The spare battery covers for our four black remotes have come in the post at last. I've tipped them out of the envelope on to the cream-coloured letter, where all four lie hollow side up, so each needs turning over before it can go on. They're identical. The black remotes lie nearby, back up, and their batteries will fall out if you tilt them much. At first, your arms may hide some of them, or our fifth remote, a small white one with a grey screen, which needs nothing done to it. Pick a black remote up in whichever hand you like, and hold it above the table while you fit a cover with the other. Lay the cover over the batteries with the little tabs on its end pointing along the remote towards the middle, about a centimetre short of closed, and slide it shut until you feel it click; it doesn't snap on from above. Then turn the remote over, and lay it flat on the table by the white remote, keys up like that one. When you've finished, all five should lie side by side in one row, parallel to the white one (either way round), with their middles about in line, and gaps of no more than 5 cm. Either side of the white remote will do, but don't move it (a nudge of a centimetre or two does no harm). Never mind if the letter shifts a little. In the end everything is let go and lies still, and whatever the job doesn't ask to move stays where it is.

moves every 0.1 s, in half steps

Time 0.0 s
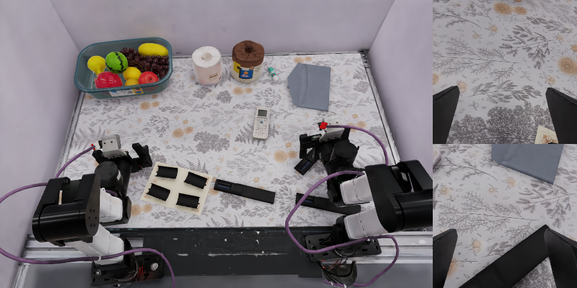C561 R573717374487522597598490516091 L425716366498520598598482506092

R512460484490502502500 L513462482492500503500
R523420469481502502500 L523426464482500505500
R533378458474504504500 L534388450476500509500
R537370453465504504500 L534384445469498510500
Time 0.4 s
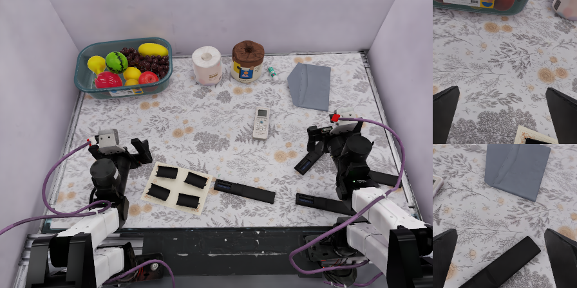C561 R577697372489515598599490513091 L429697362500514599598483503092

R534422436440502505500 L529428436448496511500
R533456423427502506500 L525462426432494513500
R532448416430500509500 L523462416432494515500
R529430414439500509500 L522444413440492516500
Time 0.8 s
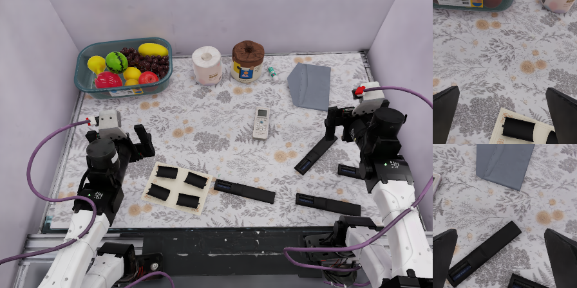C561 R584680366492537593599495510091 L436681356500532595599488504092

R525416417446498508500 L518430414446492517500
R520412419447496509500 L515426415449490516500
R507448437459494508500 L505444427456490515500
R495486454471494506500 L496466441466488513500
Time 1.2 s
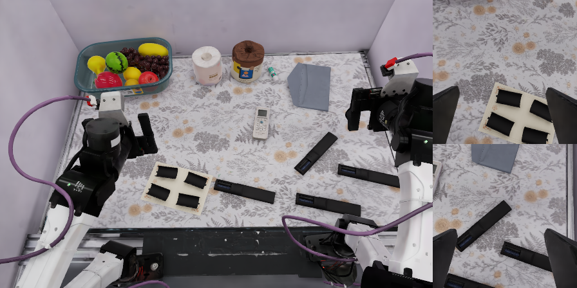C561 R589664358493552585600499508091 L442664347499547588600494504092

R485522465478492505500 L487492452471488511500
R486514474488494503500 L487494461478490510500
R491500487495496502500 L491476472486492507500
R493492492 L495468478494494504500
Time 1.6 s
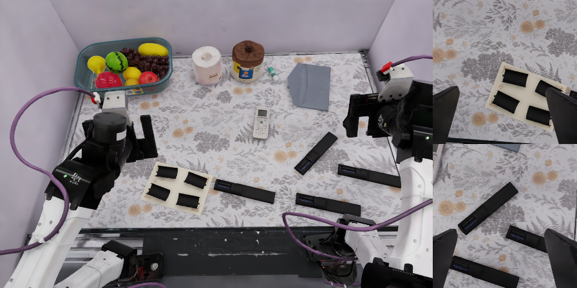C561 R588668354491560579599502510091 L442664342495558581600499507092

R495488496 L497470483497494503500
R497486501 L496474485497496503500
R498484504505498498500 L497472488497496503500
R501486503 L498470490
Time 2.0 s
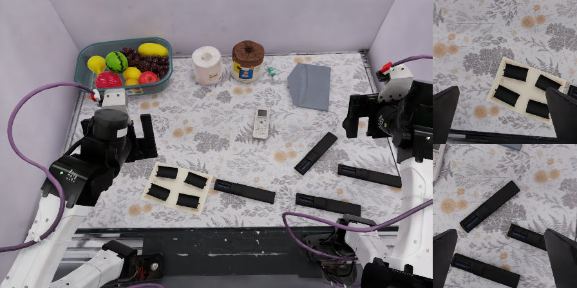C561 R588667354490560579599502511091 L443662341494561579600500507092

R501492503 L497474492
R501494503 L496480494
L494482495
L495482497
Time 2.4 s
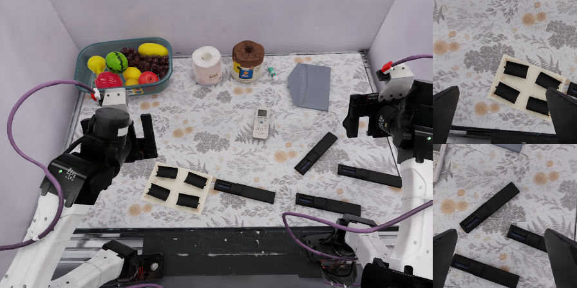C561 R588666354490560580599502511091 L443661340494562578600500508092

L496482498
L497480501504496500500
L497482501
L497488501
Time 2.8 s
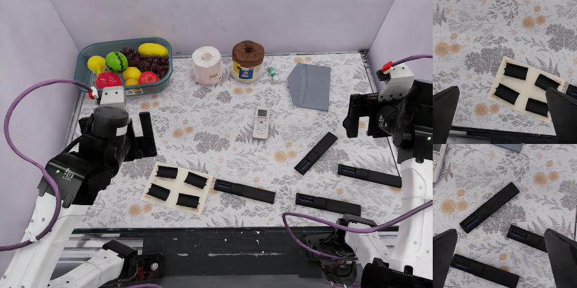C561 R588666354490560580599502511091 L443659340493560579600500509092

hold
hold
hold
hold
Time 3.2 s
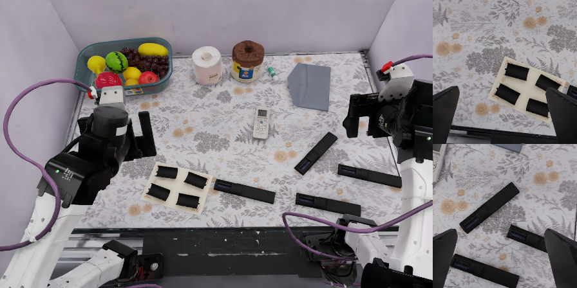C561 R588666354490559580599502511091 L442659340492560579600500510092

hold
R475512493502492501466 L518516517500500491474
R448524485502482501466 L536534536500498480474
R423536476501474503476 L553550553500498471482
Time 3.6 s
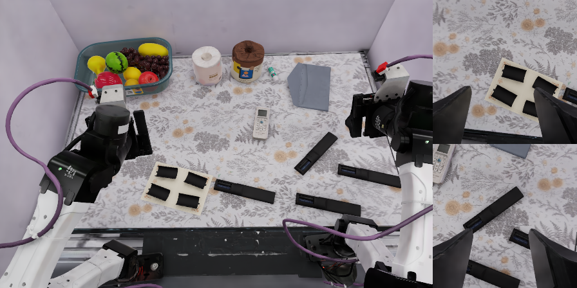C561 R583665353484557581598501519058 L444660342493561579599497511066

R444544479497484503500 L548546544498500475500
R447554480492488503500 L553548547500502471500
R447558482492488503500 L558542551502502466500
R433566478490482502500 L565552559502500461500
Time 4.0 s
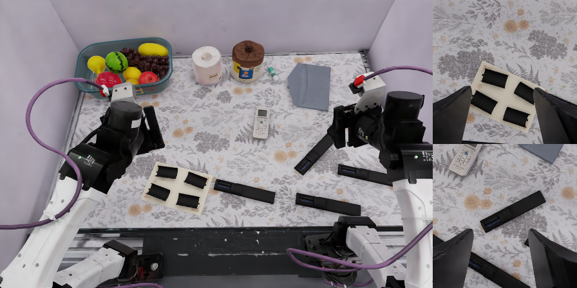C561 R571669350472556578594501533058 L450667348499562578598486512066

R454554481492490503500 L553544547501500470500
R457548483495492502500 L554544549502500468500
R452552485495492502500 L556540550502500466500
R435562479493486501500 L563550560502500461500
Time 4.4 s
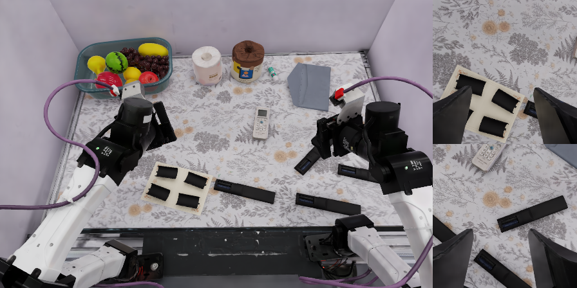C561 R561674346462555574589501545058 L457673355506562578595473514066

R454554485493492501500 L552544546501502470500
R459552490493494501500 L552544546502502468500
R456552491496494500500 L554538549505500465500
R438560482496486500500 L561546559504500462500
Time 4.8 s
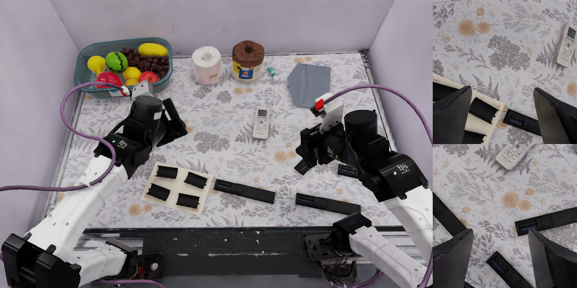C561 R551678343453555569583502555058 L464680362513562578591461515066

R454552485494492499500 L547542546501500470500
R459548490496494500500 L550540545502500468500
R453548492498494499500 L551536548503500464500
R434562485496486498500 L558544555504500462500
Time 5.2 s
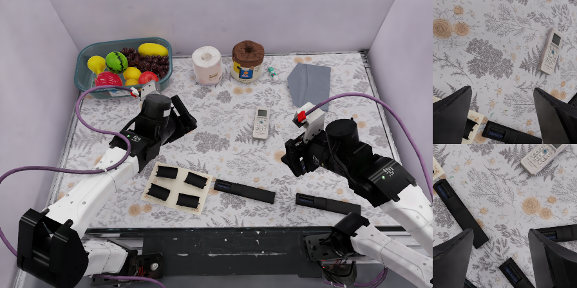C561 R542682340444554563576503565058 L471687369520560577585450517066

R453554487496492498500 L545540541501500470500
R454552494496494498500 L547540541502500468500
R450552494498494499500 L550532545505500465500
R434562485496486498500 L558542555505500460500
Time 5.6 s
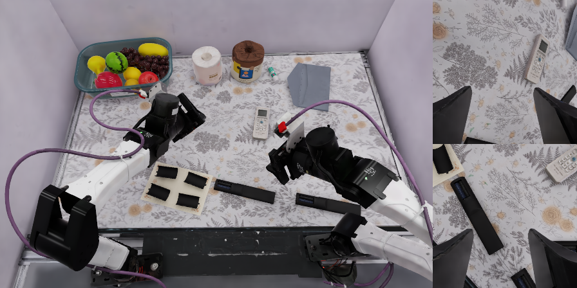C561 R532687337438555556569503573058 L477693376525558578577439520066

R452552489498490499500 L544540538503502470500
R453548492498492499500 L528522520503504479500
R450546490500490500500 L515496505507504485500
R432554484500484500500 L508488502507504490500
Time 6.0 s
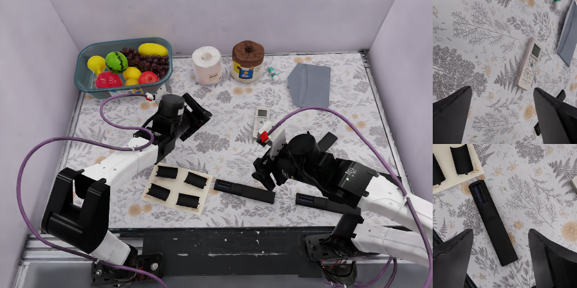C561 R522691334432554549560503580058 L481698380529556578571433521066

R451554486499488497500 L503494499503504493500
R453552487498488499500 L502500496503504495500
R445546486500486500500 L501502494
R430554479500480500500 L500502496
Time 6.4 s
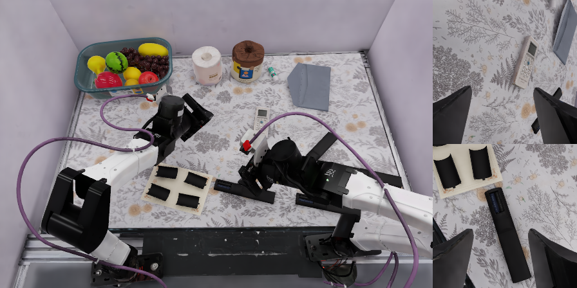C561 R512696332427554543552503585058 L482698380532555577570431519066

R450554479499484497500 L498496499
R452550480500482500500 L497490501
R446546479502480501500 L497490503
R429554472502474501500 L497492501
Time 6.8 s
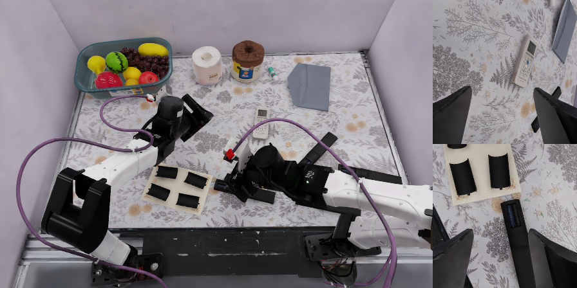C561 R503701330424554536544503590058 L482698380533554578570431519066

R450550475499480497500 L497494501
R447540476502478501500
R441530480503476503500
R424538474503472503500
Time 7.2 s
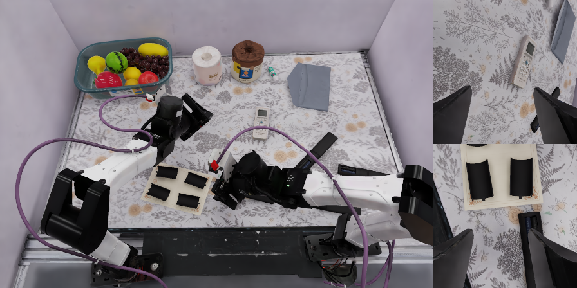C561 R494709326421556526534503594058 L482697380533553578569431519066

R442528478501478503500
R437518484503480508500
R437510493504484511500
R432518495503484508500
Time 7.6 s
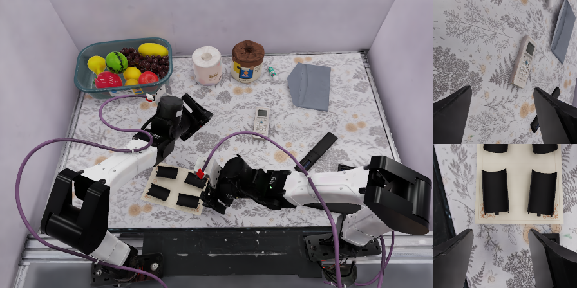C561 R485714324419555519525504597058 L482697380533553578569431519066

R448520494502488505500
R460516497503492503500
R469510501502494505500
R470512504
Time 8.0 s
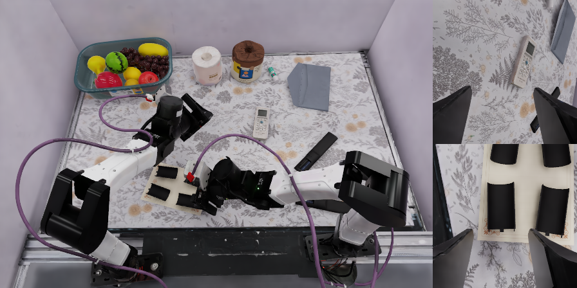C561 R479718324418554516521503598058 L482697380533553578569431519066

R477516503
R481514502
R481512502
R481510502
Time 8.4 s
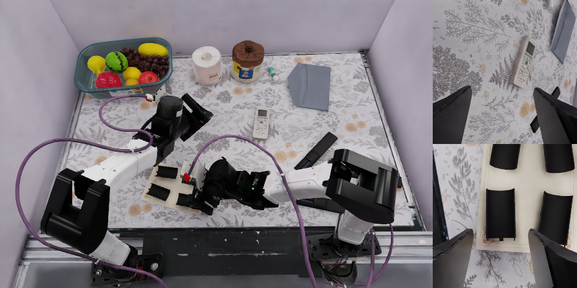C561 R476720325417554516521504598058 L482697380533554578569431519066

R481512502
R487512500
R492508498
R495504497
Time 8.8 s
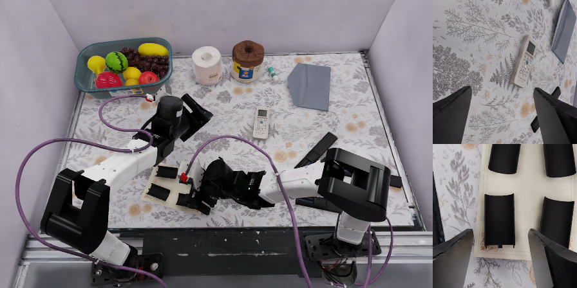C561 R475721326417554516521504598058 L482698380533554578570431519066

R497502497
R497504497
R499504497
R499504497
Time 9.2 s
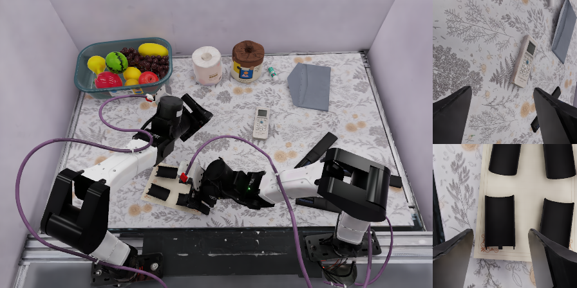C561 R474721326417553516520503598058 L482698380533554578570431519066

R499504497
hold
hold
hold
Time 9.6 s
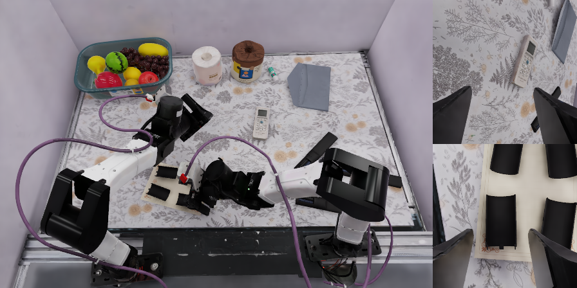C561 R474721325417553515520503598058 L482698380533554578570431519066

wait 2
R496514498504500500500
R494524499507500499500
R496526498505500498500
R501528503
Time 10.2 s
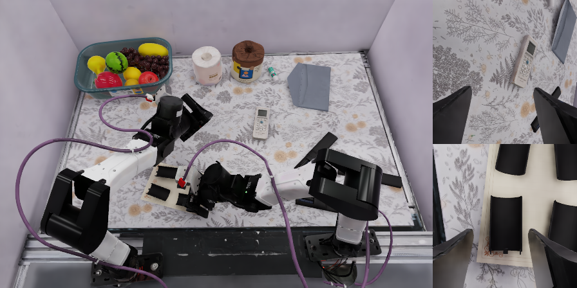C561 R473724324417554514518502598058 L482698380533554578570431519066

R504524506
R506524507
R508524506
R513524506
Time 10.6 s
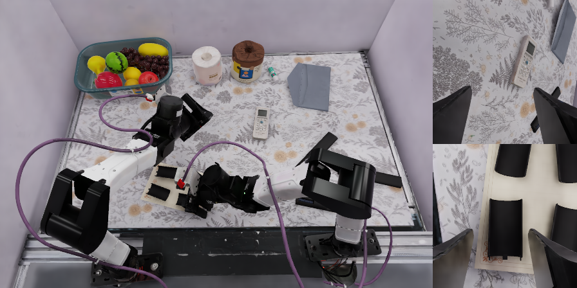C561 R471726325416552514517502598058 L482697380533554578570431519066

R514528504
R516532503
R519538502502504496500
R521534503501504494500
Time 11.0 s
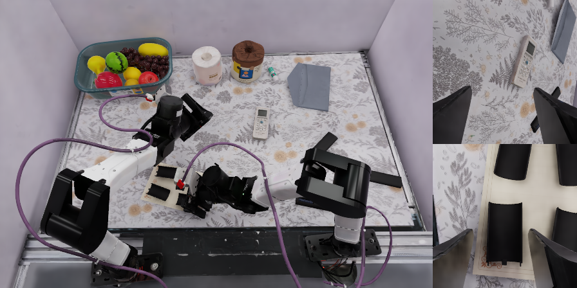C561 R470727325415551514517502598058 L482697380533554578570431519066

R523530502501504494500
R524526500501504494500
R524524500501504494500
R526526501499506493500
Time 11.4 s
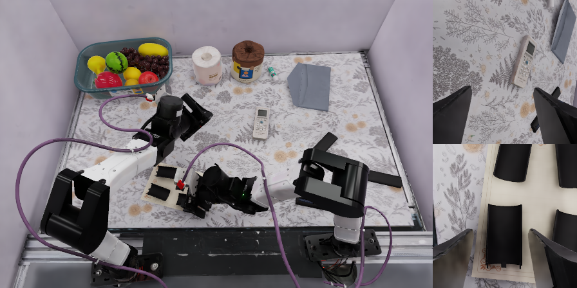C561 R470727325415550514517501599058 L482697380533554578570431519066

R527528499500506491500
R524524500500504491500
R514514502500504496500
R505506503
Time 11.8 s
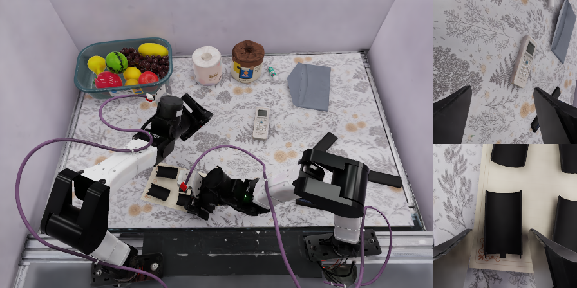C561 R473730325416553515519501598058 L482697380533554578570431519066

R504504502
hold
hold
hold
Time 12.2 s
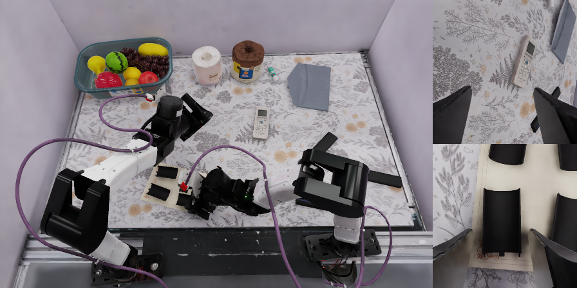C561 R473731325417553516519500598058 L482697380533554578570431519066

R500500500500500500460
R500500500500500500460
R500500500500500500460
R501500498500500500462
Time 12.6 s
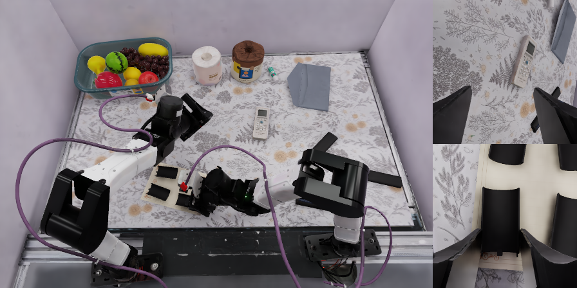C561 R473731325417553516519500598039 L482697380533554578570431519066

R500500500500500500462
R500500500500500500462
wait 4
R510470498 L504500495500506491500
R517442497 L509500491499514482500
R524424496502498501490 L509500489499518478500
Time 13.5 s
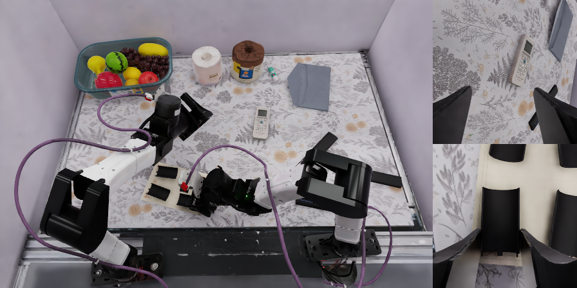C561 R474728325417554516519500598039 L482696380536552577568428517066

R533412511518492504490 L516504483499522469500
R545422523532486506490 L522510475497528463500
R554452536543482502490 L528510469496532456500
R556470546547480502490 L529508470497536454500
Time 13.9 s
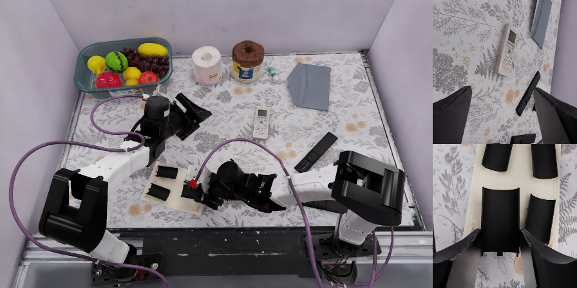C561 R480718328415549520516487598039 L482695379552545573557419510066

R544468547552476506490 L532508469495536454500
R535458545556472513490 L535514468495538454500
R526444543559468516490 L534518465493540453500
R522436543560468519490 L533516462493540453500
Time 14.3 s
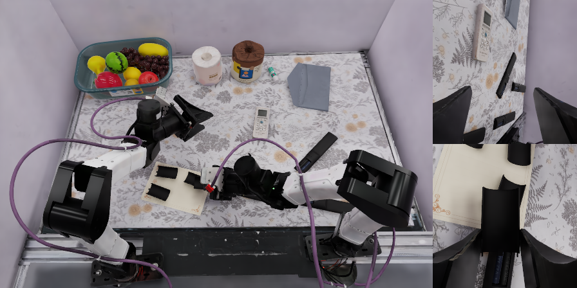C561 R489718336413544522507466594039 L485696378570532564540408503066

R522434543561466520490 L531512461493540453500
R523436541561466520490 L529506461496540452500
R524438538561466520490 L530502459496540452500
R523438535561464520490 L529502456496538452500
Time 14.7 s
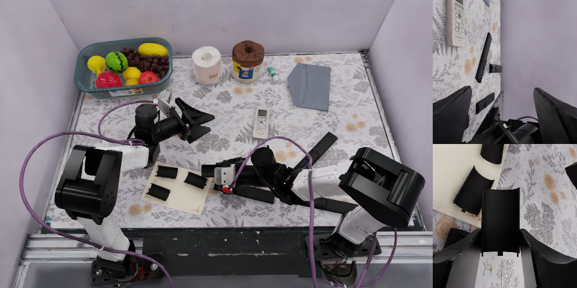C561 R494714345409535522499444583039 L488697376584516551519402499066

R524438533563464520490 L545500450496536456500
R524440533564464519490 L563498445498532462500
R523446531563464516490 L551496451496524474500
R525454527562464513490 L540498457497518483500
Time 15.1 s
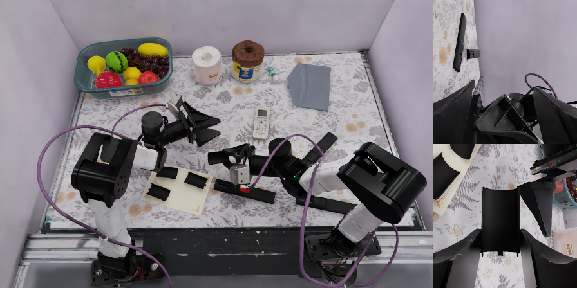C561 R500708353405522520495423564039 L495696372591502541503400498066

R526460525560464512490 L516500470497510492500
R529462522560462512490 L506510478495506496500
R529462522559462512490 L504518482492504498500
R530460521560462512490 L504522482492504498500
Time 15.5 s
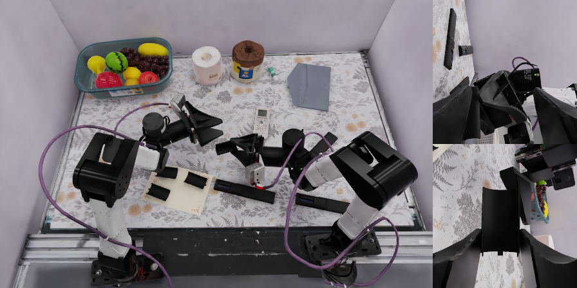C561 R506705360402515514492410542039 L496694371592498538500400496066

R527454523562462513490 L502524486491502500500
R525448527564462514490 L502522490491502500500
R523446531566464515490 L503514495
R526448530565464512490 L503504497
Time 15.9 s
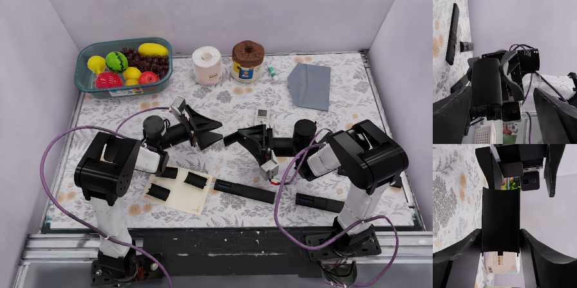C561 R511701367400507505494402517039 L495697370592500538500400500066

R517460515549470509490
R505470503532476506490
R498480490518482504490
R496488494508488502490 L513500495
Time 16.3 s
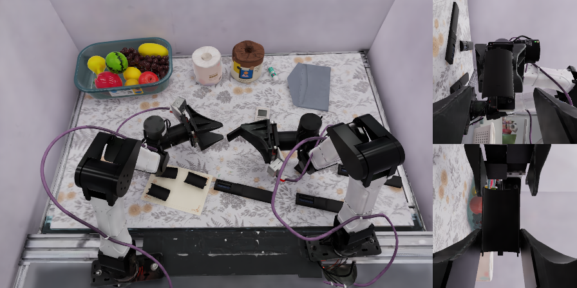C561 R513697368400504498496400500039 L496697369593500538500400500066

R496490498504492500490 L523500493
R497492501502494501490 L530500492
R498494504 L521500497
R500498504 L515500505
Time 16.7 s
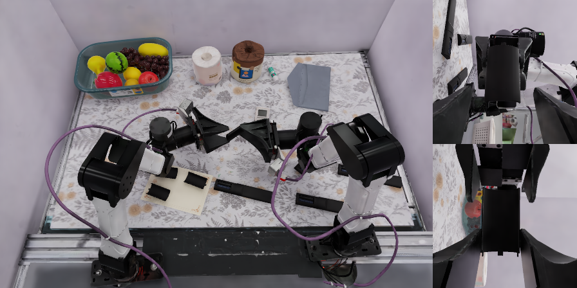C561 R512696367400503494497400497039 L501697366594500534500400500066

L511500509502492501500
R503504503 L514500509502492501500
R501506503 L515500507502494501500
R501506503 L515498507502494501500
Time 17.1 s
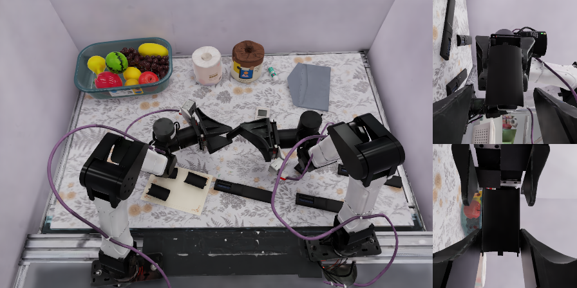C561 R512696368400503494497400497039 L503697366594500534500400500066

R501506503 L512498508502494501500
R501504503 L508500510500494500500
L503500512502494501500
L500500513502494501500
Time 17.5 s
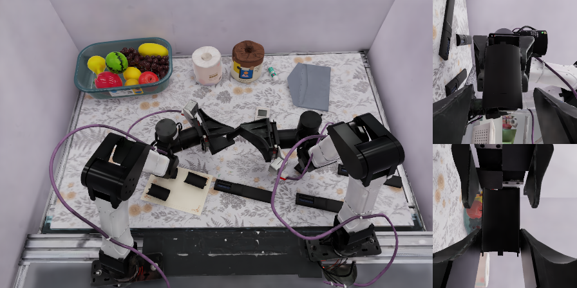C561 R512696368400503494497400499039 L504697365594500534500400500066

L499498513502494501500
L499498513502494501500
L499498513502494501500
L499498511
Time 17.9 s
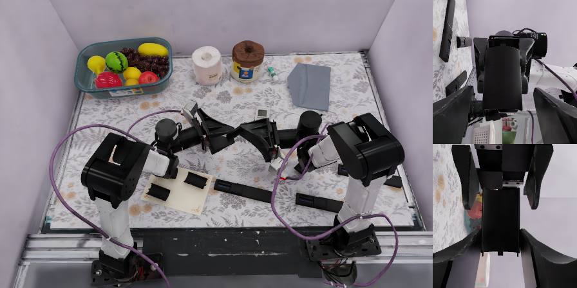C561 R512696368400503494497400499039 L504697366593500536500400500066

L500498509
L499498506
L500498504
L501498503
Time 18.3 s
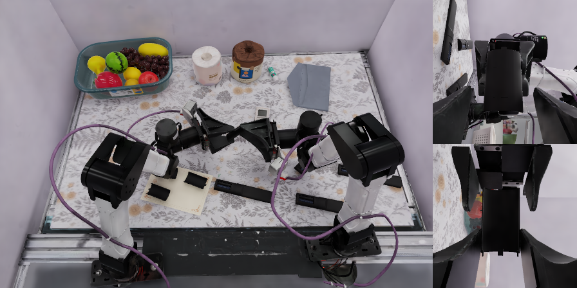C561 R512696368400503494497400499039 L504697367593500537500400500066

L501496503
L501496503
L501494503
L501494503
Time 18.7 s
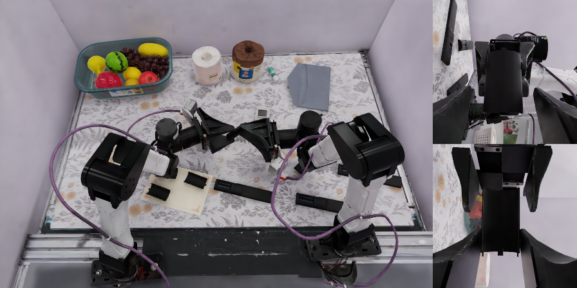C561 R512696368400503494497400499039 L504697367593500537500400500066

hold
hold
hold
hold
L499500497501500498460
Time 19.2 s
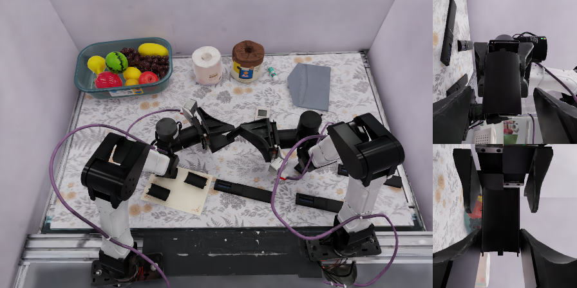C561 R512696368400503494497400499039 L504697367593500537500400500060

L499500497501500498460
L499500497501500498460
L499500497501500498461
L499500497501500498461
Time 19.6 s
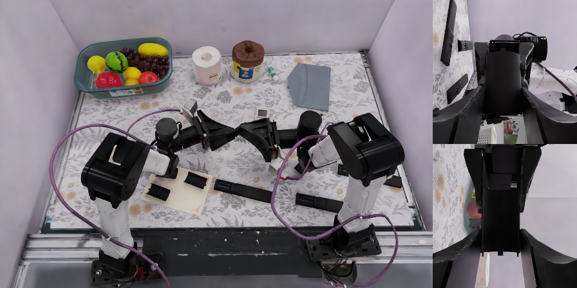C561 R512696368400503494497400499039 L504697367593500537500400499039

L499498497501500498461
L499500497
L499500497
L499500497
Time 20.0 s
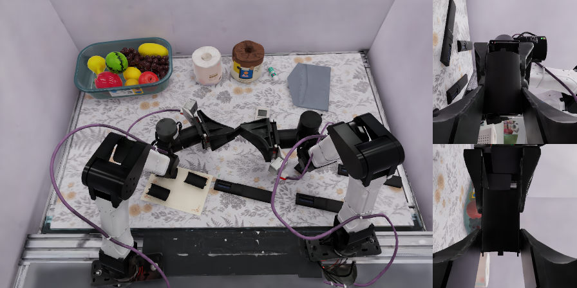C561 R512696368400503494497400499039 L504697367593499537500400499039

hold
hold
R501500498501500498524
R501500498501500498524
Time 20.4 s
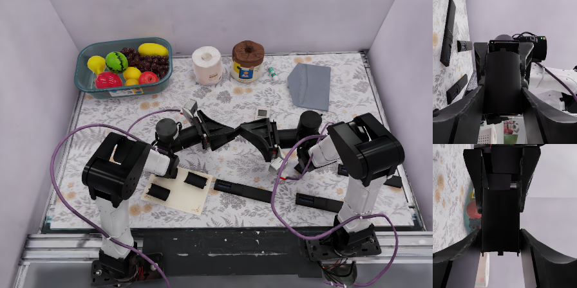C561 R512696368400504494497400499049 L504696367593499537499400498039

R501500498500500500523
R500496500 L500504500
R501494498 L500506500
R501494498 L500506500
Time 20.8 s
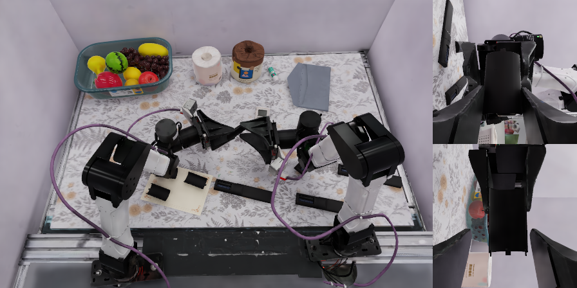C561 R512697368400504494496400500061 L504696367593498537499400497039

R500494500 L500506500
R521498479496502500500 L500506500
R542500458490504498500 L500506500
R549504446486504498500 L500504500
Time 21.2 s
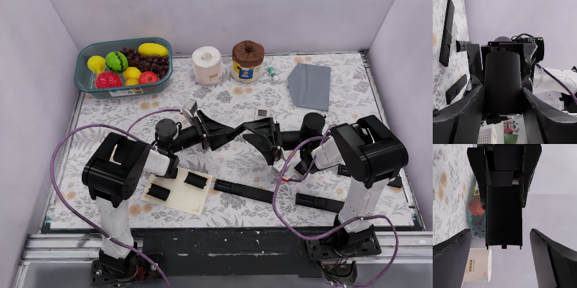C561 R516696366400504497496400500061 L504696367593499537499400499039

R535506443476508495500
R514518449460510495500
R503530455449514492500 L492496483514502509490
R497536463441520490500 L484492468527502517490
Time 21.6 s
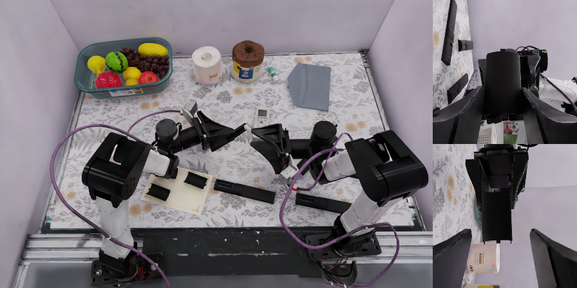C561 R520695359400504501496401511061 L504698366593501537501400499039

R493540468436522490500 L477486454541502526490
R495546469433524489500 L473470453554504527490
R497552472431526488500 L473468453561506530490
R498554471432526486500 L472480452560506532490
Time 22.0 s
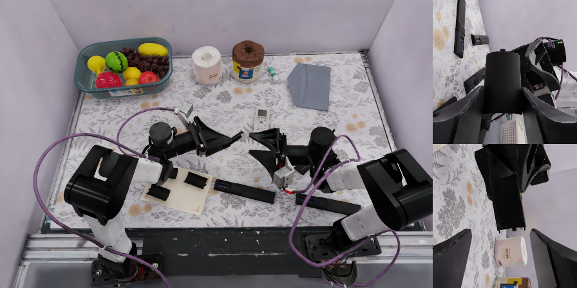C561 R518696355401508509495406534061 L501694358593505536513403479039

R498556471432526486500 L469494453555504534490
R499560469430528485500 L467496452555504534490
R502562468428528484500 L466496454555504534490
R504564467428528484500 L465496455555504534490
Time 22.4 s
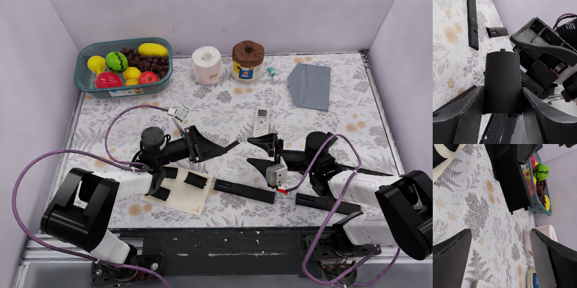C561 R517697351402515516497418557061 L497692350593509536526414455039

R506566468430528485500 L467498456555504534490
R506566468431528483500 L466502458552502535490
R504564467431528483500 L466504458552502535490
R504558467432528484500 L467506456551502537490
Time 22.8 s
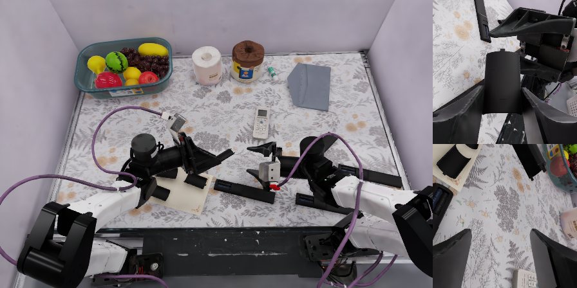C561 R517703346405525521500437578061 L492689342592513537535433435039

R503546470436528486500 L466508458551500537490
R499536473440528488500 L469510457549502536490
R496528476441526488500 L470512455547502537490
R496524476443526489500 L470514455547502537490
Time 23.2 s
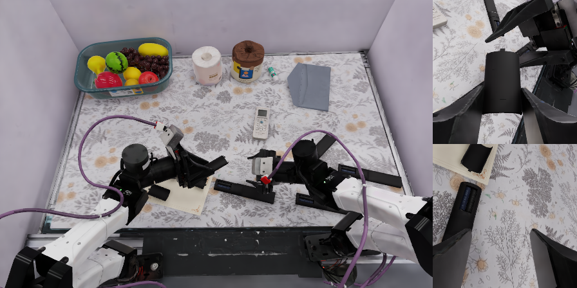C561 R517708341410537523507461592061 L488687334590516540543458420039

R496524474443526489500 L470514455546500539490
R496522472445526490500 L470516455546500539490
R494526471445526490500 L469516457544500538490
R493528472447526491500 L467520461542500537490
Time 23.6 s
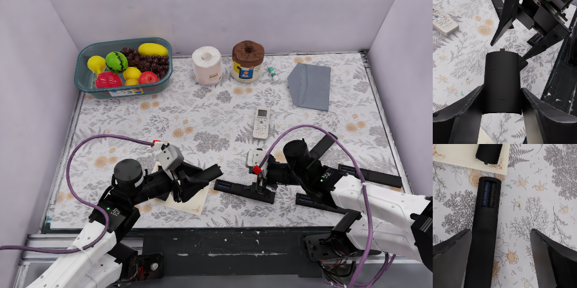C561 R516712336414547522517485597061 L485685326589518542545486412039

R493522481461520493500 L472524474530498531490
R493530490472514494500 L483526490516498523490
R490530498484508497500 L490526502506496516490
R487528500489504499500 L494526508499496511490
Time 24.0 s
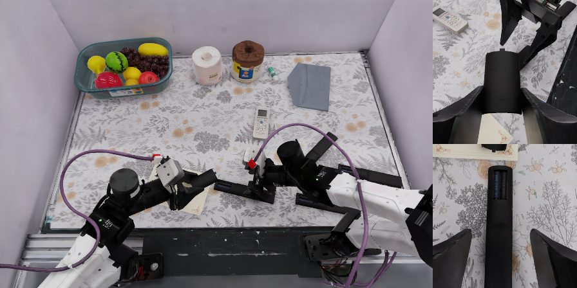C561 R516717334418554521524499597062 L482685323587521545546499411039

R484522501 L496516505499498506490
R484516501 L498510504
R485516500501500503500 L498506504
R487522499 L498504504
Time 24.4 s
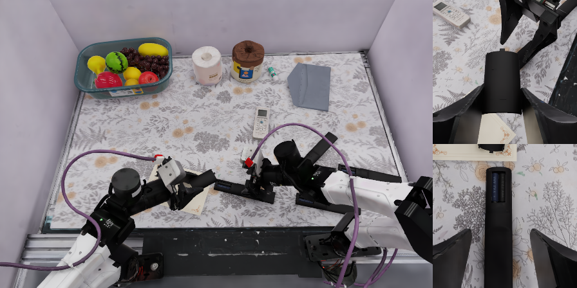C561 R515718335418553521525501597062 L482687324586523546547500412039

R491526496497500501500 L499500502
R494526495
R497520492
R499516493
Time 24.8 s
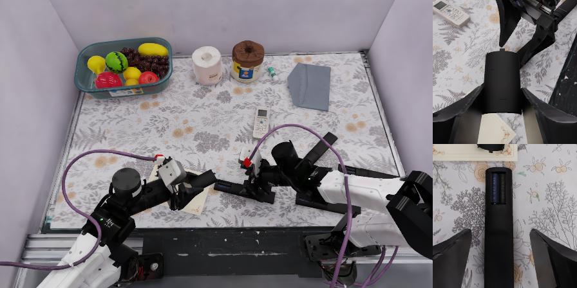C561 R514720335418553521526502597062 L482687324586524546547500412039

R499512493
R500514491
R500516491
R502516492
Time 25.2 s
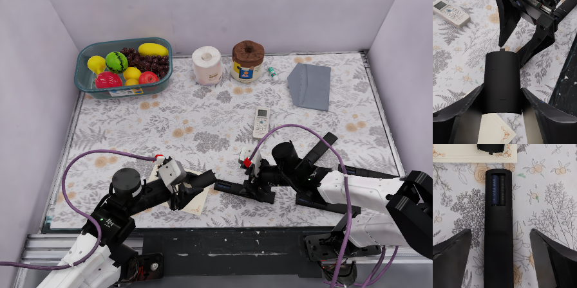C561 R514720335418553521526502597062 L482687324586524546547500412039

R502514492
R501508494
hold
hold
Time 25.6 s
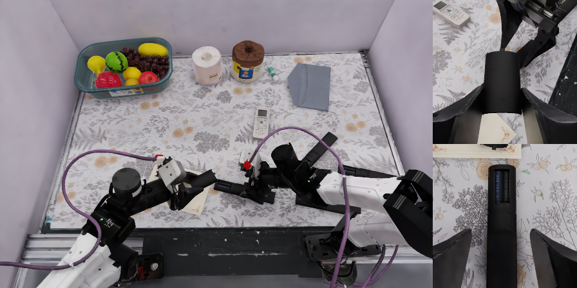C561 R514722334418553520525502597062 L482687324586524546547500412039

hold
hold
hold
R501516498
R501530498
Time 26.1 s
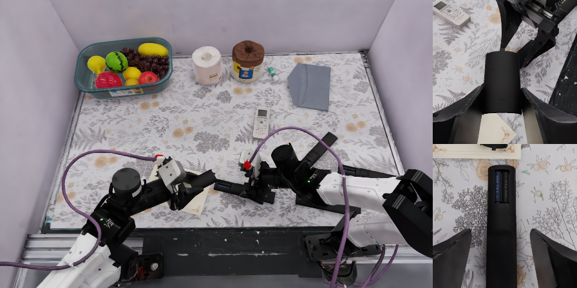C561 R514723334418553520525502597062 L482687324586524546547500412039

R501528498
R499524502
R493512506505502504500
R492512507505502504500
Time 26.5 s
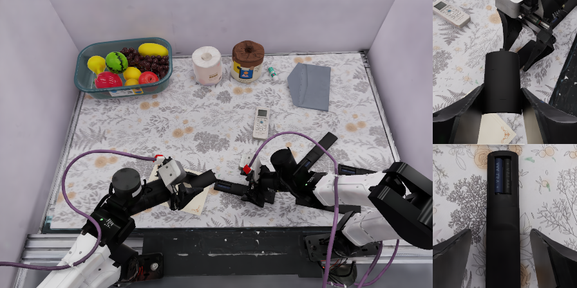C561 R515728334419555520525503597062 L482687324586524546547500412039

R495508506
R495504506
R495504506505500504500
R496510505
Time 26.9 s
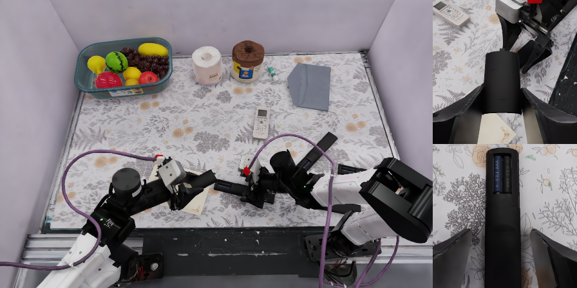C561 R514730334418554520526502597062 L482687324586524546547500412039

R497514503
R496508505
R495500506
R496498505
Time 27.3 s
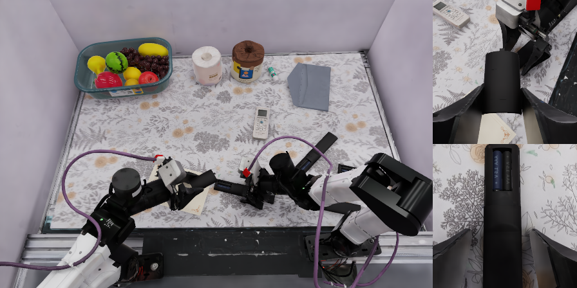C561 R514732334418554521526502597062 L482687324586523546547500412039

R497498503
hold
hold
R500498500500500500460
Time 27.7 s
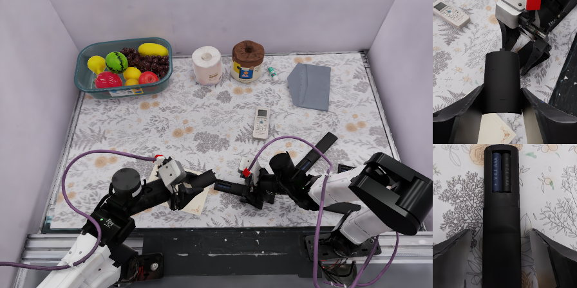C561 R514732334418553521526502597056 L482687324586523546547500412039

R500500500500500500460
R500500500500500500460
R500500500500500500463
R500500500500500500463
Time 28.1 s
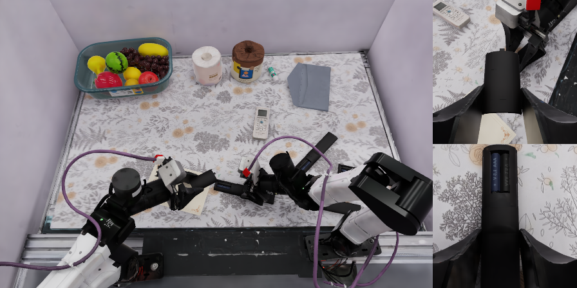C561 R514732334418553521526502597038 L482687324586523546547500412039

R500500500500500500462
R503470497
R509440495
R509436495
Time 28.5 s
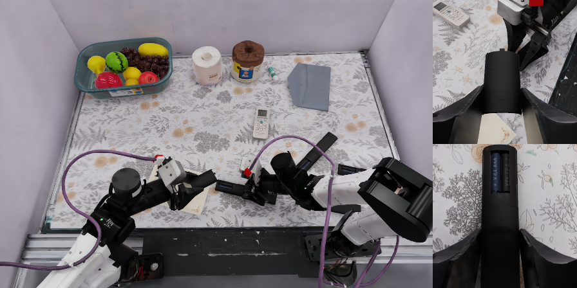C561 R515729333418553522526501596029 L482687324586523546547500412039

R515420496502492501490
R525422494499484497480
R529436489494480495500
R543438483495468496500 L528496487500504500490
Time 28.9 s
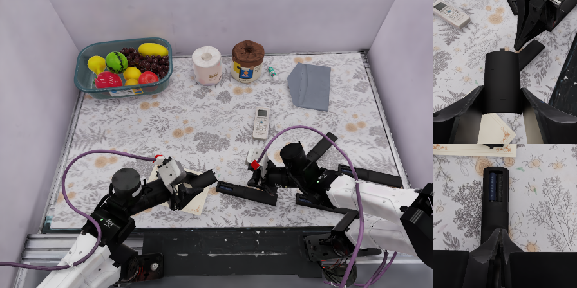C561 R518717334416551521524499597000 L482687324586523546547500412039

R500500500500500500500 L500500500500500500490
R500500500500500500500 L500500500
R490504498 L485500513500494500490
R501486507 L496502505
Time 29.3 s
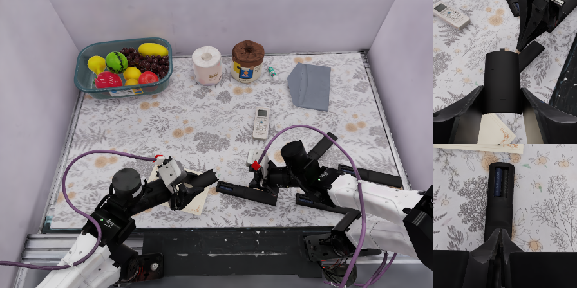C561 R518718333417552518521500598000 L482687324586523546547501412039

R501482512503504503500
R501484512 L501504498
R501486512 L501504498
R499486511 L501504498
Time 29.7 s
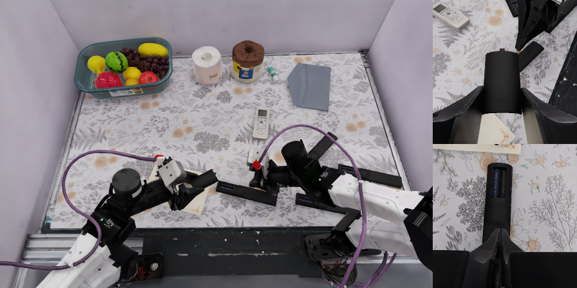C561 R519717334417552518521500598000 L482687323586523545547501411039

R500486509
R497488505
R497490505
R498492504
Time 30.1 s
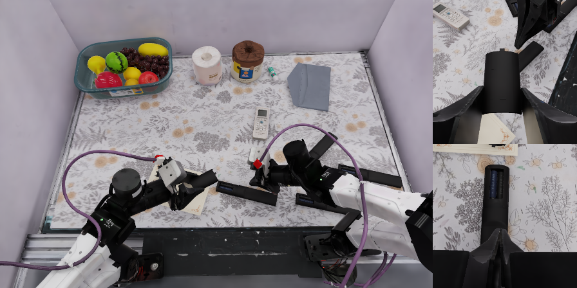C561 R519717334416551520522499597000 L482687323586523545546501411039

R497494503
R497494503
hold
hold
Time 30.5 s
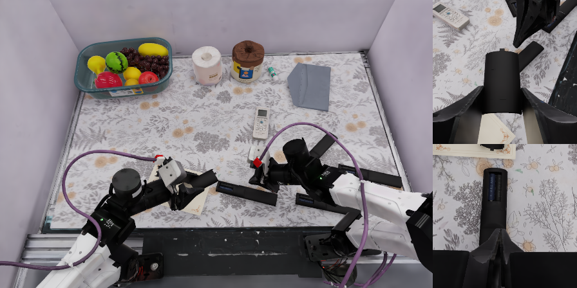C561 R518716335416551520522499597000 L482687323586523545546501411039

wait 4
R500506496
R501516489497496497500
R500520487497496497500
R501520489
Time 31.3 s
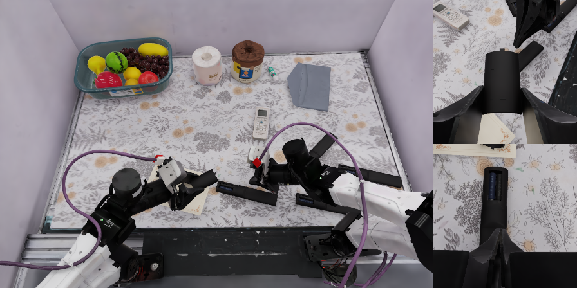C561 R519716335416551519522500597000 L482687323586523545546500411039

R501516489
R500514491
R502512492
R502512492
R502512492
R502512492
R503512495
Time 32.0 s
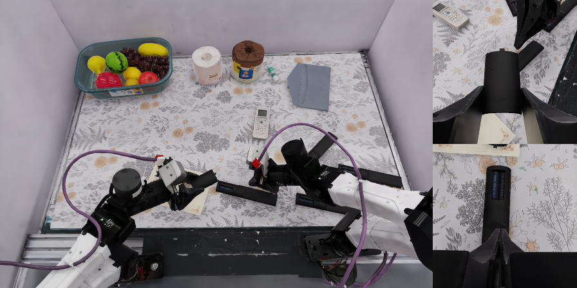C561 R518717334417552518521500598000 L482687323586523545546500411039

R503510495
R504510495
R503506497
hold
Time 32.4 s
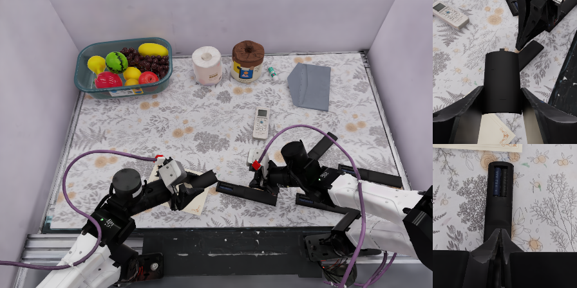C561 R519718333417553518521501598000 L482687323586523545546500411039

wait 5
L500498500
L499496502
hold
L500496500
L502494501
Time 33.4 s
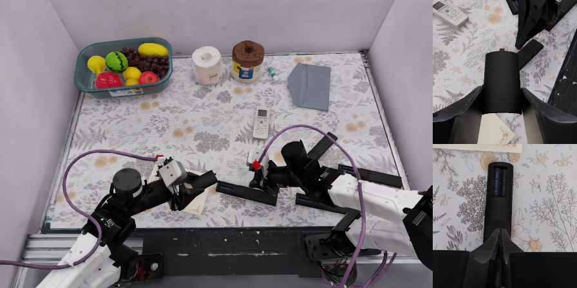C561 R519718333417552518521500598000 L482688323586524545546500411039

L502492501
L502492501
L500492500
L500492500
L499492502
L502492501
L502492501
L502492501
L499492502
L499492502
L501492503
R500500500500500500540 L502492501
R500500500500500500540 L502494501
R500500500500500500540
R500500500500500500525
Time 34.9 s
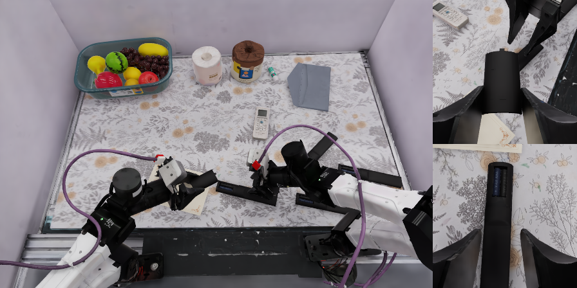C561 R519718333417552518521500598046 L482687323586523545546500411039

R500500500500500500521
R500500500500500500511
hold
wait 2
R492520498498504499500
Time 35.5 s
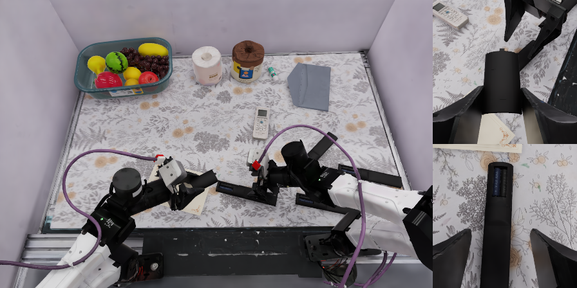C561 R519718333417552518521500598062 L482687323586523545546500411039

R483536499498508499500
R485536500498508499500
R486538502496510500500
R486526511498512504500
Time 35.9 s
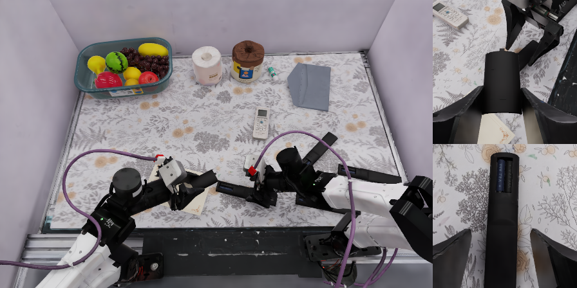C561 R517724332418555519523501597062 L482687323586523545546500411039

R484522510500510504500
R488524508498508504500
R490518508500508504500
R491514509500506504500
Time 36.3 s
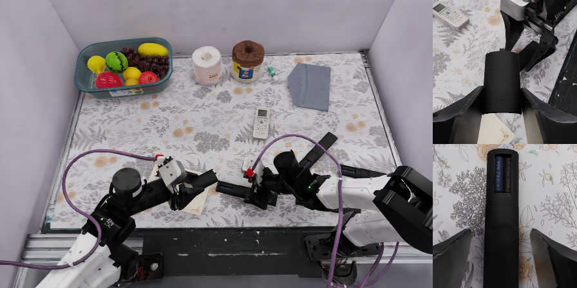C561 R516728332419555520525501597062 L482687323586523545546500411039

R493510506500504504500
R494510504
R494512504
R497518503
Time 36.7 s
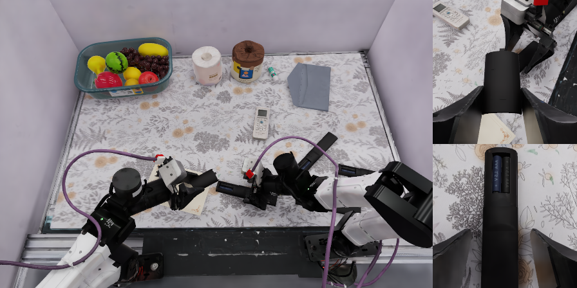C561 R516730333418554521525500597062 L482687324586523545547501411039

R497516501
R497510503
R495502502
R495500502
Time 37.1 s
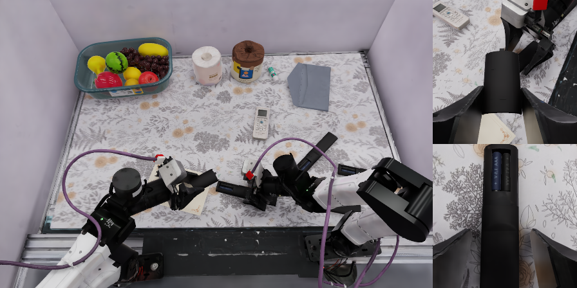C561 R516732333418553521525500597062 L482687324586523545547501411039

R497502501
R497504501
R498504499
R498504499
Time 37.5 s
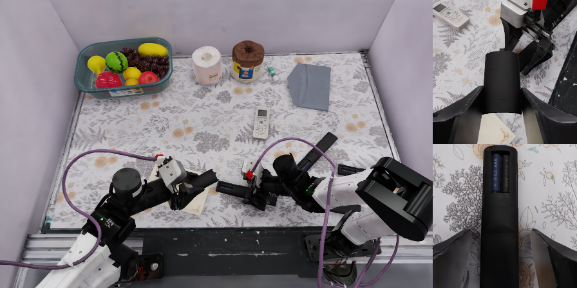C561 R516732333418553521525501597062 L482687324586523545547501411039

hold
hold
hold
hold
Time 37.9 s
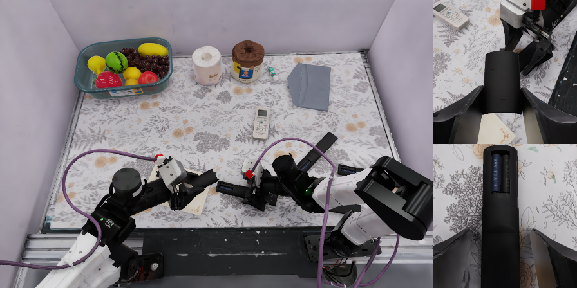C561 R516732333418553521526502597062 L482687324586523545547501411039

R500500500500500500460
R500502500500500500460
R500500500500500500460
R500500500500500500463
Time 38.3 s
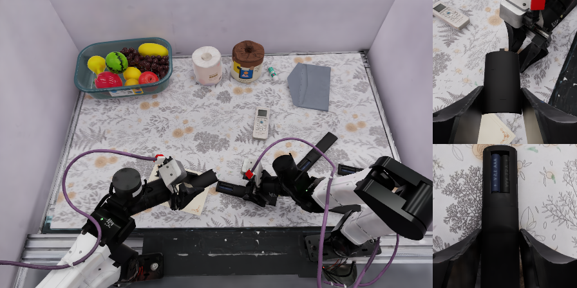C561 R515732333418553522526502596038 L482687324586523545547501411039

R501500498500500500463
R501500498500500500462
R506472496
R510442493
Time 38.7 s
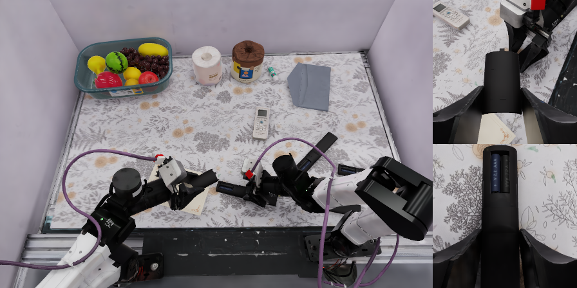C561 R516731333418553522527502596038 L482687324586523545547501411039

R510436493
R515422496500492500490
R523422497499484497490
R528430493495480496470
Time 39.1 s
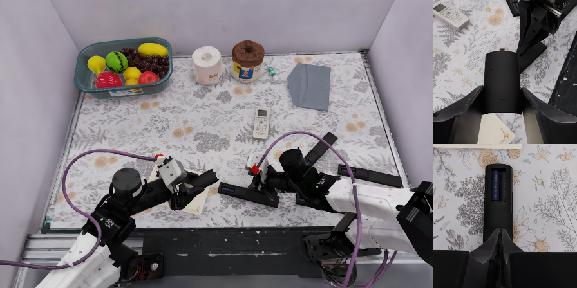C561 R518720333417551522526500597000 L482687324586523545547501411039

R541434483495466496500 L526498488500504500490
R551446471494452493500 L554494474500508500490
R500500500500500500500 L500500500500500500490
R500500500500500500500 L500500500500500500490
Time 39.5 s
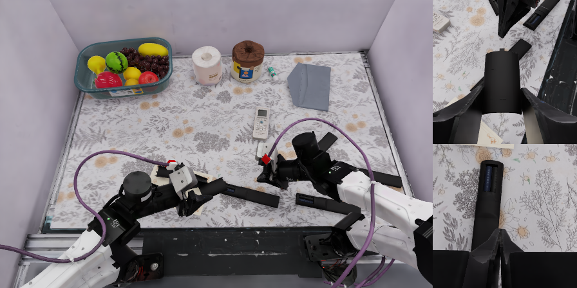C561 R523714334416553516518499598000 L486688321588525541543500410039

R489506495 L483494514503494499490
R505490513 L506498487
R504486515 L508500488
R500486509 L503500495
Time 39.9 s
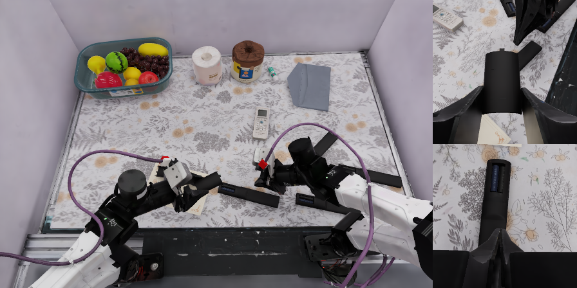C561 R523716333417553516519500598000 L485687322587524543545501411039

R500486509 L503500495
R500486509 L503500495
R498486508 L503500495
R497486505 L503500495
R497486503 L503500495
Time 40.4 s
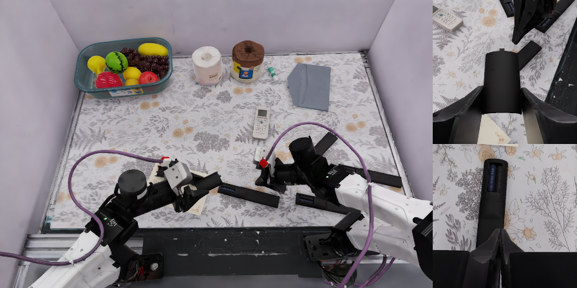C561 R523715334417553517520500598000 L485687322587524543544501410039

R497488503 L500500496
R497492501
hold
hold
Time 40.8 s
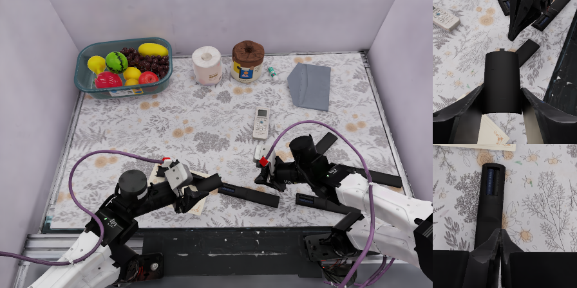C561 R523714334416552518520499598000 L486688321588524542543501410039

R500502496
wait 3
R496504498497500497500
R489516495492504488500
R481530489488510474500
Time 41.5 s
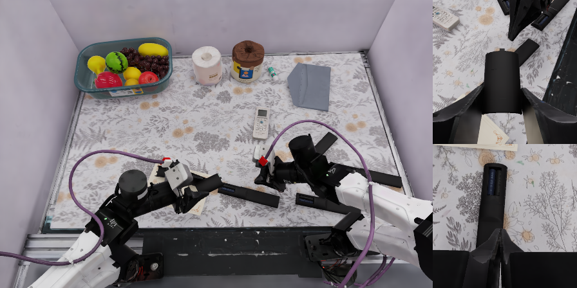C561 R522714334417554516519500598000 L486688321588524542543501410039

R478544485486514463500
R484552486488520459500
R499546497493522464500
R510534507496520474500
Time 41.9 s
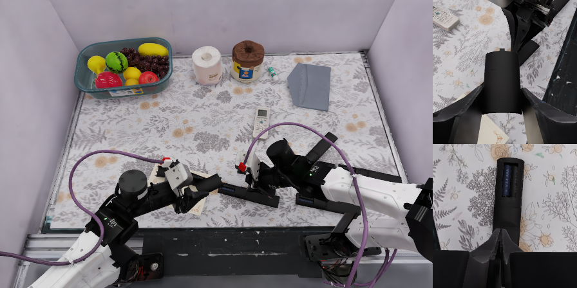C561 R517719330427566514521503598000 L486688321588524542543501410039

R515522511499518482500
R512514512501512489500
R509512509502510492500
R506510507501506494500
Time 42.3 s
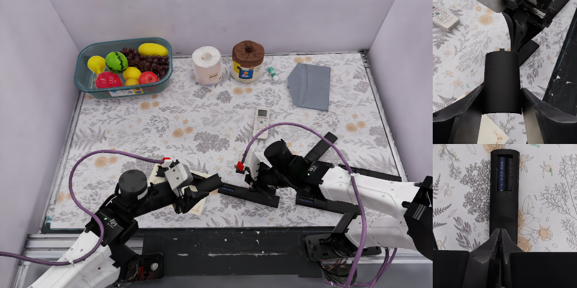C561 R518720330430569517525503597000 L486688321588524542543501410039

R504510506501506494500
R503508503501504494500
R501504503
hold
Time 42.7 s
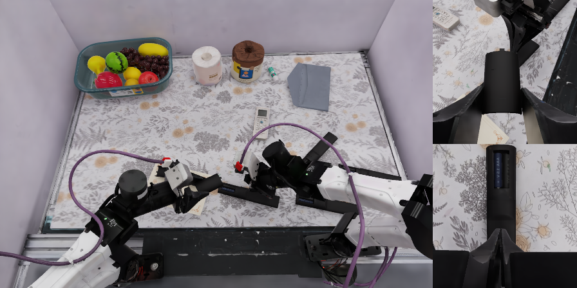C561 R519721331432571518527502596000 L486688321588524542543501410039

hold
hold
hold
hold
hold
L500502500
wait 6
R500502500502500501540
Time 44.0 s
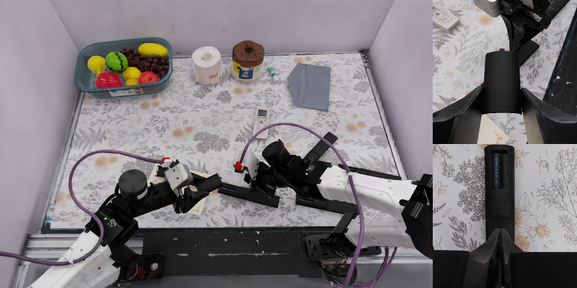C561 R519721331432571519528501596004 L486688321588524542543501410039

R500502500502500501540
R500500500502500501540
R500500500500500500519
R500500500499500502515
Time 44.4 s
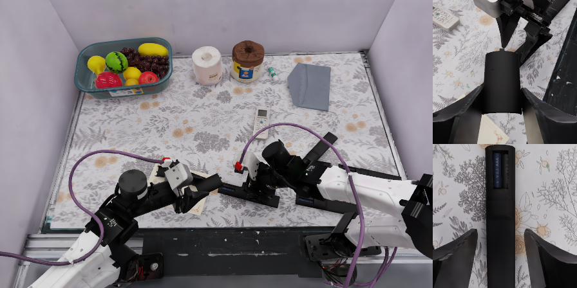C561 R519721331432571518528501596052 L486687321588524542543501410039

R500500500499500502507
hold
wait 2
R500520500 L501504498
R501536498
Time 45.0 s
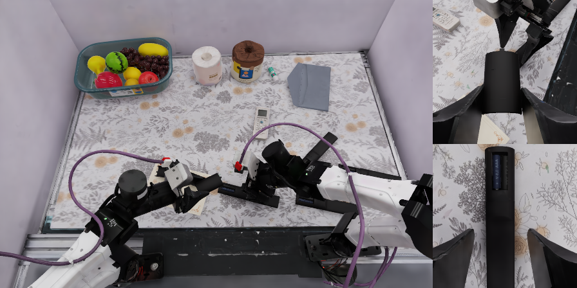C561 R518721332432571519528501596056 L486687321588524542543501410039

R502550496 L500504500
R506546492 L498504499
R504536495 L498504499
R501528498 L498504499
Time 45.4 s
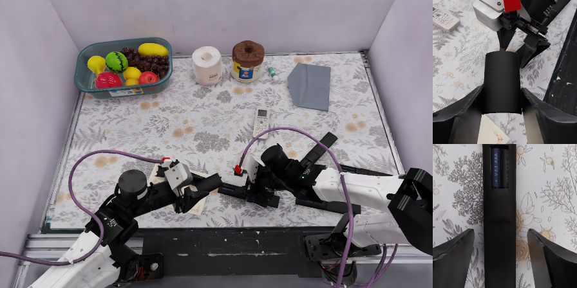C561 R518726332432571519528501596056 L486687321588524542543501410039

R502532496 L500506500
R506534492 L499506502
R507530494 L500506500
R507526494
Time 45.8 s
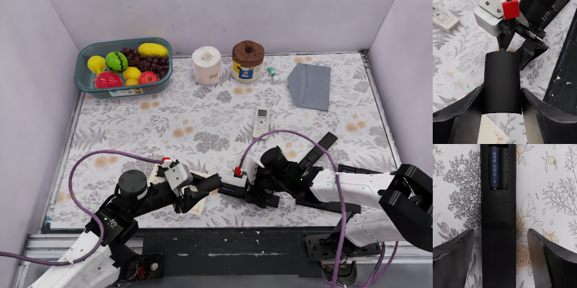C561 R518729332431570519528501596056 L486688321588524542543501410039

R507530494
R508532493
R508526493
R508518493
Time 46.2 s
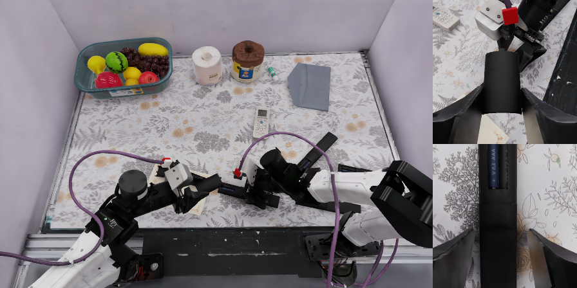C561 R518732332431570519528501596056 L485688321588524542543501410039

R508512493
R510512492
R511514490
R511514490
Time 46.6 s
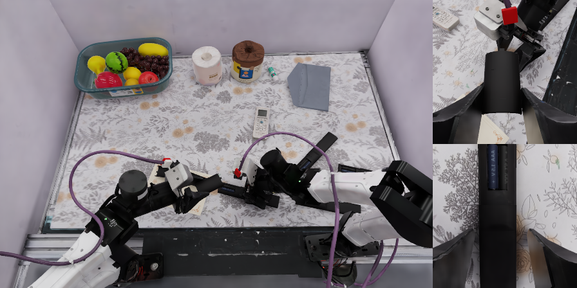C561 R518732332431570519528501596056 L486688321588524542543501410039

R510512492
R504508495
R501504498
R502504496
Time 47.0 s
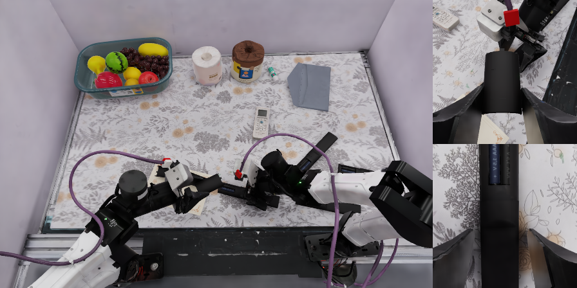C561 R519733331432570519528501596056 L486688321588524542543501410039

R503504497
R503504497
R503504497
R503504497
R503504497
R503504497
R503504497
R503502497
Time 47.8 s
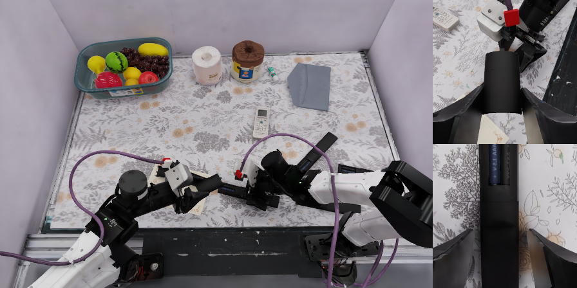C561 R519733331431570519528501596056 L486688321588524542543501410039

R503502497499500497460
R503502497499500497460
R503502499499500497460
R503504497499500497463
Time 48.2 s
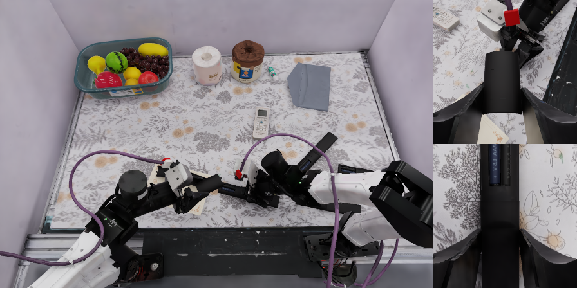C561 R518733331431570519528501596038 L486688321588524542543501410039

R503502497498500499463
R503502499498500499463
R503496497
R503490497
R503480497
R503472497
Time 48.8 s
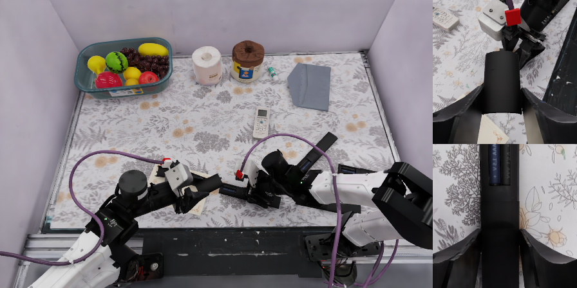C561 R520732330432571518528502596038 L486688321588524542543501410039

R500472500
R493474506
R489474510505500504490
R485476513505500504490
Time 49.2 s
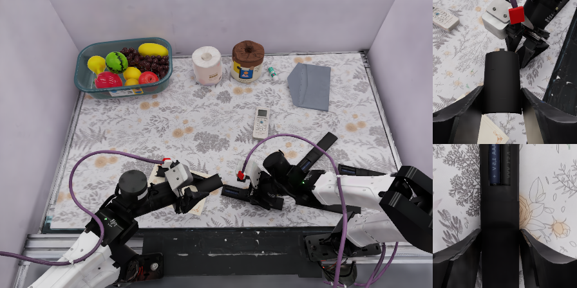C561 R521732329434573517528503596038 L486688321588524542543501410039

R485476513505500504490
R485476513506500507490
R485476513506500507490
R485478513506500507490
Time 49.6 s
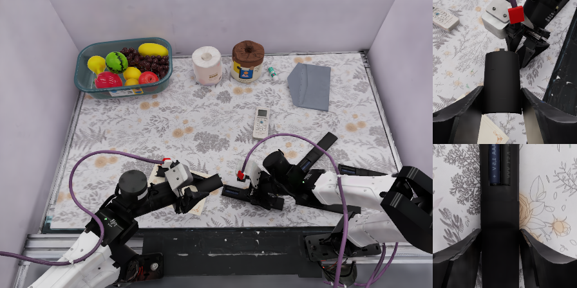C561 R522732329434574517528503596038 L486688321588524542543501410039

R483478514506500507490
R483480514507500508490
R486484511506500507490
R490490507505500504490
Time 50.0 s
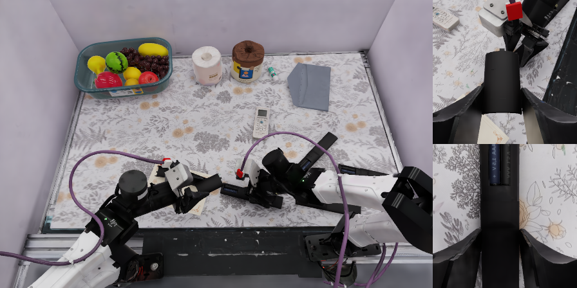C561 R520730330434573517528503596038 L486688321588524542543501410039

R492492507505500504490
R492492507505500504490
R493494506
R496496505
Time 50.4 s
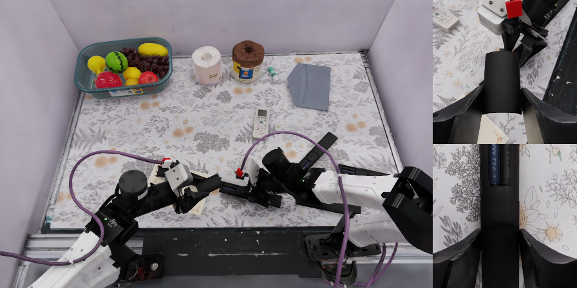C561 R519729330432571518528502596038 L486688321588524542543501410039

hold
hold
hold
hold
R506480496
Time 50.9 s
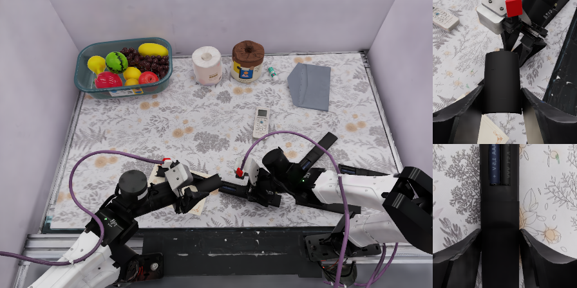C561 R519729331432571519528501596038 L486688321588524542543501410039

R510456493
R523436497498496499490 L522496519500508500490
R539432502497492497490 L544494538500516500490
R565454508493484492490 L563490555500522500490
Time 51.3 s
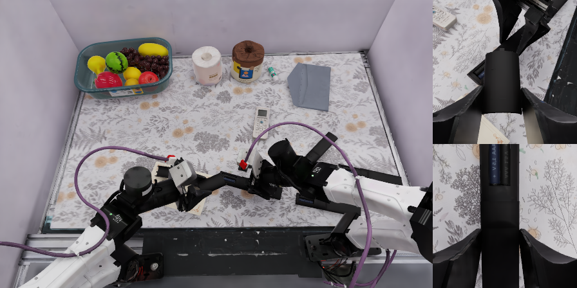C561 R520716334428566523528497596038 L488691323588528538540498409039

R584476510489478486490 L574474560505528498490
R571498495484476486490 L558448546516524490490
R565498488485468489490 L556432546520524485490
R561490486485462493490 L559436549519526487490
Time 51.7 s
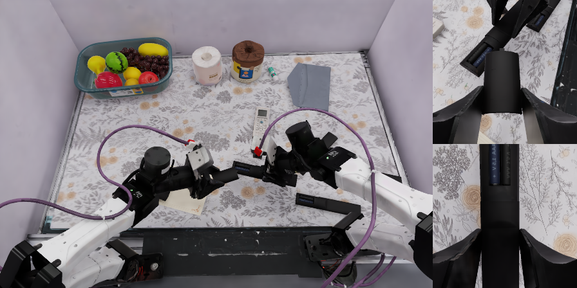C561 R531711340430569520523496597038 L497692330591529529531496405039

R552492487485466495490 L552450544513522491490
R556488493485466495490 L553458547512524492490
R557490487484462497490 L554460545512524492490
R547492480483466499490 L547460541510522492490
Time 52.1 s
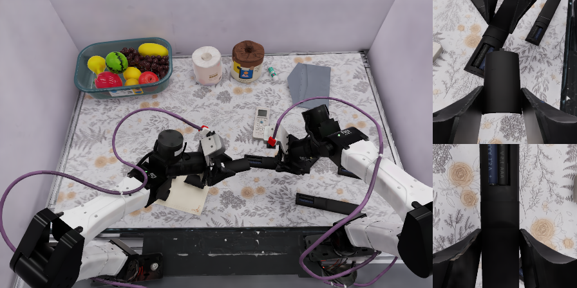C561 R540706346431571514514494599038 L505690338594528520522497403039

R553486485482468501490 L552464546510522493490
R553484480481464502490 L552466544510526493490
R542486475480468506490 L547466541510522493490
R549482481480468506490 L553482529507516499490
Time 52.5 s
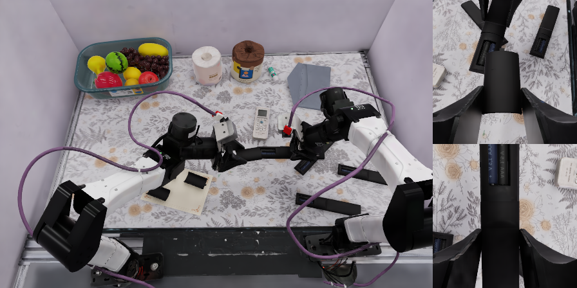C561 R549702352433573508503493600038 L513688345596526513514498401039

R547478473479466508490 L557496511505512503490
R537478473478470510490 L549496507505508503490
R520488465480480510490 L557502506505506504490
R496498447477484511490 L550504512505500504490
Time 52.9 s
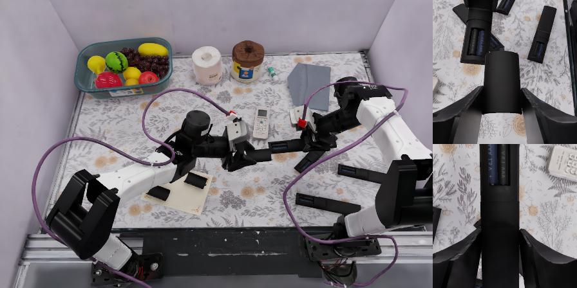C561 R557699356434575501492491599038 L520690344596528509509498400039

R486500445476490513490 L552502517505500504490
R484500453476494513490 L539496516
R485500460478496514490 L532494517
R484500462479498512490 L527492517505498503490
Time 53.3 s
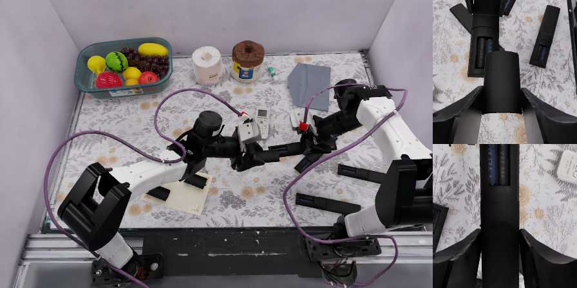C561 R556699354433574497489493599038 L526693345595530509509499400039

R487500466480500510490 L529492513
R489500471483500508490 L530492512
R495502478487500505490 L525494512
R498502486490500502490 L525494514504500502490
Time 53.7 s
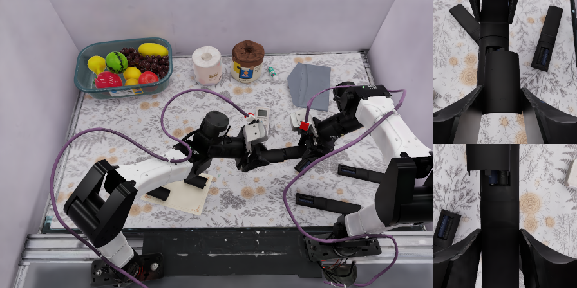C561 R555699351430571492488499599038 L529694345595531509510499400039

R500502491 L525492514
R500502496 L525490514
R498500495 L521488512
R496498494 L519486511
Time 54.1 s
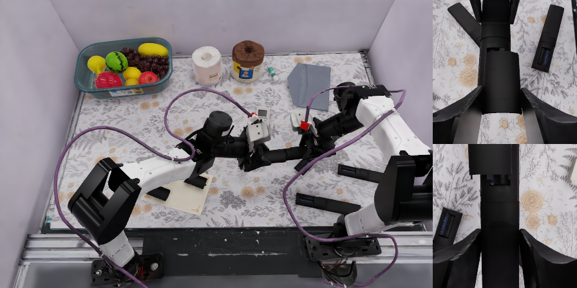C561 R556700351431572492489500599038 L530695346594532509509499400039

R496498494 L517484510
R494496493 L516482509
R494496495 L516482509
R495498496 L513486510
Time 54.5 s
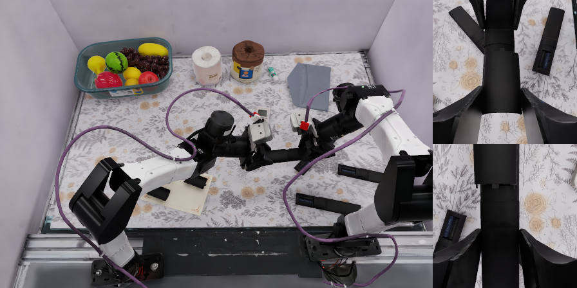C561 R554699349430570490488502599038 L532694346594532509510500400039

L507492510
R507502510 L503494503
R507504510505502498490
R507504508
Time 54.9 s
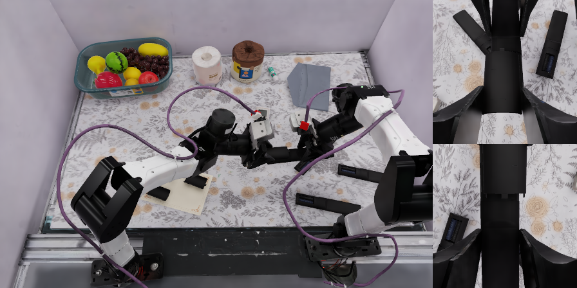C561 R554699349429570489488503599038 L533693347595531510510501400039

R507504508
R506502507
R506502505
R505502503
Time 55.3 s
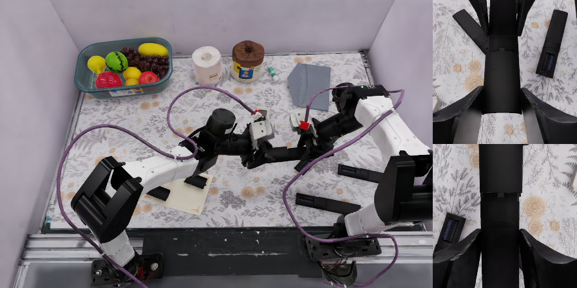C561 R554699350429570491488501599038 L532693347594532510510501400039

R504502500
R503502499
R503504497
R503506497
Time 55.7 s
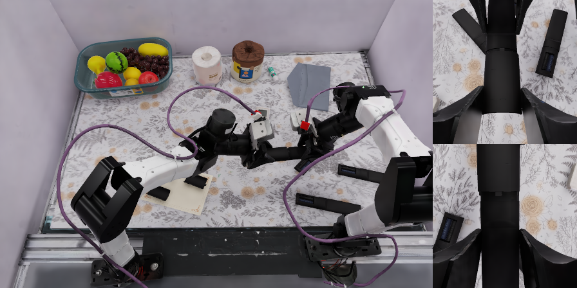C561 R554699350429570492489500599038 L532693347594532510510501400039

R503506497
R503504499
hold
hold
L501500498500500504490
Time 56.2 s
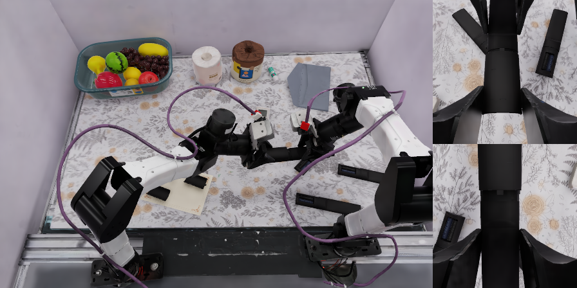C561 R555699350429570491489501599038 L532693347594532510510501400039

L501502498500500509490
L501508498500500509490
L498514499499500506490
L496524500
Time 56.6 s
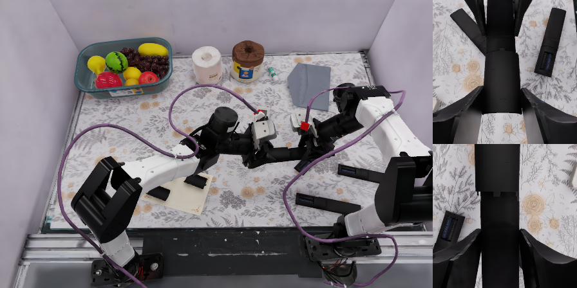C561 R555699350429570491489501599038 L533693347594534508508502400039

L495526502
L495526502
L495526502
L495526502
L495526502
L495526502
L495524502
L495520502
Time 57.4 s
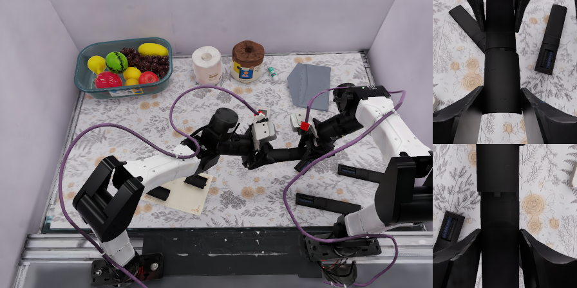C561 R555699350429570491489501599038 L533695347593535508508501400039

L495512502
L496506500
L498504499
hold
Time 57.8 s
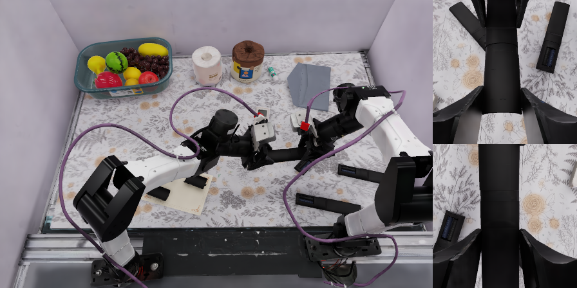C561 R555700350429570491489501599038 L533696347593535509509502400039

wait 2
R494498499 L498502499
R487498499 L498506499
R483496499 L498506499
R479496497499500502490 L501504498
R478494496500500504490 L501504498
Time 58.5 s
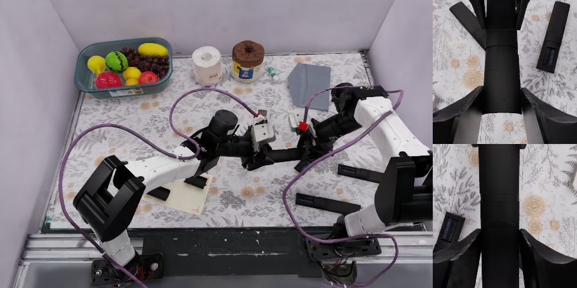C561 R554700350430571491488501599038 L533696347593535509509502400039

R475492497 L501504498
R475490497500500509490 L503498497501500498490
R470488493499498511490 L506492496
R461478489498498519490 L519476493506506492490
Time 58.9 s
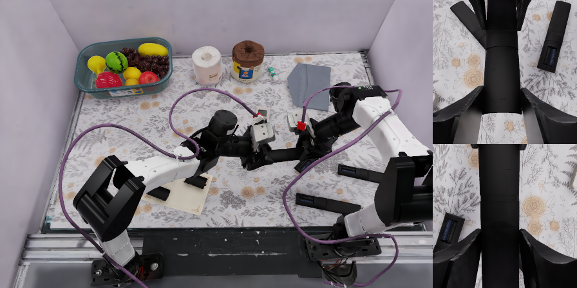C561 R553700350430571491489502599038 L532696347593535510510502400039

R449472486496496527490 L529460489510510487490
R451472486496496527490 L527460488510510487490
R451472486499496526490 L527460488510508487490
R472484494500498513490 L514480493505504494490
R493496497502500501490 L501500498500500500490
R493496497
R490496498
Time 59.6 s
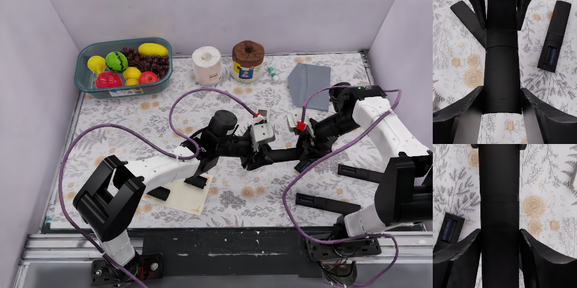C561 R553700350430571491489502599038 L532696347593535510510502400039

R488496497
R488494497
R489494495
R489494495
R489494495
R491494496
R491494496 L503498499
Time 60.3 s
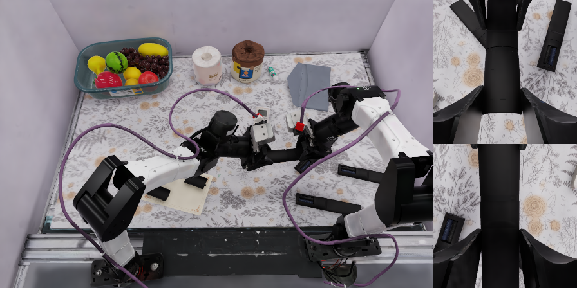C561 R553700350431572491489502599038 L532697347593535510510502400039

R493494497 L503496499
R492494498 L503496499
R492494498 L503496499
R492494498 L503496499
R494494499 L503496499
R494494499 L503496499
R494494499 L503496499
R494494499 L503496499
R494494499
R494494499
R494494499
R494494499
R494496499
R494496499
R494496499
R496496500
R496496500
R496496500
R487492499498500508490 L507488499502502496490
R478486494498498514490 L510480498504504495490
R449466487496496533490 L534448489514512484490
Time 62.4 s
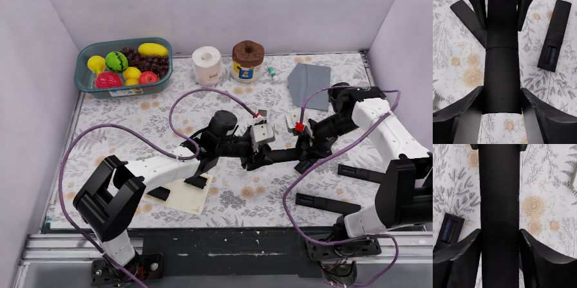C561 R553700350431572491489501599038 L532697347593535510510502400039

R417444479492492551490 L556414479523518473490
R421446479493492549490 L553418480521518472490
R428450480492494547490 L550420481521518474490
R468476492496498522490 L523460493509508489490
R508502502499502497490 L497500503499500502490
R506502501
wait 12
L500496500499500502524
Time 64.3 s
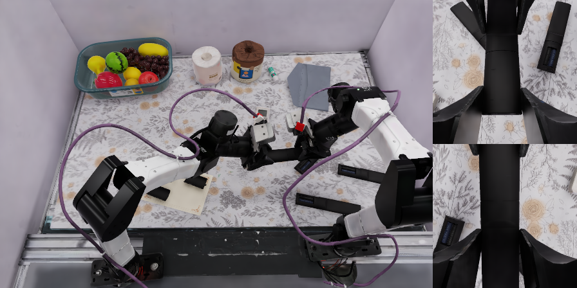C561 R552700350430571491488501599038 L532696347593535510510502400039

L500496500499500502523
L500496500500500500523
R518512504501502487490 L493500506
R528518506502502481490 L488504512
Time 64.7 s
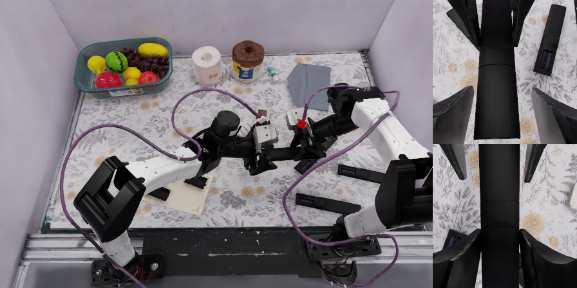C561 R548697349424564490488501599038 L534695346594534508508502400062

R528520506503502479490 L489506510
R528520506503502479490 L490504507
R526520505502500481490 L465492504496498500500
R523518506501502483490 L438478500494498499500
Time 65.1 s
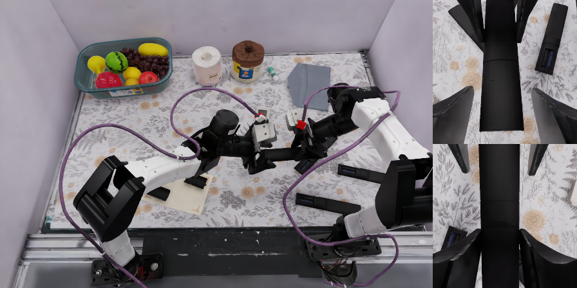C561 R549698349426566490488501599038 L532695347593535509509501400062

R519514507502500486490 L417464493492498498500
R515512505501500489490 L434466485495500497500
R493504506515494500490 L442472482481500493500
R470496508527488513490 L443492485465498490500
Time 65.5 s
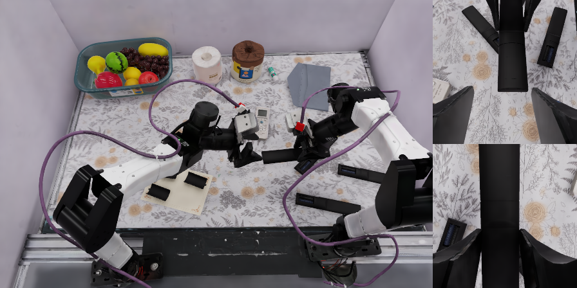C561 R551699349429570491488500599038 L522688349594531511511499401062

R451490506539482520490 L438512487450494490500
R438488505545478527490 L433512493442490487500
R429484507546476534490 L444500487442492482500
R426482512549474538490 L451492486444494479500
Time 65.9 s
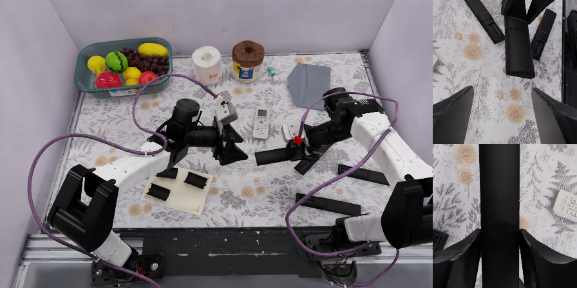C561 R545698349425566499480480596038 L512690351595529510518473405062

R425480514550472540490 L455486488446494478500
R423478513552472539490 L456486491446494478500
R423474513552470539490 L456486491446492478500
R422470512554470540490 L455488492445492477500
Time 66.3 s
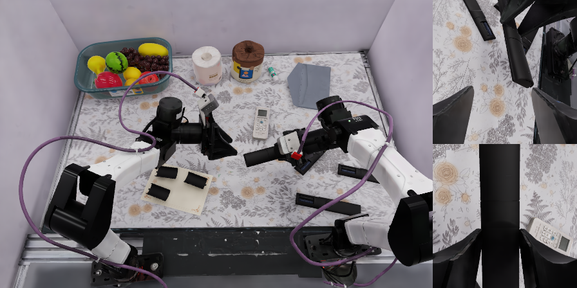C561 R536698350417556503474457587038 L504689352597522510520450416062

R423466515554470540490 L454492494445492477500
R423466513554470540490 L454492494445492477500
R424464511554470540490 L455496497444494479500
R425462510554470540490 L455502497441494480500
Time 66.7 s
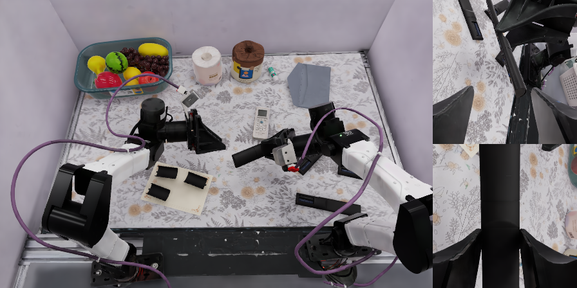C561 R527697352410543504472436571038 L496686354598514512518429432062

R426460508554470540490 L454506499441494480500
R429458507556470541490 L453510498441492480500
R429460507555470539490 L454508499441492480500
R430464503555470539490 L454504499441492480500
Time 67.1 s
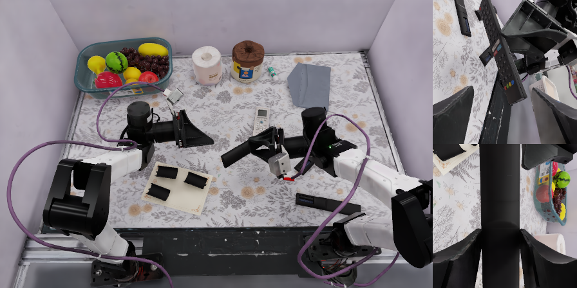C561 R518694353404529501475418552038 L488687356599508515514413454062

R431462501556470537490 L455502501441492480500
R435458499558470538490 L453502501441492480500
R437456498559470538490 L458504500441492480500
R438456496559470538490 L461504499441492480500
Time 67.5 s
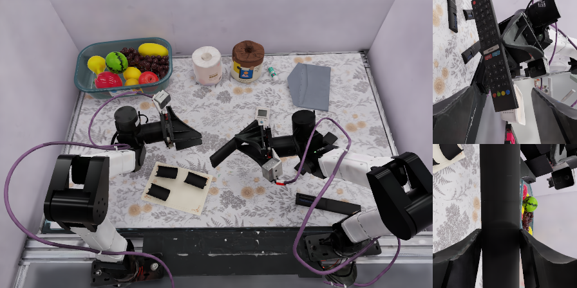C561 R508692355402516494483406530038 L481686358598502519507403478062

R442458491559472538490 L501504494451494482500
R448458489557474535490 L534502489460494486500
R459456488550478530490 L547504489470496488500
R476454489537486524490 L538506493479496493500
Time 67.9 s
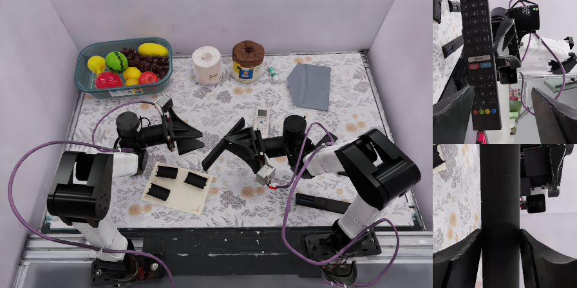C561 R500692355401507486491401512038 L484685356598499518501400494062

R485452493531490519490 L517510501486492496500
R491460496522494515490 L517512501487490499500
R493472497516494509490 L527514495490492498500
R493478497512496508490 L534514489492494498500
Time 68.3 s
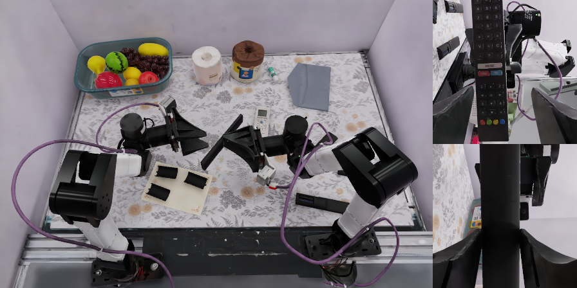C561 R500689354401503484496400505038 L486686356598499519500400497062

R492482498510496507490 L528512491494494499500
R494486499508498506490 L522510495494494499500
R496492500505498503490 L519510498494492499500
R500496500 L520510494494492499500
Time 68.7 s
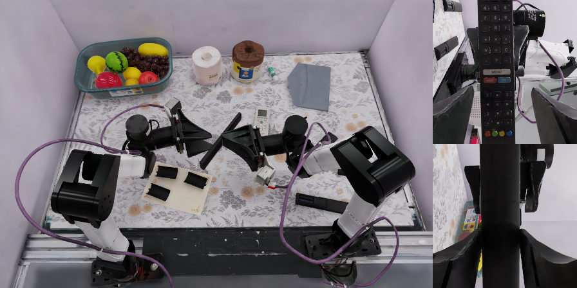C561 R499687354401502483498400501038 L489686355598499520500400497062

L524510491494494499500
L524508491496494500500
L521506492496494500500
L513504495496494498500
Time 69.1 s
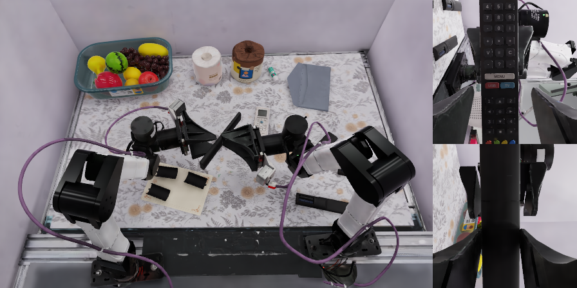C561 R499687354402502483498400501038 L492686354598499519500400498062

L508506497496494500500
L503504497496494500500
L503504497498494499500
L504504495498494499500
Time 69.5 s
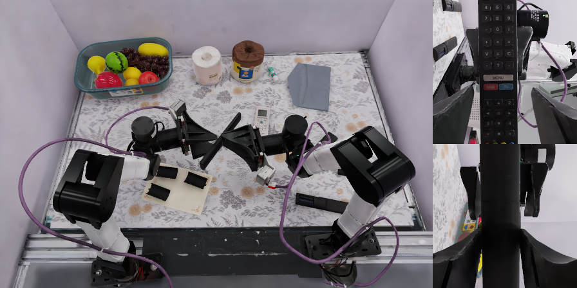C561 R499687354402502483498400501038 L493687354598499520500400498062

L504506495497494501500
L504502495
R500496500 L503496499
R500496500 L502496501
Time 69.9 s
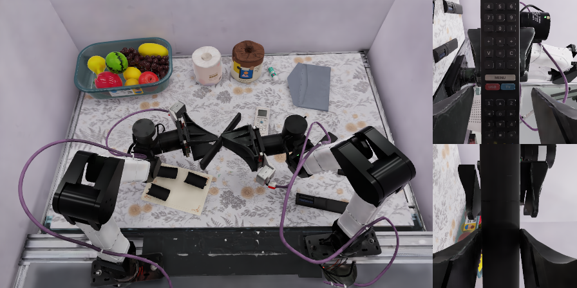C561 R499687354402502483498400501038 L493687353597500522500400499062

L500500500
hold
L501504498
hold
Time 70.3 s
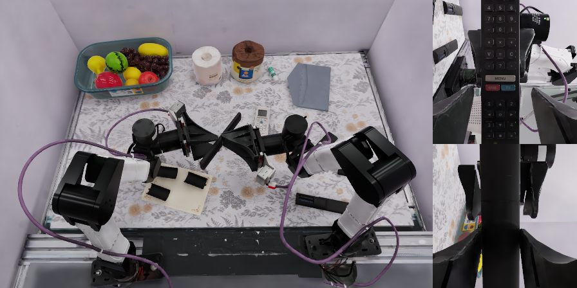C561 R499687354402502483498400501038 L493687354597500523500400499062

hold
hold
hold
L500500500501502498460
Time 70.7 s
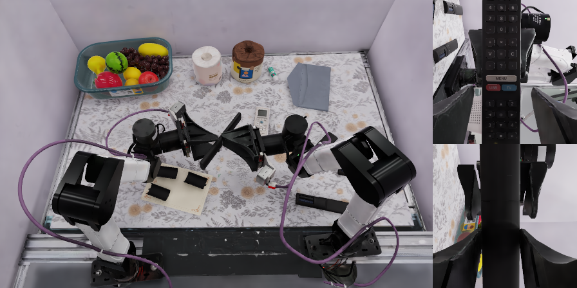C561 R499687354402502483498400501038 L493687353597500523500400500056

L500500500501502498460
L501500498501502498460
L500500500501500498462
L500500500501500498462
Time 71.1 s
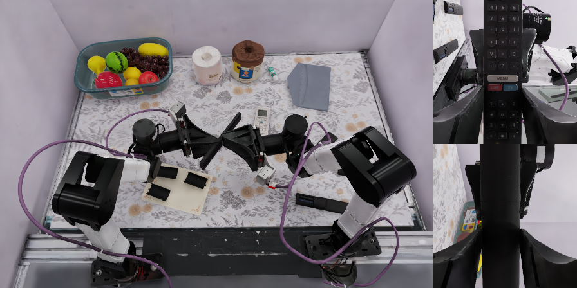C561 R499687354402502483498400500038 L493687353597500523500400500039

L500500500501500498462
hold
hold
hold
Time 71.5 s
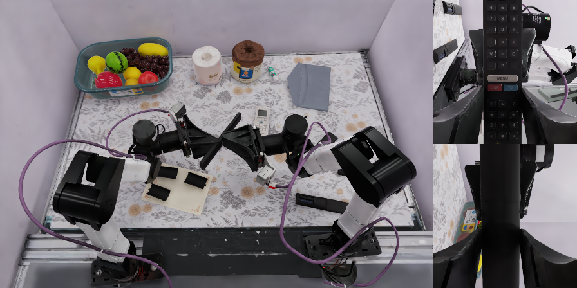C561 R499687354402502482498400500038 L493687353597499523499400499039

hold
hold
R500500500500500500525
R500500500500500500525
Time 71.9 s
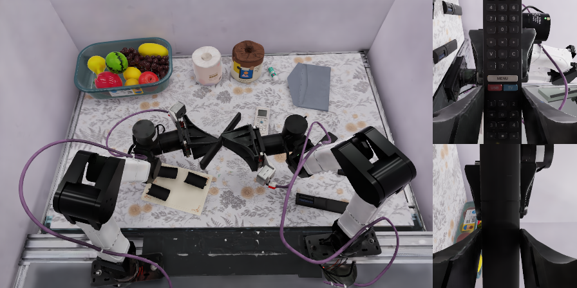C561 R499686354402502482498400500049 L493687353597499523499400499039

R500500500500500500524
hold
hold
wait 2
R525502483
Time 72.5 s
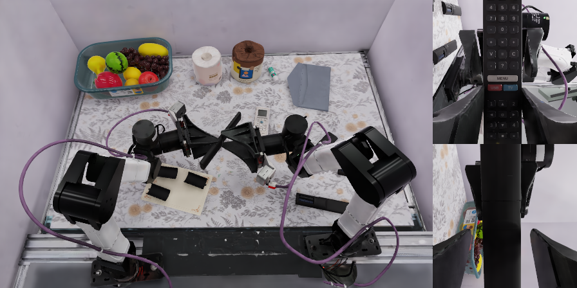C561 R499686354402502482498400500062 L493687353597499523499400499039

R551502466
R565504455
R553520456482508496495 L482506525500498509490
R532532464466514493495 L464512549505496518490
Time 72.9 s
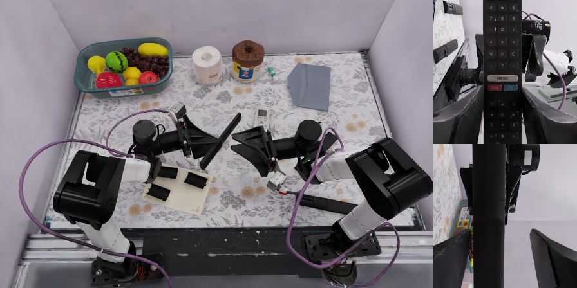C561 R506684349401501484500400498060 L493688354597501523501400500039

R516544470450520490500 L473516563512494532490
R513548477441526488500 L488516565519490540490
R510552483435530488500 L511524549522492548490
R513560486432534486500 L519528540523490550490
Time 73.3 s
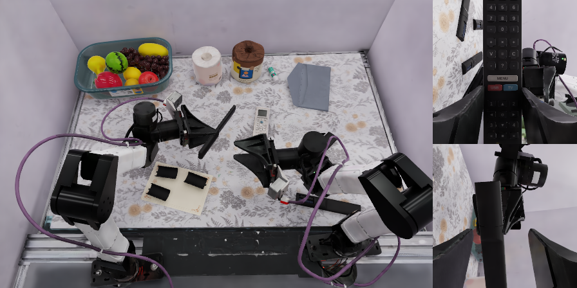C561 R507685344400500491499401517058 L491692364595516528518402496039

R513568491430536485500 L524526540524490553490
R515572491429538483500 L522522543526488554490
R517574492429538483500 L520520547528488555490
R519576491427538482500 L518520548528488555490
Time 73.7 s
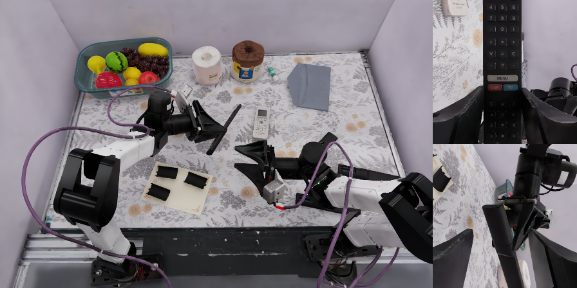C561 R508687340400502504499408540058 L497696369587536534542410488039

R519582491428538480500 L516522551526488554490
R521588492426538479500 L515528553525486556490
R522590490426538479500 L514534555523486555490
R525592489427538477500 L512534554523486555490
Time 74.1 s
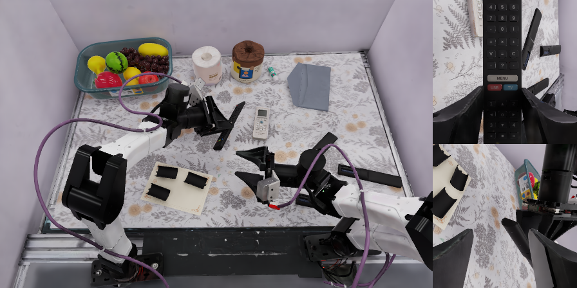C561 R508691337401508515503422562058 L501700375574552542563425482039

R526592488427538477500 L512528556523486555490
R526590486429538478500 L512522560526486554490
R526586488430538479500 L511516562528486555490
R525576489434538481500 L511516562528486555490
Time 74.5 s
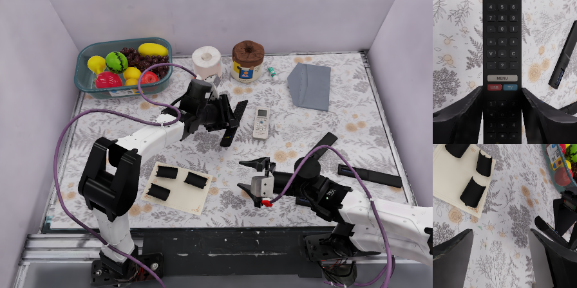C561 R510699333405521523507443582058 L506705381557565550581445479039

R522566490436538481500 L509514561526484554490
R518554489439538485500 L507514561526484554490
R516544490440538486500 L507512561527484552490
R517544488442538487500 L505510560528484555490
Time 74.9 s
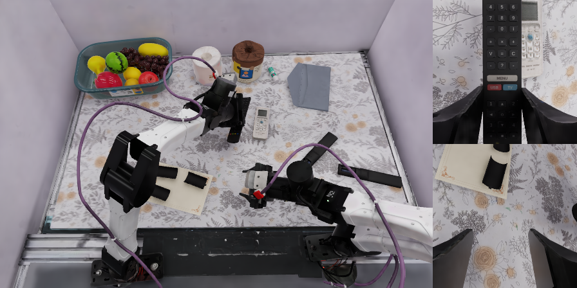C561 R512705329411535528516465593058 L511711388538572558592469478039

R517542488442538487500 L506516562529484553490
R517540488446536488500 L505516560526486549490
R515534491459530490500 L497510549521488540490
R512532492465524490500 L489508539515490529490
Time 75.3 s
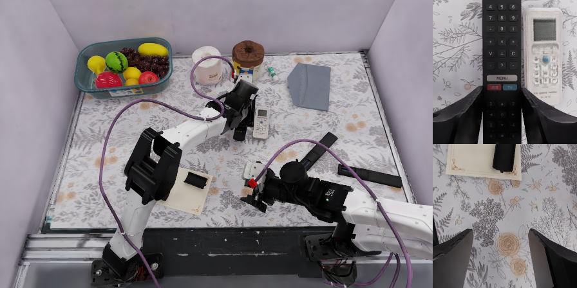C561 R514708326416545531527485595058 L515717394521573565597491479039

R510528493473520492500 L486502531514490517490
R506524496477516494500 L489498528513492510490
R505518498481514493500 L496496527513494506490
R502514501485512495500 L503494528512496503490
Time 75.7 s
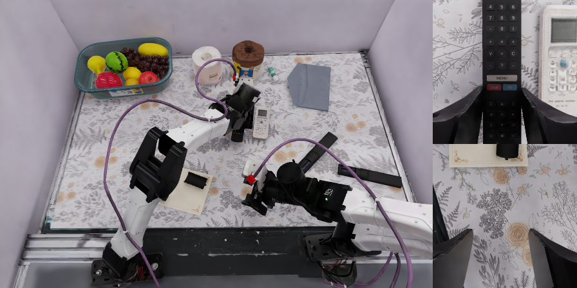C561 R515711325419550531533494594058 L513722395514574566598498482039

R502512501486512496500 L507490528513498501490
R502512501486510496500 L509488528513498501490
R503512499486510496500 L511484529515498500490
R500512500489508495500 L511480529516498499490
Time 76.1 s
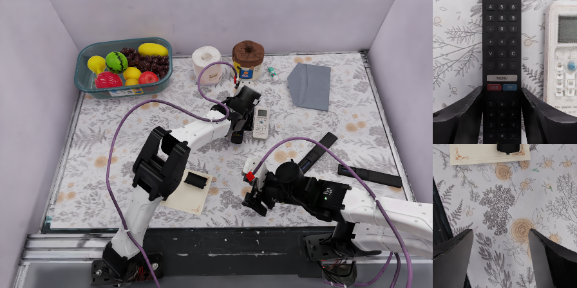C561 R515711324421553531536499593058 L513725395513574566598499482039

R499510502493508497500 L511474529514498498490
R498508504495506496500 L508472526514498498490
R500506504497506497500 L507472523512498499490
R499506506 L505472522512498499490
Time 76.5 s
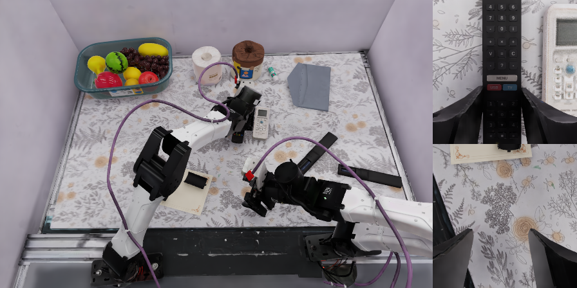C561 R515712323421554531537501593058 L514725396513574566598499482039

R499506506 L505472522512498499490
R498506504 L505472522512498499490
L506474520512498499490
L504480515509498500490
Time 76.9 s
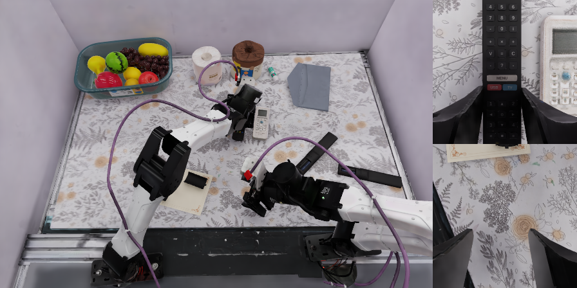C561 R515713324423555532538501592058 L514723398513571569598499482039

L503490508
L501496503
hold
L501504498
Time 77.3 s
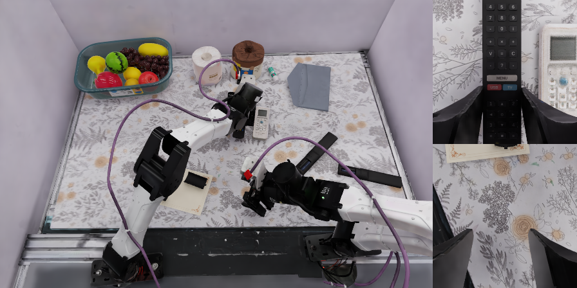C561 R515713324423555532539501592058 L514721399512570571598500483039

L499504497
L499504497
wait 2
L502512496
L503522495501500498490
L503522495
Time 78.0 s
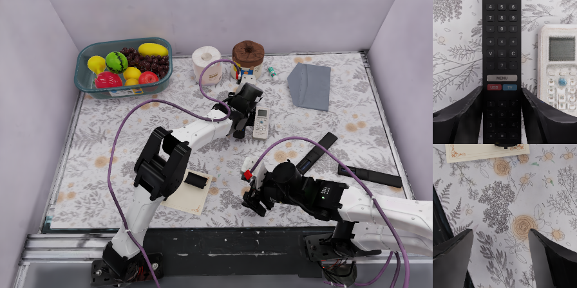C561 R515713324423555532539501592058 L515721399513569571598499482039

L499530493
L493536490
L491540491
L491542491
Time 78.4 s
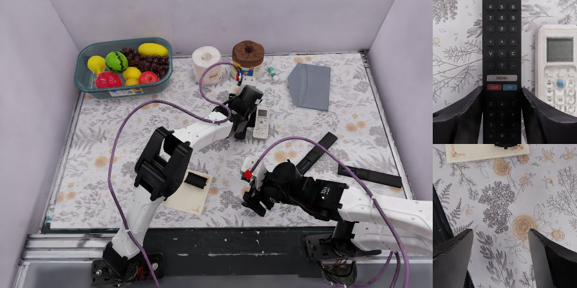C561 R515713324423555532539501592058 L516723399514568572598499482039

L491544491
L491542491
L491536491
L491530491
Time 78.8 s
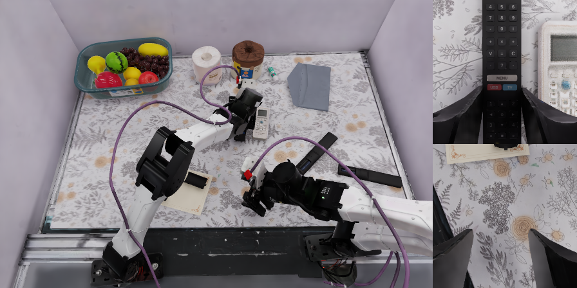C561 R515713324423555532539501592058 L516726399514568572598499482039

L491524491
L491522491
L489522491
L489524491
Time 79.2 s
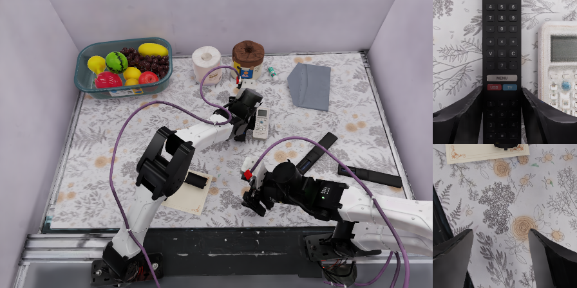C561 R515713324423555532539501592058 L516727399514568572598499482039

L489522491
L494512495
L496504498
hold
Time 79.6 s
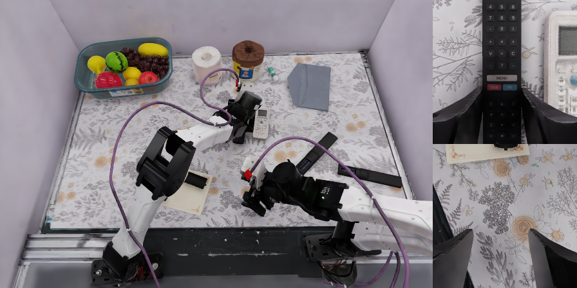C561 R515713324423555532539501592058 L515729398513569571598500482039

hold
L498500499500498500514
L498500499500498500512
L498500499500500500512
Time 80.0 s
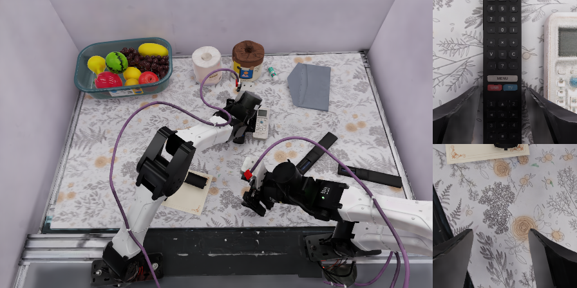C561 R515713324423555532539501592058 L515729398513569571598500482050

hold
hold
hold
hold
R474500514 L498476495
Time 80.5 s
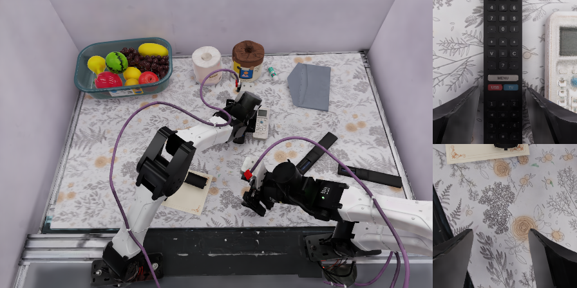C561 R515713324423555532539501592058 L515729398513569571598500482050

R446502526 L493452490
R423498539501498503500 L491430487
R432490533504498506500 L492426490501500498500
R432484533504500511500 L484410488501496487516
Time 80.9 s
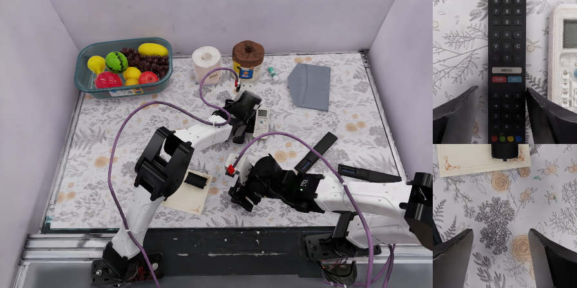C561 R507716328425559531539501592058 L513727397512570570598501483052

R423474537507500514500 L474404484502494477516
R410480542506500511500 L465408475500494471511
R430488532503500508500 L471422482499494473500
R433494531504500506500 L472428489502494468500
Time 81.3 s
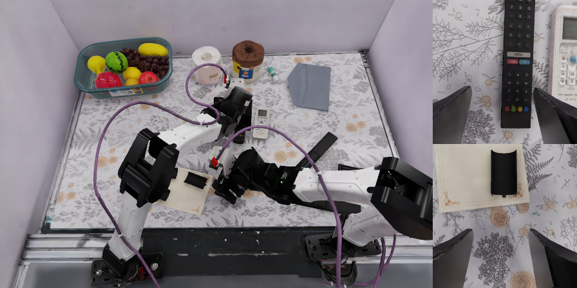C561 R495715334423556531538501592058 L508718393515570570599493487066

R432500533504500506500 L473438487500494462500
R429508535502500505500 L470448479498494462500
R430526536 L466436482499492455500
R436536534 L467422485504492449500
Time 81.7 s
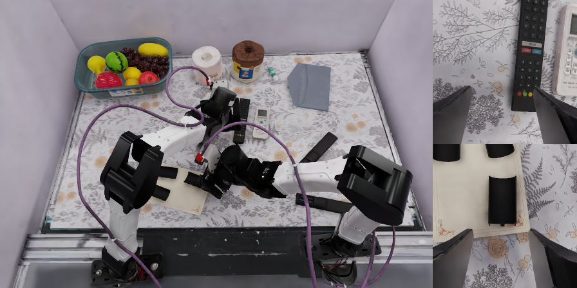C561 R485719339423556531538501593058 L500716389520570568597479493066

R448528527502502505500 L477428487504494453500
R468512516502502505500 L474426484505494452500
R483492508504502506500 L473424483503492446500
R489480506503502508500 L481440485502496457500
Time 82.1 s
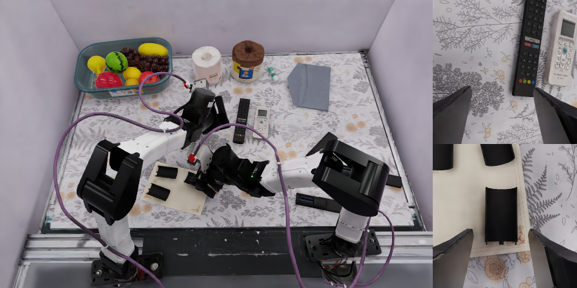C561 R481724341423555531537501593058 L492710385529567569592460500066

R491484505504502506500 L478436485502496457500
R493488506 L485434489506496459500
R496490505 L482444481503498460500
R497490505 L488448488503498469500
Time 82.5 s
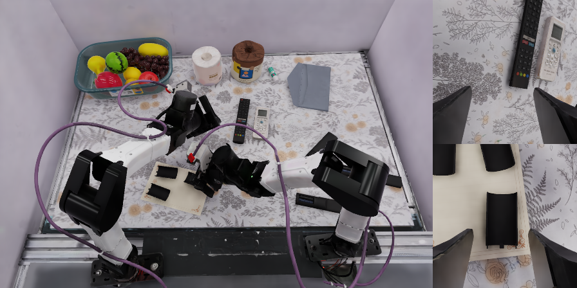C561 R480723341422554531537501593058 L487706383534563570584447506066

R498494504 L494446495504500471500
R499494502 L496452494505502474500
R499496502 L493458490503502475500
L491460491504502478500
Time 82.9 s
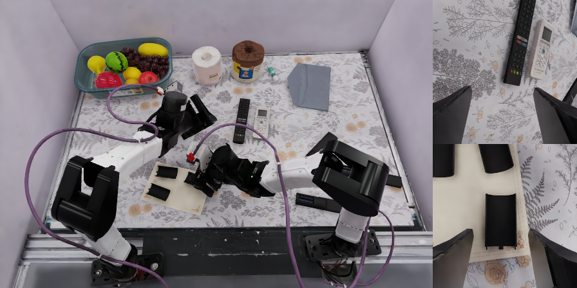C561 R480722342422553532538500592058 L484703381538560571579439509066

L494456493506502478500
L495458491507502481500
L495460491505502480500
L496460494506502483500
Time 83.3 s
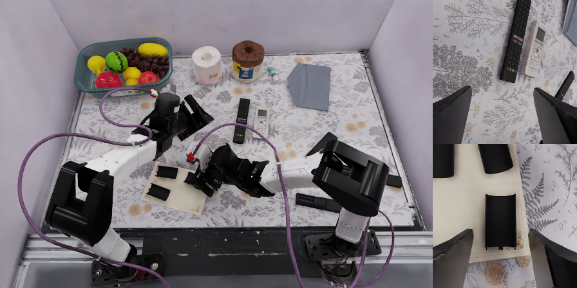C561 R479722342422553532538501592058 L482701380541557571575434511066

L499464497507504485500
L503468499507504490500
L507472499506504492500
L507472499506504492500
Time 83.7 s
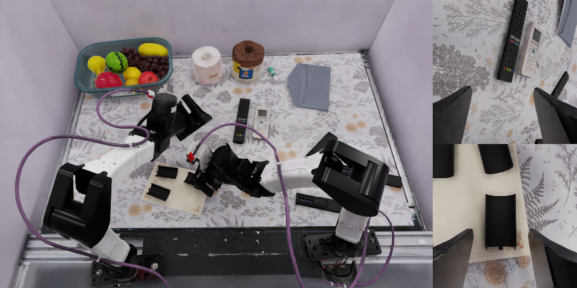C561 R479722342422553532538501592058 L481701380542556571573432511066

L507472499506504492500
L507472499505506494500
L504476500507504494500
L502482501504504495500
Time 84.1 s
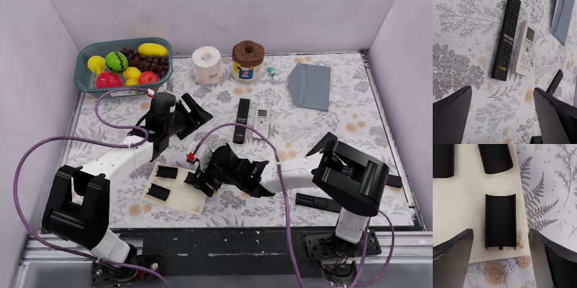C561 R479722342422553532538501592058 L482698380544554572571430509066

L501490503
hold
hold
hold
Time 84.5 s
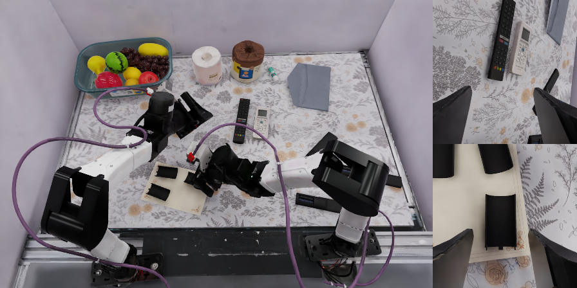C561 R479722342422553532538501592058 L482697380546553572570429508066

hold
R497512501
R495522502
R495524502499500502500
R497536501
R503548499
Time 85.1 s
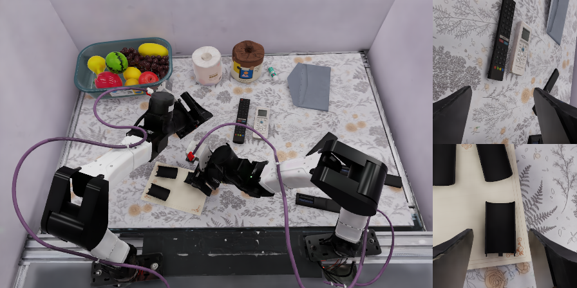C561 R478721343420550533538500592058 L482697380546553572570429508066

R506554496495500496500
R509550495496500494500
R511550494494500493500
R515554491494500493500
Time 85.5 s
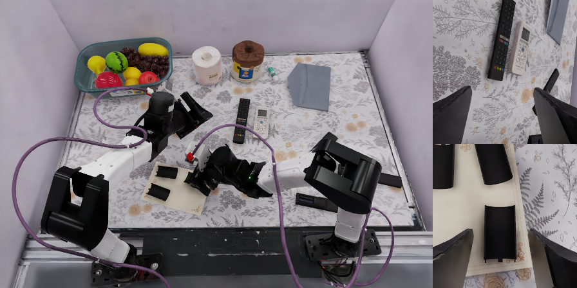C561 R477723343419549533538501592058 L482697380546553572570429508066

R515560491495500491500
R518564490495500491500
R520560490493500490500
R523556489494500489500
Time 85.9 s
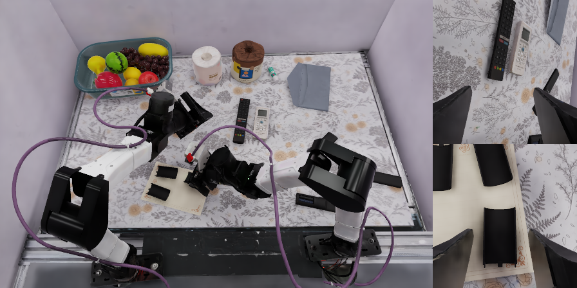C561 R476724344419548533538501592058 L482697380546553572570429508066

R523552489494500489500
R524552487494500489500
R524552487494500489500
R524554487494500489500
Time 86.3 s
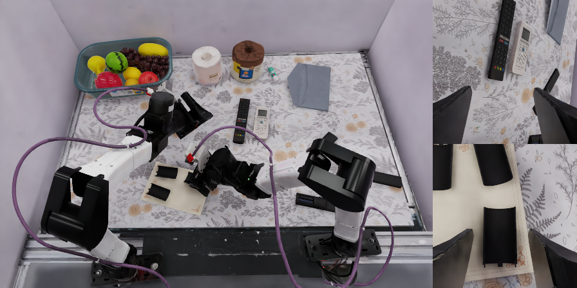C561 R476726343419549533538501592058 L482697380546553572570429508066

R523548489494500489500
R515532491495500491500
R505510498
hold
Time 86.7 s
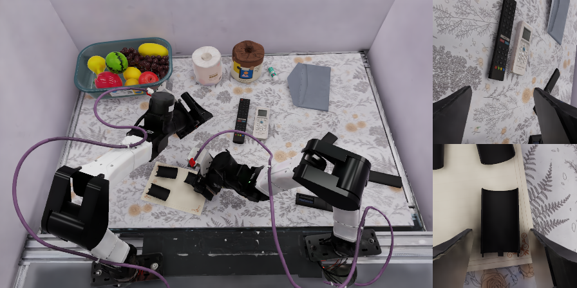C561 R479731342421553532539501592058 L482697380546553572570429508066

hold
R500498500500500500460
R500498500500500500460
R500500500500500500460
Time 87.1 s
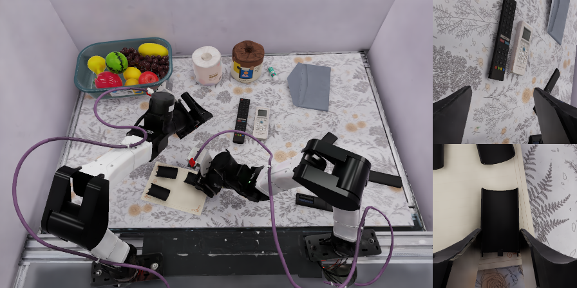C561 R479731342421553532539501592039 L482697380546553572570429508066

R500500500500500500462
R500500500500500500462
R500500500500500500462
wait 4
R508470497 L504498495500506491500
R517442492502498501490 L509498491498512479500
R521428492 L511500490498514475500
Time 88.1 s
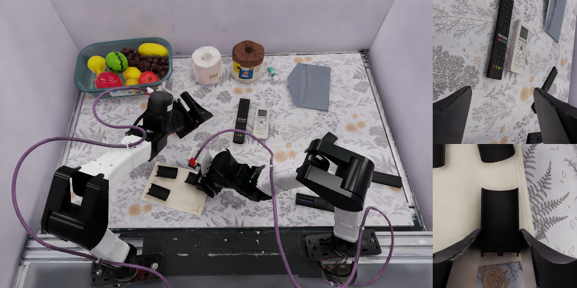C561 R480728342422553532539501592039 L482696380549551571568427506066

R529416500516490503490 L516502483496520465500
R538428509530484503490 L521510472493524457500
R546456515540478499490 L526512468491528452500
R547470522547474499490 L527508466491530447500
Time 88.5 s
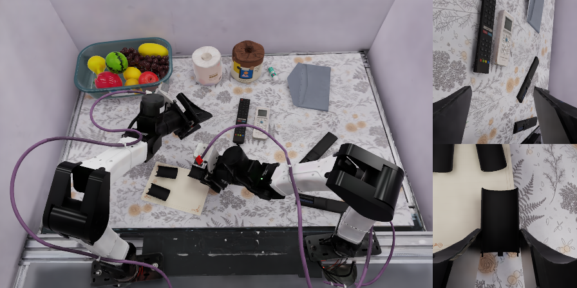C561 R485719342419548534534491594039 L483698379562543565555417503066

R536466527551472504490 L531498466494532447500
R526454530556468508490 L532490464495534445500
R520444529560466512490 L531486461496534446500
R517438530561466515490 L530484459496534446500
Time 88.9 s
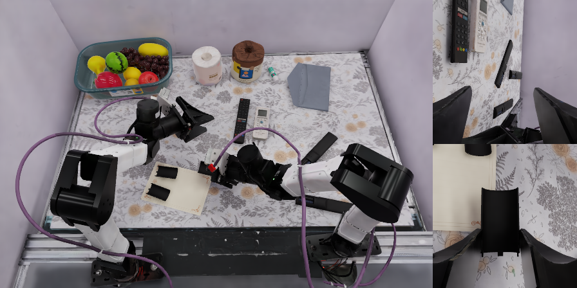C561 R492719347416543534523472593039 L486699378578529555534406500066

R516438527561466515490 L529484456496534446500
R514438526561466515490 L527482455496534446500
R515436525563464516490 L545480450499532449500
R518436524563464516490 L561476444499530453500
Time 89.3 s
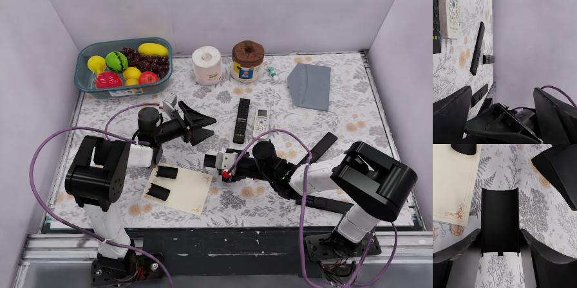C561 R496715352411532532513451586039 L490700375589511545511401501066

R519438522564464514490 L549474450502522468500
R518444517563464511490 L536472455503516479500
R519452515563462511490 L513476466501510487500
R521460512562462509490 L503488475499506493500
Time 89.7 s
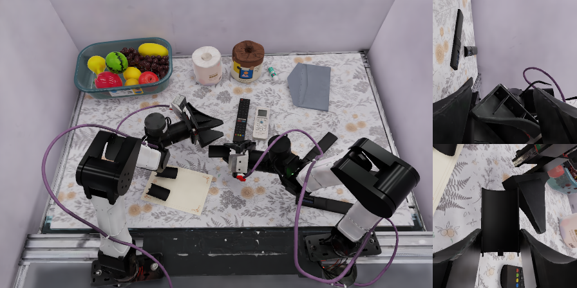C561 R500709358406520527506431572039 L496697372592500539501400498066

R524466511560462508490 L499498478497504497500
R523464506560462508490 L499502478495504497500
R522462506560462508490 L499502482
R524464505561462506490 L501498489
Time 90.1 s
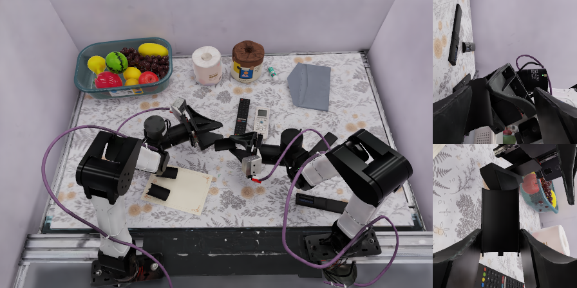C561 R505705362403512519500416554039 L496698370592500538500400501066

R522466504561462506490 L500494496
R523462506561462506490 L499492497
R522460510562462509490 L501494498
R520454514564464510490 L500494500
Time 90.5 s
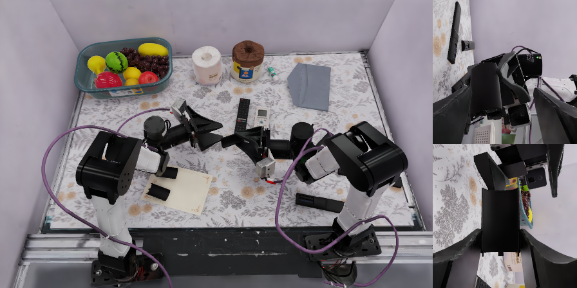C561 R510703365401507508496405532039 L496698370593500538500400501066

R522458515564464510490 L500494500
R524462511563464507490 L500494500
R515470505546470506490 L500496500
R508478497531478503490
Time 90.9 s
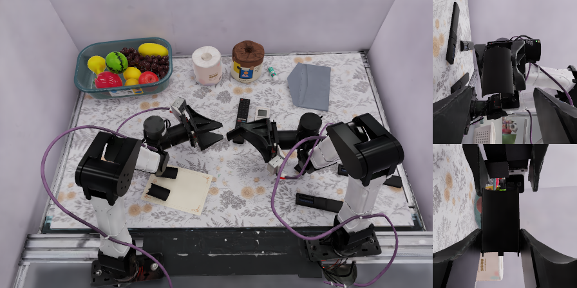C561 R513698369400503497497400508039 L496697370593500538500400500066

R500488491517484501490 L512500497
R499494493511490501490 L524502496
R501494498506494501490 L532502493
R501496503504496500490 L527502495
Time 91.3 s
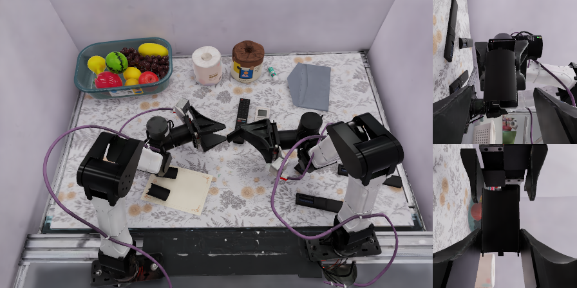C561 R513697367400503493497400503039 L499697368594500535500400500066

R500496504 L522502501
R502498505 L515502505
R503502503 L518502504
R502504501 L522502501
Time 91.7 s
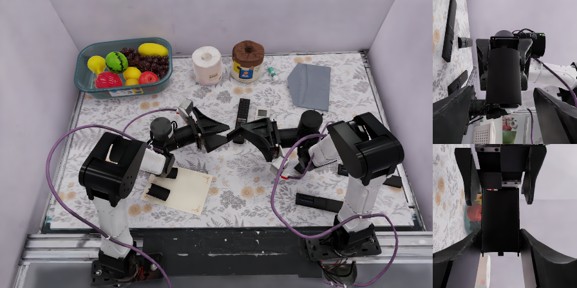C561 R513696367400503492497400501039 L501697367593500535500400500066

R500504500 L523502502
L520502505
L513502506
L507502510
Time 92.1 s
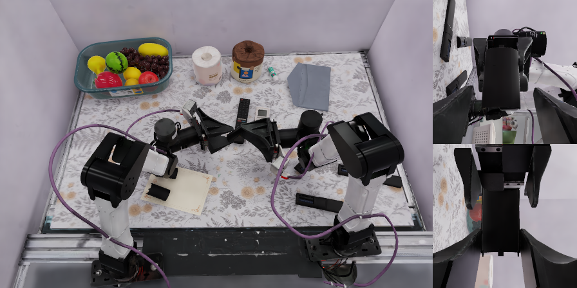C561 R513697367400503492497400502039 L504697366594500535500400500066

L504502511
L505502509
L505502509
L504502506
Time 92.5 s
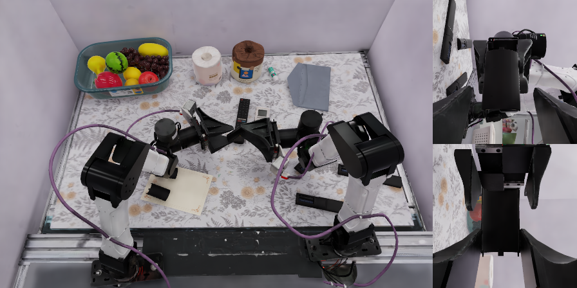C561 R513697367400503492497400502039 L504697367593500537500400500066

L504502506
L502500505
L502500505
L501498503
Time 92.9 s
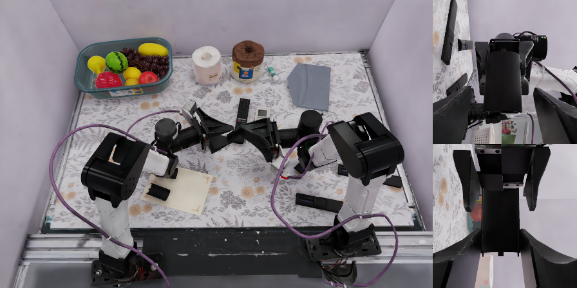C561 R513697367400503492497400502039 L504697367593500537500400501066

hold
hold
hold
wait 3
L500502500501500498460
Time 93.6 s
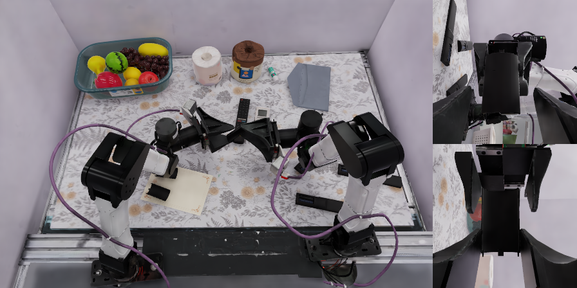C561 R513697367400503492497400502039 L504697367593500537500400500060

L500502500501500498460
L500502500501500498460
L500500500501500498461
L500500500501500498461
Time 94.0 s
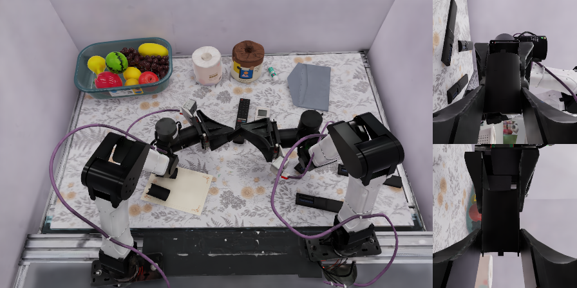C561 R513696367400503492497400502039 L504697367593500537500400500039

L500500500501500498461
hold
hold
hold
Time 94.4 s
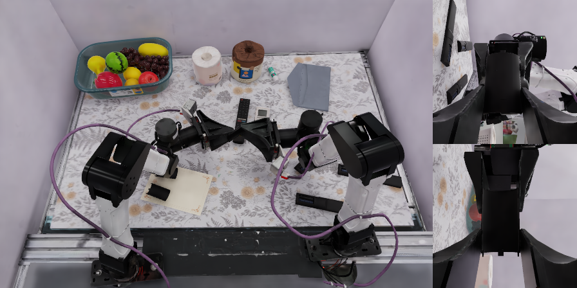C561 R513696367400503492497400502039 L504697367593499537500400500039

hold
hold
hold
R500500500500500500524
R500500500500500500524
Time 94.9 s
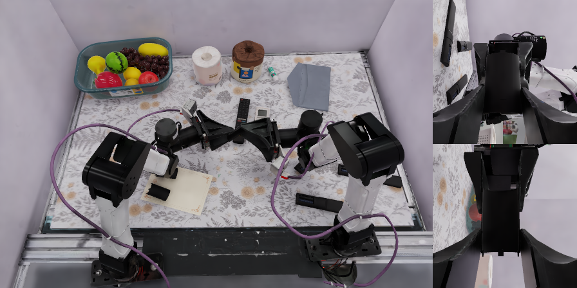C561 R513696367400503492497400502049 L504697368593499537499400499039

R500502500500500500523
hold
L500506500
L500506500
L500506500
R525502483494502499500 L500506500
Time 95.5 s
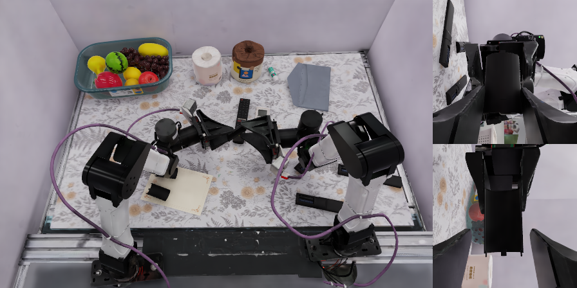C561 R513696367400503492497400502061 L504696367593498537499400498039

R551502466487506499500 L500506500
R558502461486506498500 L500504500
R552496473477510498500 L500504500
R539500487466512498500
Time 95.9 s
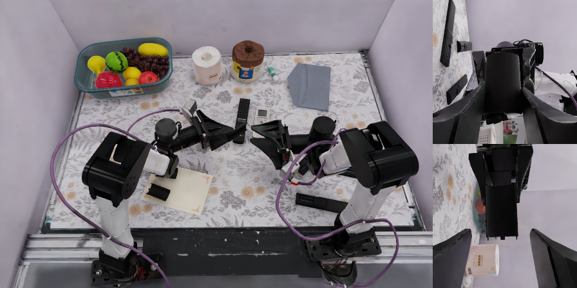C561 R521696363400503497496400509061 L504697368593499537499400499039

R533512491452516495500 L507498481513500510490
R534520498443520494500 L513492462526500521490
R531524503440524492500 L519486445538500528490
R532528508435528492500 L518476433549498532490
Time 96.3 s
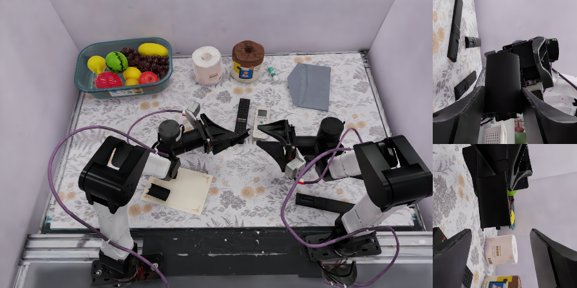C561 R525695362400505504496404528061 L507697362593504536507401492039

R533536511433530493500 L513474438555498534490
R533540511431530492500 L512488441554496536490
R534542511431530492500 L510500445550494539490
R535542510431532492500 L508504444550494539490
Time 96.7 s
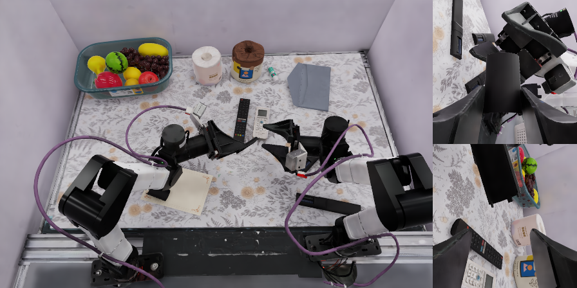C561 R529697362402510514499415553061 L511691352593508536521408467039

R535536510432532495500 L505506445550492539490
R534534511434532496500 L505504447550492539490
R534532511435532497500 L504506449550492539490
R534526513438532496500 L504506449550492540490
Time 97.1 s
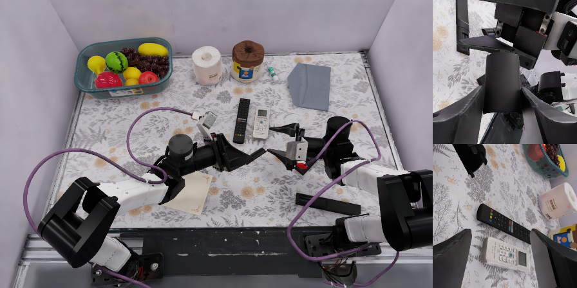C561 R534701362405518524506434575061 L515689342591513539534422447039

R533518515442532497500 L502508453550492540490
R533510520444534498500 L499510453550490540490
R534512518444534498500 L499512455550490540490
R533512515444534498500 L497514454550488540490
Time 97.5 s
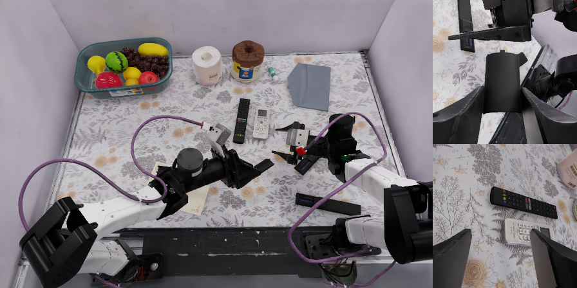C561 R538704362409527532518455587062 L519687332589518542544443431039

R533510515445534499500 L496512456550488540490
R534508513447536500500 L494508460550488540490
R535508514447536500500 L494506464551488541490
R535506514450536499500 L495500467552488539490
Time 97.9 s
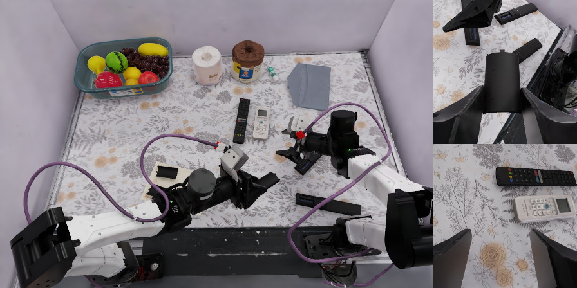C561 R542706362415536538532478592062 L522688321586524546551468420039

R535504516450536499500 L497492468553488538490
R534504513452538500500 L501478470555488534490
R534504513452538500500 L498468490543488522490
R534506511450540499500 L491468509530486512490
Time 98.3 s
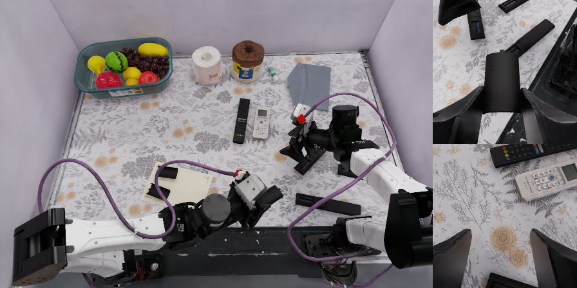C561 R547707363422546543547499588062 L524688313582527550554494416039

R536506512452540500500 L486474526518486504490
R535508514452540500500 L487478523511490501490
R536512512450540499500 L492476518508494497490
R534510511453540498500 L496474514506496496490
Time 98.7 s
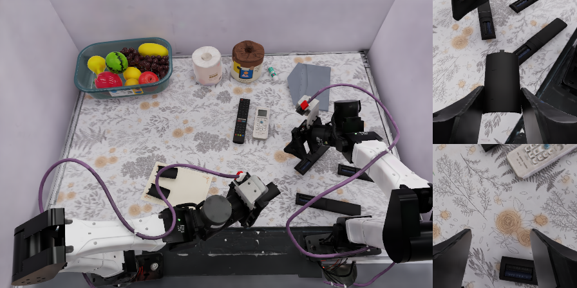C561 R551708363431557544563518576062 L522688314579527554556500417039

R534508511454542499500 L497474512507496494490
R537508510455542497500 L498478510504496495490
R537510510455544497500 L499488506
R538508513455544497500 L501494503
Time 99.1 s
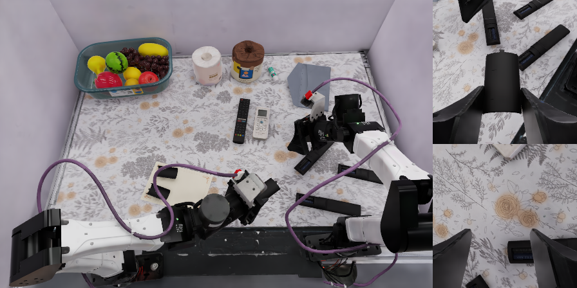C561 R555709363440567544576531557062 L522686315579525556558501419039

R537508510457544498500
R537508510458546496500
R537508510459546494500
R537506510459546494500
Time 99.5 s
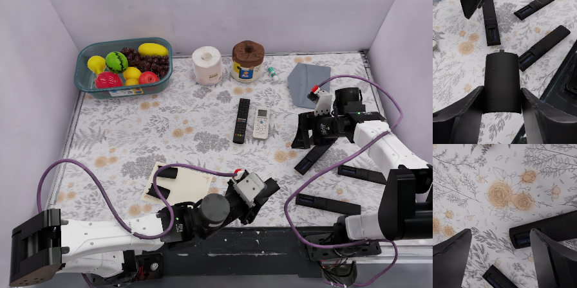C561 R559710363450577540586539533062 L522685316579525556558501419039

R539506511459546494500
R541508510461548493500
R541510508462548491500
R540510505462548491500
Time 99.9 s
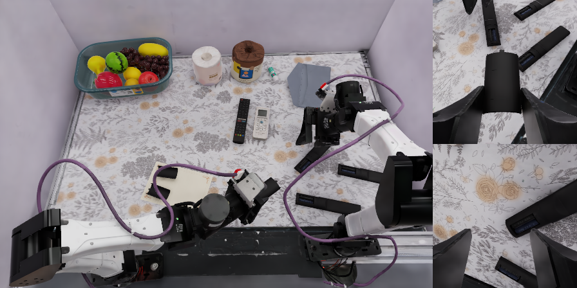C561 R564711363461585535592540505062 L522685316579525556558501419039

R541508508463548490500
R541506508463548490500
R541508508462548487500
R541508506462550487500
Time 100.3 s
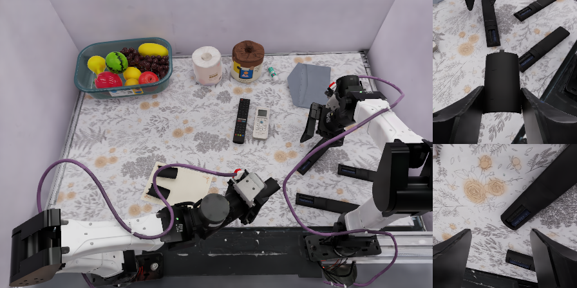C561 R567712364471592527591535479062 L522685316579524556558501419039

R542510504463550485500
R543510502464550483500
R546510501465550481500
R546512501465550480500
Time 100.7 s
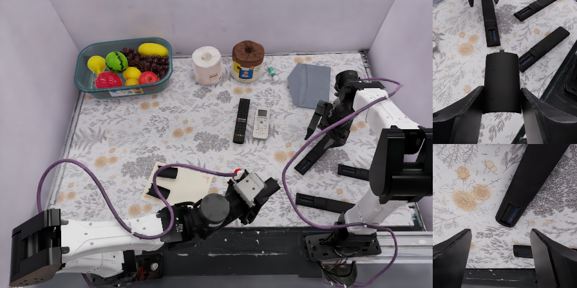C561 R572713365483597517585523454062 L522685316579524556558501419039

R547516502466550478500
R547522502466550478500
R538528504473540481500
R529532504481528485500
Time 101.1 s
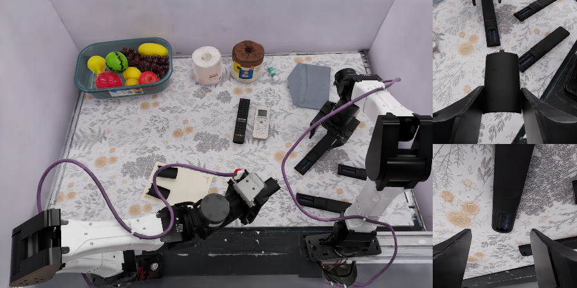C561 R576717367493600506575509434062 L522685316579524556558501419039

R522530504487516490500
R518524508493510492500
R516524508494508493500
R516524509494506493500
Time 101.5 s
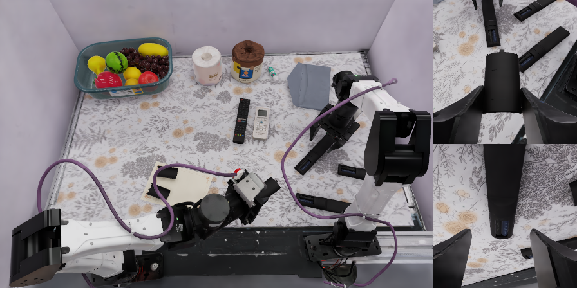C561 R576719367495600503571506430062 L522685316579524556558501419039

R517526510494506493500
R516528509494504493500
R516524509496504494500
R514516509498502495500
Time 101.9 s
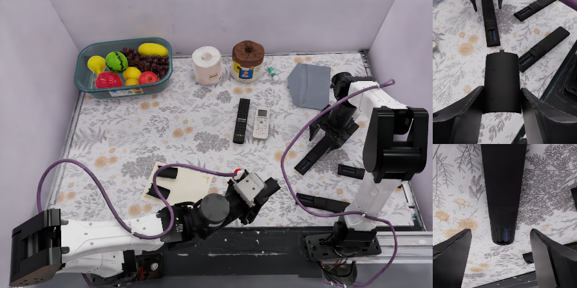C561 R577722368496600502570504429062 L522685316579524556558501419039

R515512507498502495500
R514512502496500494500
R513512501495500496500
R513512500495500496500
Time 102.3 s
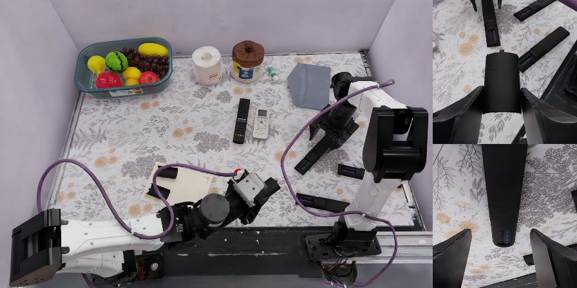C561 R577722368497600502570504429062 L522685316579524556558501419039

R511510501
R510504502
R505498504
R502496505
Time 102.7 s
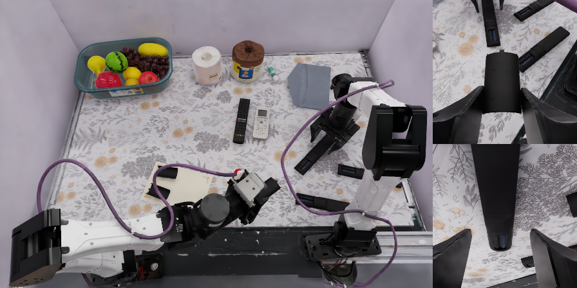C561 R578724368498600500569501428062 L522685316579524556558501419039

R500496504
R500496504
hold
hold
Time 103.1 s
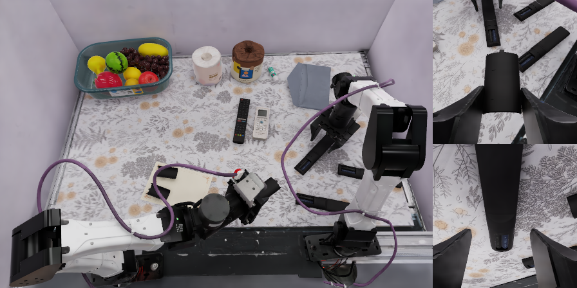C561 R578723368499600501570502428062 L522685316579524556558501419039

hold
hold
hold
R500516500
R501530503
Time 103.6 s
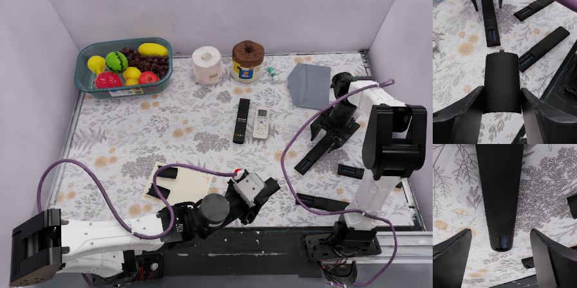C561 R579724369499600501570502429062 L522685316579524556558501419039

R502532501500502500500
R501536498
R501538494
R499540488
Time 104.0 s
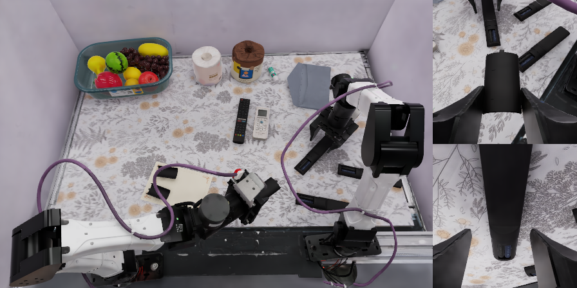C561 R579727370499600503570503429062 L522685316579524556558501419039

R500536487
R500532487
R500530487
R500532485
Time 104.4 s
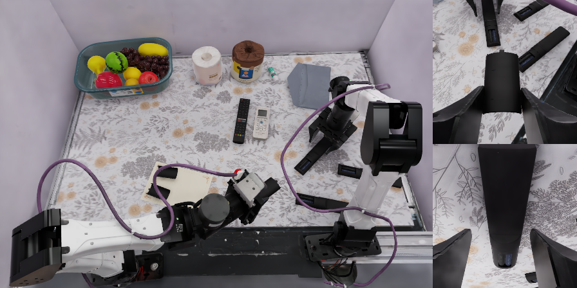C561 R579730371499600503570503429062 L522685316579524556558501419039

R499536482
R499534484
R499528484
R498520486
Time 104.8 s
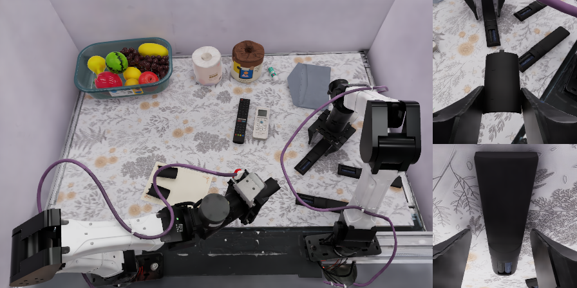C561 R579733371499600503570503429062 L522685316579524556558501419039

R499516484
R499516482
R499516482
R499516482
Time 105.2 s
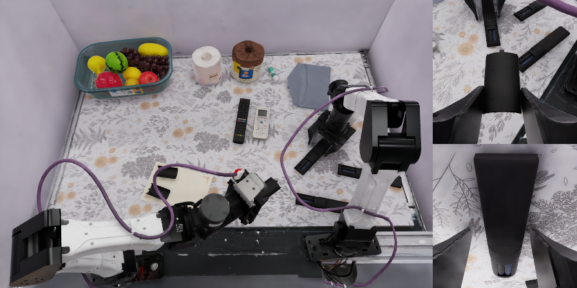C561 R579733370499600503570503429062 L522685316579524556558501419039

R499512484
R499508488
R499508488
R499508488
R499508488
R499508488
R499508488
R499508488
R499508488
R499508488
R499508488
R499508488497502501460
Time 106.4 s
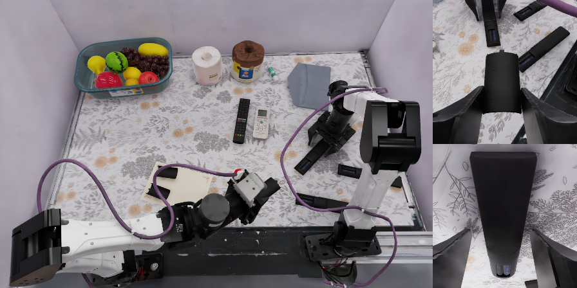C561 R579733370499600502570502429056 L522685316579524556558501419039

R499508488497502501460
R496506494499500502460
R495504497499500502463
R495504497499500502463
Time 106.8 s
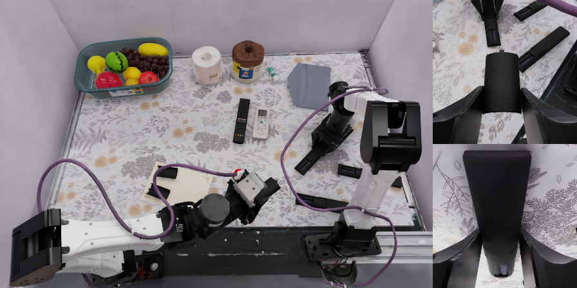C561 R579734369499600502570502428038 L522685316579524556558501419039

R495504496499500502463
R495494497
R495484496
R495458491
R495432487
R490408480
R485386475504502500490
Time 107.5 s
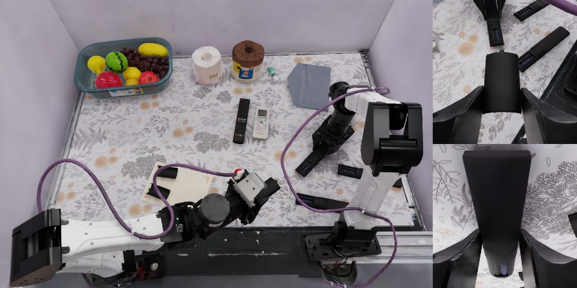C561 R579730365499600498570500428038 L522685316579524556558501419039

R470382469508506502490
R458390461508508502490
R457414460506508501490
R451428449502510501490
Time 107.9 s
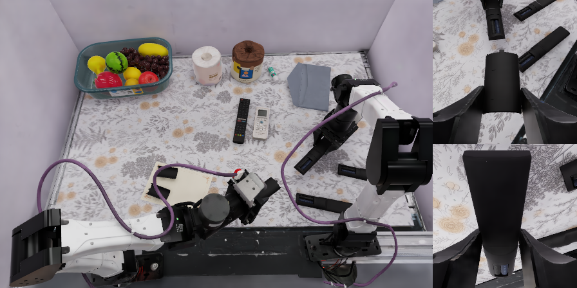C561 R575717362499600504568503427038 L522685316579524556558501419039

R450436437499512502490
R454446437497512503490
R451442434497514501490
R450440433499516502490
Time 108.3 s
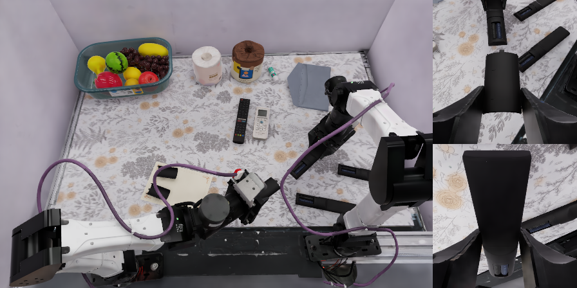C561 R568710354499600504565503424038 L522685316579524556558501419039

R454446437497514501490
R452444432497514501490 L516508512
R453442430497516501490 L535516525
R458450434497514501490 L539516529502500501490
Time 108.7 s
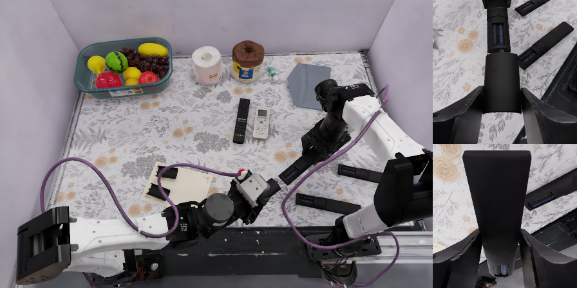C561 R561704346499600504562504422038 L524690317577528557559502419039

R472462450497512501490 L548502535
R490476469496512500490 L553478533506502492490
R496486480496508500490 L555470534507502490490
R498488486497506501490 L541470526507502490490
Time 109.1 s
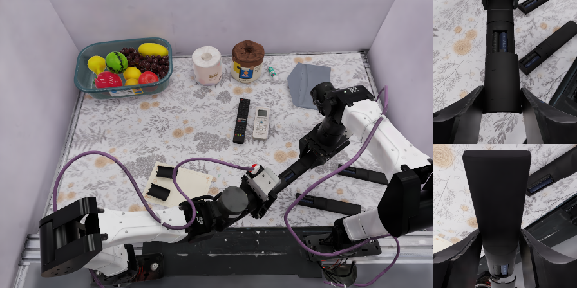C561 R559701343499600504559504420038 L530694321577530557559502419039

R497490488 L532474521506502492490
R497490488 L528476520508502493490
R497490488 L531476523507502494490
R497490492 L529478522507502494490
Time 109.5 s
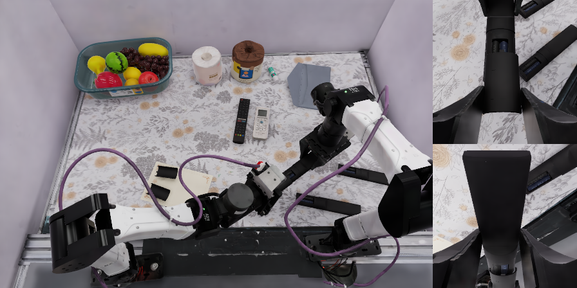C561 R559700342500600503558503418038 L533695323577530556559502419039

R497492497 L527478519507502494490
R496494498 L525478518507502494490
R497498501 L525476518507500494490
R497498503 L523478517507500494490
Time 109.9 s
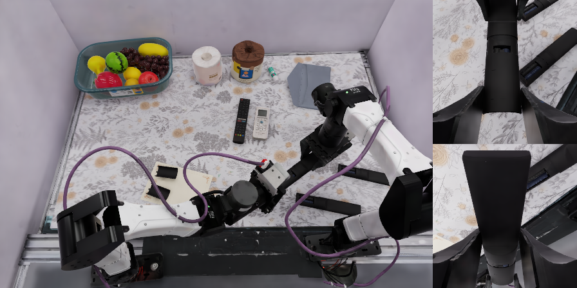C561 R559700341500600503558502418038 L536695325577529556558502419039

R497498503 L517478515506500496490
R497498503 L512478512506500496490
R496498505 L509478509506500496490
R497498503 L509478509506500496490
R497498503 L508478510506500496490
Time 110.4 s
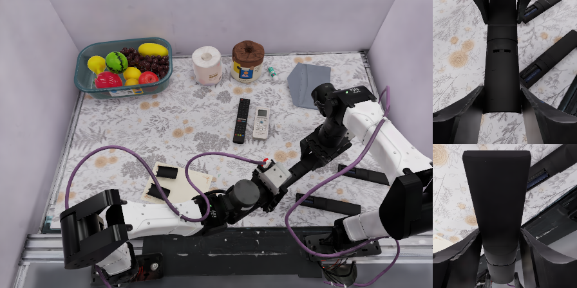C561 R559700341500600503558502418038 L536695325577529556558502419039

R498498504 L508478510506502496490
R498498504 L507478508504500495490
R498498504 L506482505
R500498504 L504490502
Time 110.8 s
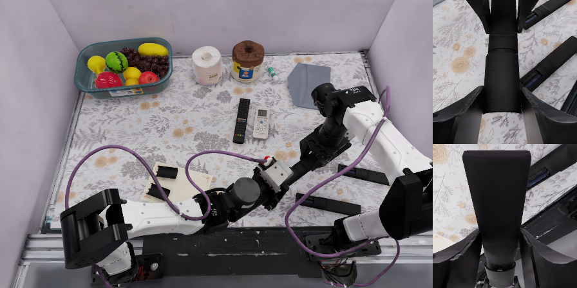C561 R559700341499600502558503418038 L537693326578526557558502419039

R500498504
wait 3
L498506499
L498512499498502499490
L498516499
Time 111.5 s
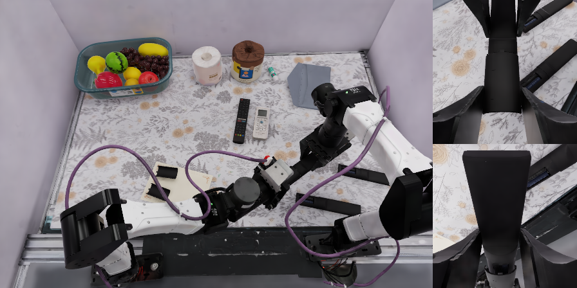C561 R559700341499600502558503418038 L538692327578525557558502419039

L498522499
L496528498
L495532497
L490530498
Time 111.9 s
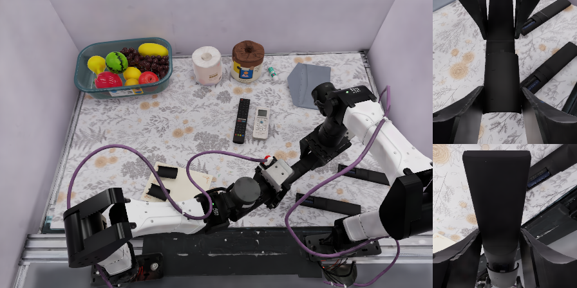C561 R559699341499600503558503418038 L539692327579524557558502418039

L488528497497500505490
L488528497497500505490
L486530496497500507490
L486530496497500507490
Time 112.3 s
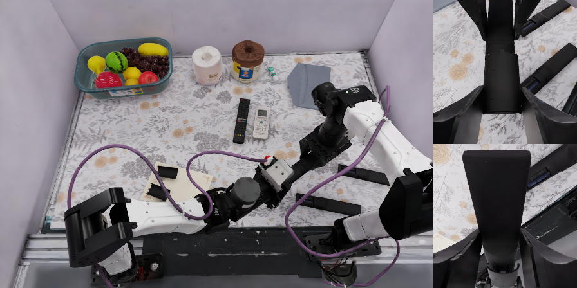C561 R559699341499600503558503418038 L539692327579523557558501418039

L486530496497500507490
L488528497497500505490
L493518497
L496510498
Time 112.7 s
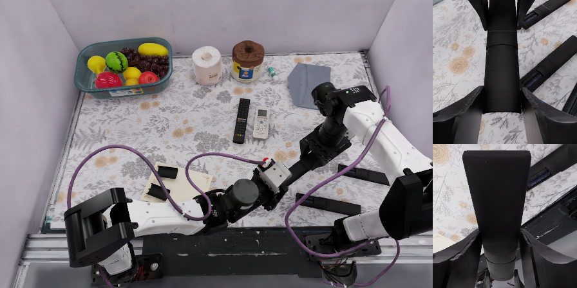C561 R559699341499600503558503418038 L537695327579525557558502419039

L498506499
L499504497
L501504498
L501504498
L501504498
L501504498
L500504500
L500504500
L498504499
L499504497
R495502496 L498506499
R491500491497498501490 L498506499
R486500487 L498506499
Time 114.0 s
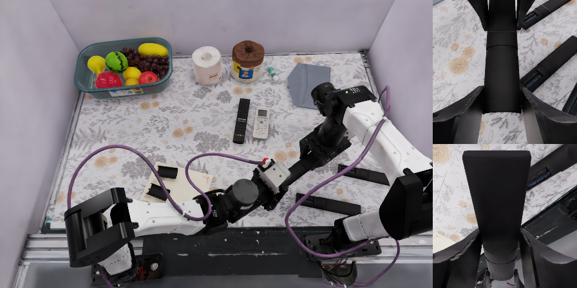C561 R558699341499600503558503419038 L538695327579525556558502418039

R483500485497500503490 L498506499
R481500485 L498506499
R482500483496502505490 L498504499
R478500477492502507490 L502498501
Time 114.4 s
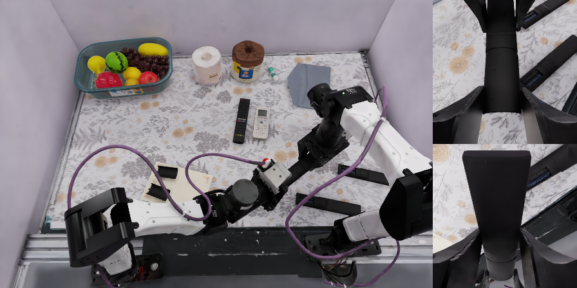C561 R557700341501600504560502420038 L537696327579525556558502418039

R475498473491502511490 L503488503501500498490
R456492451478500523490 L512458512506498487490
R439486428469498534490 L519428520509498476490
R440486430469500534490 L520428518509498476490
R441486431470500532490 L520430518508498477490
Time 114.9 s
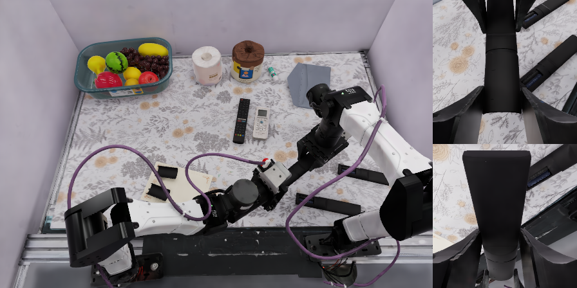C561 R557700340501600504560503420038 L537696327579525556558502418039

R469494462484502517490 L509466509505500489490
R498500495499504502490 L501502498499500502490
R502502496 L501504498
R500502496
R498502495
R498500495
R499500493
R499500493
R498502495
R498502495
R498502495
R499502493
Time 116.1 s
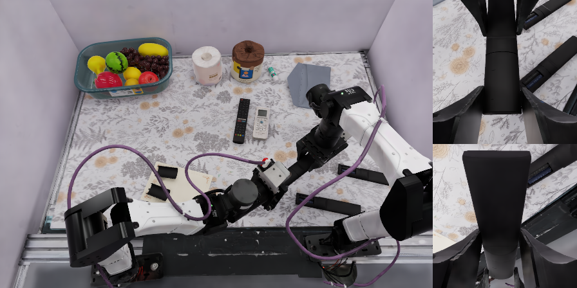C561 R556700340500600503559503419038 L537695327579525557558502418039

R499502493
R498500495
hold
hold
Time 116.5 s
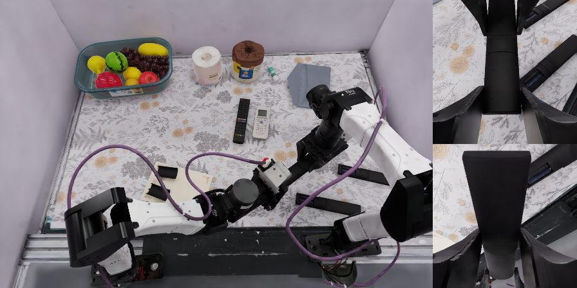C561 R556700340500600503558503419038 L537695327579526556558502418039

hold
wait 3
L500500500500500500524
L500500500500500500524
L500500500500500500523
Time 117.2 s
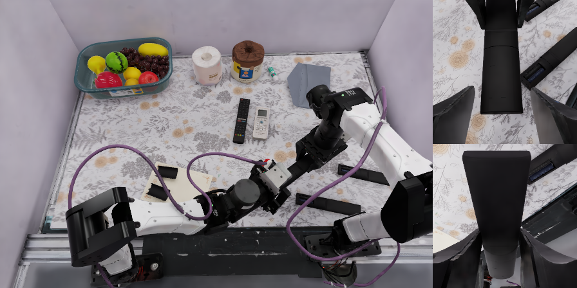C561 R555699339497600503559504419038 L537699327577530556558503418061

R506502501 L504482502503500493500
R510506502498502495490 L506466501504500486500
R510506502499502493490 L508464502504500486500
R510506502498502495490 L505466503506500487500
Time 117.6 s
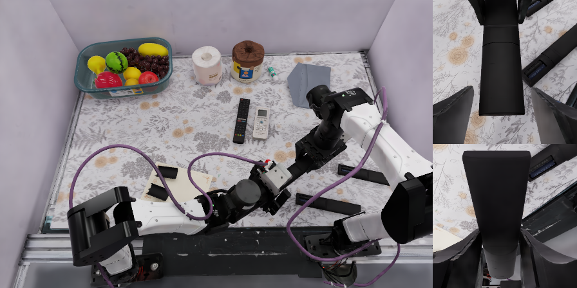C561 R555699339496600503559504419038 L537699327577530556558503418062

R509506504 L481456489503500488500
R509506504 L456448475501500489500
R507504503 L432446462498500490500
R505504503 L444466468
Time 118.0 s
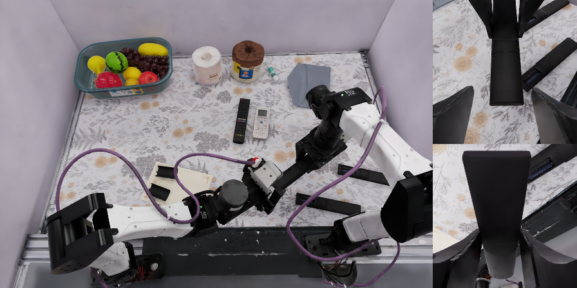C561 R555699339498600502559503419038 L532688324580521556558499418062

R479498512508494510490 L438496487485498493500
R452492522517486525490 L429524505472496489500
R428488533524480540490 L416542521463494485500
R410484538528476550490 L413528531459492474500
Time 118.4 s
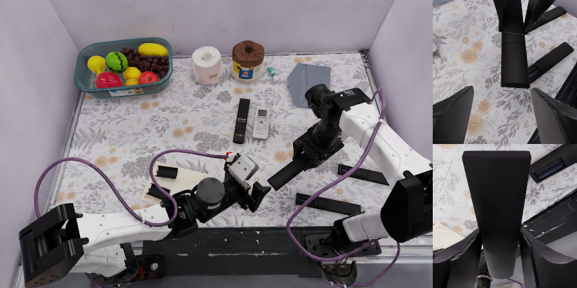C561 R552700341492599506560510421038 L520687326579519558561486422062

R399480537532472554490 L428516528460494468500
R395474537533470557490 L435514523459498466500
R394470539537470559490 L437512522458500463500
R392466543536470561490 L439508523458500461500
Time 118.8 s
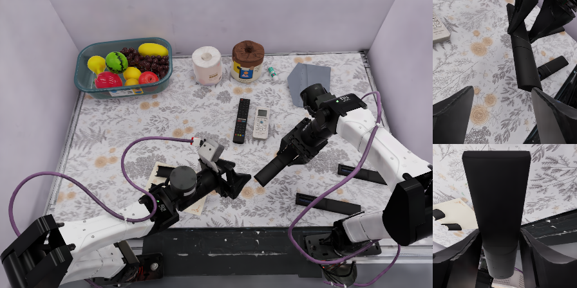C561 R541699345470594514563531429038 L508688334578517561562462431062

R392464543538468561490 L440506521459502459500
R390458544539468564490 L441504519459502459500
R388458543539466564490 L441504517460502457500
R388456543539466564490 L442500515460504457500
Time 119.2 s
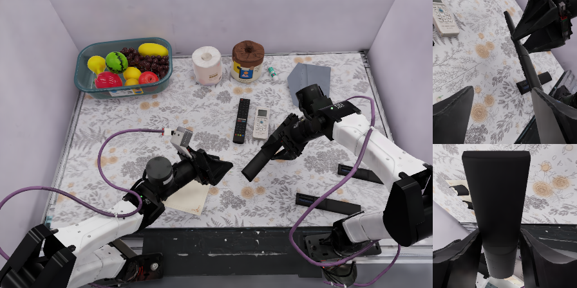C561 R530698350448583522560553441038 L496688341577512563555438444062

R386456542541466565490 L444500516460504457500
R387454540541466565490 L443500518462504458500
R389450539541466565490 L443504518460504457500
R389442539541466565490 L443512518459504459500
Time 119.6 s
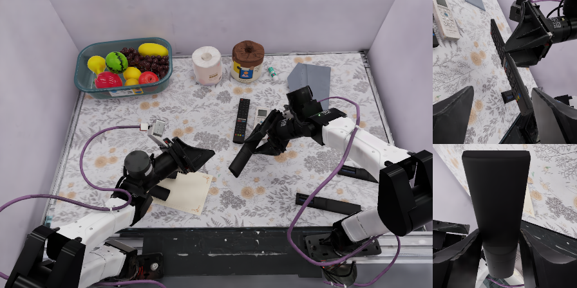C561 R517698356429566524552572455038 L485686347576506565542419458062

R389438539542466568490 L443512518458504458500
R392434534542466568490 L443508518459504459500
R396432529543466568490 L443506518459504459500
R400426526543466568490 L441506519460502457500
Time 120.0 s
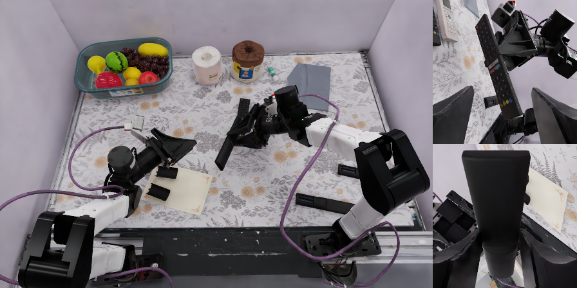C561 R504698362414545522537587468038 L474687353574503567525406476062

R401422523546464567490 L443504522460502457500
R405420520548464568490 L444502525460502457500
R409414515549464566490 L488498532468502465500
R417400517549468565490 L524490538478504472500
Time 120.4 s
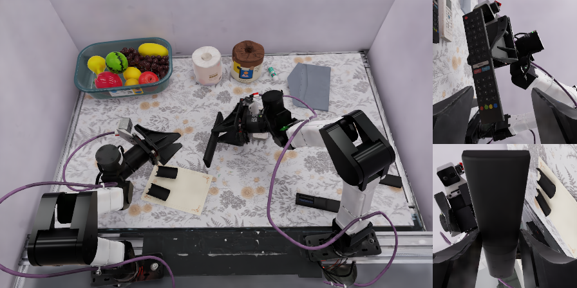C561 R491700367404524516520596479038 L466689358572502569507400495062

R432392513550470558490 L547486537487504481500
R456394500544476547490 L534490527492502488500
R476408489537482535490 L510496520494496493500
R490424482529486524490 L512500517497494497500
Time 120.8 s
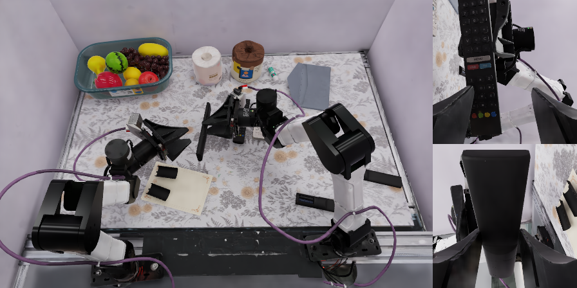C561 R485695370401507513506599489038 L472687360575499567500400499062

R492436483524488520490 L525500518
R492444483521488516490 L532502517
R492448483522488515490 L523504517
R493454486520490514490 L516506518
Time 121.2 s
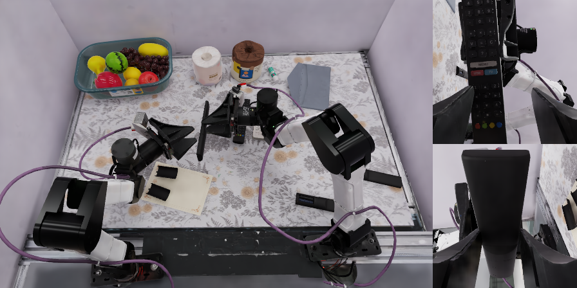C561 R485691369401503510502600493038 L476687360575499566499400499062

R495460491517494510490 L514506517
R497472497512496508490 L518504517
R500482500507500503490 L521504516
R502488501 L520506518
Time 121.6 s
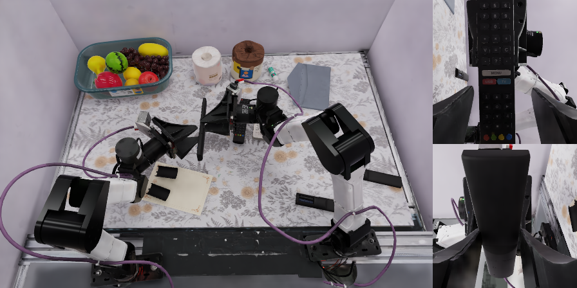C561 R484688368400498507498600499038 L478686361574499567499400499062

R501494503 L519508515
R502496501 L513506515
L507504514
L502506514
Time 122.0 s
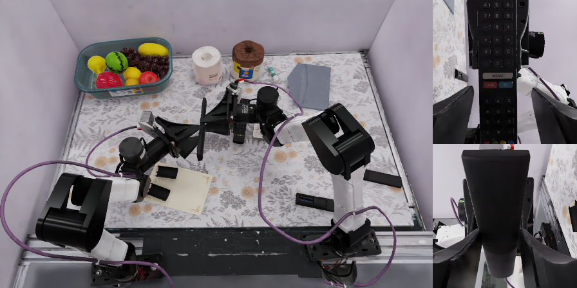C561 R484688368400498507498600499038 L480686362574499567499400499062

L503506512
L504506511
R502506501 L502506510
R501510503 L503508508
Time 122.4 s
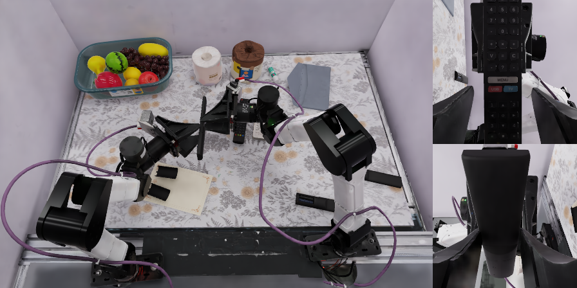C561 R484686368400497507497600500038 L480686363574498568499400499062

R501510503 L502508505
R501510503 L501508503
R501508503
R499508502
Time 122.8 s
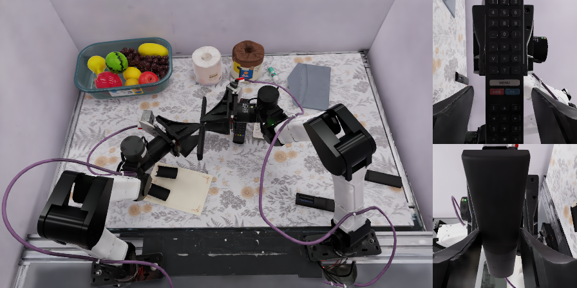C561 R484687368400498507498600500038 L480687363573499568499400499062

R500506500
R500506500
R500506500
R502504501
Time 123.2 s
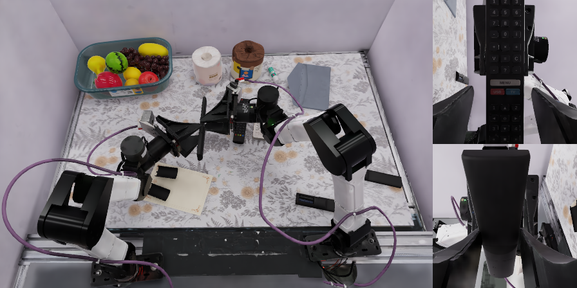C561 R484687368400498507498600500038 L480687363573500568500400500062

R502504501
R500504500 L500500500500500500460
R500504500 L500500500500500500460
R500504500 L500500500500500500460
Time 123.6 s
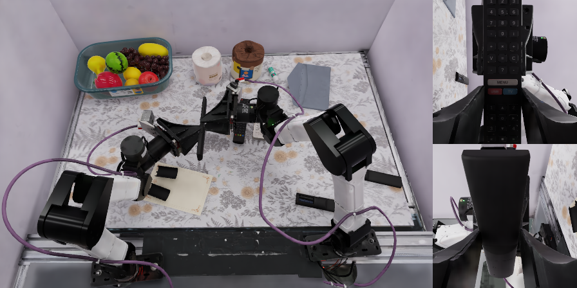C561 R484687368400499507499600500038 L480687363573499568500400499039

L500502500500500500462
L500502500500500500462
L500502500500500500462
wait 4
R500500500499500502525
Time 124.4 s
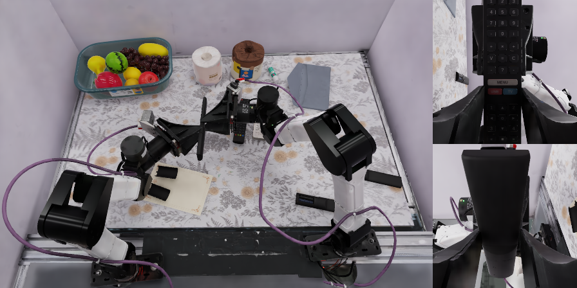C561 R484687368400499507499600500039 L480687363573499568500400499039

R500500500499498502525
R500500500499498502524
L499494497
R500506500 L499490497
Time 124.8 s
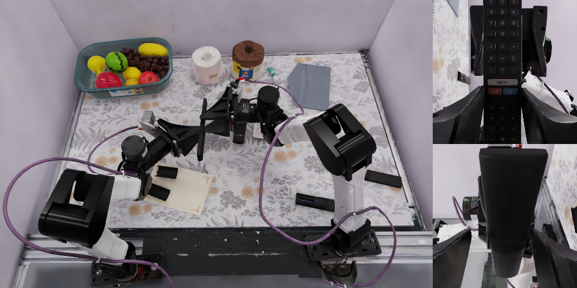C561 R484686368400497507497600500062 L480688363573501568500400501039

R498506499 L499490497
R500508500 L499490497
R528508496 L499490497
R560508495 L499492497
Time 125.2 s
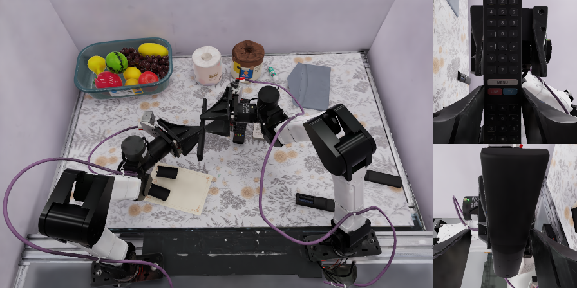C561 R485687368400498507497600499062 L480688363573501568500400501039

R580508493 L499492497
R596496493 L499492497
R598476488507498503500 L499492497
R591464478511496505500 L499494497
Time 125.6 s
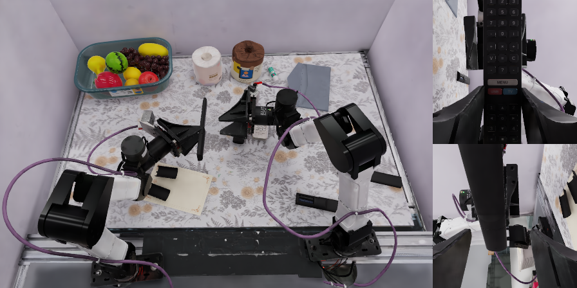C561 R499691369401499510499600496062 L480688363573500568500400500039

R561468477509494504500
R533474480507492503500
R510482483506492501500 L471502502
R507486485504494500500 L441502504
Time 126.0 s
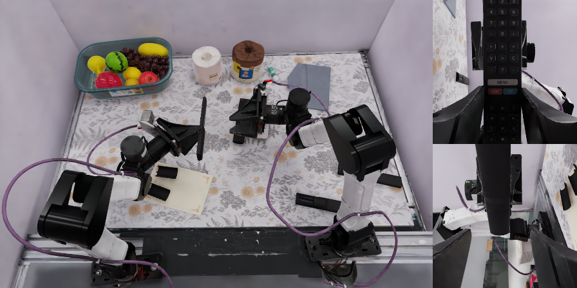C561 R505689368400498509498600498062 L479687364573499569500400499039

R503486488 L414504505
R502486490 L432504499
R502488492 L455512501498510514490
R503494495 L472522509498514528490
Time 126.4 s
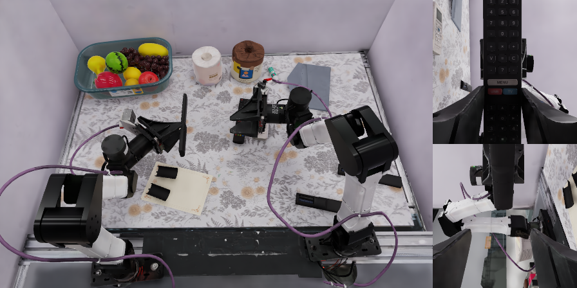C561 R505686367400497507497600500062 L467687366570500571502400499039

L496530522500514544490
R500508500 L511532538503510552490
R500508500 L533542537500508557490
R499504502 L543556535497506558490
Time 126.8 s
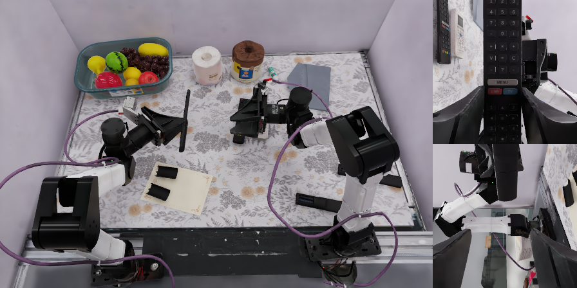C561 R505687366400498507498600500062 L469688371572512568523403493039

L541562536496504562490
L536560541498502563490
L532562546498500563490
L532570546495500564490
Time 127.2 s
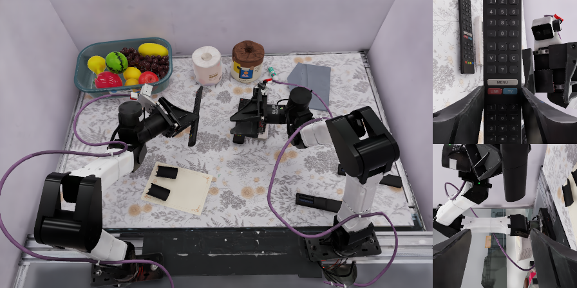C561 R505687366400498507498600499062 L476691377568528568548413488039

L531578543494498566490
L527576541494498566490
L527570541496498566490
L525566542497498565490
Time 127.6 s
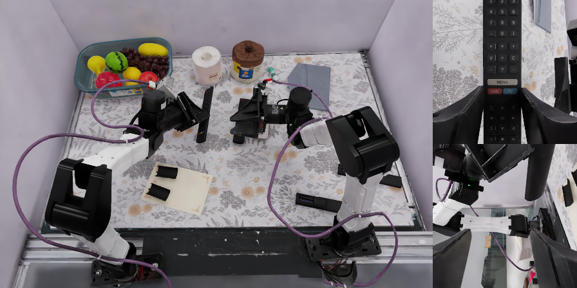C561 R505687366400498507498600499062 L483697384557545569570430487039

L524564544499500565490
L523564541499500565490
L523562541498500567490
L522560539498500567490
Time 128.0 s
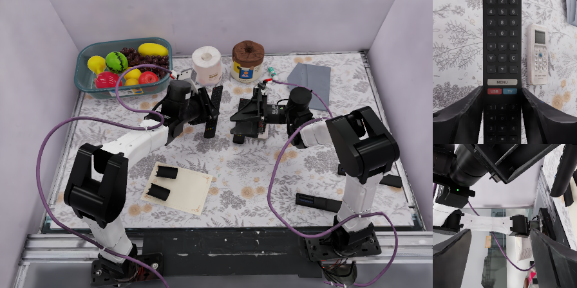C561 R505687366400498507498600499062 L490702391544557569586452484039

L522558539498498567490
L518560537498498567490
L516566536498498567490
L511568534498498563490
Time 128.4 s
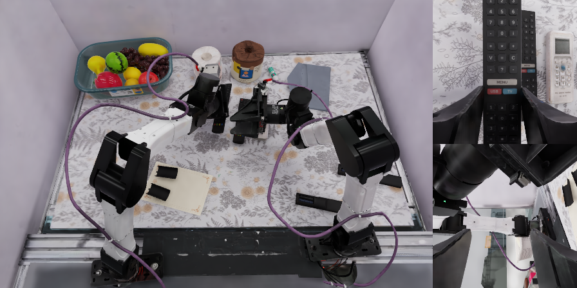C561 R505687366400498507498600499062 L498707398528564571596478482039

L503562523495498553490
L492560516495498540490
L487552509496498529490
L488548508495498520490
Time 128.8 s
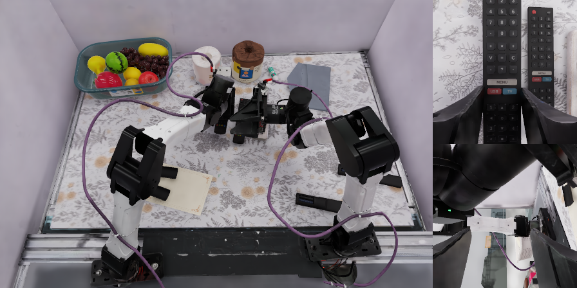C561 R505687366400498507498600499062 L499714400517568571598493483039

L494542508496498514490
L498538508497500512490
L502534510498500510490
L506528511500500509490
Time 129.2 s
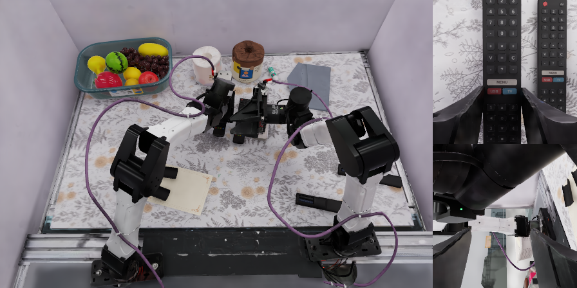C561 R505687366400498507498600499062 L498719401515570570599496483039

L508526512501500507490
L508524512501500507490
L508520510499502506490
L507516510
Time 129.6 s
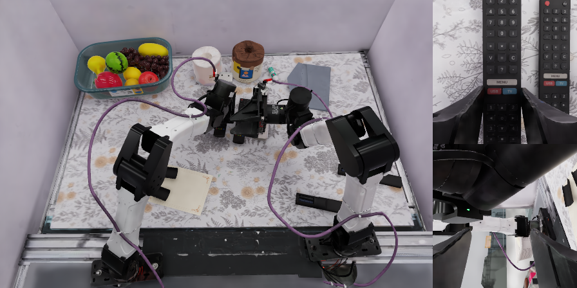C561 R505687366400498507498600500062 L498721401514570570599497483039

L506512507
L504510506
L505512504
L503512503
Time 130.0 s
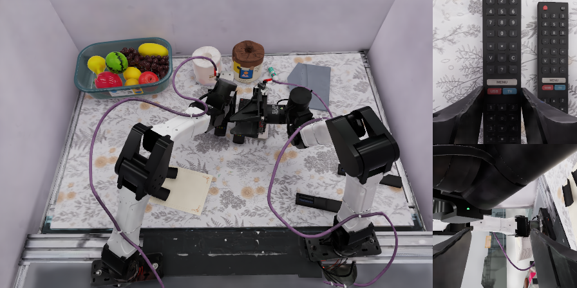C561 R505687366400498507498600500062 L499721403514569571598498483039

L499512497
L497508497
L495504496
L496502498
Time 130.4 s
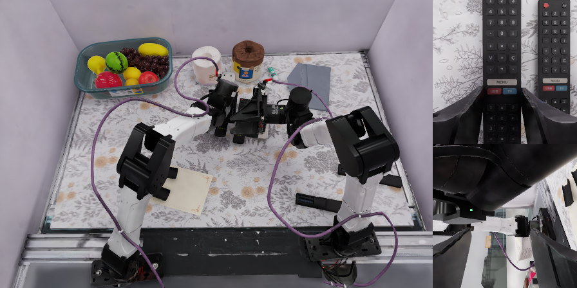C561 R505687366400498507498600500062 L499722402513570570598499482039

hold
hold
hold
hold
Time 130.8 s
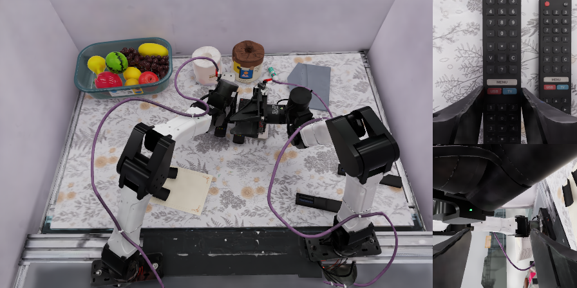C561 R505687366400498507498600500062 L499722402513570570598500482039

L501510498
L503520495503498499490
L503520495
L503526495
L501532494
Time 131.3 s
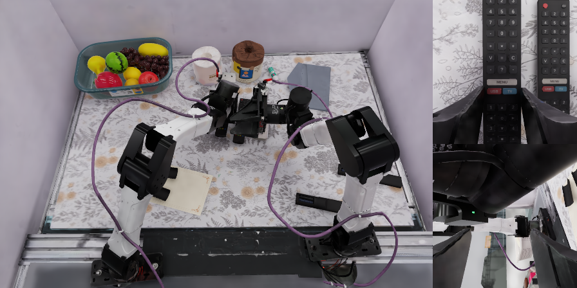C561 R505687366400498506498600500062 L500722402513569571598500482039

L497538492
L495540491
L495540491
L497536492
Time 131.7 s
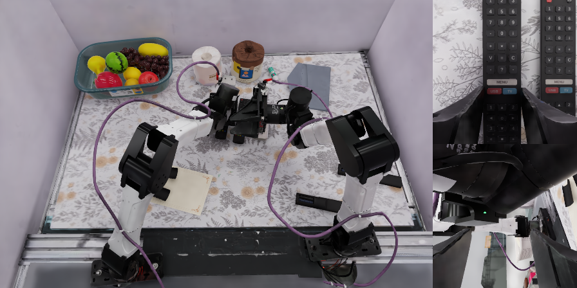C561 R505687366400498506498600500062 L500726402513569571598500482039

L498530495
L497524492
L497520492
L497518492
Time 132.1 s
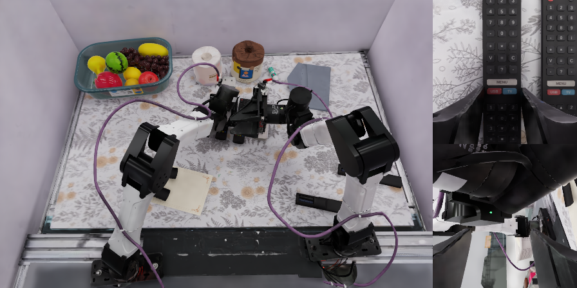C561 R505687366400498506498600500062 L500727403513569571598500482039

L497518492
L495518491
L497516492
L500508496
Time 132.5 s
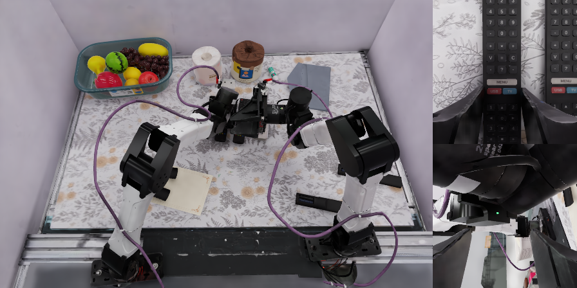C561 R505687366400498506498600500062 L499729402512569571598500483039

hold
L501504498
L499502497
L499502497
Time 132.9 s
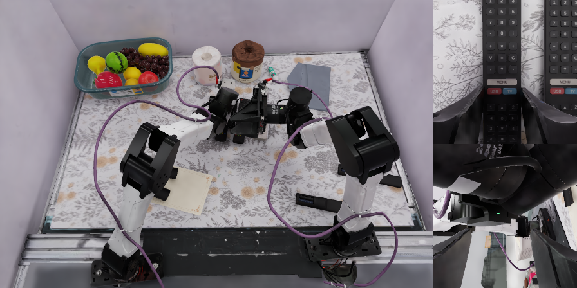C561 R505687366400498506498600500062 L499729402513569571599500483039

L499502497
L499502497
L499504497
L499504497
L499502497
L499502497
L499504497497502501514
L499502497497502501512
L499502497497502501512
L499502497
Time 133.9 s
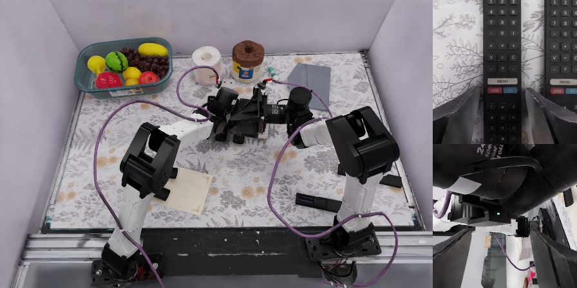C561 R505687366400498506498600500062 L499729402512569571599500483050

hold
hold
hold
L498470495
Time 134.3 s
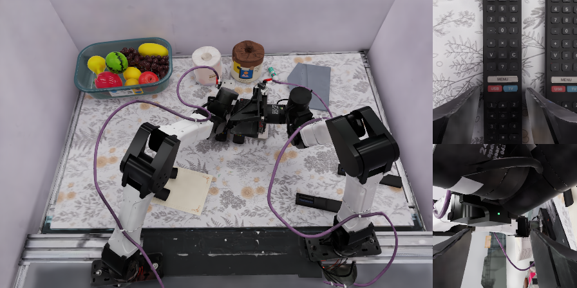C561 R505687366400498506498600500062 L499729401512570570598500483050

L493440490
L492424490503498499500
R486506491507498494495 L471400491509494491516
R473512483517496488495 L456382495516488483516
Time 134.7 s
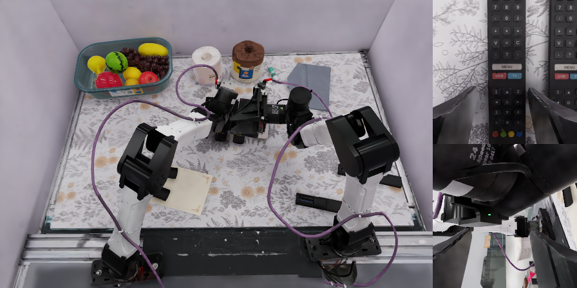C561 R505687366400498506498600501060 L497726398511572568598501483060

R464518479522494481500 L441384495519484478511
R457518474528494478500 L426398499521478474500
R459512474531494477500 L418412506522476471500
R463510476534496478500 L416422505523474469500
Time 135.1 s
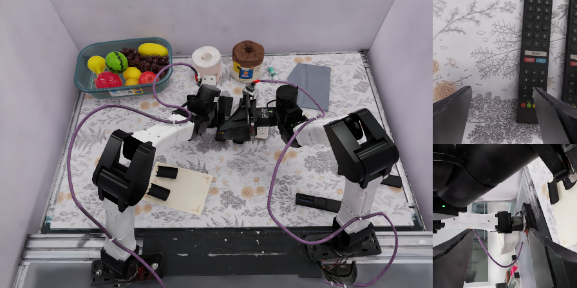C561 R498691362400507500507599512058 L485717394510569572599494492066

R476508485525500483500 L447432511521482474500
R477512483524500480500 L450426512523482473500
R475514482525498479500 L447422511524482471500
R466510478531496477500 L428424502525478470500
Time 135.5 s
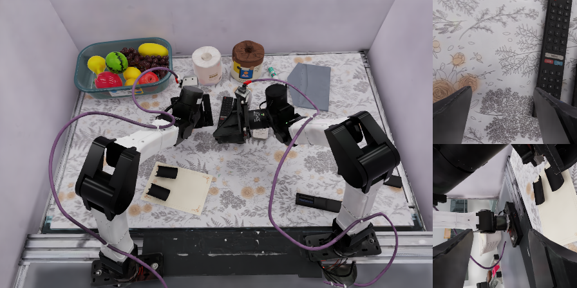C561 R493694360401516499515596522058 L476713393509565576599485501066

R474502479525496483500 L441428508522482475500
R476504480525496483500 L441422513525480474500
R478508481526498481500 L443424509525482474500
R470508479532496479500 L428428498524480471500
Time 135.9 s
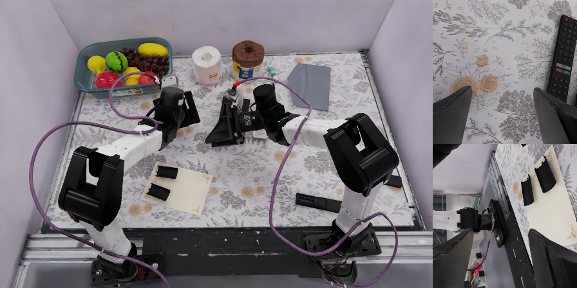C561 R488696357403524498522592532058 L466708392507560580596475509066

R476502480527496484500 L441434504522482477500
R477502478528496482500 L442426506524482476500
R480502482529496480500 L442428506525482474500
R472502480532496479500 L427432497524480471500
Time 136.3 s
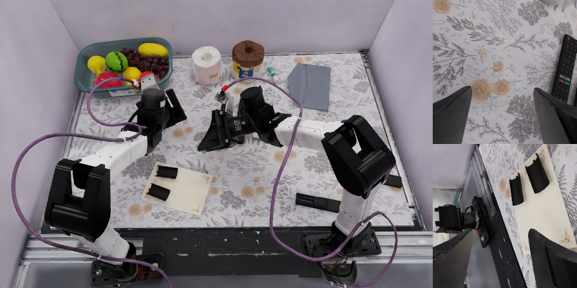C561 R483699354406533497528586543058 L455703391505555584592466517066

R480496482527496484500 L440438501522482477500
R481500480527496484500 L439432503523482478500
R482504483528496482500 L442432502523484478500
R473502481532494479500 L427434495523480473500
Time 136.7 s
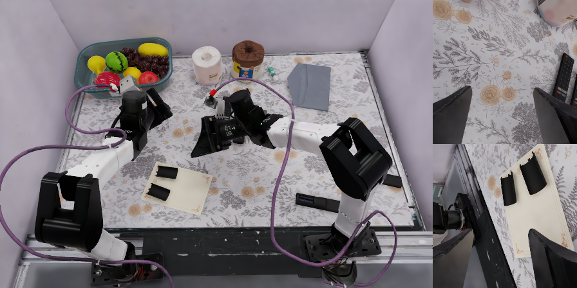C561 R479701351408540498533578553058 L445698389501550587587456524066

R478496485527496484500 L437440498521484479500
R480506482526494481500 L439436498523484480500
R483516485525496479500 L442436497523484478500
R477520483529496476500 L428436493524482476500
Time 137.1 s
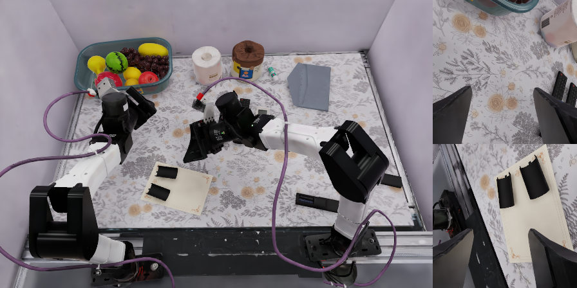C561 R474700348411546500536569563058 L434693388496546589579447530066

R482516487522496481500 L441442495522484481500
R481526485523496478500 L441438495522484481500
R484534488522496475500 L443438496523486480500
R475534486528496473500 L427436491522482475500
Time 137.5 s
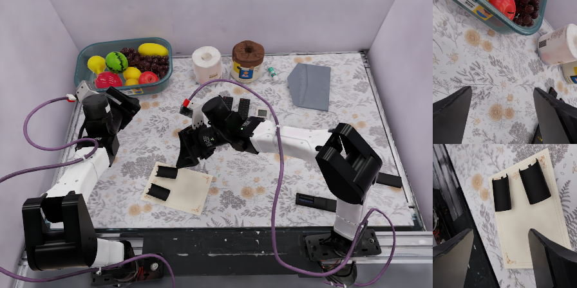C561 R469702345415553502538558571058 L424688387491541591571438535066

R484526486521496479500 L437444493522484481500
R478528481527494475500 L470454497518492489500
R472532480534494469500 L500466500513500495500
R457536478541492464500 L508470502512504497500
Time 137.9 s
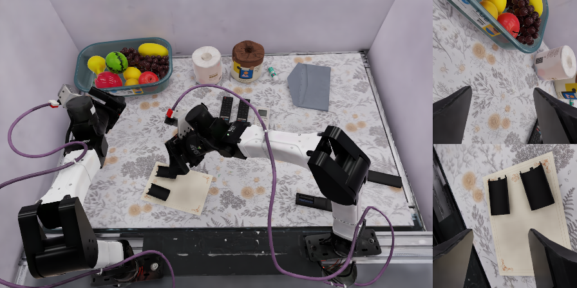C561 R462704342420560506540545580058 L417686386487539591564433537066

R452540469544490461500 L504472502512502499500
R459544470545490459500 L504472502511502501500
R466546478546492457500 L501474503511502501500
R467550491543496460500 L499478502508500502500
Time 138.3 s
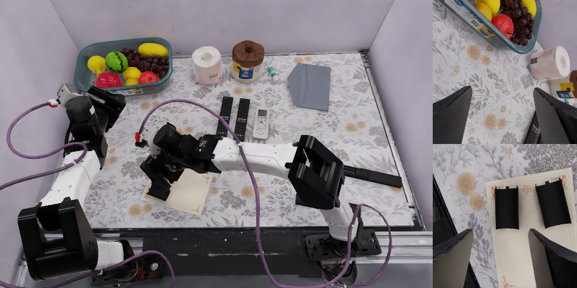C561 R451709334429569512537523590058 L418683386489535593564431534066

R470550499539498463500 L499488502
R476550504532498469500
R498538510523500473500
R501530516515502481500 L498504499
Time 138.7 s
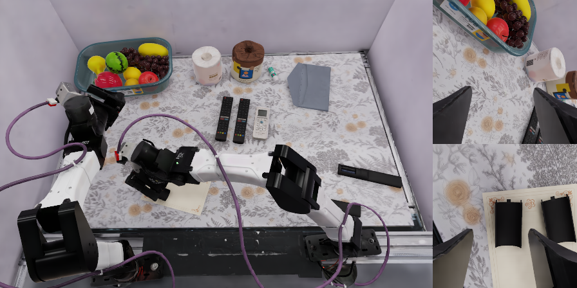C561 R444715333436575519536507593058 L418682386489534594564431533066

R502522519510502487500 L498504499
R494520517509502491500 L498504499
R496522514508502493500 L498504499
R497522512506502492500 L500504500
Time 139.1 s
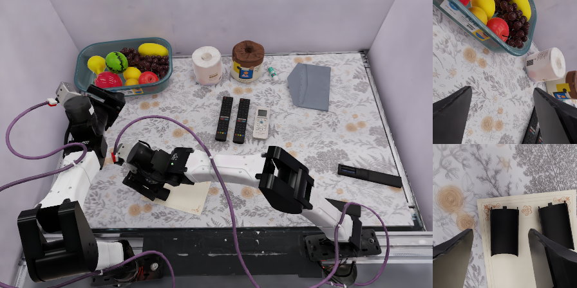C561 R442718335438576521537504593058 L418682386489534594564431533066

R499518511505502494500
R495514511505502494500
R498512510505502494500
R498512510504502495500
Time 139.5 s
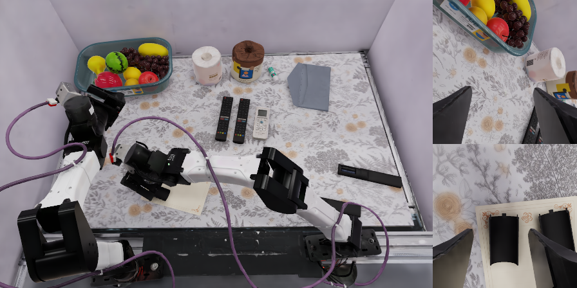C561 R440720336438576522537504593058 L418682386489534594564431533066

R506510507505502494500
R508508506505500494500
R508504506504500495500
R508504506504500495500
R508504506504502495500
R509502504504502495500
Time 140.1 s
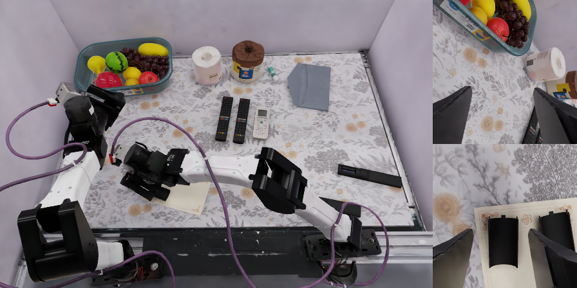C561 R440721336439576522537503593058 L418682386489534594564431533066

R507504503504502495500
R507504503
R506502501
R503502499
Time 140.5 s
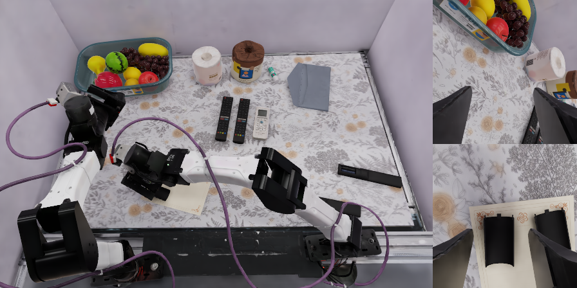C561 R441721337440576524538501593058 L418682386489534594564431532066

hold
hold
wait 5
R496514498
R495526497497498501500
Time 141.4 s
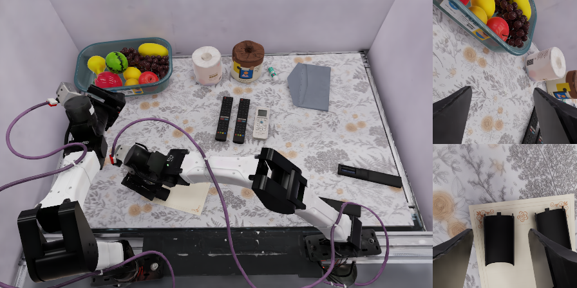C561 R441721336441577524538500593058 L418682386489534593564431533066

R495526497
R494530499
R494530499
R495530497
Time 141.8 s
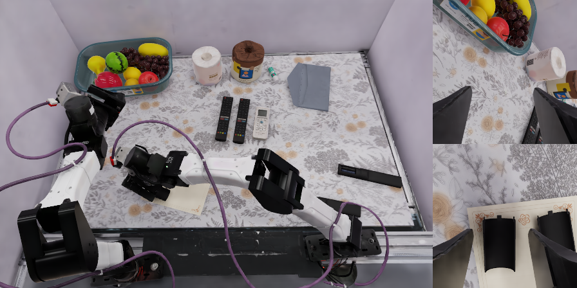C561 R440724337441577524538500593058 L418682386489534593564431533066

R499528497
R502532496
R504536495
R504540495
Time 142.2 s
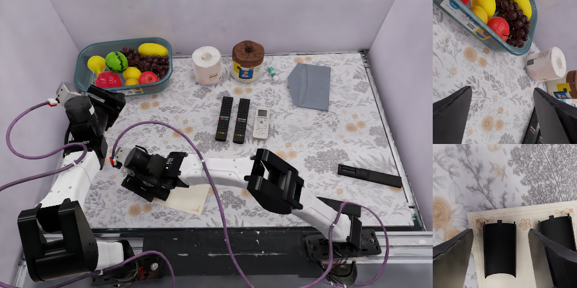C561 R439725337440576524538501593058 L418682386489534593564431533066

R507544494
R507540494
R507532494
R504526495
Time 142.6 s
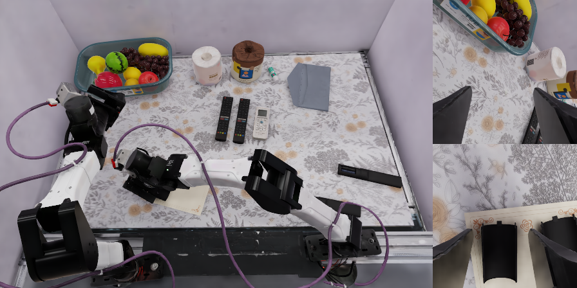C561 R440728337440576524538500593058 L418682386489534593564431533066

R504522495
R507522494
R507522494
R507520494
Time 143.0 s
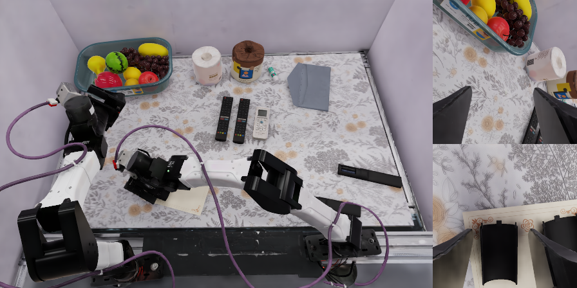C561 R440730337440577524538500593058 L418682386489534593564431533066

R502510496
hold
hold
hold
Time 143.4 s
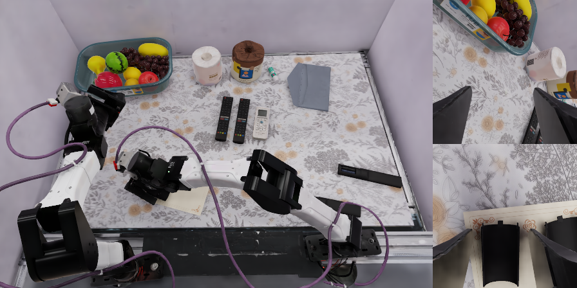C561 R440730336440576523537501593058 L418682386489534593564431533066

hold
hold
hold
R502502501501500498460
R502502501501500498460
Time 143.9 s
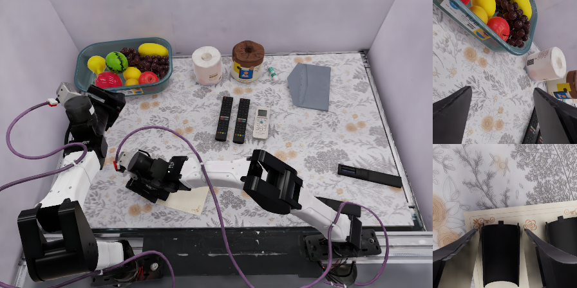C561 R440731336440576523537501593042 L418682386489534593564431533066

R502502501500500500460
R502500501500500500462
R503500499500500500462
R501500498500500500462
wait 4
R510472498
R520444496
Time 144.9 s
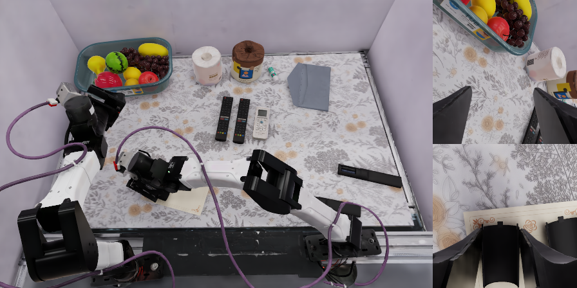C561 R440731336440576523537501593039 L418682386489534593564431533066

R527426495497502501490
R547410504489506510490
R556394517482512525490
R546400524483514527490
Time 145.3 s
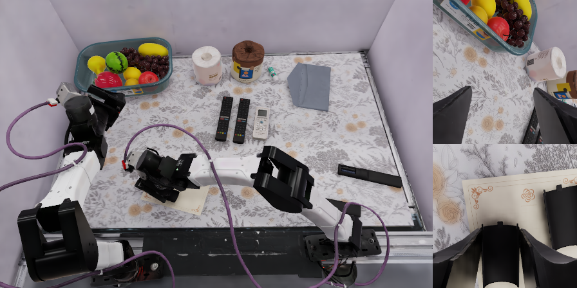C561 R450727335442579519538506592039 L418682386489534593564431533066

R536400541480520539490
R527410546476522548490
R542426539468522549490
R543422544467524553490
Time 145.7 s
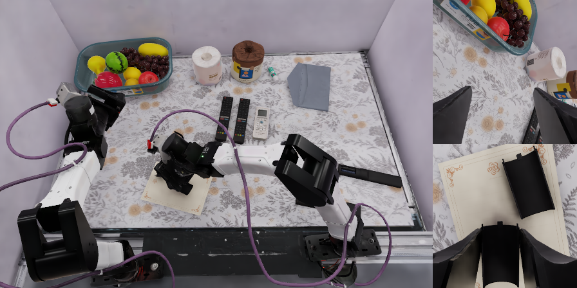C561 R461724340435574516547523585039 L418682386489534593564431533066

R527410546472522555490 L525504485503500493500
R516406538477518555490 L551510471507500485500
R507408532478514552490 L573510461512500479500
R511414529480514548490 L578490459520496476500
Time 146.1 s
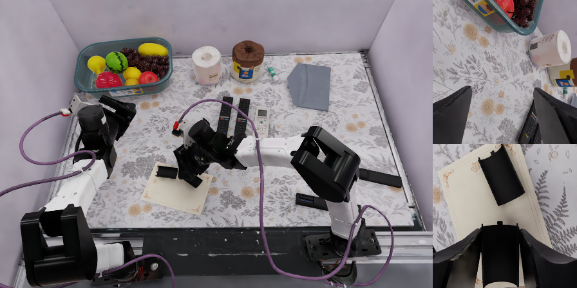C561 R468721346425564515551543575039 L427690381493538592561429534066

R516418532479514545490 L573470465527494475500
R521420532480514544490 L568466467530490474500
R522420534482514544490 L566472467528490473500
R523420532482514544490 L566474467526488472500
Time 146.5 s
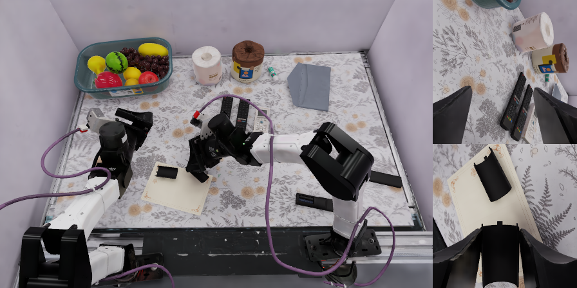C561 R475718350418555515551558563039 L440691374497533595553421529066

R524420533482514544490 L563474468527488471500
R524420533482514544490 L561474469527488471500
R525418536484512545490 L559476468525486470500
R526418534484512543490 L558476470525486470500
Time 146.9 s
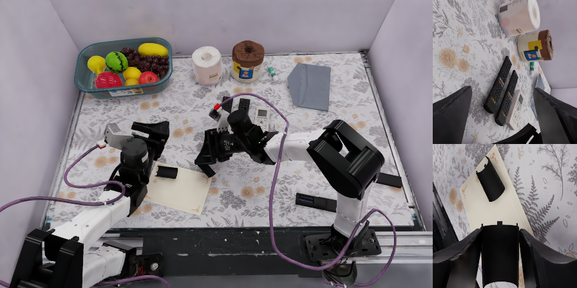C561 R481716354413545517548572550039 L454694367500527596545414524066

R528420535484512543490 L561474469526486468500
R529420533484512543490 L559474468527484466500
R531420534485512542490 L556480469524484467500
R532422535485512542490 L555486470522484466500
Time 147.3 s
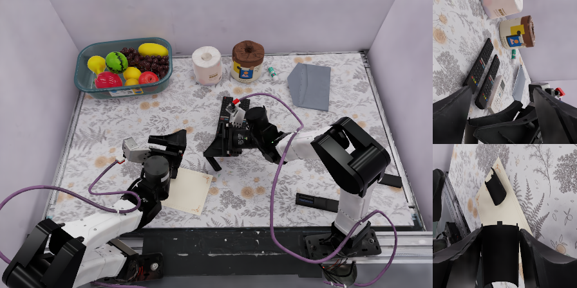C561 R488714358409535521541584537039 L467695360503519598534408517066

R532422535485512542490 L554488470522482466500
R535424534486512540490 L554486470523482464500
R536428532486512540490 L554484468523482464500
R538432533484512539490 L553480467522482462500
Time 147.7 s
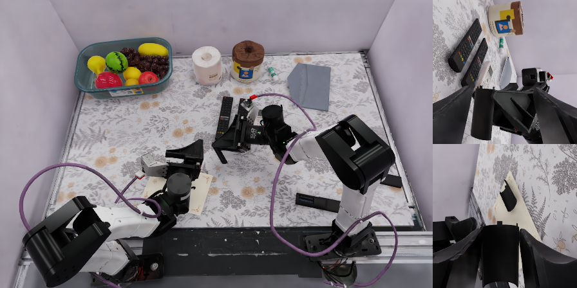C561 R494709363407524526530592524039 L480698353503513599525404512066

R538438533484510539490 L553480467522484462500
R540444534483510536490 L557480476520484461500
R541452534481512535490 L565478484520484461500
R542458533480512533490 L570470492520486461500
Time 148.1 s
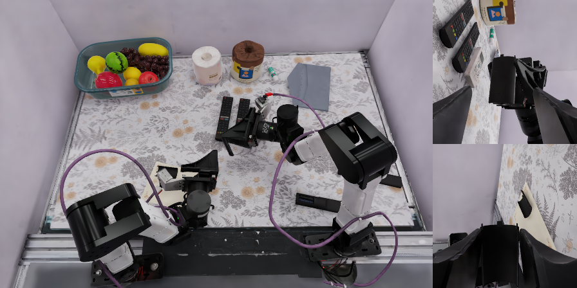C561 R501704368406513532518598513039 L491702348502507600515401507066

R542458533480512535490 L567462522519488465500
R542458533480510533490 L557462544513488471500
R539460529484510530490 L548464558509490480500
R531462523488508525490 L537472552507494485500
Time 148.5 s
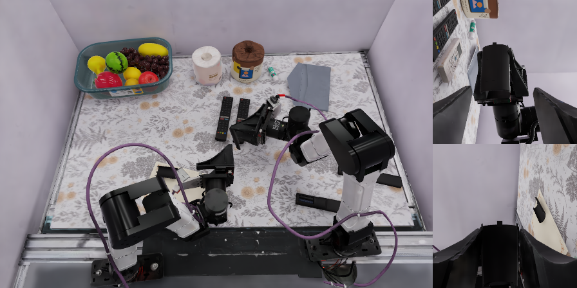C561 R508702372408505538506600501039 L501698352499501600503400501066

R517466515493504519490 L518484537503496493500
R507472510499500513490 L508494521
R503478508501500507490 L513492524
R503482508 L521490532
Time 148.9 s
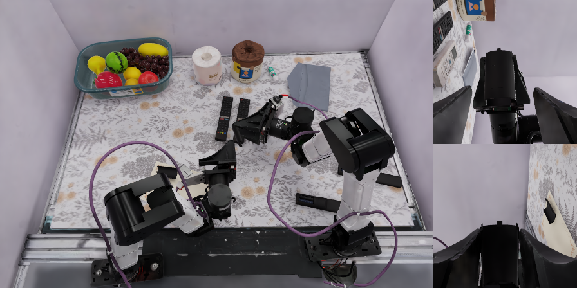C561 R509700372408502539501600498039 L502698355497500600501400500066

R502486510 L524490538
R502486510 L521496532
R502486510 L519500526
R501488507 L520502524
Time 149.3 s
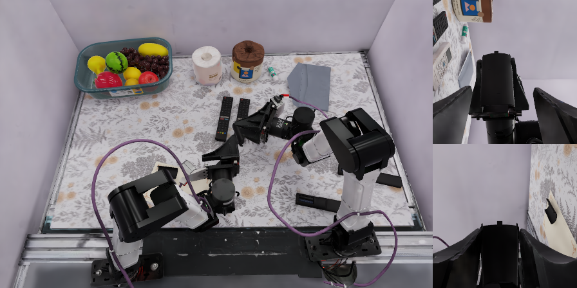C561 R509699373408501539500600497039 L504697358496499600500400499066

R499490506 L521498527
R497490505 L520498529
R497490505 L520498529
R497492505 L519500526
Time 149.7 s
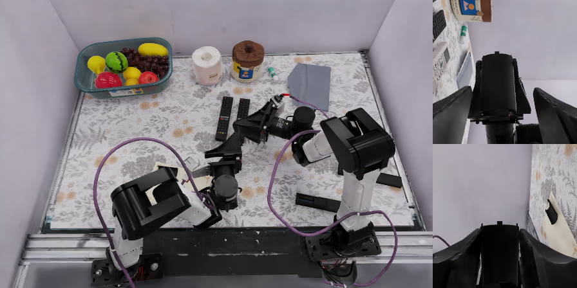C561 R509699373408500540500600498039 L506697360496499600500400499066

R498492504 L517500521
R499496502 L512500517
L509498513
L508498512
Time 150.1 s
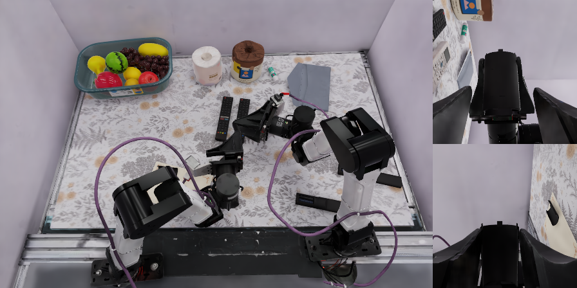C561 R509698373408500540499600499039 L507698361496499600500400499066

L508496512
L508496512
L508496512
L506498507
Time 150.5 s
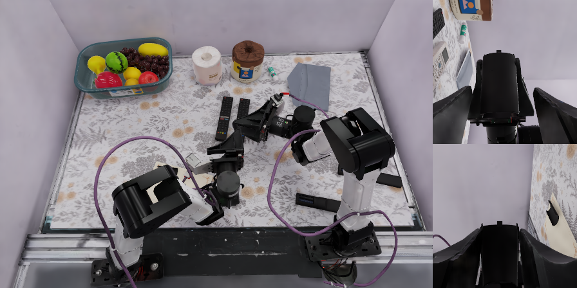C561 R509698373408500540499600499039 L507697362496500600500400500066

L503500503
L502502501
hold
hold
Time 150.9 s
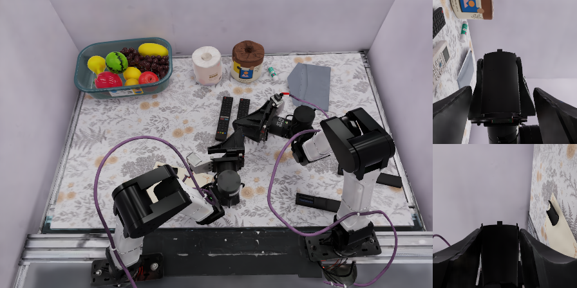C561 R509698373408500540499600499039 L508697363497500600501400500066

hold
hold
hold
L497502497500500496486
L495506496498500495486
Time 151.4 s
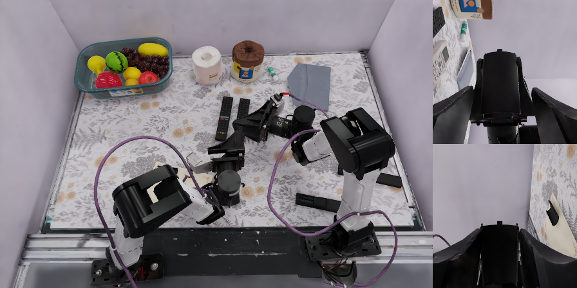C561 R509698373408500540499600499039 L508697363497500600500400500057

L495506496498500495490
L495506496
L495506496
L495504496
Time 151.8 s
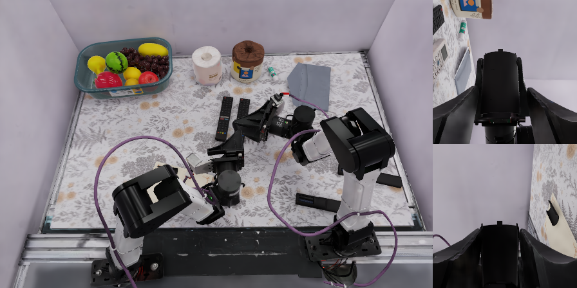C561 R509698373408500540499600499039 L508697363497500600498400500052

L495504496
L495504496
L495504496
L495504496
L495504496
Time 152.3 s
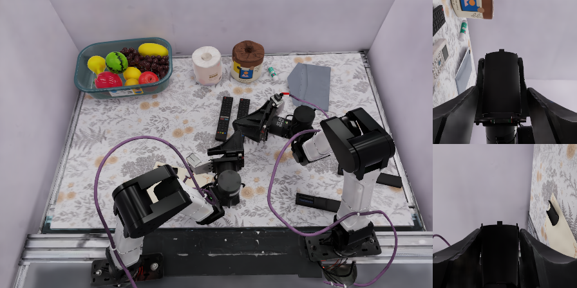C561 R509698373408500540499600499039 L508698363497501600498400501052

L495502496
L497500497
hold
L501496498
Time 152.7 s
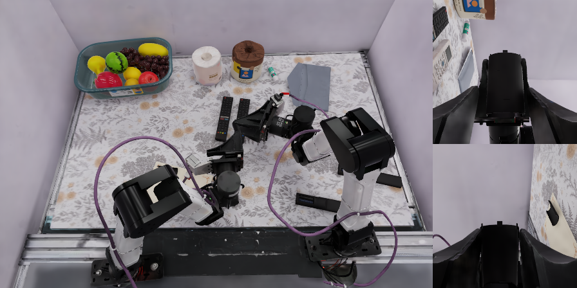C561 R509698373408500540499600499039 L507699362497501600499400501052

L500494500
L500496500
L500496500
L500496500
L500496500
L500496500
L500496500500500500460
L500496500500500500460
L500498500500500500460
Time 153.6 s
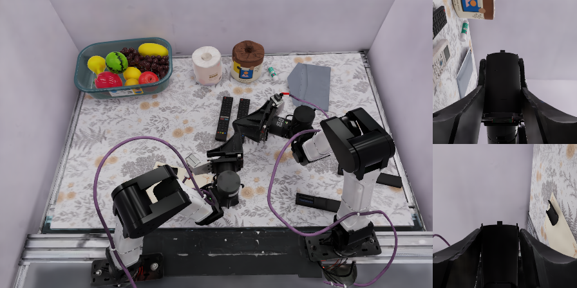C561 R509698373408500539499600499039 L507698362497501600498400501039

L500500500500500500461
L500500500500500500461
L500500500500500500461
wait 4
R500498500500500500524
R500498500500500500524
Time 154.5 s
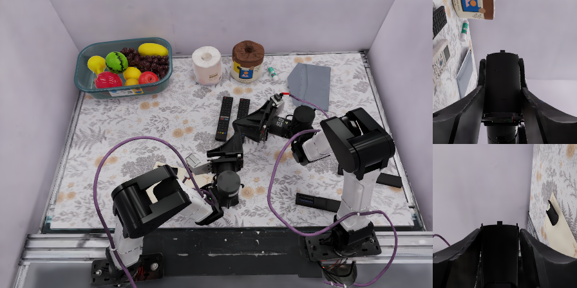C561 R509698373408500539499600499049 L507698362497501600498400501039

R500498500500500500523
hold
hold
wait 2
R529500500498502499500
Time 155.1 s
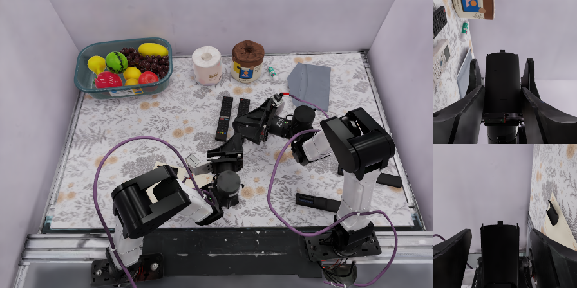C561 R509698373408500539499600499062 L507698362497501600498400501039

R560502499495504497500
R586506495489506495500
R566516486486504496500
R554534463472506489500
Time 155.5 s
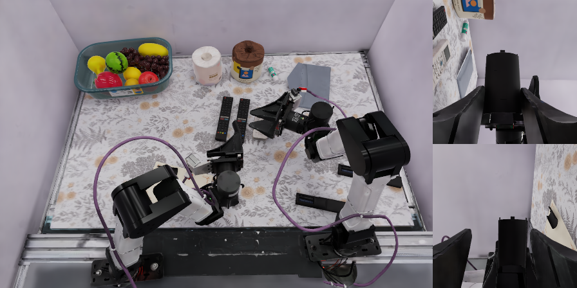C561 R521694376411499546499600500062 L507698362497501600498400501039

R546546448461512484500
R553554437450518479500 L503500488502510514490
R560552442449526477500 L507500475505518527490
R562564447444530474500 L510500465509526537490
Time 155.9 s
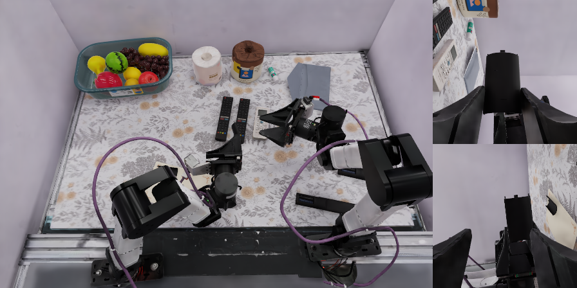C561 R528692369415510551504599487062 L506700361500501600506400501039

R561582449437532473500 L516492461512532541490
R563594445432534471500 L524486458514536542490
R564600443430534470500 L527482455517538541490
R566602438427534471500 L530482454517538541490
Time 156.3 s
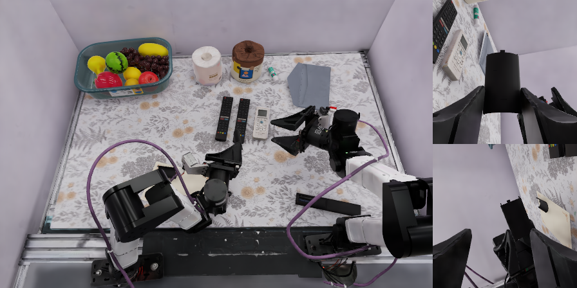C561 R536693363426528561509594467062 L507700355515500599526404496039

R568602434427534471500 L528486453518538541490
R567602432427534473500 L528490453517538543490
R566596429427532471500 L527490451520538542490
R565586431429530472500 L529490452520538542490
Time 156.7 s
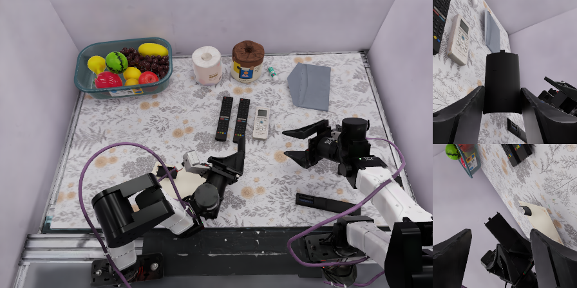C561 R545700356441551562510581443062 L508700349531499595544411485039

R566574433433530474500 L527492451520540542490
R568564434436530473500 L527492451522540543490
R565562431437530473500 L525498450522540543490
R565560426437530473500 L524504452523538546490
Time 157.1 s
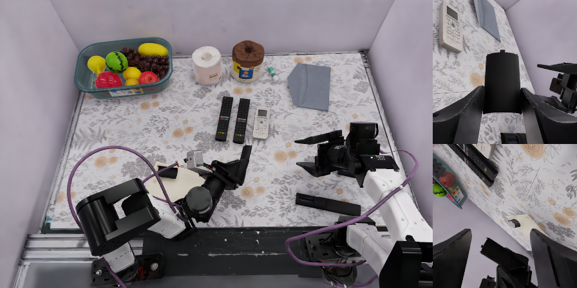C561 R554704351457570557507565424062 L510698343547498588555422469039

R566558425437530475500 L524510452523538546490
R566556425437530475500 L523510451523540546490
R566552425437530475500 L523510449523540546490
R565550422436530477500 L522510448524540544490
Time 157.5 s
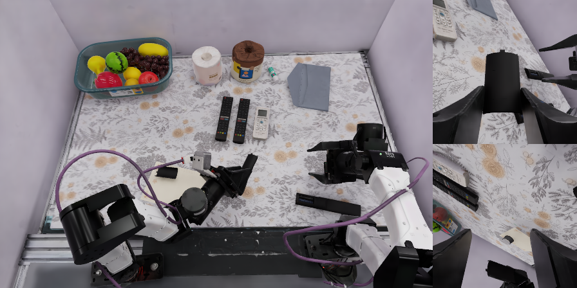C561 R563707344473585546500548412062 L512698337562501579562438452039

R565548420434532476500 L522512448524540544490
R566548418434534476500 L520518447526540545490
R563546417434532476500 L520520447526540545490
R563546415436534477500 L521520446526542543490
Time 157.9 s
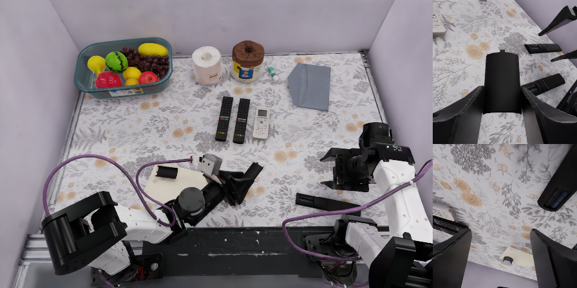C561 R572711338488595529489527404062 L514698331574506567562455436039

R563548415435534479500 L518518447526542543490
R551562422445526481500 L516516450526540539490
R534570432456518486500 L516514455523534532490
R520572441465510490500 L518512462521530527490
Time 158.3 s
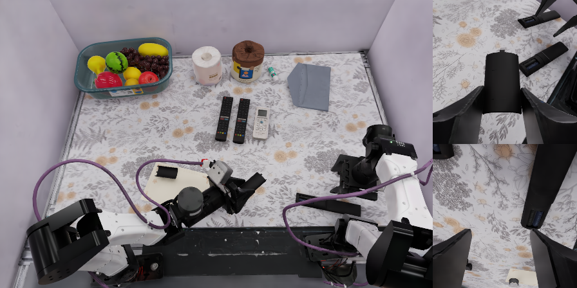C561 R579716333498599514479513403062 L514699325582513555557473422039

R511572443469508495500 L516510470517524521490
R508556453473506496500 L517502473518526519490
R504540462477504498500 L518494471520526518490
R503532464478502499500 L521488470521528516490
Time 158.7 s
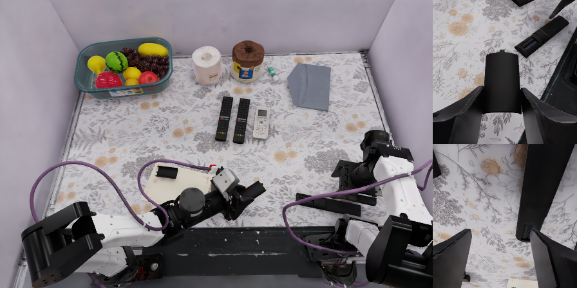C561 R580720331499599511477510403062 L514702321586520547550484415039

R501530461478502499500 L522484477517522510490
R501530459478502499500 L524482482516520508490
R500530458478500499500 L525480485516518508490
R498526462480500500500 L526476481516520508490
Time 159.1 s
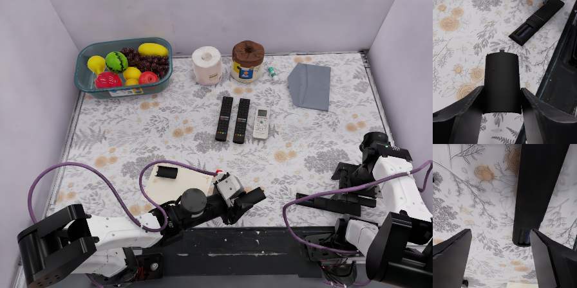C561 R580723329500600507477507403062 L515704318588525541544492411039

R499516473485500500500 L526472481519522507490
R499506484491500500500 L523472484518520504490
R498502490 L520476490513514501490
R497500492 L520476494510510498490
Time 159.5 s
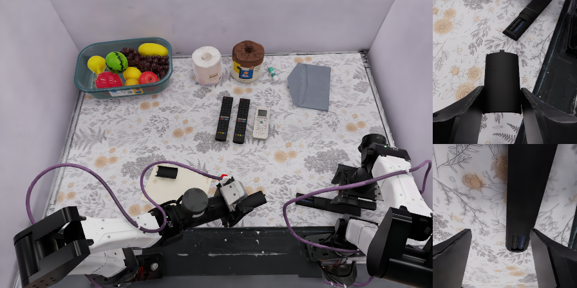C561 R581724327501600503477503403062 L515704315589528536538498408039

R498500495 L521474497506508496490
L522470499507506494490
L524470500506506492490
L520472500506504492490
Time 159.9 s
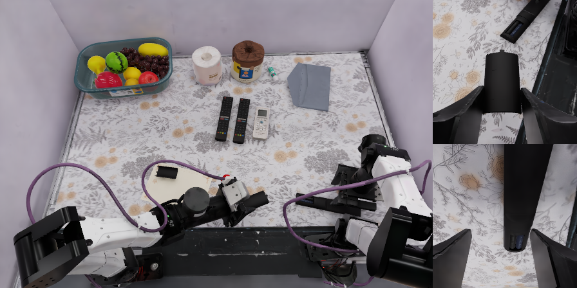C561 R581724327500600502476502403062 L517702315590526535536500407039

L513484501504502495490
L506494501
L505496503
hold
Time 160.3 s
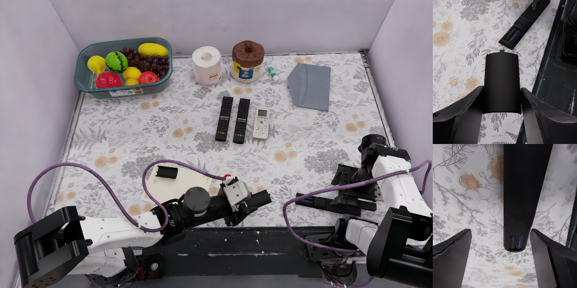C561 R581724327500600502476502403062 L518700315591525534535500406039

hold
hold
hold
hold
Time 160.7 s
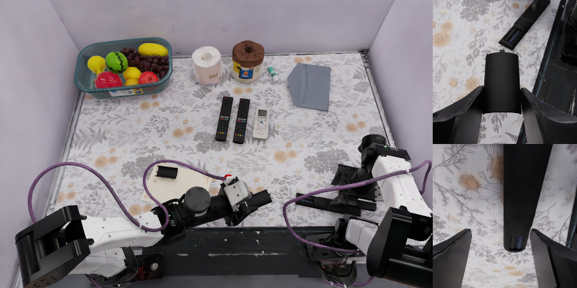C561 R581724327500600502476502403062 L518700315591524534535501406039

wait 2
R501514494
R501528487502502501500
R502526490
R503522497507500499500
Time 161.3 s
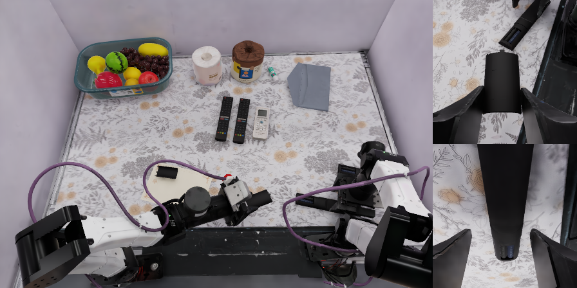C561 R580728323499600498474498403062 L518700315591524534535501406039

R504516506510498498500
R501520503507496499500
R501518503507496499500
R503516503507496499500
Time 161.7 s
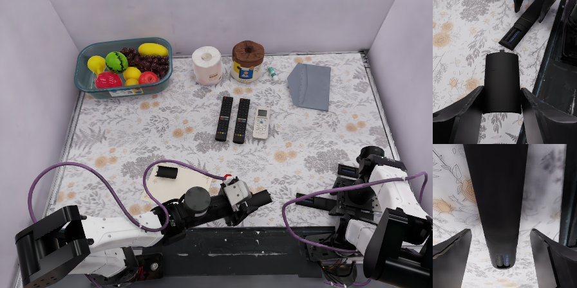C561 R580731321499600499474498403062 L518700315591524534535501406039

R503514503507498499500
R504514506507498499500
R502514505507496499500
R503510508507496499500
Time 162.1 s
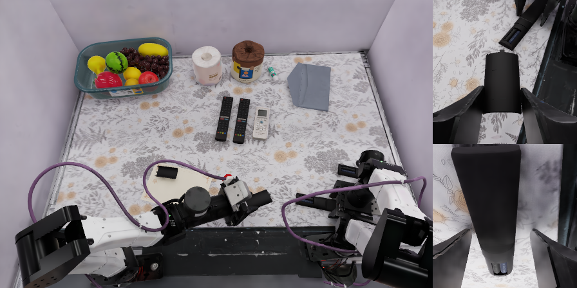C561 R580733320499600499474499403062 L518700315591524534535501406039

R503506508507496499500
R501506507
R501506507
R501506507
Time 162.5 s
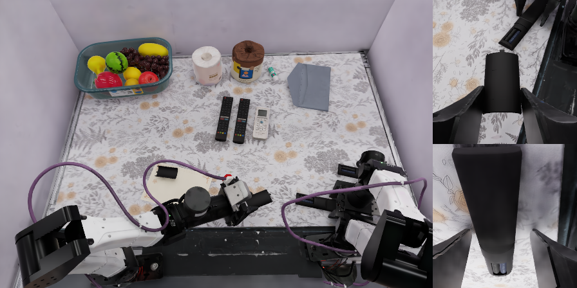C561 R580734320499600500475500403062 L518700315591524534535501406039

R501506507
R500506504
R501506503
R499504502
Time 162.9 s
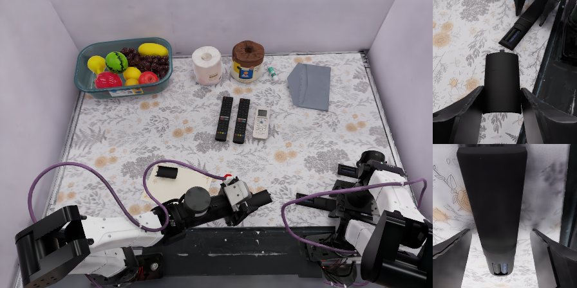C561 R580734320499600501475501403062 L518700315591524534535501406039

R501504503
R500504500
R500504500
R500504500
R499504502
R500504500
R499504502
R499504502
R500504500500500500460
R501504503501500498460
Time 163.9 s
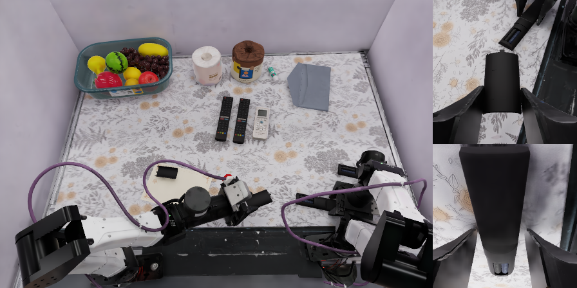C561 R580734321499600502476502403044 L518700315591524534535501406039

R500504500498500499460
R503504499499500497462
R503504499499502497462
R502504501501502498462
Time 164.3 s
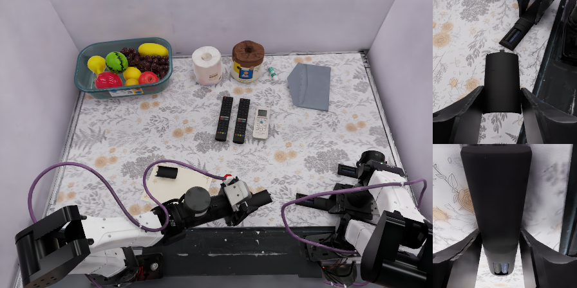C561 R580734320499600502476502403038 L518700315591524534535501406039

R502494505
R503484512
R503460523
R504434535
R495412548503492497490
R485402552503484497490
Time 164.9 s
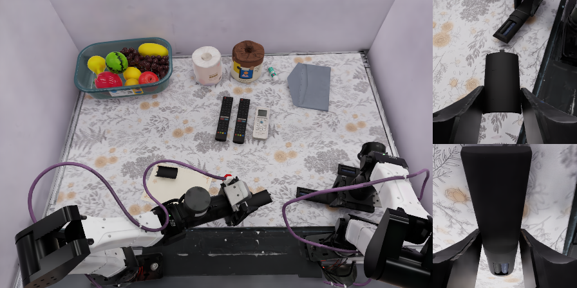C561 R580727325500600503479503402038 L518700315591524534535501406039

R462422535501472498490
R450442519496464500490
R443458509496460500490
R442464511498458499490
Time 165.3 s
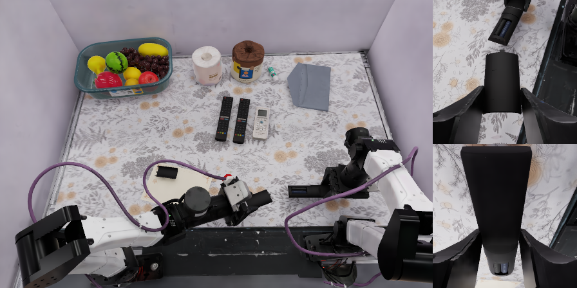C561 R572721327499600501500501400038 L518700315591524534535501406039

R441464517501456498490
R440464521503456499490
R439464523504456500490 L523510508
R439464523504454500490 L547520517497500501490
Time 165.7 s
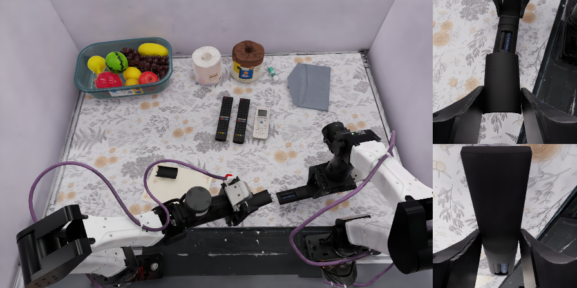C561 R563719328499600499524499403038 L519702316590526534535500406039

R458468520504468500490 L545516516
R476470518505482503490 L547506517
R492474516505494503490 L544490518504500491490
R495474515505496503490 L550488521504500491490
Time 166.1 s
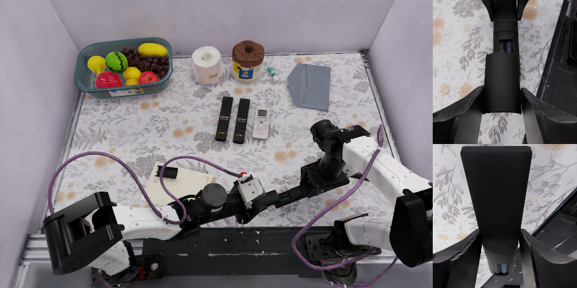C561 R560719328499600499535499406038 L526707318590529533534500406039

R495474515505498503490 L537490515503498493490
R495474515505498503490 L528490511503498493490
R496478514 L524490509503498493490
R497486505 L527492513503498493490
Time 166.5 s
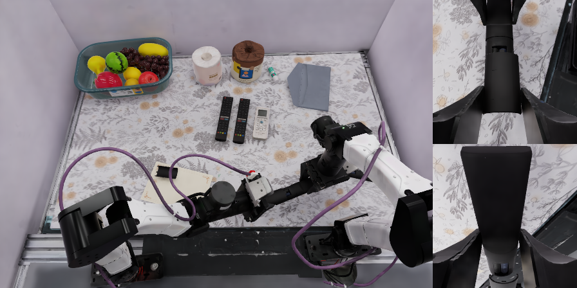C561 R559716330499600501535502407038 L531708319590529532534500406039

R498494499 L525494514503498495490
L521492512501498494490
L519490511501498494490
L522492510501498494490
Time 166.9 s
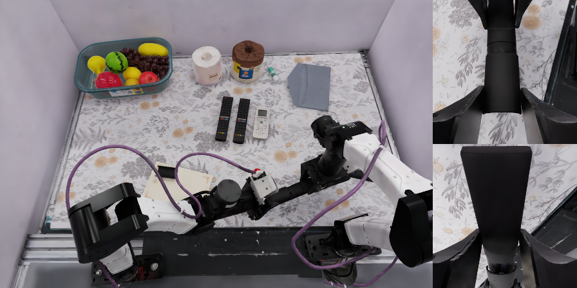C561 R559716330499600500536501407038 L533709321590529532534500406039

L518492508503498495490
L513492506503498495490
L506490505503498495490
L506486505503498495490
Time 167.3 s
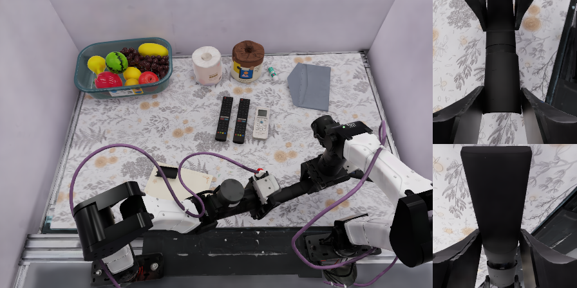C561 R559716330499600501536501407038 L535709321590530532534500406039

L505486504503498495490
L505488504503498495490
L503490503
L503494503
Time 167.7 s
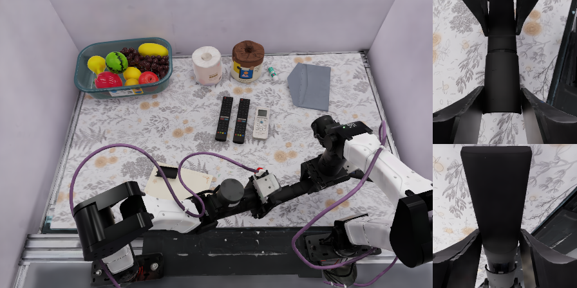C561 R559716330499600501536501407038 L535708322590527533535500406039

hold
hold
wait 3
L500508500498500499490
L501514498496498498490
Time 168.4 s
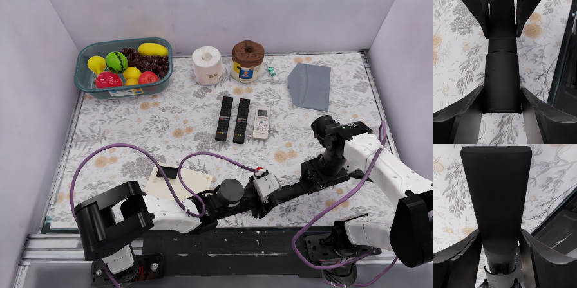C561 R559716330499600501536501407038 L536708322590527534535500406039

L501516498
L498516499
L496514498
L496516498
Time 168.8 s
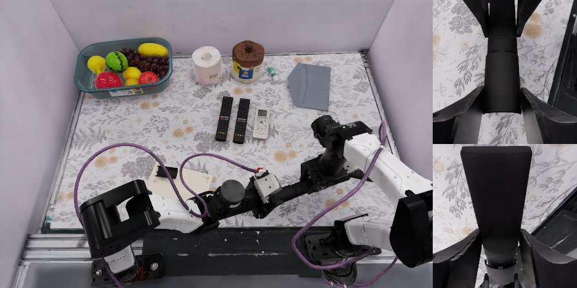C561 R559716330499600501536501407038 L537709322590526534535499407039

L495522497
L493520497
L491518496
L489516495
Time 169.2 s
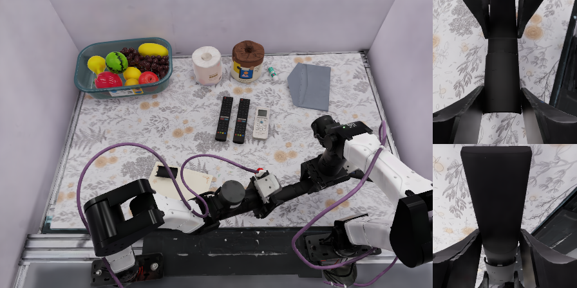C561 R559716330499600501536501407038 L537710322591525534536499407039

L489518495
L489518495
L487518494
L487518494
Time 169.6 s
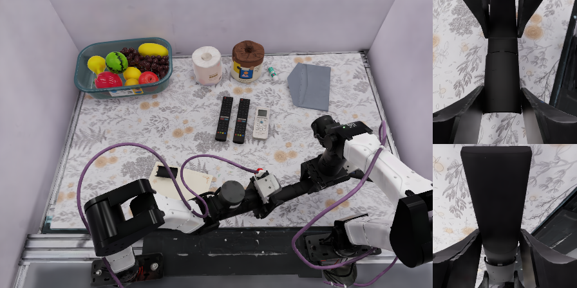C561 R559716330499600501536501407038 L537710322591525534536499407039

L489516495
L493512497
L498504499
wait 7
L498504499
hold
hold
R496500498 L498504499
R491498496 L498506499
R485498493499500502490 L498506499
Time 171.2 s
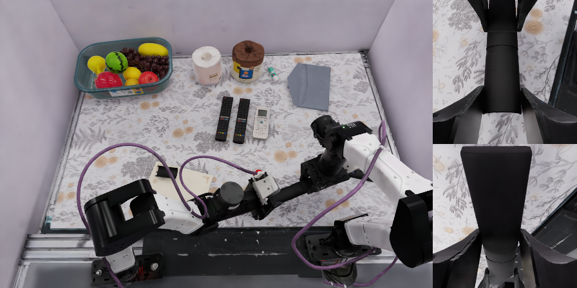C561 R559716330499600501536501407038 L536711322590526534536499407039

R482498492 L498506499
R482498492498502504490 L498506499
R478498490497502505490 L498506499
R475496488496502509490 L502496501501500498490
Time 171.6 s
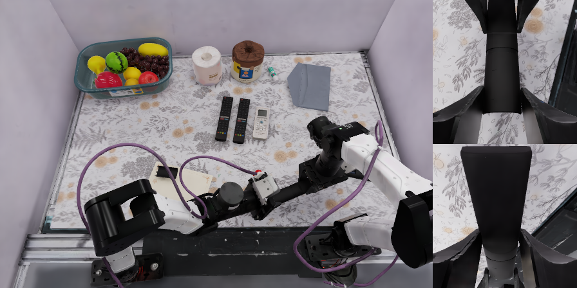C561 R558716330501600502537501407038 L536712322590526534536499407039

R471494487494502513490 L506488501502500496490
R446486475488500530490 L521444507508500482490
R423478462482496544490 L536404512515502467490
R423478462482496544490 L536404512514502469490
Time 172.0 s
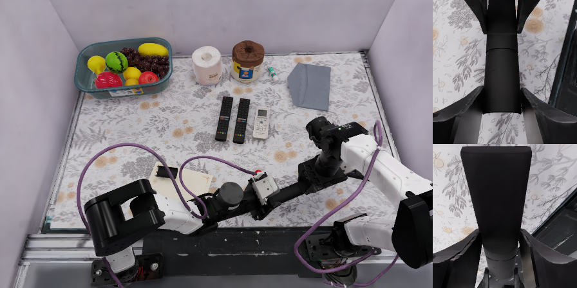C561 R557716329500600502536502407038 L536712322590526534536499407039

R426478464482496544490 L536406512514502469490
R468490483491500520490 L517460506506500487490
R503500499500502500490 L500506500499500502490
L500506500
hold
hold
R496500498
R497500497
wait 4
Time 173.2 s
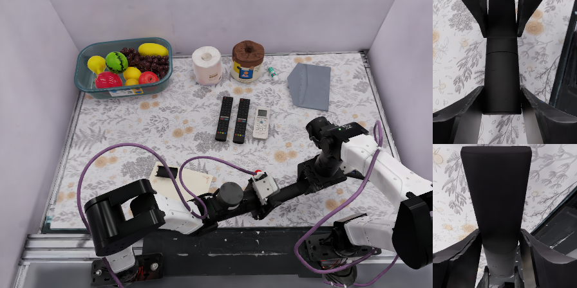C561 R557716329499600502536502407038 L536711322590525534536499407039

R497500497
R497500497
R496500498
R497500497
R496500498 L500502500499500502524
R497500497 L500502500499500502524
R497500497 L500502500499500502523
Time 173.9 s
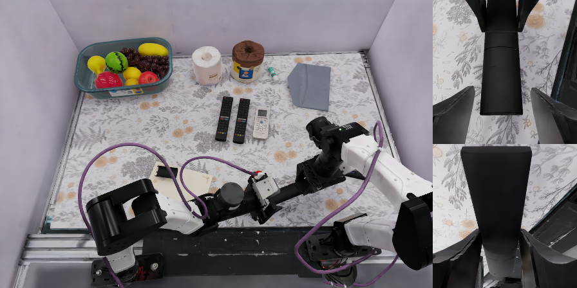C561 R555715329496600501536503407038 L535714322589529534536499407061

R506504501 L504486502
R511508501500500491490 L507472503504500491500
R513508501500500491490 L507470503504500491500
R511508501500500491490 L507470503504500491500
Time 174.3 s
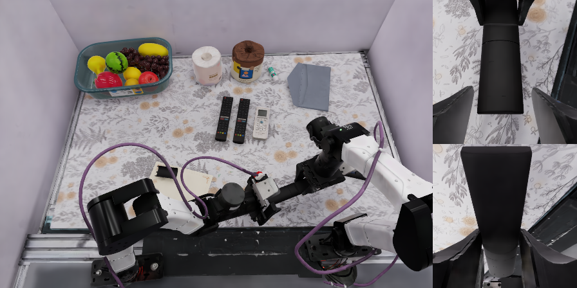C561 R555715329495600502536503407038 L535715321589531534536499407062

R511508501499502493490 L482458496503498488500
R511506501499502493490 L455444488501498487500
R506506501 L431436482499498488500
R504504500 L442452487500498491500
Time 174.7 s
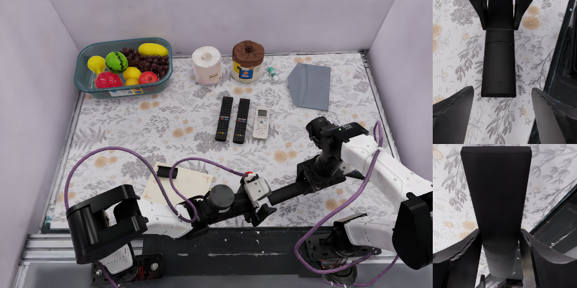C561 R556715329498600501535502406038 L529707319591524535536498407062

R482494511507492508490 L438472505485494489500
R457484522517484521490 L427498519473492487500
R454482523516484523490 L434514520471492491500
R439474531523478532490 L439500523468492483500
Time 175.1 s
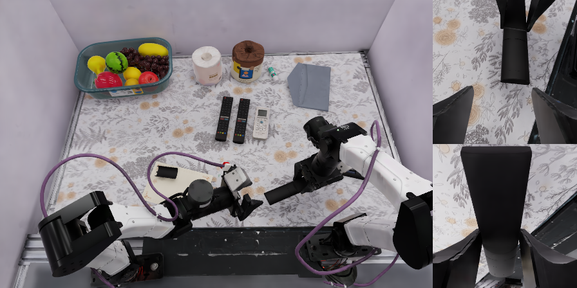C561 R554715331495600504538506408038 L520704323590521539542487410062

R428468537528474539490 L446486521465494475500
R414460544534470546490 L437486526461492471500
R405458549536466550490 L429480534459490466500
R403456548536466552490 L436474528459492464500
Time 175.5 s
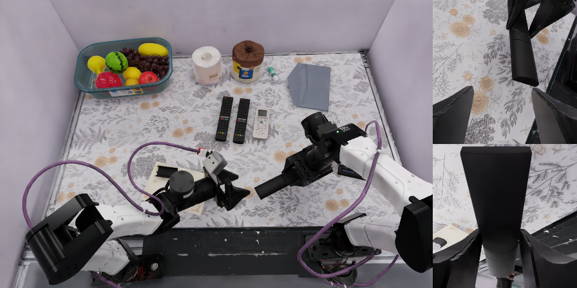C561 R545712336478596515545524414038 L509702330589516543546465418062

R401456547536464552490 L438474524458494461500
R402456545537464552490 L438474524458494461500
R400456544537462552490 L436474524458494461500
R400456544537462552490 L436472524458494461500
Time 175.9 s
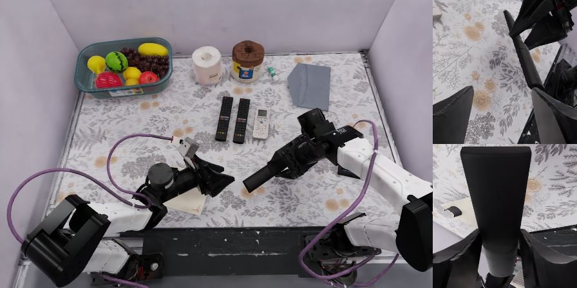C561 R534708342458587524548544424038 L499699337587509549544442432062

R399452546539462553490 L437472522458494461500
R399448548541462554490 L437474522458494463500
R399444546543460555490 L437476522458494463500
R398440545545460556490 L436480524458494463500
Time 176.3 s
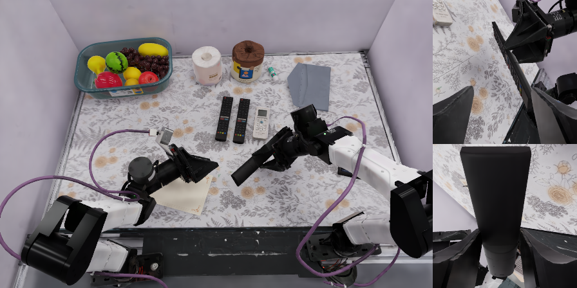C561 R523706348439574528547562437038 L488694343583503555537423448062

R398436544545460556490 L436484524458494463500
R399432542547458557490 L438490524455494464500
R402426541548458559490 L437490526452494465500
R405422540549458560490 L438486529453494463500
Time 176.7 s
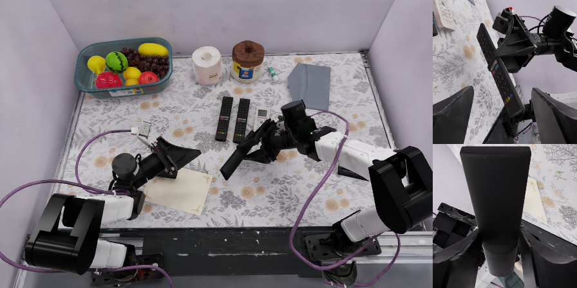C561 R511705354423558527541577451038 L477691349579500561525409468062

R405412540551460561490 L438482533455492464500
R404404537553460562490 L440480539458492463500
R403394539555460563490 L442476544458492463500
R404384542557460564490 L484480550464494468500
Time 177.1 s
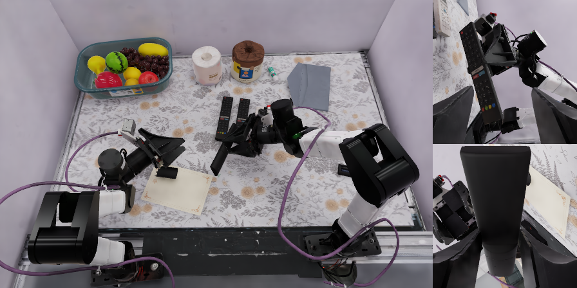C561 R500704360410538522530589466038 L467688355574499567509401488062

R409382540558460564490 L525484556470496475500
R434392524551468552490 L540494543477498483500
R439396518549468551490 L525504531483496490500
R444400512546468548490 L499510522487492494500
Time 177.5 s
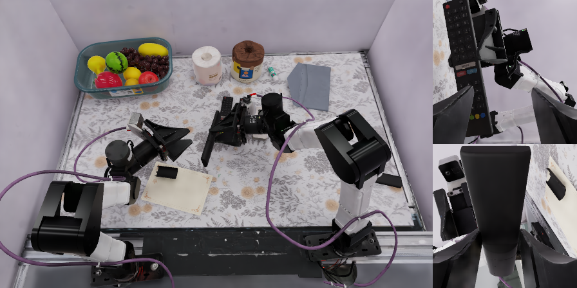C561 R490698366403517516514597481038 L473686359576498565500400496062

R448408513543470544490 L492512518492492498500
R467424500536476532490 L492510516494494499500
R485432489530482525490 L493512515495496502500
R495436487527486519490 L509510515
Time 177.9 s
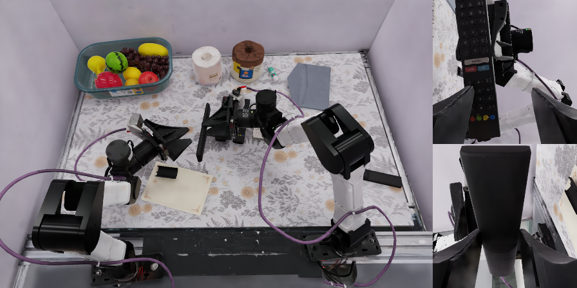C561 R485695369401506511505599489038 L472687360574499567499400499062

R494442489526488516490 L523504513
R495448491522490515490 L531500510
R495450491522490515490 L527500504
R495454491520492514490 L520502505
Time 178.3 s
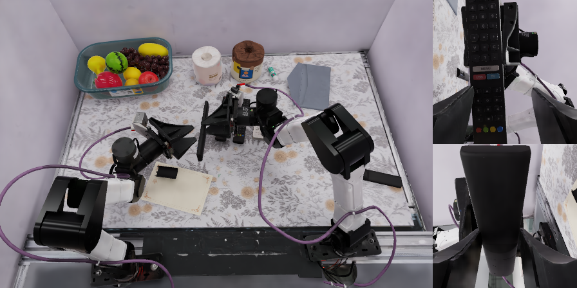C561 R485691368400502508502600494038 L476687361574500567500400500062

R496466494516494509490 L515502505
R500480496509496504490 L520500505
R501490498 L522500504
R502494501 L522498504
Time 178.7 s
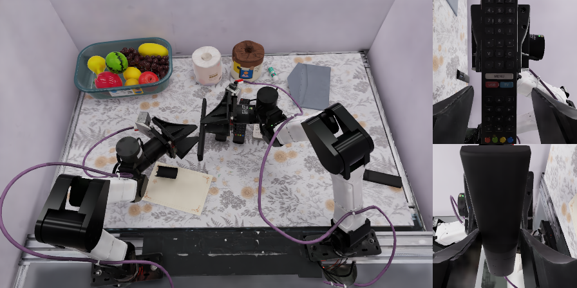C561 R484688367400499505499600499038 L478687362573500568500400501062

R501496503 L521500503
R501496503 L514498502
R501496503 L510498502
R501498503 L506498501
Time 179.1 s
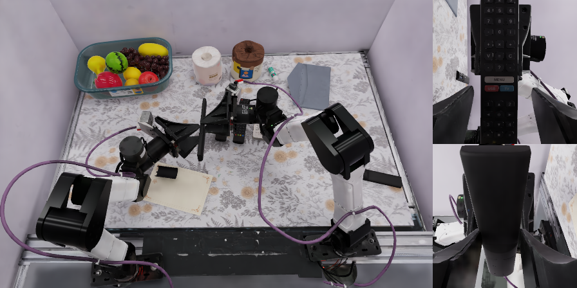C561 R484688367400499505499600499038 L480687363573500568500400501062

L504500500
L505500498
L505500498
L505498498
L505498498
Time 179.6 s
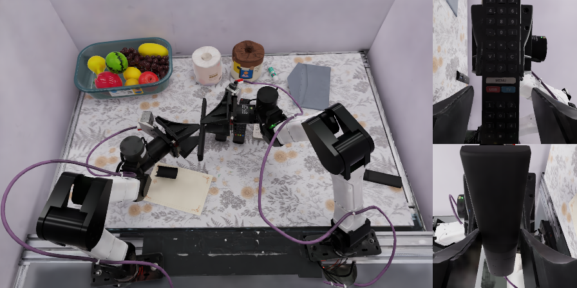C561 R484688367400499505499600499038 L480687363573500568500400501062

hold
hold
hold
hold
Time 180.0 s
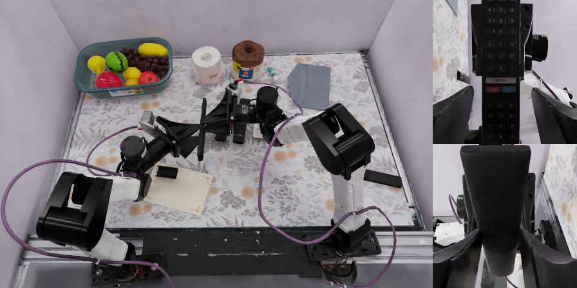C561 R484688367400499505499600499038 L480687363573500568501400500062

L500498500501500498460
L500498500501500498460
L500498500501500498460
L498496499501500498462
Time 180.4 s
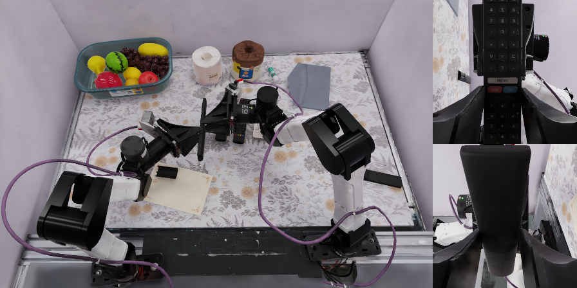C561 R484688367400499505499600499038 L480688363574501568501400500039

L498496499501500498462
L498496499501500498462
L498496499
L498496499
L500496500
L498496499
L498496499
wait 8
R500500500499502502525
R500500500499502502525
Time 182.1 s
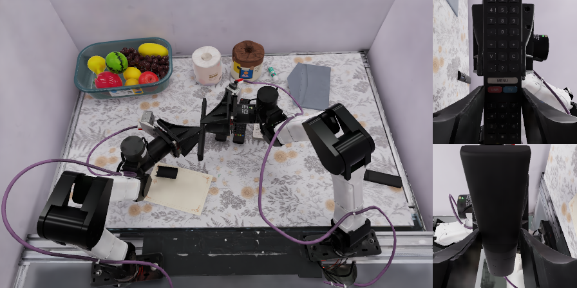C561 R484688367400499505499600500049 L480687363574500568500400500039

R500500500500502500524
L501504498
R501504498 L501510498
L501510498
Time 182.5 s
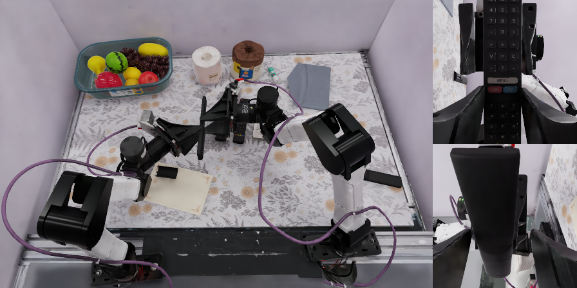C561 R484688368400498506498600500062 L480686363574498568499400499039

R501504498 L500510500
R530504496 L500510500
R561504493 L500510500
R576504489 L500508500
R565512479512492492495 L475512511499500513490
R537520462528486487495 L449516520501500522490
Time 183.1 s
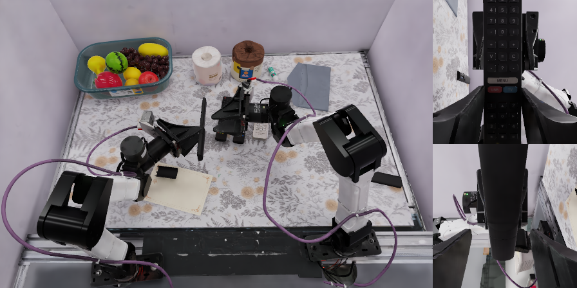C561 R493687368400499509499600502060 L479689363573502568502400501039

R517532444538478480500 L455520535504500535490
R511546437540478475500 L475514544510504546490
R508554435542476471500 L507512543513510552490
R509564434541476468500 L517522539509512557490
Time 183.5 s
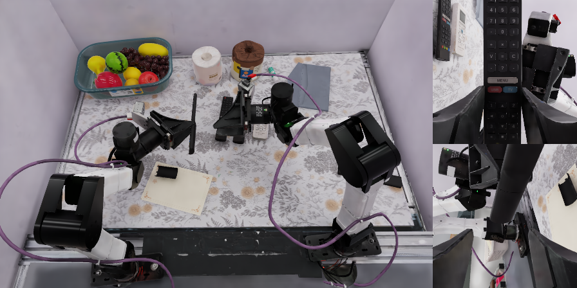C561 R494687362400507503507597525058 L473691370571514569522402498039

R510568434541476468500 L518532537505510560490
R512568435541478468500 L517538541505506562490
R514570436541478468500 L512540545505504562490
R515570439539480467500 L510548546505502562490
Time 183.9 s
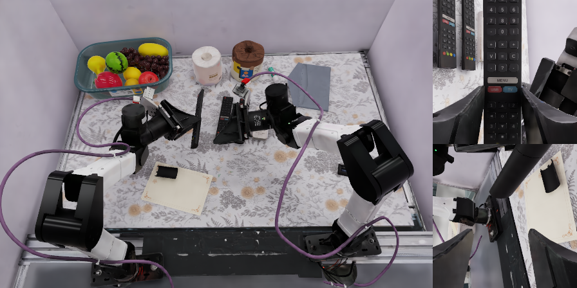C561 R495691354402518497515586548058 L477693377567530568547412492039

R516570441540482466500 L507556547502502563490
R518570442540484466500 L505554546502500563490
R518570442542484466500 L504548548504500563490
R520570443542482466500 L502542549504500563490
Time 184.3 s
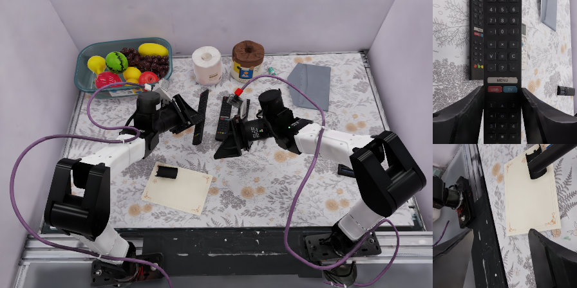C561 R495696347405532496521571568058 L479700383557547567570430490039

R520568447542482466500 L501540551504500563490
R522568448542484466500 L501540551505500562490
R522568448542484466500 L499540550506500562490
R522566448542484466500 L500540548506500562490
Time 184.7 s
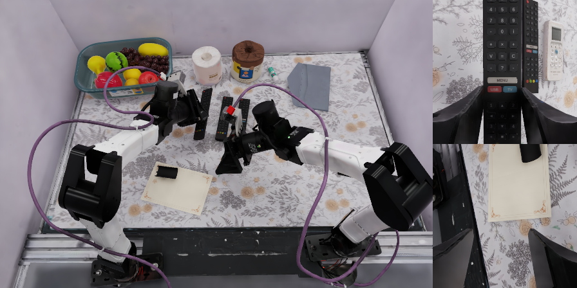C561 R496701340410544498522550584058 L481705390543560568587453486039

R522562453542484466500 L499536550506500562490
R522562457542486466500 L498532552506500562490
R524562458542486466500 L497536554506500562490
R523562460539488467500 L496538551507500561490
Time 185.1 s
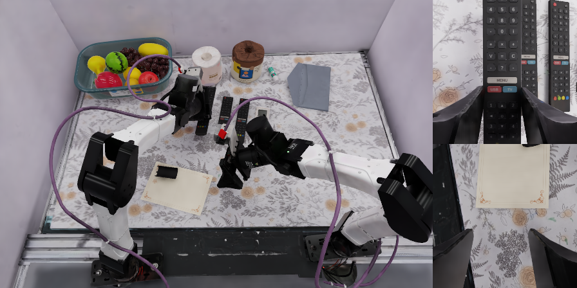C561 R497705333416554502520527594058 L484711398527568569596479483039

R523554473530490472500 L493532539505498546490
R522548481524494476500 L492532527505498533490
R520544490518496480500 L491526520503496521490
R519542487513496482500 L494518522505496513490
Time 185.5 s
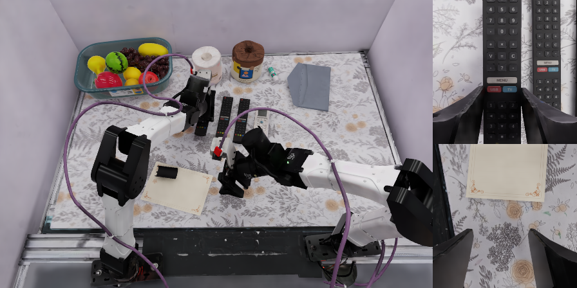C561 R498707331420559508519512598058 L483718400516571568598495482039

R516538483510494483500 L503516523505498509490
R516536483507494485500 L507510523506498505490
R516534485507496485500 L511504525507498503490
R516536483504496486500 L512500526510498502490
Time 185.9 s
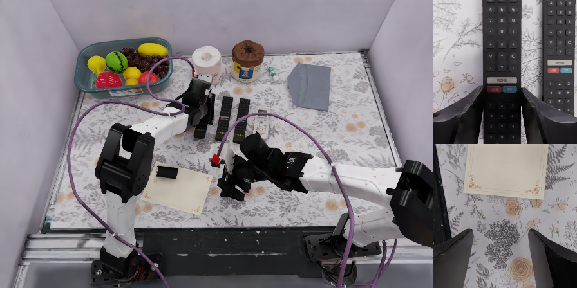C561 R498708329422561510517505598058 L482722401513573567598498482039

R516534485504496486500 L514498526511498501490
R516534485504494486500 L514498526511498501490
R515532487501496487500 L513496524509498500490
R514530489499496488500 L512492521509498500490
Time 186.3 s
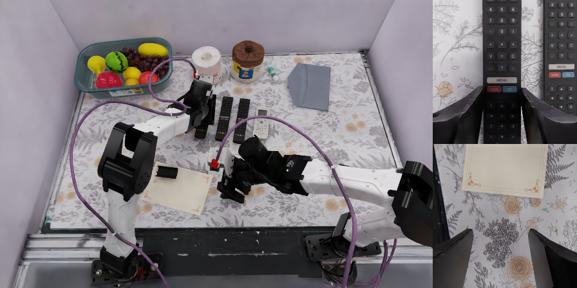C561 R499709329423562512517502599058 L482724402513573568598499482039

R514530489496496489500 L510488520507498499490
R514530489496496489500 L510484520509498500490
R514530489495496491500 L510484520509498500490
R511526490495496491500 L511486518507498499490
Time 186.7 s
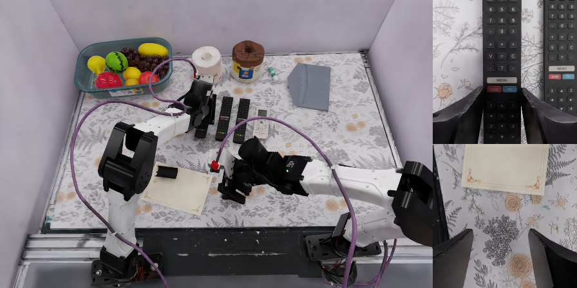C561 R500710328424564512516501599058 L483723402513572568598500482039

R508522493496498494500 L510488518507498499490
R504514495 L506492511
R501510498 L500498504
R499508497
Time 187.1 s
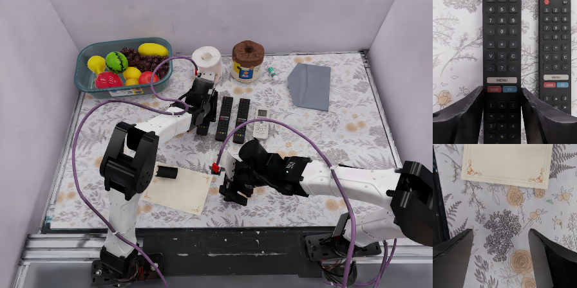C561 R501712328425566511516502599058 L484722404512570570599500483039

R498504499
hold
R497498501
R497496501
R497496501
R497498501
R497498501
R497496501
R497496501
R497498501
L502512496
R497498501 L504522495496500500490
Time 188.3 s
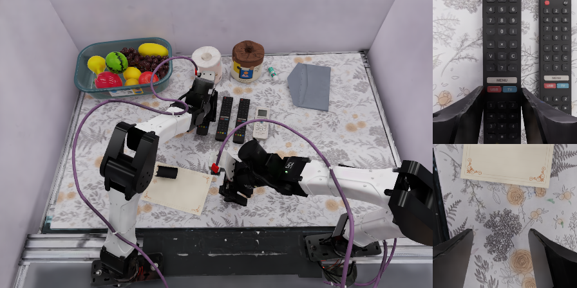C561 R501713328426566511516502599058 L484722404512570571599500483039

R498498499 L504522495
R498498499 L503528493
L504522495
L504518495
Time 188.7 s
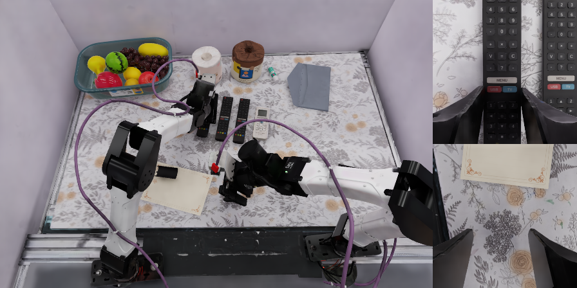C561 R501713328426566511516502599058 L484725404512571570599500483039

L504520495
L503524495
L502530492
L501528489
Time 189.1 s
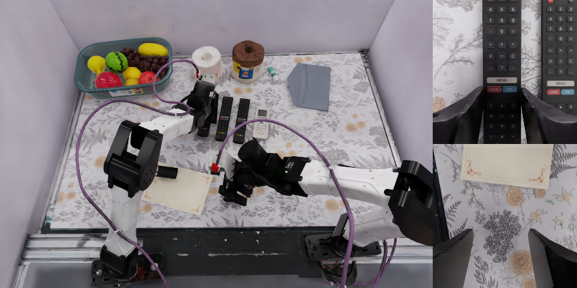C561 R501713328425566511516502599058 L484726405512570571599500483039

L500524487
L498520486
L500518487
L498518486
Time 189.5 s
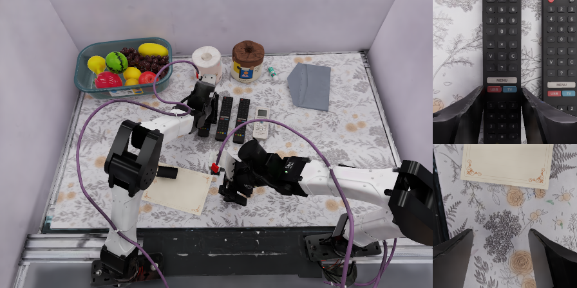C561 R501713328425566511516502599058 L484727405512570571599500483039

L499518484
L498516486
L500510491
L500504496
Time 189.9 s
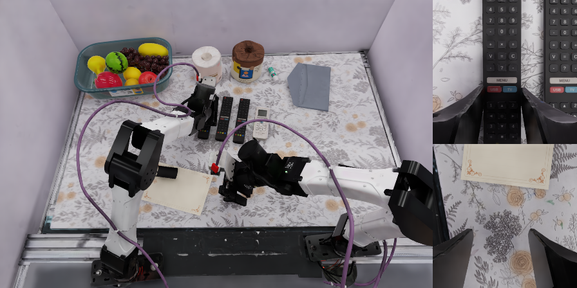C561 R501713328425566511516502599058 L484729404512570570599500483039

L500504496
L500504496
L500504496
L500504496
L500504496
L500504496
L500504496
L500504496
L500504496
L500504496499500502514
L500504496499500502512
L500504496499500502512
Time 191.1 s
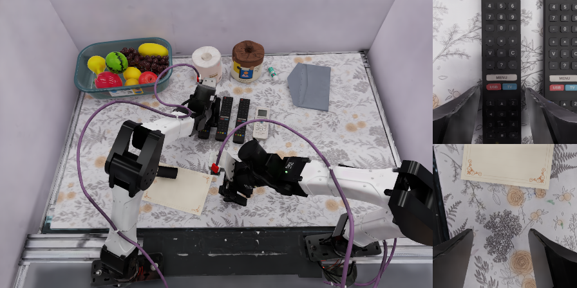C561 R501713328425566511516502599058 L484730403512571569599500483050

hold
L495494506
L495494506
L493464501
L491434496
L489422495
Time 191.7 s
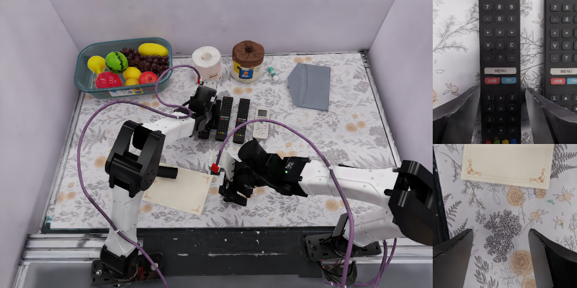C561 R501713328425566511516502599058 L484730401511573567598501482050

R473498512499500497500 L480396495509496491516
R444498525500500496500 L474378499515492483516
R419498537499500493500 L469372497515490476511
R430486536 L470406497511492481500
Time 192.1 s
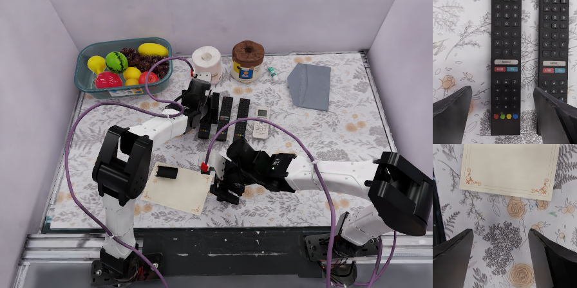C561 R494715330427568508514503599058 L481717400513570571599496485066

R431482539503504497500 L465422495509492480500
R433484540503504495500 L461436489509490476500
R415486547502504492500 L454432481509490471500
R438492540502506492500 L466428493512492475500
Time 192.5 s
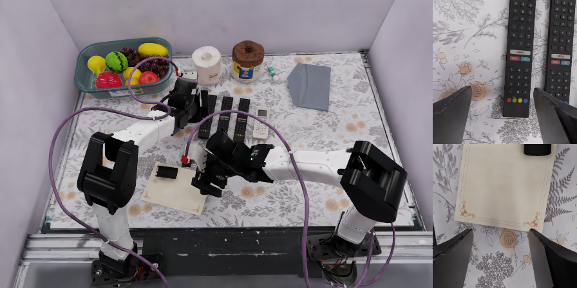C561 R482713334428569507512503599058 L474712397514569571599488491066

R443494538502506490500 L470408504518490471500
R443496538501506489500 L474406504521490470500
R421494547501506489500 L465410495518490466500
R442496539502506492500 L470424499517492473500
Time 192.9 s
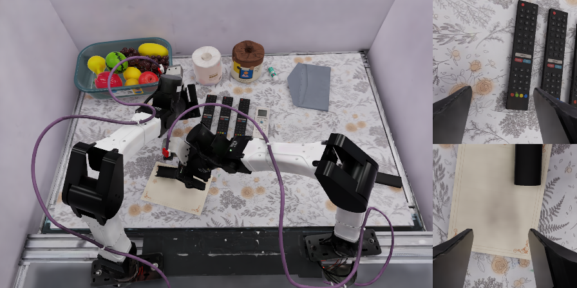C561 R471713339429570507512503599058 L468703395517564575597478497066

R448500536501506489500 L469416501518492471500
R447500535500506487500 L470416499518492471500
R424496544501506487500 L462414491518490466500
R445498534501506489500 L469422497516492474500
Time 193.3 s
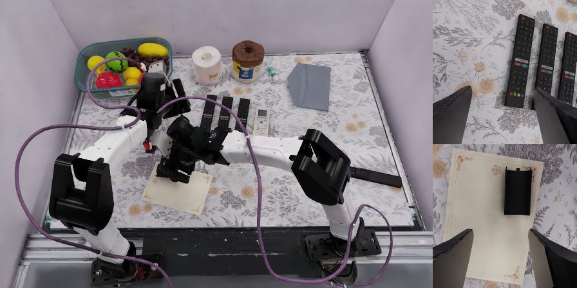C561 R460713344431572507512502599058 L462696394519559579594466503066

R455514530500506487500 L467414496520490472500
R457522531498506486500 L468410494519490469500
R446520537501506489500 L463416490519490469500
R448534536501506489500 L451404491520488465500
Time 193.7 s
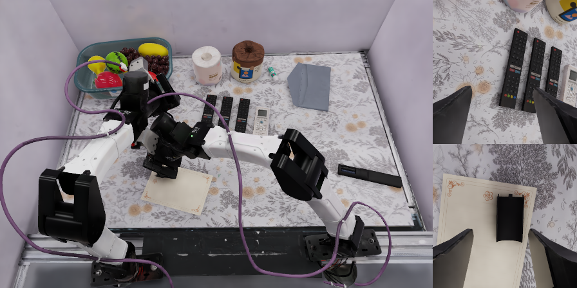C561 R451715348433574506512503599058 L456687393520553583589455508066

R462542529501506489500 L455404488520490465500
R465540528502506492500 L461410489520492467500
R477528520501506494500 L476430491516496474500
R491512516503506495500 L484440492515498478500
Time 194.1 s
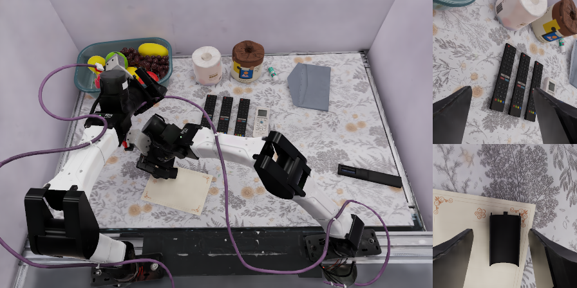C561 R446722351435576506512503599058 L449678391520545587581443511066

R497498512503506497500 L485446493513498482500
R497490512503506499500 L483448494513498482500
R497488512503506499500 L481446493514498484500
R497488512503506499500 L485450493513498486500
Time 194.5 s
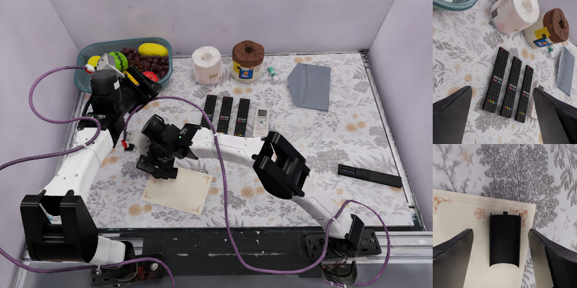C561 R446722351436576506513503599058 L446674390521542588577437512066

R497492512503506499500 L490454493514500489500
R501502507 L490458493513500491500
R505510503 L489458495513500491500
R504510500 L486456496513500491500
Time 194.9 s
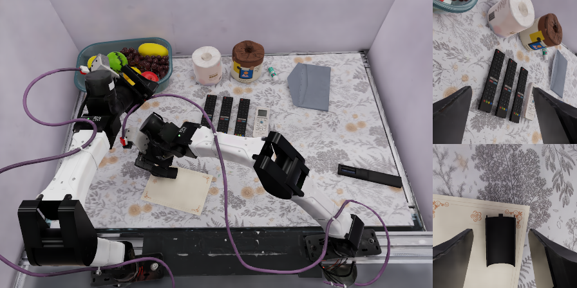C561 R445721352436576508515502599058 L444672389521541589574434513066

R503506499 L490456498512500492500
L495462497513502495500
L499464497512502497500
L499466497512502499500
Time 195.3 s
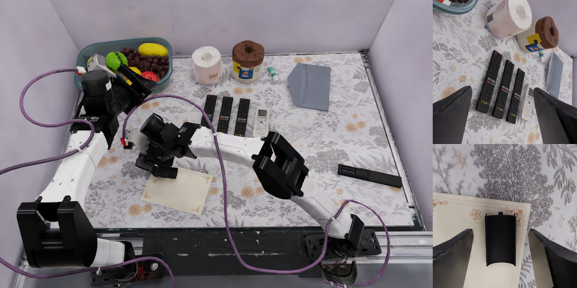C561 R446722352437577508516502599058 L443671389521540589572432514066

L498468499512502499500
L498468499512502499500
L498472499512502499500
L500480500507502499500
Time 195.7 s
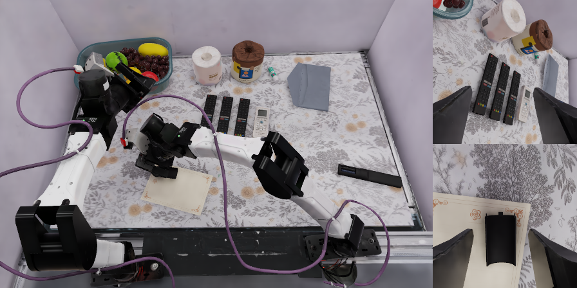C561 R446722352437577508516502599058 L443668389521536591571431510066

L500492500
hold
L499504502
L499504502
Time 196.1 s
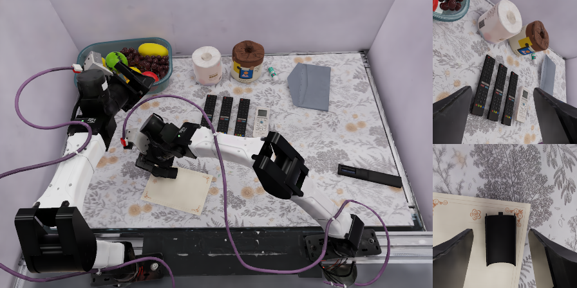C561 R446722352437577508516502599058 L443667389522534591571430509066

L499504502
L499504502
L499504502
L499504502
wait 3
R496512500
R494524499
R494526499
R499538497
R503548497
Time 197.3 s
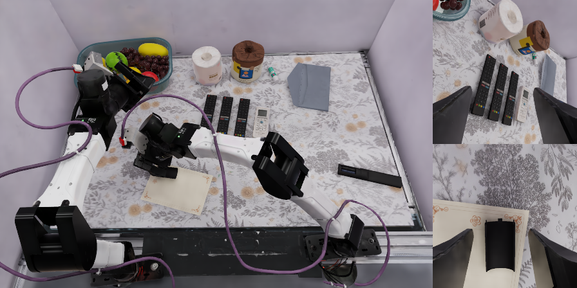C561 R444721352434575509515501599058 L443667389522535591571430509066

R508556497
R511554496496500494500
R511552494496500494500
R511550494496500494500
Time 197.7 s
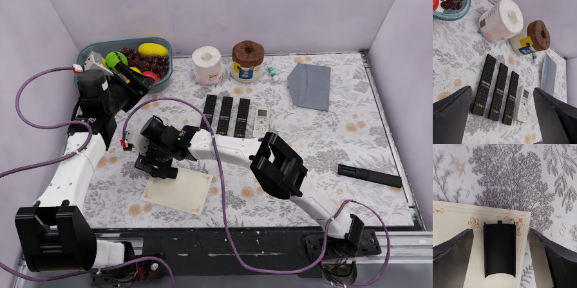C561 R444724352434575509515501599058 L443667389522535591571430509066

R509550495495500496500
R511552496496500494500
R511550496496500494500
R511544494496500494500
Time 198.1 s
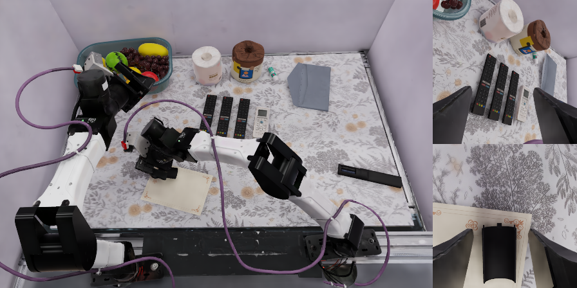C561 R444726353434575509515501599058 L443668389522535591571431510066

R513538495496500494500
R513536495496500494500
R513534495496500494500 L500496500
R513534495496500494500
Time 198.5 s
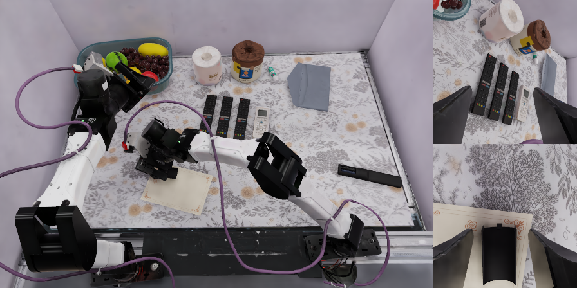C561 R444728352434575509515501599058 L443668389522535591571431510066

R511530494496500494500
R508522497
R503510499
hold
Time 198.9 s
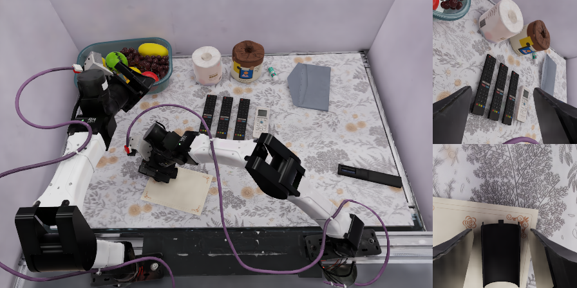C561 R445731352436577508515502599058 L443667389522535591571431510066

R499496502
R499496502
R498496499
R498496499
R498496499
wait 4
R498496499500500500460
R498496499500500500460
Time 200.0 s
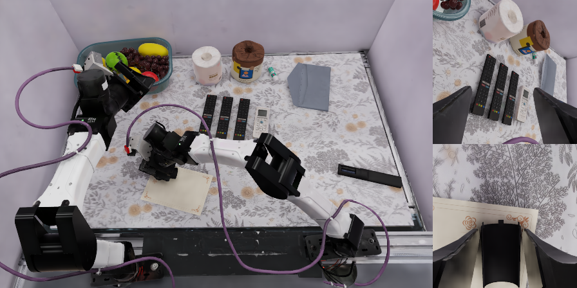C561 R445731352436577508515502599042 L443667389522535591571431510066

R498496499500500500460
R499496502500500500462
R499496502500500500462
R500496500500500500462
R498496499
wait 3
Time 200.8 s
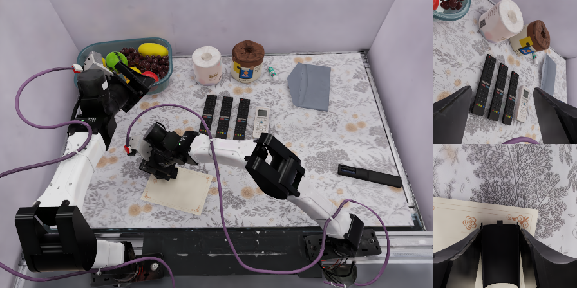C561 R445731352436577508515502599039 L443667389522535591571431510066

hold
hold
hold
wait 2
R510472498
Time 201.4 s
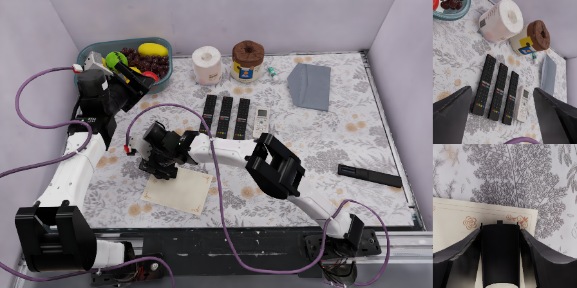C561 R445731352436577508515502599039 L443667389522535591571431510066

R518444495499502502490
R523426493
R538406498489508515490
R553394505479516526490
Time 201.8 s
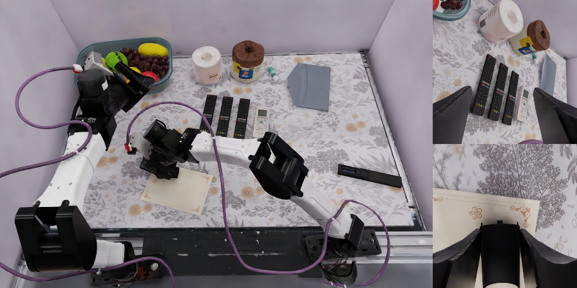C561 R448727350437577506516505599039 L443667389522535591571431510066

R568410514470522532490
R565426530467528538490
R558444531466528541490
R552454522466526541490
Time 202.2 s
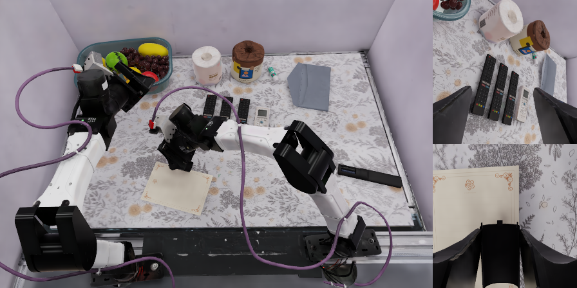C561 R461720354429570504529524592039 L443667389522535591571431510066

R548452515465524543490
R543442517467524547490
R544434520468524549490
R545432521468526549490
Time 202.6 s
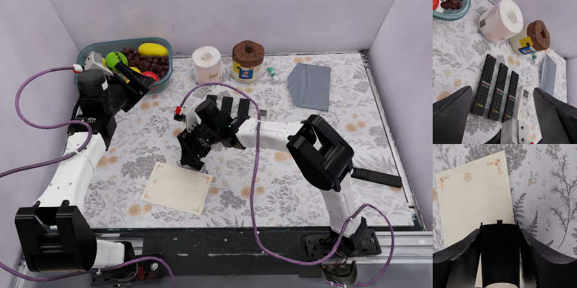C561 R469718357419559503537546581039 L443667389522535591571431510066

R542436519473522545490 L521512483504496491500
R537440515476520542490 L542524466506490483500
R532444512481516537490 L555534453509488476500
R533446509480516535490 L566538447510486469500
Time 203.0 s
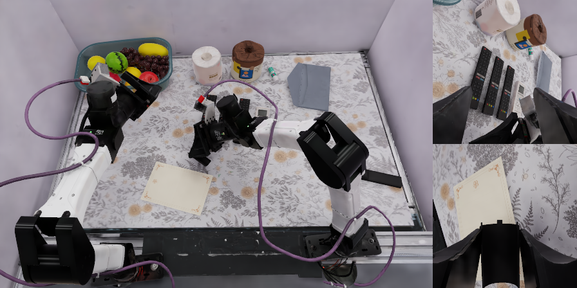C561 R476715360412547506538563568039 L449671383523533592567427510066

R537448510480516535490 L561532453513482466500
R539450511482516534490 L554528459513478466500
R541450512482516534490 L552528458516478465500
R541450512482516534490 L551526457517476464500
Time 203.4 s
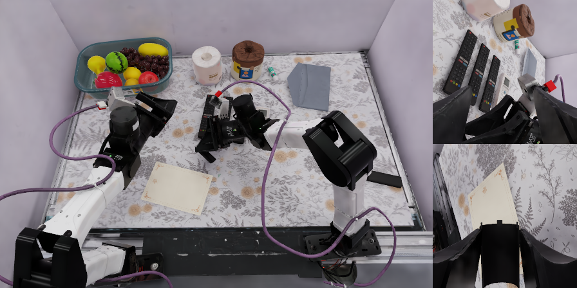C561 R481713362408537510536575555039 L460678375522527594556418510066

R541450510483516532490 L546526457517476464500
R544450509483516532490 L546526457515474463500
R544450509483516532490 L546524457516474461500
R544450509483516532490 L542524458515472463500
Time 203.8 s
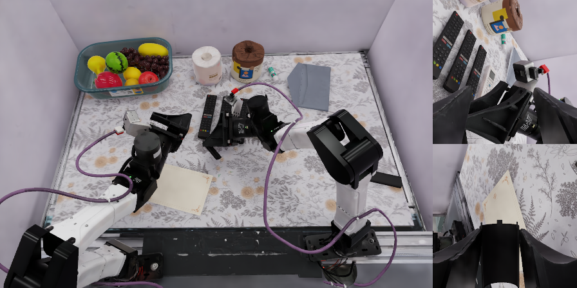C561 R487710365405528515532585541039 L471683366519519596544411509066

R544452509483516532490 L538528456515472463500
R547452508483516532490 L538532456513470462500
R545454508484516530490 L533540456510472463500
R547456508484516530490 L533542453510472463500
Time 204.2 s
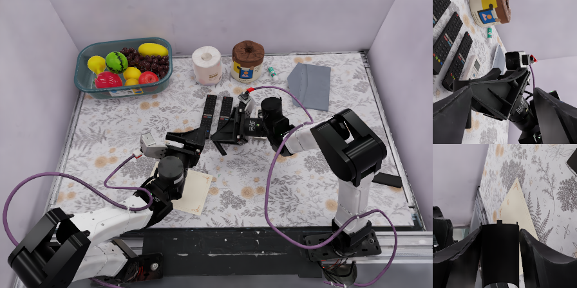C561 R493707368404519522525593528039 L482688358515512598530405507066

R547458508482518529490 L531538452513470462500
R548460507483516527490 L528534453513470462500
R549464507480518528490 L533534458513470462500
R551466508480518528490 L532530464512470459500
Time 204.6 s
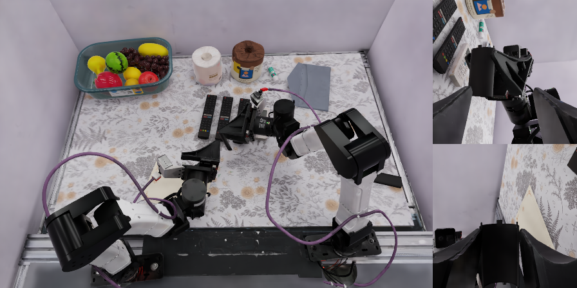C561 R499703370405511529516598515039 L492695351508506600517402504066

R550470506481518527490 L531526470511472461500
R549476507481518527490 L538506504511478467500
R548480507479518526490 L538488533510482474500
R544484505480516524490 L533488548507486481500
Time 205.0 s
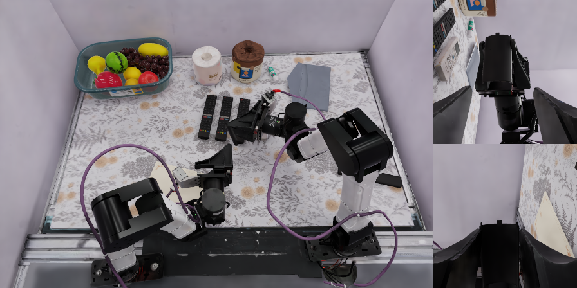C561 R504699373407503536505600504039 L501696351501500600503400500066

R539490502483514518490 L523500541502492490500
R527494499490510513490 L507516523
R518498495497508507490 L498524508
R513504495498506504490 L505524513
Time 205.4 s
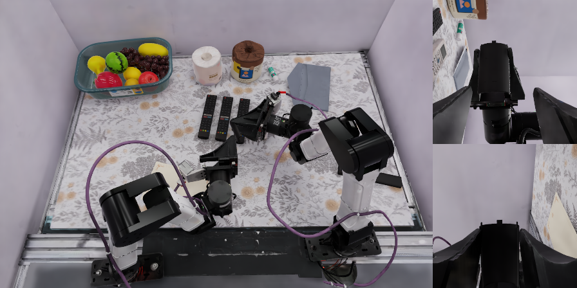C561 R507697373408499538499600498039 L503694355498498600499400498066

R513508495499506502490 L512524521
R513510495500506500490 L516524527
R513510495 L510528520495500506500
R511508496 L510532516494502508500
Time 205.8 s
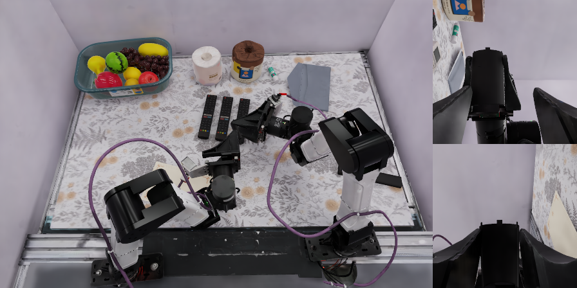C561 R508698372408500539498600497039 L505693359496497600497400497066

R508504502 L509534513494502508500
R505498504 L513532515494502508500
L515532516494502508500
L515530516494504508500
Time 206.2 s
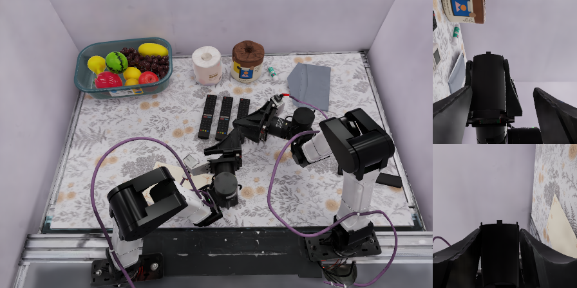C561 R509698373409499541498600498039 L506694361495498600497400497066

R497500497 L516530514494504508500
R496502494 L514528509495504506500
R496502494 L512526503495506506500
R498502495 L511526501496506505500
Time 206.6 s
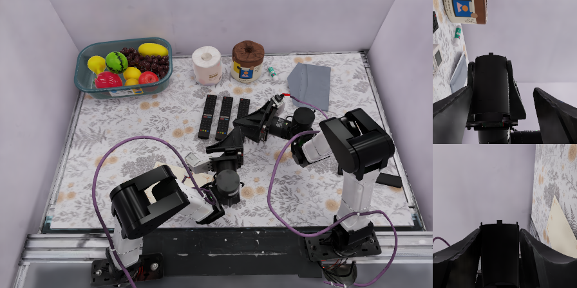C561 R509698373409499542498600498039 L507694363494498600498400498066

R498502495 L509524500496506505500
R497500497 L506524501496504505500
L506524501496504505500
L504522500496504505500
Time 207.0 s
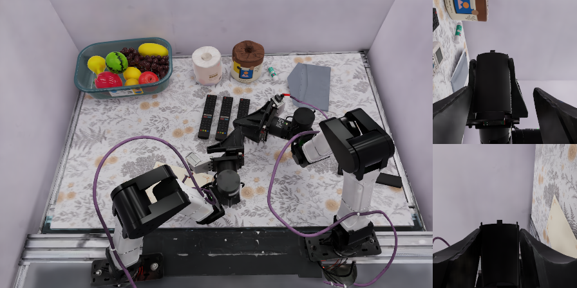C561 R509698373409499542498600498039 L508695363496499600499400499066

L502518501497502505500
L498512499
L496508500
L496504500
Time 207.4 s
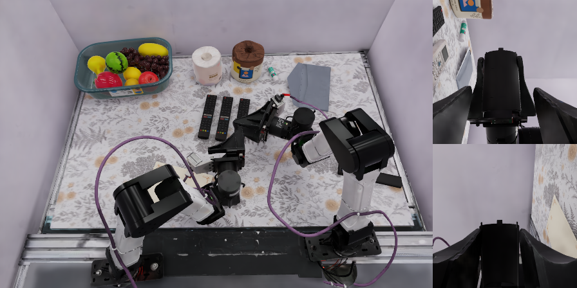C561 R509698373409499542498600498039 L508697363497500600500400500066

L496500500
hold
hold
hold
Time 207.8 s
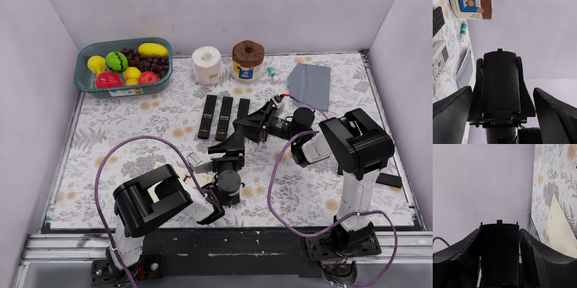C561 R509698373409500542498600497039 L508697363497500600500400500066

hold
hold
hold
hold
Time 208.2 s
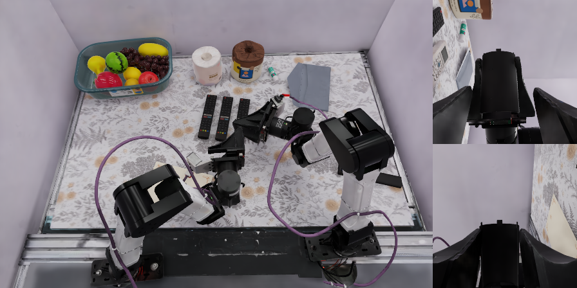C561 R509698373409500542498600498039 L508697363497499600501400499066

hold
hold
L498502499498500499460
L498504499498500499460
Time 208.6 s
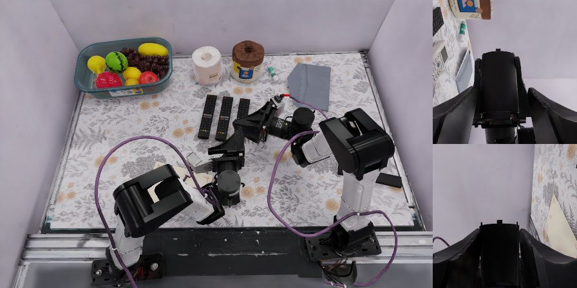C561 R509698373409499541498600498039 L508697363497500600501400500047

L498502499500500500460
L500498500501500498461
L500498500501500498461
L500498500501500498461
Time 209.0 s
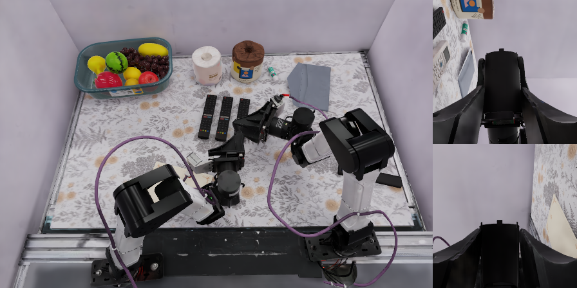C561 R509698373409499541498600498039 L508698363497500600501400500039

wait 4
R502500501500500500525
R502500501500500500525
R502500501500500500524
hold
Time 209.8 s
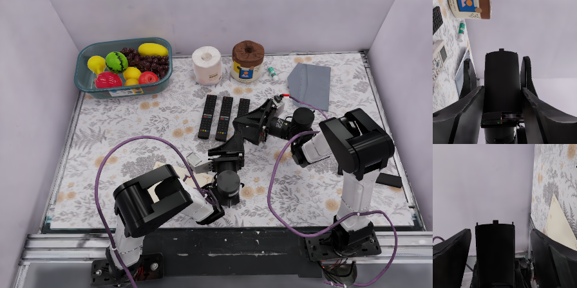C561 R509698373409500541498600498062 L508697363497499600500400499039

hold
L500504500
L500504500
R530500501498502499500 L500504500
R559500501495504497500 L500504500
R587502503494508495500 L500504500
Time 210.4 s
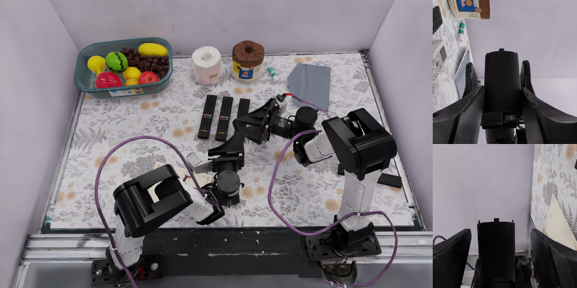C561 R513698374409500542499600497062 L508697363497499600500400499039

R572504496494506495500 L500504500
R566512482485512489500
R564524470475516482500
R577530463465526475500 L505498485502508514490
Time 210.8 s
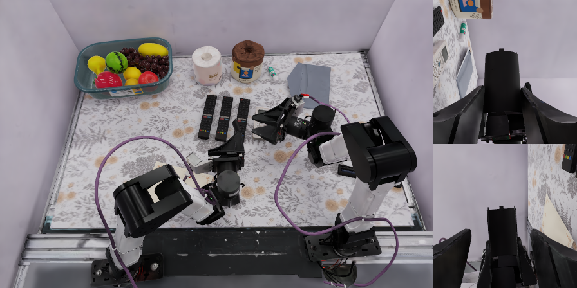C561 R524696373413506548503600493062 L508697363497499600501400499039

R587532469464532473500 L509492471504516528490
R583546472458536472500 L515486458508524541490
R581564471450536470500 L523470451513530543490
R584576470444540468500 L531450446517534543490
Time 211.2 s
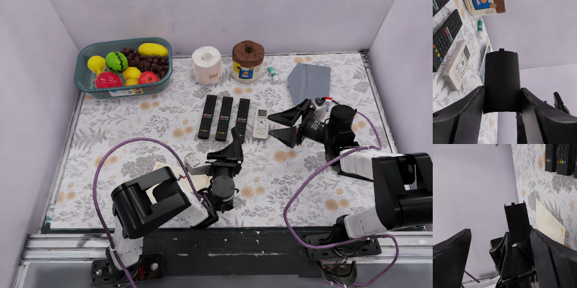C561 R535693369422520560512598483062 L507701358505501600522402500039

R588578468444540468500 L535442443520538542490
R587578463444540468500 L533444443520538542490
R587576463444540468500 L533448443519538544490
R587570463446540469500 L533452443521538545490
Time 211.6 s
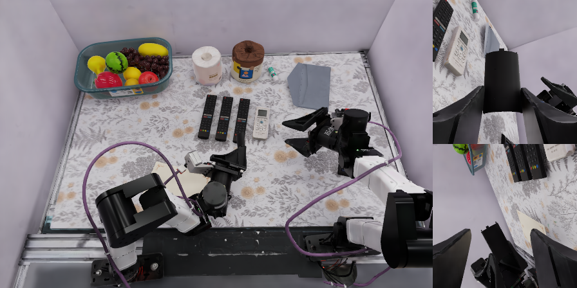C561 R547699365439542567519590461062 L509697352521498598541409489039

R588558468450540470500 L533460443520538547490
R589544470454540470500 L531468442521536549490
R589540469455540468500 L532474440520536551490
R590540467455538468500 L530474439520538551490
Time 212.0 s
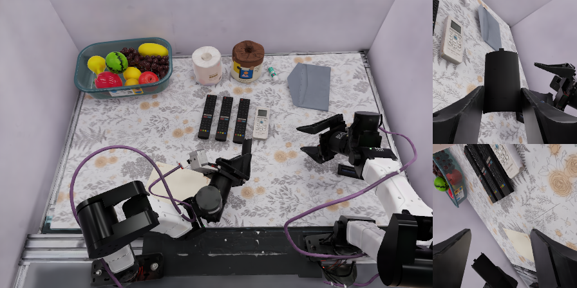C561 R558702362458561567522579442062 L512694345536498593557422476039

R591540465455538468500 L528476438520538551490
R592540463455538468500 L528476440520538551490
R591538460455540468500 L528480438522538552490
R592534459455540468500 L527486437522538552490
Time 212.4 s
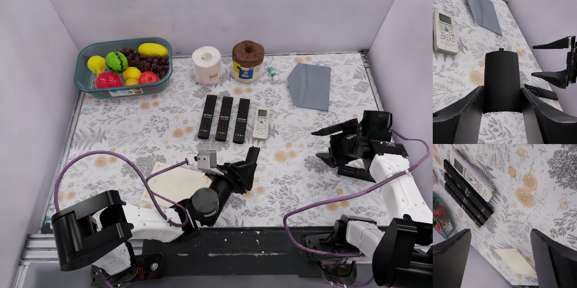C561 R570705359478576561520564426062 L515690338551501586568439460039

R594530459457540469500 L526488439522538552490
R596530458457540469500 L524486438522538552490
R594532458455540468500 L524484438523538550490
R593534455453540467500 L526478439524538548490
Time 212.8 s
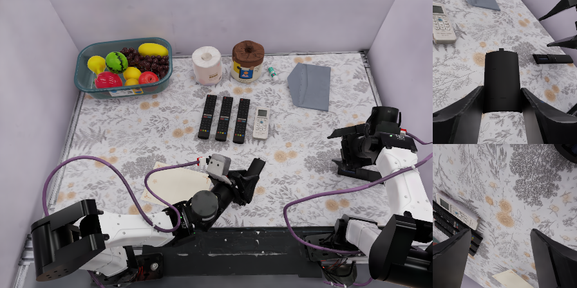C561 R581707355498587550514549414062 L516691330563510577573460445039

R593532455455542468500 L529470441526540545490
R598530455455544468500 L533462443526540543490
R599528453455546468500 L531458442527540541490
R599524453456546467500 L529458441527540541490
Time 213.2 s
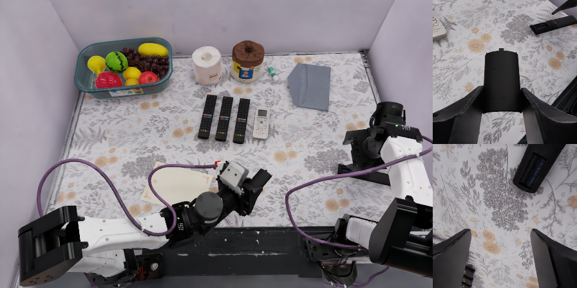C561 R593710351517593533505532406062 L519690322572520566569483430039

R597522452456546467500 L527460442527540541490
R598520450459546466500 L522462457522530528490
R600518449457546465500 L517466473516520514490
R599522449459544466500 L511468485512512503490
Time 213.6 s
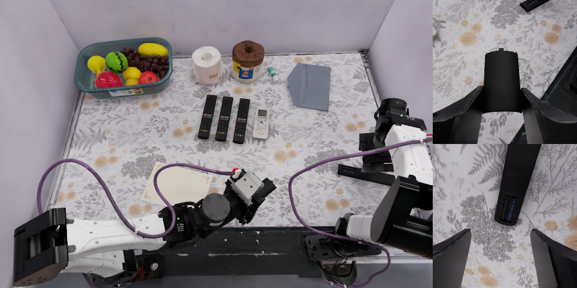C561 R604712348533593513491517402062 L520691317576529558561499421039

R592520452460540466500 L511462490509508495490
R576518456467534472500 L515454491509506491490
R557522467473526477500 L517452492508506488490
R542524475482520483500 L516452494506504487490
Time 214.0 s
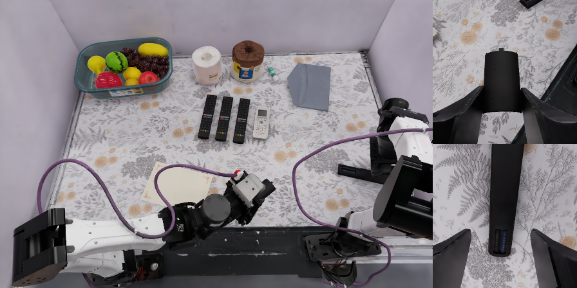C561 R613716345543590497481506402062 L520690316577529557559501420039

R535528481484516486500 L512460497505504489490
R531528486488514488500 L507474499503502493490
R529528485488512488500 L504488500
R525528483488510488500 L503498499
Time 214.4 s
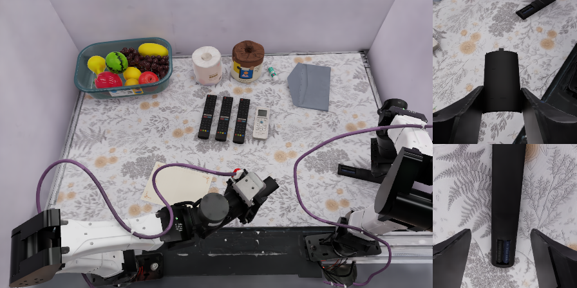C561 R615718346544590495478505403062 L521686316578525557559501419039

R524530480487510490500 L503498499
R522532477487510490500
R519532473486510491500
R516528470485510493500
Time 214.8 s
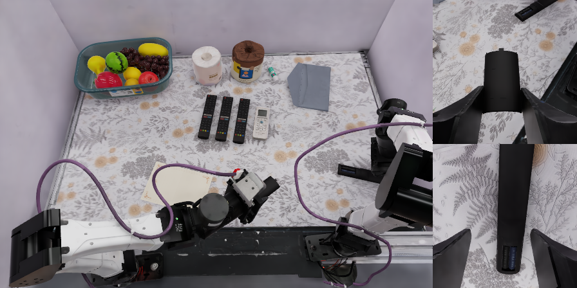C561 R616720348546589496478507403062 L522685316579524557558501419039

R515524467485510493500
R513522466485510493500
R511522466485510493500
R511522466485508493500
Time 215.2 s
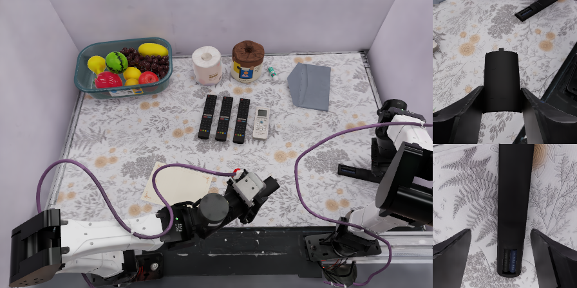C561 R617721347546588494476506403062 L522685316579524557558501419039

R508520468485508495500
R507510479491506496500
R505502489495502497500
R502498492
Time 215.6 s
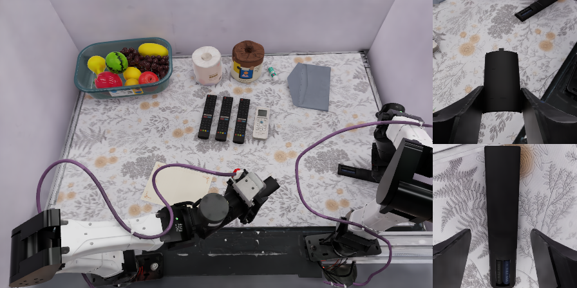C561 R618723345548587489474502404062 L522685316579524557558501419039

R498500495
R497500497
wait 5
R498514499
R498528499500500500500
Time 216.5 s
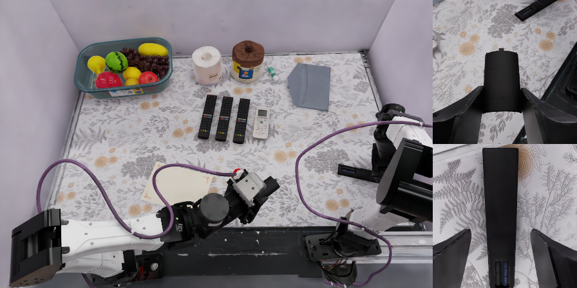C561 R618724343548587488474501404062 L522685316579524557558501419039

R499528502
R503530508
R506528516505500498500
R506528516505500498500
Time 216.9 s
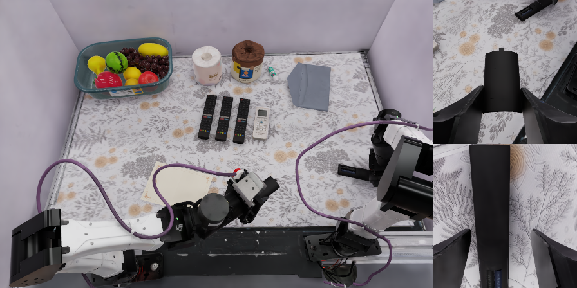C561 R618728342547587486474499404062 L522685316579524557558501419039

R504520515505500498500
R506518516505500498500
R504516515507500499500
R505520513
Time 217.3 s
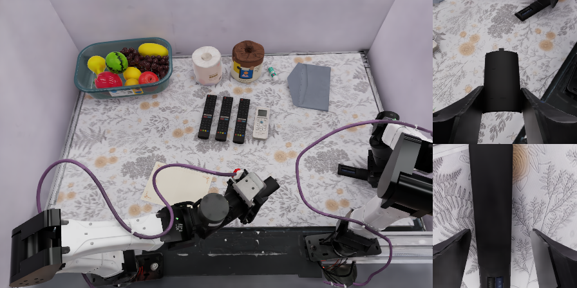C561 R618731342548587486474499404062 L522685316579524557558501419039

R504522511
R505520513
R504514515
R504508515
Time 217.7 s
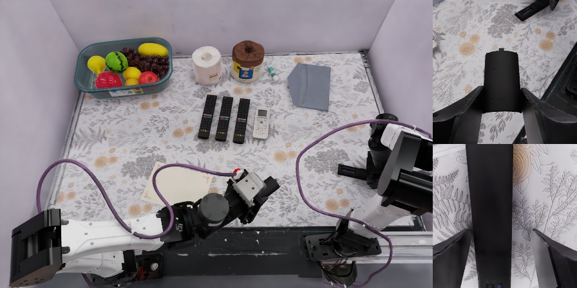C561 R618733342548587487473500404062 L522685316579524557558501419039

R503506512
R501506512
R500506509
R500506509
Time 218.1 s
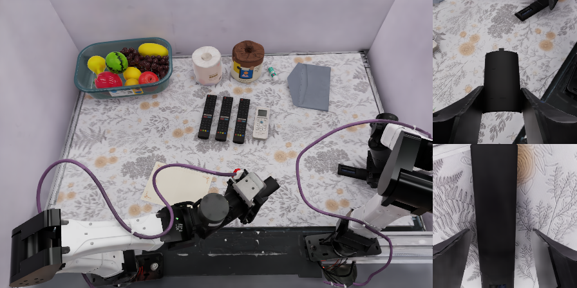C561 R618733343548587488473501404062 L522685316579524557558501419039

R499506506
R498506504
R497506501
R496506500
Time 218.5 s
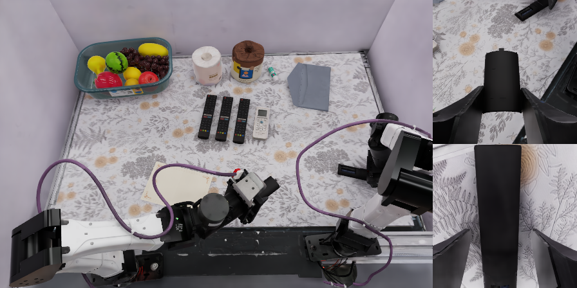C561 R619733344549587488473502404062 L522685316579524557558501419039

R496506500
R496506500
R496506500
R497506501
R496506500
R496506500
R496506500
R497506501499500502460
R496506500499500502460
R496506500499500502460
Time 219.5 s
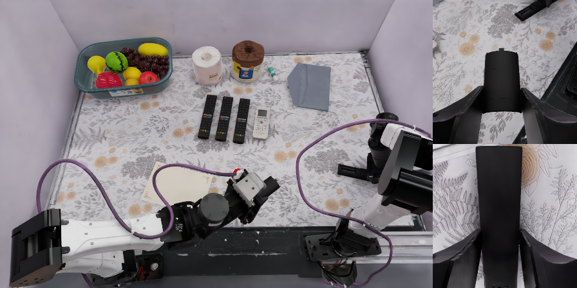C561 R619733344549586488474502404038 L522685316579524557558501419039

R494506499499500502463
R494506499499500502463
R494506499499500502463
R494498499
R494492499
R493480497
R492468494
R493468497
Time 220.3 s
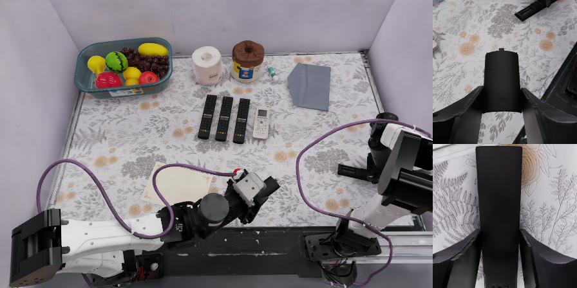C561 R619733343549586488474501404038 L522685316579524557558501419039

R492468498
R496470505
R498470510
R499470511507500499490
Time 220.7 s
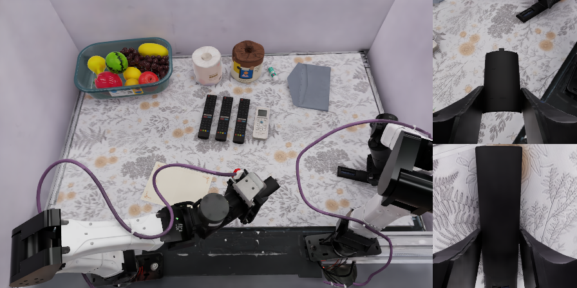C561 R618733342548587486474499404038 L522685316579524557558501419039

R499470511507500499490
R500472513507500499490
R502478514507500499490
R502490510
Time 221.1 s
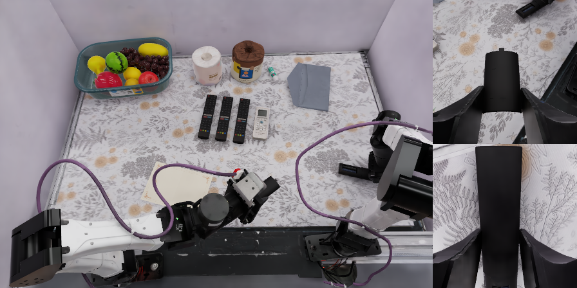C561 R618729343549587488474502404038 L522685316579524557558501419039

R500498504
hold
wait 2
R497476497
R493450492
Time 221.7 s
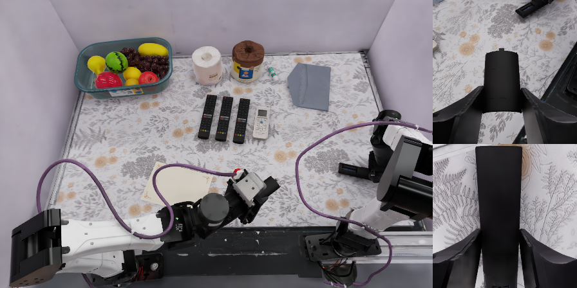C561 R618728343548587488473502404038 L522685316579524557558501419039

R471432491500492500490
R450426490500482500490
R449452486496482500490
R439470480492476503490
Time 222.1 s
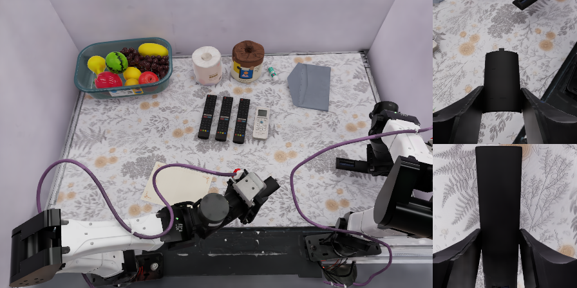C561 R612717344550586496482506402038 L522685316579524557558501419039

R431480482490472502490
R432482486493472501490
R424480489496468500490
R424480487494470499490
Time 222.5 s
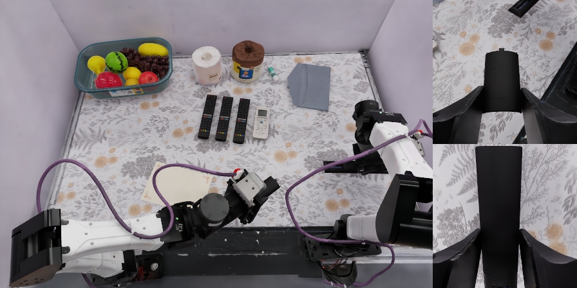C561 R601713343550587504499505400038 L522685316579524557558501419039

R432486486493472501490
R428484489492470498490
R429478492494470499490
R434478494496472498490
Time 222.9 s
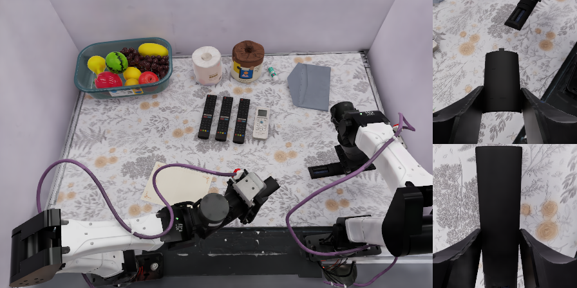C561 R588710342548587511518503402038 L522685316579524557558501419039

R432476495498470499490
R431476492496470498490
R437478493496474498490
R432476495496472498490
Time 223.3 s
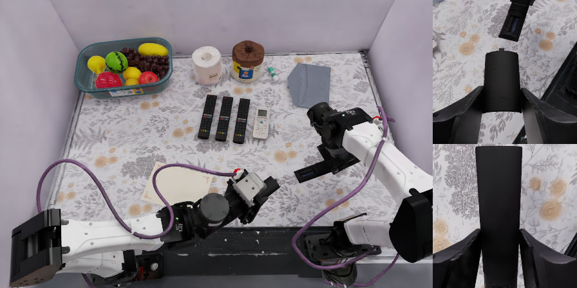C561 R576706343545587521535505407038 L522685316579524557558501419039

R430478494495470497490
R437484493494472495490
R432486495494470495490 L516508512499500502490
R433486493494470495490 L533516524497500503490
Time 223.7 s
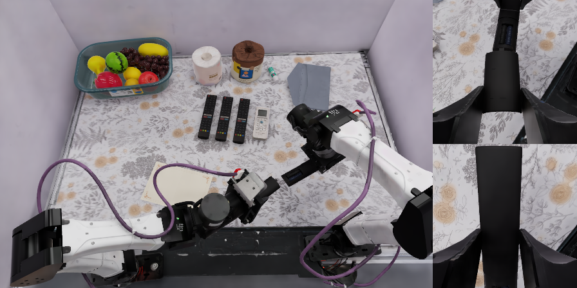C561 R565701342540587529551505414038 L523686316579525556558501419039

R438486496494472495490 L539518529
R462492496494482495490 L543516535497500503490
R488502497494494495490 L541504536
R504508495494500495490 L543496535500502496490
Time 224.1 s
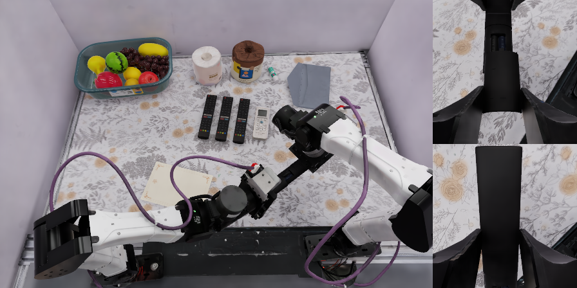C561 R558699342537587533559505420038 L529691320577531556558502418039

R504508495494500495490 L530494525
R503508497495500496490 L524494520502502496490
R503508497495500496490 L522492519
R503508499 L523492522
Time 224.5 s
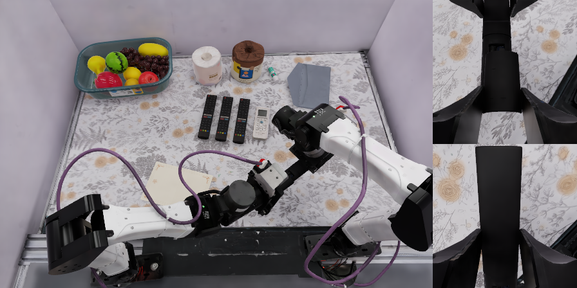C561 R558700342538587532560503420038 L533692322578532554557501418039

R503506499 L520494524502500496490
L516496523
L515492520
L516494518503500499490
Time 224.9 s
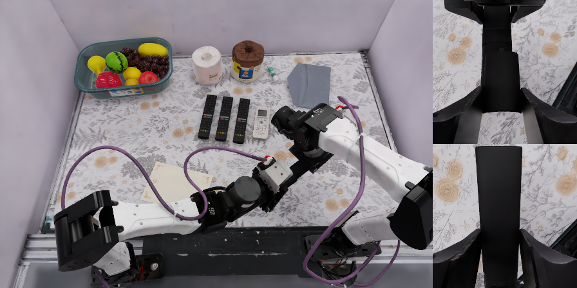C561 R558700342539587531560502420038 L536693324578533554557501418039

L514494517
L510492518
L502494514
L497496512
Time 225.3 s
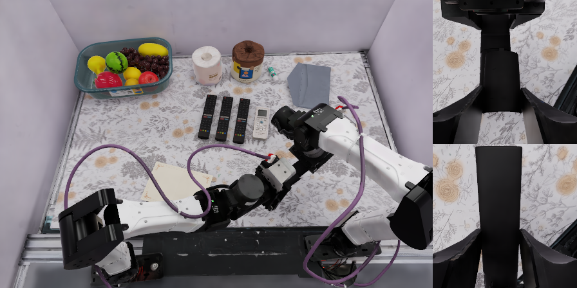C561 R558700342539587531560502420038 L538693325578532554557501418039

L498498510
L498498510
L498496508
L499498506
hold
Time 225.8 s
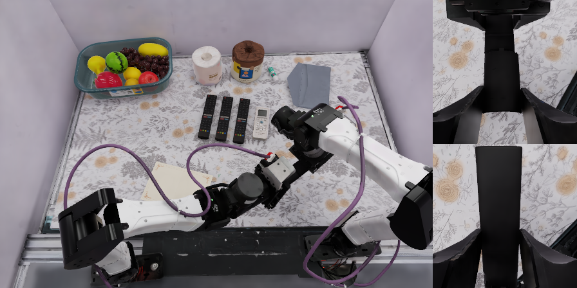C561 R558700342539587531560502420038 L537693326577532554557502418039

hold
hold
hold
hold
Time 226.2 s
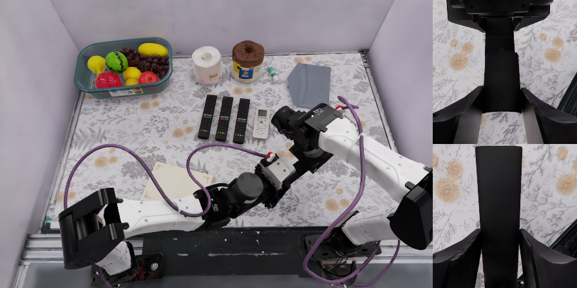C561 R558700342539587531560502420038 L537693327578532554557502418039

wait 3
L496506500497498501490
L493512501
L493514501
L493518501
L492524498
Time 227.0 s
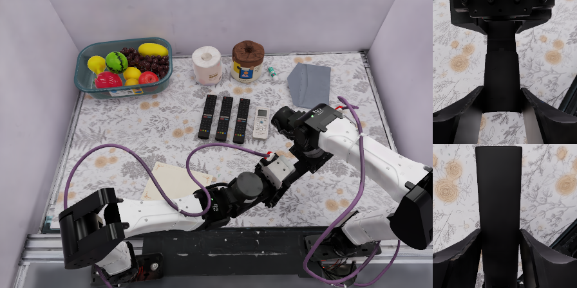C561 R558700341539587531560502420038 L538692327578531555557501418039

L493528497
L491534496496498505490
L488532497496498505490
L489530495496498505490
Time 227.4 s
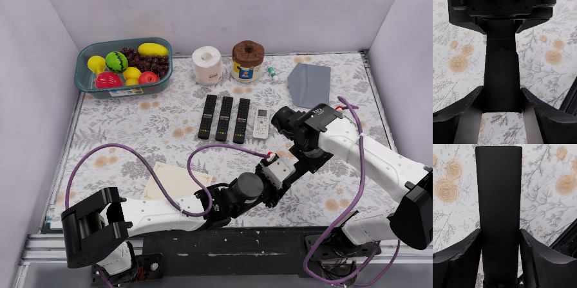C561 R558700341539587531560502420038 L538693327578530555557501418039

L489526495496500505490
L489524495
L489524495496500505490
L488524497496498505490
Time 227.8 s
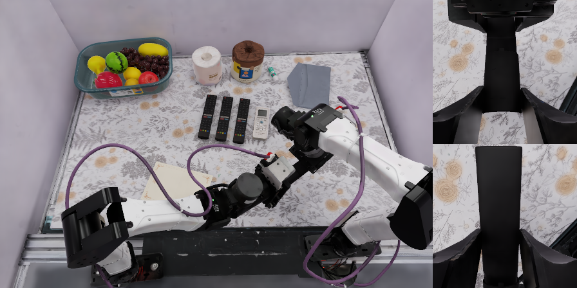C561 R558700341539587531560502420038 L538694327578531555557501418039

L490522498
L493514497
L496506498
hold
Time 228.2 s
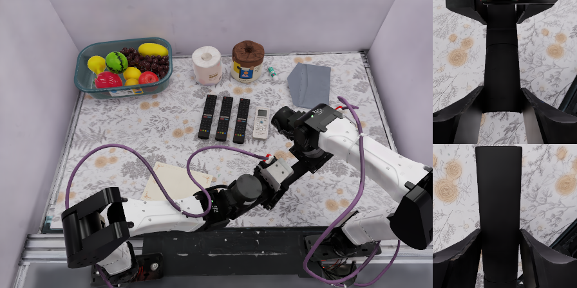C561 R558700341539587531560502420038 L537696327577532554557501418039

hold
hold
R496500498 L498506499
R492500494 L498508499
R486500491499500502490 L498508499
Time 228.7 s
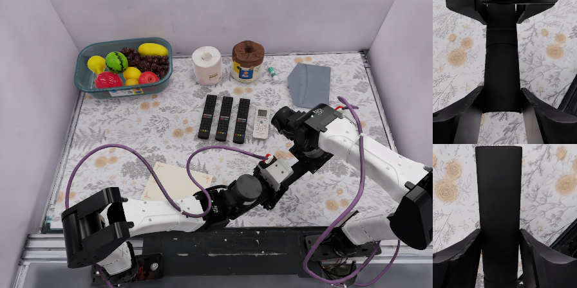C561 R558700341539587531559502420038 L537696327577532554557501418039

R485500489 L498508499
R482500487497500503490 L498508499
R480502486 L498508499
R476502485495500506490 L502500501500500500490
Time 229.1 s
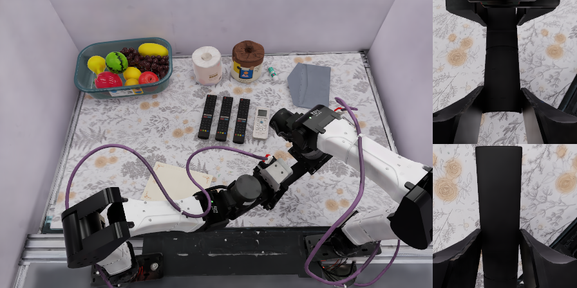C561 R558700341540586531559502419038 L537696327578532554557500418039

R473504483493498510490 L503492503501500498490
R445508466482496525490 L515454516508498484490
R418514449471494539490 L527416528513496471490
R420514450472494538490 L525418527513496471490
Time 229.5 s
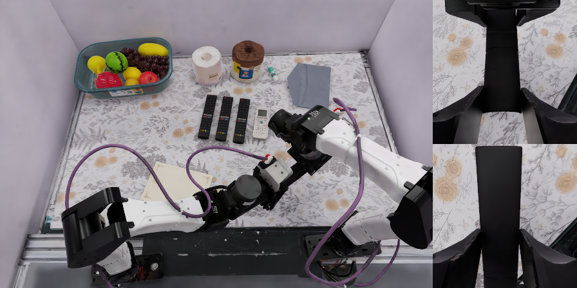C561 R557700340539587531559502419038 L537696327578532554557500418039

R423512451472494538490 L526418525513496471490
R467502480489498515490 L512462512506498487490
R503494503502500496490 L498506499499500502490
R501494503 L500504500
R497496501
R497496501
R497496501
R496496500
R496496500
R497496501
R497496501
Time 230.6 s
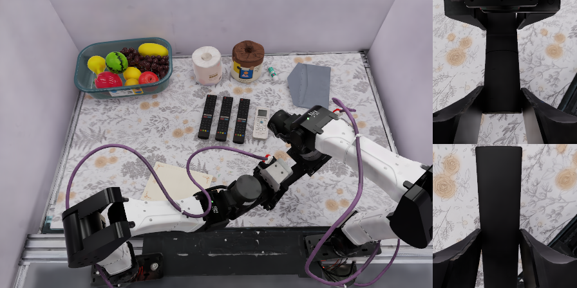C561 R557701340539587530559501419038 L537697327578532554557500418039

R497494501
R497494501
R497494501
R497494501
R497496501
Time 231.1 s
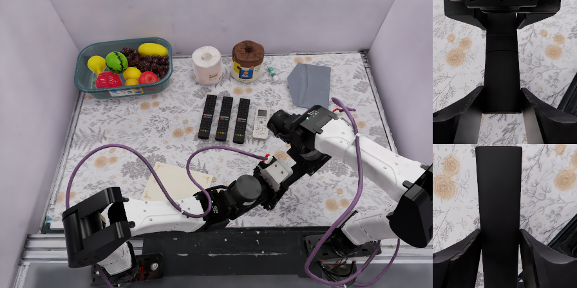C561 R557700340540587530559501419038 L537696327578532554557500418039

R496498500
R496498500
R496500500 L498504499
R496500500
R496500500 L498504499
R496500500 L498504499501500503524
R496500500 L498502499501500503524
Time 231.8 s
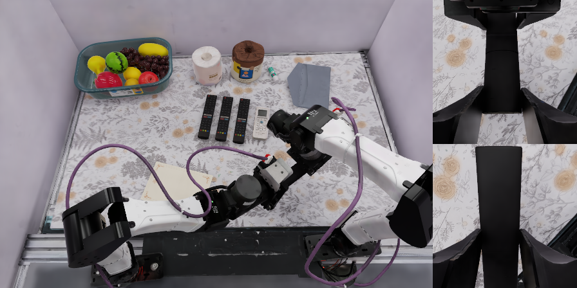C561 R557700340540586530559501419038 L537697327578532554557500418050

R496500500 L498504499501500503523
L502494501
R501504498 L504484502503500495500
R501504498 L504482502503500495500
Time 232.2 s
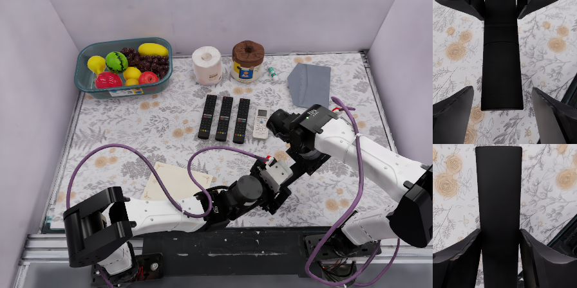C561 R556700340539587531560502420038 L536699326577535554557501418062

R501504498 L504484502503500495500
R503504499 L481470489502500492500
R503504499 L458456476500498491500
R503504499 L435444464498498490500
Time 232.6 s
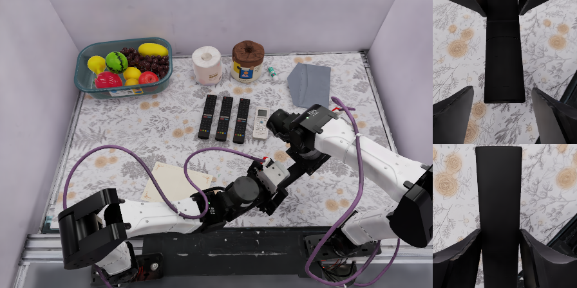C561 R556700340539587531559502420038 L533697325577534554557501418062

L447446471498498490500
R478500510508494512490 L443464489487496481500
R453496520516488527490 L434492505473494477500
R431492530522482539490 L423512515462492472500
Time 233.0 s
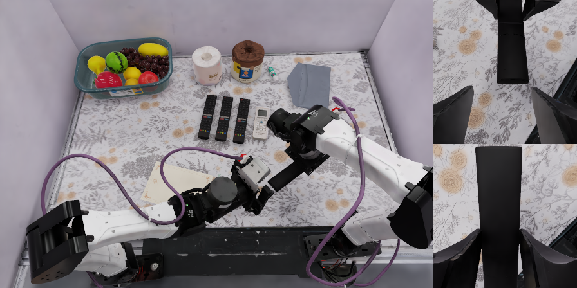C561 R554699341534588533560507421038 L523691325577530556560493421062

R418488535527478546490 L424496527460492462500
R410488538528474548490 L439484523462494454500
R406490541528474548490 L446484517461498451500
R404488542529472551490 L449484516461500451500
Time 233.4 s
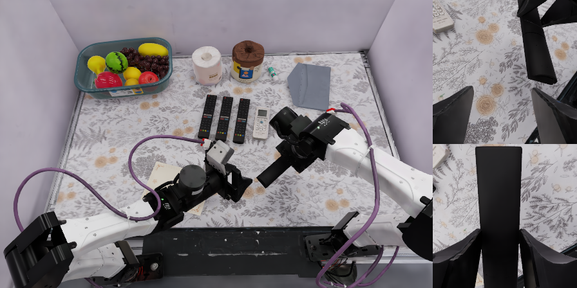C561 R544698345512588546564529428038 L509692333576527559565470430062

R399482546531472552490 L449478516462500449500
R395478546533472553490 L451474515463502448500
R393470550535472553490 L452476513463502448500
R391468551536472556490 L452478513463504448500
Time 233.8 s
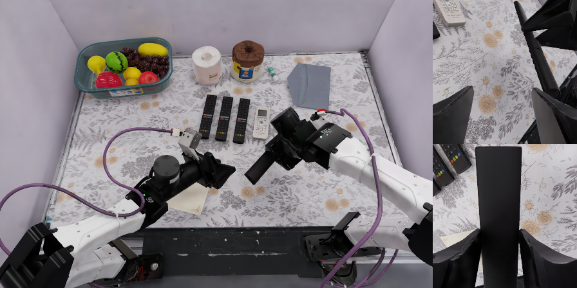C561 R533699349488583554563549439038 L498692340576521561561445443062

R389462550538472557490 L450476512464504448500
R389456550540472560490 L450474512465504447500
R388448552542472561490 L451474511467504447500
R390442553543472564490 L453476511466504449500
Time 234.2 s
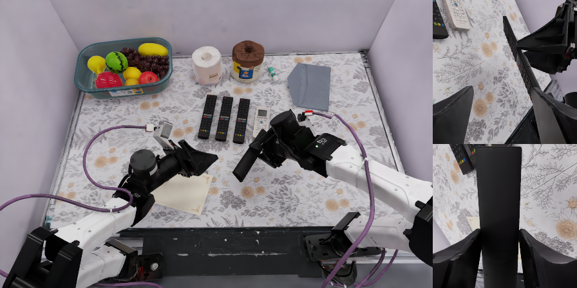C561 R521700353465571561556568452038 L487690346575513564549424458062

R387438554543472564490 L452482513464506450500
R387438554543472564490 L451482515465506451500
R392436554544472562490 L449484516465504451500
R395428551545474565490 L449484514465504451500
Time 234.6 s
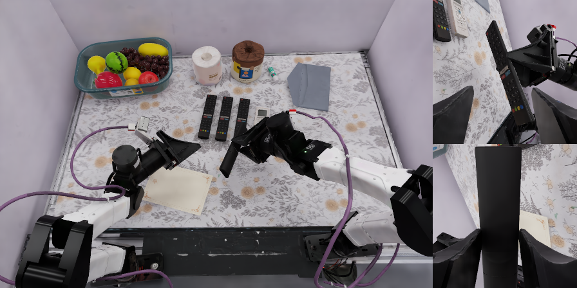C561 R508700358444555562544583466038 L476690352574508567533409475062

R398420550546474567490 L449482514465504451500
R401414547547474570490 L450482517467504452500
R403410543547474570490 L451482519467504452500
R412404539547476570490 L493478525475504460500
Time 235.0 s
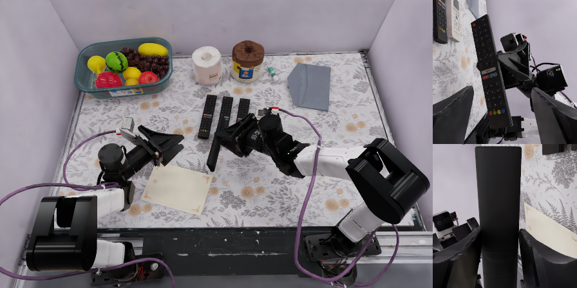C561 R495701365428534561527594479038 L466691357571505570513401494062

R422398530546476567490 L528474530482506467500
R434388524544480562490 L550466530491506476500
R452380518540484552490 L537466524499504484500
R468378512535490543490 L516472518501500489500
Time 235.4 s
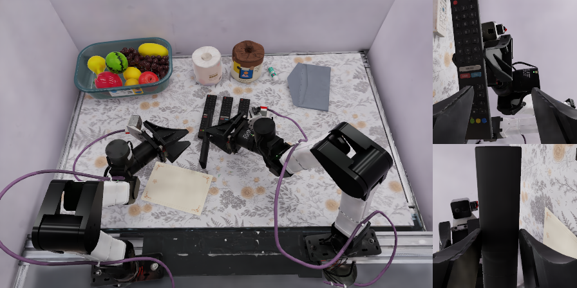C561 R487700368420517558512599488038 L471690360574503568503400501062

R480392504531492534490 L517478515502498492500
R486412502525494527490 L529480513503500495500
R488424501520494523490 L538482513504502495500
R488430501519494522490 L530482512
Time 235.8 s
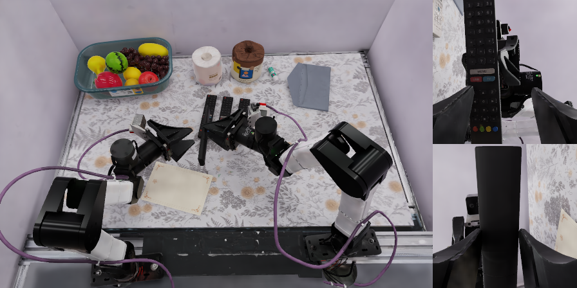C561 R486695368419509557506600493038 L475689361574502568502400501062

R490436502518496519490 L523482513
R495450502515498516490 L519482511
R497468501509500509490 L524482511
R500484500506500505490 L525482512
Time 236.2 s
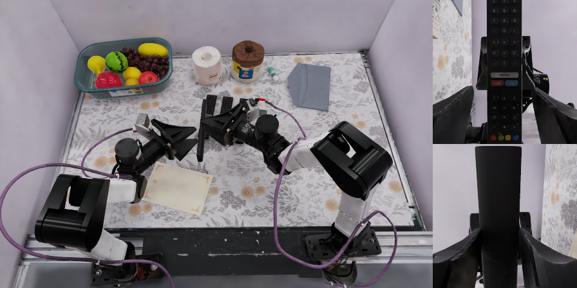C561 R485689369417500556500600499038 L477689361573502568502400501062

R500492500 L525482512
L524482511
L518482508
R500504500 L512484508
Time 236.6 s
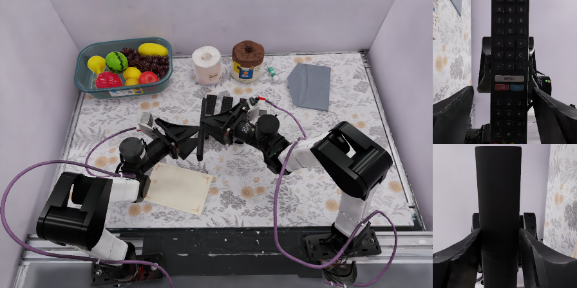C561 R485688369417498556498600501038 L479689362573502568502400501062

R502506501 L507484508
R500506500 L508484506
R500506500 L508484506
R500506500 L508484506
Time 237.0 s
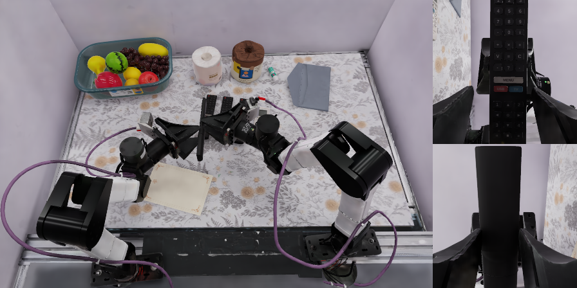C561 R485688369417498556498600501038 L480688362573501568501400500062

R500504500 L508486506
R500504500 L505492503
R500504500 L503498499
R500504500
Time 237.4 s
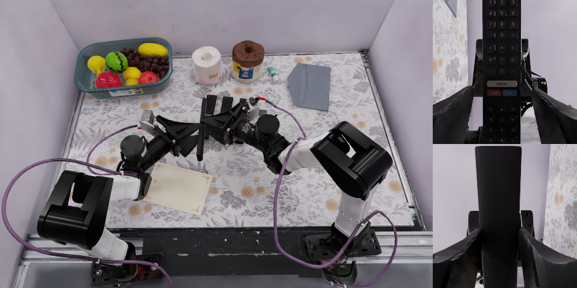C561 R485688369417498556498600501038 L480687363574500568500400499062

R500504500
R500504500
R500504500
R500504500
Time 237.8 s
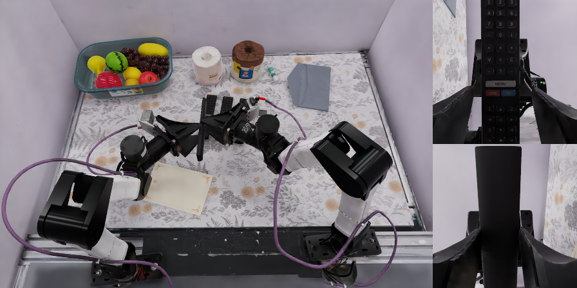C561 R485688369417498556498600501038 L480687363574499568500400499062

R500504500 L501502498498500499460
R500504500 L501502498498500499460
R500504500 L501502498498500499460
R500506500 L501500498500500500462
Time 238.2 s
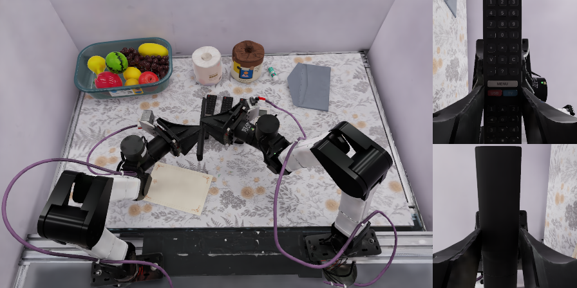C561 R485687369417498556498600501038 L480687363574500568500400499039

R500506500 L501500498500500500462
R500506500 L500500500500500500462
R500506500
R500506500
R500506500
R500506500
R500506500
R500504500
R500504500
R500504500
R500504500
R500504500
R500504500
R500504500
R500504500
R500504500498500499525
R500504500498500499525
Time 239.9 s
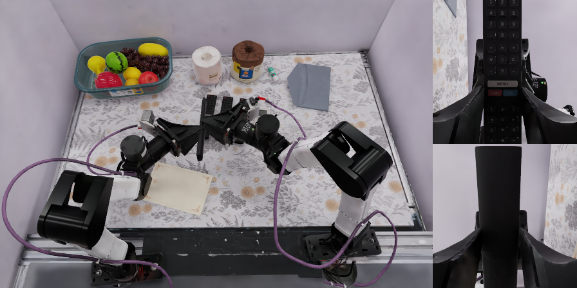C561 R485688369417499556498600500049 L480687363574500568500400499039

R500504500498500499524
hold
R500490500
R500490500
R500490500
R529490498
R562490495
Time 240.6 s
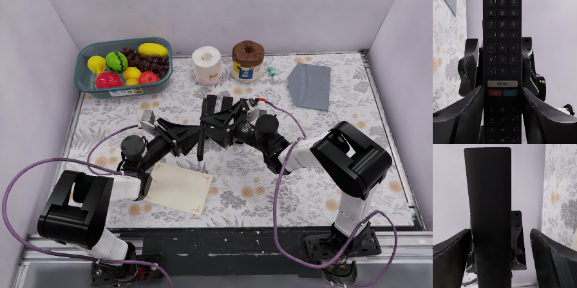C561 R486690369417501556500600499062 L481687363574500567500400500039

R578490494
R581486487506502487500 L471506511500500509490
R565474479514500475500 L443512522502500519490
R542478475512498475500 L444512521502500521490
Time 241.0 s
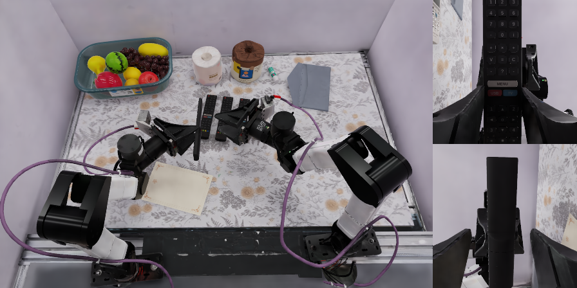C561 R496686370419502559504600503062 L475689365572503570503400502039

R544500476509500462500 L463510527507504532490
R550532481503504451500 L492510527509510542490
R560544484501508441500 L502514534511514553490
R567534483504508438500 L498520539510512560490
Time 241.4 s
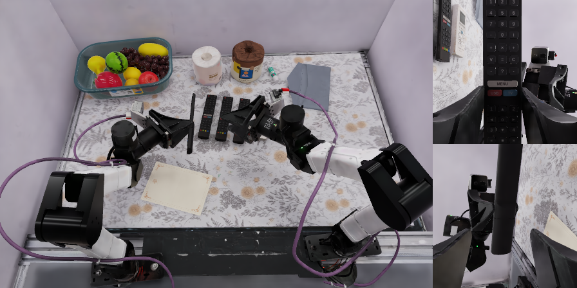C561 R502685367421513559523597509062 L472691372571514569521402499039

R567530484505508436500 L496530538509510561490
R568528492506510434500 L492540536506508562490
R570522497508512435500 L491546538506506564490
R575522495508514435500 L493552539503506565490
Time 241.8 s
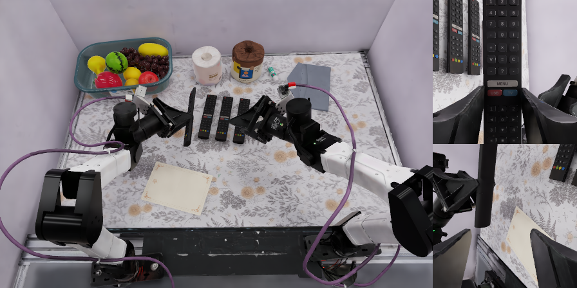C561 R510685365428530562548587513062 L471693379566529569546412493039

R578522494509514434500 L495556540500506566490
R580520493510514434500 L491556538500506566490
R580518493510514434500 L489552539500506566490
R579516490510514434500 L486548540503506565490
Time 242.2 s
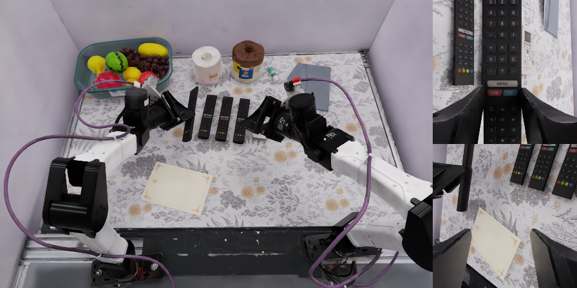C561 R519686364442545567571569515062 L471699387556546569570429491039

R579512490510514434500 L485546542503506565490
R578508489512512435500 L485544542503506565490
R580506488512512435500 L485540542505506566490
R582504489514514436500 L483538541505506566490
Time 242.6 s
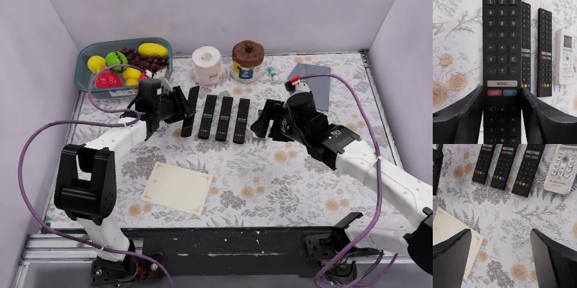C561 R528687363458555572588546516062 L470705394542559569587452488039

R582500489514514436500 L481536542505506566490
R584496490514514436500 L480534544505504566490
R586492491516514437500 L480538548506504564490
R583490492515516439500 L482540544505504562490
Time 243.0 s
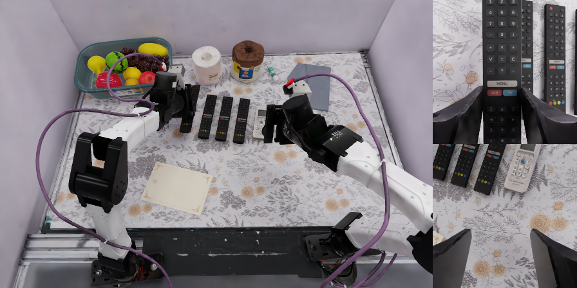C561 R537688362476560576597519516062 L470711401526567570596479485039

R570490492513514453500 L482530534504504548490
R552488497510512469500 L484528521502502534490
R538488500507510481500 L486522516503502523490
R527488499505508489500 L492516516504502515490
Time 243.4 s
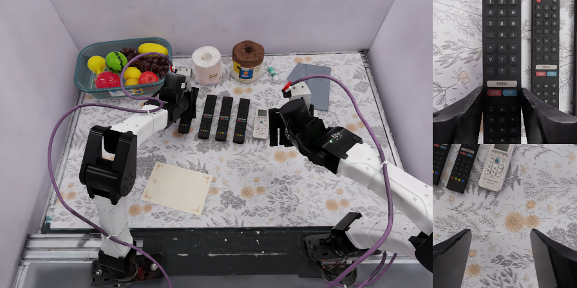C561 R542688361486560578599504514062 L468718404515571569599494484039

R521488498503508493500 L499514517504502511490
R518486499504506495500 L504508520505504509490
R516486499504506495500 L507502519506504507490
R513488500503506497500 L509498519506504505490
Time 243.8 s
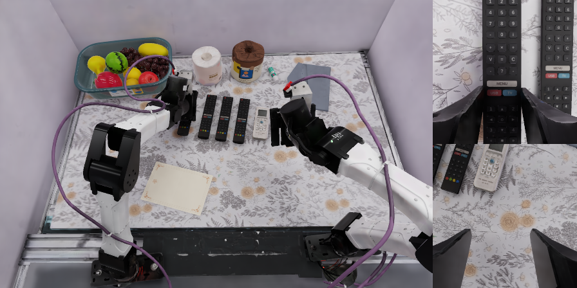C561 R543687361489560579599502513062 L467722404513572568599497484039

R510490498 L509498519507504503490
R504496500 L510498520507504503490
L509494519507504503490
L508490517507502503490
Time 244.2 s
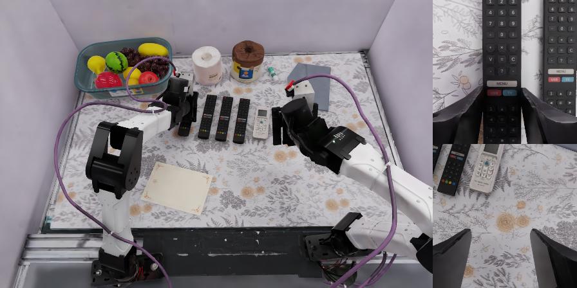C561 R544686361491559580599500511062 L467724405513572568599498484039

L509484515507502503490
L509480515507502503490
L509482513507504503490
L508482512505504503490
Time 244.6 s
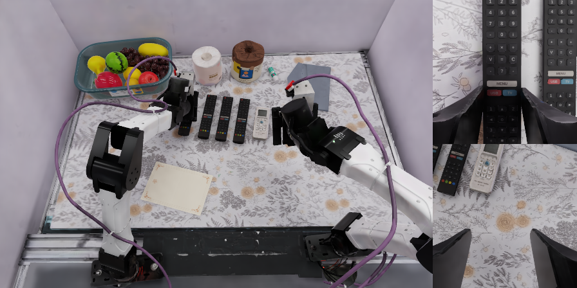C561 R544686361491559580599500511062 L468724406512571569599499484039

L506484511505502503490
L504490506
hold
hold
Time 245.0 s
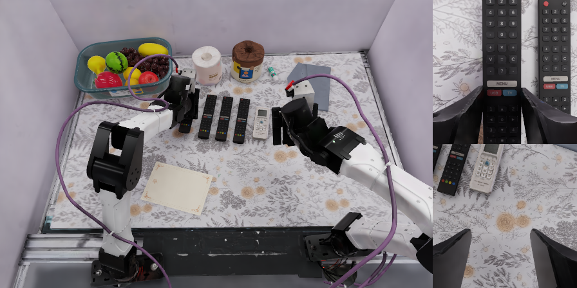C561 R544686361491559580599500511062 L469722407512570571599500483039

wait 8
L502514496
L504524495498500499490
L504524495
L503530493
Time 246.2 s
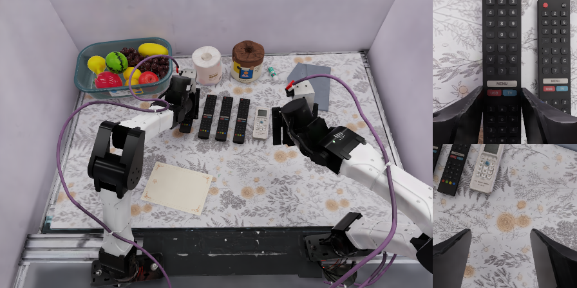C561 R544686361491559580599501511062 L469723408512569571598500483039

L500532491
L500532491
L499536488
L499538488
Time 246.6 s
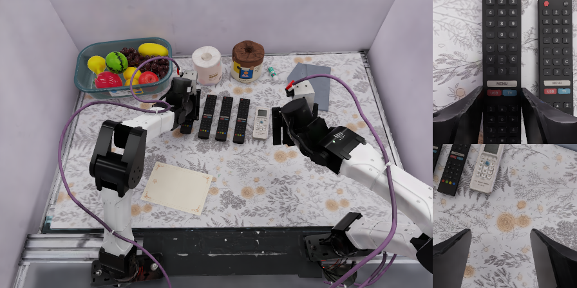C561 R544686361491559580599501511062 L469725408513569571598500483039

L499540488
L499532488
L499526488
L499520488
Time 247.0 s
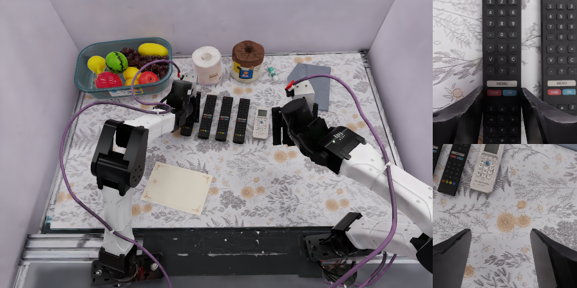C561 R544686361491559580599501511062 L469727408513569571598500483039

L498516490
L499518488
L499516488
L499512493
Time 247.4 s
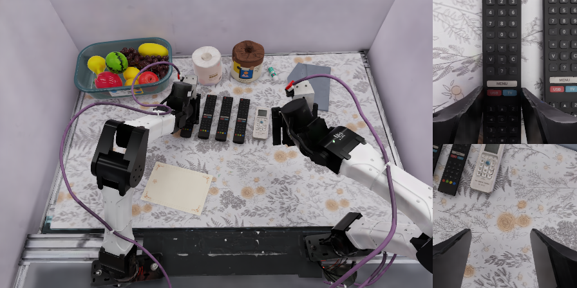C561 R544686361490559580599501511062 L469729407512570570598500483039

L501504498
hold
L501504498
L501504498
L501504498
L499504497
hold
L499504497
L499504497
hold
L499502497497500501514
L499502497497500501512
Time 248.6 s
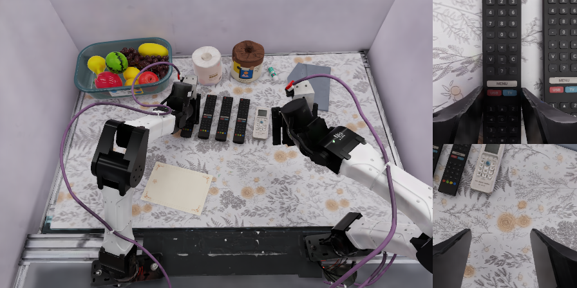C561 R544686361490559580599501511062 L469729407512570571599500483044

L499502497497500501512
hold
hold
hold
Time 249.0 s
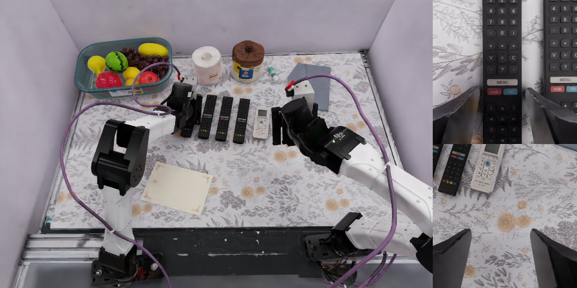C561 R544686361490559580599501511062 L469730407512570570599500483050

L499462497
L499422497
L498380490
L496336485508500497500
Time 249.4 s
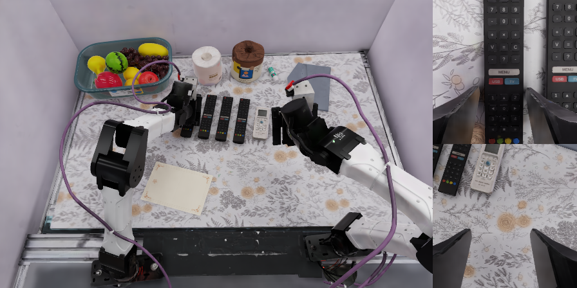C561 R544686361490559580599501511062 L468727404511575566599501483050

L498346490513500495500
L497336483513500495500
L492344474510500498500
L492386474
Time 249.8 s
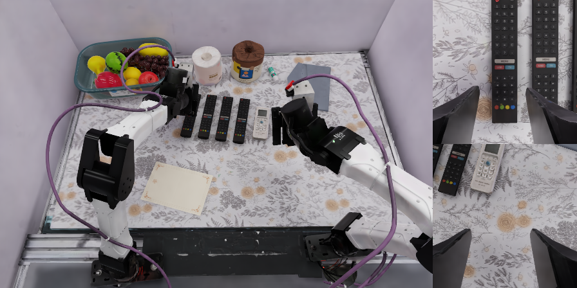C561 R544686361490559580599501511062 L467709401512572568599500483050

L495412482
L499440493505500498500
L498458499
L501458503508500497500
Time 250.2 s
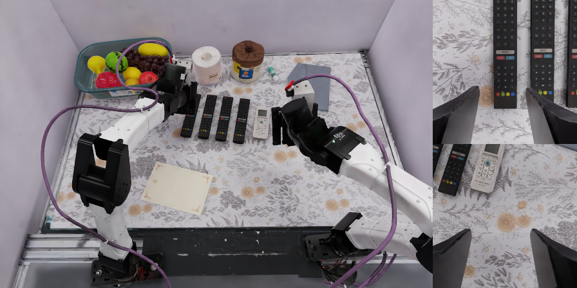C561 R544686361490559580599501511062 L467705399511574567598501483050

L501456507511500496500
L503456508511500496500
L503460508511500496500
L501468507508500497500
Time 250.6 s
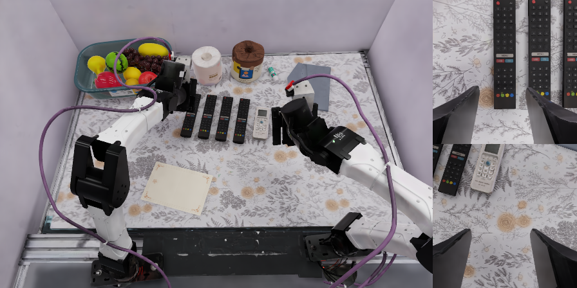C561 R544686361490559580599501511062 L467701400512571569598500483050

L500484504
hold
L500508500
L500510500
L500510500
L500510500
L500510500
L500510500
L500510500
L500510500
L500510500
L500508500
L500508500
L500508500
L500508500
L500508500
L500508500
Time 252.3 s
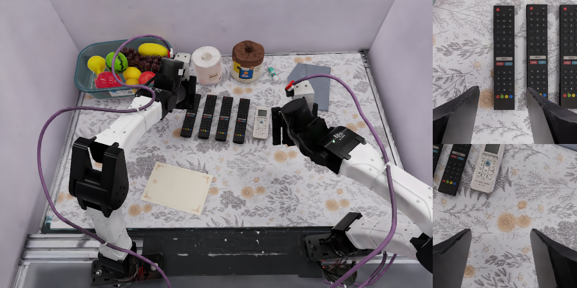C561 R544686361490559580599501511062 L467699400512570570599500483050

L500508500
L498504499
hold
hold
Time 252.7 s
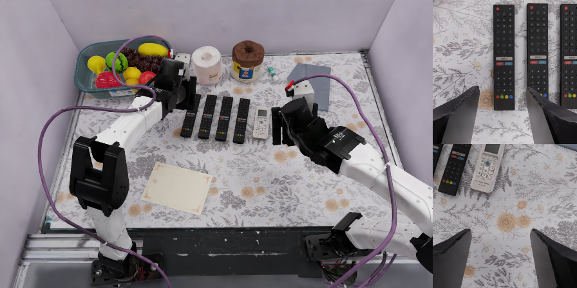C561 R544686361490559580599501511062 L467699400512570570599500483050

done
